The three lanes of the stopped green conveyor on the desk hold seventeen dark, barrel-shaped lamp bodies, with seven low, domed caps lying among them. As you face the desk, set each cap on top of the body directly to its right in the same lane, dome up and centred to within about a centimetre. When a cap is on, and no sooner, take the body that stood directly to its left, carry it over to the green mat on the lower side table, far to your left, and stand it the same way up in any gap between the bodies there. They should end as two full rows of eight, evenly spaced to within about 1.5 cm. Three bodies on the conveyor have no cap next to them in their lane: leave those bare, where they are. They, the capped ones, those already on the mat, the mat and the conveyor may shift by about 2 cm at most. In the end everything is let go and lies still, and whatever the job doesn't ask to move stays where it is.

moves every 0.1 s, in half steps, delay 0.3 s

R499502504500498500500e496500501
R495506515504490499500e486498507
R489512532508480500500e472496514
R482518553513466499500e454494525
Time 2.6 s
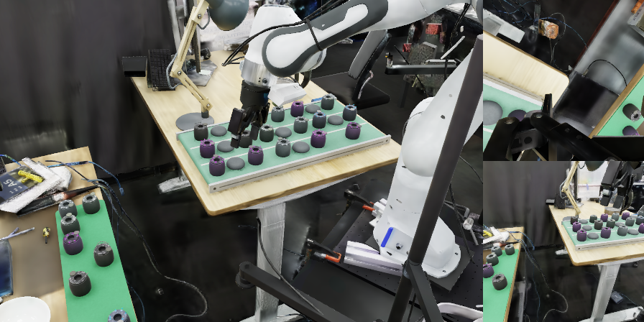C535 R503653479479597484447475419089e621550448

R475526578517456498500e433492537
R468534601519446498500e416494549
R462544617519438496500e401496558
R462552627520432494500e391500566
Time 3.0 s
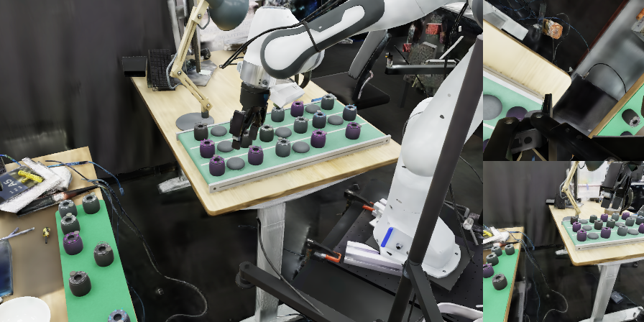C535 R503655482481597486455479413089e618550449

R463560633520428492500e386506572
R466564636521426490500e388514574
R471568635519426490500e392520573
R476566630517430489500e399524568
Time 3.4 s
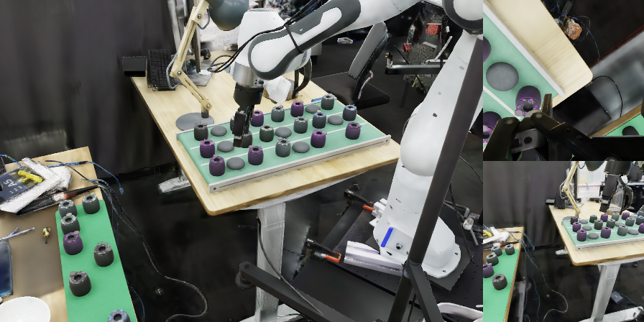C535 R501661496487599490483488402089e608549456

R480562619515436489500e411526562
R482554602512444490500e423526555
R484542584510454492500e439524546
R484528564507466495500e458518534
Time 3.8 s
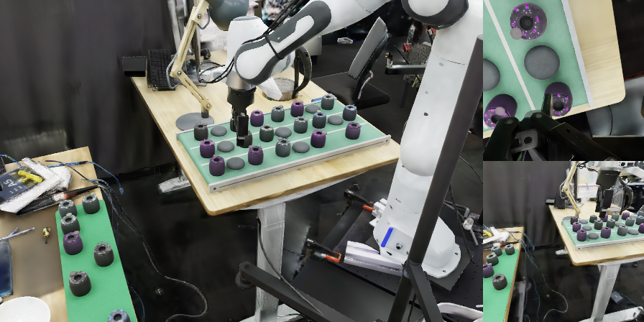C535 R499671514495600495517496402089e595551465

R485512542505478497500e473512521
R485500523504488499500
R486494515504492501500
R489492512504494501500
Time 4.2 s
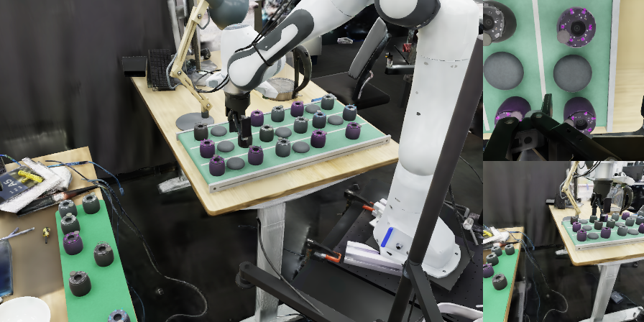C535 R499678525500600498537498407089e586554471

R492492510
R492494509
R492494507
R495498505
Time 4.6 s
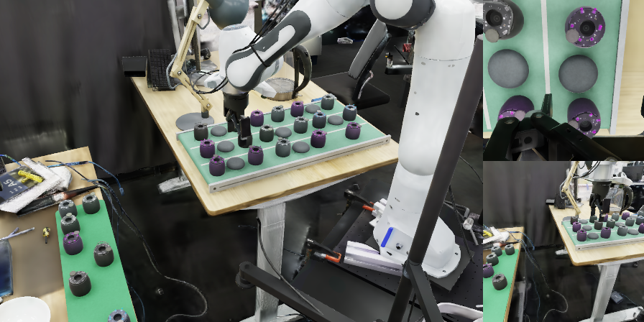C535 R498679526501600499540499408089e585554472

R497500503
hold
hold
hold
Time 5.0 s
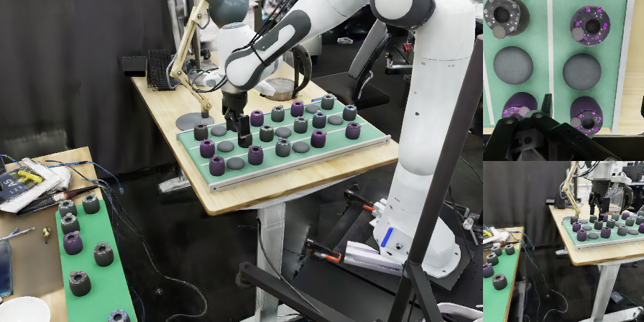C535 R497678527500600500541500409089e585554472

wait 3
R500522502500500500489
R500544502500500500489
R500568502500500500490
R502586500
R504594499
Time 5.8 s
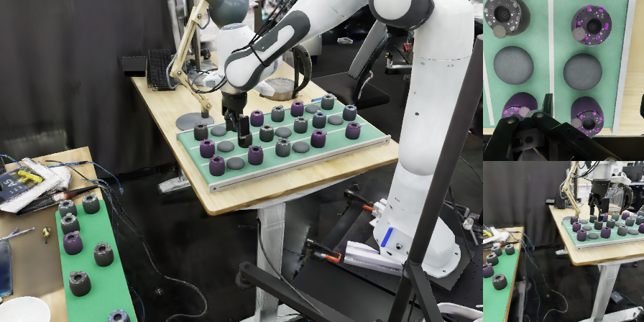C535 R497679527501600500541500409083e584555472

R507594497
R507584495
R507576495
R507558495
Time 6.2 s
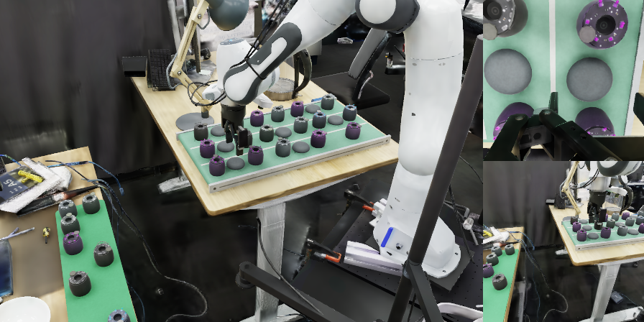C535 R496690528501600500542500409078e578558476

R507544495
R506524493
R505510495
R505500495500502502460
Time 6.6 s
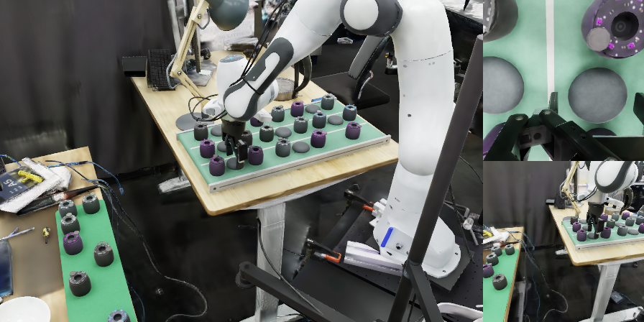C535 R497702528501600500542500409078e573562479

R505498495500502502460
R505498495500502502460
R508498493498502502460
R508502491498502502460
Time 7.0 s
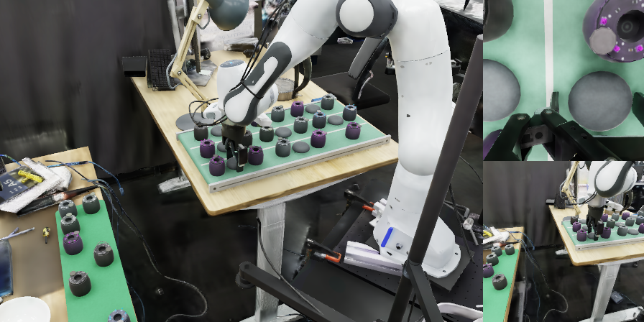C535 R496704528501600500542500409071e571563480

R508502491498502502460
R508502491498502502460
R508502491
R508502491
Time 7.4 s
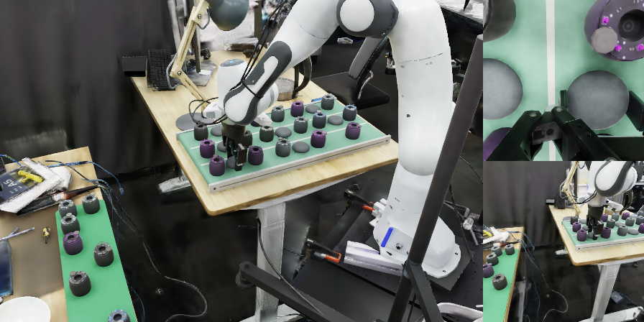C535 R496704528501600500542500409061e571563480

R508502493
R508502493
R505474497
R503446497
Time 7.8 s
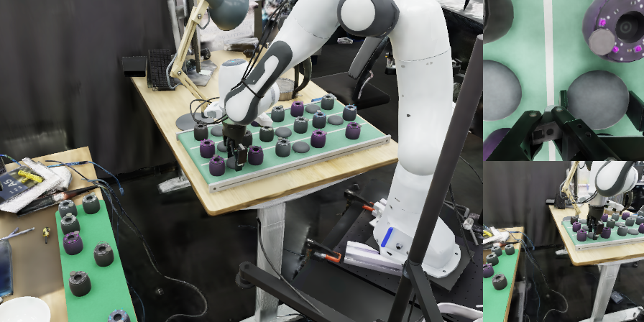C535 R497703528500600500541500409061e572562480

R502418500
R497392503
R512390511
R529398517
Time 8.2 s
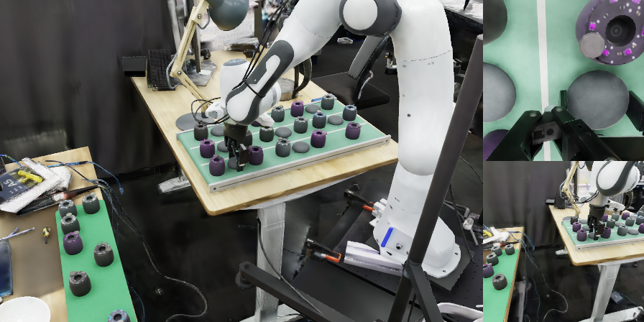C535 R498702527500600499541499409061e573561479

R548428525
R560456527
R560476527
R543482520
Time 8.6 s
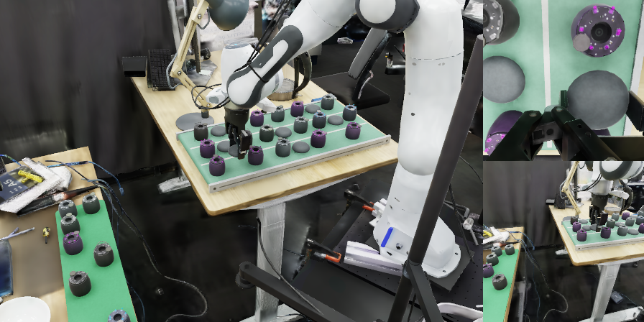C535 R499690527500600499541499409061e580557475

R529488519
R519488516
R514490519
R512490521
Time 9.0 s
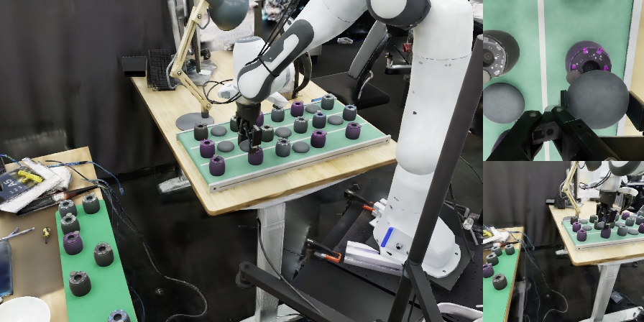C535 R508689530501600499541498409061e585555474

R509490523
R507488524
R507488524
R505488524505500503490
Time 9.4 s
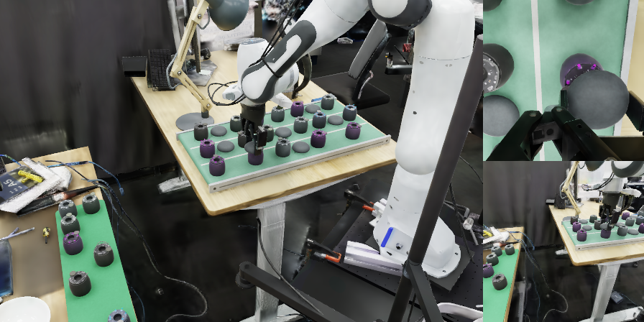C535 R512690530502600498541497409061e586554474

R502486521
R498486518
R496486518
R496484518
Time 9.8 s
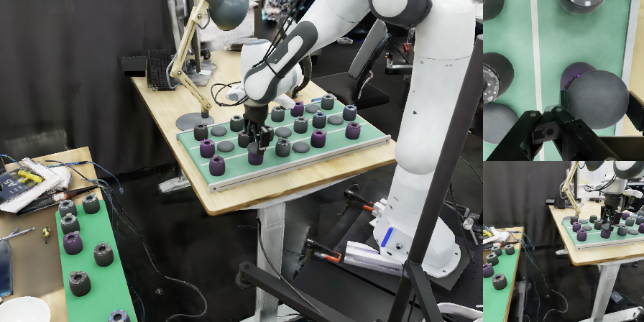C535 R514691531501600498541498409061e586554474

R494484517
R493486513
R494490509
R493494505
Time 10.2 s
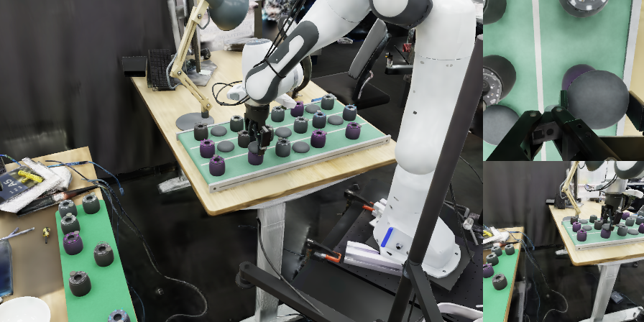C535 R514691532501600499540498409061e587554474

R495498503
R496502501
R497502503
R497502503
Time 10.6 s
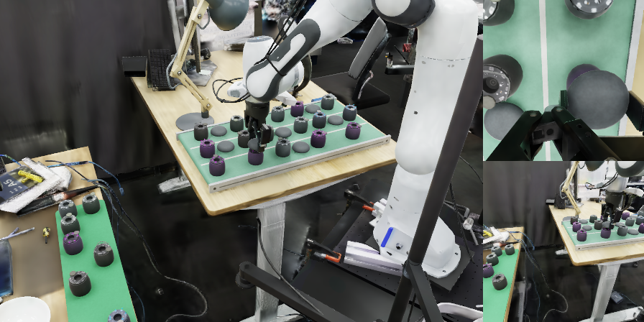C535 R514689533500600500541500409061e588554473

R497502503
R498504502
R498504500
R500504500
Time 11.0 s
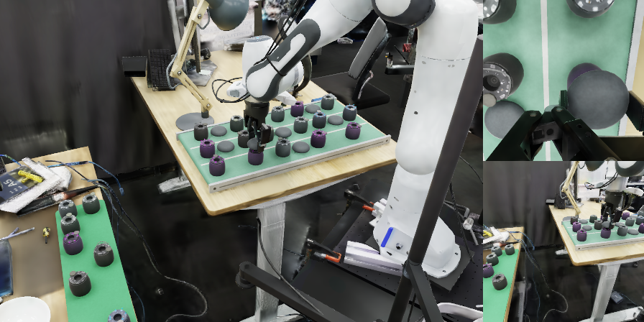C535 R514689533500600500542500409061e588554473

R500504500
R500504500
hold
hold
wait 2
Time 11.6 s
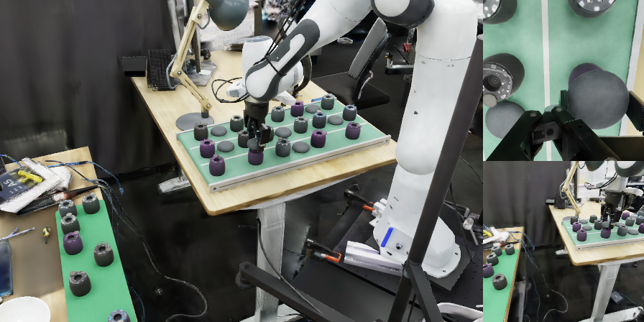C535 R513689533500600500541500409061e587554474

hold
R498508498
R495516497
R495518497
R494516499
R494510501500500502515
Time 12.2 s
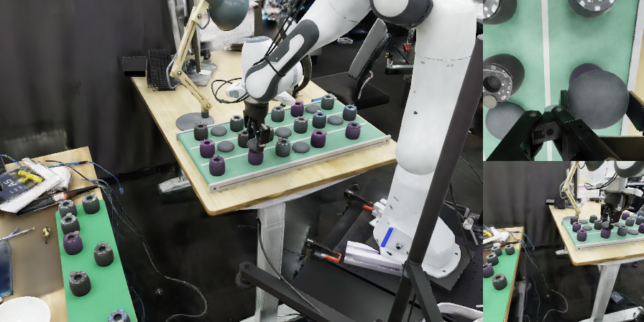C535 R513690533500600500541500409061e587554474

R493504503502500502515
R494504501502500502515
R496504501502500502509
R494504501
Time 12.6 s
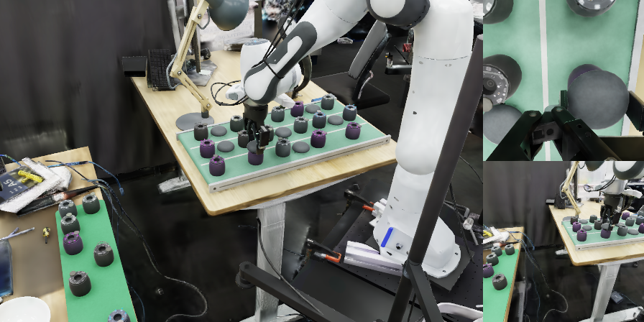C535 R513691533501600499541499409063e586555475

R496504499
hold
hold
hold
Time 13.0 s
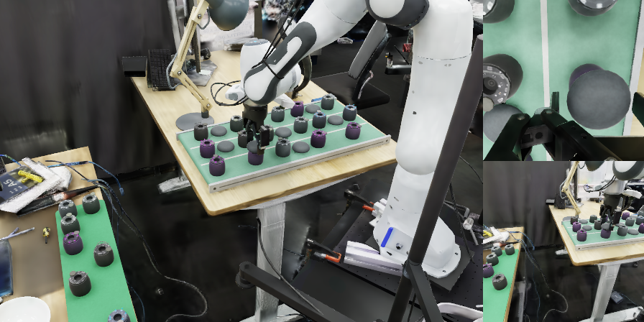C535 R513692533501600500541500409076e585555475

hold
hold
R495476495496500509500
R488452491492500517500
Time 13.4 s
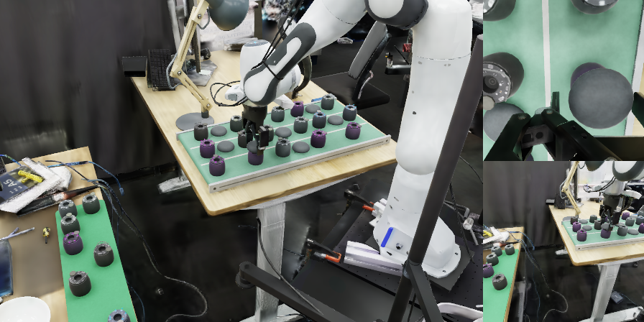C535 R512692533500600500541500409075e585555475

R468444479485498530500
R455442472481496541500
R450454469480496545500
R455468470482494543500
R465480474486494536500
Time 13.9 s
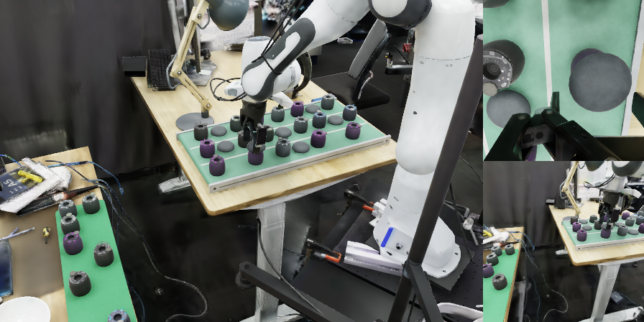C535 R508688532492600496539499408075e587554474

R481488482493494525500
R485488484493496521500
R485488484496496520500
R485488486496496520500
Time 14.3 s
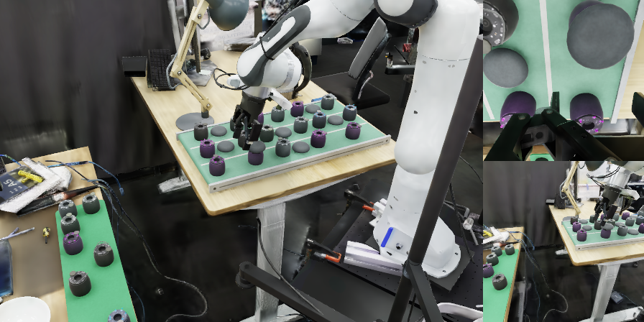C535 R500684528473595486539498408075e588553473

R485490486496494518500
R486490489496494518500
R486490489497496516500
R486492491497496516500
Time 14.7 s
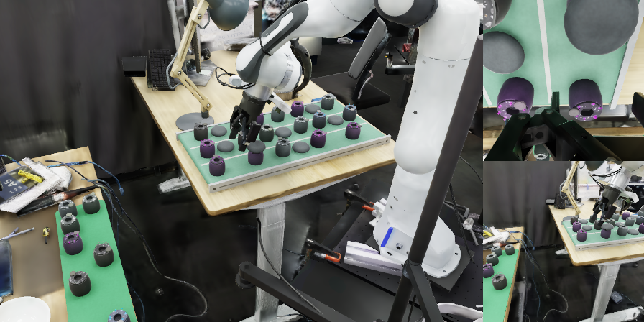C535 R497683526465592483539498408075e588553473

R491494492497496514500
R495496495498494510500
R500496498499494506500
R500496498499494504500
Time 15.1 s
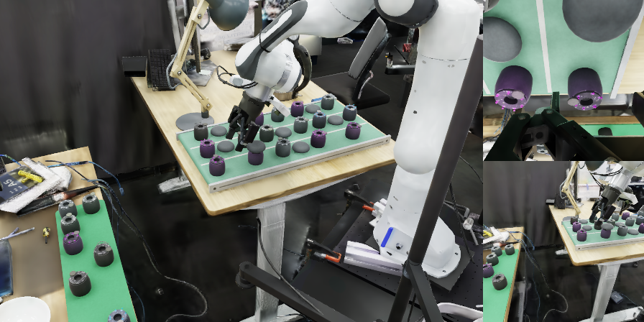C535 R494682524459589481539499408075e588553473

R501496496499494504500
R501496496499494504500
R501496496499496504500
R501498496
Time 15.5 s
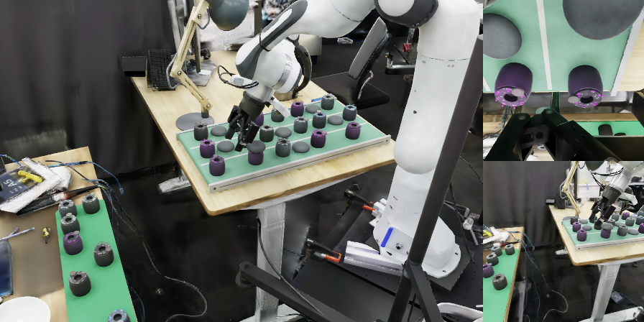C535 R494682524457588481539499408075e588554473

R501498496
R501498496
R501498496
hold
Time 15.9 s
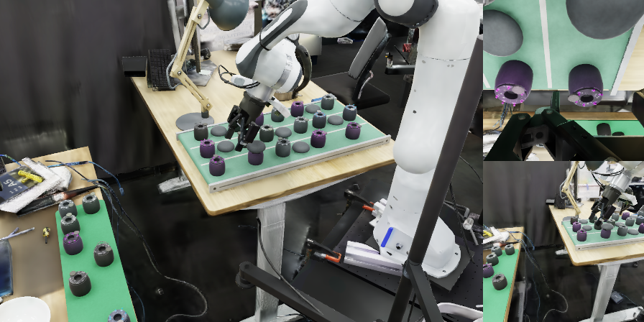C535 R494682524456588481541500409075e588554473

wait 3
R483512492
R463526484
R448540476
R435554480
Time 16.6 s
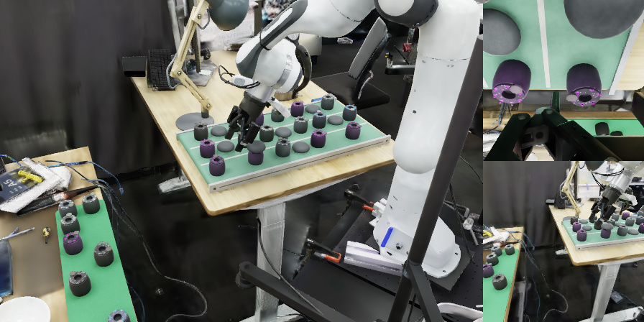C535 R494682524456588480541500409075e588554473

R433568488
R435578496
R448578505
R459572511
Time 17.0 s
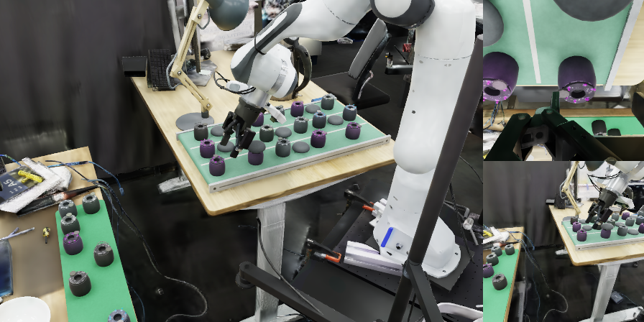C535 R489685518456587478542498409075e585555474

R466558515
R472544516
R476530515
R478520516506502501500
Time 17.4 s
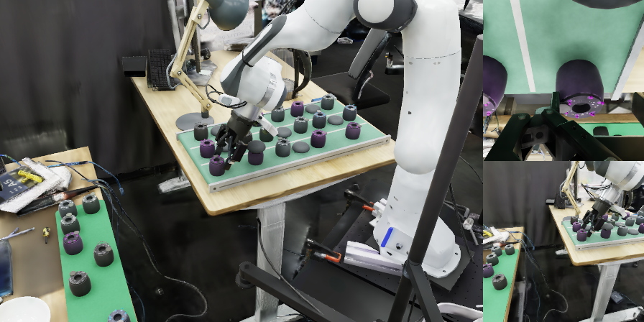C535 R484695516456587477542497409075e578559478

R480512516506502501460
R483510515506502499460
R484510515506502499460
R487510514506502499460
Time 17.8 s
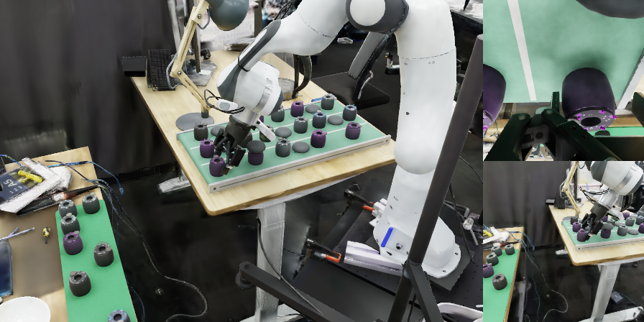C535 R483698516456587477542497409074e575561480

R488512510504502499460
R490512508502500498460
R492512507502500498460
R500500500500500500460
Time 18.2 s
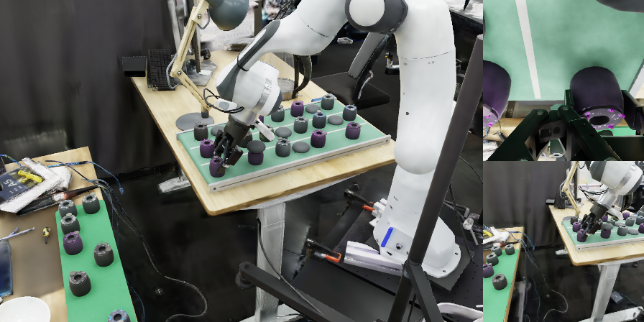C535 R482698517456587479542499409051e575561480

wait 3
R500480500
R500458500
R500426500
R505396497
R510370492
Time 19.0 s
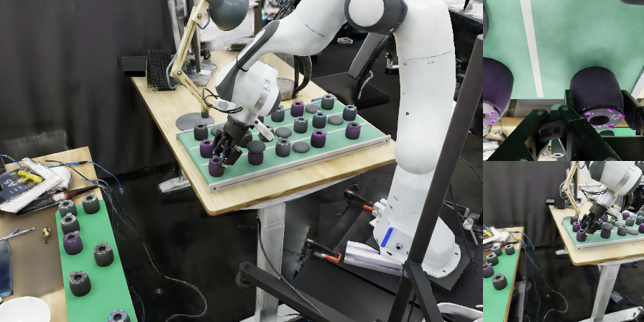C535 R481698517455587479542500409051e575561479

R517356487
R524388485
R530428484495500497490
R534466483495500495490
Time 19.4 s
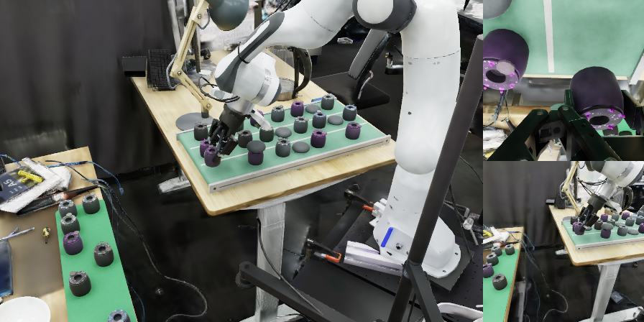C535 R478687519455587481542502409051e578558477

R537490481493500492490
R535498481493500492490
R532494482493500492490
R527490487497500495490
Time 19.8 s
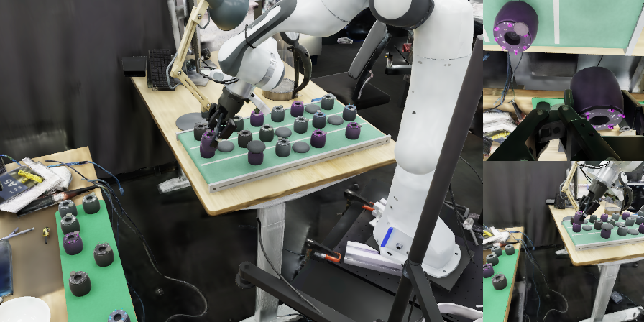C535 R477676519453586481542503409051e584555473

R518486492
R510488494
R505494495
hold
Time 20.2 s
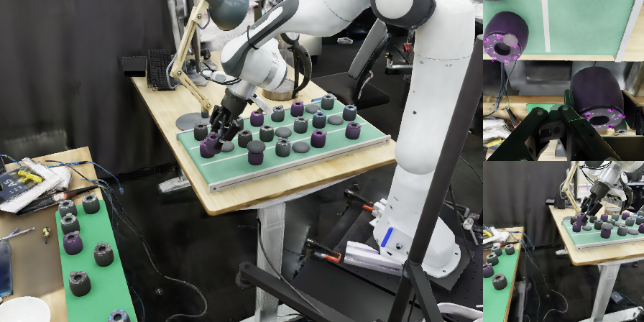C535 R481677518456587479542500409051e585554472

R498504502
R497504503
R495504505
R495504505
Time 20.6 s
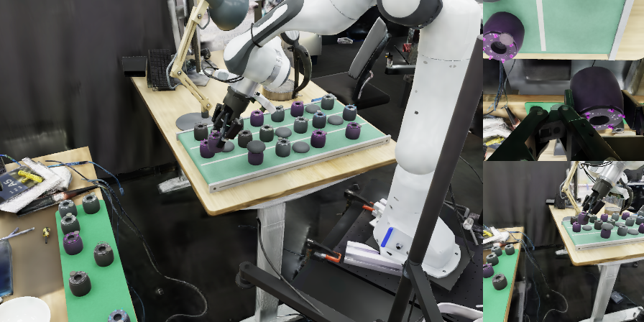C535 R482675517456587479542500409051e587553471

R495504503
R495504503
R495504503
R495504503
R491504504e492504507
R480504506500502500490e484506509
R461504510498504498490e472512514
R436504511499508496490e458518522
R413508514499512494490e443526528
R390512515500514492490e427536533
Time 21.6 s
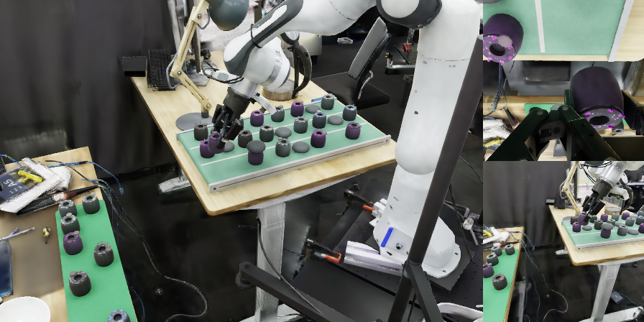C535 R482675517456587479542499409051e587554471

R372518515500518492490e413546534
R354526513502520492490e400558536
R340534510501524494490e390568534
R329540506503526495490e383580530
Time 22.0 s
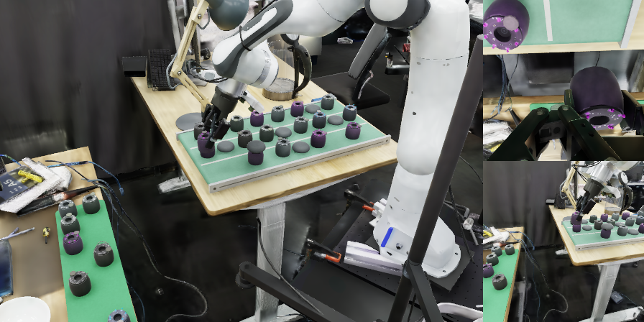C535 R473676517459589480537497407051e581556473

R322546500503528495490e380590525
R317552493505528497490e377602518
R315556484504530499490e379610511
R317560475503530503490e383618501
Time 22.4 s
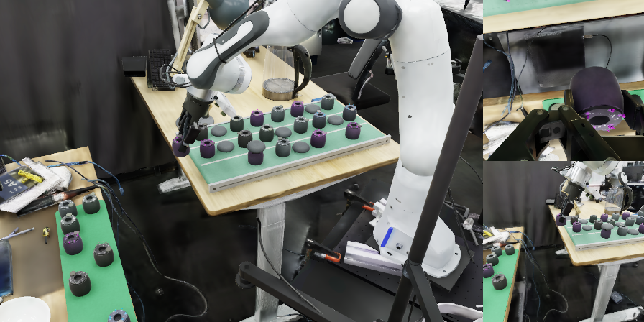C535 R453679516461591485527496404051e568564477

R323562466505532505490e389624494
R329562459505530507490e398630488
R339562451504530509490e408632482
R350560447504528511490e417632476
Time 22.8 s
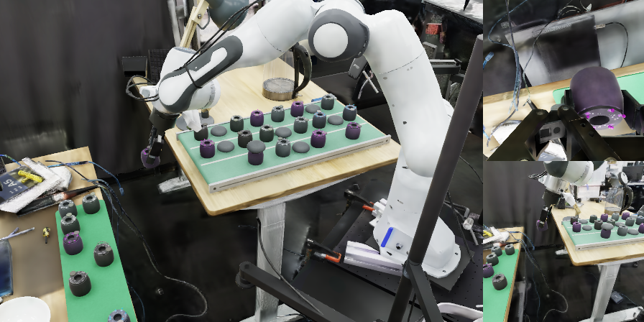C535 R427687510462592493513497401051e551579477

R362556446503528513490e428628474
R375552444503526515490e438624472
R389546445503522515490e449616472
R406540451501520515490e458606475
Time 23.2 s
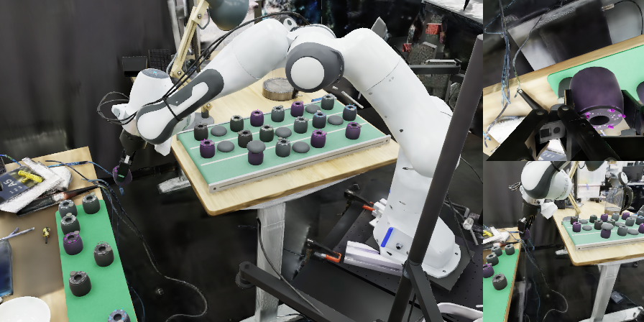C535 R410695501461592499501499400051e541592474

R421532460501516515490e468592479
R437522472501514515490e477576485
R452514487499510512490e484556490
R466504499500508508490e491540496
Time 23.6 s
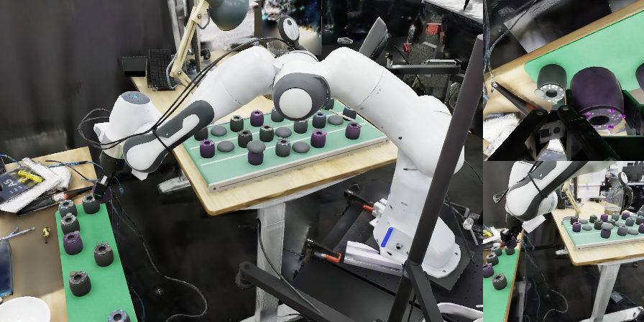C535 R397703490457590504492500400051e534606470

R476498509501506506490
R481494510501504506490
R486496509
R488496508
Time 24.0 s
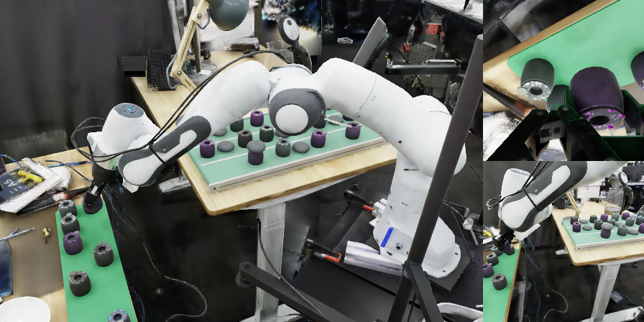C535 R392706486454589506488500401051e531612468

R490498508
R492500509
R494500507
R497500503
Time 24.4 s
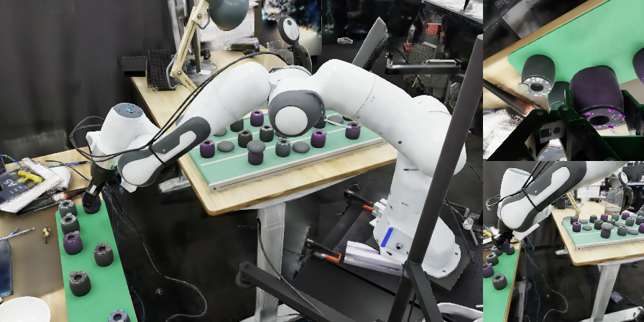C535 R391705487453588506487501401051e531613468

R498500502
hold
hold
hold
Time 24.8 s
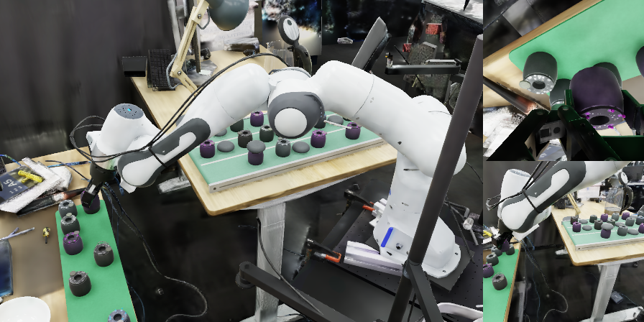C535 R390705488452588507486500401051e531615468

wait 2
R496522501
R491544502
R491566502
R492582500
R492580500
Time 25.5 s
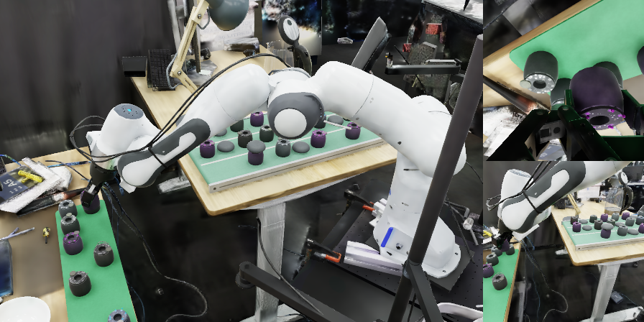C535 R390706488452587507486500401051e531616468

R490572500
R490554500
R488538499
R490522500
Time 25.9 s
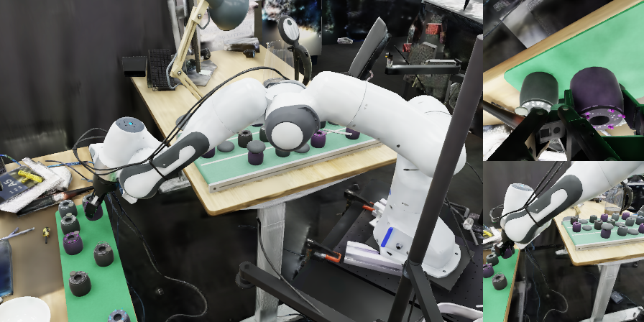C535 R390717488453588507486500401051e530624468

R490512498
R492504498
R495500497
R495500497498500500514
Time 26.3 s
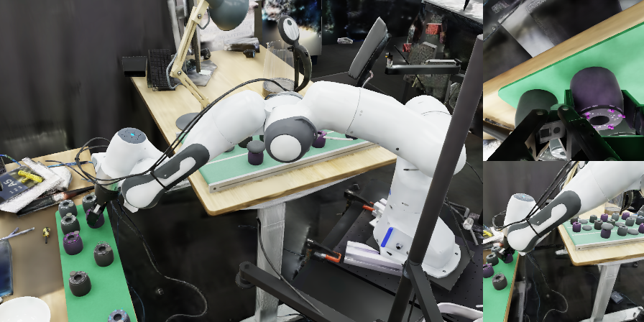C535 R390724488453588507486501401051e530631468

R497500497498500500512
R498500498498500500512
R501502496498500500507
R501502496
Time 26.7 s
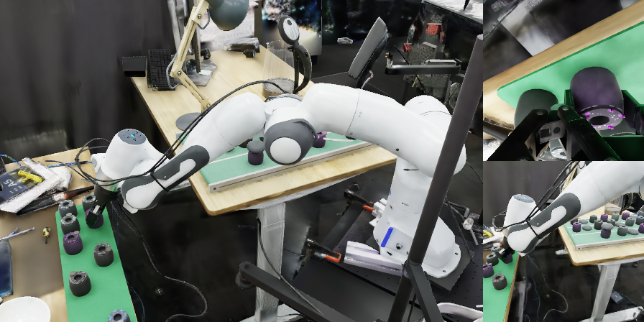C535 R389724489452587507486501401054e530632468

R501502496
hold
hold
hold
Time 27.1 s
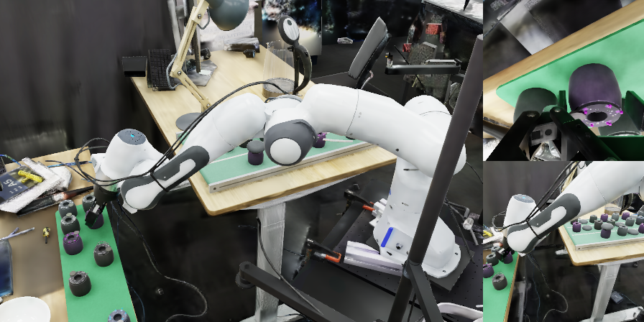C535 R389724488452587507486500401063e530633468

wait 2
R502472500
R502442500
R502398498500500498515
R507362497501500496515
R517388498499500494513
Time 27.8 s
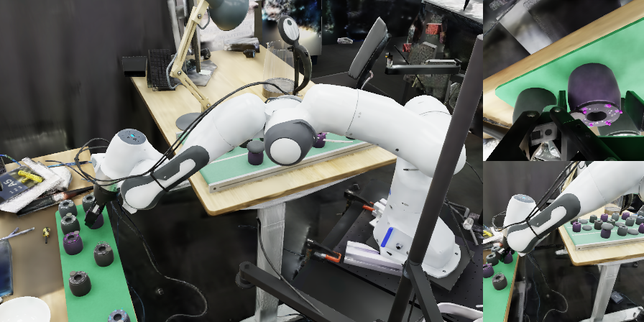C535 R388724488451587507486500401063e530632468

R526428495500500492500
R532472495500500492500
R531502497499500494500
R529510496499500494500
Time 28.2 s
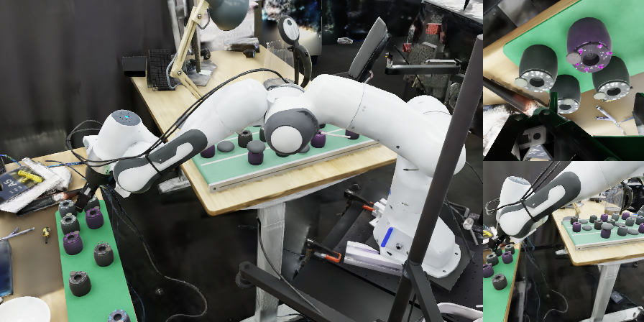C535 R385707489449586507486500401078e530625468

R525506497
R521500498
R521506498
R521520498
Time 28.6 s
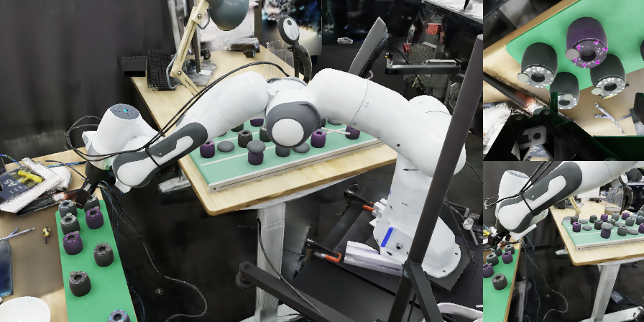C535 R386705488451587507486500401078e530620468

R521530498
R515532499
R506522499
R500510502
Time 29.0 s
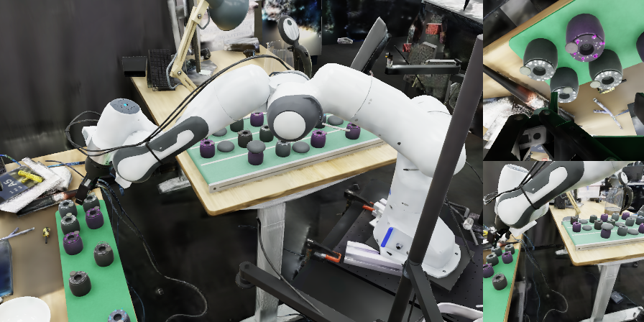C535 R388702488451587507486500401078e531617468

R494500501
R491496502
R492496500
R492496500
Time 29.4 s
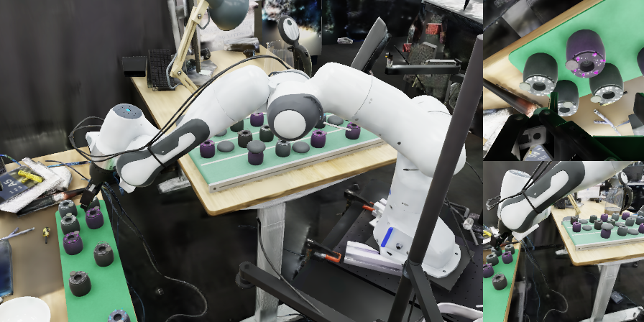C535 R390706488453588506486500401078e531616468

R494496501
R494498501
R496500501
R496502501
R498504502
R498506500
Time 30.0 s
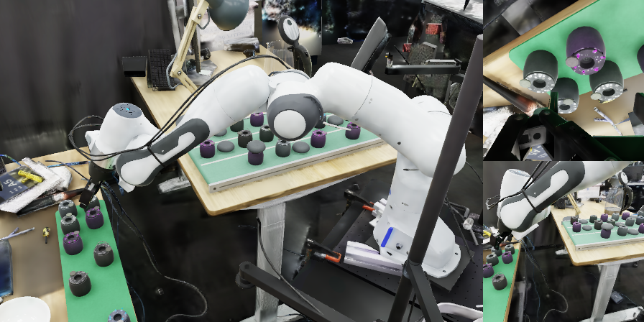C535 R389705488452588507486500401078e531616468

R500506500
R500506500
hold
hold
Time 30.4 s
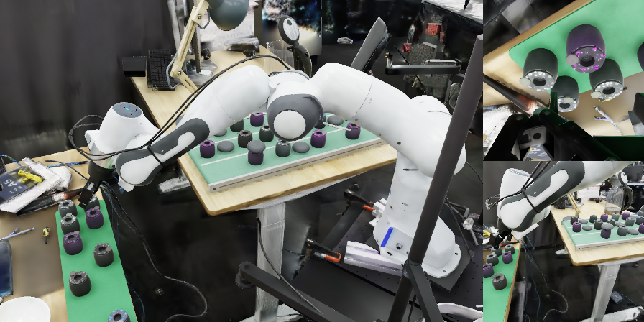C535 R389705488452588507486500401078e531616468

hold
hold
hold
hold
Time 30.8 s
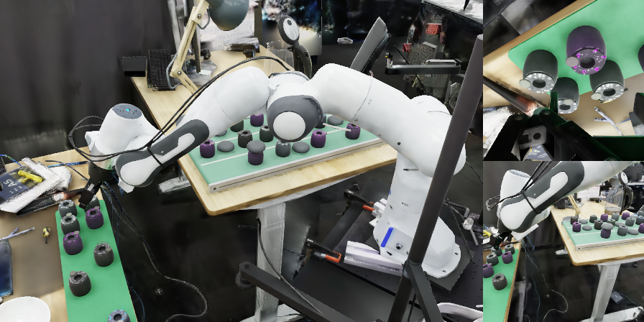C535 R389706488452588507486500401078e531617468

hold
R506498510500498498500e502494502
R521490537506496493500e505478513
R547478578509490488500e514452528
R580460622513484478500e527420545
R621442661517478471500e544384561
R667428684516472465500e565350567
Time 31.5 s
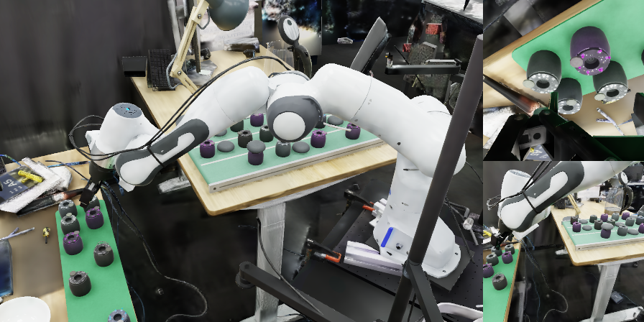C535 R390706491453588507486501401078e531616470

R711420687513466460500e586326568
R677438620507474467500e574354545
R703438603503472466500e588348536
R731438587502466464500e605344525
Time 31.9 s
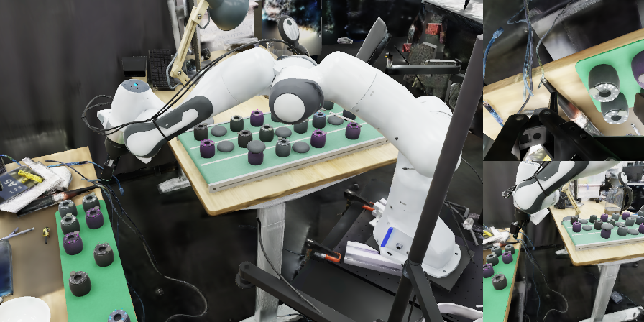C535 R402700516463592511496511401078e535608477

R769436589498460461500e624336521
R719448558496470471500e604368510
R731446546494470472500e615370500
R734450524491468474500e617378489
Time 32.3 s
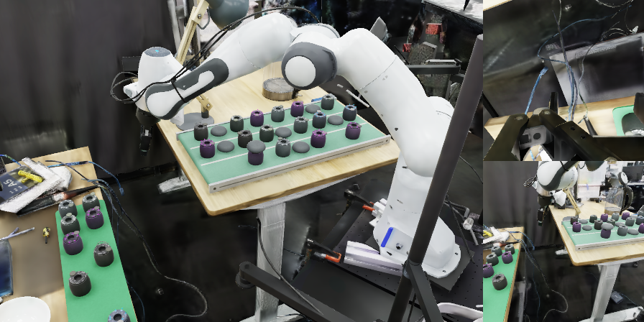C535 R427691539477597511512514402078e545592485

R745454512489466473500e623382482
R735456502489468477500e620392475
R701460488489472483500e607408470
R647470475492480488500e582430469
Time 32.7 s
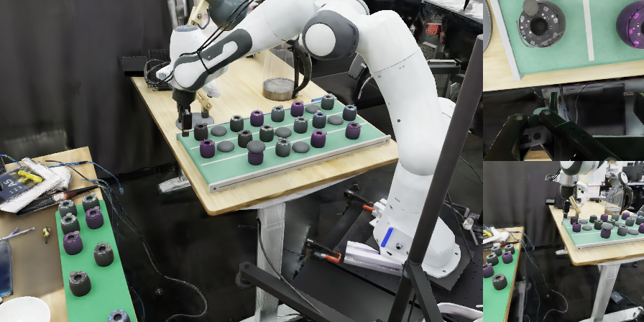C535 R458684553491599506527508404078e558577489

R589482466495486495500e557452472
R549492464497490497500
R528498467498492500500
R518500473
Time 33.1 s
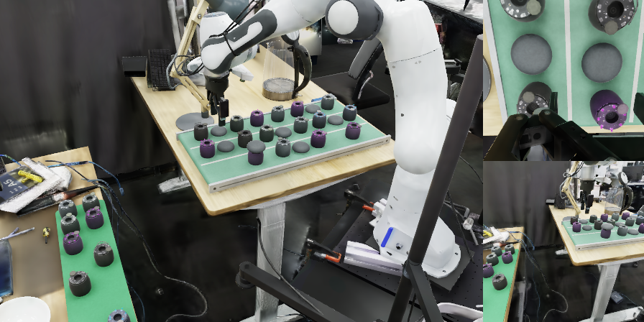C535 R484679557500600501538501407078e570567488

R516498475
R513496476
R512496480
R509496488
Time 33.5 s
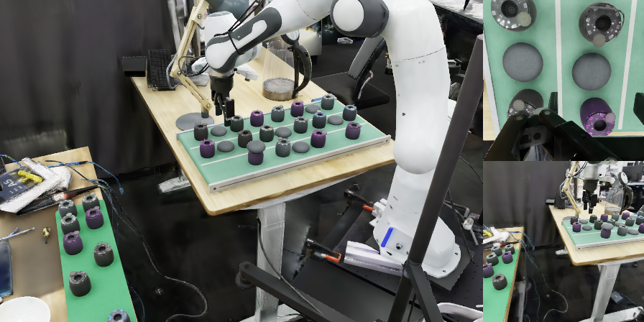C535 R487679555501600500540499408078e572565487

R505498495
hold
R499502506
R496504507
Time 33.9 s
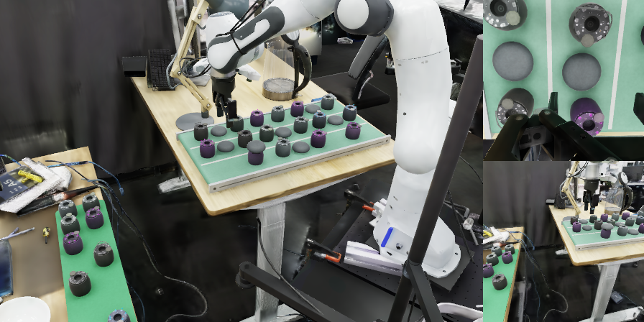C535 R489678552501600499541498409078e573564485

R495504505
R495502505
R495502503
R495502503
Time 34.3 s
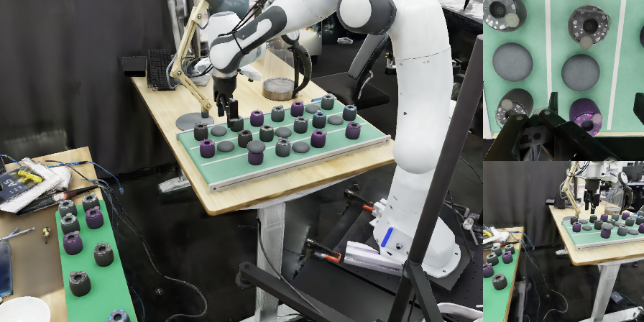C535 R489678552500600499541499409078e574563485

R495504503
R497504503
R497502503
R497524503
R495546505
R497570503
R498586502
R500592500
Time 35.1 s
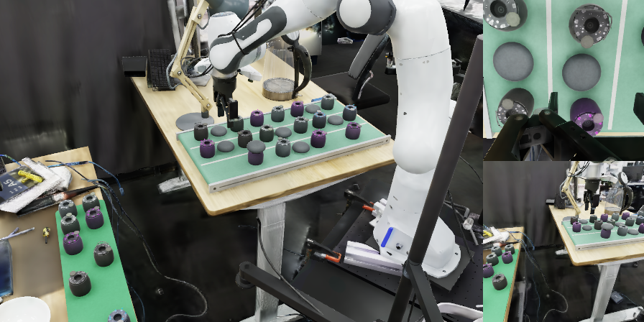C535 R489679552500600500541500409078e574563485

R500590500
R500582500
R500574500
R500556498
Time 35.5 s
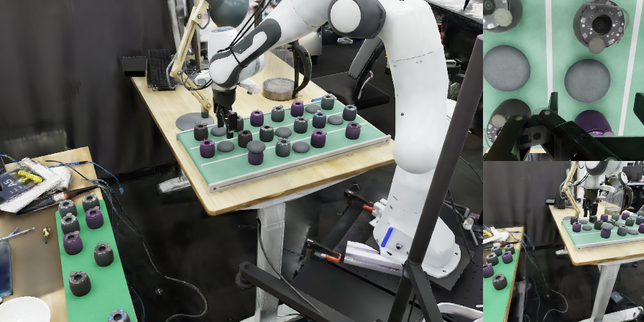C535 R489690553500600499541499409078e570567488

R500542498
R500524498
R500510498
R500502498500500500460
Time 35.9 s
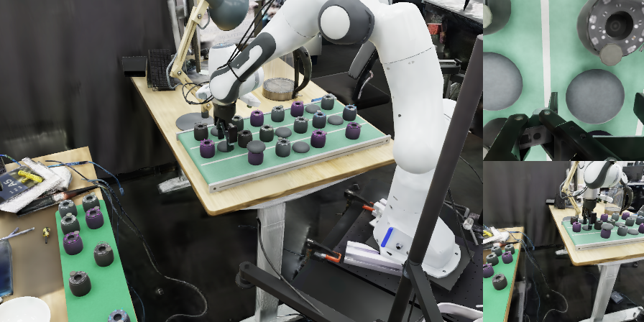C535 R489702553500600499541499409078e566571491

R500498498500500500460
R500498498500500500460
R500498498500500500460
R503500497500500498460
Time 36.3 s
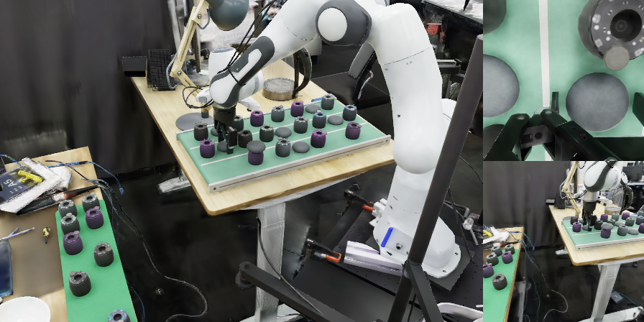C535 R489704553500600499541499409071e565572492

R503500497500500498460
R505500497500500498460
R505500497
R505500497
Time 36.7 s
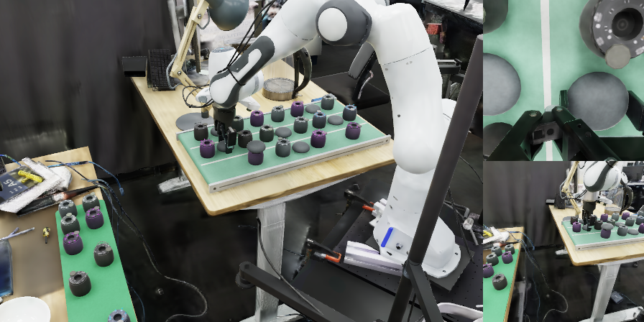C535 R488704553500600500541500409061e565572492

R505500497
R505500497
R505472497
R505444497
R504416499
R506394501
R525396509
R541408517
R560440525
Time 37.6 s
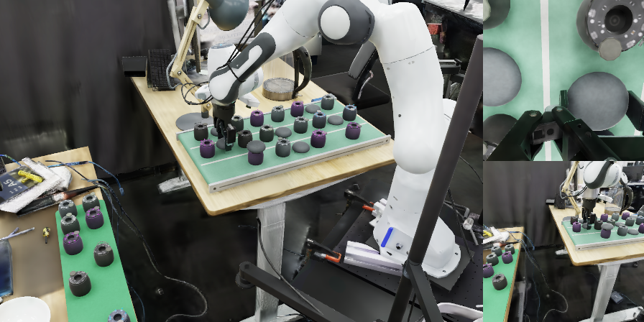C535 R488699552500600499542500409061e567570491

R570470525
R571488524
R554494516
R542498515
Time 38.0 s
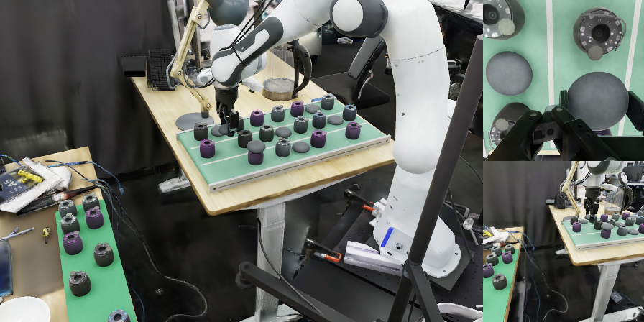C535 R491687554500600500541500409061e572565487

R530498513
R526500514
R523498515
R521498517
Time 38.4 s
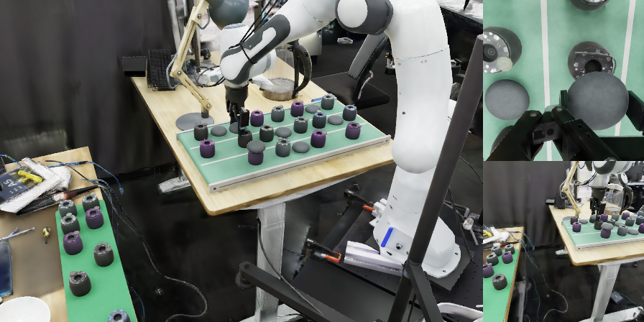C535 R499688556502600499541498409061e575564487

R519498516
R519498516503498505490
R517496516503498505490
R513494515
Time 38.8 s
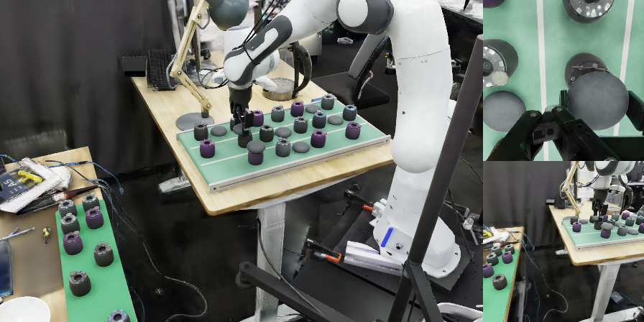C535 R503689557503600499541498409061e576563487

R507490514
R504488511
R502488511
R502488511
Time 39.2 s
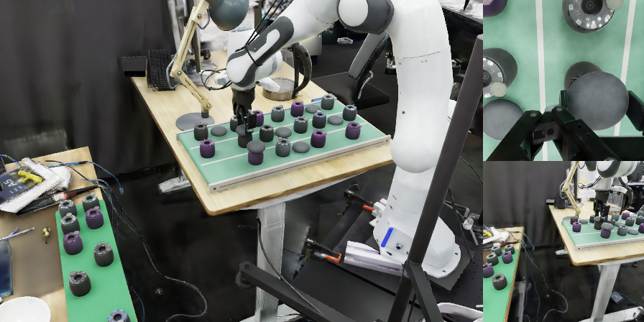C535 R505691557503600499541498409061e576563488

R502488511
R502490509
R501492504
R500496502
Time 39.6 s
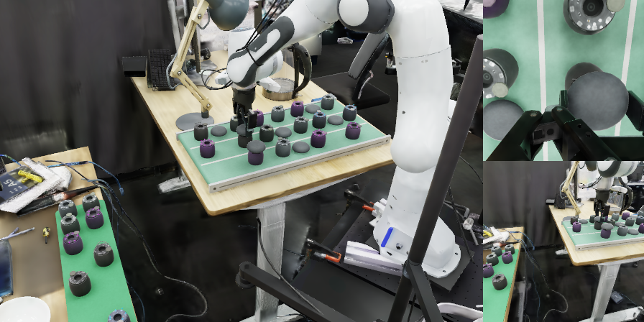C535 R505690558502600499541498409060e576563488

hold
R497502497
R497502497
R497502497
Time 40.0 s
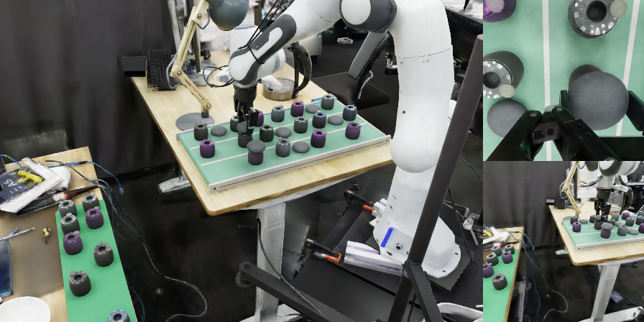C535 R506689559501600500542500409060e577562487

R496502499
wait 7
R497510503
R497518505
R497520505
R497518505
R497514505500500500515
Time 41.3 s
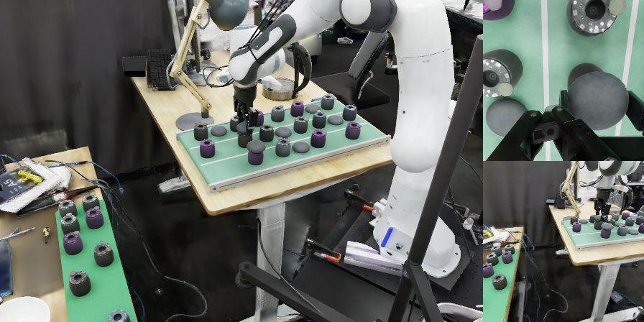C535 R505689559501600500542500409060e577562487

R497508503500500500515
R497504503500500500515
R497504503500500500509
R497504503
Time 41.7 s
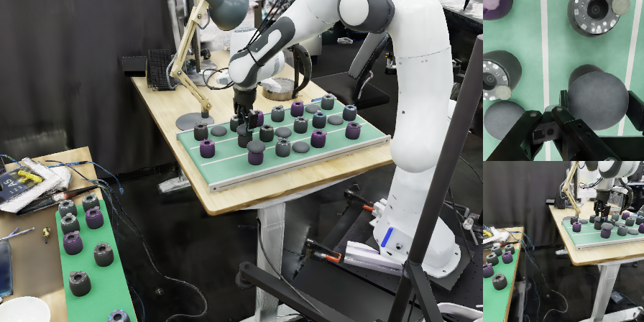C535 R505691559501600500542500409063e577563488

R497504503
R497502503
R497502503
R497500503
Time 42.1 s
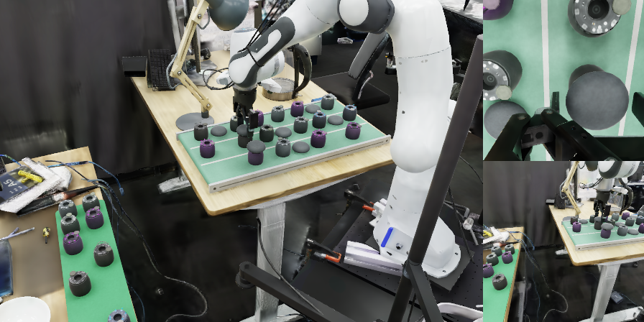C535 R505691559500600500542500409075e576563488

R497500503
R497500503
R494478501497500505500
R491458496494500509500
R476450487489500520500
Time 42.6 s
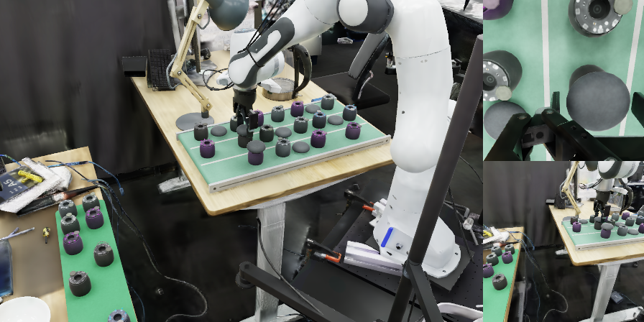C535 R505692559501600500542500409075e576563488

R467448474485500530500
R459456462482500535500
R456466460484500537500
R474478468489500524500
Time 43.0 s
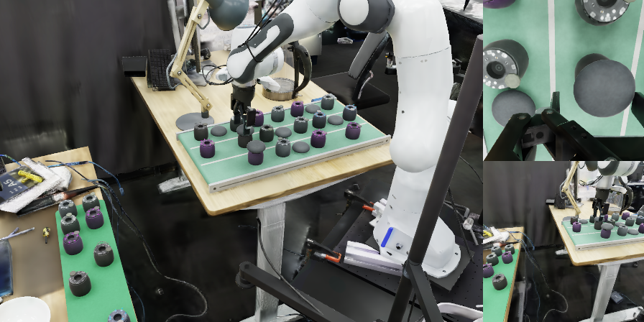C535 R501688559493600497541500409075e577563489

R479486467491498523500
R481490465491498521500
R479490465491500523500
R490492471495500515500
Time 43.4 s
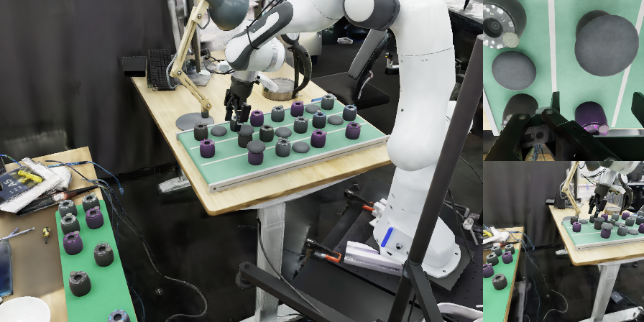C535 R493684556476596488541499409075e579562489

R495494476495500513500
R497496477496500511500
R497496477496500511500
R496496479496498509500
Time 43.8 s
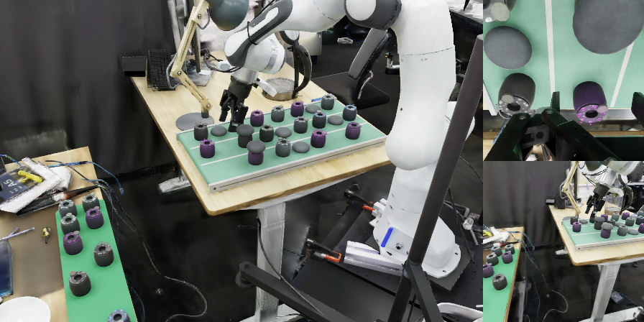C535 R488683553466593484541499409075e580562490

R496498479498498510500
R494498478498498510500
R496500479496500507500
R504502482
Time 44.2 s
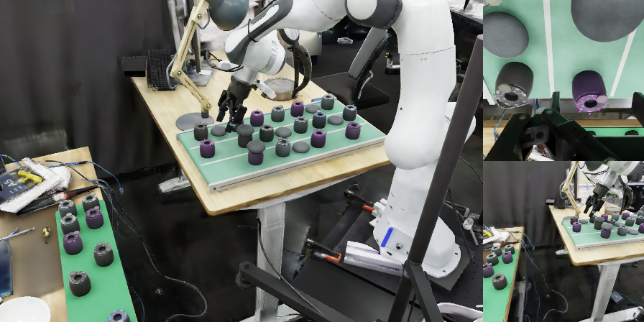C535 R486682551460590481541499409075e581562490

R507504487
R511504488
R511504488
R511504488
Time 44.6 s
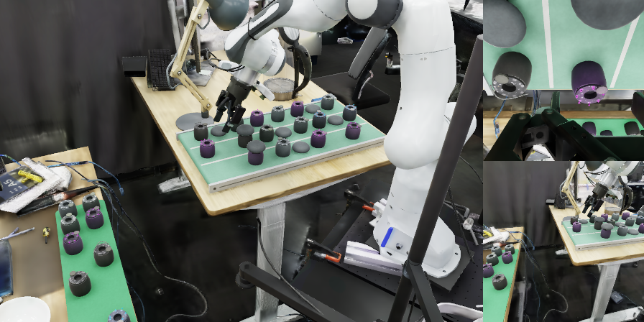C535 R484681550456588480541499409075e581562490

R510502490
R508500493
R505496495
R505494497
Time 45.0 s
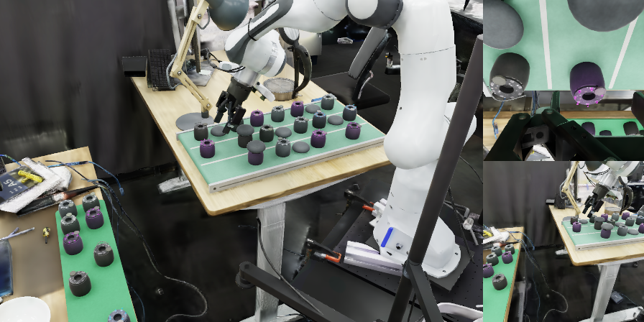C535 R484682549456587479541499409075e581562490

R505492497
R502492498
R502496498
hold
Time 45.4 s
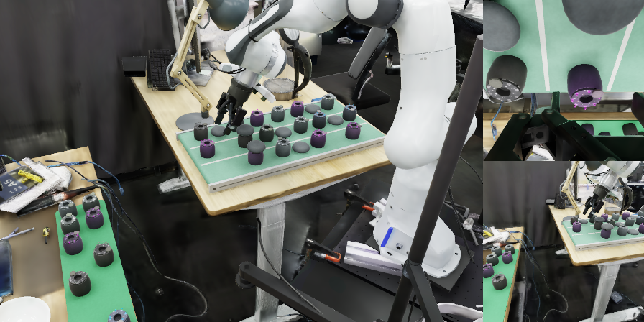C535 R485683549457588479541499409075e581562490

hold
hold
hold
hold
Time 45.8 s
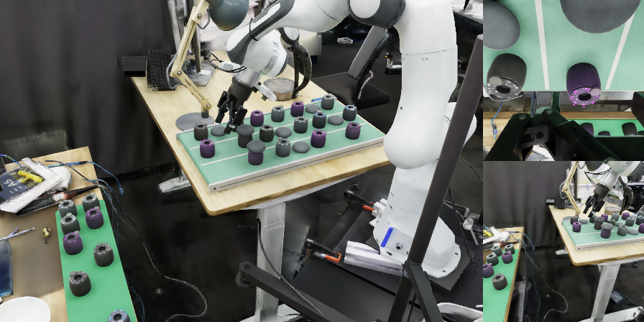C535 R485682548456588480541499409075e582561489

hold
R481514494
R462526486
R447540480
R435552478
R436564482
R437570488
R447568497
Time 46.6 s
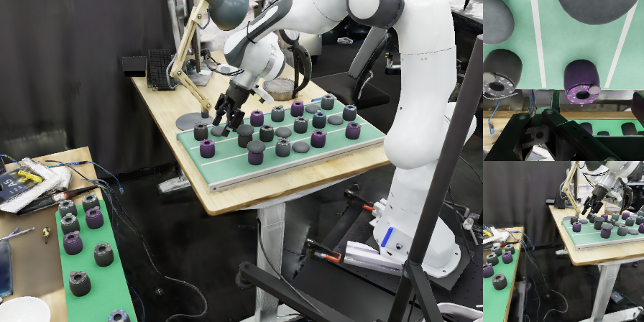C535 R482684546456588480542500409075e580562490

R456564505
R463550508
R469538510
R471524510
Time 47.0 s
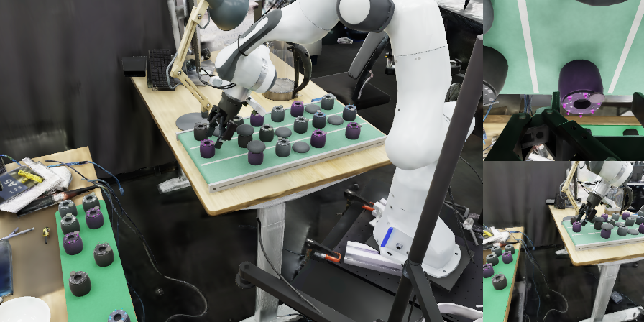C535 R477692542457588480542500409075e576566493

R474514509
R476510509
R478508507
R478508507502500502491
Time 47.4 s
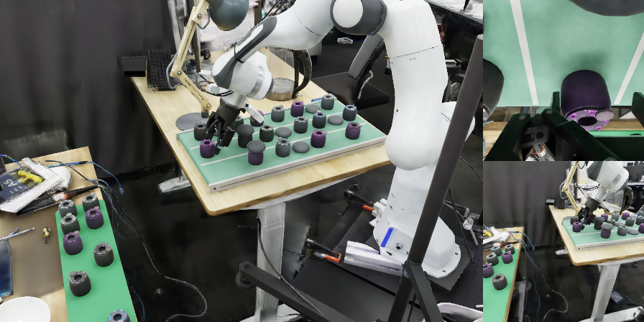C535 R476697542457588479541499409075e573569495

R482508506500500502491
R489508506500500500493
R495506505
R499502504
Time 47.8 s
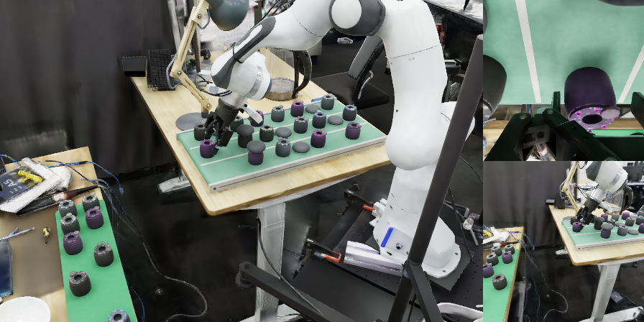C535 R474697542456588480541499409069e572570496

R503500503
R506498501
R506498501
R504498499
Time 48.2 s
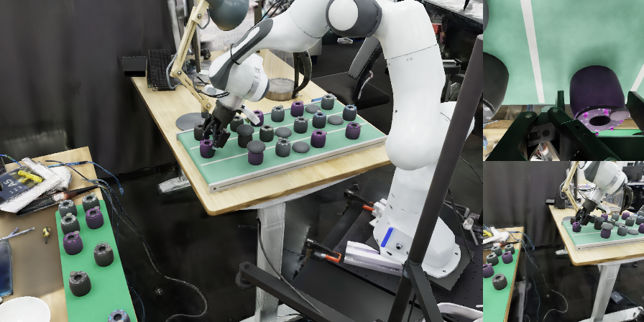C535 R472699543456587479541499409067e571571497

R504496499
R503496497500500500460
R503496497500500500460
R502496498500500500460
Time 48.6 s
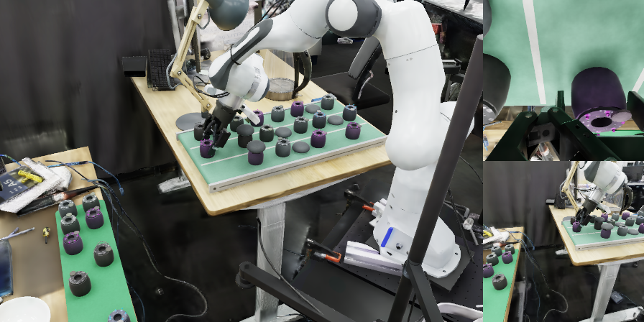C535 R472699543456588480541499409067e571571497

R502496498500500500460
R502496498500500500460
R502496498500500500460
R504496499500500500460
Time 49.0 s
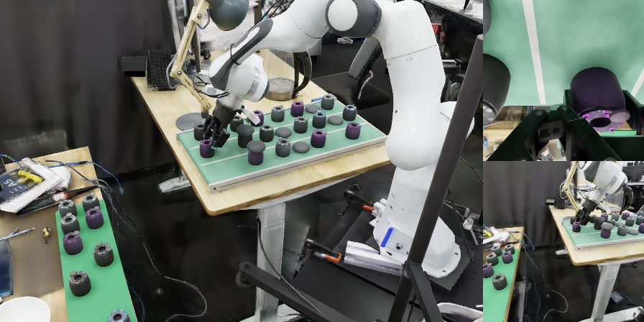C535 R472699543456588480541499409052e571571496

R505498497
R505498497
R505500497
R505500497
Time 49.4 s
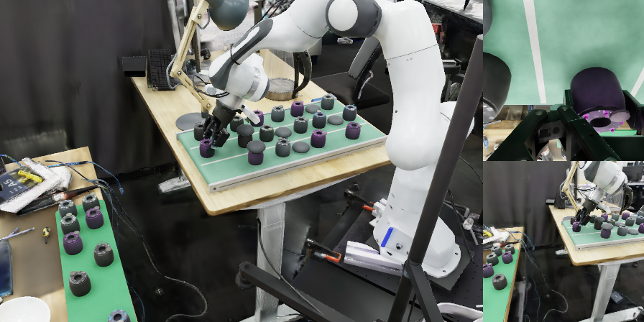C535 R472698543456588480541500409052e571571496

R505478497
R507456497
R507424497
R507400495
R510384494
R512378492
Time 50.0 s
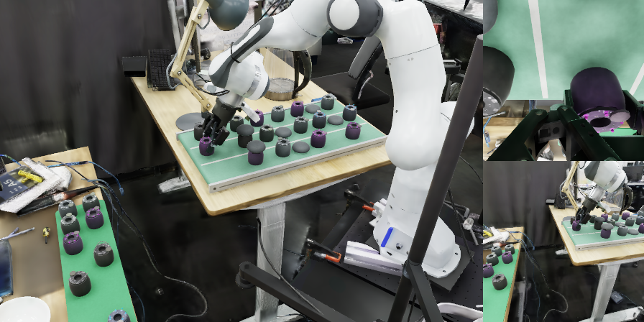C535 R472696544455587481541501409052e572569495

R514414491
R514452491
R512488490
R510508494497500495490
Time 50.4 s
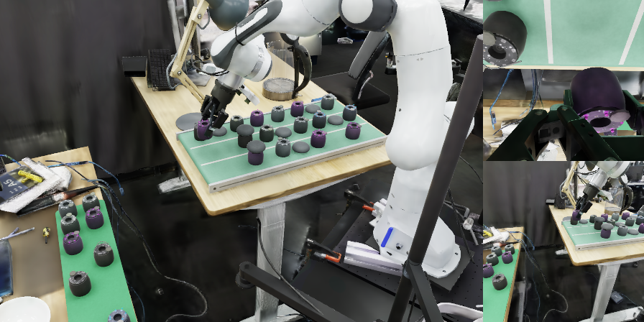C535 R471679544454587481541502409052e577564490

R507514495497500495490
R502508498
hold
R496500501
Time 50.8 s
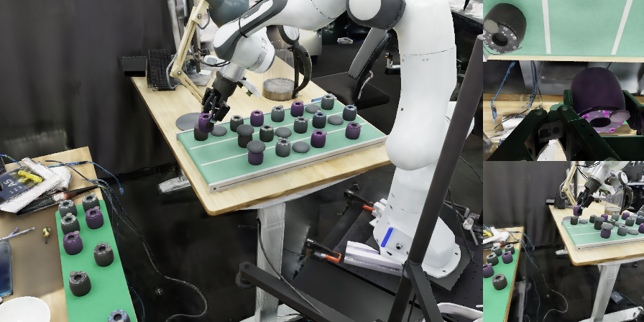C535 R473675543455587481541501409052e579561487

R493500503
R493500503
R493500505
R495500505
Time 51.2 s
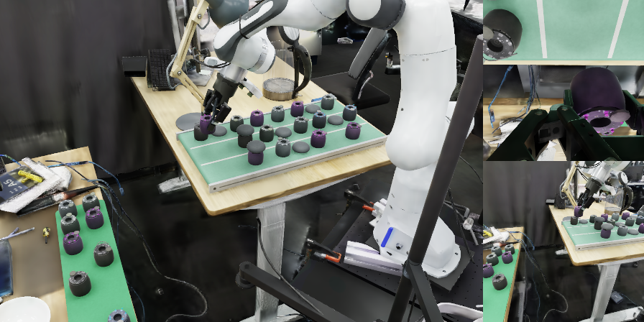C535 R474675543456588480541500409052e579561487

R495500505
R495500505
R495500503
hold
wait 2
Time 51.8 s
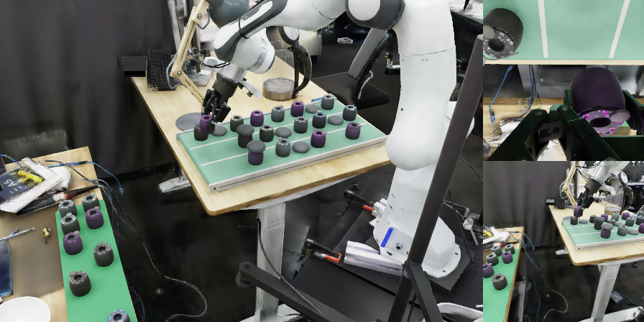C535 R473675543456588480541500409052e579562487

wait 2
R491500496e496502501
R462504486498500498490e479512504
R418512470498502498490e455526509
R368522449497506495490e426546511
R320536424497508495490e396568506
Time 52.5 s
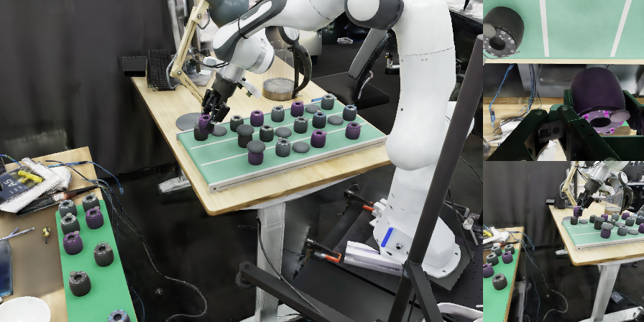C535 R472675543456587480541500409052e578562488

R283552398499510496490e370590496
R259568368503512497490e353612480
R318558405504510499490e387590484
R314564384504510501490e384604467
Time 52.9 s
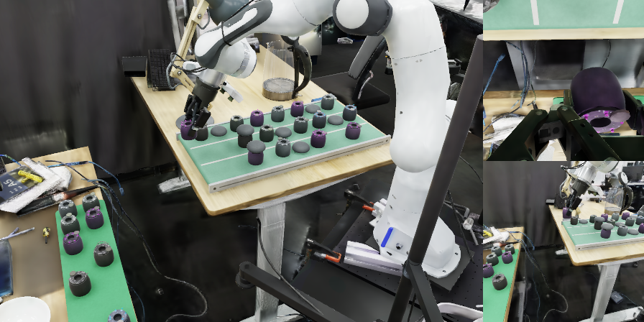C535 R455677533459588478540496409052e569567487

R314568359503512503490e385616446
R299572313505512505490e380634421
R344556352505510507490e410608435
R352562325505508507490e415618420
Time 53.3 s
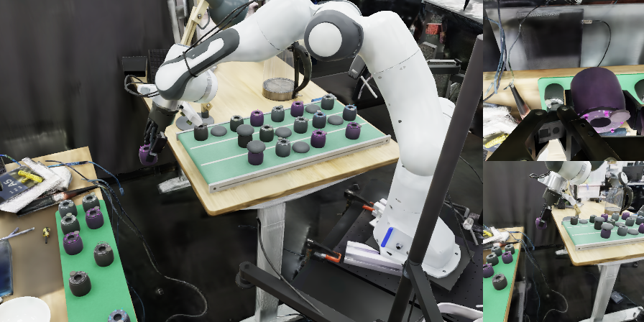C535 R428686511461590479538495408052e552580482

R368564316504508509490e427622413
R376560299504510511490e437628404
R390558292503508513490e448624401
R412550319503506513490e463610414
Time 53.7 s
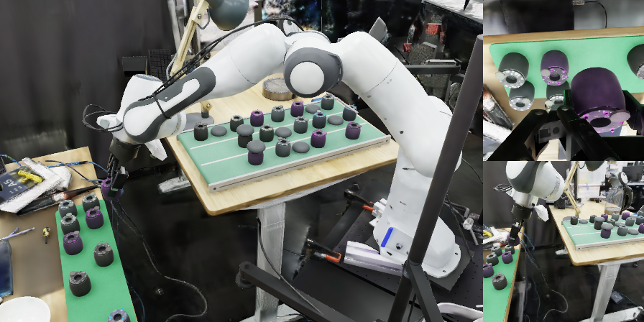C535 R406695481461590481536496407052e539595470

R438534382501506513490e476586442
R455516453502506511490e487556475
R468502505500506508490
R475494529500506508490
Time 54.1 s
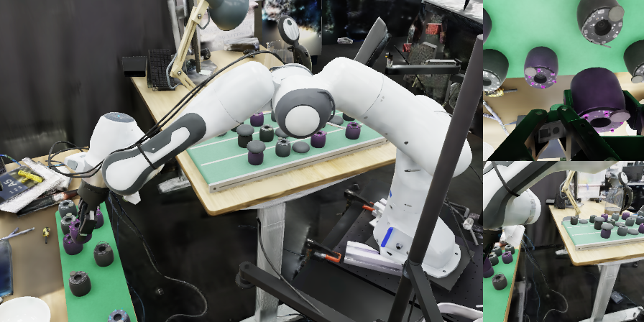C535 R394704447459590483535498406052e532608457

R481492529499506506490
R486496519499506506490
R489498514499504504490
R492500509
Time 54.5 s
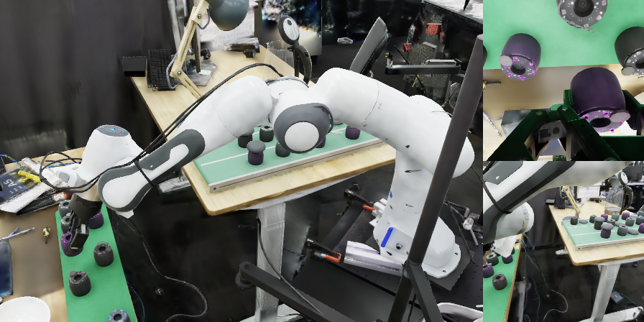C535 R391705443457589484534500406052e530614453

R493500505
R495500503
hold
hold
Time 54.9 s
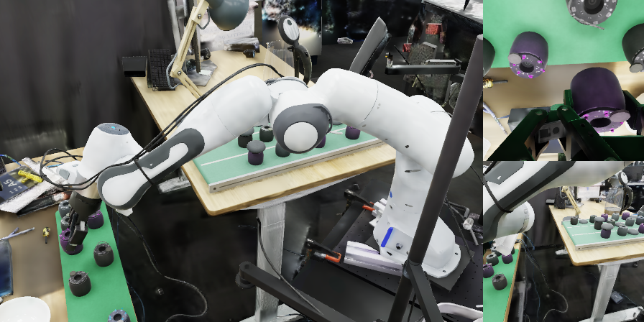C535 R390705445456588484533500406052e530615454

hold
hold
R498512498
R495524497
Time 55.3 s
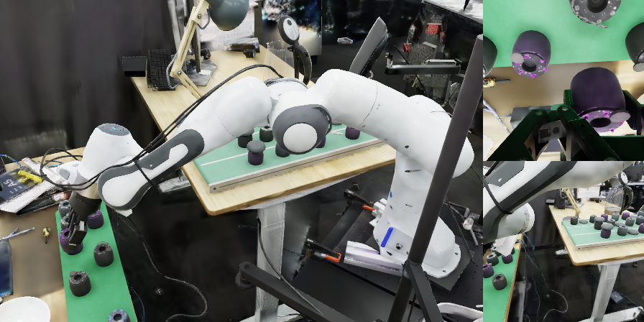C535 R389705445455588485533500405052e530616454

R491536496
R487544495
R489558496
R491570496
R493572496
R493570496
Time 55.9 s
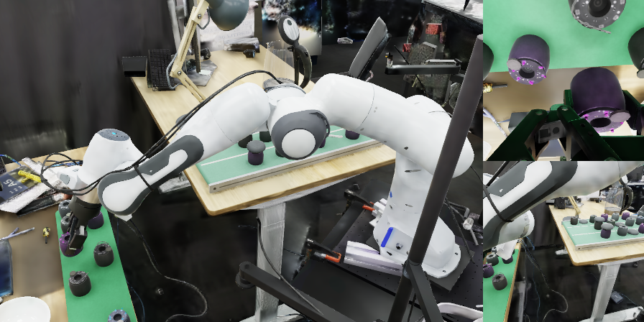C535 R388710445455588485532500405052e529620454

R492554498
R492542498
R491524496
R493514496
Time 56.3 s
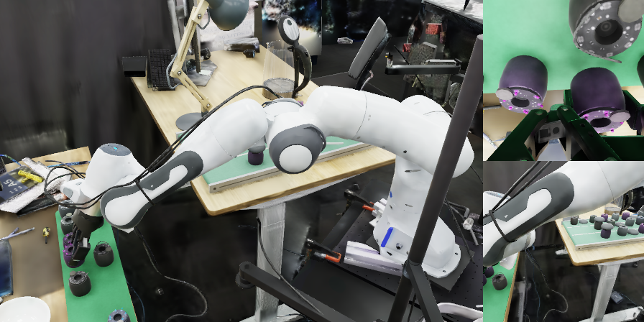C535 R388720445456588485532500405052e529629454

R493506496
R495502497
R497500495498500502514
R499500496498500500511
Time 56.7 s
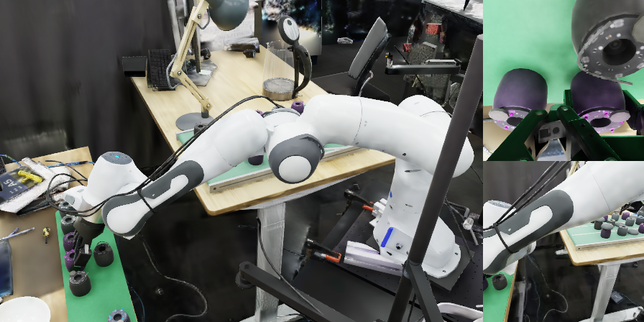C535 R388725445455588485532500405052e529635454

R501500496498500500511
R501500496500498500506
hold
hold
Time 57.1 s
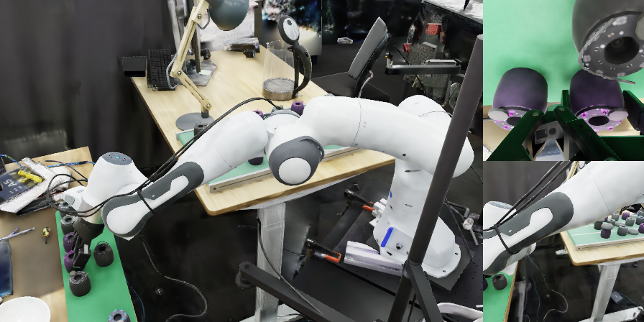C535 R387725445454588484532500405060e529636454

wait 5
R502470500
R502440500
R502396500500500500515
R506362499500500498515
R514388501499500496513
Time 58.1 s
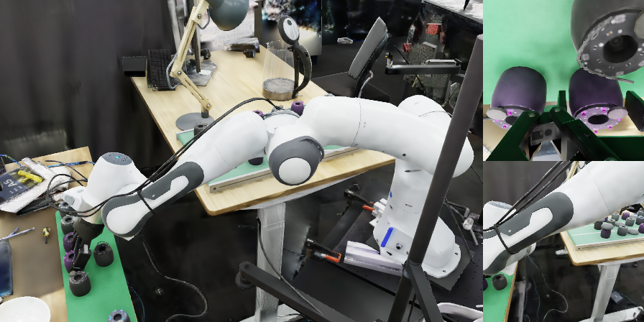C535 R387724445454587484532500405063e529635454

R526428502500500492500
R534474503500500490500
R534502505500502490500
R531510507500502490500
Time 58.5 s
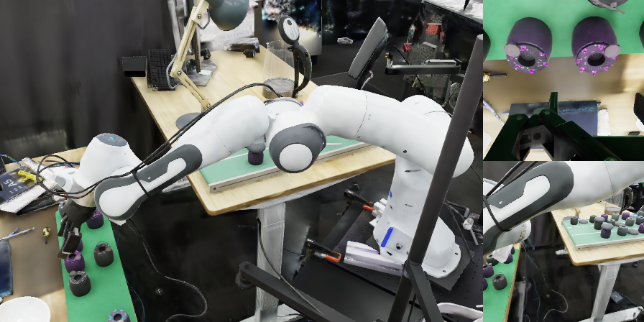C535 R383708444450585484533501406078e529627454

R525504506500502492500
R523500507500502492500
R521502507499502494500
R520512504499502494500
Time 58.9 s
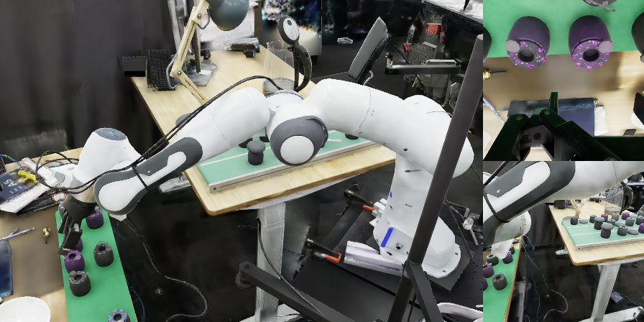C535 R385706444452586484533501406078e529622454

R516516501499502494500
R511516498
R503510497
R497504495
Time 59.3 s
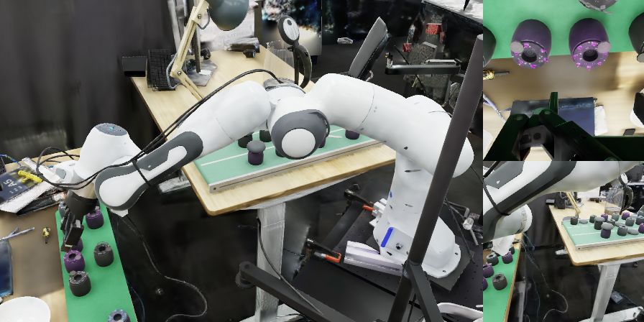C535 R387705445453587484533500405078e530619454

R495500497
R493498496
R493498496
R492498498
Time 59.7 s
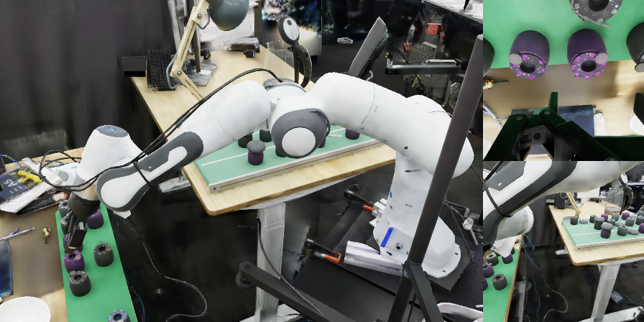C535 R388707445455588484532499405078e530618454

R494498499
R494498501
R494500501
R496502501
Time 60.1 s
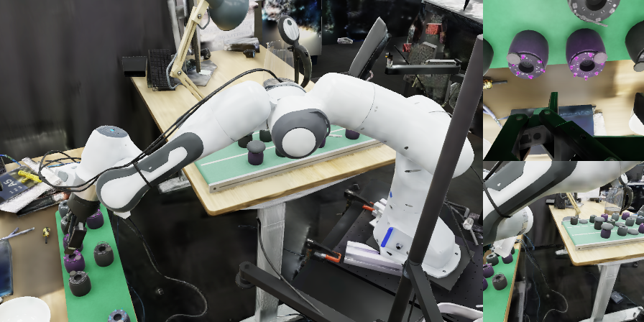C535 R388706444455588484532499405078e530618454

R496504499
R496504499
R496506499
R498504500
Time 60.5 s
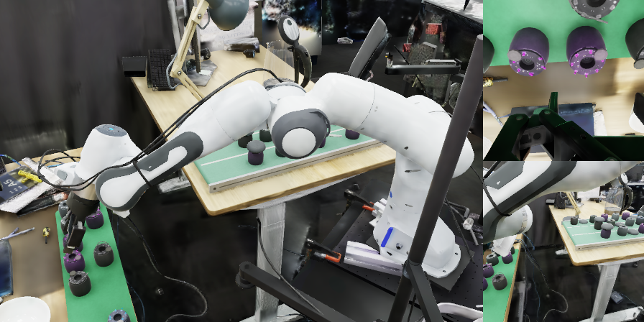C535 R388706444455588484532499405078e530618454

R498504500
hold
hold
hold
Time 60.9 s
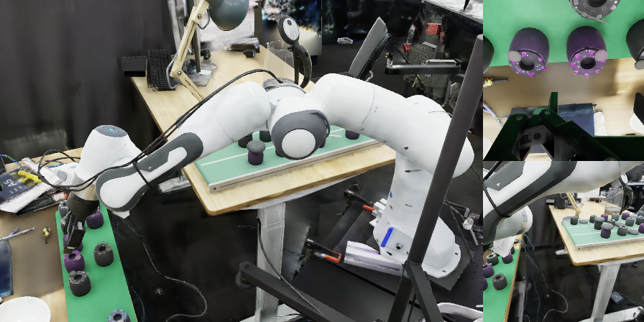C535 R388706444455588484532499405078e530619454

hold
hold
R504496528502498498500e502492511
R515484601507498495500e504472538
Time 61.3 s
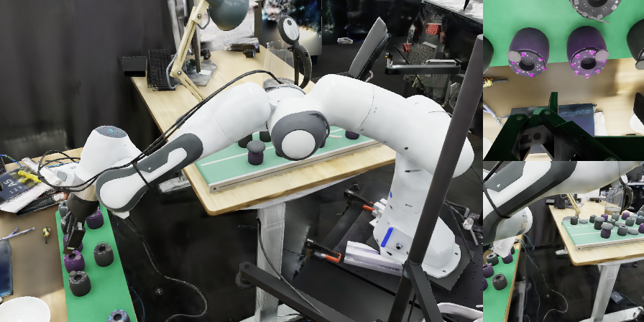C535 R387706445455588484532500405078e530619455

R542466710515496487500e514442579
R589444826524492476500e531406623
R586446774519492480500e530408607
R643432822520490472500e553378622
R621450698513488476500e545398577
R684442747515486468500e570376593
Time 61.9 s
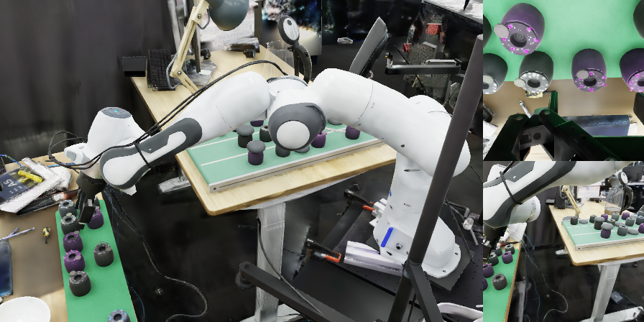C535 R390704474458590491531505405078e531616463

R647458661511488476500e556398561
R720444730511488468500e587376582
R677456655506488475500e572398556
R747440701505486466500e600382569
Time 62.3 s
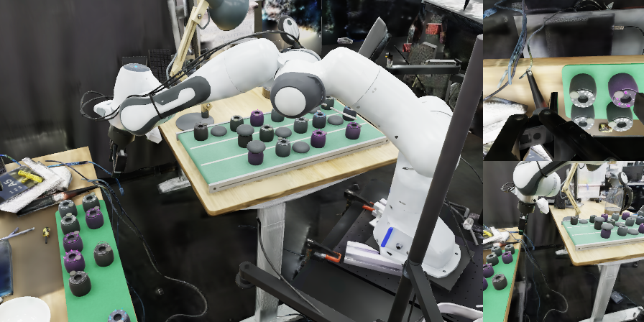C535 R406696516468595498533509406078e536606480

R691452629504488474500e579404542
R747442652500488469500e600392546
R683458589499488477500e578414525
R724452600498488473500e593408524
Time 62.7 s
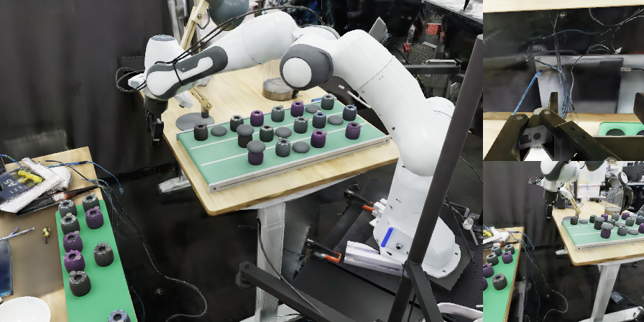C535 R432689550481598502535509407078e545596491

R726452588497488475500e592412518
R699460564496490479500e584422510
R638470526497490485500e562438499
R576482490498490491500
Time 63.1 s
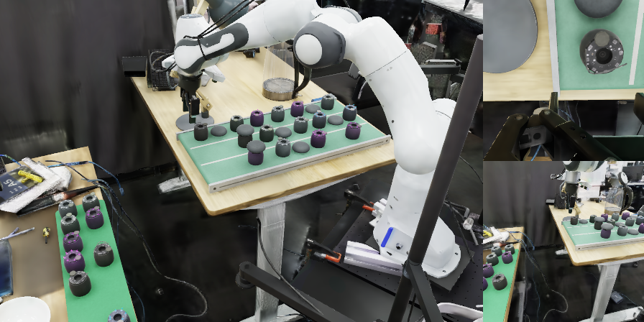C535 R461683572493600501537504407078e556587498

R533492468499488494500
R516498463499488496500
R515498468499490496500
R518496475501492496500
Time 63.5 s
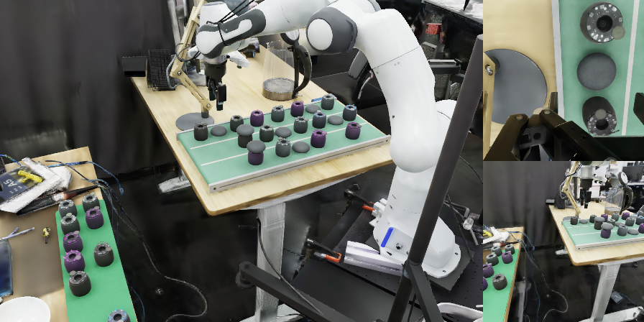C535 R480679582499600500537500407078e563581501

R518494481500492498500
R517498485
R512502492
R507506497
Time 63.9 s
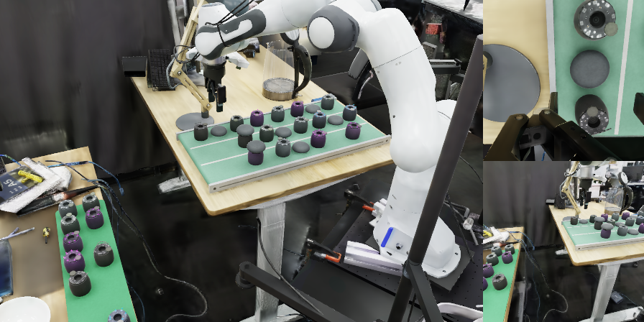C535 R480678579500600500540500408078e564579500

R501508504
R496508507
R492504507
R492502507
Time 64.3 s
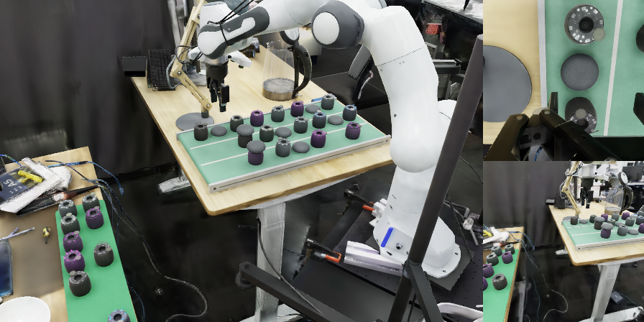C535 R482678577501600499542499409078e565577499

R493502505
R493502505
R495502503
R495502503
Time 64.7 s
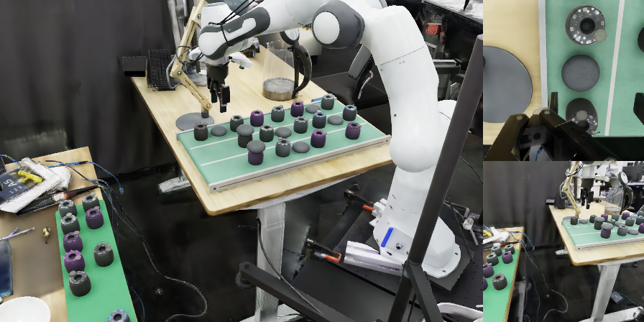C535 R482678577500600500542500409078e566577499

R495502503
R495502503
R495502503
R495502503
R495502503
R495500503
R497500503
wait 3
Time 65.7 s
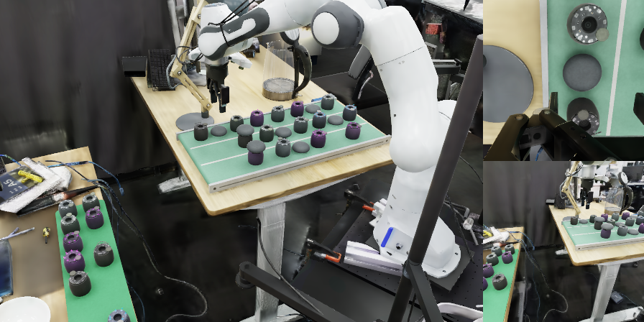C535 R482678578500600500542500409078e565577499

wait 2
R502522498
R500544498
R500568500
R500584500
R500590498
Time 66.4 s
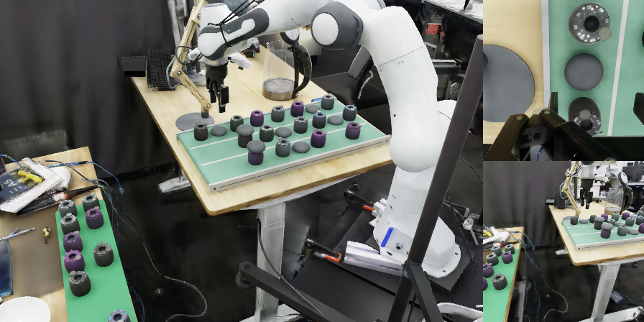C535 R482679578500600500542500409078e565578500

R503590497
R503582497
R505574495
R505556495
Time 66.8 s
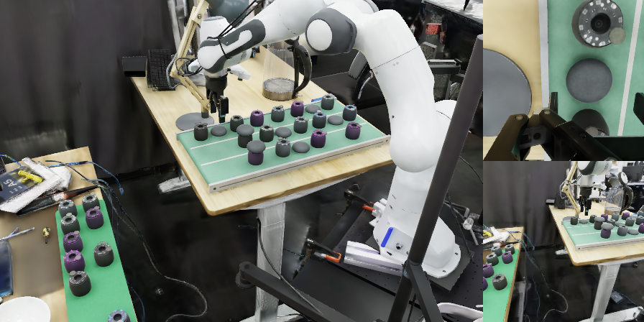C535 R481691578500600499542499409078e563582502

R505542495
R505522495
R505508495
R505500495502500500460
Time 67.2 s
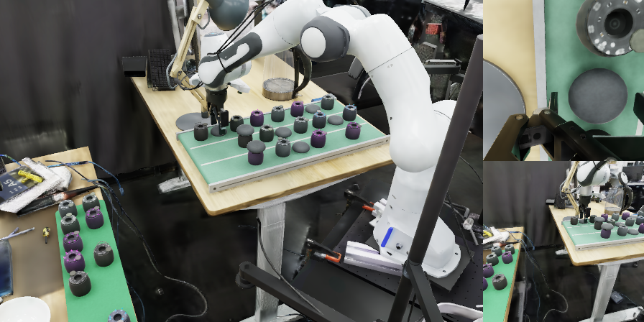C535 R481702579500600499542499409078e560587504

R505498495502500500460
R506498493500500500460
R508498491500500500460
R508502490498500498460
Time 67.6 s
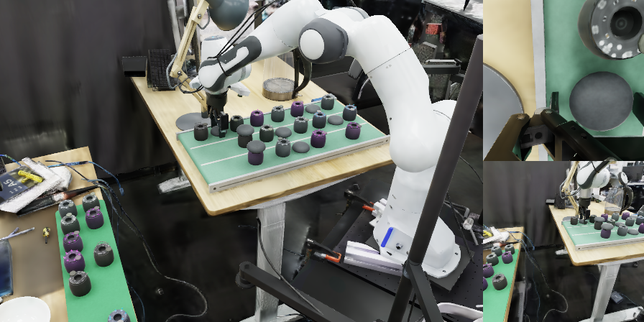C535 R481704579500600500542499409071e560588505

R508500491498500498460
R508500491498500498460
R506500493
R505500495
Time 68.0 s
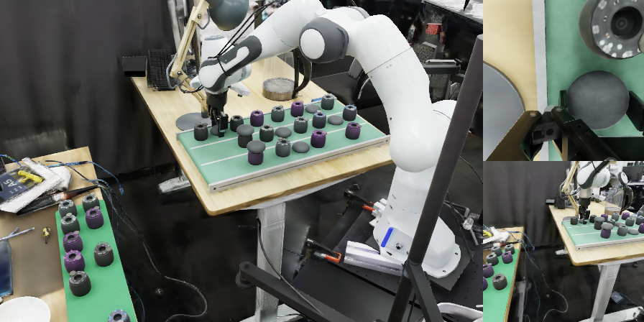C535 R481704579500600500542500409061e560588505

R503500497
hold
R502472500
R502444500
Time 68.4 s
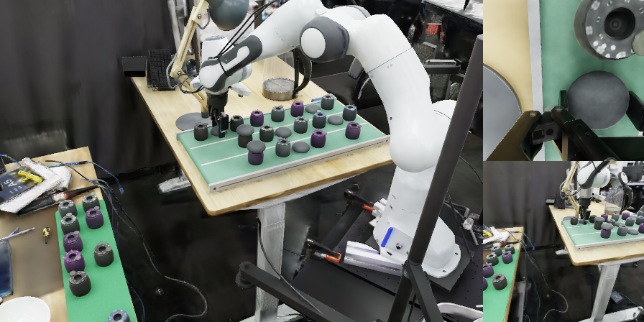C535 R481704578500600500542500409061e560587504

R502416500
R500394502
R516398510
R533410519
R551444528
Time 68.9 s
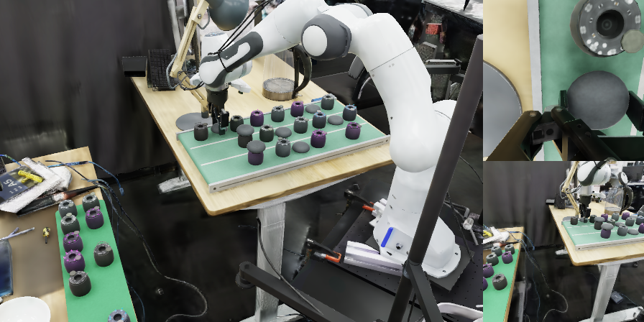C535 R482699577501600499542499409061e561585503

R563470532
R561488530
R544494522
R531498519
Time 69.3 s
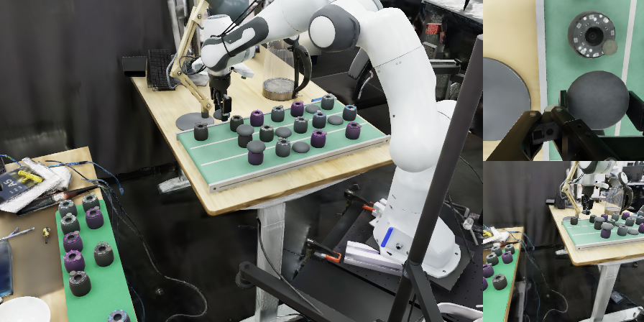C535 R486687579501600500541500409061e565579501

R521498517
R515500517503496505490
R512498519503498505490
R512498521503498507490
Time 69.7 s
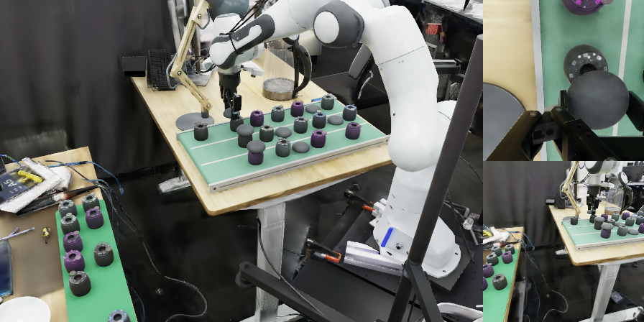C535 R493688582503600498540498408061e568577502

R512496521503498507490
R511496523503496507490
R508496520503496507490
R502492519503496507490
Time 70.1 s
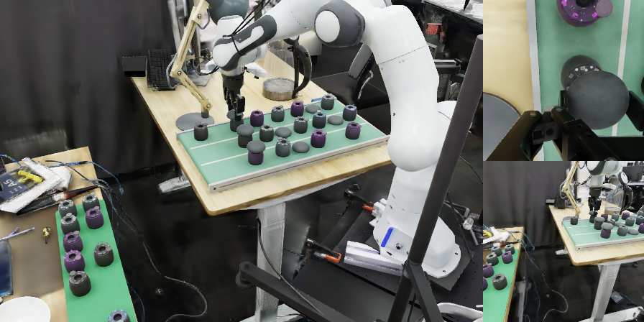C535 R496690582503600498540497408061e568577502

R497490516503498507490
R493488515503498507490
R491488514503498507490
R491488514503498507490
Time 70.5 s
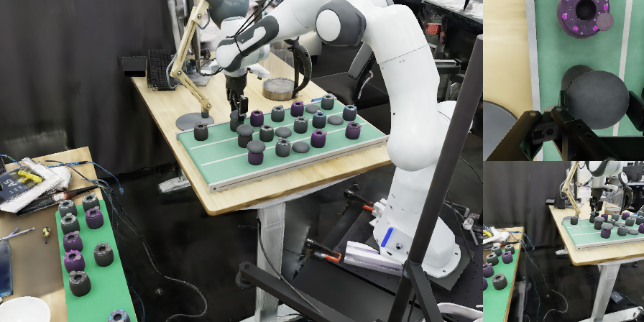C535 R499691583503600498540497408061e569577502

R491488514503498507490
R493490513503498505490
R496492507
R497496503
hold
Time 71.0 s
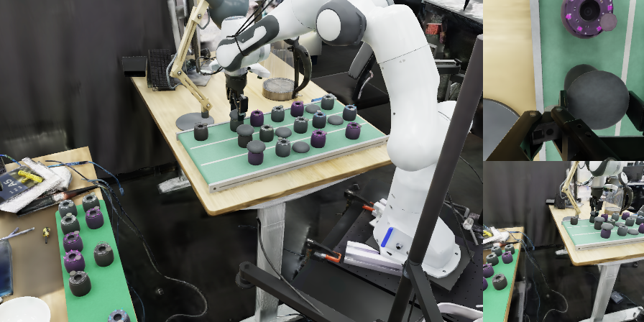C535 R498690584502600499541499409061e569576502

hold
hold
hold
R498510502
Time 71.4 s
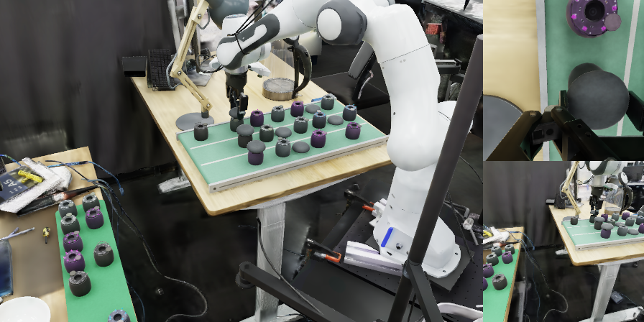C535 R498689585500600500541500409061e570576502

R493520503
R493520503
R493518503
R493516505500500500514
R493512505500500500514
R493510505500500500514
R493510505500500500509
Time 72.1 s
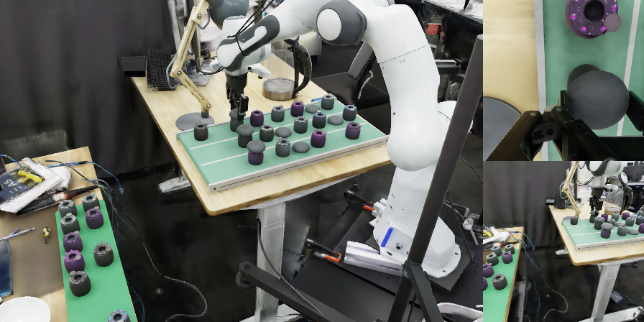C535 R498690585500600500541500409061e570576502

R493510505
R493508505
R493504505
R493500505
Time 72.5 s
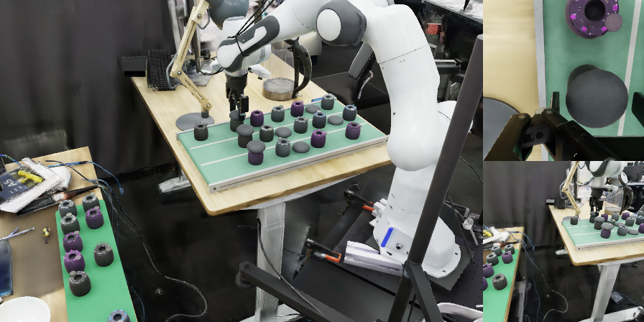C535 R498691585500600500541500409075e569577503

R493496505
R495496503
hold
R497478495498500502500
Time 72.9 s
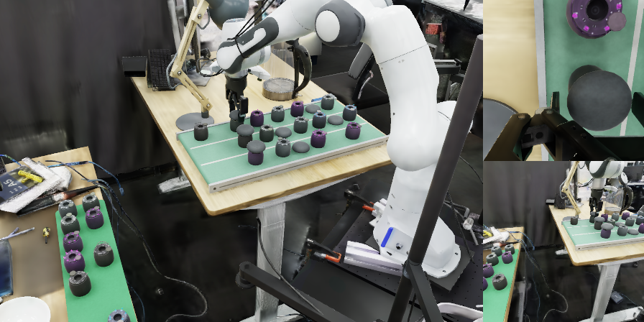C535 R498692585500600500541500409075e569577503

R493458492495500505500
R477452483491500512500
R466448470488500516500
R457458460488498520500
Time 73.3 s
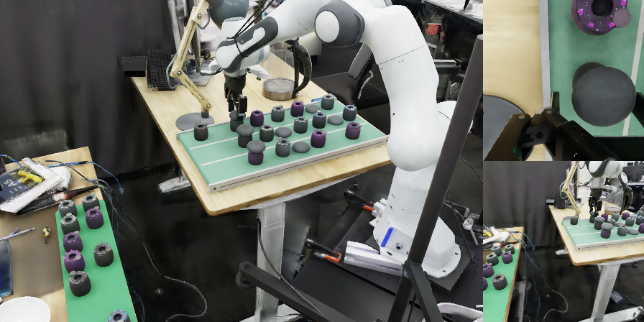C535 R496691586499600500541501409075e569578503

R454466455485498521500
R473478463488498516500
R476482468491498514500
R477484473491498514500
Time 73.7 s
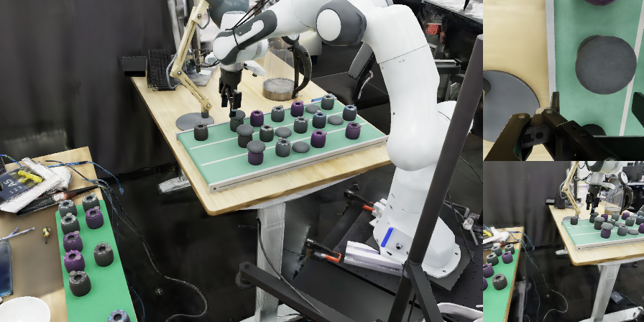C535 R489686584490599497541501409075e569577503

R473484474493500515500
R481486482496500511500
R485488484496500511500
R487488485496500509500
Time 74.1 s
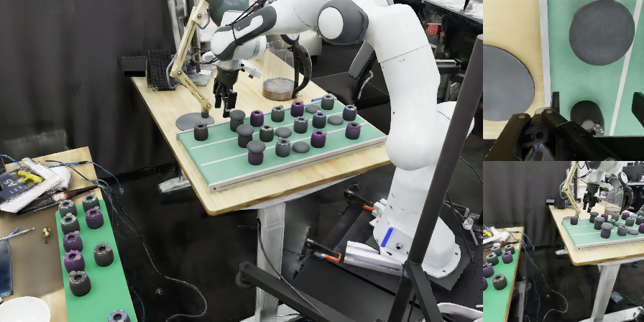C535 R484684579483598491541499409075e570577503

R488490487498500510500
R488492487498500510500
R488492487498498510500
R489494485496498509500
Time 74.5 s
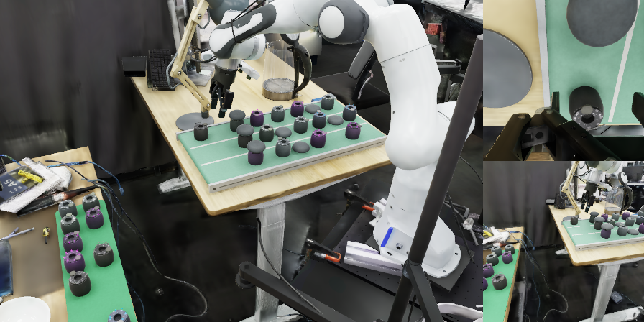C535 R480683577478597489541499409075e570577503

R493496486496500507500
R498498489
R502500492
R503500495
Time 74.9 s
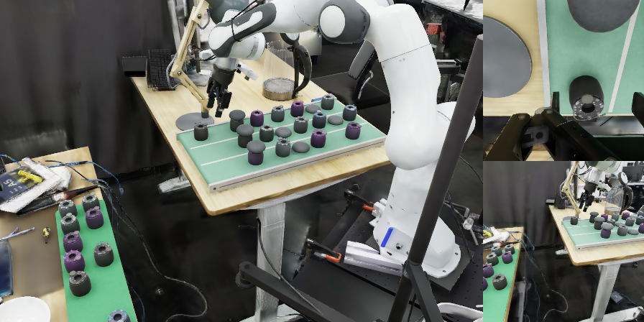C535 R477682576474596487541499409075e571577503

R505500495
R505500497
R507502495
R507502495
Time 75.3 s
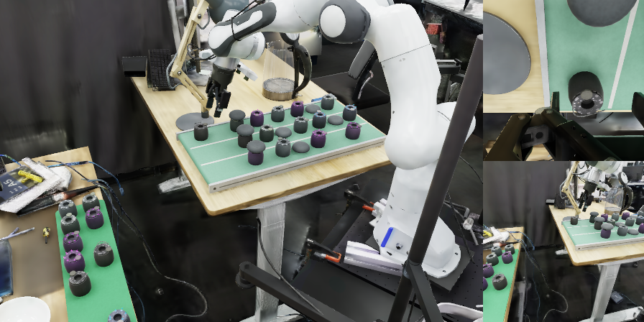C535 R476682575473595487541499409075e571577504

R507500495
R505498495
R503496497
R503494497
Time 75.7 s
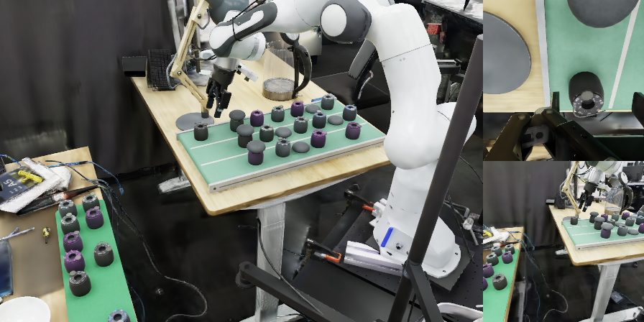C535 R477683576472595486541499409075e572576504

R505494497
R504494499
R504496499
hold
hold
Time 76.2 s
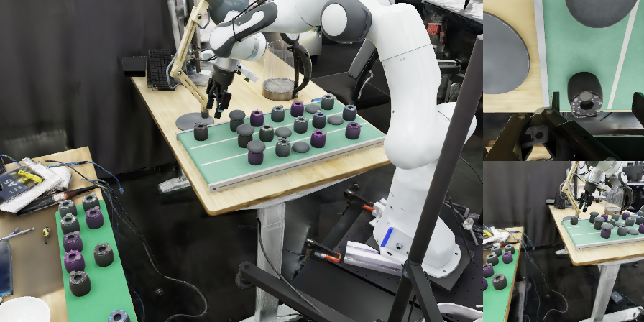C535 R477682575472595486541499409075e572576504

hold
hold
hold
hold
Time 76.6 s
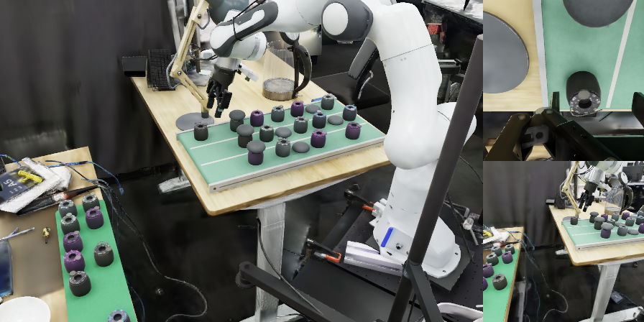C535 R477682575472595487541499409075e572576503

R483512494
R464524486
R449536481
R438548476
R438562483
R441570489
R453568500
R461564508
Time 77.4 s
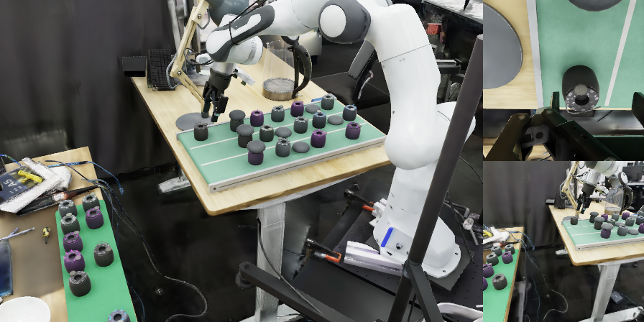C535 R473685571472595486543499410075e570577503

R469550512
R473538513
R473524513
R473514511
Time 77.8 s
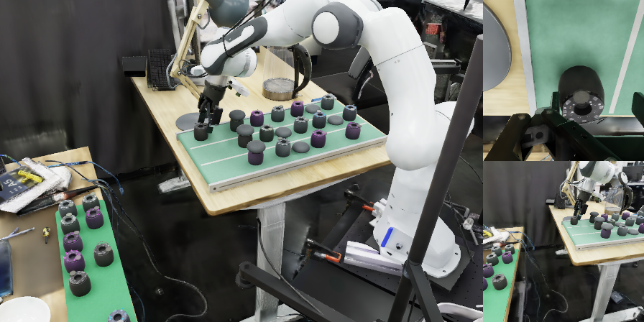C535 R469694568473595486543499410075e566581504

R475508511
R476508509
R477508509502502500491
R480510508500502500491
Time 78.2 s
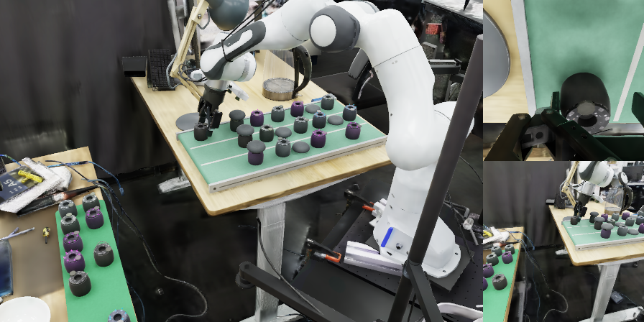C535 R469697569472595486542499409075e565583506

R484508507500502500493
R491506504
R497502503
hold
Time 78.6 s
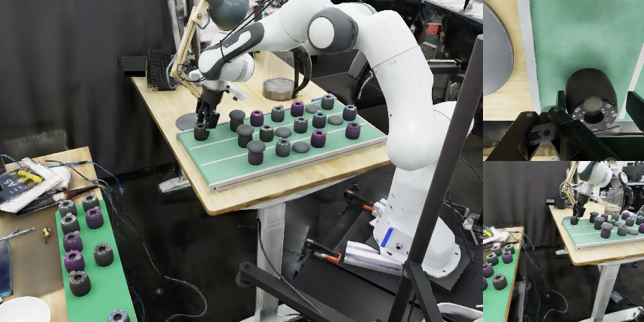C535 R467698569472595487542500409066e564584506

R504496499
R505496497
R505496497
R505496497
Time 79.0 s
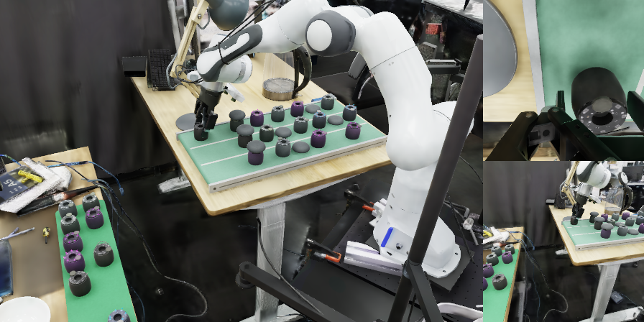C535 R465699570472595487541500409066e564586507

R505496497500500498460
R505496497500500498460
R505496497500500500460
R505496495500500500460
R505496495500500500460
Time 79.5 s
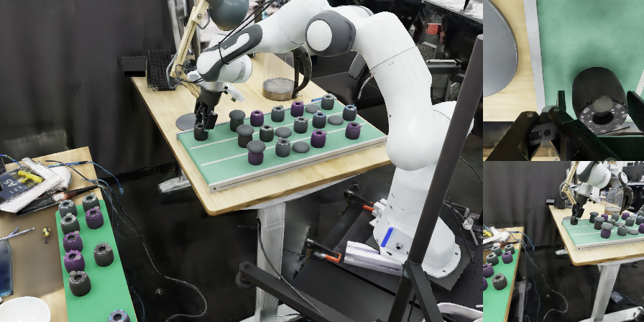C535 R465699570472595487541500409060e564586507

R505496495500500500460
R505498495500500500460
R505498495
R505500495
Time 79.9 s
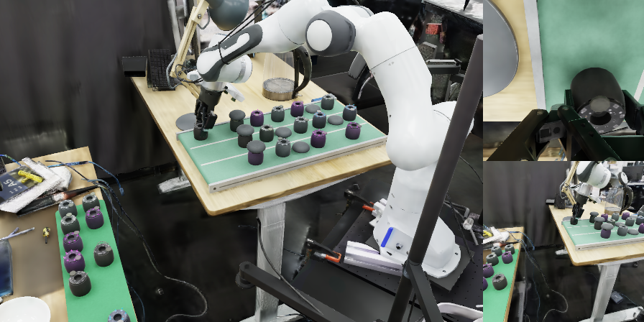C535 R465698571472595487541500409051e564586507

R505500497
hold
R500480500
R500458502
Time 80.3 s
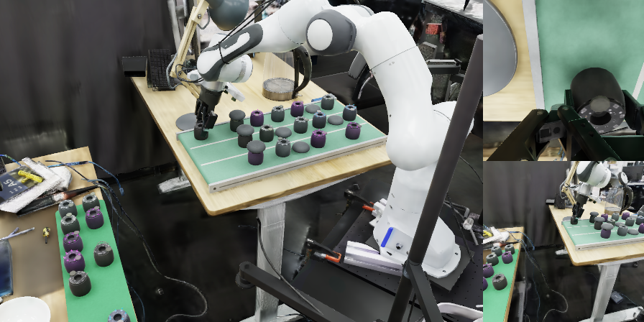C535 R466698570472595487541500409051e564586506

R500428502
R502404498
R505386497
R507378497
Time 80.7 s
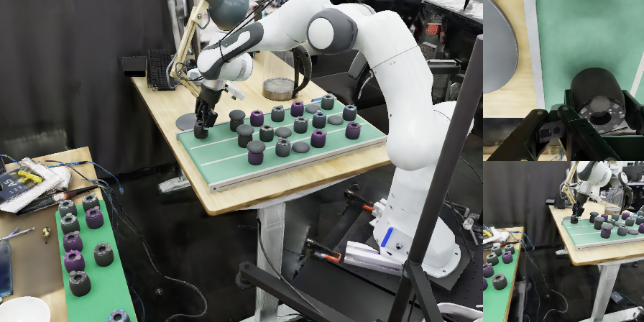C535 R465695570472595488541501409051e565584506

R508414500
R507452504
R507488506
R505508507
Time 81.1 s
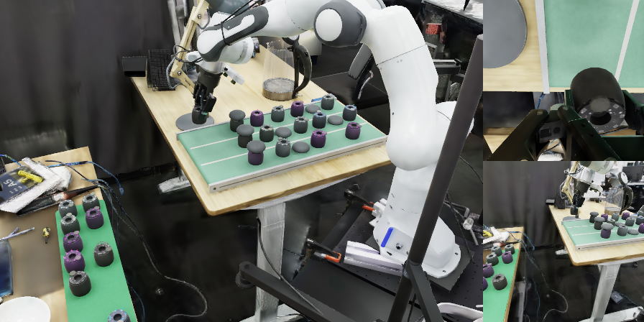C535 R465679569471595488541501409051e567578502

R505512507
R503510507
R500508508
R496506507
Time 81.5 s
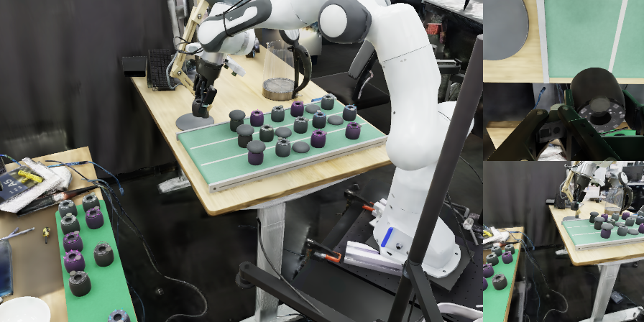C535 R466674569471595488541501409051e569576501

R492504507
R492500507
R492498507
R493498505
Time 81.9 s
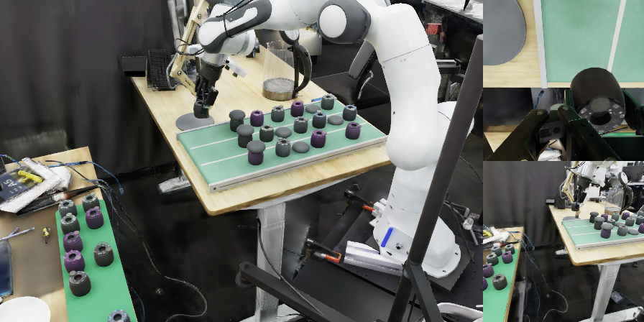C535 R467676569472595487541500409051e569576501

R496498501
hold
hold
hold
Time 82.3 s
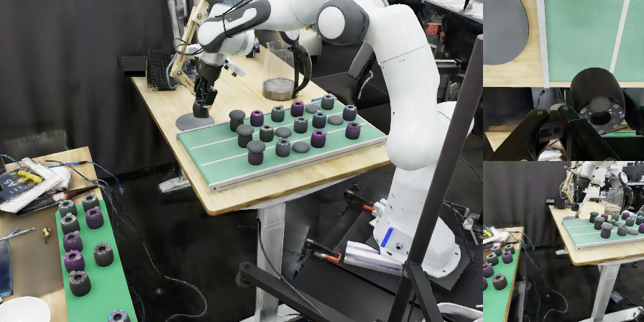C535 R466676570472595487541500409051e568577502

hold
R495502495e498502500
R486504489500502498490e492504498
R470510477498506498490e483510494
R448516464499510496490e471518492
R429524450499514494490e458524487
R411532438501518494490e449532481
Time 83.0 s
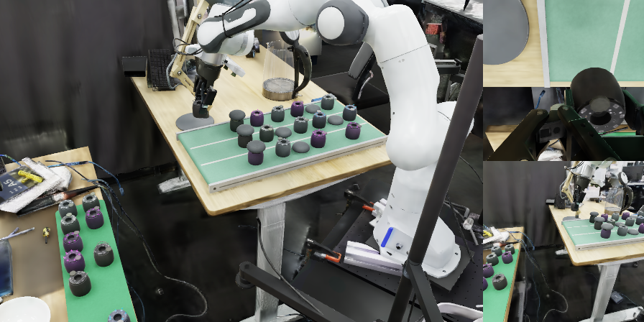C535 R465676570472595487540500408051e568577501

R397538428503522495490e440538475
R386542420505526495490e433544469
R376546410507528495490e428550462
R371548398507530497490e426554455
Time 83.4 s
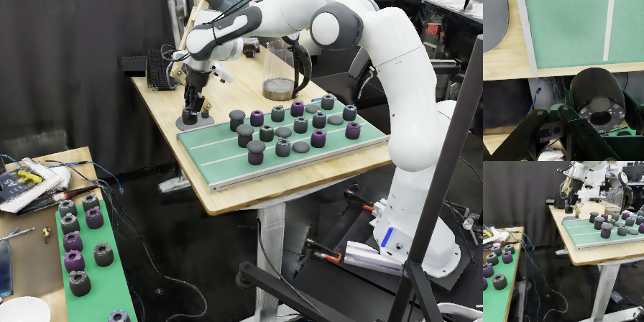C535 R456679561475596487534496406051e563580499

R367550385508532500490e423558449
R367552375508532500490e425562441
R370552365508534502490e428564435
R374552356509532504490e431566430
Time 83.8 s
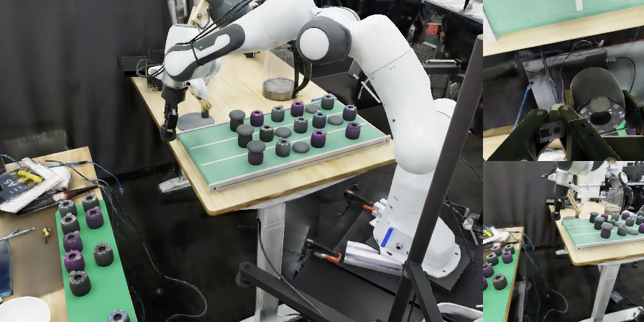C535 R439685543478597491521496402051e553586493

R381550351509532508490e436566427
R388550349508530510490e443566424
R400546349506528510490e449564423
R409542353506526511490e457562425
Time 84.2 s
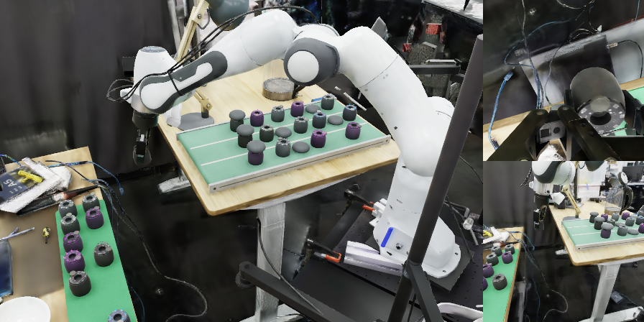C535 R421693519479598496505498400051e543594484

R420538360506524511490e464558429
R430534372505522513490e469554434
R441528387503520513490e476548442
R450524409503516513490e482542451
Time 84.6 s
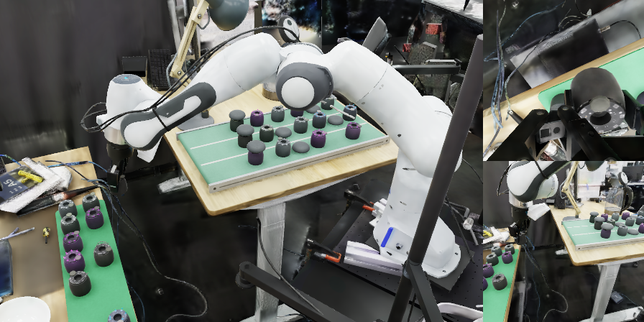C535 R408700493477597501492499400051e536602472

R461518434502512511490e488534463
R469510463502508509490e491524476
R478504487502506509490e494516489
R483500504503504507490
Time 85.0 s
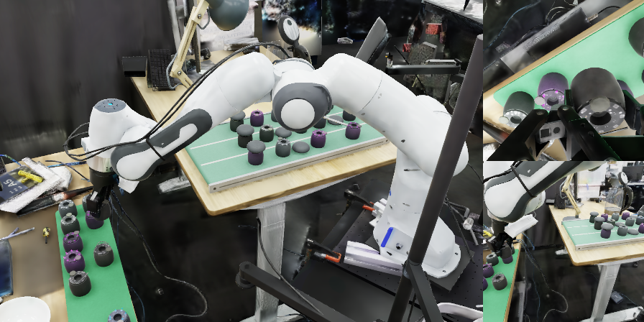C535 R401704473474596504483500401051e532607463

R487500512503502507490
R490500510503500507490
R490500508
R490500506
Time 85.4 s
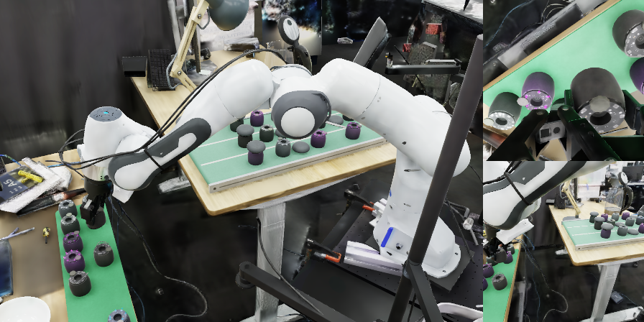C535 R400705469472596505480500402051e531610461

R494502507
R497502503
hold
hold
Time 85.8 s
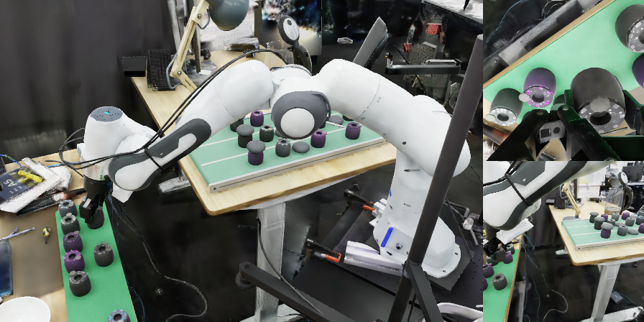C535 R398705470471595506480500402051e531610461

hold
hold
R504500499
R504500499
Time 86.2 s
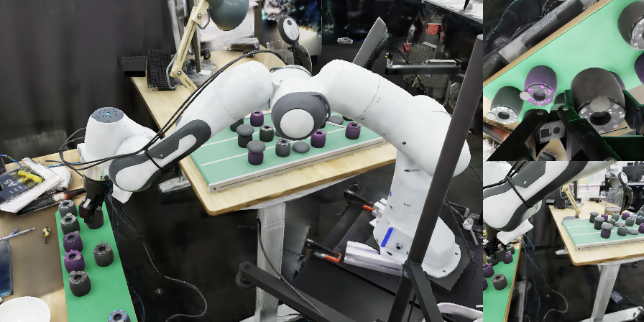C535 R398706470470595506480500402051e531611461

R504500499
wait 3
R502496500
R502496500
R502496500
R498508500
R494522501
R489536502
R485548501
R484566501
R479578502
R477580501
R475578501
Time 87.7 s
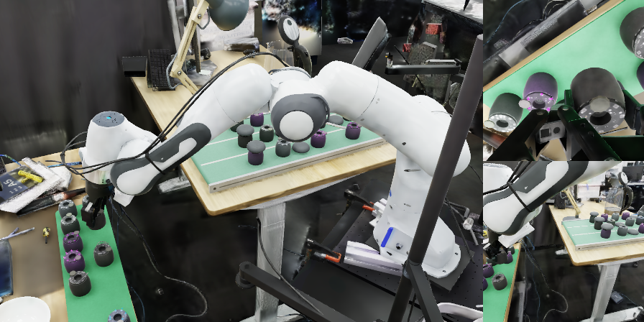C535 R399709470471595506480500402051e531612461

R475564501
R475550503
R475534503
R475522503
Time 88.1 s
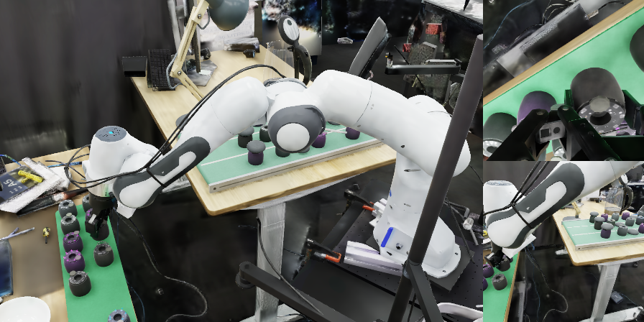C535 R399720470472596506480500402051e530619461

R477512501
R481508502
R483508502500500502514
R485508503500500502512
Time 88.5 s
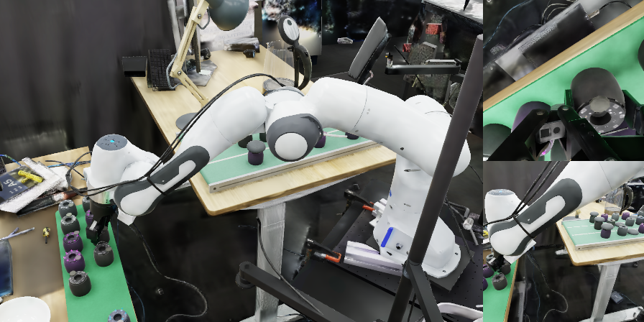C535 R398725470471596506480500402051e529624461

R485508503500500502512
R487506501500500502506
R485496503
R485486501
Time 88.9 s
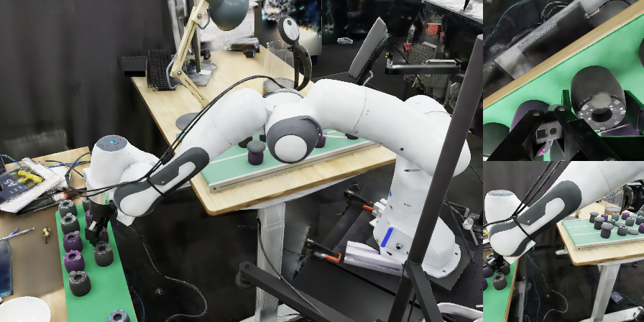C535 R398725470471595506480500402060e529626461

R487480501
R494482501
R498490502
hold
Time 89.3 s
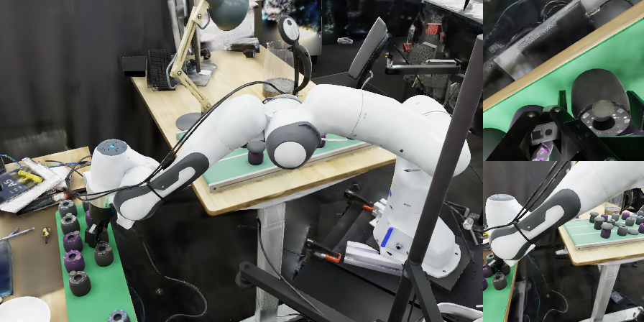C535 R397727470470595506480500402063e529629461

R504502501
R504474501
R504444499
R504400499498500498516
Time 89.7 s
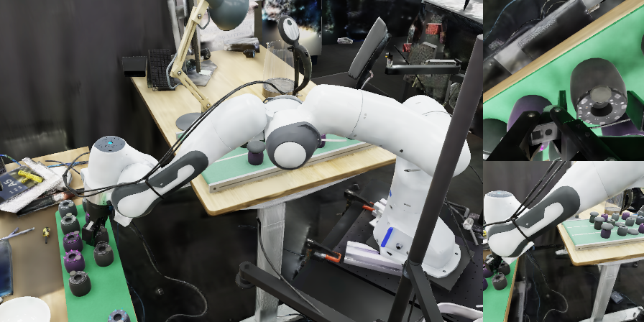C535 R396725470470595506480500402063e529630461

R509362498498500498516
R517386498499500496514
R523426497
R529470496499500494500
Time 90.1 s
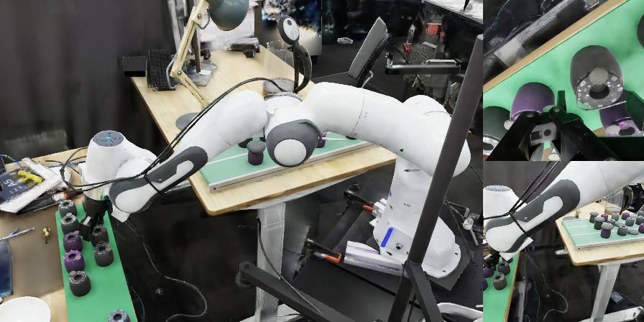C535 R394719471468595506480500402069e529627461

R529500496
R526510495
R522504494
R517500496
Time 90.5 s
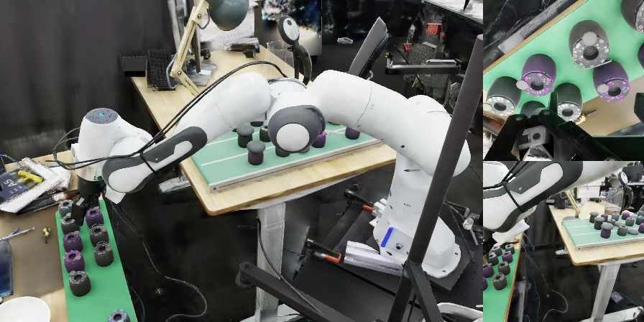C535 R393706471468595507480500402079e530618461

R517504496
R517512496
R515522495
R509522496
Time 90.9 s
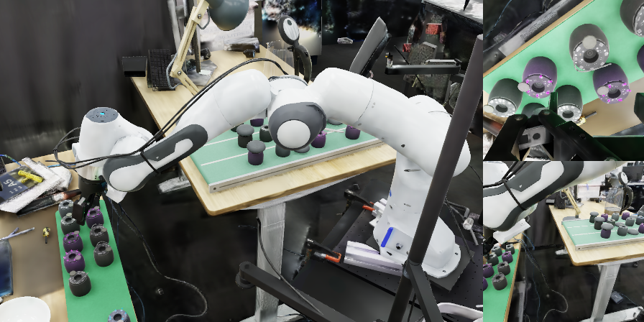C535 R394705471469595507480500402079e530616461

R503516497
R498506498
R494500499
R494498501
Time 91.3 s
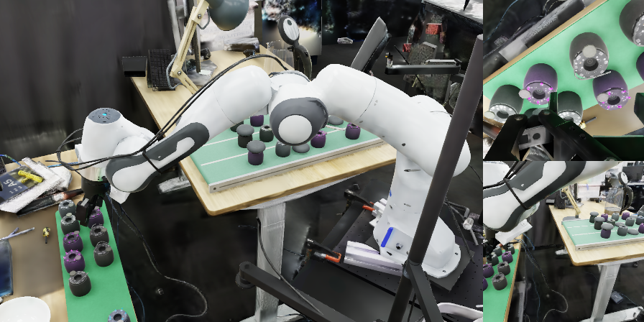C535 R397706470470595506480500402079e530614461

R494498501
R494498501
R494498501
R494498501
R494498501
R496500501
R498502502
R498504502
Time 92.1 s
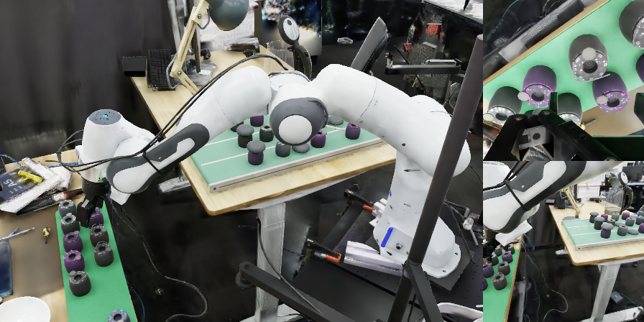C535 R397707470470595506480500402079e530614461

R500506502
R502504509e499504504
R510498531500498498500e503492513
R521486564503496497500e507474524
R539472605506492493500e516452540
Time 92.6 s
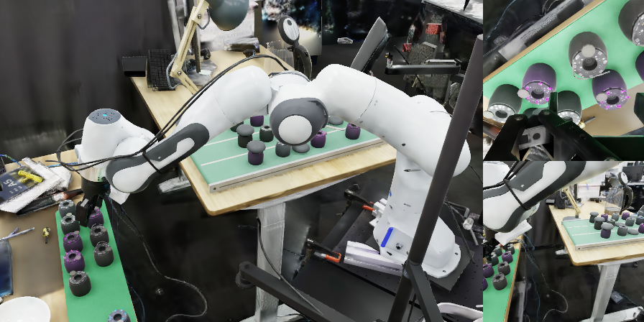C535 R396706470470595506480500402079e530614461

R563456645508486490500e527424555
R595442674509482486500e541394564
R632430692508480481500e558366570
R669422700507478477500e577346572
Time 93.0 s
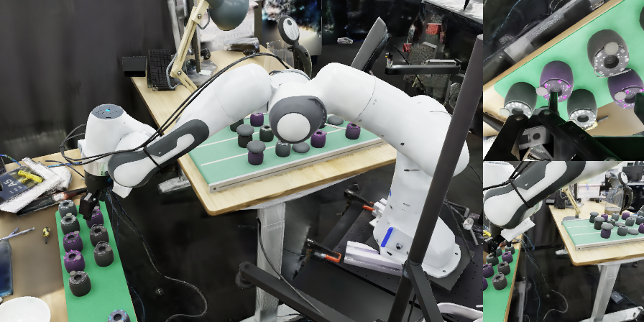C535 R397705479470595508481502402079e531613464

R645440632504482480500e566370547
R671438627503480478500e581362542
R700440623501476478500e596356537
R744436641501472476500e621344538
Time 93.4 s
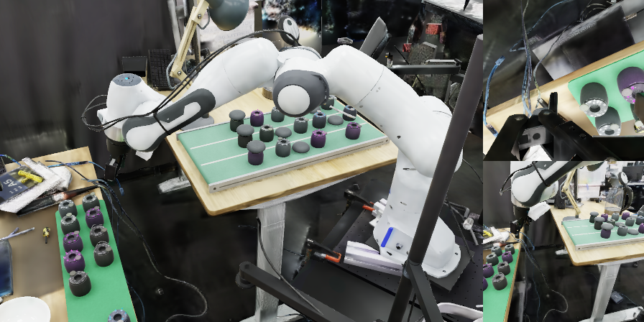C535 R409697511474596512489509401079e536602475

R703448601498478479500e603372524
R731444597498478481500e619368516
R755446580496474481500e635366503
R706460541495478485500e610392493
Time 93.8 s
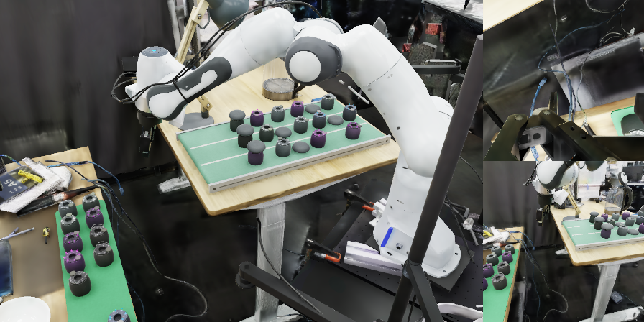C535 R431690536481597513499513401079e546588483

R736458543495478485500e626390484
R759458532493474484500e639390471
R707468508495478487500e613412469
R733468501492478488500e626412458
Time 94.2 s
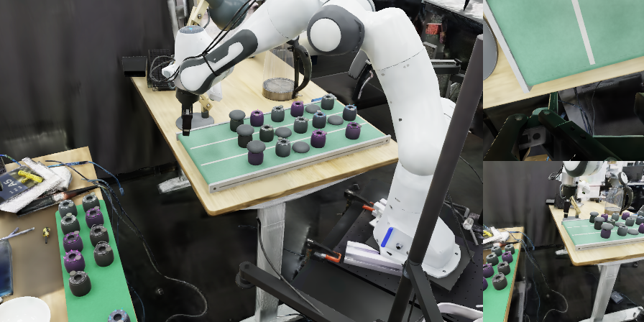C535 R459683554488599512509513401079e560574487

R745472486492476488500e631416443
R768478470490472488500e640418428
R709482463491480492500e612436434
R701484450491480494500e611442424
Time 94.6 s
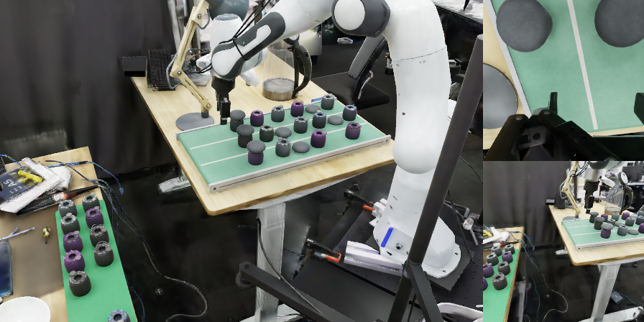C535 R493679563494599509521510403079e576563486

R690488435491478496500e604450416
R692496425491478496500e602456409
R685498421491480496500e594462406
R658498422492482498500e583470410
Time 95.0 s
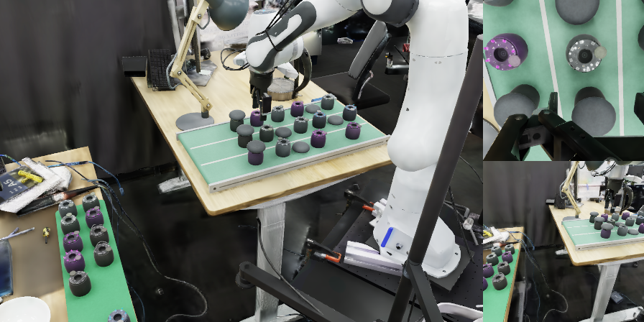C535 R520678564498600505529506405079e589556481

R620498426494484499500e567476418
R583496436496488501500e549484433
R550496449498492502500e536490448
R529496461500494502500
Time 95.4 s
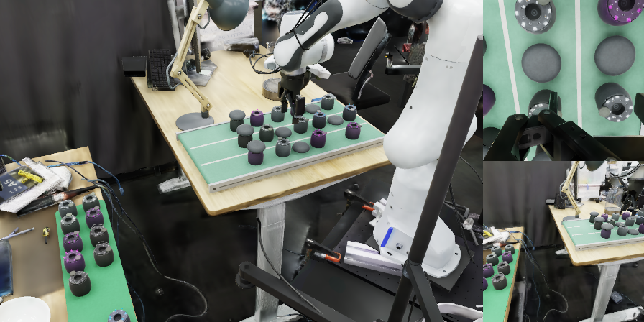C535 R544678558501600501537501407079e599551473

R517496469
R512498474
R511498478
R511498478
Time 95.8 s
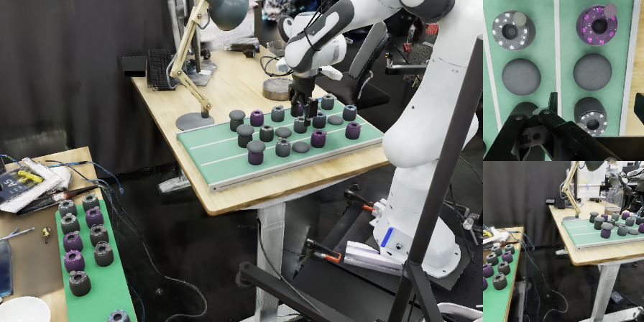C535 R551678554501600500540500408079e603550468

R509498479
R507496485
R504496493
hold
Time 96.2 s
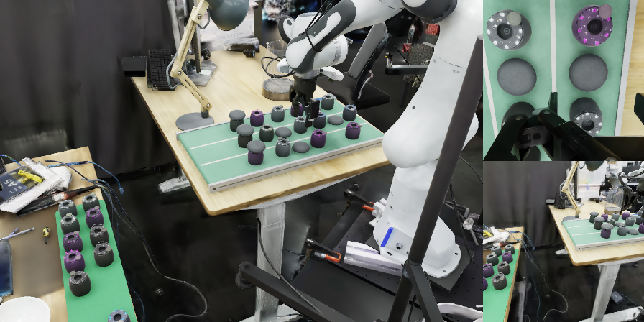C535 R552678552501600500541499409079e604550467

R499502504
R497504505
R496504507
R497504505
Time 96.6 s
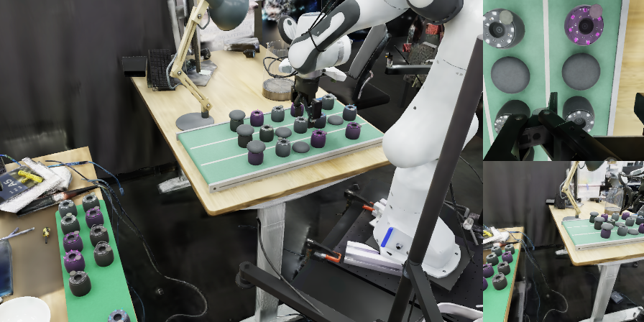C535 R553677550500600500541500409079e605549464

R497504505
R497504505
R497506503
R497504503
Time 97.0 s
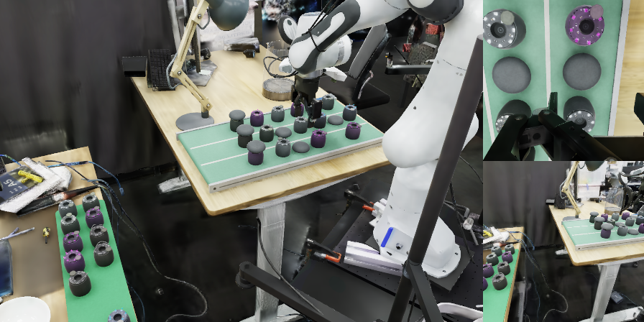C535 R553677550500600500541500409079e605549464

R497504503
R497502503
R497498503
R497498503
R497496503
R499498504
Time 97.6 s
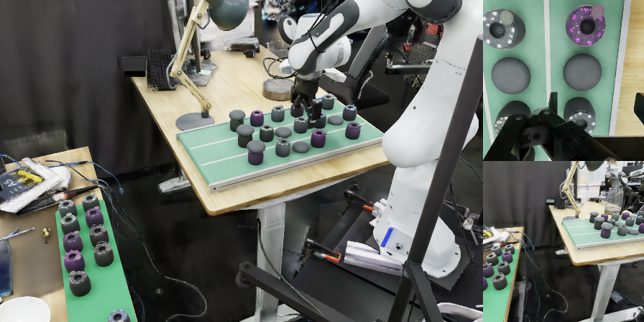C535 R553678551500600500541500409079e605549465

R500498502
hold
hold
hold
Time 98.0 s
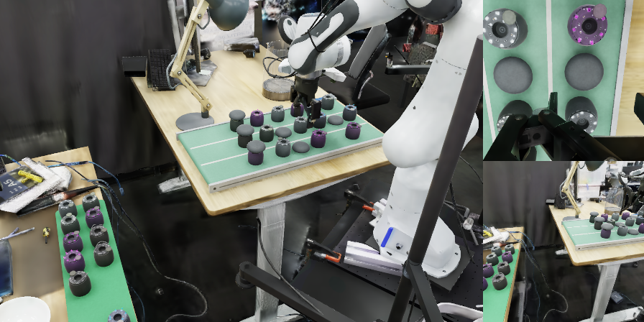C535 R552678551500600500541500409079e605549465

hold
R502522498
R503544497
R502568498
R502586498
R502596498
R503596497
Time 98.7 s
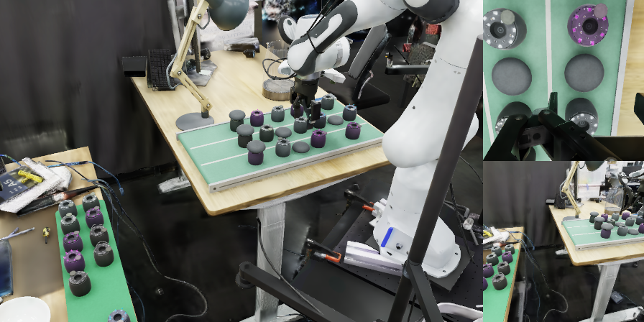C535 R552680551500600500541500409079e603550467

R503588497
R501580496
R501562496
R501548496
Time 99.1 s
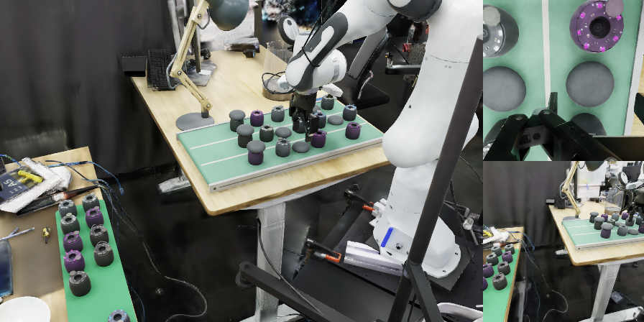C535 R552693551501600499541499409079e598552475

R501528496
R501512496
R499502496502498502460
R498498498502498502460
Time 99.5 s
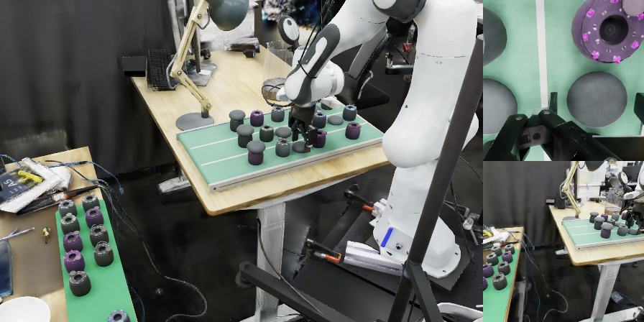C535 R553703551501600499540498409079e594555482

R498498498502498502460
R500498498502498500460
R502500492502498500460
R504500493502498500460
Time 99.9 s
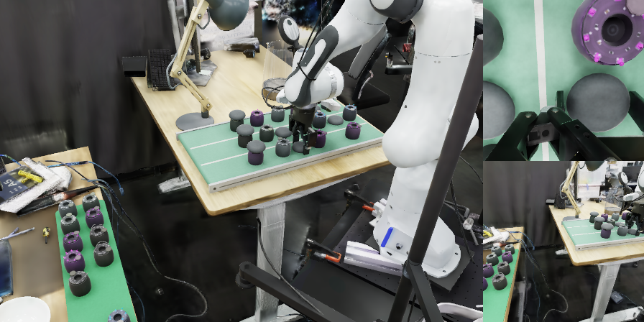C535 R552704552501600499541499409064e594555483

R504500493502500500460
R504500493
R504500493
R504500493
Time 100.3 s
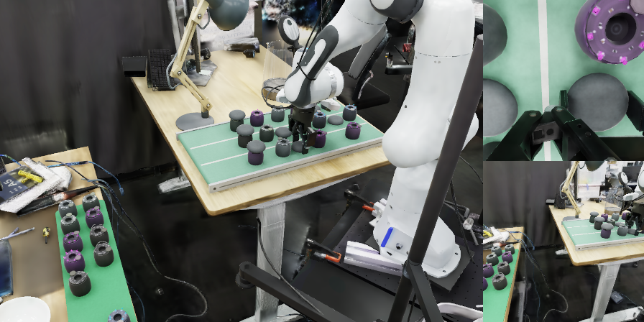C535 R552704552500600499541499409061e594555483

R504500493
R503472495
R503444497
R500416500
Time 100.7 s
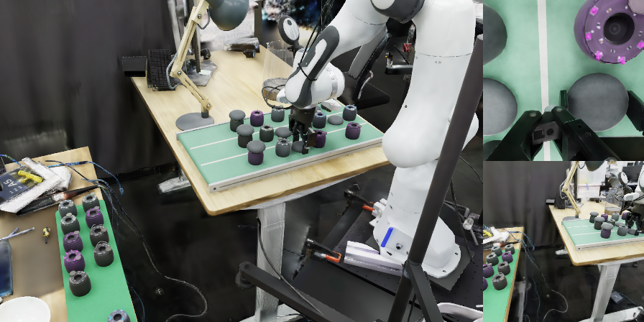C535 R552703551500600500541500409061e594555482

R500394502
R514394509
R531404517
R551434528
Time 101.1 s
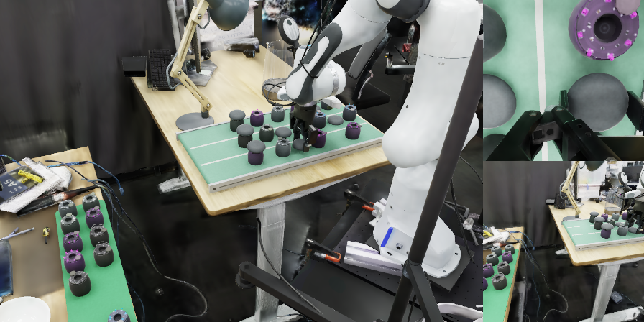C535 R552699551500600500541500409061e596553479

R565460532
R565482532
R550490525
R539496521
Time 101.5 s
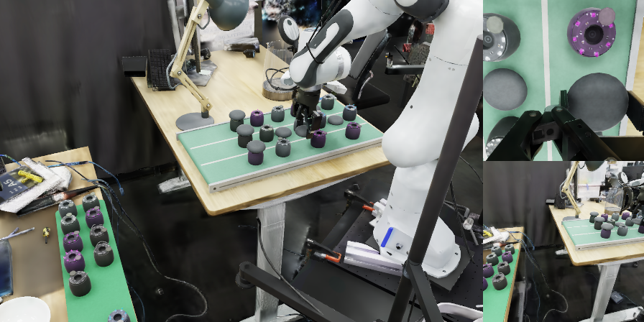C535 R555688552499600501541501409061e602551471

R531498519
R528500520
R528502522
R526502524
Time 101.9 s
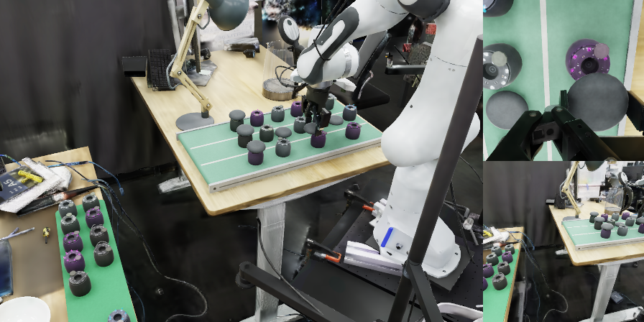C535 R562687555499600500540501408061e603550470

R523504525
R523506525
R521506527
R517504526
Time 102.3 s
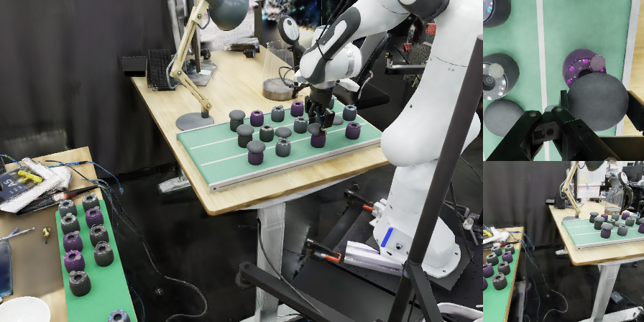C535 R565688555499600500540500408061e604550471

R511502525
R507500524
R505498524
R506498522
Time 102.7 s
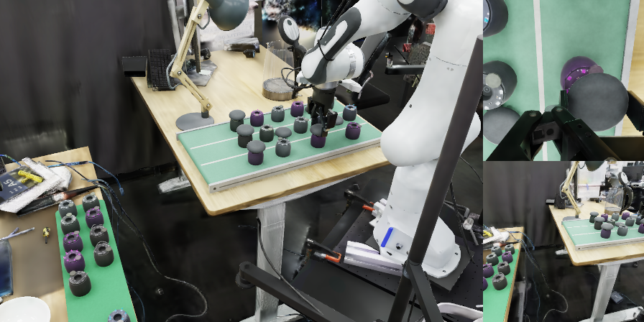C535 R567689555499600499540499408061e604550472

R502498519
R499498514
R496498509
R497500503
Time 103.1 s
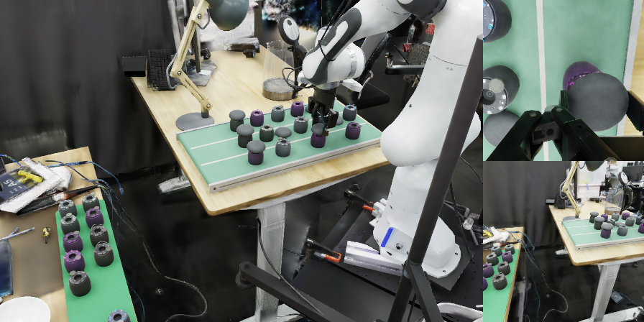C535 R568689557500600500541500409061e604551472

hold
R499500496
R499498494
R499498496
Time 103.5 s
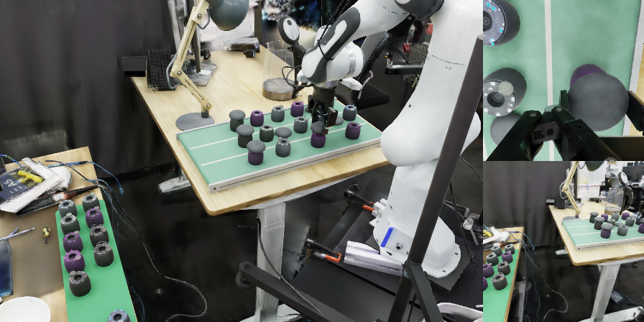C535 R568689559500600500541500409061e603551473

R499498496
R499498496
R499498496
R499498496
R499498496
R500506498
R500514500
R500516500
R500516500
R500512502500500500515
R499508504500500500515
R499506504502500500515
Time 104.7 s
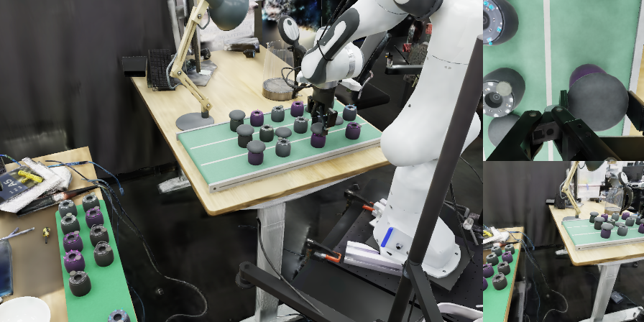C535 R568690559500600500541500409061e603551474

R499506506502500500509
R499506506
R499504506
R499504506
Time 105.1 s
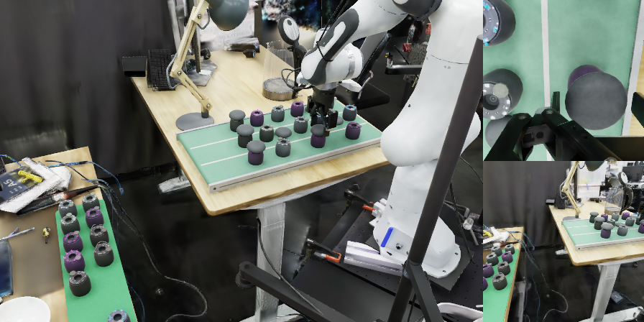C535 R568691558501600499541499409075e603551475

R497502503
hold
hold
hold
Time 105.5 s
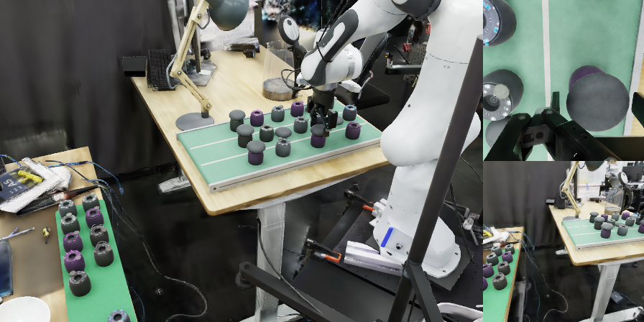C535 R568691559501600500541499409075e602551475

R496478499497500503500
R491456496496500507500
R474450486493500515500
R459446471489500520500
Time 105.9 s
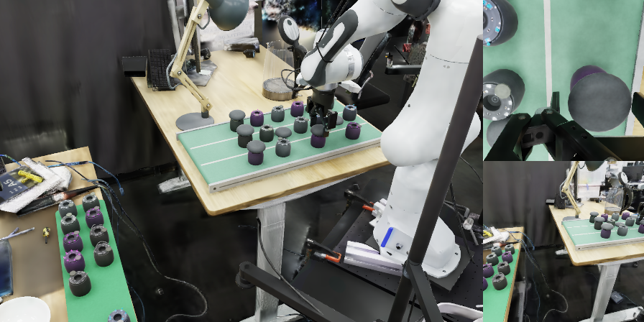C535 R568691559500600500541500409075e602551475

R445454459487500524500
R436464453484500525500
R453474461486500519500
R457480464488500520500
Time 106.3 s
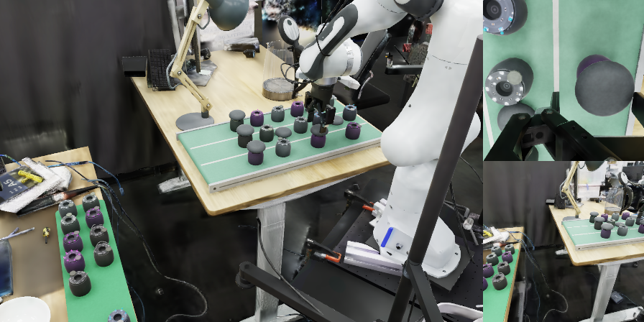C535 R564687559495600499541501409075e603551473

R460482467488500518500
R459482464488500518500
R468482468489498514500
R471482471491498512500
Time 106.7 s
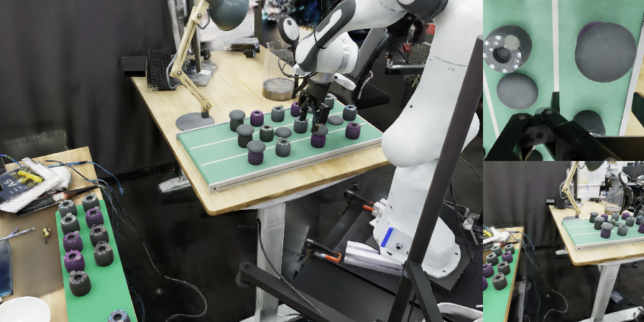C535 R557685556485599495541501409075e603550472

R473482474491500512500
R473482474491500512500
R475482474491500512500
R475482474491498512500
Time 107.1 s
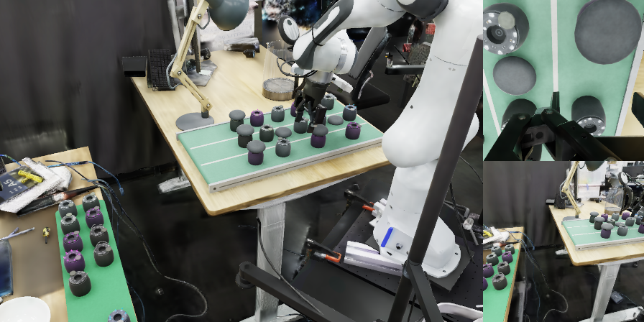C535 R553684554480598492541501409075e603550471

R475482474491498512500
R476482476492498510500
R482484480492500509500
R486484481492500507500
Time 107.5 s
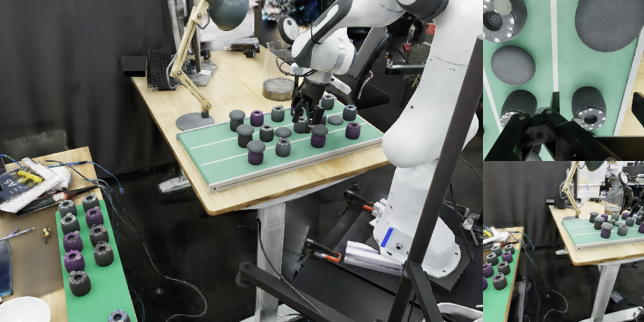C535 R550684552476597491541501409075e603550471

R489486483494500507500
R491486484494500507500
R491486484494500507500
R491486484495500505500
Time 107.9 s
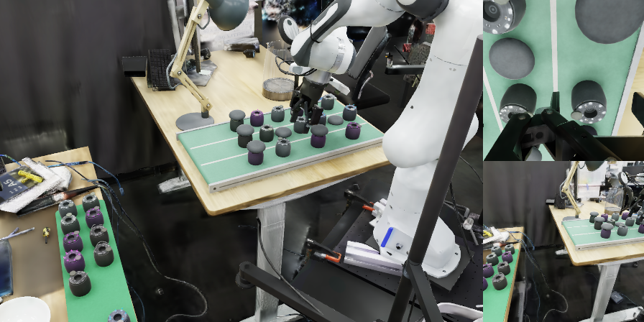C535 R549684552475596490541501409075e603550471

R495488487495500505500
R496488491
R499492494
R500496498
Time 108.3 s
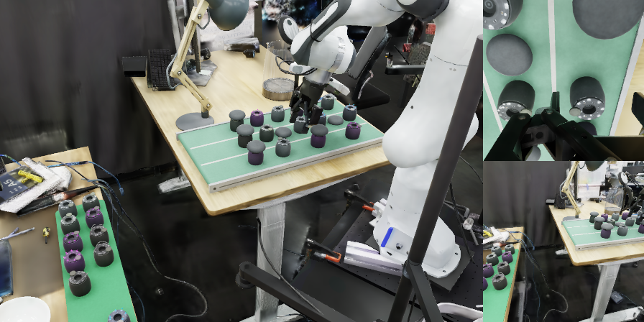C535 R548683551473596488541500409075e603550471

hold
R504504501
R504504501
R504504501
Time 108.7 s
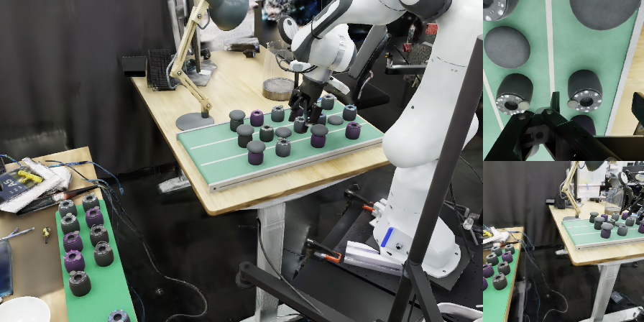C535 R547681550472595487541500409075e604550470

R504504501
R502504498
R502504498
R500504498
R500504498
R484516490
R467528483
R451540479
R443548479
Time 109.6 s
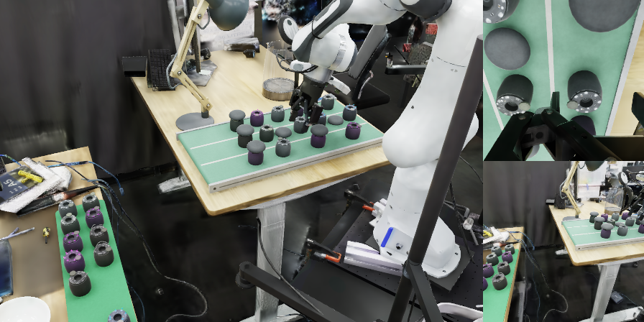C535 R547681550471595487541500409075e604550470

R448560487
R455568490
R470566498505500497500
R481564504505500497500
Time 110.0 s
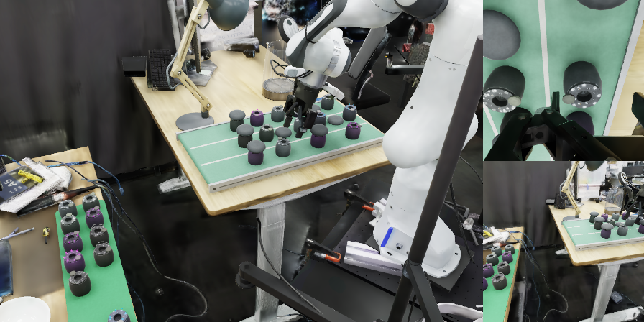C535 R542685546471594485542498409075e601551472

R488550508507500497500
R487538512506502499500
R489522512506502499500
R489512512506502499500
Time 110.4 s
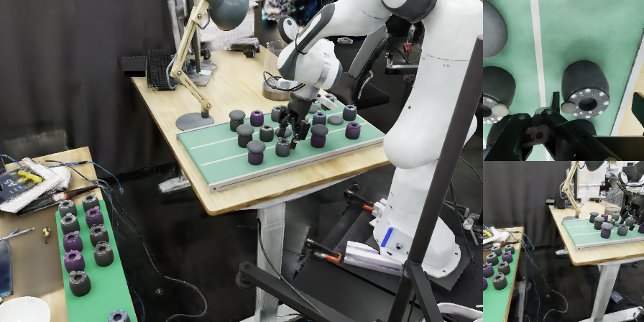C535 R538694543472595484542497409075e596553477

R489506514506500499500
R487502514506500499500
R487502514506500499491
R487502514506500499491
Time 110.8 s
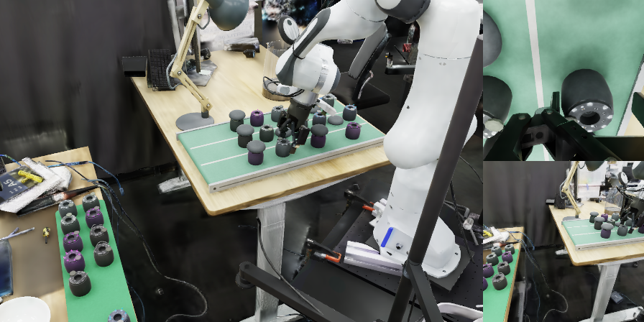C535 R538698543472595484541497409075e594554479

R490504510504500501493
R492504507
R497504505
R499502504
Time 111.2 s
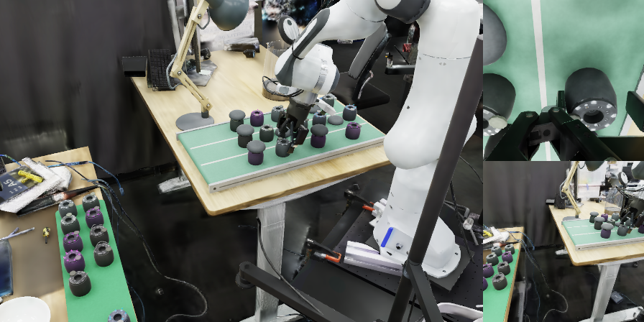C535 R537697544472595486542499409066e594554479

hold
hold
hold
hold
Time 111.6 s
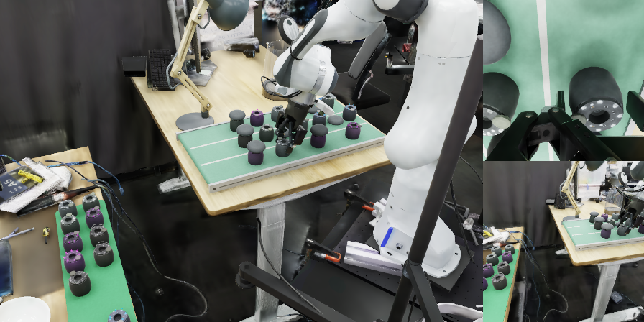C535 R536698544472595487541500409066e593554480

R502498500500500500460
R502498500500500500460
R502498500500500500460
R502498500500500500460
R502498500500500500460
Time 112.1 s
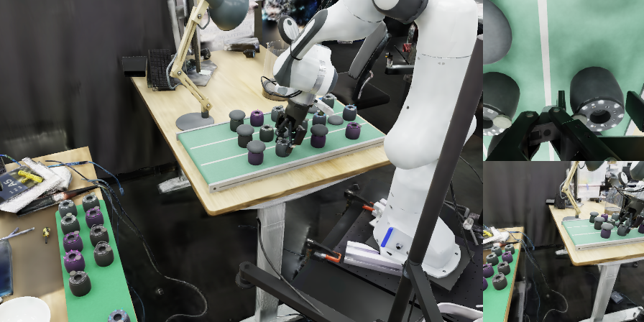C535 R536698545472595487542500409060e593554480

R502498500500500500460
R502498500500500500460
hold
hold
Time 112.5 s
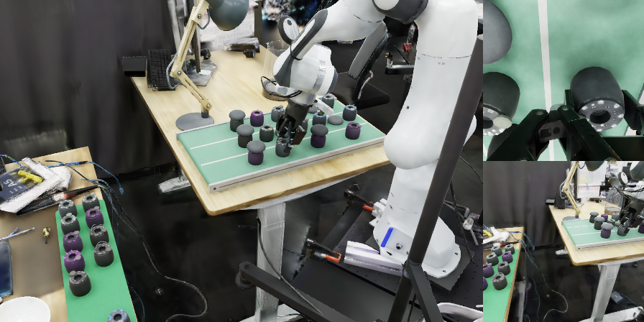C535 R536698545472595487542500409052e593554480

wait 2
R500472498
R500446498
R501406496
R504374493
R504352489
R507342487
R512386484497504497490
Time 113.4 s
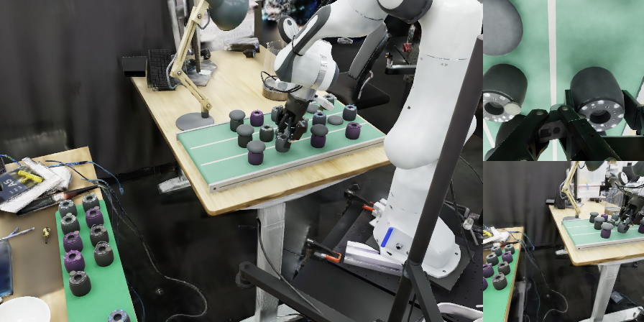C535 R535692546471595488543501410052e596553477

R516432485497504495490
R516476485497504495490
R515500487495504493490
R515508489495504493490
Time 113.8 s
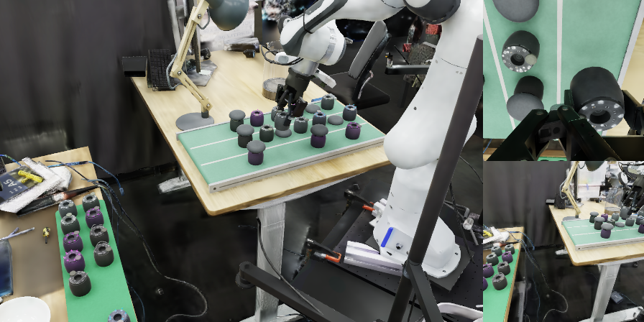C535 R534672546470595488543502410052e604550466

R515508489495504493490
R512506492497504495490
R508504493
R505502497
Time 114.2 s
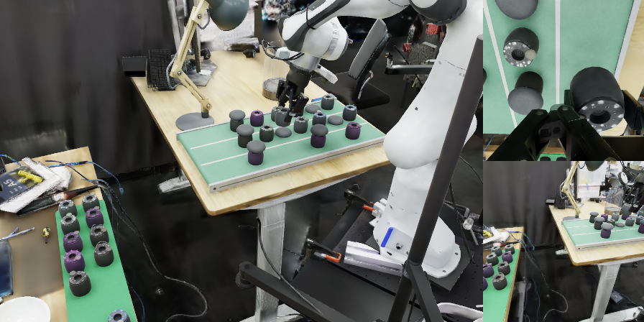C535 R535670545470595488542502409052e606549464

hold
hold
hold
R498496500
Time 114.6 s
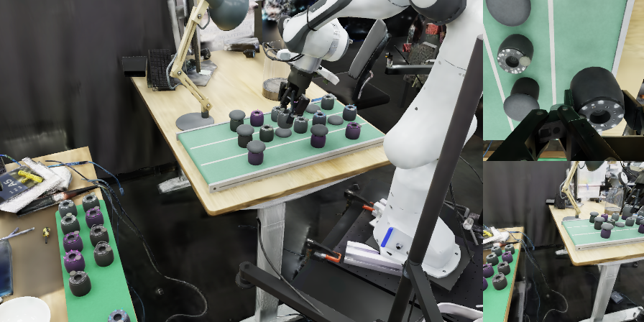C535 R536671545472595487541500409052e606549464

R498496500
hold
hold
hold
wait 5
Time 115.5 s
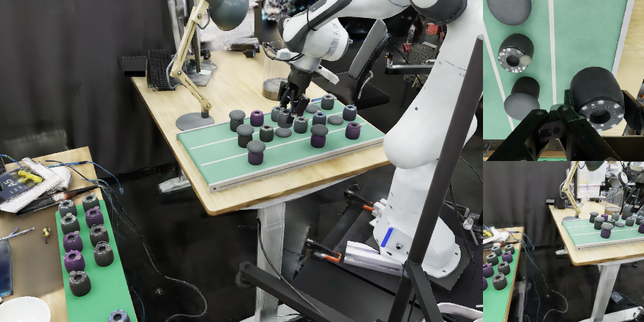C535 R536670545472595487541500409052e606549463

R494502499e497500505
R475500501498500498490e489502514
R444500504499500496490e476504526
R404500508499500494490e458508542
R359502508502498492490e436514560
R319510506502498492490e410522575
R282520496502500490490e388532584
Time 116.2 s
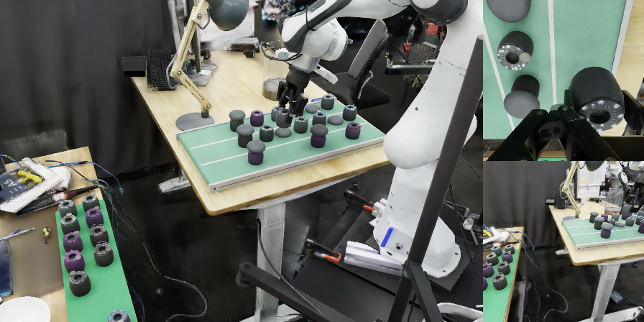C535 R534670544472595488540500409052e605549464

R250532481502500492490e365546585
R225542459504502493490e344560577
R292544475505502495490e373552558
R285552455507502495490e362564544
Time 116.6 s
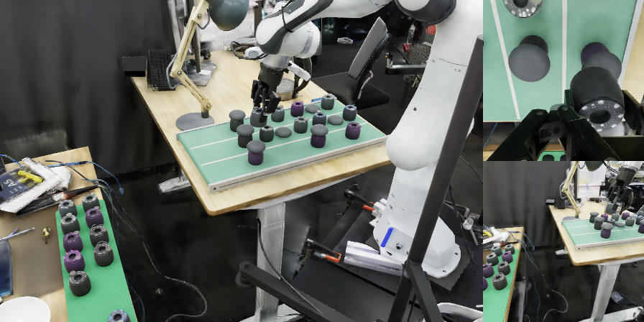C535 R511667540476596488541499409052e597551469

R269558425507504497490e351576525
R234564375506504499490e333594505
R287556397506502501490e365580499
R282570363508502502490e359594482
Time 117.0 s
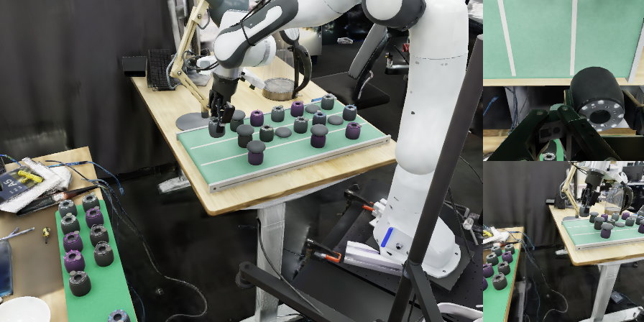C535 R479671529479597489541498409052e580557475

R284580334507504504490e357608463
R332566378505504503490e388590470
R324576329505504505490e382604450
R328584295505504507490e384618432
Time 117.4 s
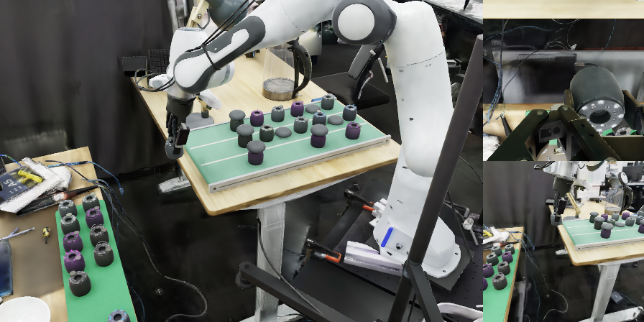C535 R449676507480597490540499408052e563566474

R364570344505504507490e409598446
R367578303502502509490e409612427
R377586283500502508490e416620416
R386590254500504510490e422630405
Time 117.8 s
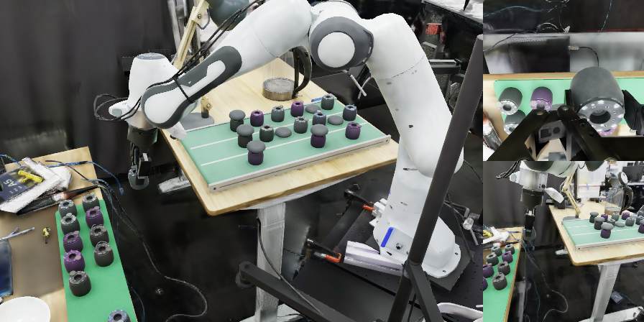C535 R425685474479597491538500408052e549578465

R411576315502502509490e440608426
R427578316500502510490e451608424
R442574334500502510490e460604430
R451568340498502510490e468600432
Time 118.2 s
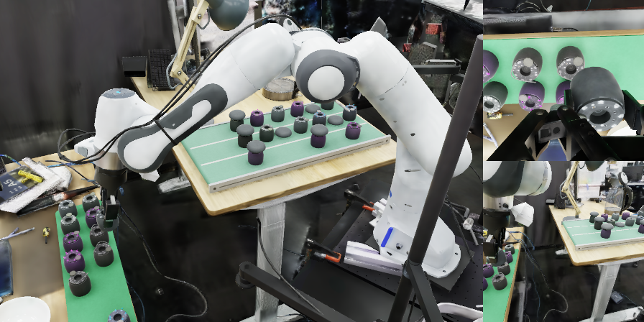C535 R414692446477597490537499407052e540589455

R460562354500500510490e475592437
R468552391500500508490e480576451
R472540439500500508490e486558470
R474530476501500506490
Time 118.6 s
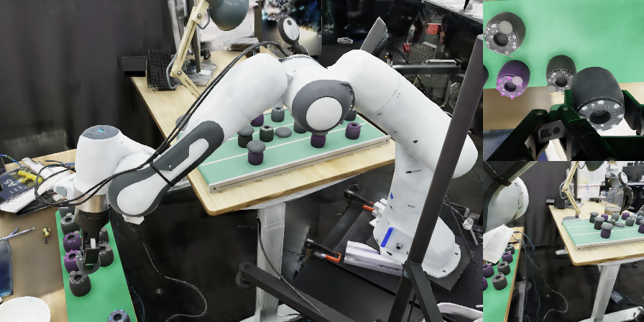C535 R409699420475596489536498407052e536599446

R478524497503500507490
R482524500
R484524497
R487526493
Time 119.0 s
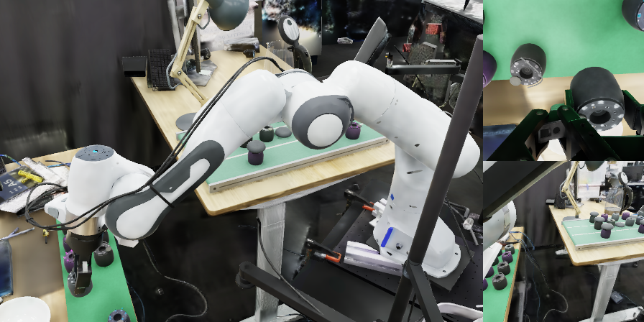C535 R407702409474596488535498406052e535604441

R489524494
R491518494
R495510497
R496500499
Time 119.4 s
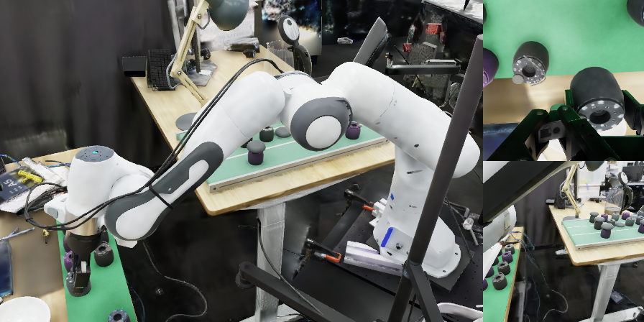C535 R406703410472595488535499406052e534605441

R498494502
R500494502
R503496503
R506500501
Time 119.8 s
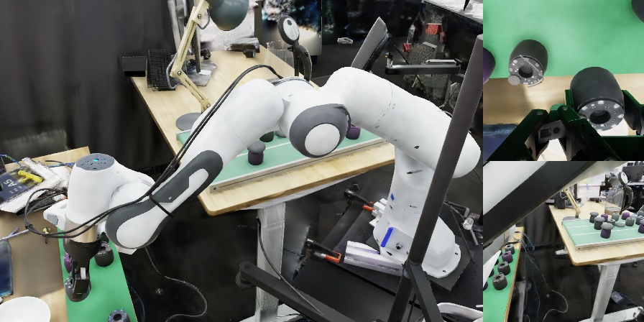C535 R405706409471595489536500407052e534608440

R506500501
R506500501
R506500501
R506500501
R506500501
R500522500
R493546496
R493568496
R491584496
R487582495
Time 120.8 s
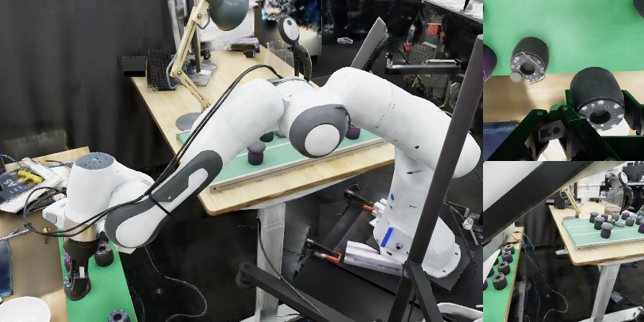C535 R405706409471595489536500407052e533609440

R483574494
R479556493
R477542493497500505490
R477526493497500505490
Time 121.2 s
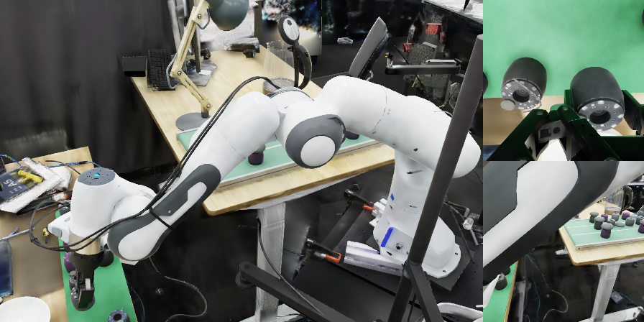C535 R406717410474596490536500407052e532615440

R477516491497498505490
R481508492497498505490
R483504492
R485502493497498505514
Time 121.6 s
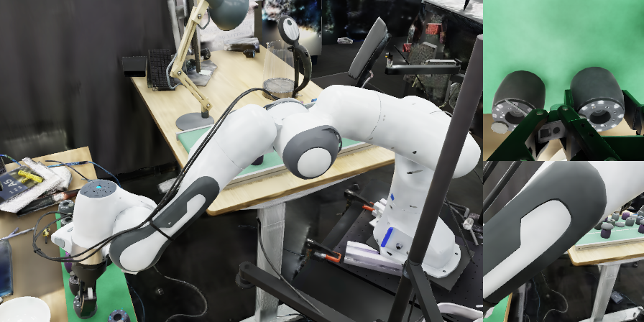C535 R406724410474596490535500406052e531621439

R487502493497498505512
R487502493497498503512
R487502493497498503506
R489502494
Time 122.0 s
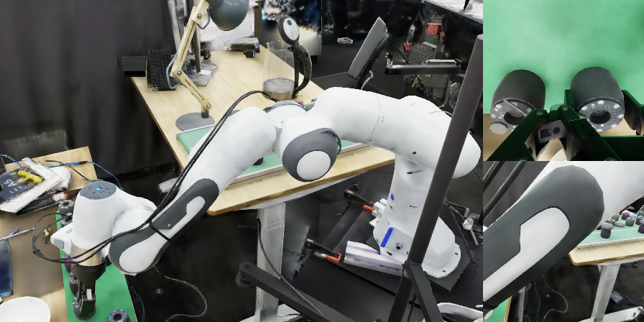C535 R405724410473596490535500406054e531622439

R493504496
R495502497
hold
hold
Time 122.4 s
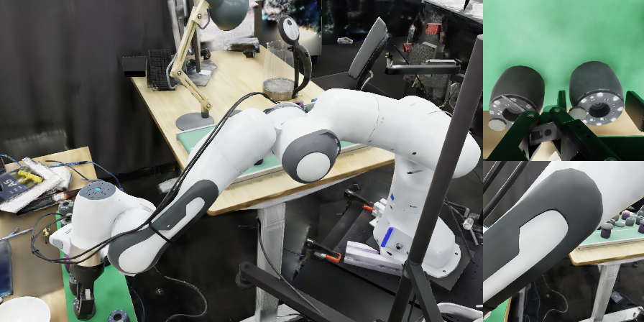C535 R404724409473596489535500406064e531623439

hold
hold
R502468500
R502438500
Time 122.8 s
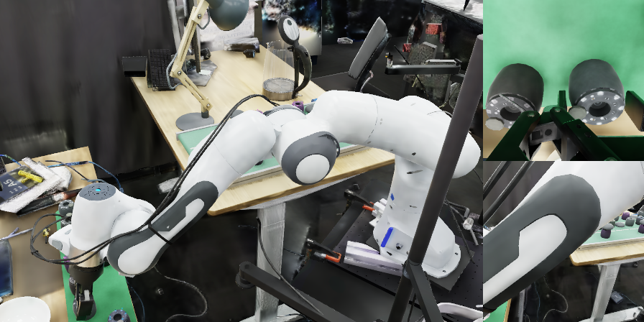C535 R403725409472595489536499407063e531624439

R504394501
R509356504
R516338522501500494515
R526336538502500490515
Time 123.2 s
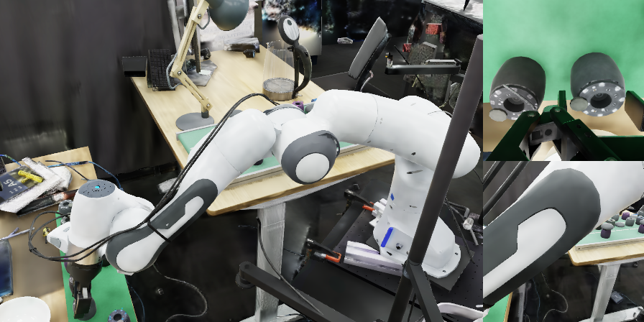C535 R402721409470595488536500407063e531623440

R530344562503500488513
R531354574503500488500
R534402559503500488500
R537448535503500488500
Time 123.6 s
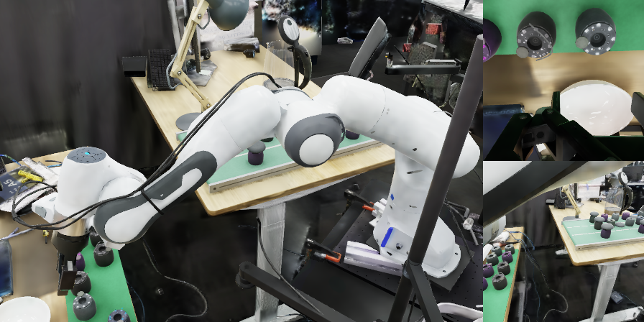C535 R397699410467594488536500407076e532613441

R541488511500500490500
R540508496500500490500
R536510495500500490500
R531502499502500492500
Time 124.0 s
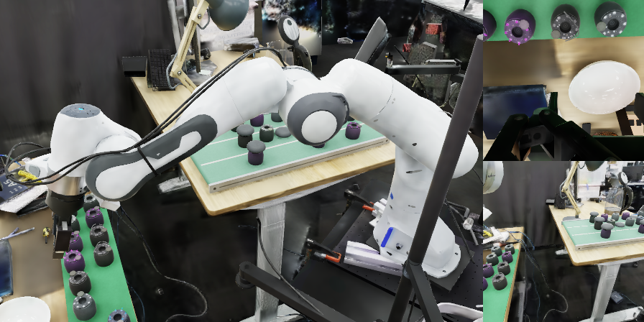C535 R396682419468594489536501407078e534604445

R528498502501500494500
R526500502501502494500
R522504503501502494500
R516508503
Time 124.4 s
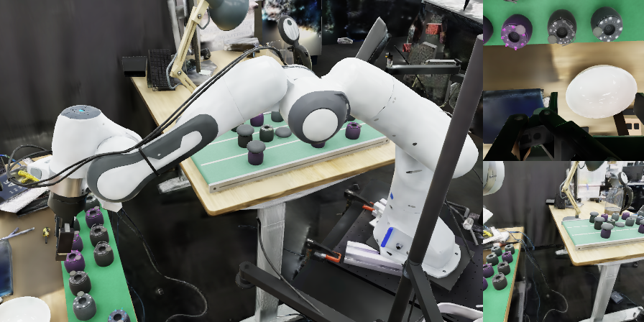C535 R398683418469594488536500407078e534603445

R508510502
R500508502
R496504501
R494500501
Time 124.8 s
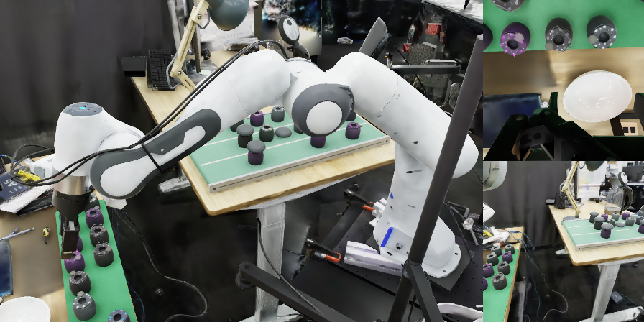C535 R401683418471595488537500407078e536599445

R492500498
R492500498
R492500498
R492500498
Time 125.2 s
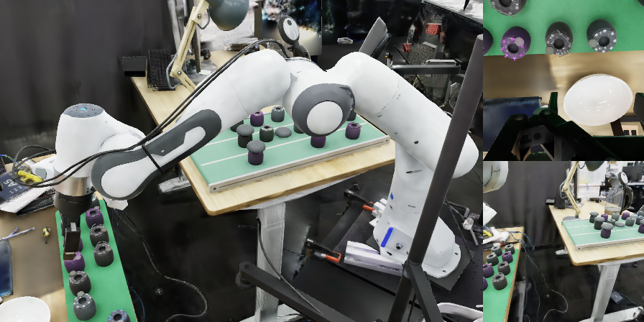C535 R402683419472595489536500407078e536599445

R492500498
R492500498
R494500499
R494502499
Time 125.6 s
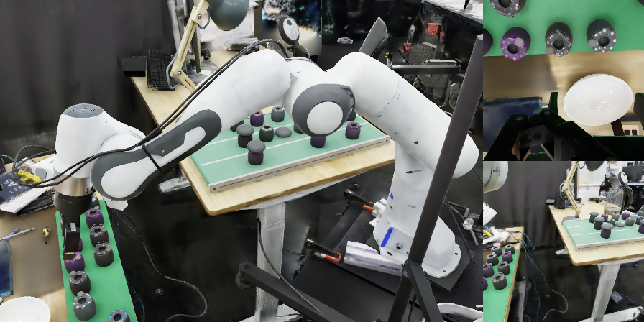C535 R402683419472595489536500407078e536599445

R496504499
R496504501
R496504501
hold
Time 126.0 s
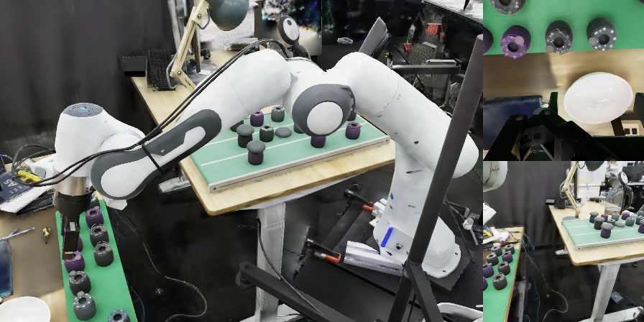C535 R402683418472595489535500407078e536599445

hold
hold
hold
hold
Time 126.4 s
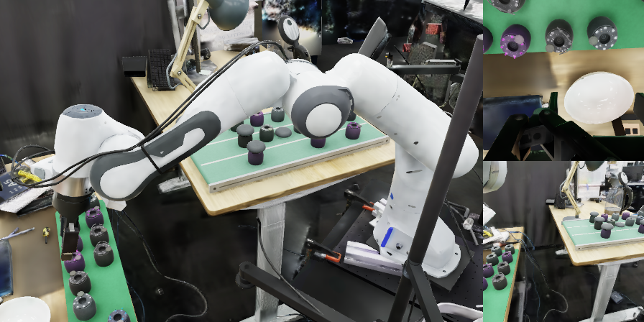C535 R401683418471595489535500406078e535600445

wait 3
R502498517e501494506
R504496564504500499500e503484523
R511492637507498497500e508466549
R527488723511498494500e518446580
R557482803514496491500e534420610
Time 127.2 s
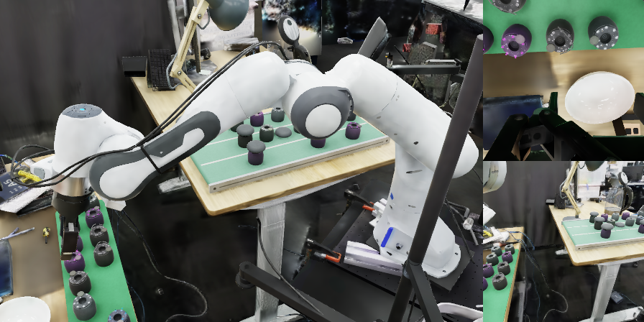C535 R401683419471595489535500406078e535600446

R561480736510494492500e534424587
R599476763513494488500e553406595
R642474787513492486500e573392600
R628480710511490488500e566406572
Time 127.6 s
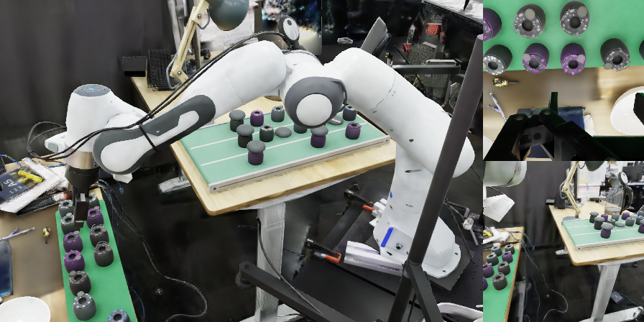C535 R400683451472596495533505406078e536598455

R676478755510490484500e588394585
R639484659507490487500e571416552
R693484704507490485500e595404562
R651486633506490489500e576422537
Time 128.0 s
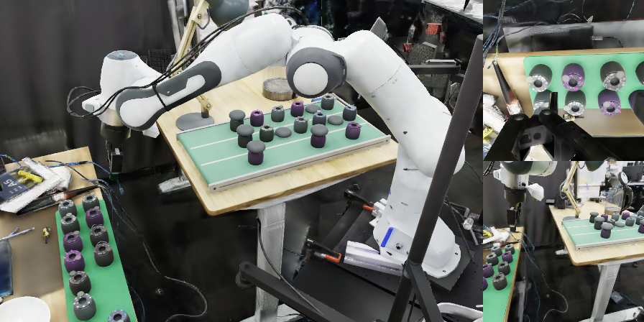C535 R413681494477597501533508406078e541589470

R714486684505490485500e604408549
R668486622504490489500e583426530
R734486659503490486500e611414534
R679488600502490490500e588430517
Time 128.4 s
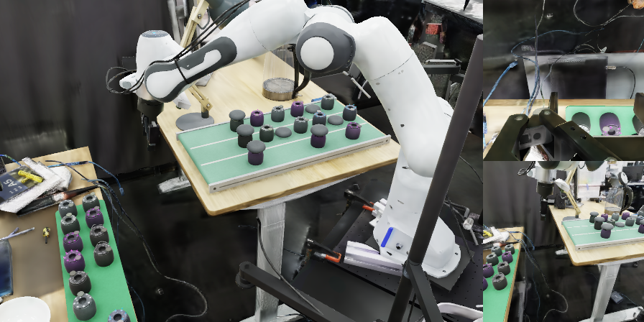C535 R433679526483599503534509406078e550581480

R741488624501490488500e613420516
R790488626499490485500e631416510
R737490586501490488500e609428499
R766490574498490489500e619428489
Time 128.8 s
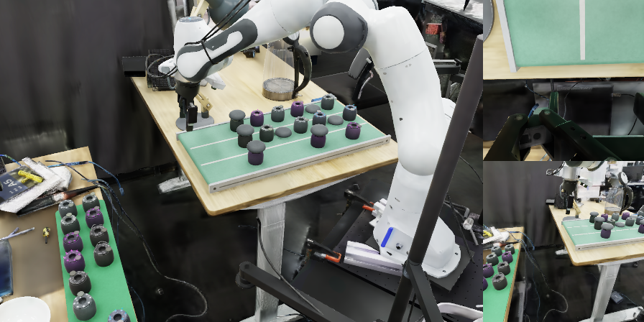C535 R460679552489599504535508407078e562573488

R768492546496488489500e618430474
R700494513498488491500e591444469
R704496503497488493500e590446462
R687496489497488493500e581452456
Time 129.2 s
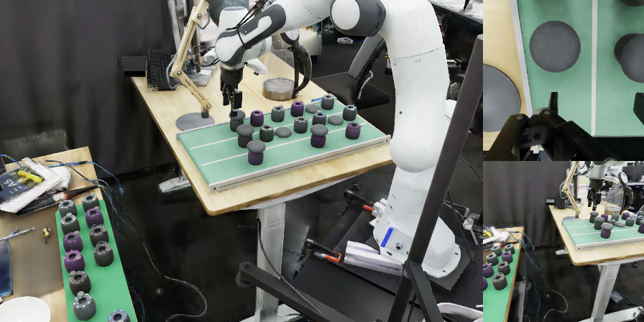C535 R497678573495600503536504407078e575566491

R672498482497488495500e575458457
R634498478499490496500e560464460
R582496473500490498500e541474464
R537494469502490498500
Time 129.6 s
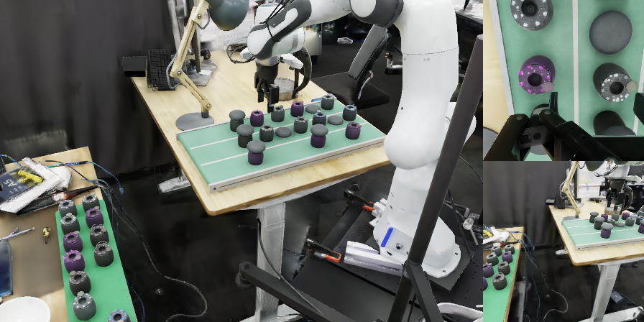C535 R526679579499600500537500407078e586560490

R511494470504490501500
R506496475504492501500
R505496477504492501500
R505498479504492501500
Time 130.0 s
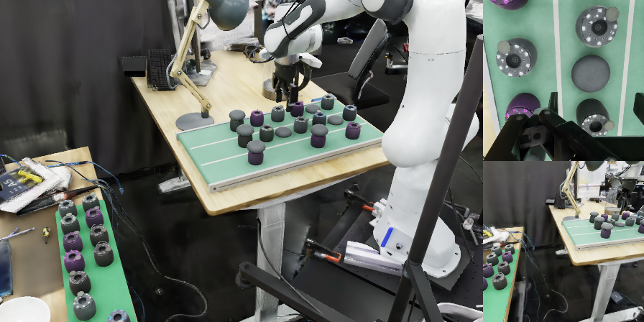C535 R539679579500600498538498407078e591558488

R504498482504492501500
R503498488504494501500
R501498494
R502500500
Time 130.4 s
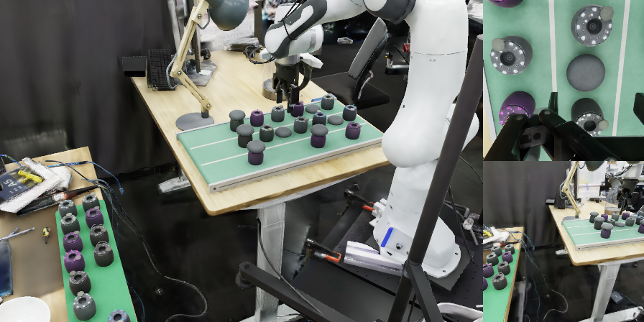C535 R539678577501600498540498408078e592557487

R501502504
R501502506
R499502506
R499502506
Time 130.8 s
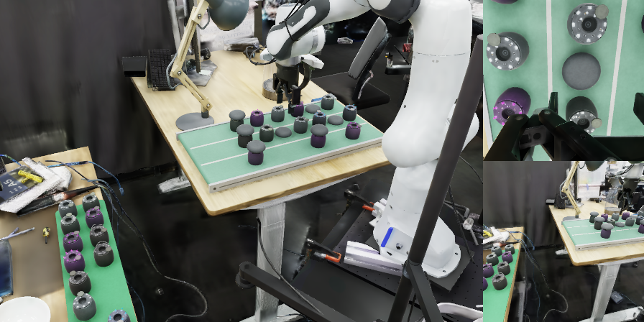C535 R540678575500600500542500409078e593556485

R499502506
R499502506
R499502506
R497502505
R497502503
R497502503
R497502503
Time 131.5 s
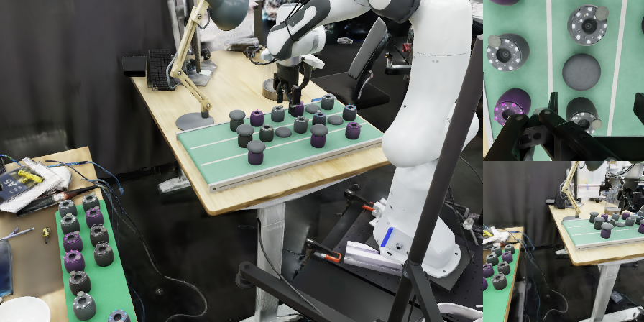C535 R540678575500600500542500409078e593556485

R497524505
R497546503
R497570503
R500586502
R500592498
R503592497
R503582495
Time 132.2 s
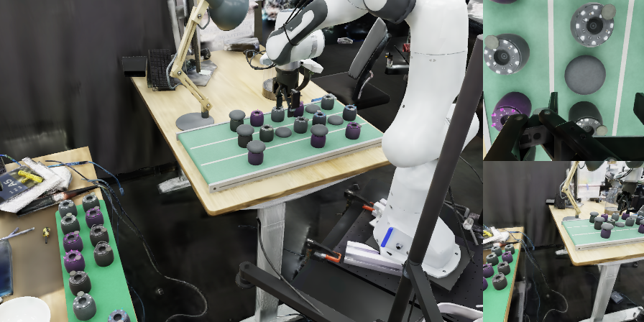C535 R539683576500600500542500409078e591558488

R503574495
R504556493
R504542493
R504524493
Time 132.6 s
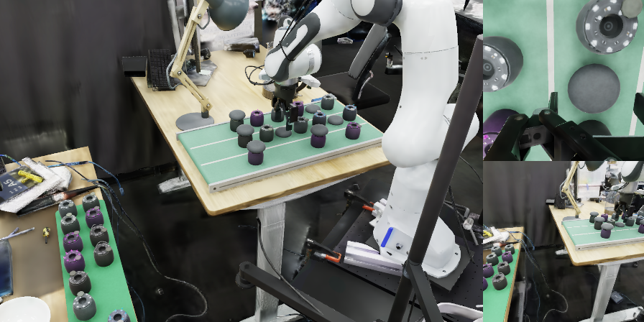C535 R539697576501600500542499409078e587562494

R503510495
R505500495500502500460
R505496495500502500460
R503496495500502500460
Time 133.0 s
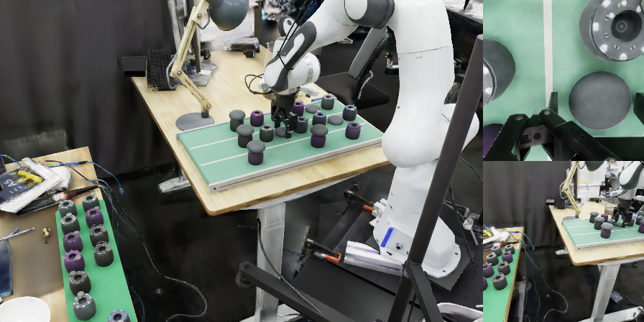C535 R539704576501600499542499409078e585565498

R506498493500502500460
R506500489500500500460
R506500489500500500460
R506500489500500500460
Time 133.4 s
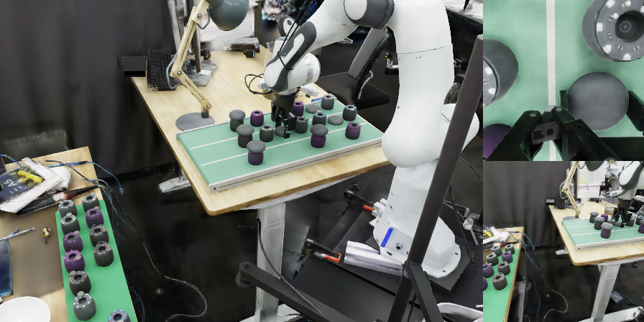C535 R539704577500600500542500409061e585565498

R506500489
R506500491
R504500493
R503500497
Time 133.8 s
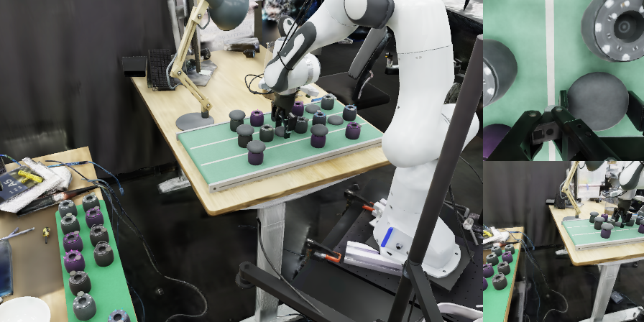C535 R539704577500600500542500409061e585565498

R500470498
R500442502
R497416503
R498394502
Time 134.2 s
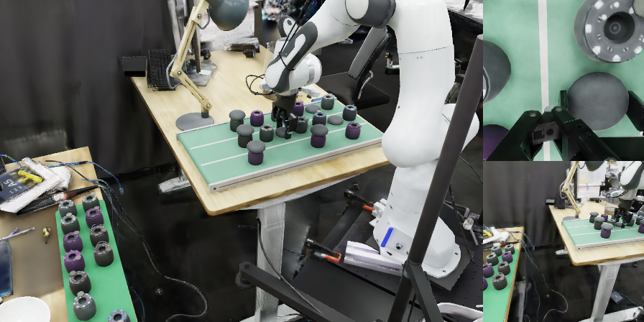C535 R540704575501600500542500409061e586564497

R515396507
R532408515
R552438524
R562466528
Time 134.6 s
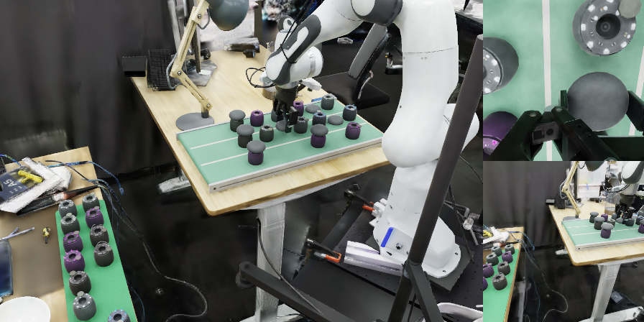C535 R540695576500600501542501409061e588561493

R560486525
R541494517
R530498515
R520498512
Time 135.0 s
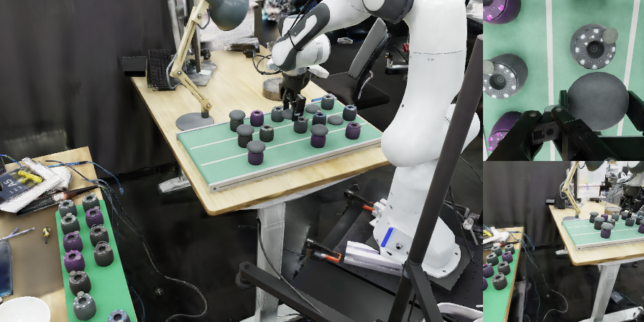C535 R548687579500600501541501409061e593558489

R517500514
R517500518
R514500519
R514502521
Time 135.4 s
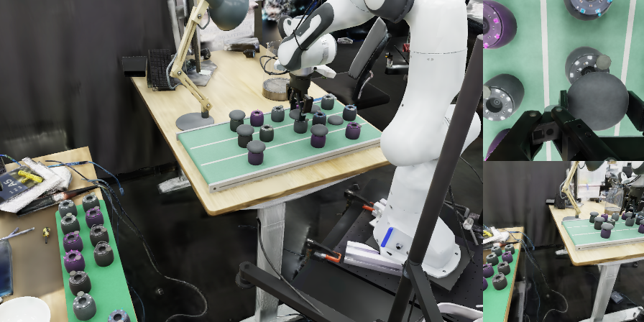C535 R552688579501600500541500409061e594558490

R512504521
R510504521
R504504521
R500502520
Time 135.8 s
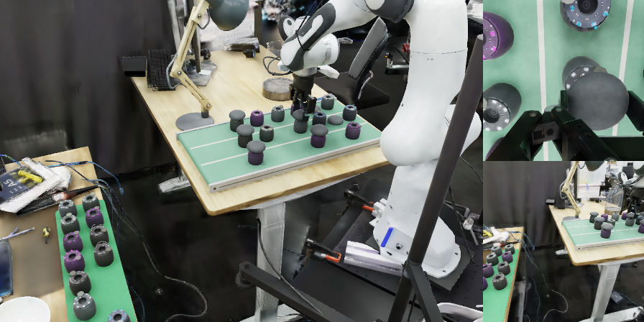C535 R555689580501600500541499409061e594558490

R496500520
R493500521
R493500521
R493500521
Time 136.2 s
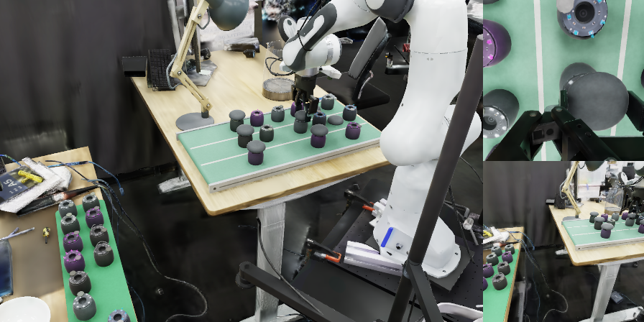C535 R557689580501600499541499409061e595558490

R494500519
R492498517
R491498512
R492500509
R495500503
hold
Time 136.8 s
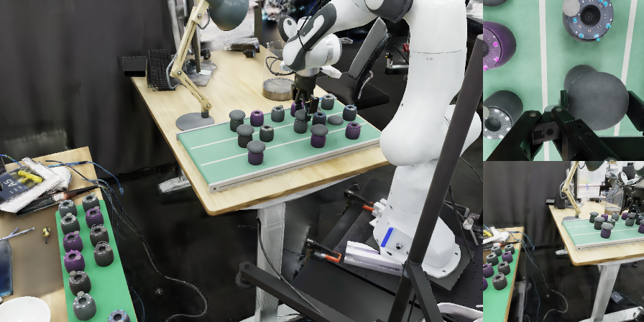C535 R557689582501600500542500409061e594558491

hold
R499498496
R501498496
R501498496
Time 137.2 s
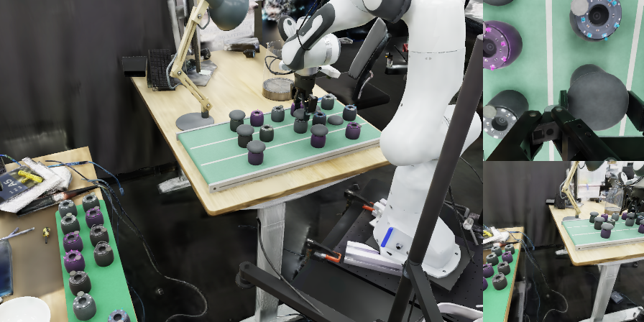C535 R556689583500600500542500409061e594559492

R503498497
R503498497
R503498497
R501498496
R501498496
R498506498
R498516500
R498516500
R498516502
R498514502500502500515
R497510503500502500515
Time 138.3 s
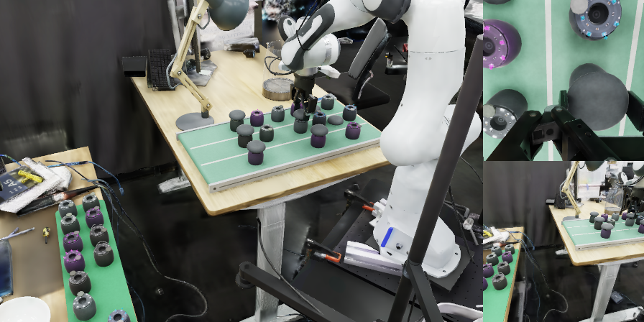C535 R556690583501600500542500409061e594559492

R497508505502502500515
R497506505502502500509
R497504505
R497504505
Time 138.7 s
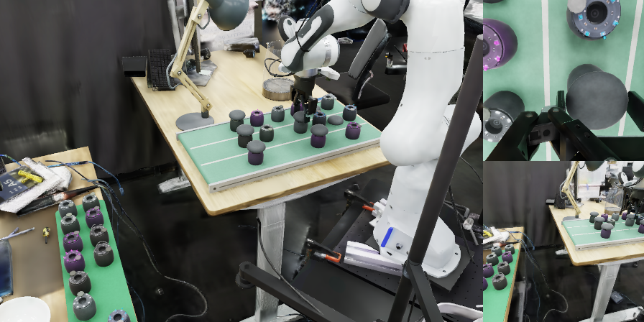C535 R556691582501600499542499409070e593559492

R497504505
R497502505
R499502504
hold
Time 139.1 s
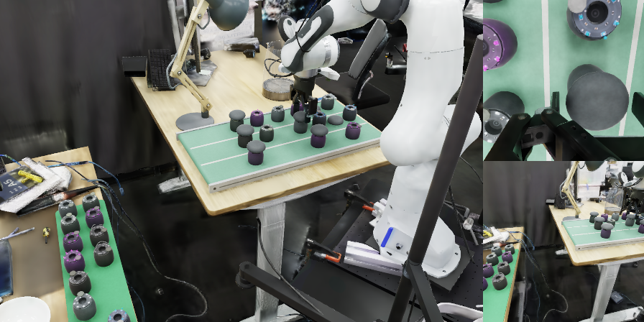C535 R556691582501600499542499409075e593559493

hold
R495478497499500504500
R491456494497500505500
R473448484493498513500
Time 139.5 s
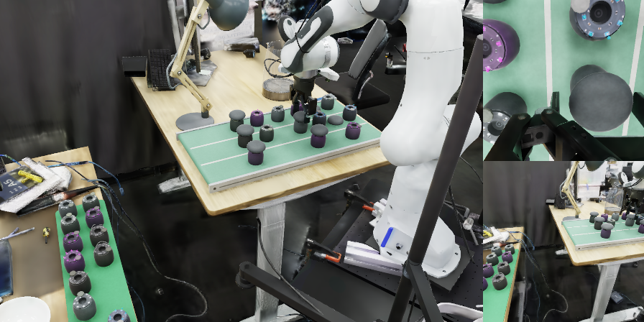C535 R556692583500600500541500409075e593559493

R461446471490496518500
R448454458487494524500
R445464453484494525500
R449472454485492523500
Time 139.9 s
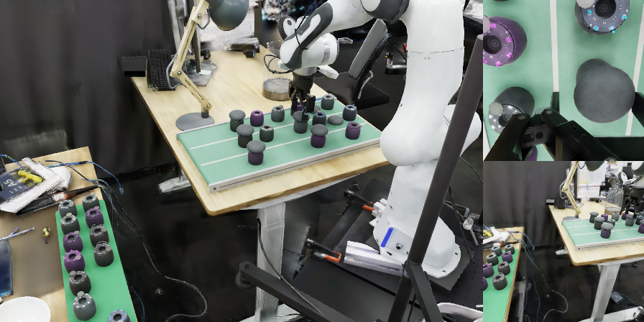C535 R553689584497600500539501408075e593559492

R456478458488492520500
R465480464488492518500
R480482469491492512500
R486482472492492510500
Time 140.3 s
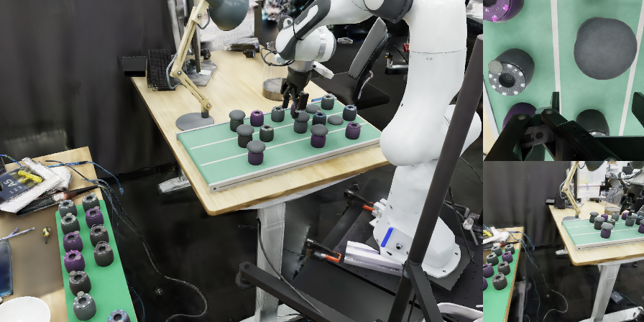C535 R543685580485599495538501408075e594558490

R489482475492492510500
R487482475492492510500
R487482475492492510500
R487482477494492509500
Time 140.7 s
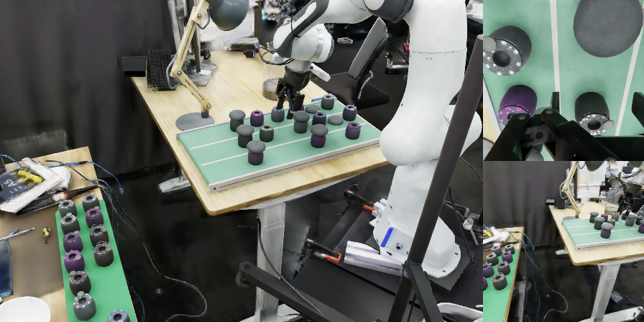C535 R539685577479597492538501408075e594558490

R487482477494492509500
R491482477494492509500
R496484479494494507500
R502484482495494505500
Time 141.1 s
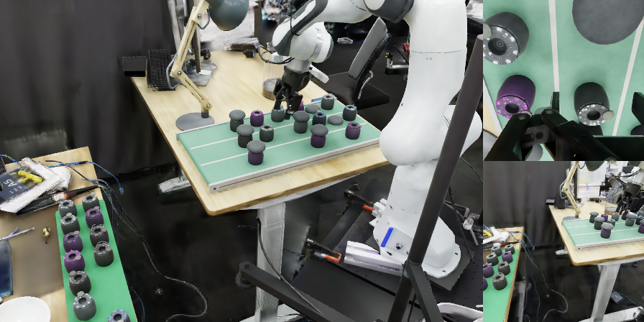C535 R536684576475596490538501408075e594558490

R504484482495492503500
R506484483495492503500
R505484485495492503500
R504486489497494503500
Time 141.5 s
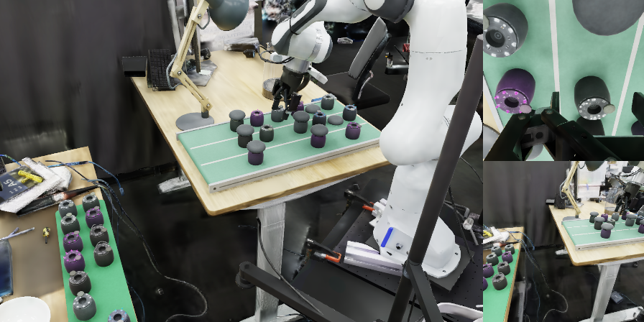C535 R534684575473596490538501408075e594558490

R504490493
R501494494
R501500494
R501502496
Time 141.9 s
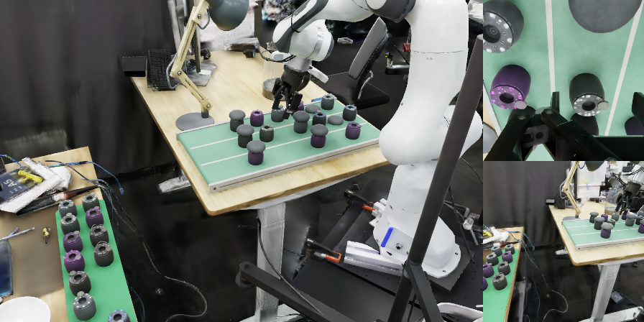C535 R535682574472595487541500409075e594558490

R501504496
R503504497
R503504497
R502504498
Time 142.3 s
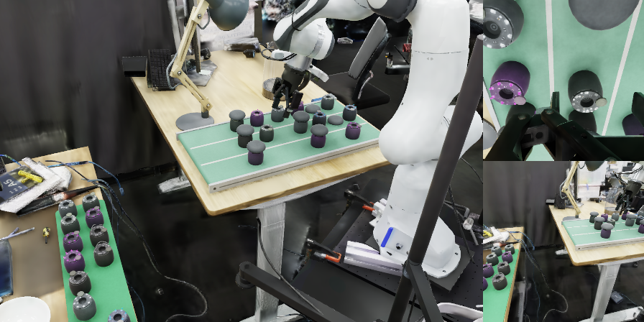C535 R535681573472595487542500409075e595557489

hold
hold
hold
hold
R483512494
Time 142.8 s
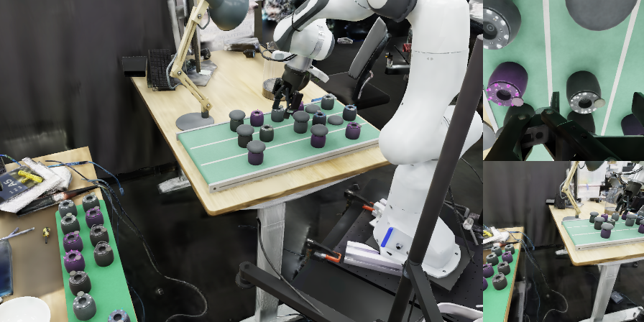C535 R535682573472595486541499409075e595557489

R466524487
R451536481
R441548479
R446562484
R453572492
R466572499
R476568505501506496500
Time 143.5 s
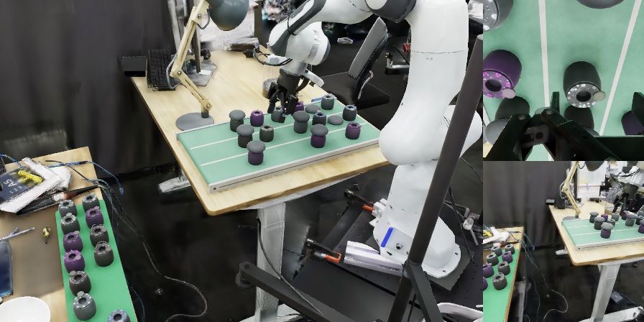C535 R529685569471595486543500410075e593558490

R482554508
R484542509
R483526511
R483516511
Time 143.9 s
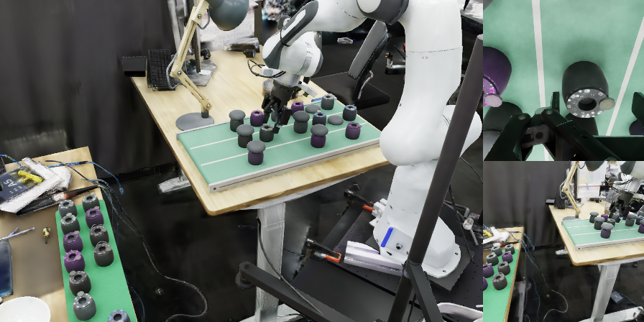C535 R526694567472595486543499410075e590560493

R485512511
R485510511
R485510511502504500491
R486510509502504500491
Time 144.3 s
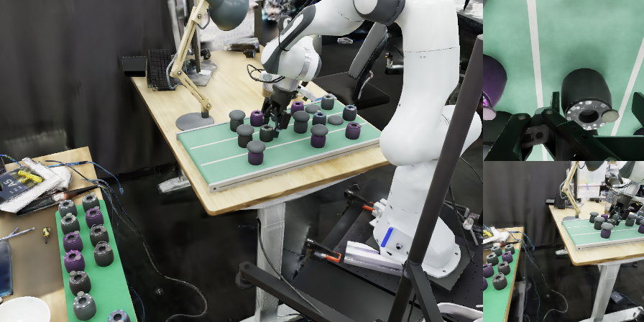C535 R526697566472595486543499410075e589562495

R488508510500502500493
R492504509
R496502507
R499500504
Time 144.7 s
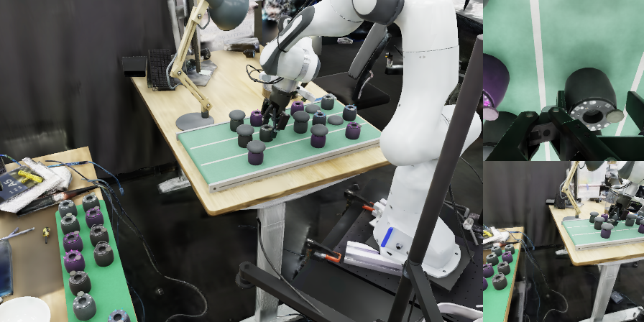C535 R524698567472595487542500409066e588562496

hold
R504498499
R505498497
R505498497
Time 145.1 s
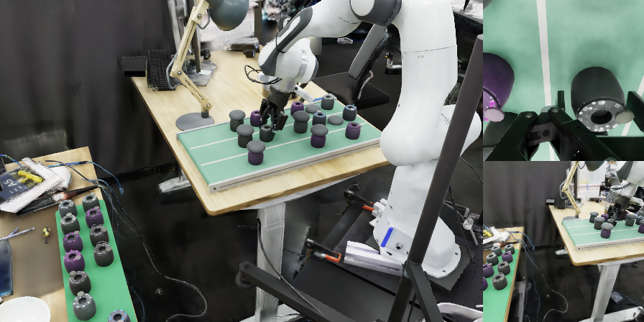C535 R523698568472595487541500409066e588563497

R505498497500500500460
R505498497500500500460
R505498497500500500460
R505498497500500500460
R505498497500500500460
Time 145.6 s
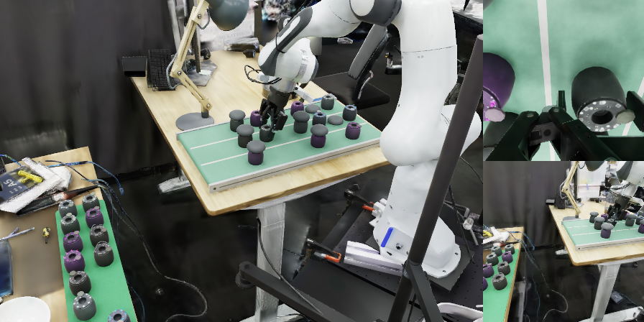C535 R523698568472595487541500409060e588563497

R505498497500500500460
R505498497500500500460
R505498497
R505498497
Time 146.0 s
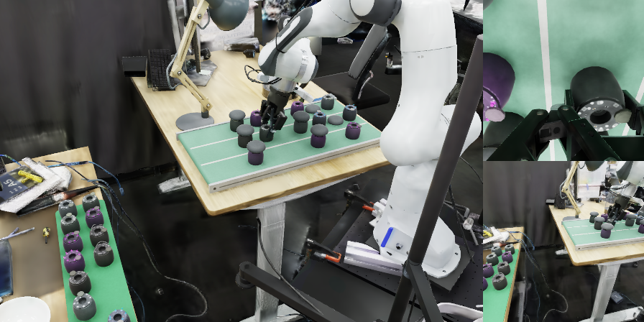C535 R523698568472595487541500409051e588563497

R505498497
R505498497
R503474497
R501448496
R501412496
R501382496
R497366485
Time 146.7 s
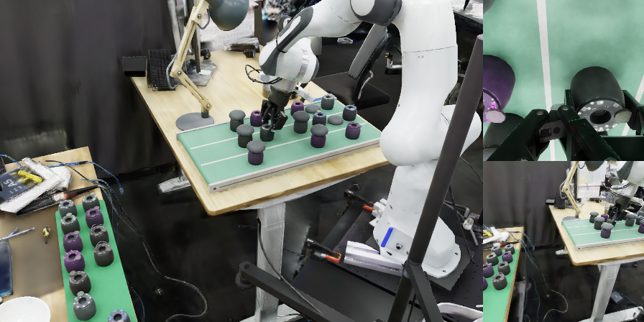C535 R524698568472595487541500409051e588562496

R491360476
R475370456
R465384437
R467426446
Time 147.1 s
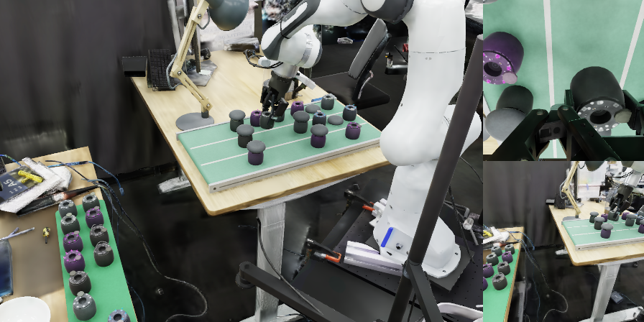C535 R523683568471595487541500409051e592558489

R480462461
R494490480
R502504492
R500506498
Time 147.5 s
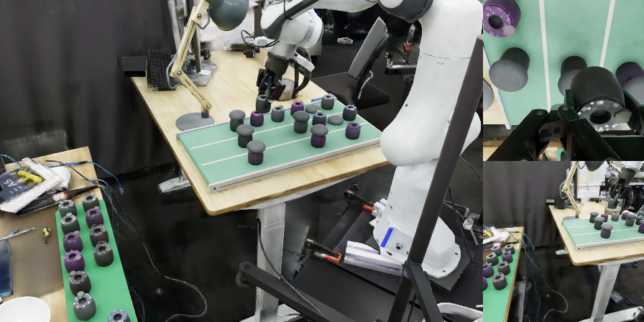C535 R519666561470595487541501409051e596553479

hold
hold
R496500501
R494500501
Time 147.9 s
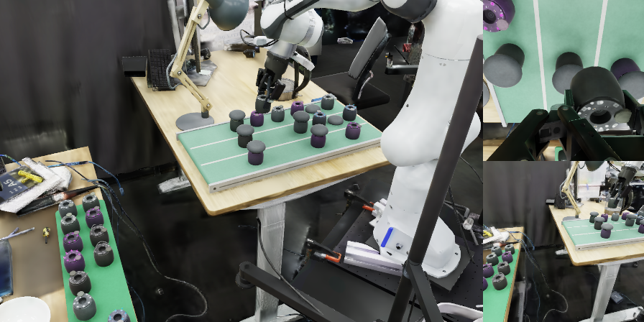C535 R519665559471595487541500409051e596553477

R494500501
R493500503
R495500503
R497500505
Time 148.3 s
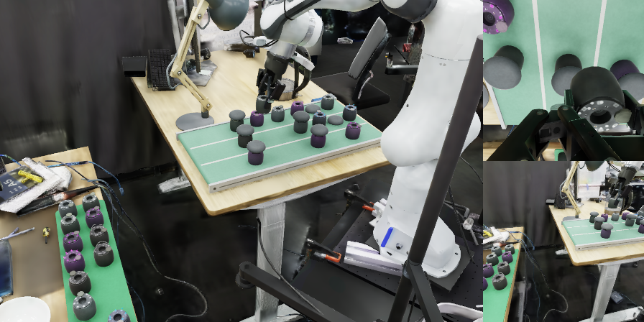C535 R519666559472595487541500409051e596553477

R497500505
R497500505
R497500503
hold
hold
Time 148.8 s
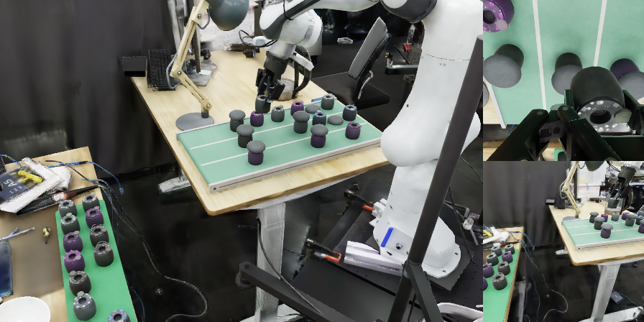C535 R519665559472595487541500409051e596553477

hold
hold
hold
R489500496500498498490e495502503
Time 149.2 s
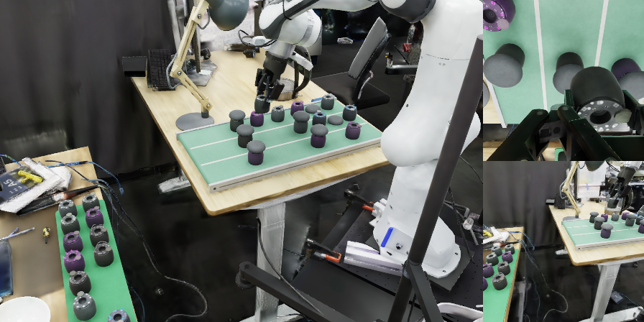C535 R518665560472595487541500409051e596553478

R452504487500494498490e483508513
R394510469501486496490e460516526
R326518442501478496490e430530540
R263530406501472496490e400546548
R310530424501478496490e416540539
R282540393502476498490e394554536
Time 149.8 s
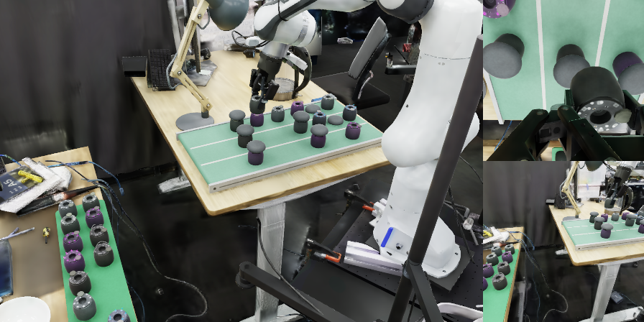C535 R511665557474596487544500410051e593554479

R253550354504472499490e374570526
R304540386504480501490e398558519
R266552324503476503490e372578503
R340540381503484505490e410560501
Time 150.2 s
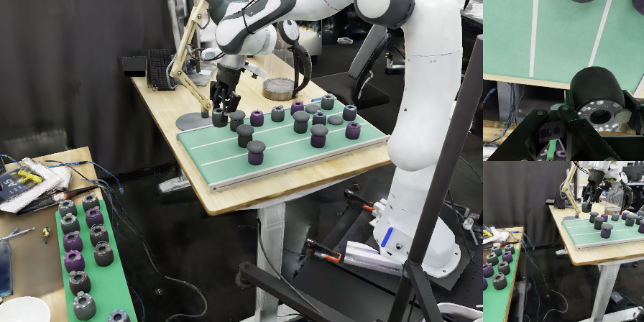C535 R480669540479596483556498417051e580559482

R305554314503478505490e385582481
R285568238503474507490e367604455
R324556284501480506490e392588460
R322572218498478508490e381608433
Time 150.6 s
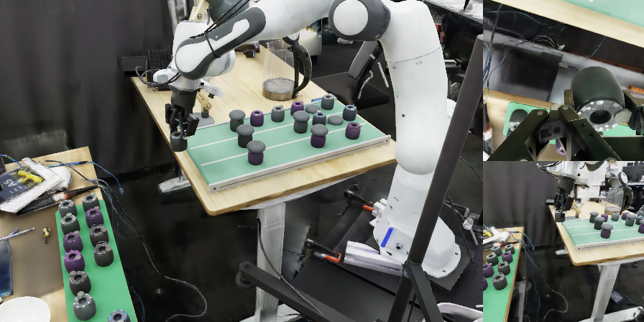C535 R452676514483597482566498425051e564568482

R382552317498486508490e420580454
R381562263498484510490e415600430
R391572210496482509490e416616406
R414554266496488509490e435594424
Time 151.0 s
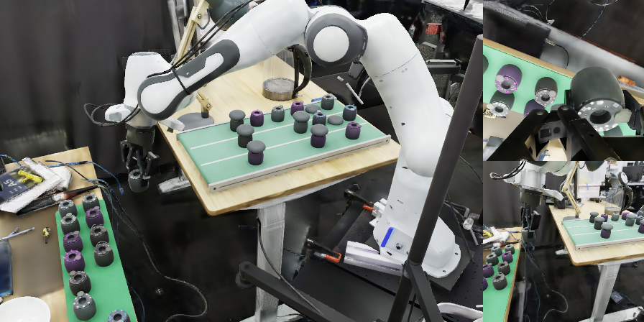C535 R428684475485597480575498434051e549580474

R429564231496486509490e439606405
R451568236496488509490e450610399
R467566239494488509490e460610399
R479560268494492509490e471600408
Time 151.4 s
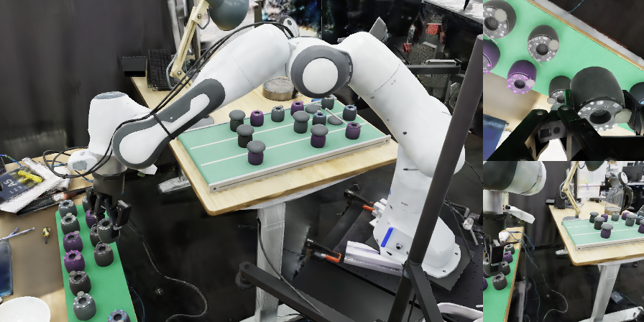C535 R417694436486597478581498442051e539592461

R480544336494496509490e481580435
R477522415494498509490e489552467
R471504473494502507490
R471492502494502507490
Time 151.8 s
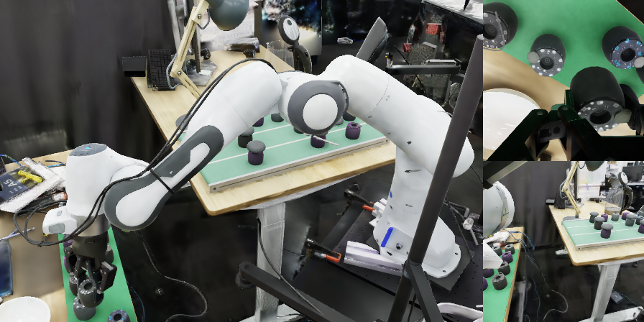C535 R416704398487596476585498447051e534605447

R476490505495502505490
R485492501495500505490
R491496494
R493496492
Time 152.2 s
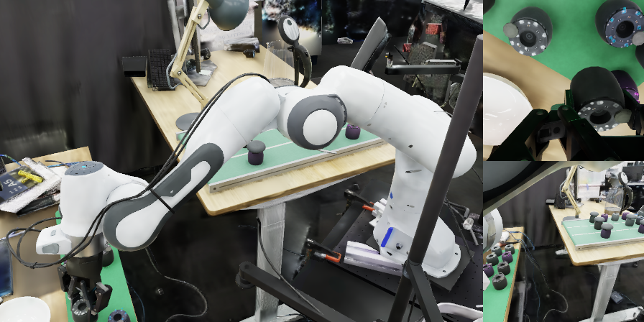C535 R415706391486596476585499447051e532610443

R493498492
R495500495
hold
hold
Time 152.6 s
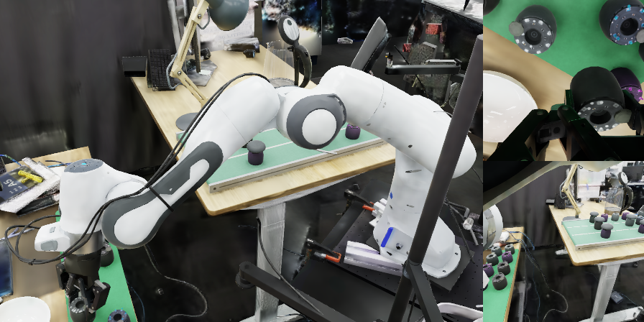C535 R414705391485596475585499447051e532610444

hold
hold
hold
hold
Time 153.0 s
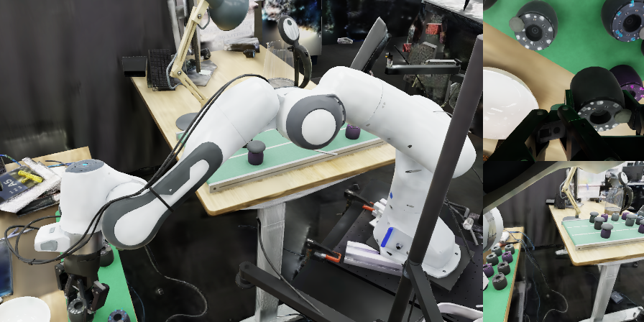C535 R413705391484595474585500447051e532611444

hold
R498516500
R494536499
R492558498
R492576498
R491580496
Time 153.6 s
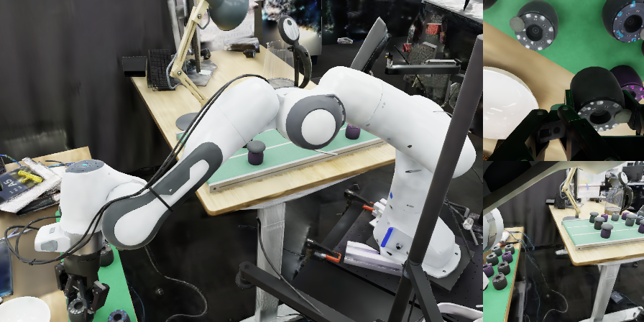C535 R413706391484595474585500448051e532611444

R491574494
R491558494
R491542494
R491526494
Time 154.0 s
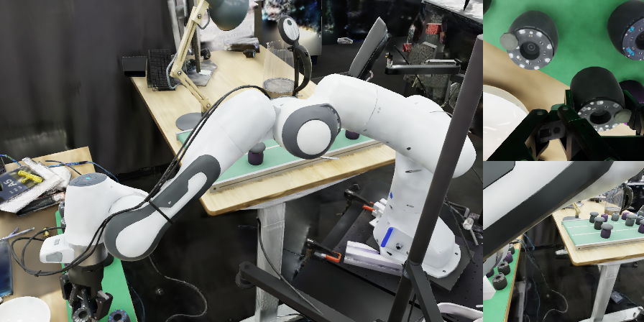C535 R413716392485595473585498448051e531617444

R491514496
R493506496
R493502496
R495502497504500501514
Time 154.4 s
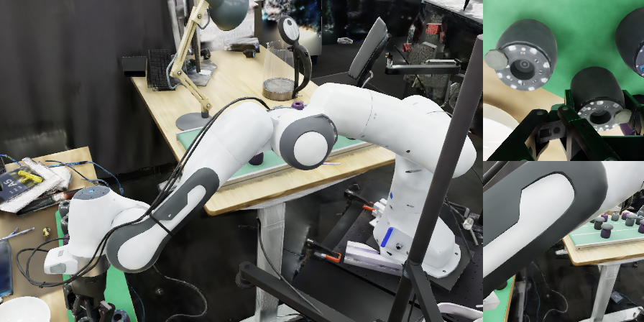C535 R413723391485595472585498447051e530623443

R497502497504500501512
R498502498504500501512
R500504500504500501507
R499504504
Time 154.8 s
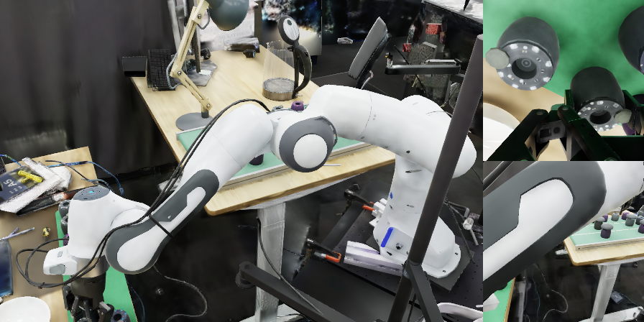C535 R412723391484595472585499447054e530624443

R499502506
R499502506
hold
hold
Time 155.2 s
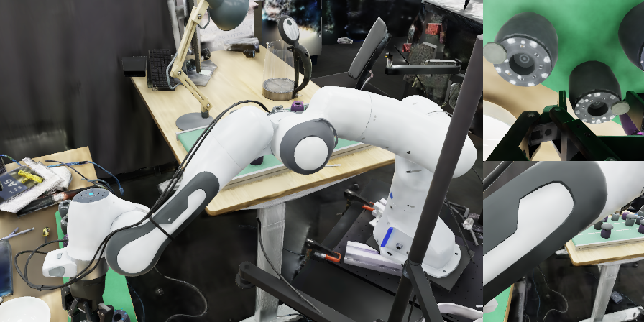C535 R412723390484595473585500448063e530624442

hold
hold
R502470498
R502440498
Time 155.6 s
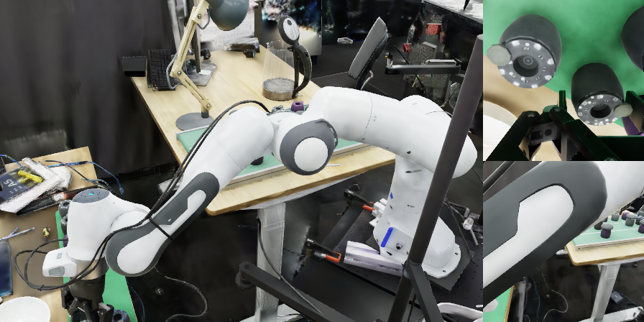C535 R412724391484595474585500448063e530624442

R504396499
R508360500
R530344511501500494515
R555342522502498492515
R581376540500498490513
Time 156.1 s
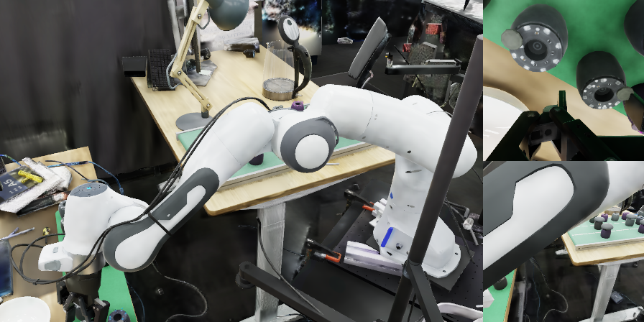C535 R409717391481595473585502447063e531621442

R603410553500498490500
R620438561500498490500
R605464545498498491500
R605464543497498493500
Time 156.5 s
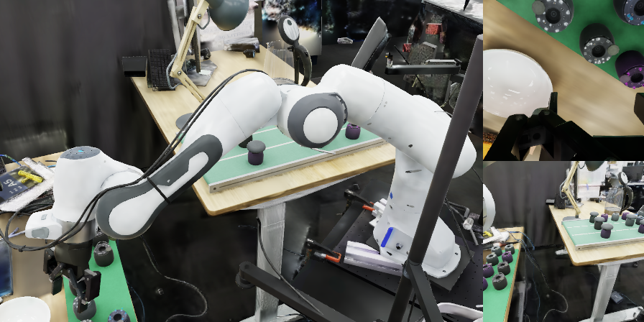C535 R409695393480595474585504447079e533607444

R608462542497496495500
R613454547
R596460537496496499500
R600456540
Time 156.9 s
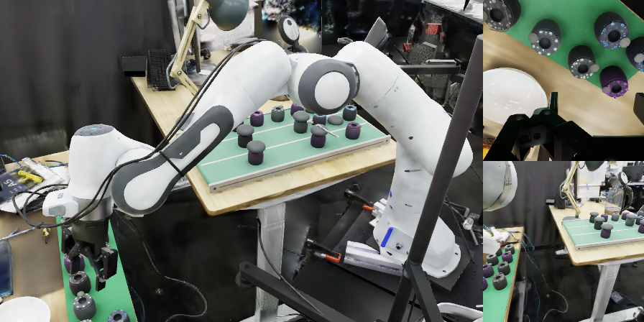C535 R419689400483595476584501446078e538593450

R602454540
R609452546498494500500
R594462537498494500500
R595460541
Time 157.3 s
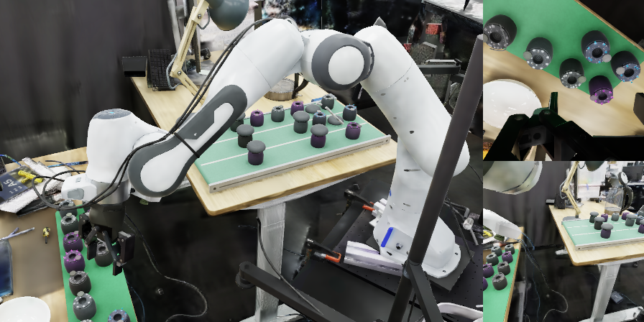C535 R427684406484595475584500445078e545582454

R599458542
R601456542
R590464536
R585466535
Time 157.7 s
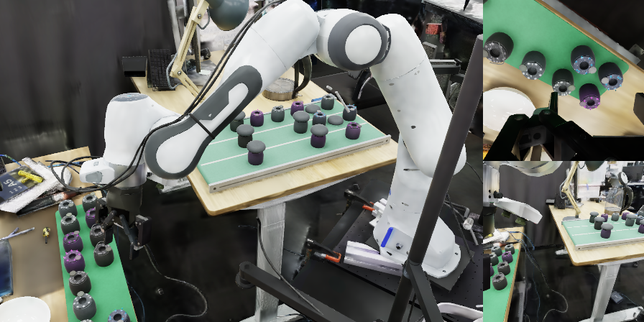C535 R436679412485596475584499446078e552573457

R578472529
R573476524
R567480521
R562484517
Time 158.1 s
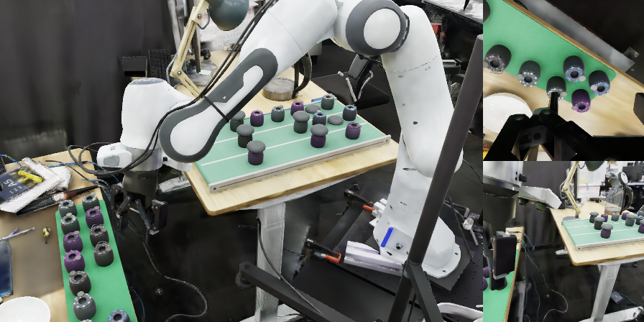C535 R444673418485595474584499446078e560566459

R556486514
R550488513
R548490513
R546490512
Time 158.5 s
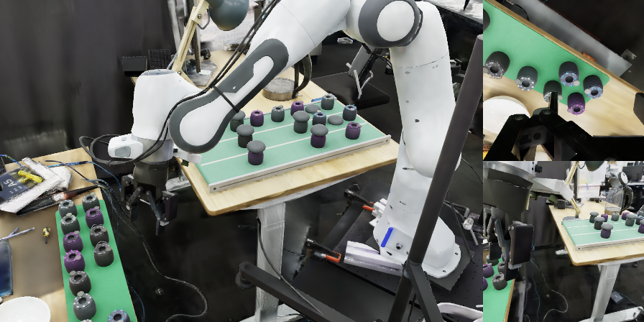C535 R449670421485595474584499446078e565562459

R547490510
R541492507
R538494504
R534498501
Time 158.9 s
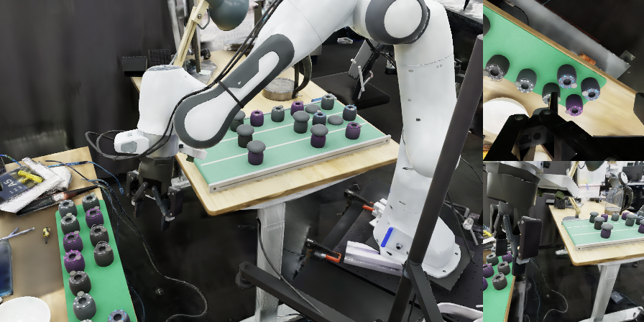C535 R451669423485595474584499446078e568561459

R533500499
R531500499
R528500502
R520502502
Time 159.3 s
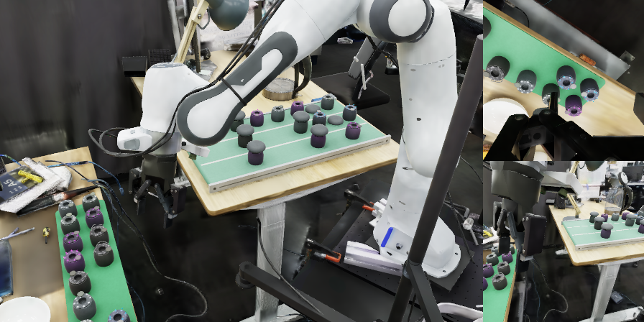C535 R452668423485595474584499446078e570560459

R512502503
R504504499
R498502498
R496502499
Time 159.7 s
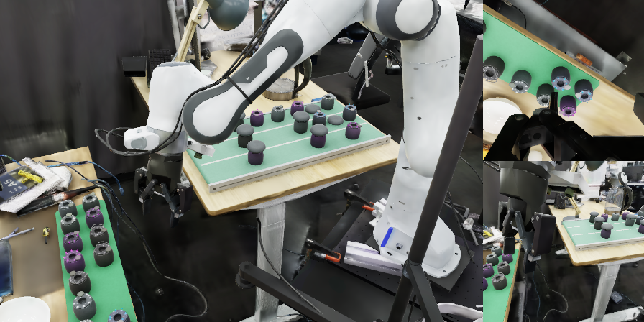C535 R456668424485595474585499447078e572558459

R494500499
R494500499
R494500499
R494500499
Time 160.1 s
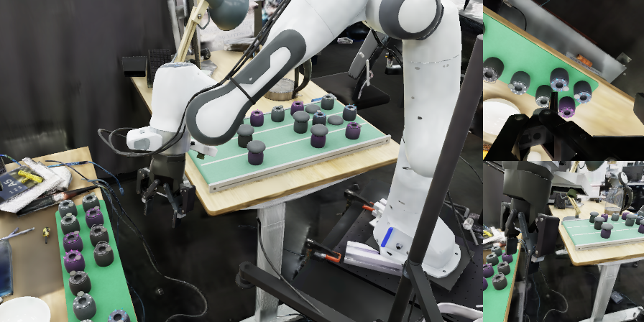C535 R457668424484595474585500447078e573558459

R494500499
R494500499
R494500499
R489502520500502500500e495502505
R477504579502506500500e491506521
R463508672506512501500e487510542
R457512783508520500500e483516568
R467514738508516500500e481514557
R489520805511518496500e482520576
R529526866512522490500e488524594
R534520786510516490500e492520574
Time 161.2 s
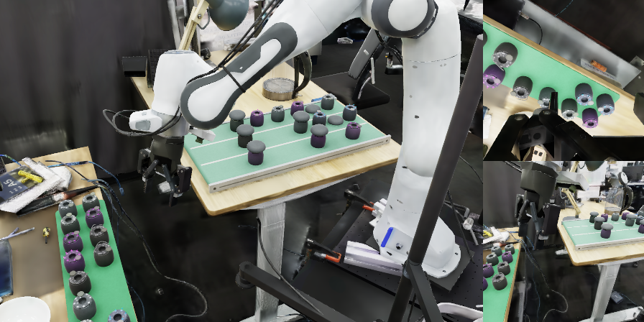C535 R452668448480595477581503441078e573558464

R584522858511522488500e502526595
R566518735508514490500e500520566
R627520810509520486500e514524585
R598516716507512487500e509520561
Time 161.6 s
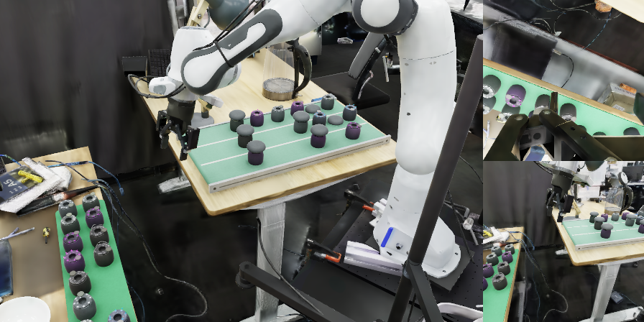C535 R455670499478596485573506431078e573560475

R677520798508520483500e527524584
R634516711505514485500e517520561
R719520773506520481500e538526580
R662516687503514484500e526522559
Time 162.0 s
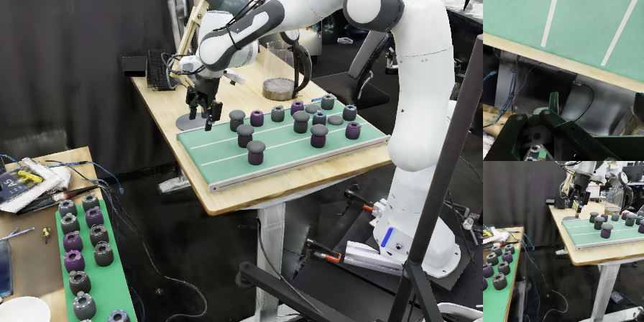C535 R471673542480598492565507424078e576563486

R743520727504520480500e546526571
R678516653501512484500e530520551
R750516679500518480500e548524562
R677512618499510484500e531520544
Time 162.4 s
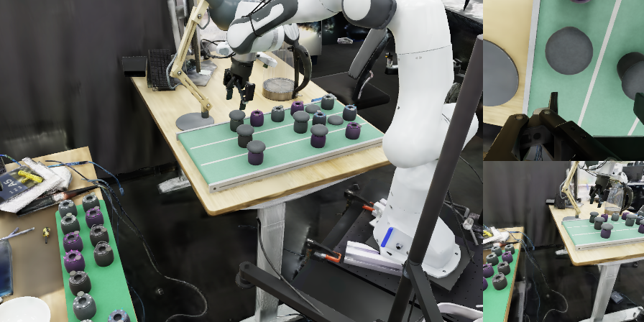C535 R500675579485599498556507418078e582565496

R736512631498514481500e546524551
R760514620496516481500e553524550
R702510587496512483500e541520539
R688510569495512485500e539520535
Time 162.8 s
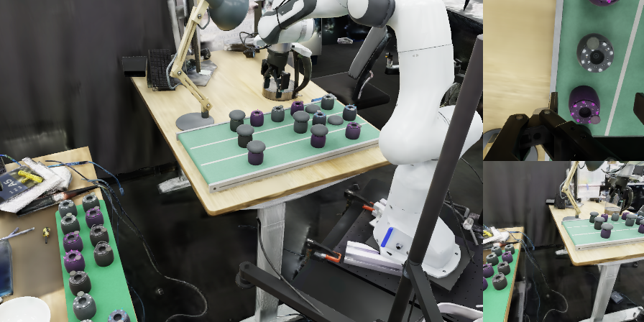C535 R534676604491600501549506413078e590567504

R628508542495506487500e523516525
R573504522496502489500e509512516
R533502507496500491500
R510502500495498493500
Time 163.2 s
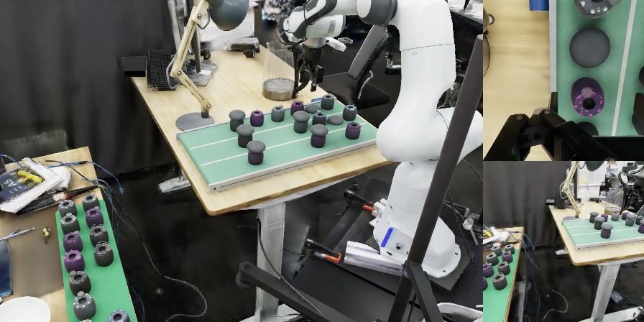C535 R567678618496600502542503409078e597569509

R505502497495498493500
R505502497495498493500
R505502497495498493500
R504502499497500493500
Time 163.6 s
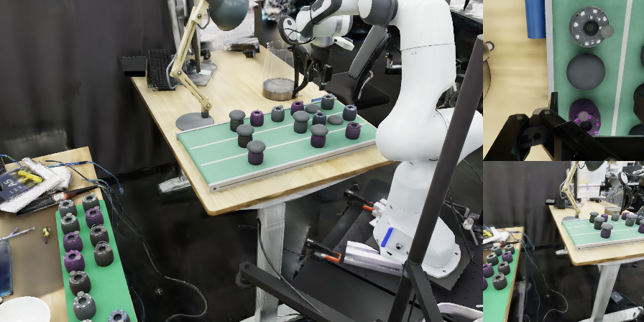C535 R573678620497600502540503409078e599570510

hold
R504500501
hold
hold
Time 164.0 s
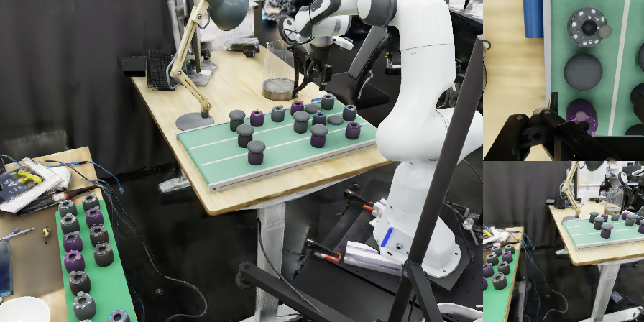C535 R573678620499600500542500409078e598570510

hold
hold
hold
hold
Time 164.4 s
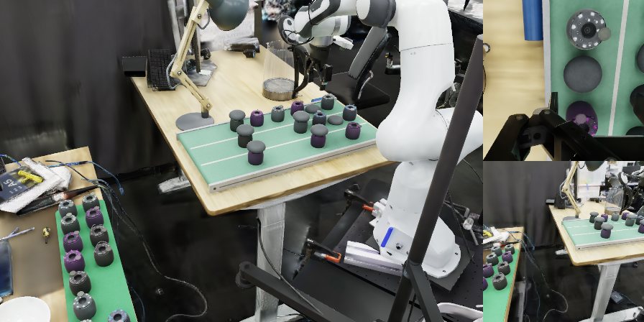C535 R573678620500600500541500409078e598570511

R496522499
R494544499
R494570499
R496588501
R497594505
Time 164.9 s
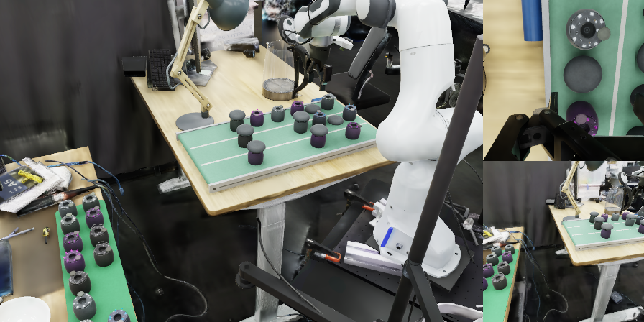C535 R573679620501600500541499409078e598571511

R499596504
R499586504
R500578502
R500560502
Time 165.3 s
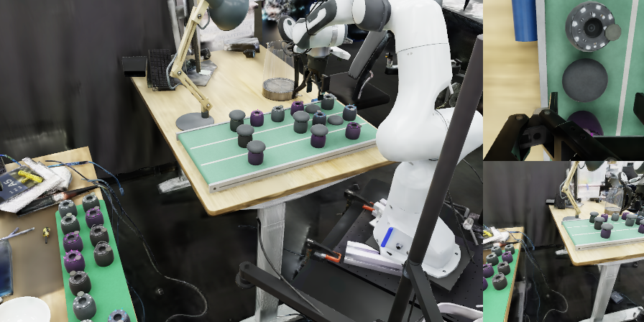C535 R573690619501600498541497409078e596575515

R500546502
R500526502
R500512502
R500504502505498503460
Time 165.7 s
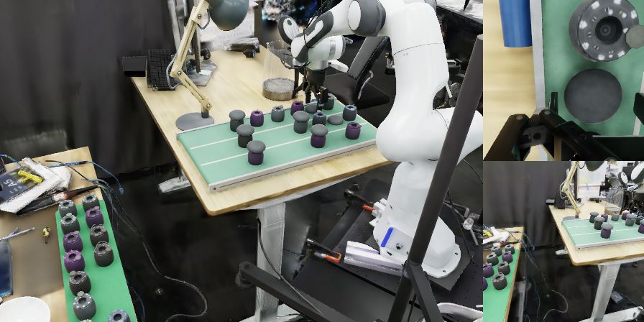C535 R573701620501600497541497409078e596579518

R500502502505498503460
R500502498503498503460
R501502494502498502460
R502500492500498502460
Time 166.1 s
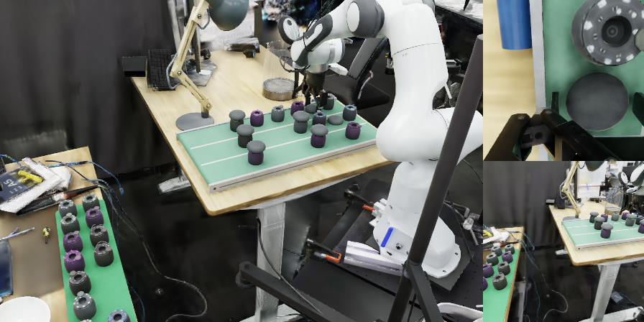C535 R572704620501600499541498409071e595580519

R502500492500498502460
R502500492500498502460
R502502492
R502502492
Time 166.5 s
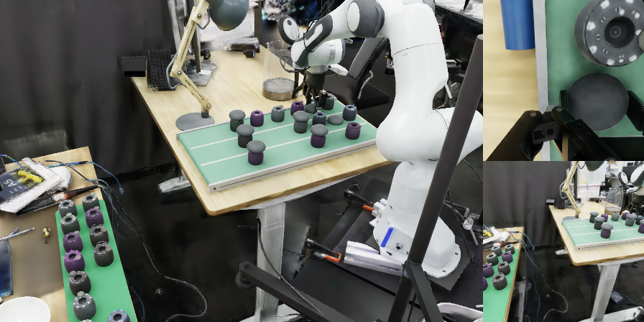C535 R572704621501600500541500409061e595580519

R501502494
R499502496
R498474498
R498446498
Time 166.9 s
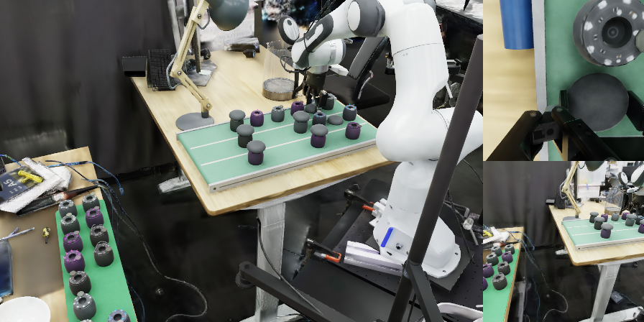C535 R573704620500600501542500409061e596580519

R498418498
R496394499
R509394504
R522404511
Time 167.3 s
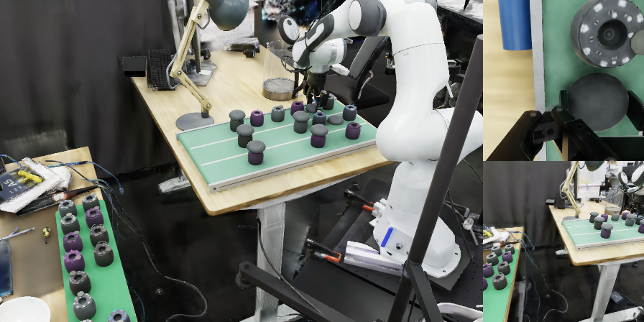C535 R573702620500600501542500409061e596578518

R540436521
R549464527
R549484531
R531490529
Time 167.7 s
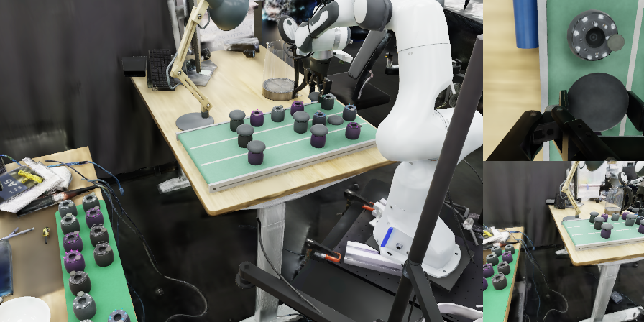C535 R575689620500600501542501409061e598574514

R518496529
R510500531
R507504532
R507504532
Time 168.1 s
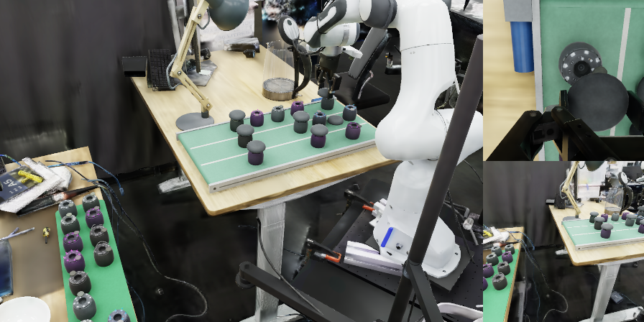C535 R584687622500600501542501409061e601573514

R509504533
R509502533
R509502535
R507500534
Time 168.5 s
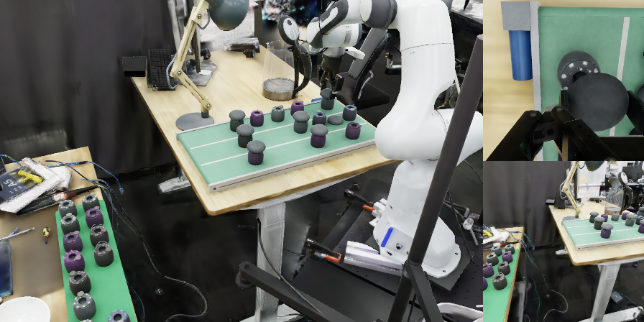C535 R586689622500600500542500409061e602573514

R503498531
R498496530
R494494527
R494494527
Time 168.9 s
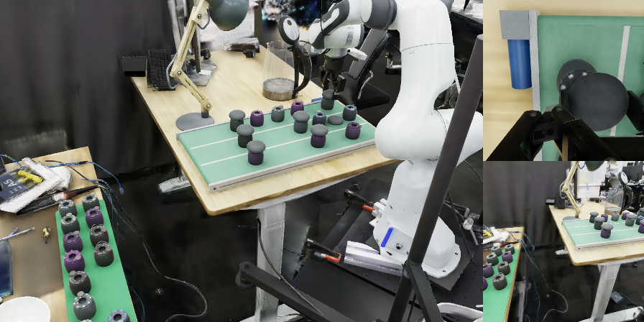C535 R589690623500600500542500409061e602574515

R494492527
R494492527
R494492525
R495490523
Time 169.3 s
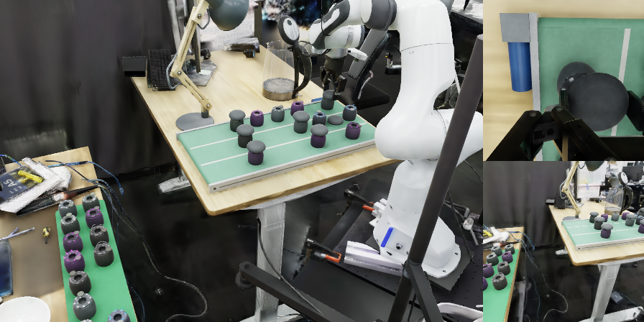C535 R589690624500600500542500409061e603575516

R494490519
R496490511
R497492503
R500496500
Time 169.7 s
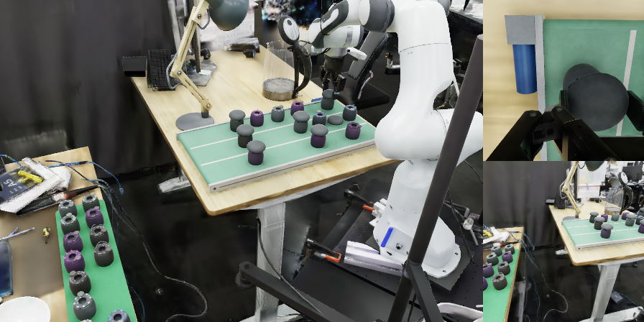C535 R588690626500600499542499409061e602577518

R503498497
R503500497
R503500497
R501500496
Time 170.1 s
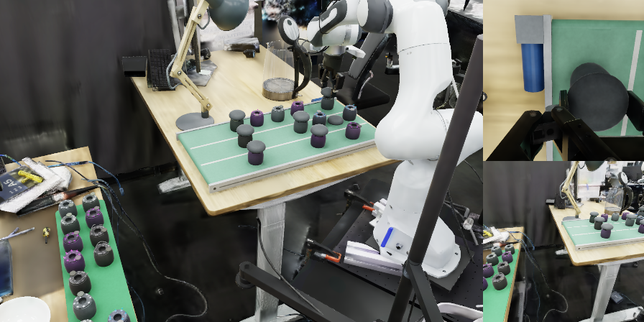C535 R588689628500600500542500409061e602577518

R501500496
R501500496
R501500496
R499500496
R499500496
R500508498
R500516500
R500518500
R500516502
R499512504500502500515
R499506506502502500515
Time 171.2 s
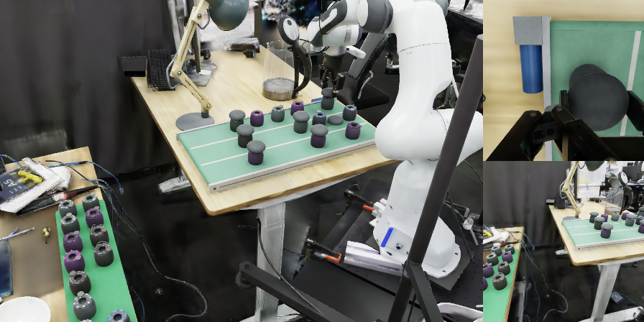C535 R588690627500600499542500409061e602577518

R499504506502502500515
R499504506502502500509
R499504506
R499504506
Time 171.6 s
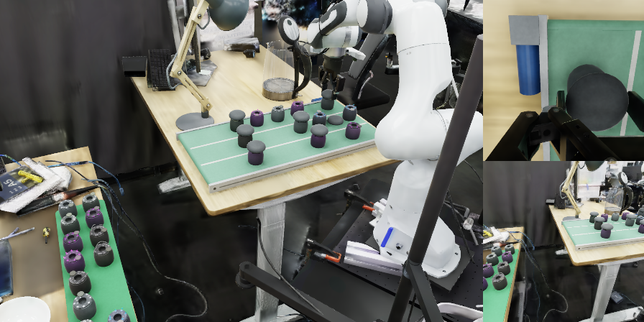C535 R588691627500600499542499409070e601578519

R499504506
R499502506
R498502508
R499500506
R499500504
R494478501
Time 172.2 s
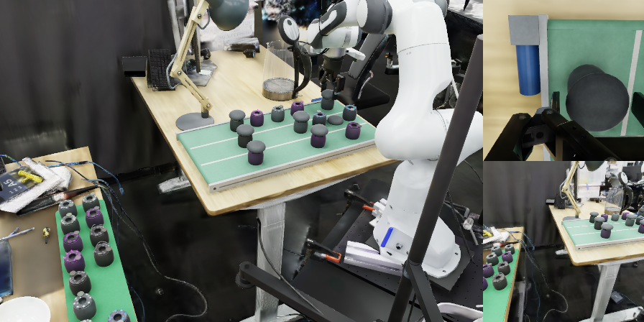C535 R588692627500600499541499409075e601578519

R488456497499500504500
R470448487496498507500
R453446473493498513500
R439454458488498516500
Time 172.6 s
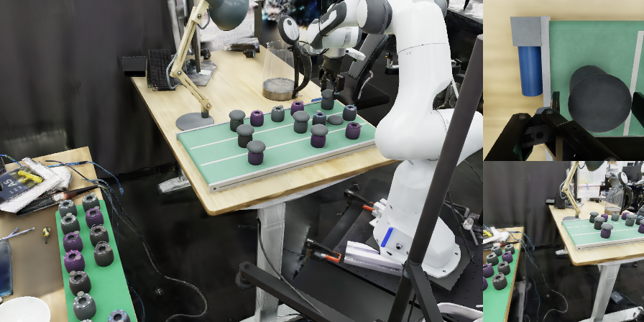C535 R588691628500600500541500409075e601578519

R433464451488496516500
R454474457489496512500
R460480457490496510500
R465482455490496510500
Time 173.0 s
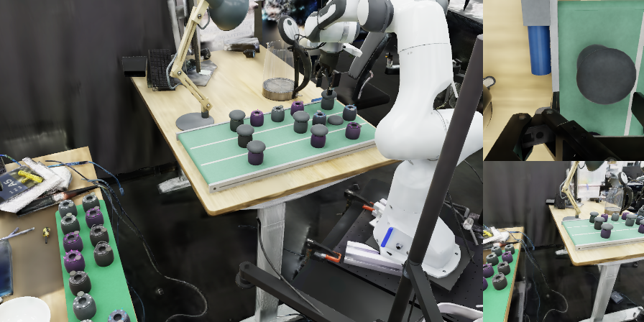C535 R581686627494600499540502408075e601577517

R465482454490496510500
R476482458492494509500
R480482459492494507500
R484482460492494507500
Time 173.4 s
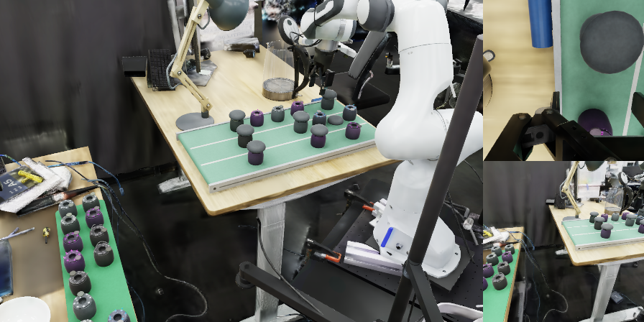C535 R574685625488599497539502408075e601576517

R484482460492494507500
R484482460492494507500
R486484460492494507500
R486484460492494507500
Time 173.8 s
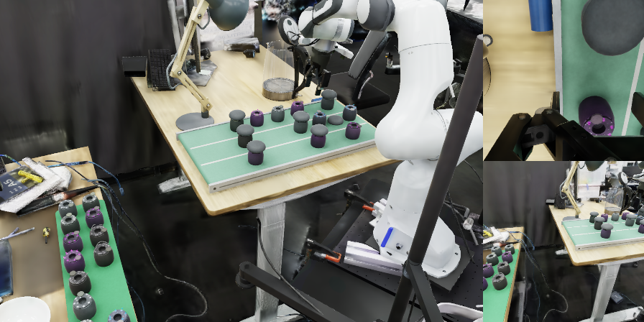C535 R570684623485599496539502408075e600576516

R488484461492494507500
R494484464493494505500
R499484465493492503500
R503484468493492503500
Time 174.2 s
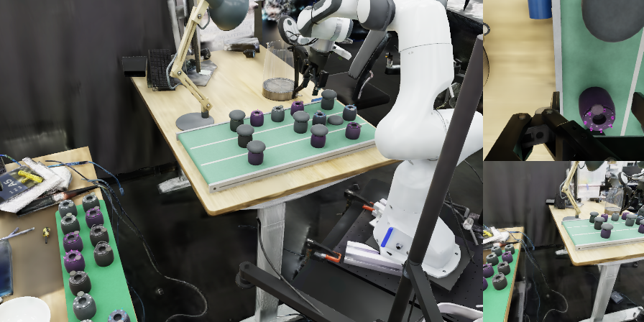C535 R567684622483598494539502408075e600575516

R502484470495492503500
R502484470495494503500
R504484472496494501500
R504484474496494501500
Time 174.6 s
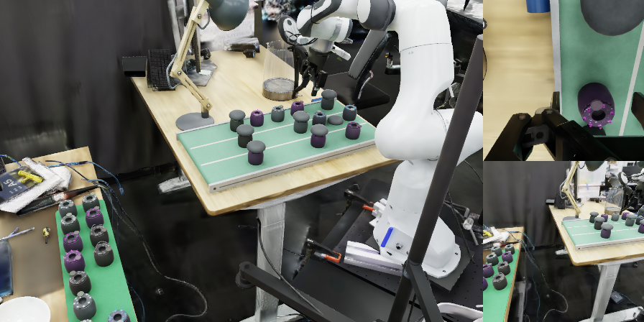C535 R566684621482598494539501408075e600575516

R502488482
R502494490
R501500496
R500504500
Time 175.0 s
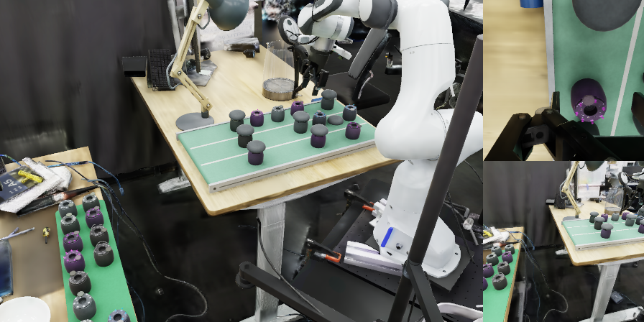C535 R566682618481598491541500409075e601574515

R500506502
R499504504
R499502506
R499502506
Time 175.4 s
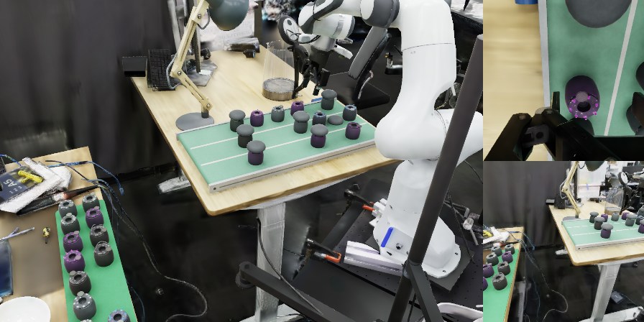C535 R566682616481598491542499409075e601573514

R499502506
R499502506
R499502506
R499502506
R482514498
R465524492
R452538485
R445548482
R450560483
R458566485
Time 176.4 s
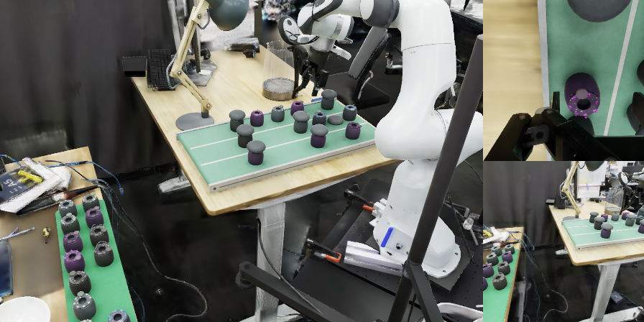C535 R564683616481598490543499410075e601573514

R473564490502506498500
R484560497502506498500
R494548501502506498500
R495536503503506497500
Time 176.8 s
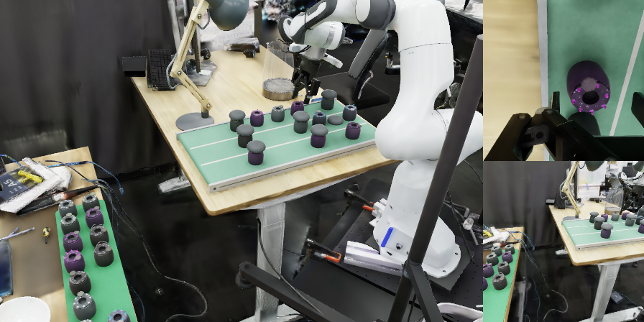C535 R557690613481598490544499410075e599575515

R495522503
R495512503
R495506503
R496506501
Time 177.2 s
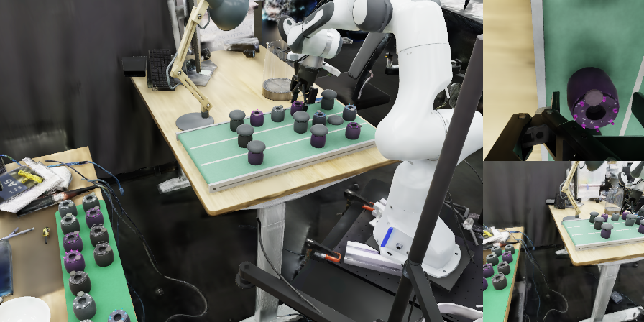C535 R556697612480598490543499410075e598577517

R498506502502504498491
R498506500500502498491
R500504500500502498493
hold
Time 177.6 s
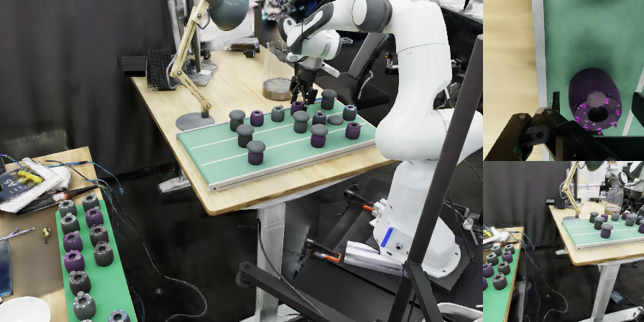C535 R556698612480598490543500410074e598577517

R503502503
R506502501
R506502501
hold
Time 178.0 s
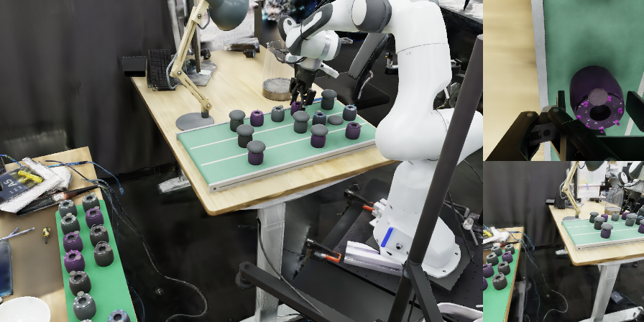C535 R555698612481598491541500409066e597577517

hold
hold
R500500500500498500460
R500500500500498500460
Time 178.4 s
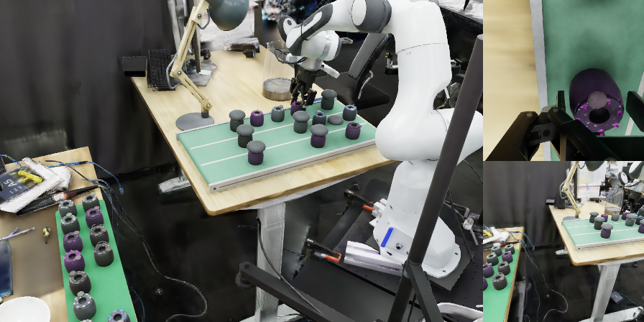C535 R556698612481598491541500409066e597577517

R500500500500498500460
R500500500500498500460
R500500500500498500460
R500500500500500500460
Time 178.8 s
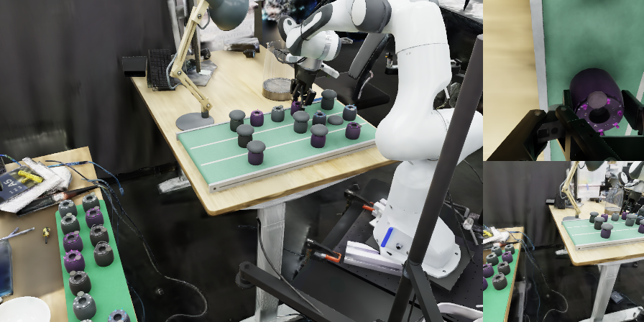C535 R556698612481598491541500409053e597577517

R500500500500500500460
hold
hold
hold
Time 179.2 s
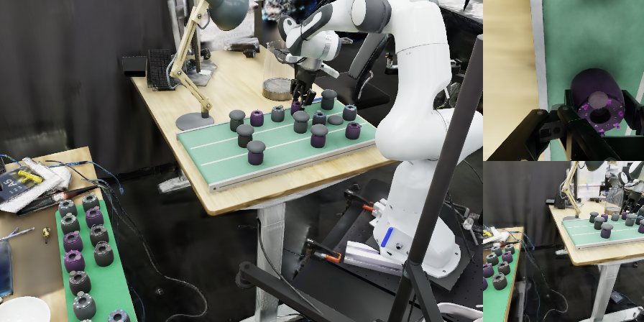C535 R556698612481598491541500409051e597577517

hold
R500474500
R500448500
R500408500
R500374498
R500350490
R499340485
R490342469
R483350457
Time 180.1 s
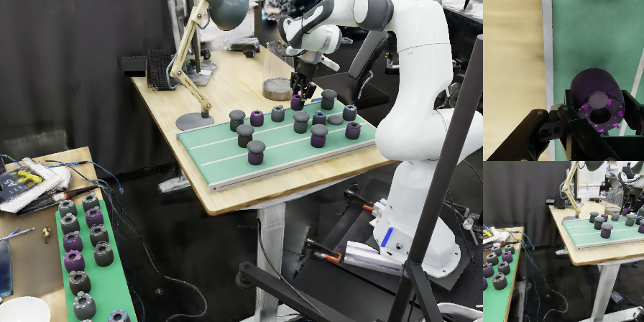C535 R555689614481598492542501409051e597574514

R471360445
R464364439
R472402449
R483440464
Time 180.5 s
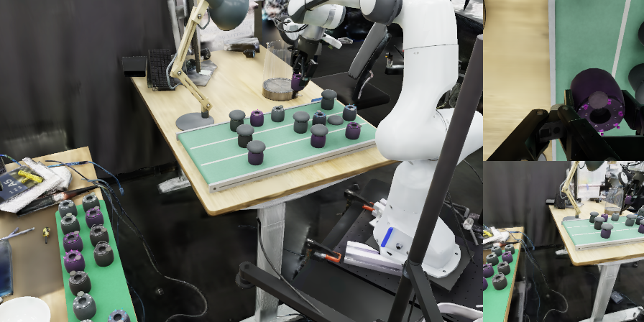C535 R554668612481598493542502409051e599567507

R497472475
R504492482494502499490
R503498484494502499490
R503496484
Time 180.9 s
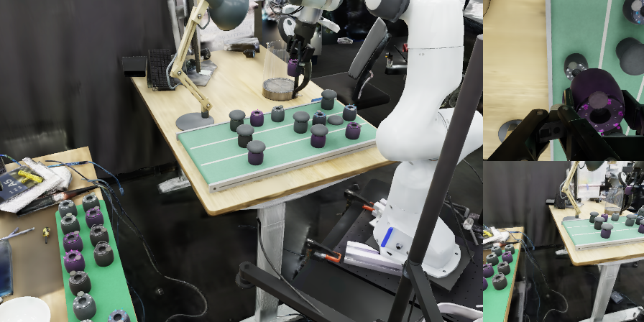C535 R549654607481598493542502409051e598562500

R503496488
R502494492
R501494496
R500492498
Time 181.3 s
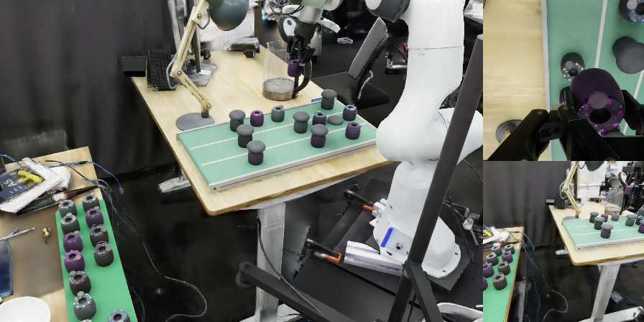C535 R549654605481598492542500409051e599562500

R500494498
R500494498
hold
hold
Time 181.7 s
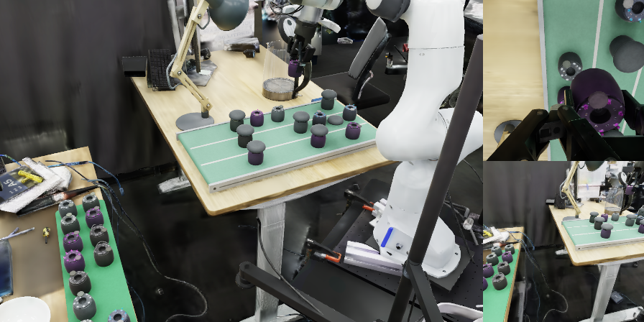C535 R550654605481598491541499409051e599562500

hold
hold
hold
R490504498e496502501
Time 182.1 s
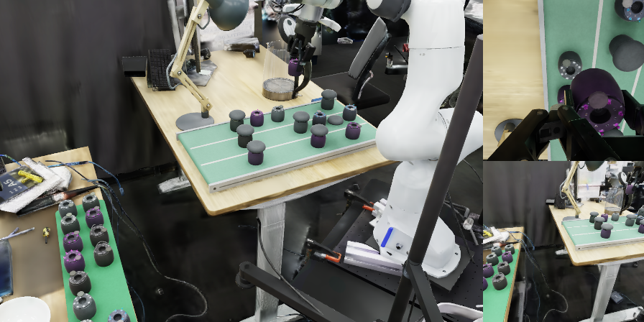C535 R550653605481598491542500409051e599562499

R460510493e487506505
R417520486500500498490e472512508
R361534472501502496490e450520514
R307548458e429528517
R259564442503502495490e406540518
R225574420505502495490e388550517
R296558448505502497490e413544516
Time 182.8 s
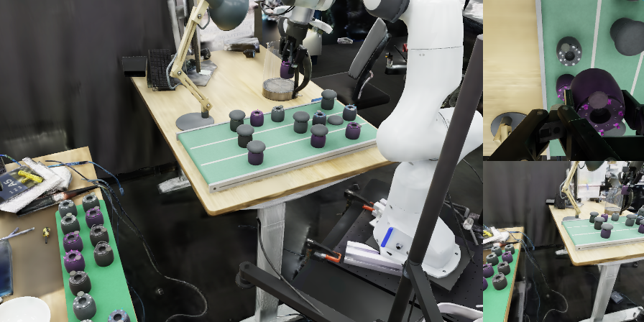C535 R539654600482598490541498409051e595562499

R283564426507504497490e402550507
R265570396506506499490e389556494
R318554426506506499490e411548497
R282568375508504500490e390558478
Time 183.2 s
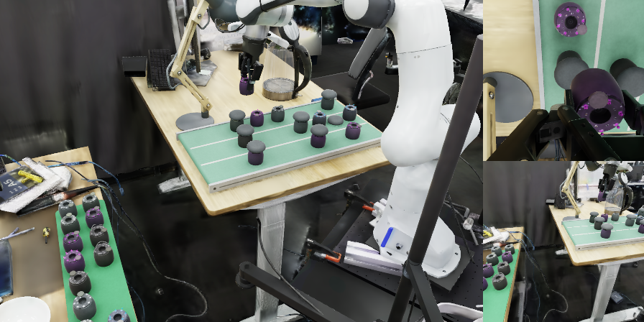C535 R503663584485598489541496409051e583566498

R263578330508504500490e377566461
R315564370508504502490e402556469
R296576319508502502490e389564447
R295584277508504502490e385572428
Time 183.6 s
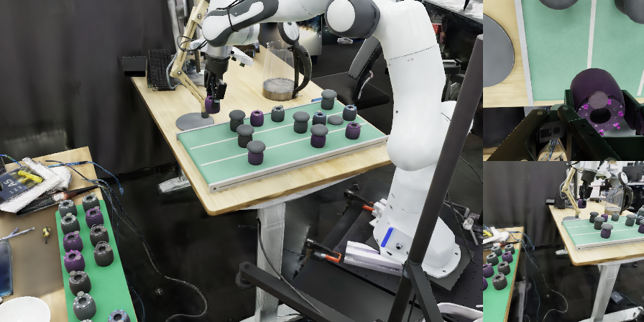C535 R474671563486598490540496408051e570571495

R343566335508504502490e410560442
R338576287507502504490e404568422
R346580256507502506490e408574404
R383564321507504506490e430560426
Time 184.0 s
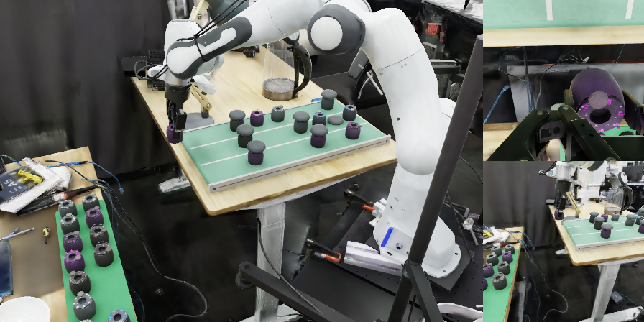C535 R445680531486599490539496408051e557577487

R389570284507502506490e430566407
R402574264507502508490e436570398
R411576239505502507490e441572387
R433562309505502507490e456562413
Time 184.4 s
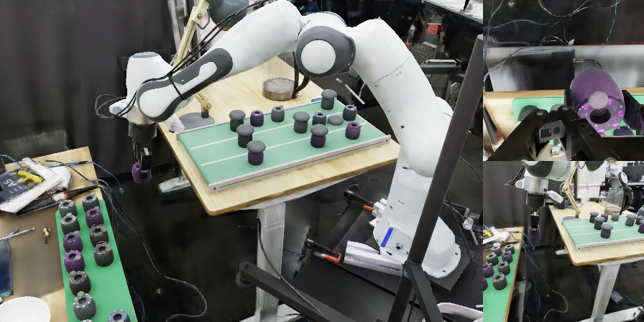C535 R427690493486599490539497408051e546584474

R446558323505502507490e463560414
R458552354505502507490e471556426
R464546372505502507490e478550434
R468538401505500507490e481544445
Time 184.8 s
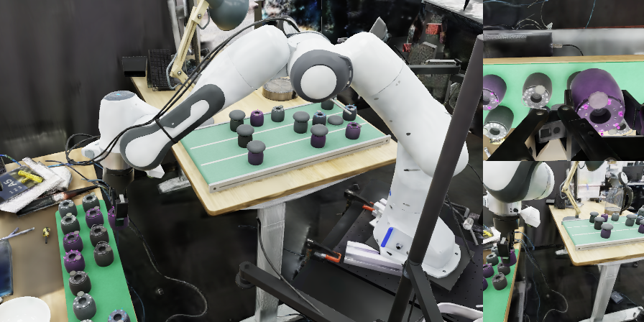C535 R419698455485598490539497408051e539590460

R471528447507500508490e485536464
R472518486507502508490
R474514509505502507490
R474512515505502505490
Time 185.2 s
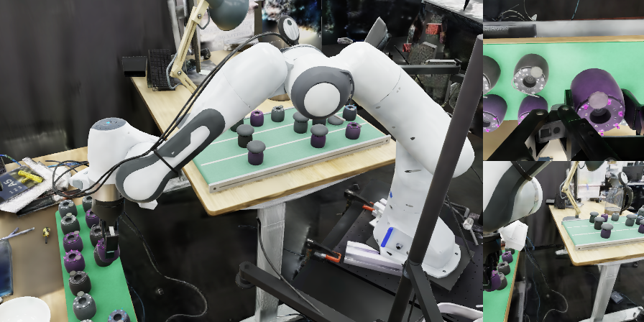C535 R417703434484598489539496408051e537594452

R476512509503500505490
R478512506503500505490
R481512502
R485510501
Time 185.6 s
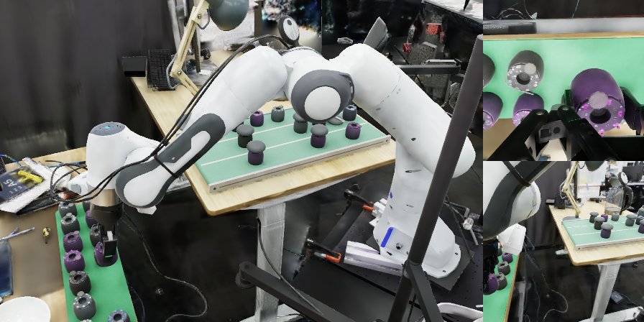C535 R417704433483598490538498408051e537595451

R490506498
R497502497
hold
R502496500
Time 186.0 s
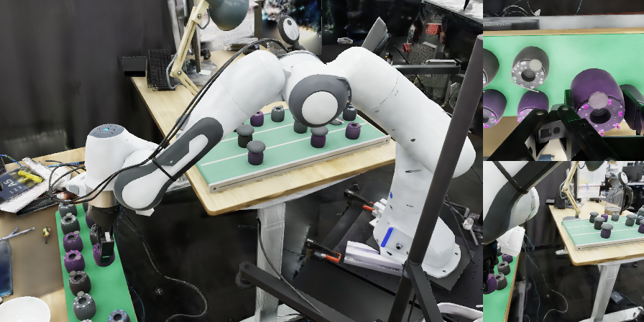C535 R414705434482598491538499408051e536597450

R503496503
R503498503
R504498501
R504498499
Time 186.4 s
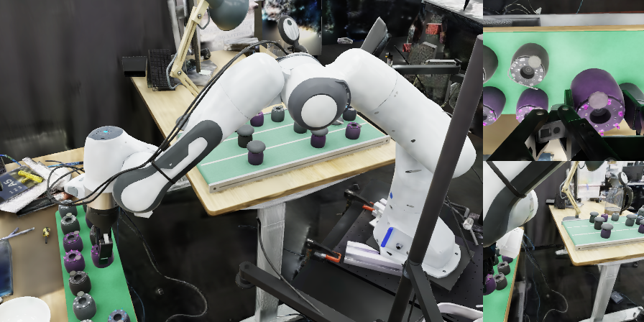C535 R414706434481598492539500408051e536598450

R504498499
R504498499
R504498499
R498520500
R492544498
R492568498
R490586498
R486588497
R484582497
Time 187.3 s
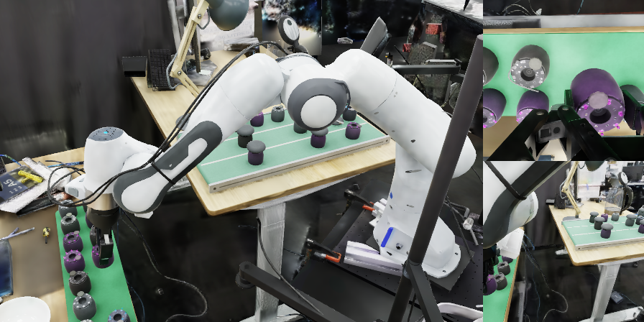C535 R414707434482598492538500408051e535599450

R482564496
R483548494
R483530494
R485520495
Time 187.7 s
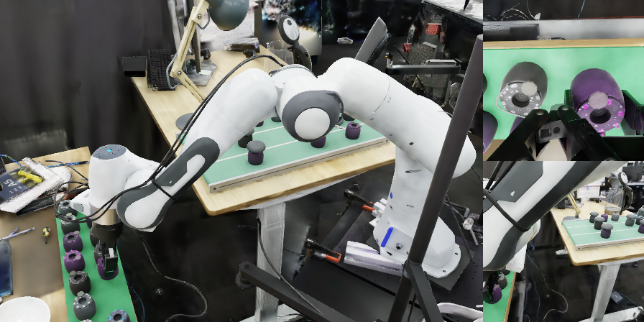C535 R415719434483598492538499408051e533606450

R487512495
R487508495
R489506496500498502514
R489508496500498502512
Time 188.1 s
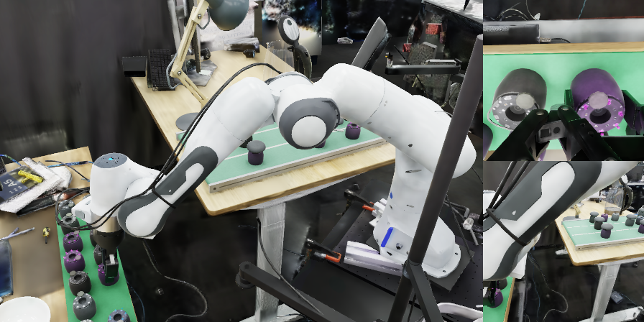C535 R414724434482598492538500407051e532609449

R491508496500498502512
R491508496500498502507
R493508496
R495506497
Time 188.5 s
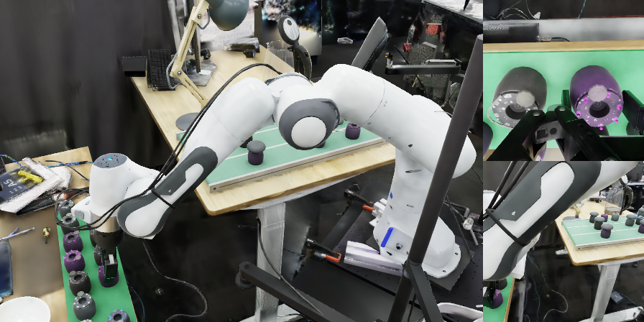C535 R414724434482598492538500407060e532610449

R496504499
hold
hold
hold
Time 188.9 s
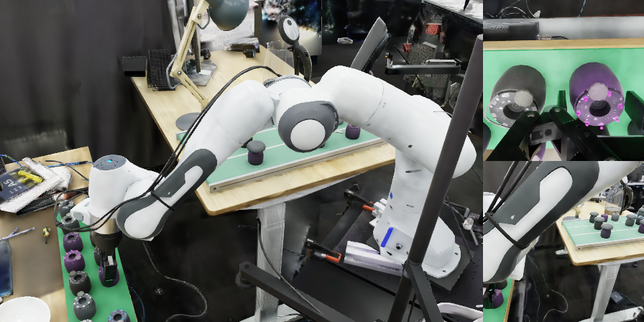C535 R413725434482598492538500408063e531611449

hold
R502472500
R502446500
R504406499
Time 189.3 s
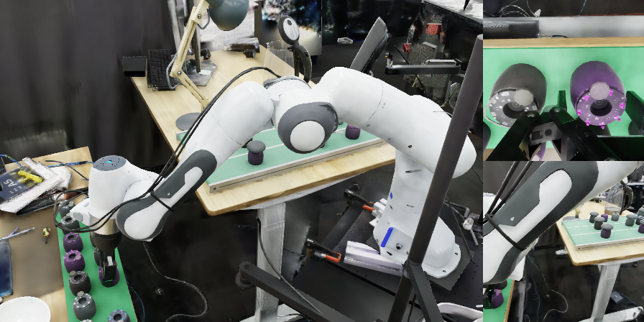C535 R412725434481598492538500408063e531611449

R508372500
R523350505499500496515
R539342510500500492515
R558348525500502490513
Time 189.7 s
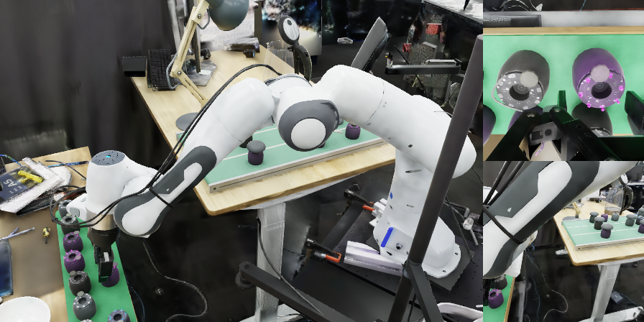C535 R410719434479597492539501408063e532609449

R574356535500502490500
R587362543500502490500
R594366547501502488500
R585406535501500488500
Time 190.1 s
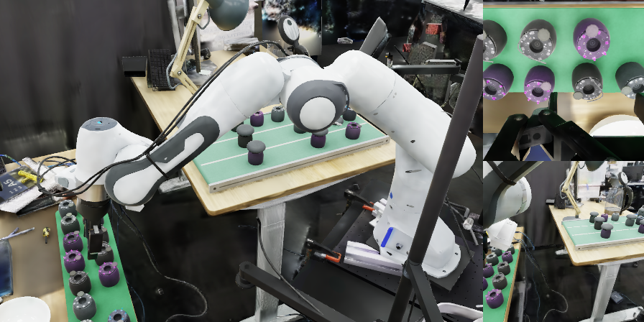C535 R408697434477597492539501408079e536598450

R573446522500500490500
R559482511500500490500
R550504505500500492500
R542508503500500492500
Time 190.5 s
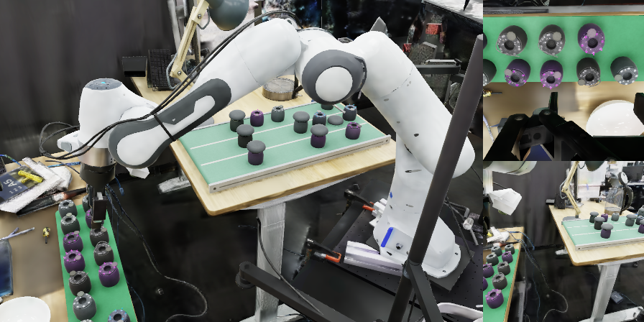C535 R413678440477597492538501408078e542585452

R536502504499500494500
R530496502
R524492503
R516494501
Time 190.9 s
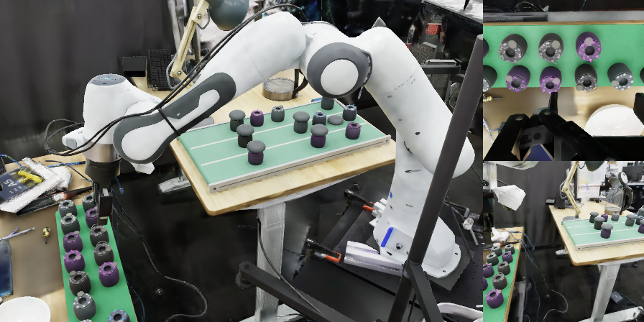C535 R416678440479598492538501408078e545582453

R510498502
hold
R498504500
R495504497
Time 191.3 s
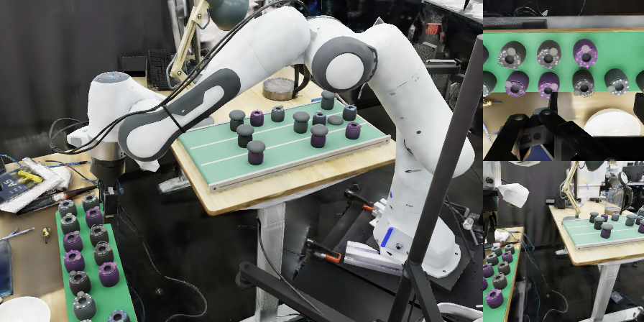C535 R420677441480598492538501408078e547580453

R495502497
R493502496
R493502496
R492502498
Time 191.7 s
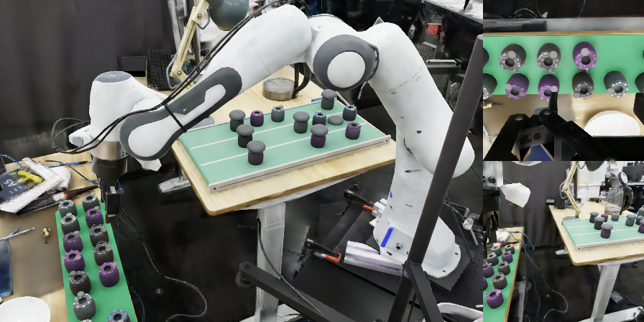C535 R421677441481598492538500408078e547579453

R492502498
R492502498
R493502513e495506503
R497502553502500498500e498502518
R506500616504500499500e502496537
R518500690509500498500e511488562
R542498761511500496500e523478583
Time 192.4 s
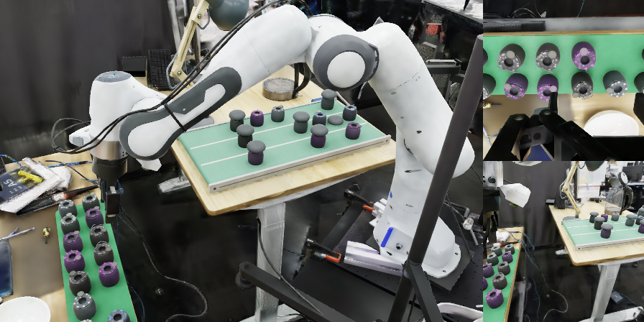C535 R421677441481598492538500408078e547579454

R543498706509500498500e523478564
R574496735511500496500e538468572
R613492764511498494500e555458577
R600490698510498494500e551460556
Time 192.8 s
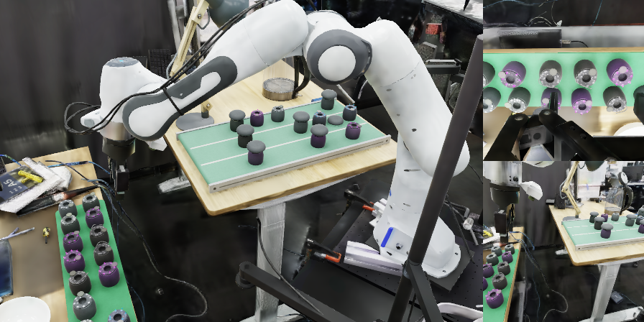C535 R422678468482598494538502408078e548579462

R643488748512498492500e567452570
R690488777512498490500e584448574
R660490707510498492500e573454553
R709490736510498490500e588450558
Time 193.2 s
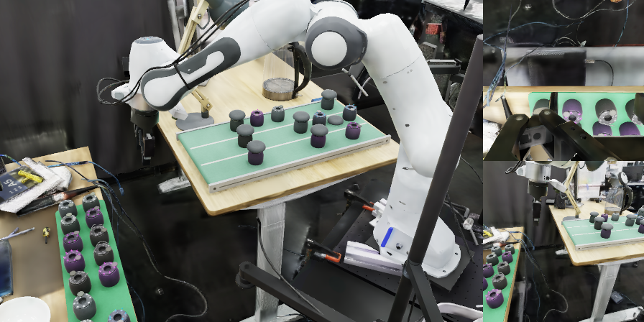C535 R432678505484599498538504408078e552576474

R651490643508496491500e567460531
R706492674508496490500e585456535
R764492697507496487500e602452539
R721492652506496491500e586458527
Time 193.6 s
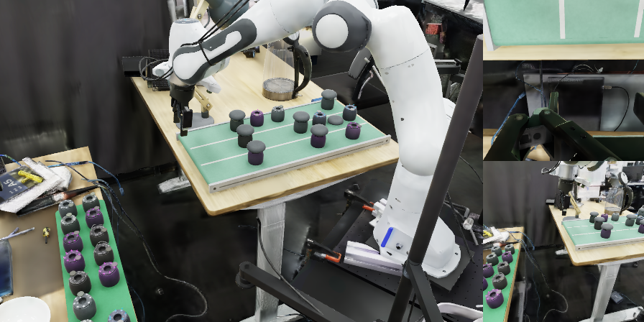C535 R456678544487599501538506408078e561572486

R772492661504498489500e603454524
R686490587504498493500e572464505
R732492589502496490500e585460502
R777494589502496490500e597458496
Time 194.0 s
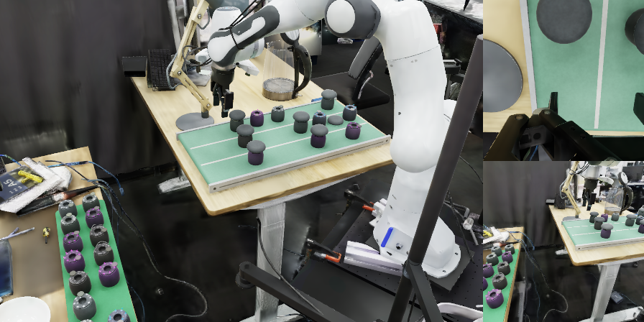C535 R488678573491600503539506408078e572568493

R726494561502496490500e580464491
R760494556500498490500e587462486
R763494534500496492500e587464478
R777494517500496492500e586464470
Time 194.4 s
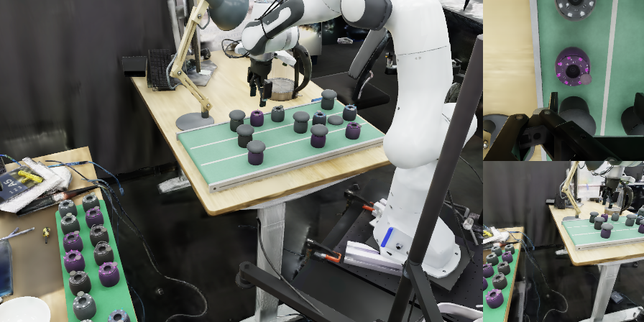C535 R522678591494600502540504408078e584565497

R704494501499496494500e564470469
R687492487499498494500e557472465
R653492476499496494500e547474463
R635494470499496494500e541476464
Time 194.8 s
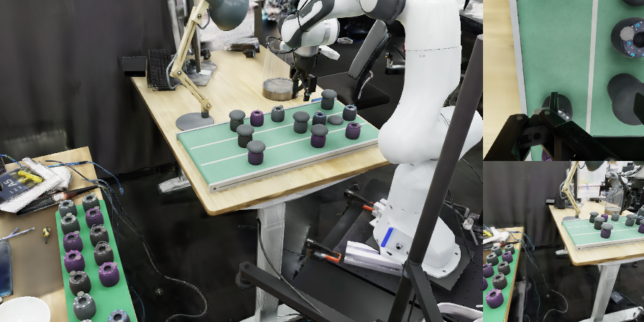C535 R561679600497600500540502408078e596562498

R606494472501496494500e532480468
R563492475e519484471
R527492479
R506492483
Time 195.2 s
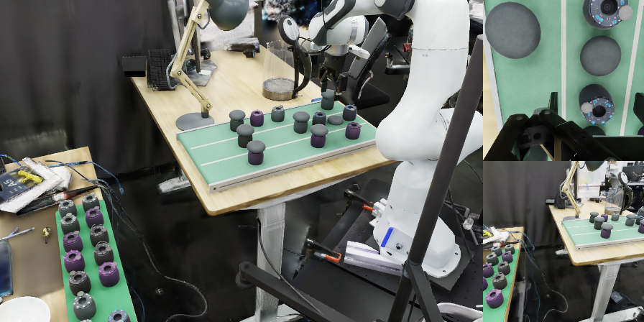C535 R585679600498600499541500409078e603559496

R503492486
R504492489
R506492489
R506494491
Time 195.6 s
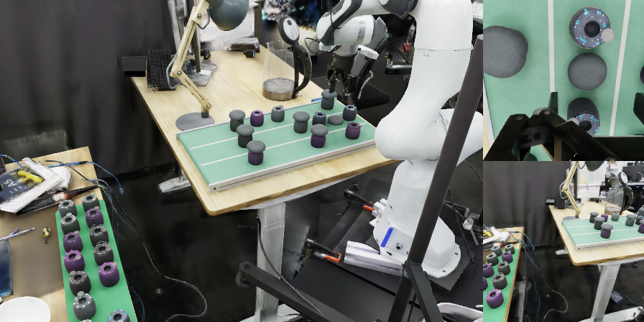C535 R590679599498600498541499409078e605558495

R503494495
hold
hold
R497504503
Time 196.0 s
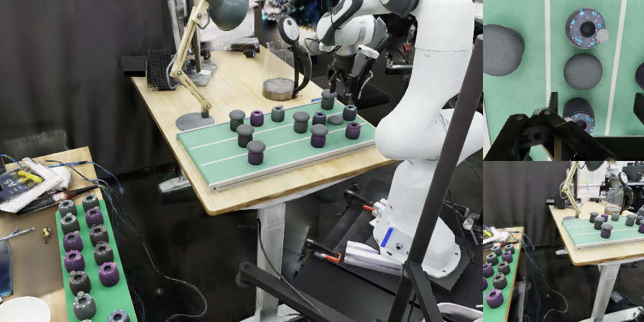C535 R591678597500600498543499410078e605558493

R497504503
R499504504
R499502504
R499502504
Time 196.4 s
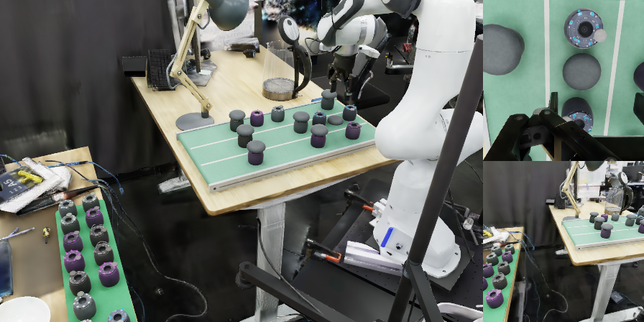C535 R591678597500600500543500410078e605557492

R499502504
R499502504
R499502504
R499524504
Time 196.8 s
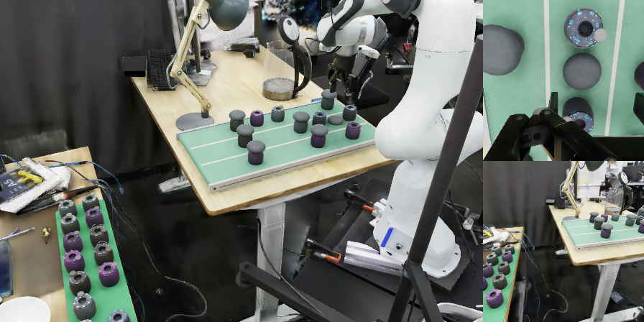C535 R590678597500600500542500409078e605557492

R501548504
R502572502
R502590500
R500594500
R500594502
R500584502
R502578502
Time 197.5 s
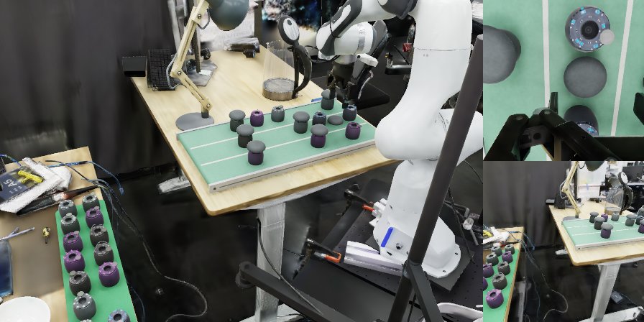C535 R590687597500600500542500409078e604559496

R502560502
R502546502
R502528502
R501514504
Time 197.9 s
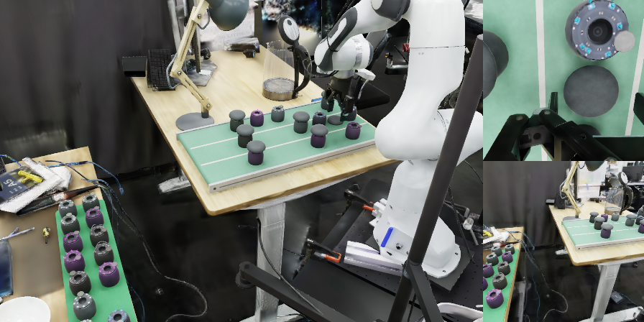C535 R590699597500600500542500409078e604563503

R501504504500500500460
R501500504500500500460
R501500504500500500460
R501500504500500500460
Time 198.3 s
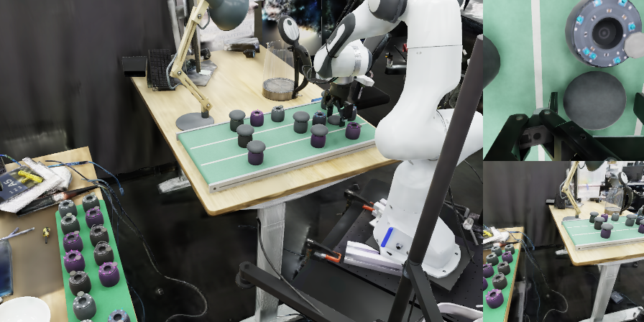C535 R590704597500600500542500409077e603565505

R502500502500500500460
R502500502500500500460
R502500502500500500460
R502500502
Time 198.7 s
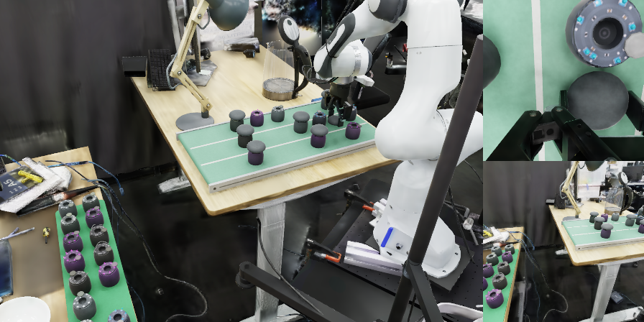C535 R590704597500600500542500409061e603565505

R502500502
R502502502
R502502502
R502474502
R502446502
R502420500
R502402492
R516400491
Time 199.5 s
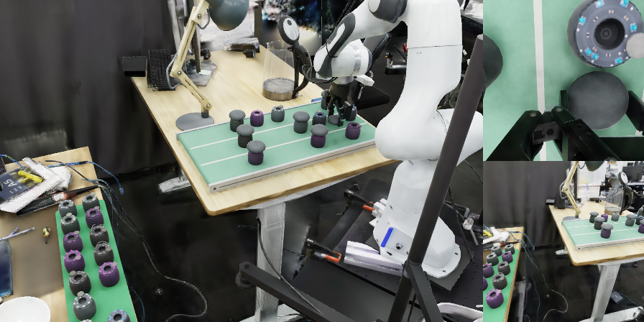C535 R590703598500600501542500409061e603565505

R530408494
R549438500
R558466506
R559486509494498501490
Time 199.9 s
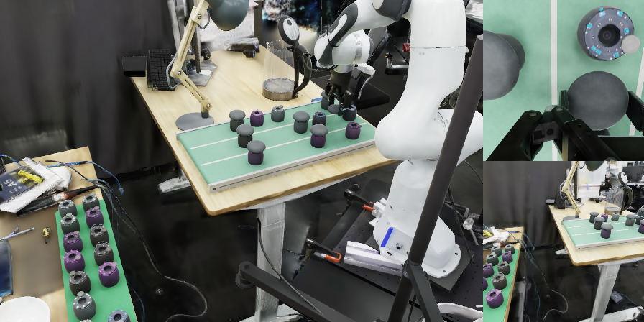C535 R590692600500600502542502409061e604562501

R542496503494496501490
R530504502494496501490
R522510503494496501490
R518512502494494501490
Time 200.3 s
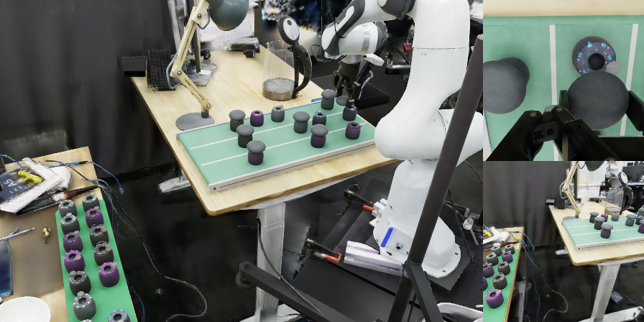C535 R598686603501600503540502408061e606561499

R520512502494494501490
R520512504494494501490
R520510504494496501490
R518510504496496501490
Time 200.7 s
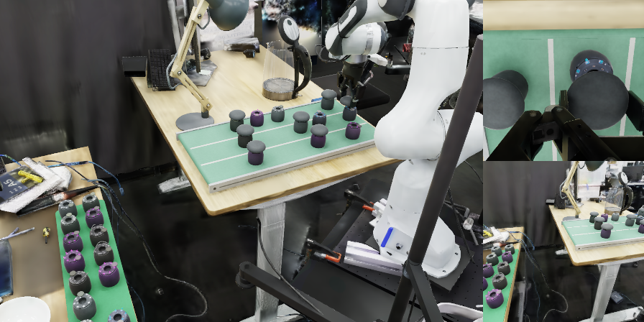C535 R602687604501600502540502408061e607562500

R516508503496496501490
R512504501495496503490
R506502499495494503490
R505500497495494503490
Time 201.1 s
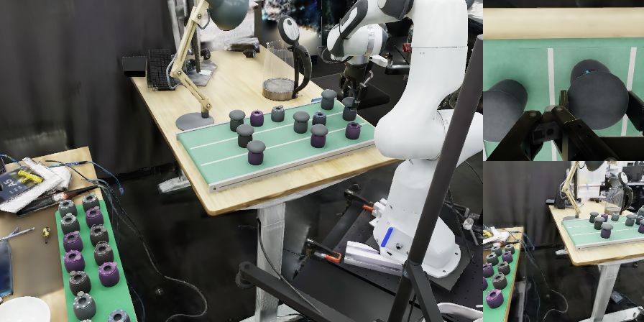C535 R604689605501600502540501408061e607563502

R501498496495496503490
R499498494495496503490
R499498494495496503490
R499500494
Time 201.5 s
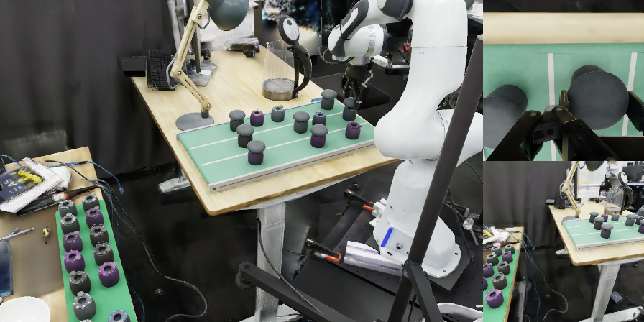C535 R605689606501600502540501408061e608563503

R499500496
hold
hold
hold
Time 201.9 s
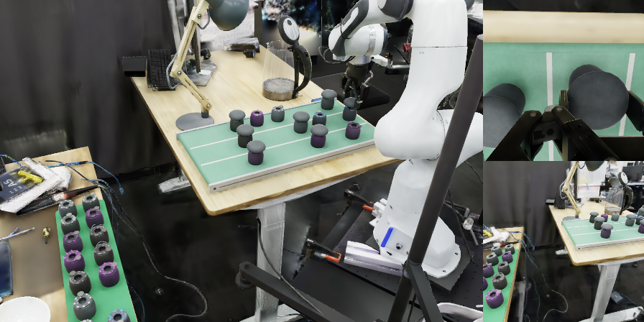C535 R605689605501600500542500409061e608563503

hold
hold
R498508502
R497516505
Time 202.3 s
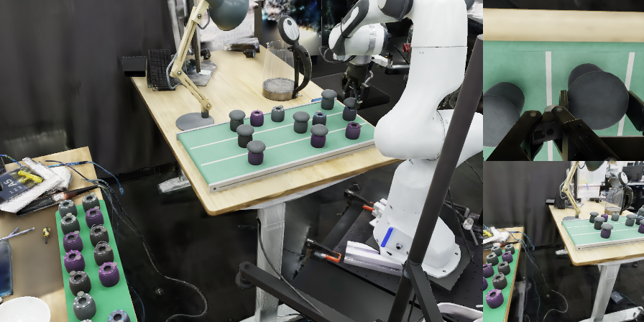C535 R605689605500600499542500409061e608563503

R497516505
R497514505
R497508505502500498515
R497504505502500498515
R497502503502500498515
R497502505502500498509
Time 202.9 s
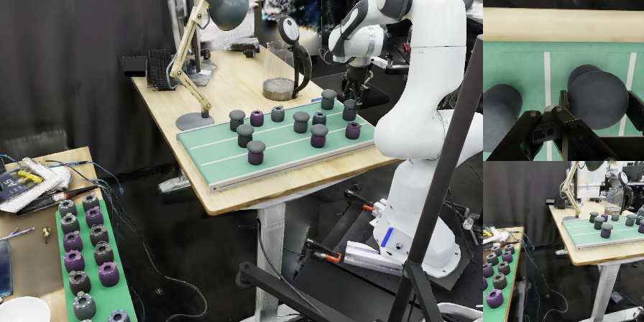C535 R605691605500600498542499409061e608564504

R497502505
R497502505
R497502503
hold
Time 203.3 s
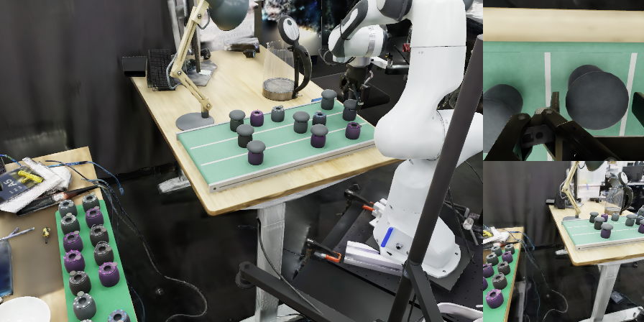C535 R605691605500600498542499409075e608564504

hold
hold
hold
R499478496500502502500
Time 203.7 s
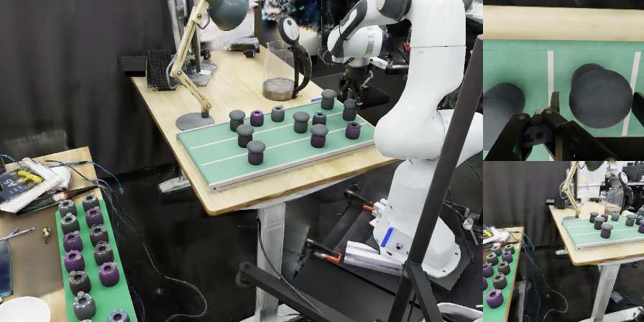C535 R604691606500600499542499409075e607564504

R493458492
R477448485496502507500
R459444473493502513500
R441452461490502518500
R432462455488500520500
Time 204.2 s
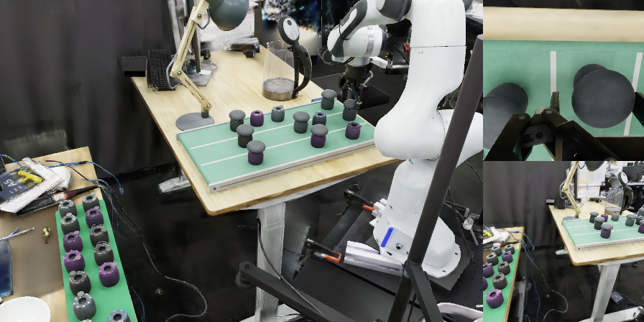C535 R604690606500600500542500409075e607564504

R449474460490498516500
R454480459490498516500
R458484458490498516500
R458482456490496516500
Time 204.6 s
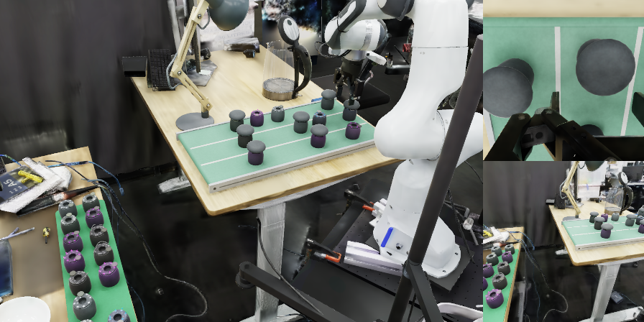C535 R597685604494600498541501409075e607562501

R470482461491496512500
R474482462494496511500
R477482462494496511500
R477482462494496511500
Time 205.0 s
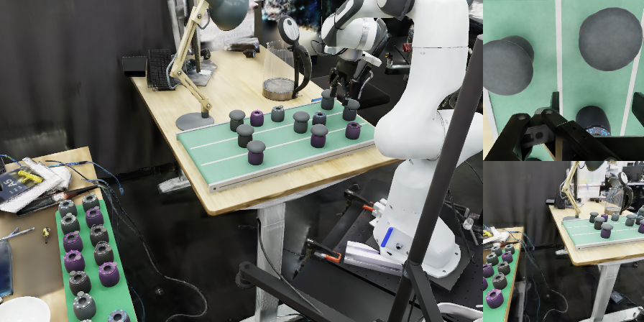C535 R591685602489599496540500408075e607562501

R477482462494496511500
R477482462494496511500
R477482462494496511500
R479482463494496511500
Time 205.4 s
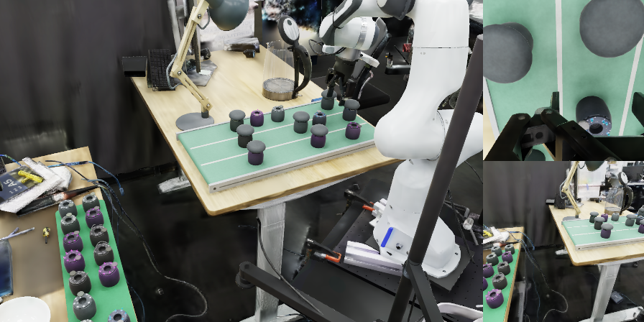C535 R588684601487599494540500408075e606562500

R485482466494496509500
R490484469496496509500
R494484470496496507500
R496484471496496507500
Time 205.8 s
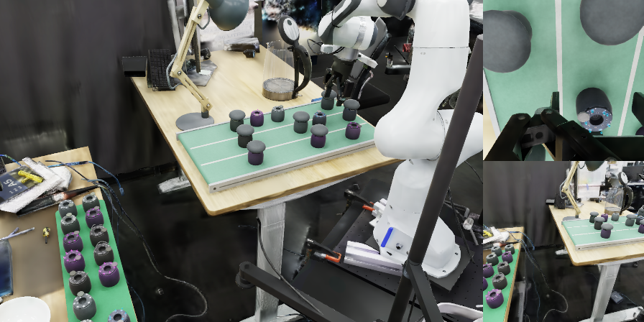C535 R585684600485599493540500408075e606561500

R496484471496496507500
R496484472496496507500
R497486475497496505500
R499488484
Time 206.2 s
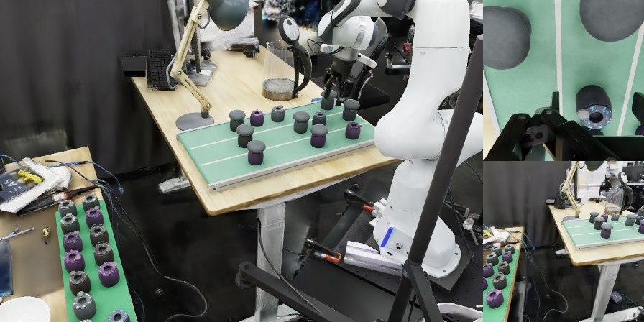C535 R585684599484598493540500408075e606561500

R500494490
hold
hold
R499504504
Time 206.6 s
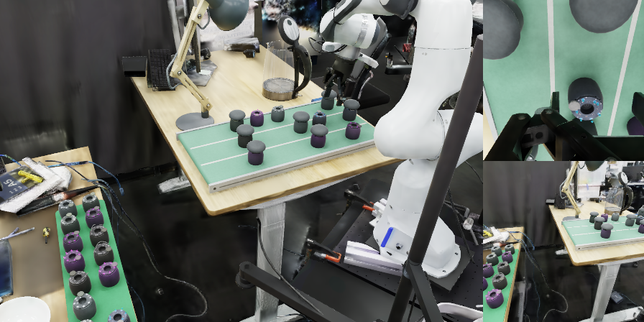C535 R584682596481598491541500409075e607560498

R499504504
R499504506
R499504506
R499504506
R499504506
R499504506
R499504506
R482514498
R465524490
R452536485
R447544482
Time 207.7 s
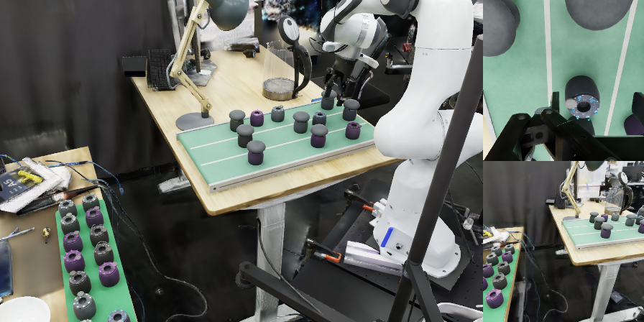C535 R584682595481598491542499409075e607560497

R452556484
R462562486503504497500
R475560491503506497500
R487556495502506498500
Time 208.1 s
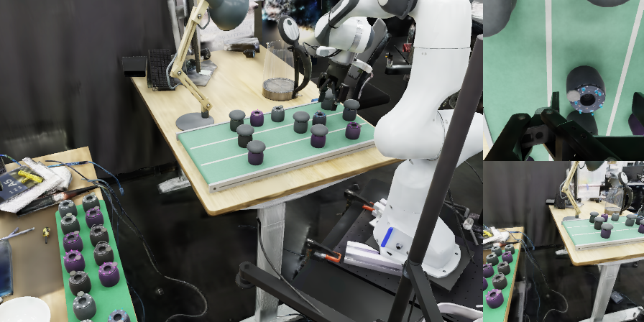C535 R578686593480597489544499410075e606561499

R494544499504506499500
R498534502504506499500
R497520503504504499500
R497510503
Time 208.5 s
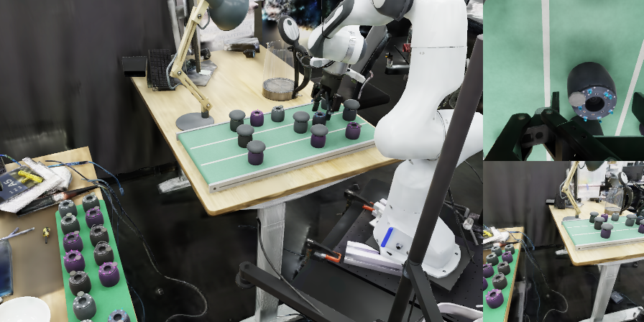C535 R574695591481597489544498410075e604563502

R497502503
R497500503
R497500503504502499491
R498500502504502499491
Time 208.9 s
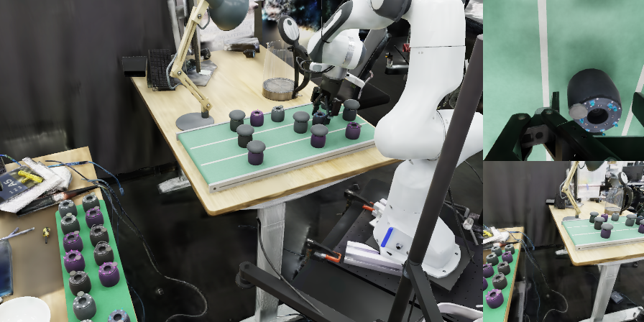C535 R574698591481597489543498410075e604564504

R498500498502502498493
hold
R501498496
R503496497
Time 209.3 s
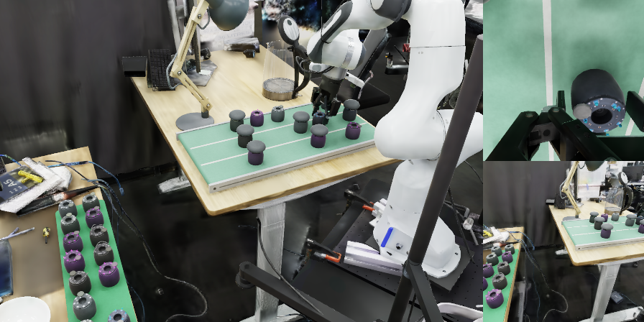C535 R574698592481598491542500409066e604564504

R504496499
R504496499
R504496499
R504496499
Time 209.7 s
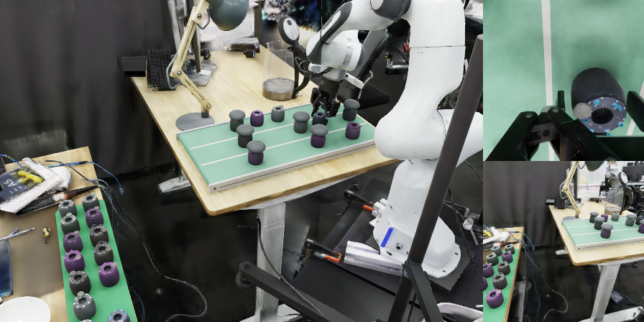C535 R573699591481598491542500409066e603564504

R502498498500500498460
R502498498500500498460
R500500498500500500460
R500500498500500500460
R502502500500500500460
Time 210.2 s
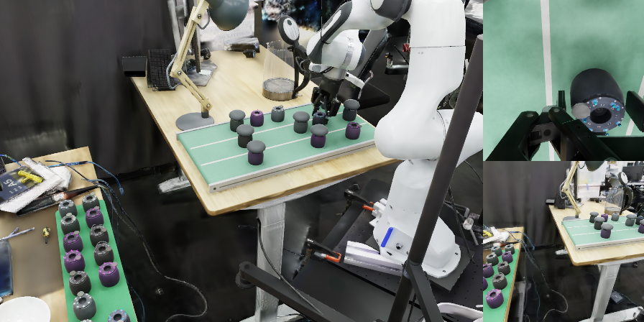C535 R574698591481598491541500409055e603564503

R502500500500500500460
R502500500500500500460
hold
hold
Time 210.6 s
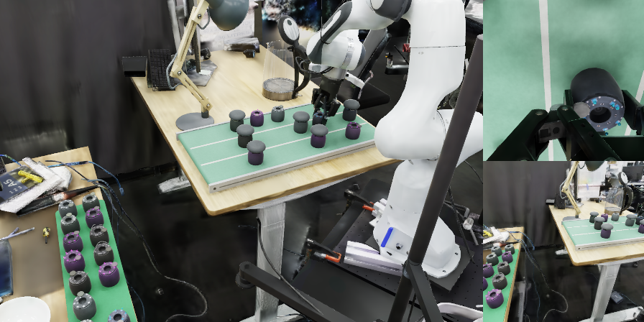C535 R574698591481598491541500409052e603563503

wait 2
R500472500
R500442500
R500398500
R499364494
R491344484
R485338474
R469348456
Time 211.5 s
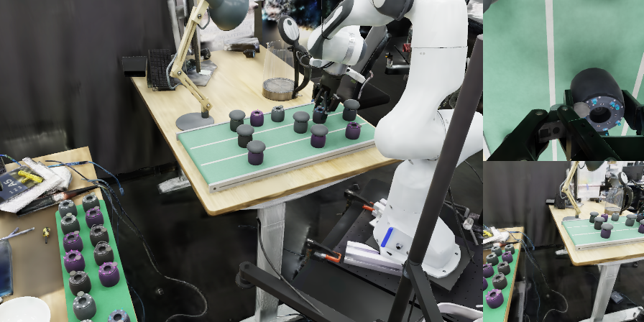C535 R574691592481598493541501409052e604561499

R455358441
R463404453495498497490
R477448466495498497490
R494484480495498497490
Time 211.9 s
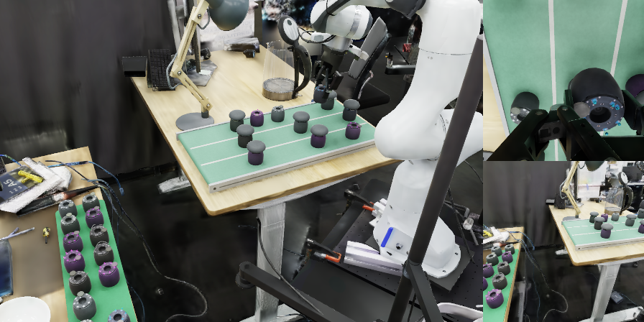C535 R571669589480598493540502409052e605555487

R502506490495498497490
R504510493495498497490
R503506497495498497490
hold
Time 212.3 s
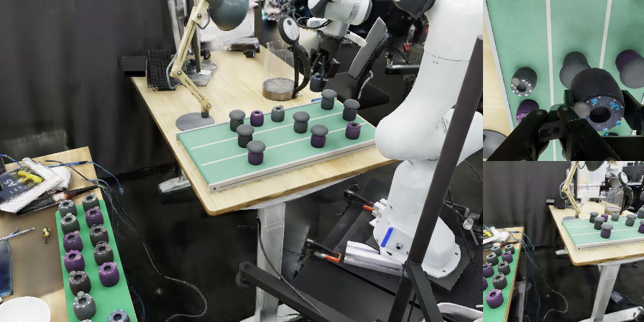C535 R567658584480598493541502409052e605552479

hold
R497498505
R496498507
R498496510
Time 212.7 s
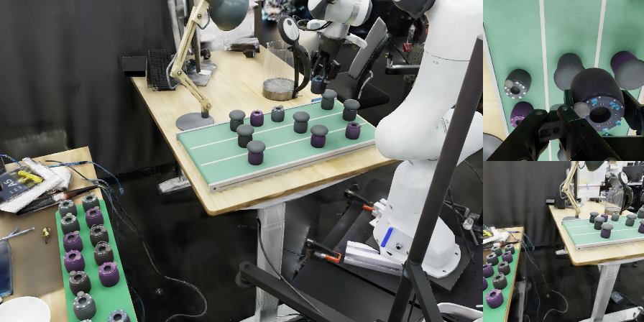C535 R568660583481598491541500409052e605552479

R498498508
R499498506
hold
hold
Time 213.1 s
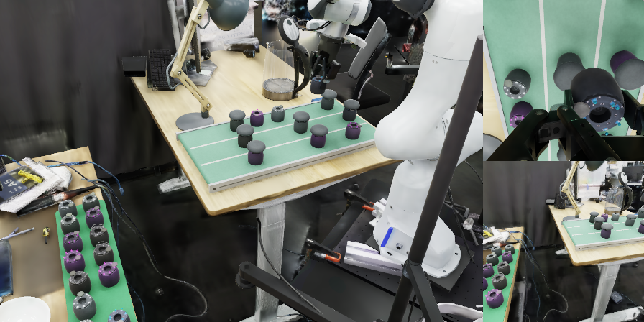C535 R567659583481598491541499409052e605552480

hold
hold
hold
R494500499e498500498
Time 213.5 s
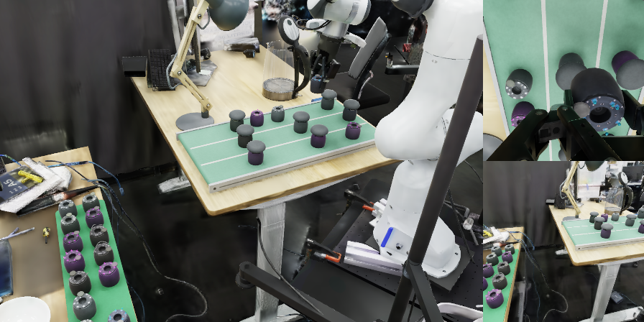C535 R567659584481598491542499409052e605553481

R472504498e493502503
R437508499e485504511
R390514497500498498490e473510523
R346522493503498497490e460516532
R308532487e444522541
R274540476505500495490e429528544
R246548455505500495490e413536544
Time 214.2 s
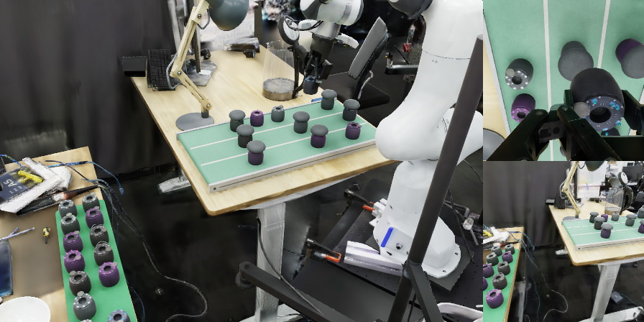C535 R558660582482598489542498409052e602553482

R225556430505500497490e397542539
R300544450e420534528
R293548426506500499490e410540517
R278552399506502499490e399544505
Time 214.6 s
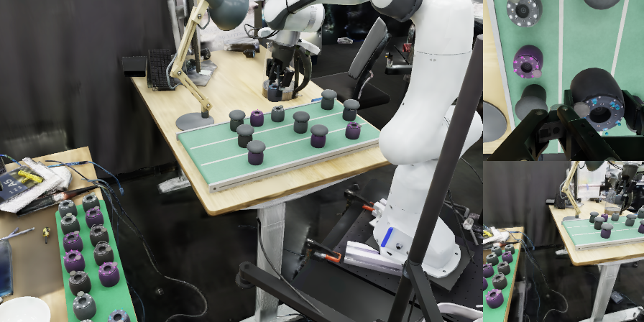C535 R525664575485598489543497410052e593556486

R240562348508502500490e378554488
R298550376508500500490e401544487
R291558340508500500490e392552470
R296564310508500502490e387558453
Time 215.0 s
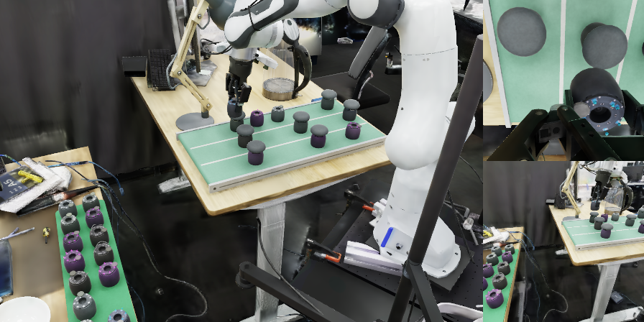C535 R491671559486598489543496410052e580562488

R348548363507502504490e414546461
R335558315507500504490e406554443
R338564277507500504490e404562424
R377550332507500504490e425550439
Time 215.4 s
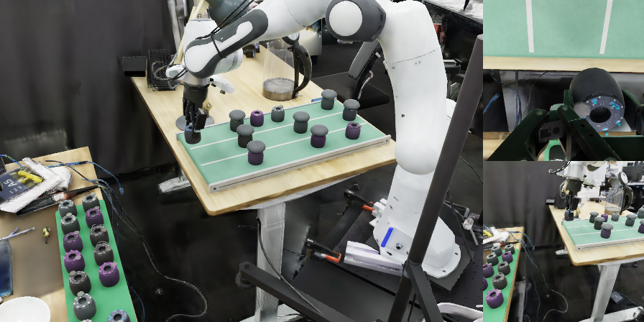C535 R460679529487599490544496410052e565568484

R374558287507500506490e424556418
R386562260507500508490e427562404
R415548326507500508490e447548425
R422554295505498507490e448554411
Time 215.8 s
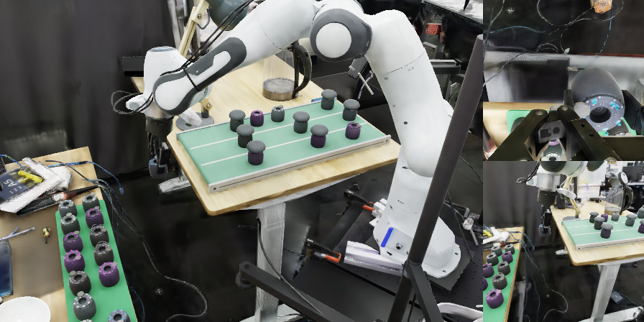C535 R439687496487599490545497411052e553575474

R434556283505500507490e453556404
R445556265504500509490e459560395
R458558262504498509490e466558390
R472552289504498509490e477554401
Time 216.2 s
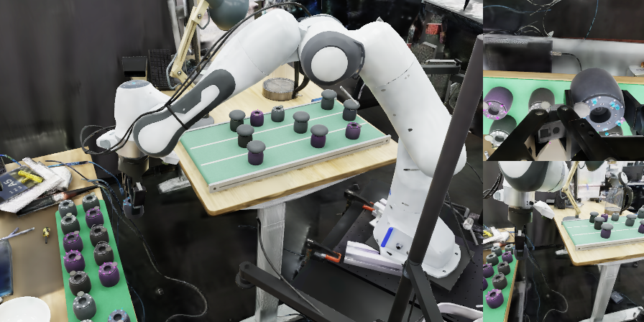C535 R427695461487599489546497411052e545582462

R479540342504498509490e484544421
R481526408504500509490e491532447
R479512467504502509490e494520472
R479504502505502507490
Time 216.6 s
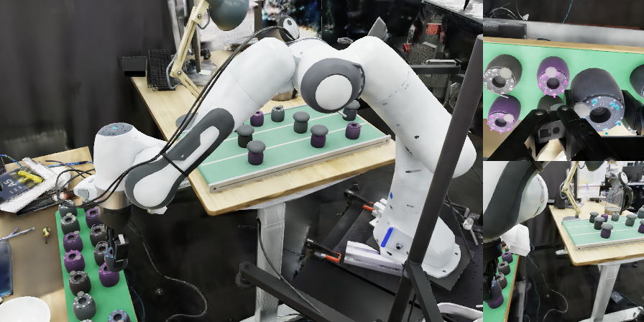C535 R424703424486598488547496412052e540589448

R481500514505502507490
R485500513505500507490
R488500508503500505490
R489502504503500505490
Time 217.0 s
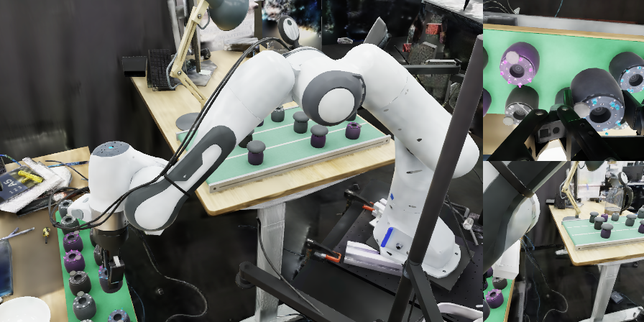C535 R424705415485598488547497412052e539593443

R491502502
R494502501
R496502499
hold
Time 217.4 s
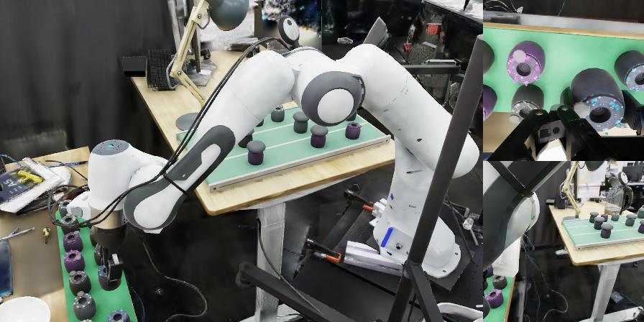C535 R422705416484598489547498412052e539593443

hold
hold
hold
hold
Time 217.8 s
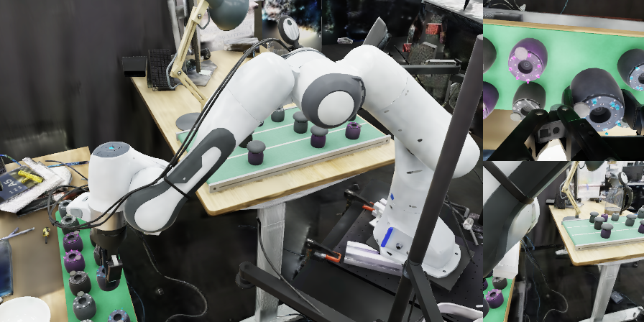C535 R422705416482598490547500412052e539593443

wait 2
R497522497
R491544496
R491568496
R491582496
R491582494
R491574494
R491556494
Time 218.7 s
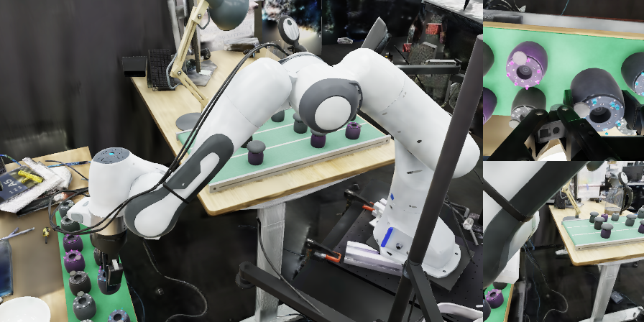C535 R422711416483598491547500412052e538596442

R491540494
R493524494
R493514494
R495506495
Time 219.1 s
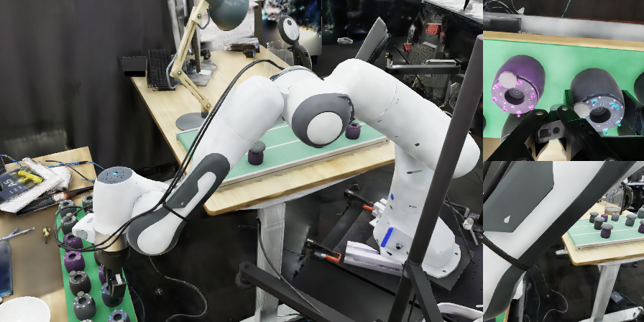C535 R421722416483598491547500412052e535603442

R495502495
R497500495498498502514
R497500495498498502512
R499502496498498502512
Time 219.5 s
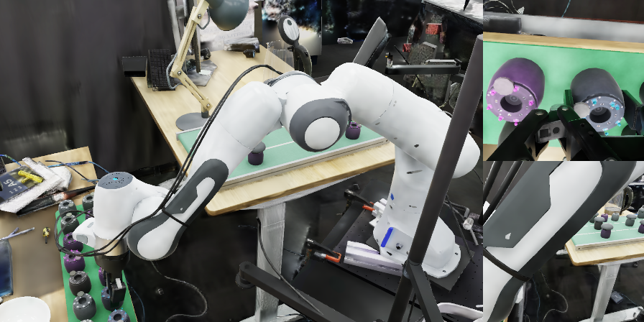C535 R421724416483598491547500411052e534605442

R501502496498498500506
R501502496
R501502496
hold
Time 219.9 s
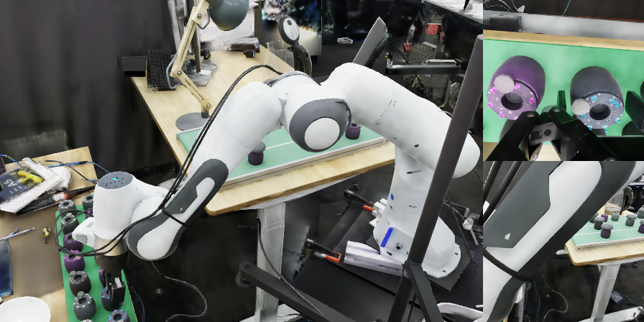C535 R420724416482598491546500411064e534606441

hold
hold
hold
hold
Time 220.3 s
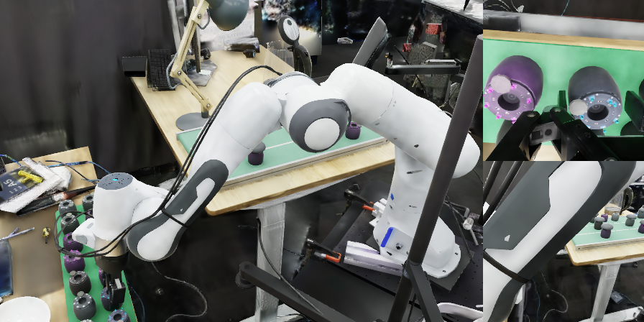C535 R420725416482598491547500412063e534606441

R502478500
R502456498
R504424499
R512396501
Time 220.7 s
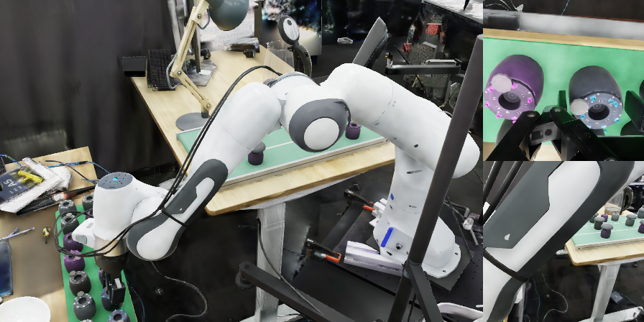C535 R420724416482598490547500412063e534606442

R531376507501500496515
R551368511501500494515
R558402515501500494513
R559440513502502492500
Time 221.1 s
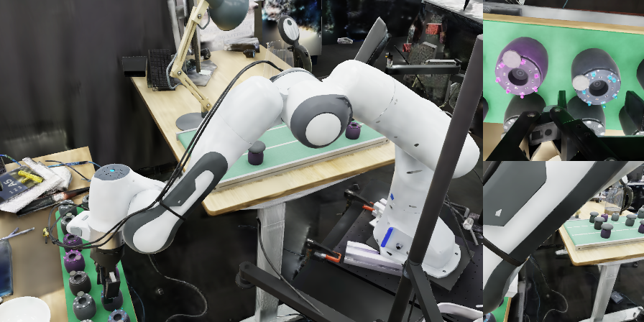C535 R417716415480597489547500412064e535603442

R555474512502502492500
R547496510502502492500
R539500508502502492500
R533498507501502494500
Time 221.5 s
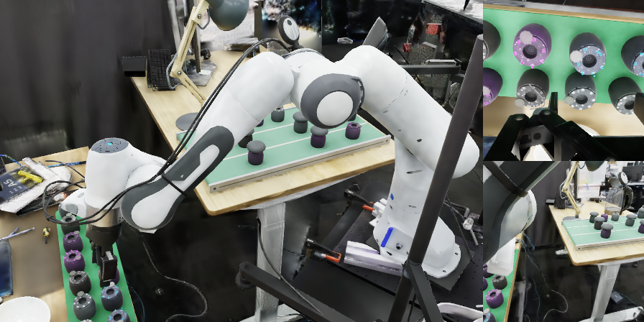C535 R419702416479597489548500412078e539593443

R529494506
R523494505
R518496504
R509500504
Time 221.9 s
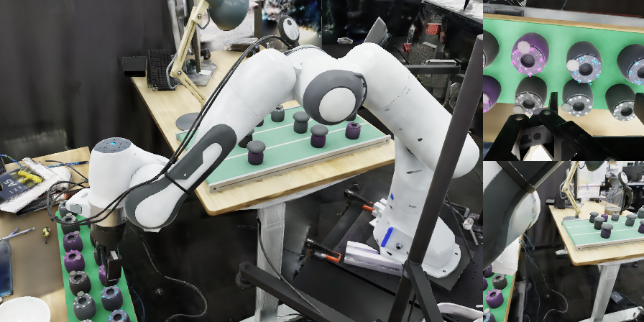C535 R422703416481598489548500412078e540591443

R503502503
R498504502
R494504501
R494502499
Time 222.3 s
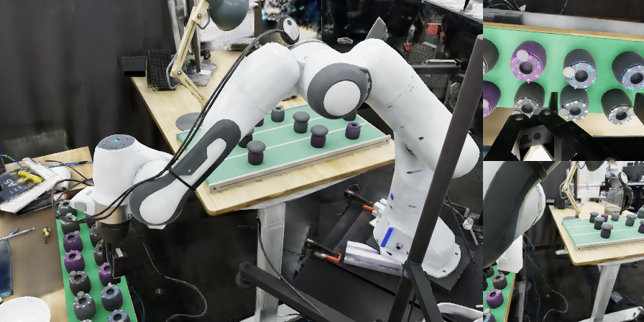C535 R425701417482598490548499412078e541589443

R492502498
R493502496
R493502496
R493502496
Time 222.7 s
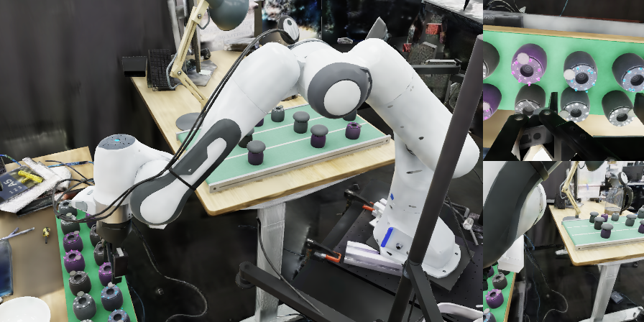C535 R425702417482598490547499412078e542588444

R493502496
R493502496
R494502499
R494504499
R494504499
R496504499
R498502500
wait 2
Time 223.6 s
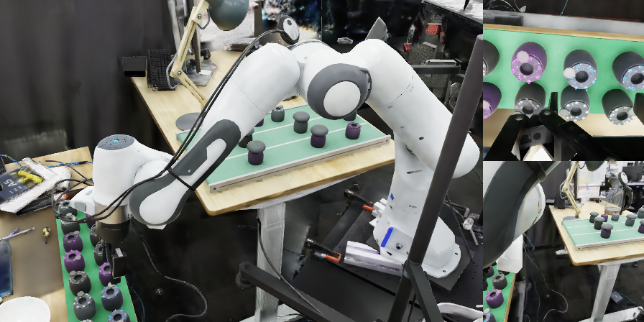C535 R424702417482598490547500412078e541589443

hold
hold
hold
hold
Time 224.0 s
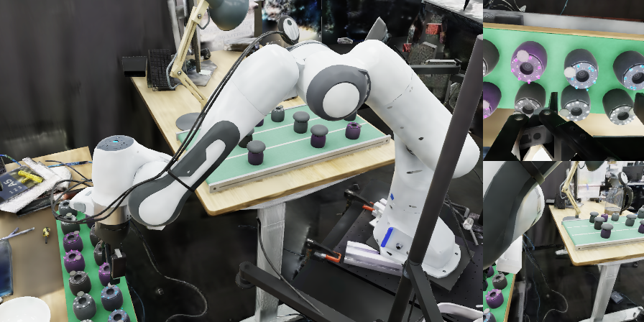C535 R424702417482598490547500412078e541589443

done
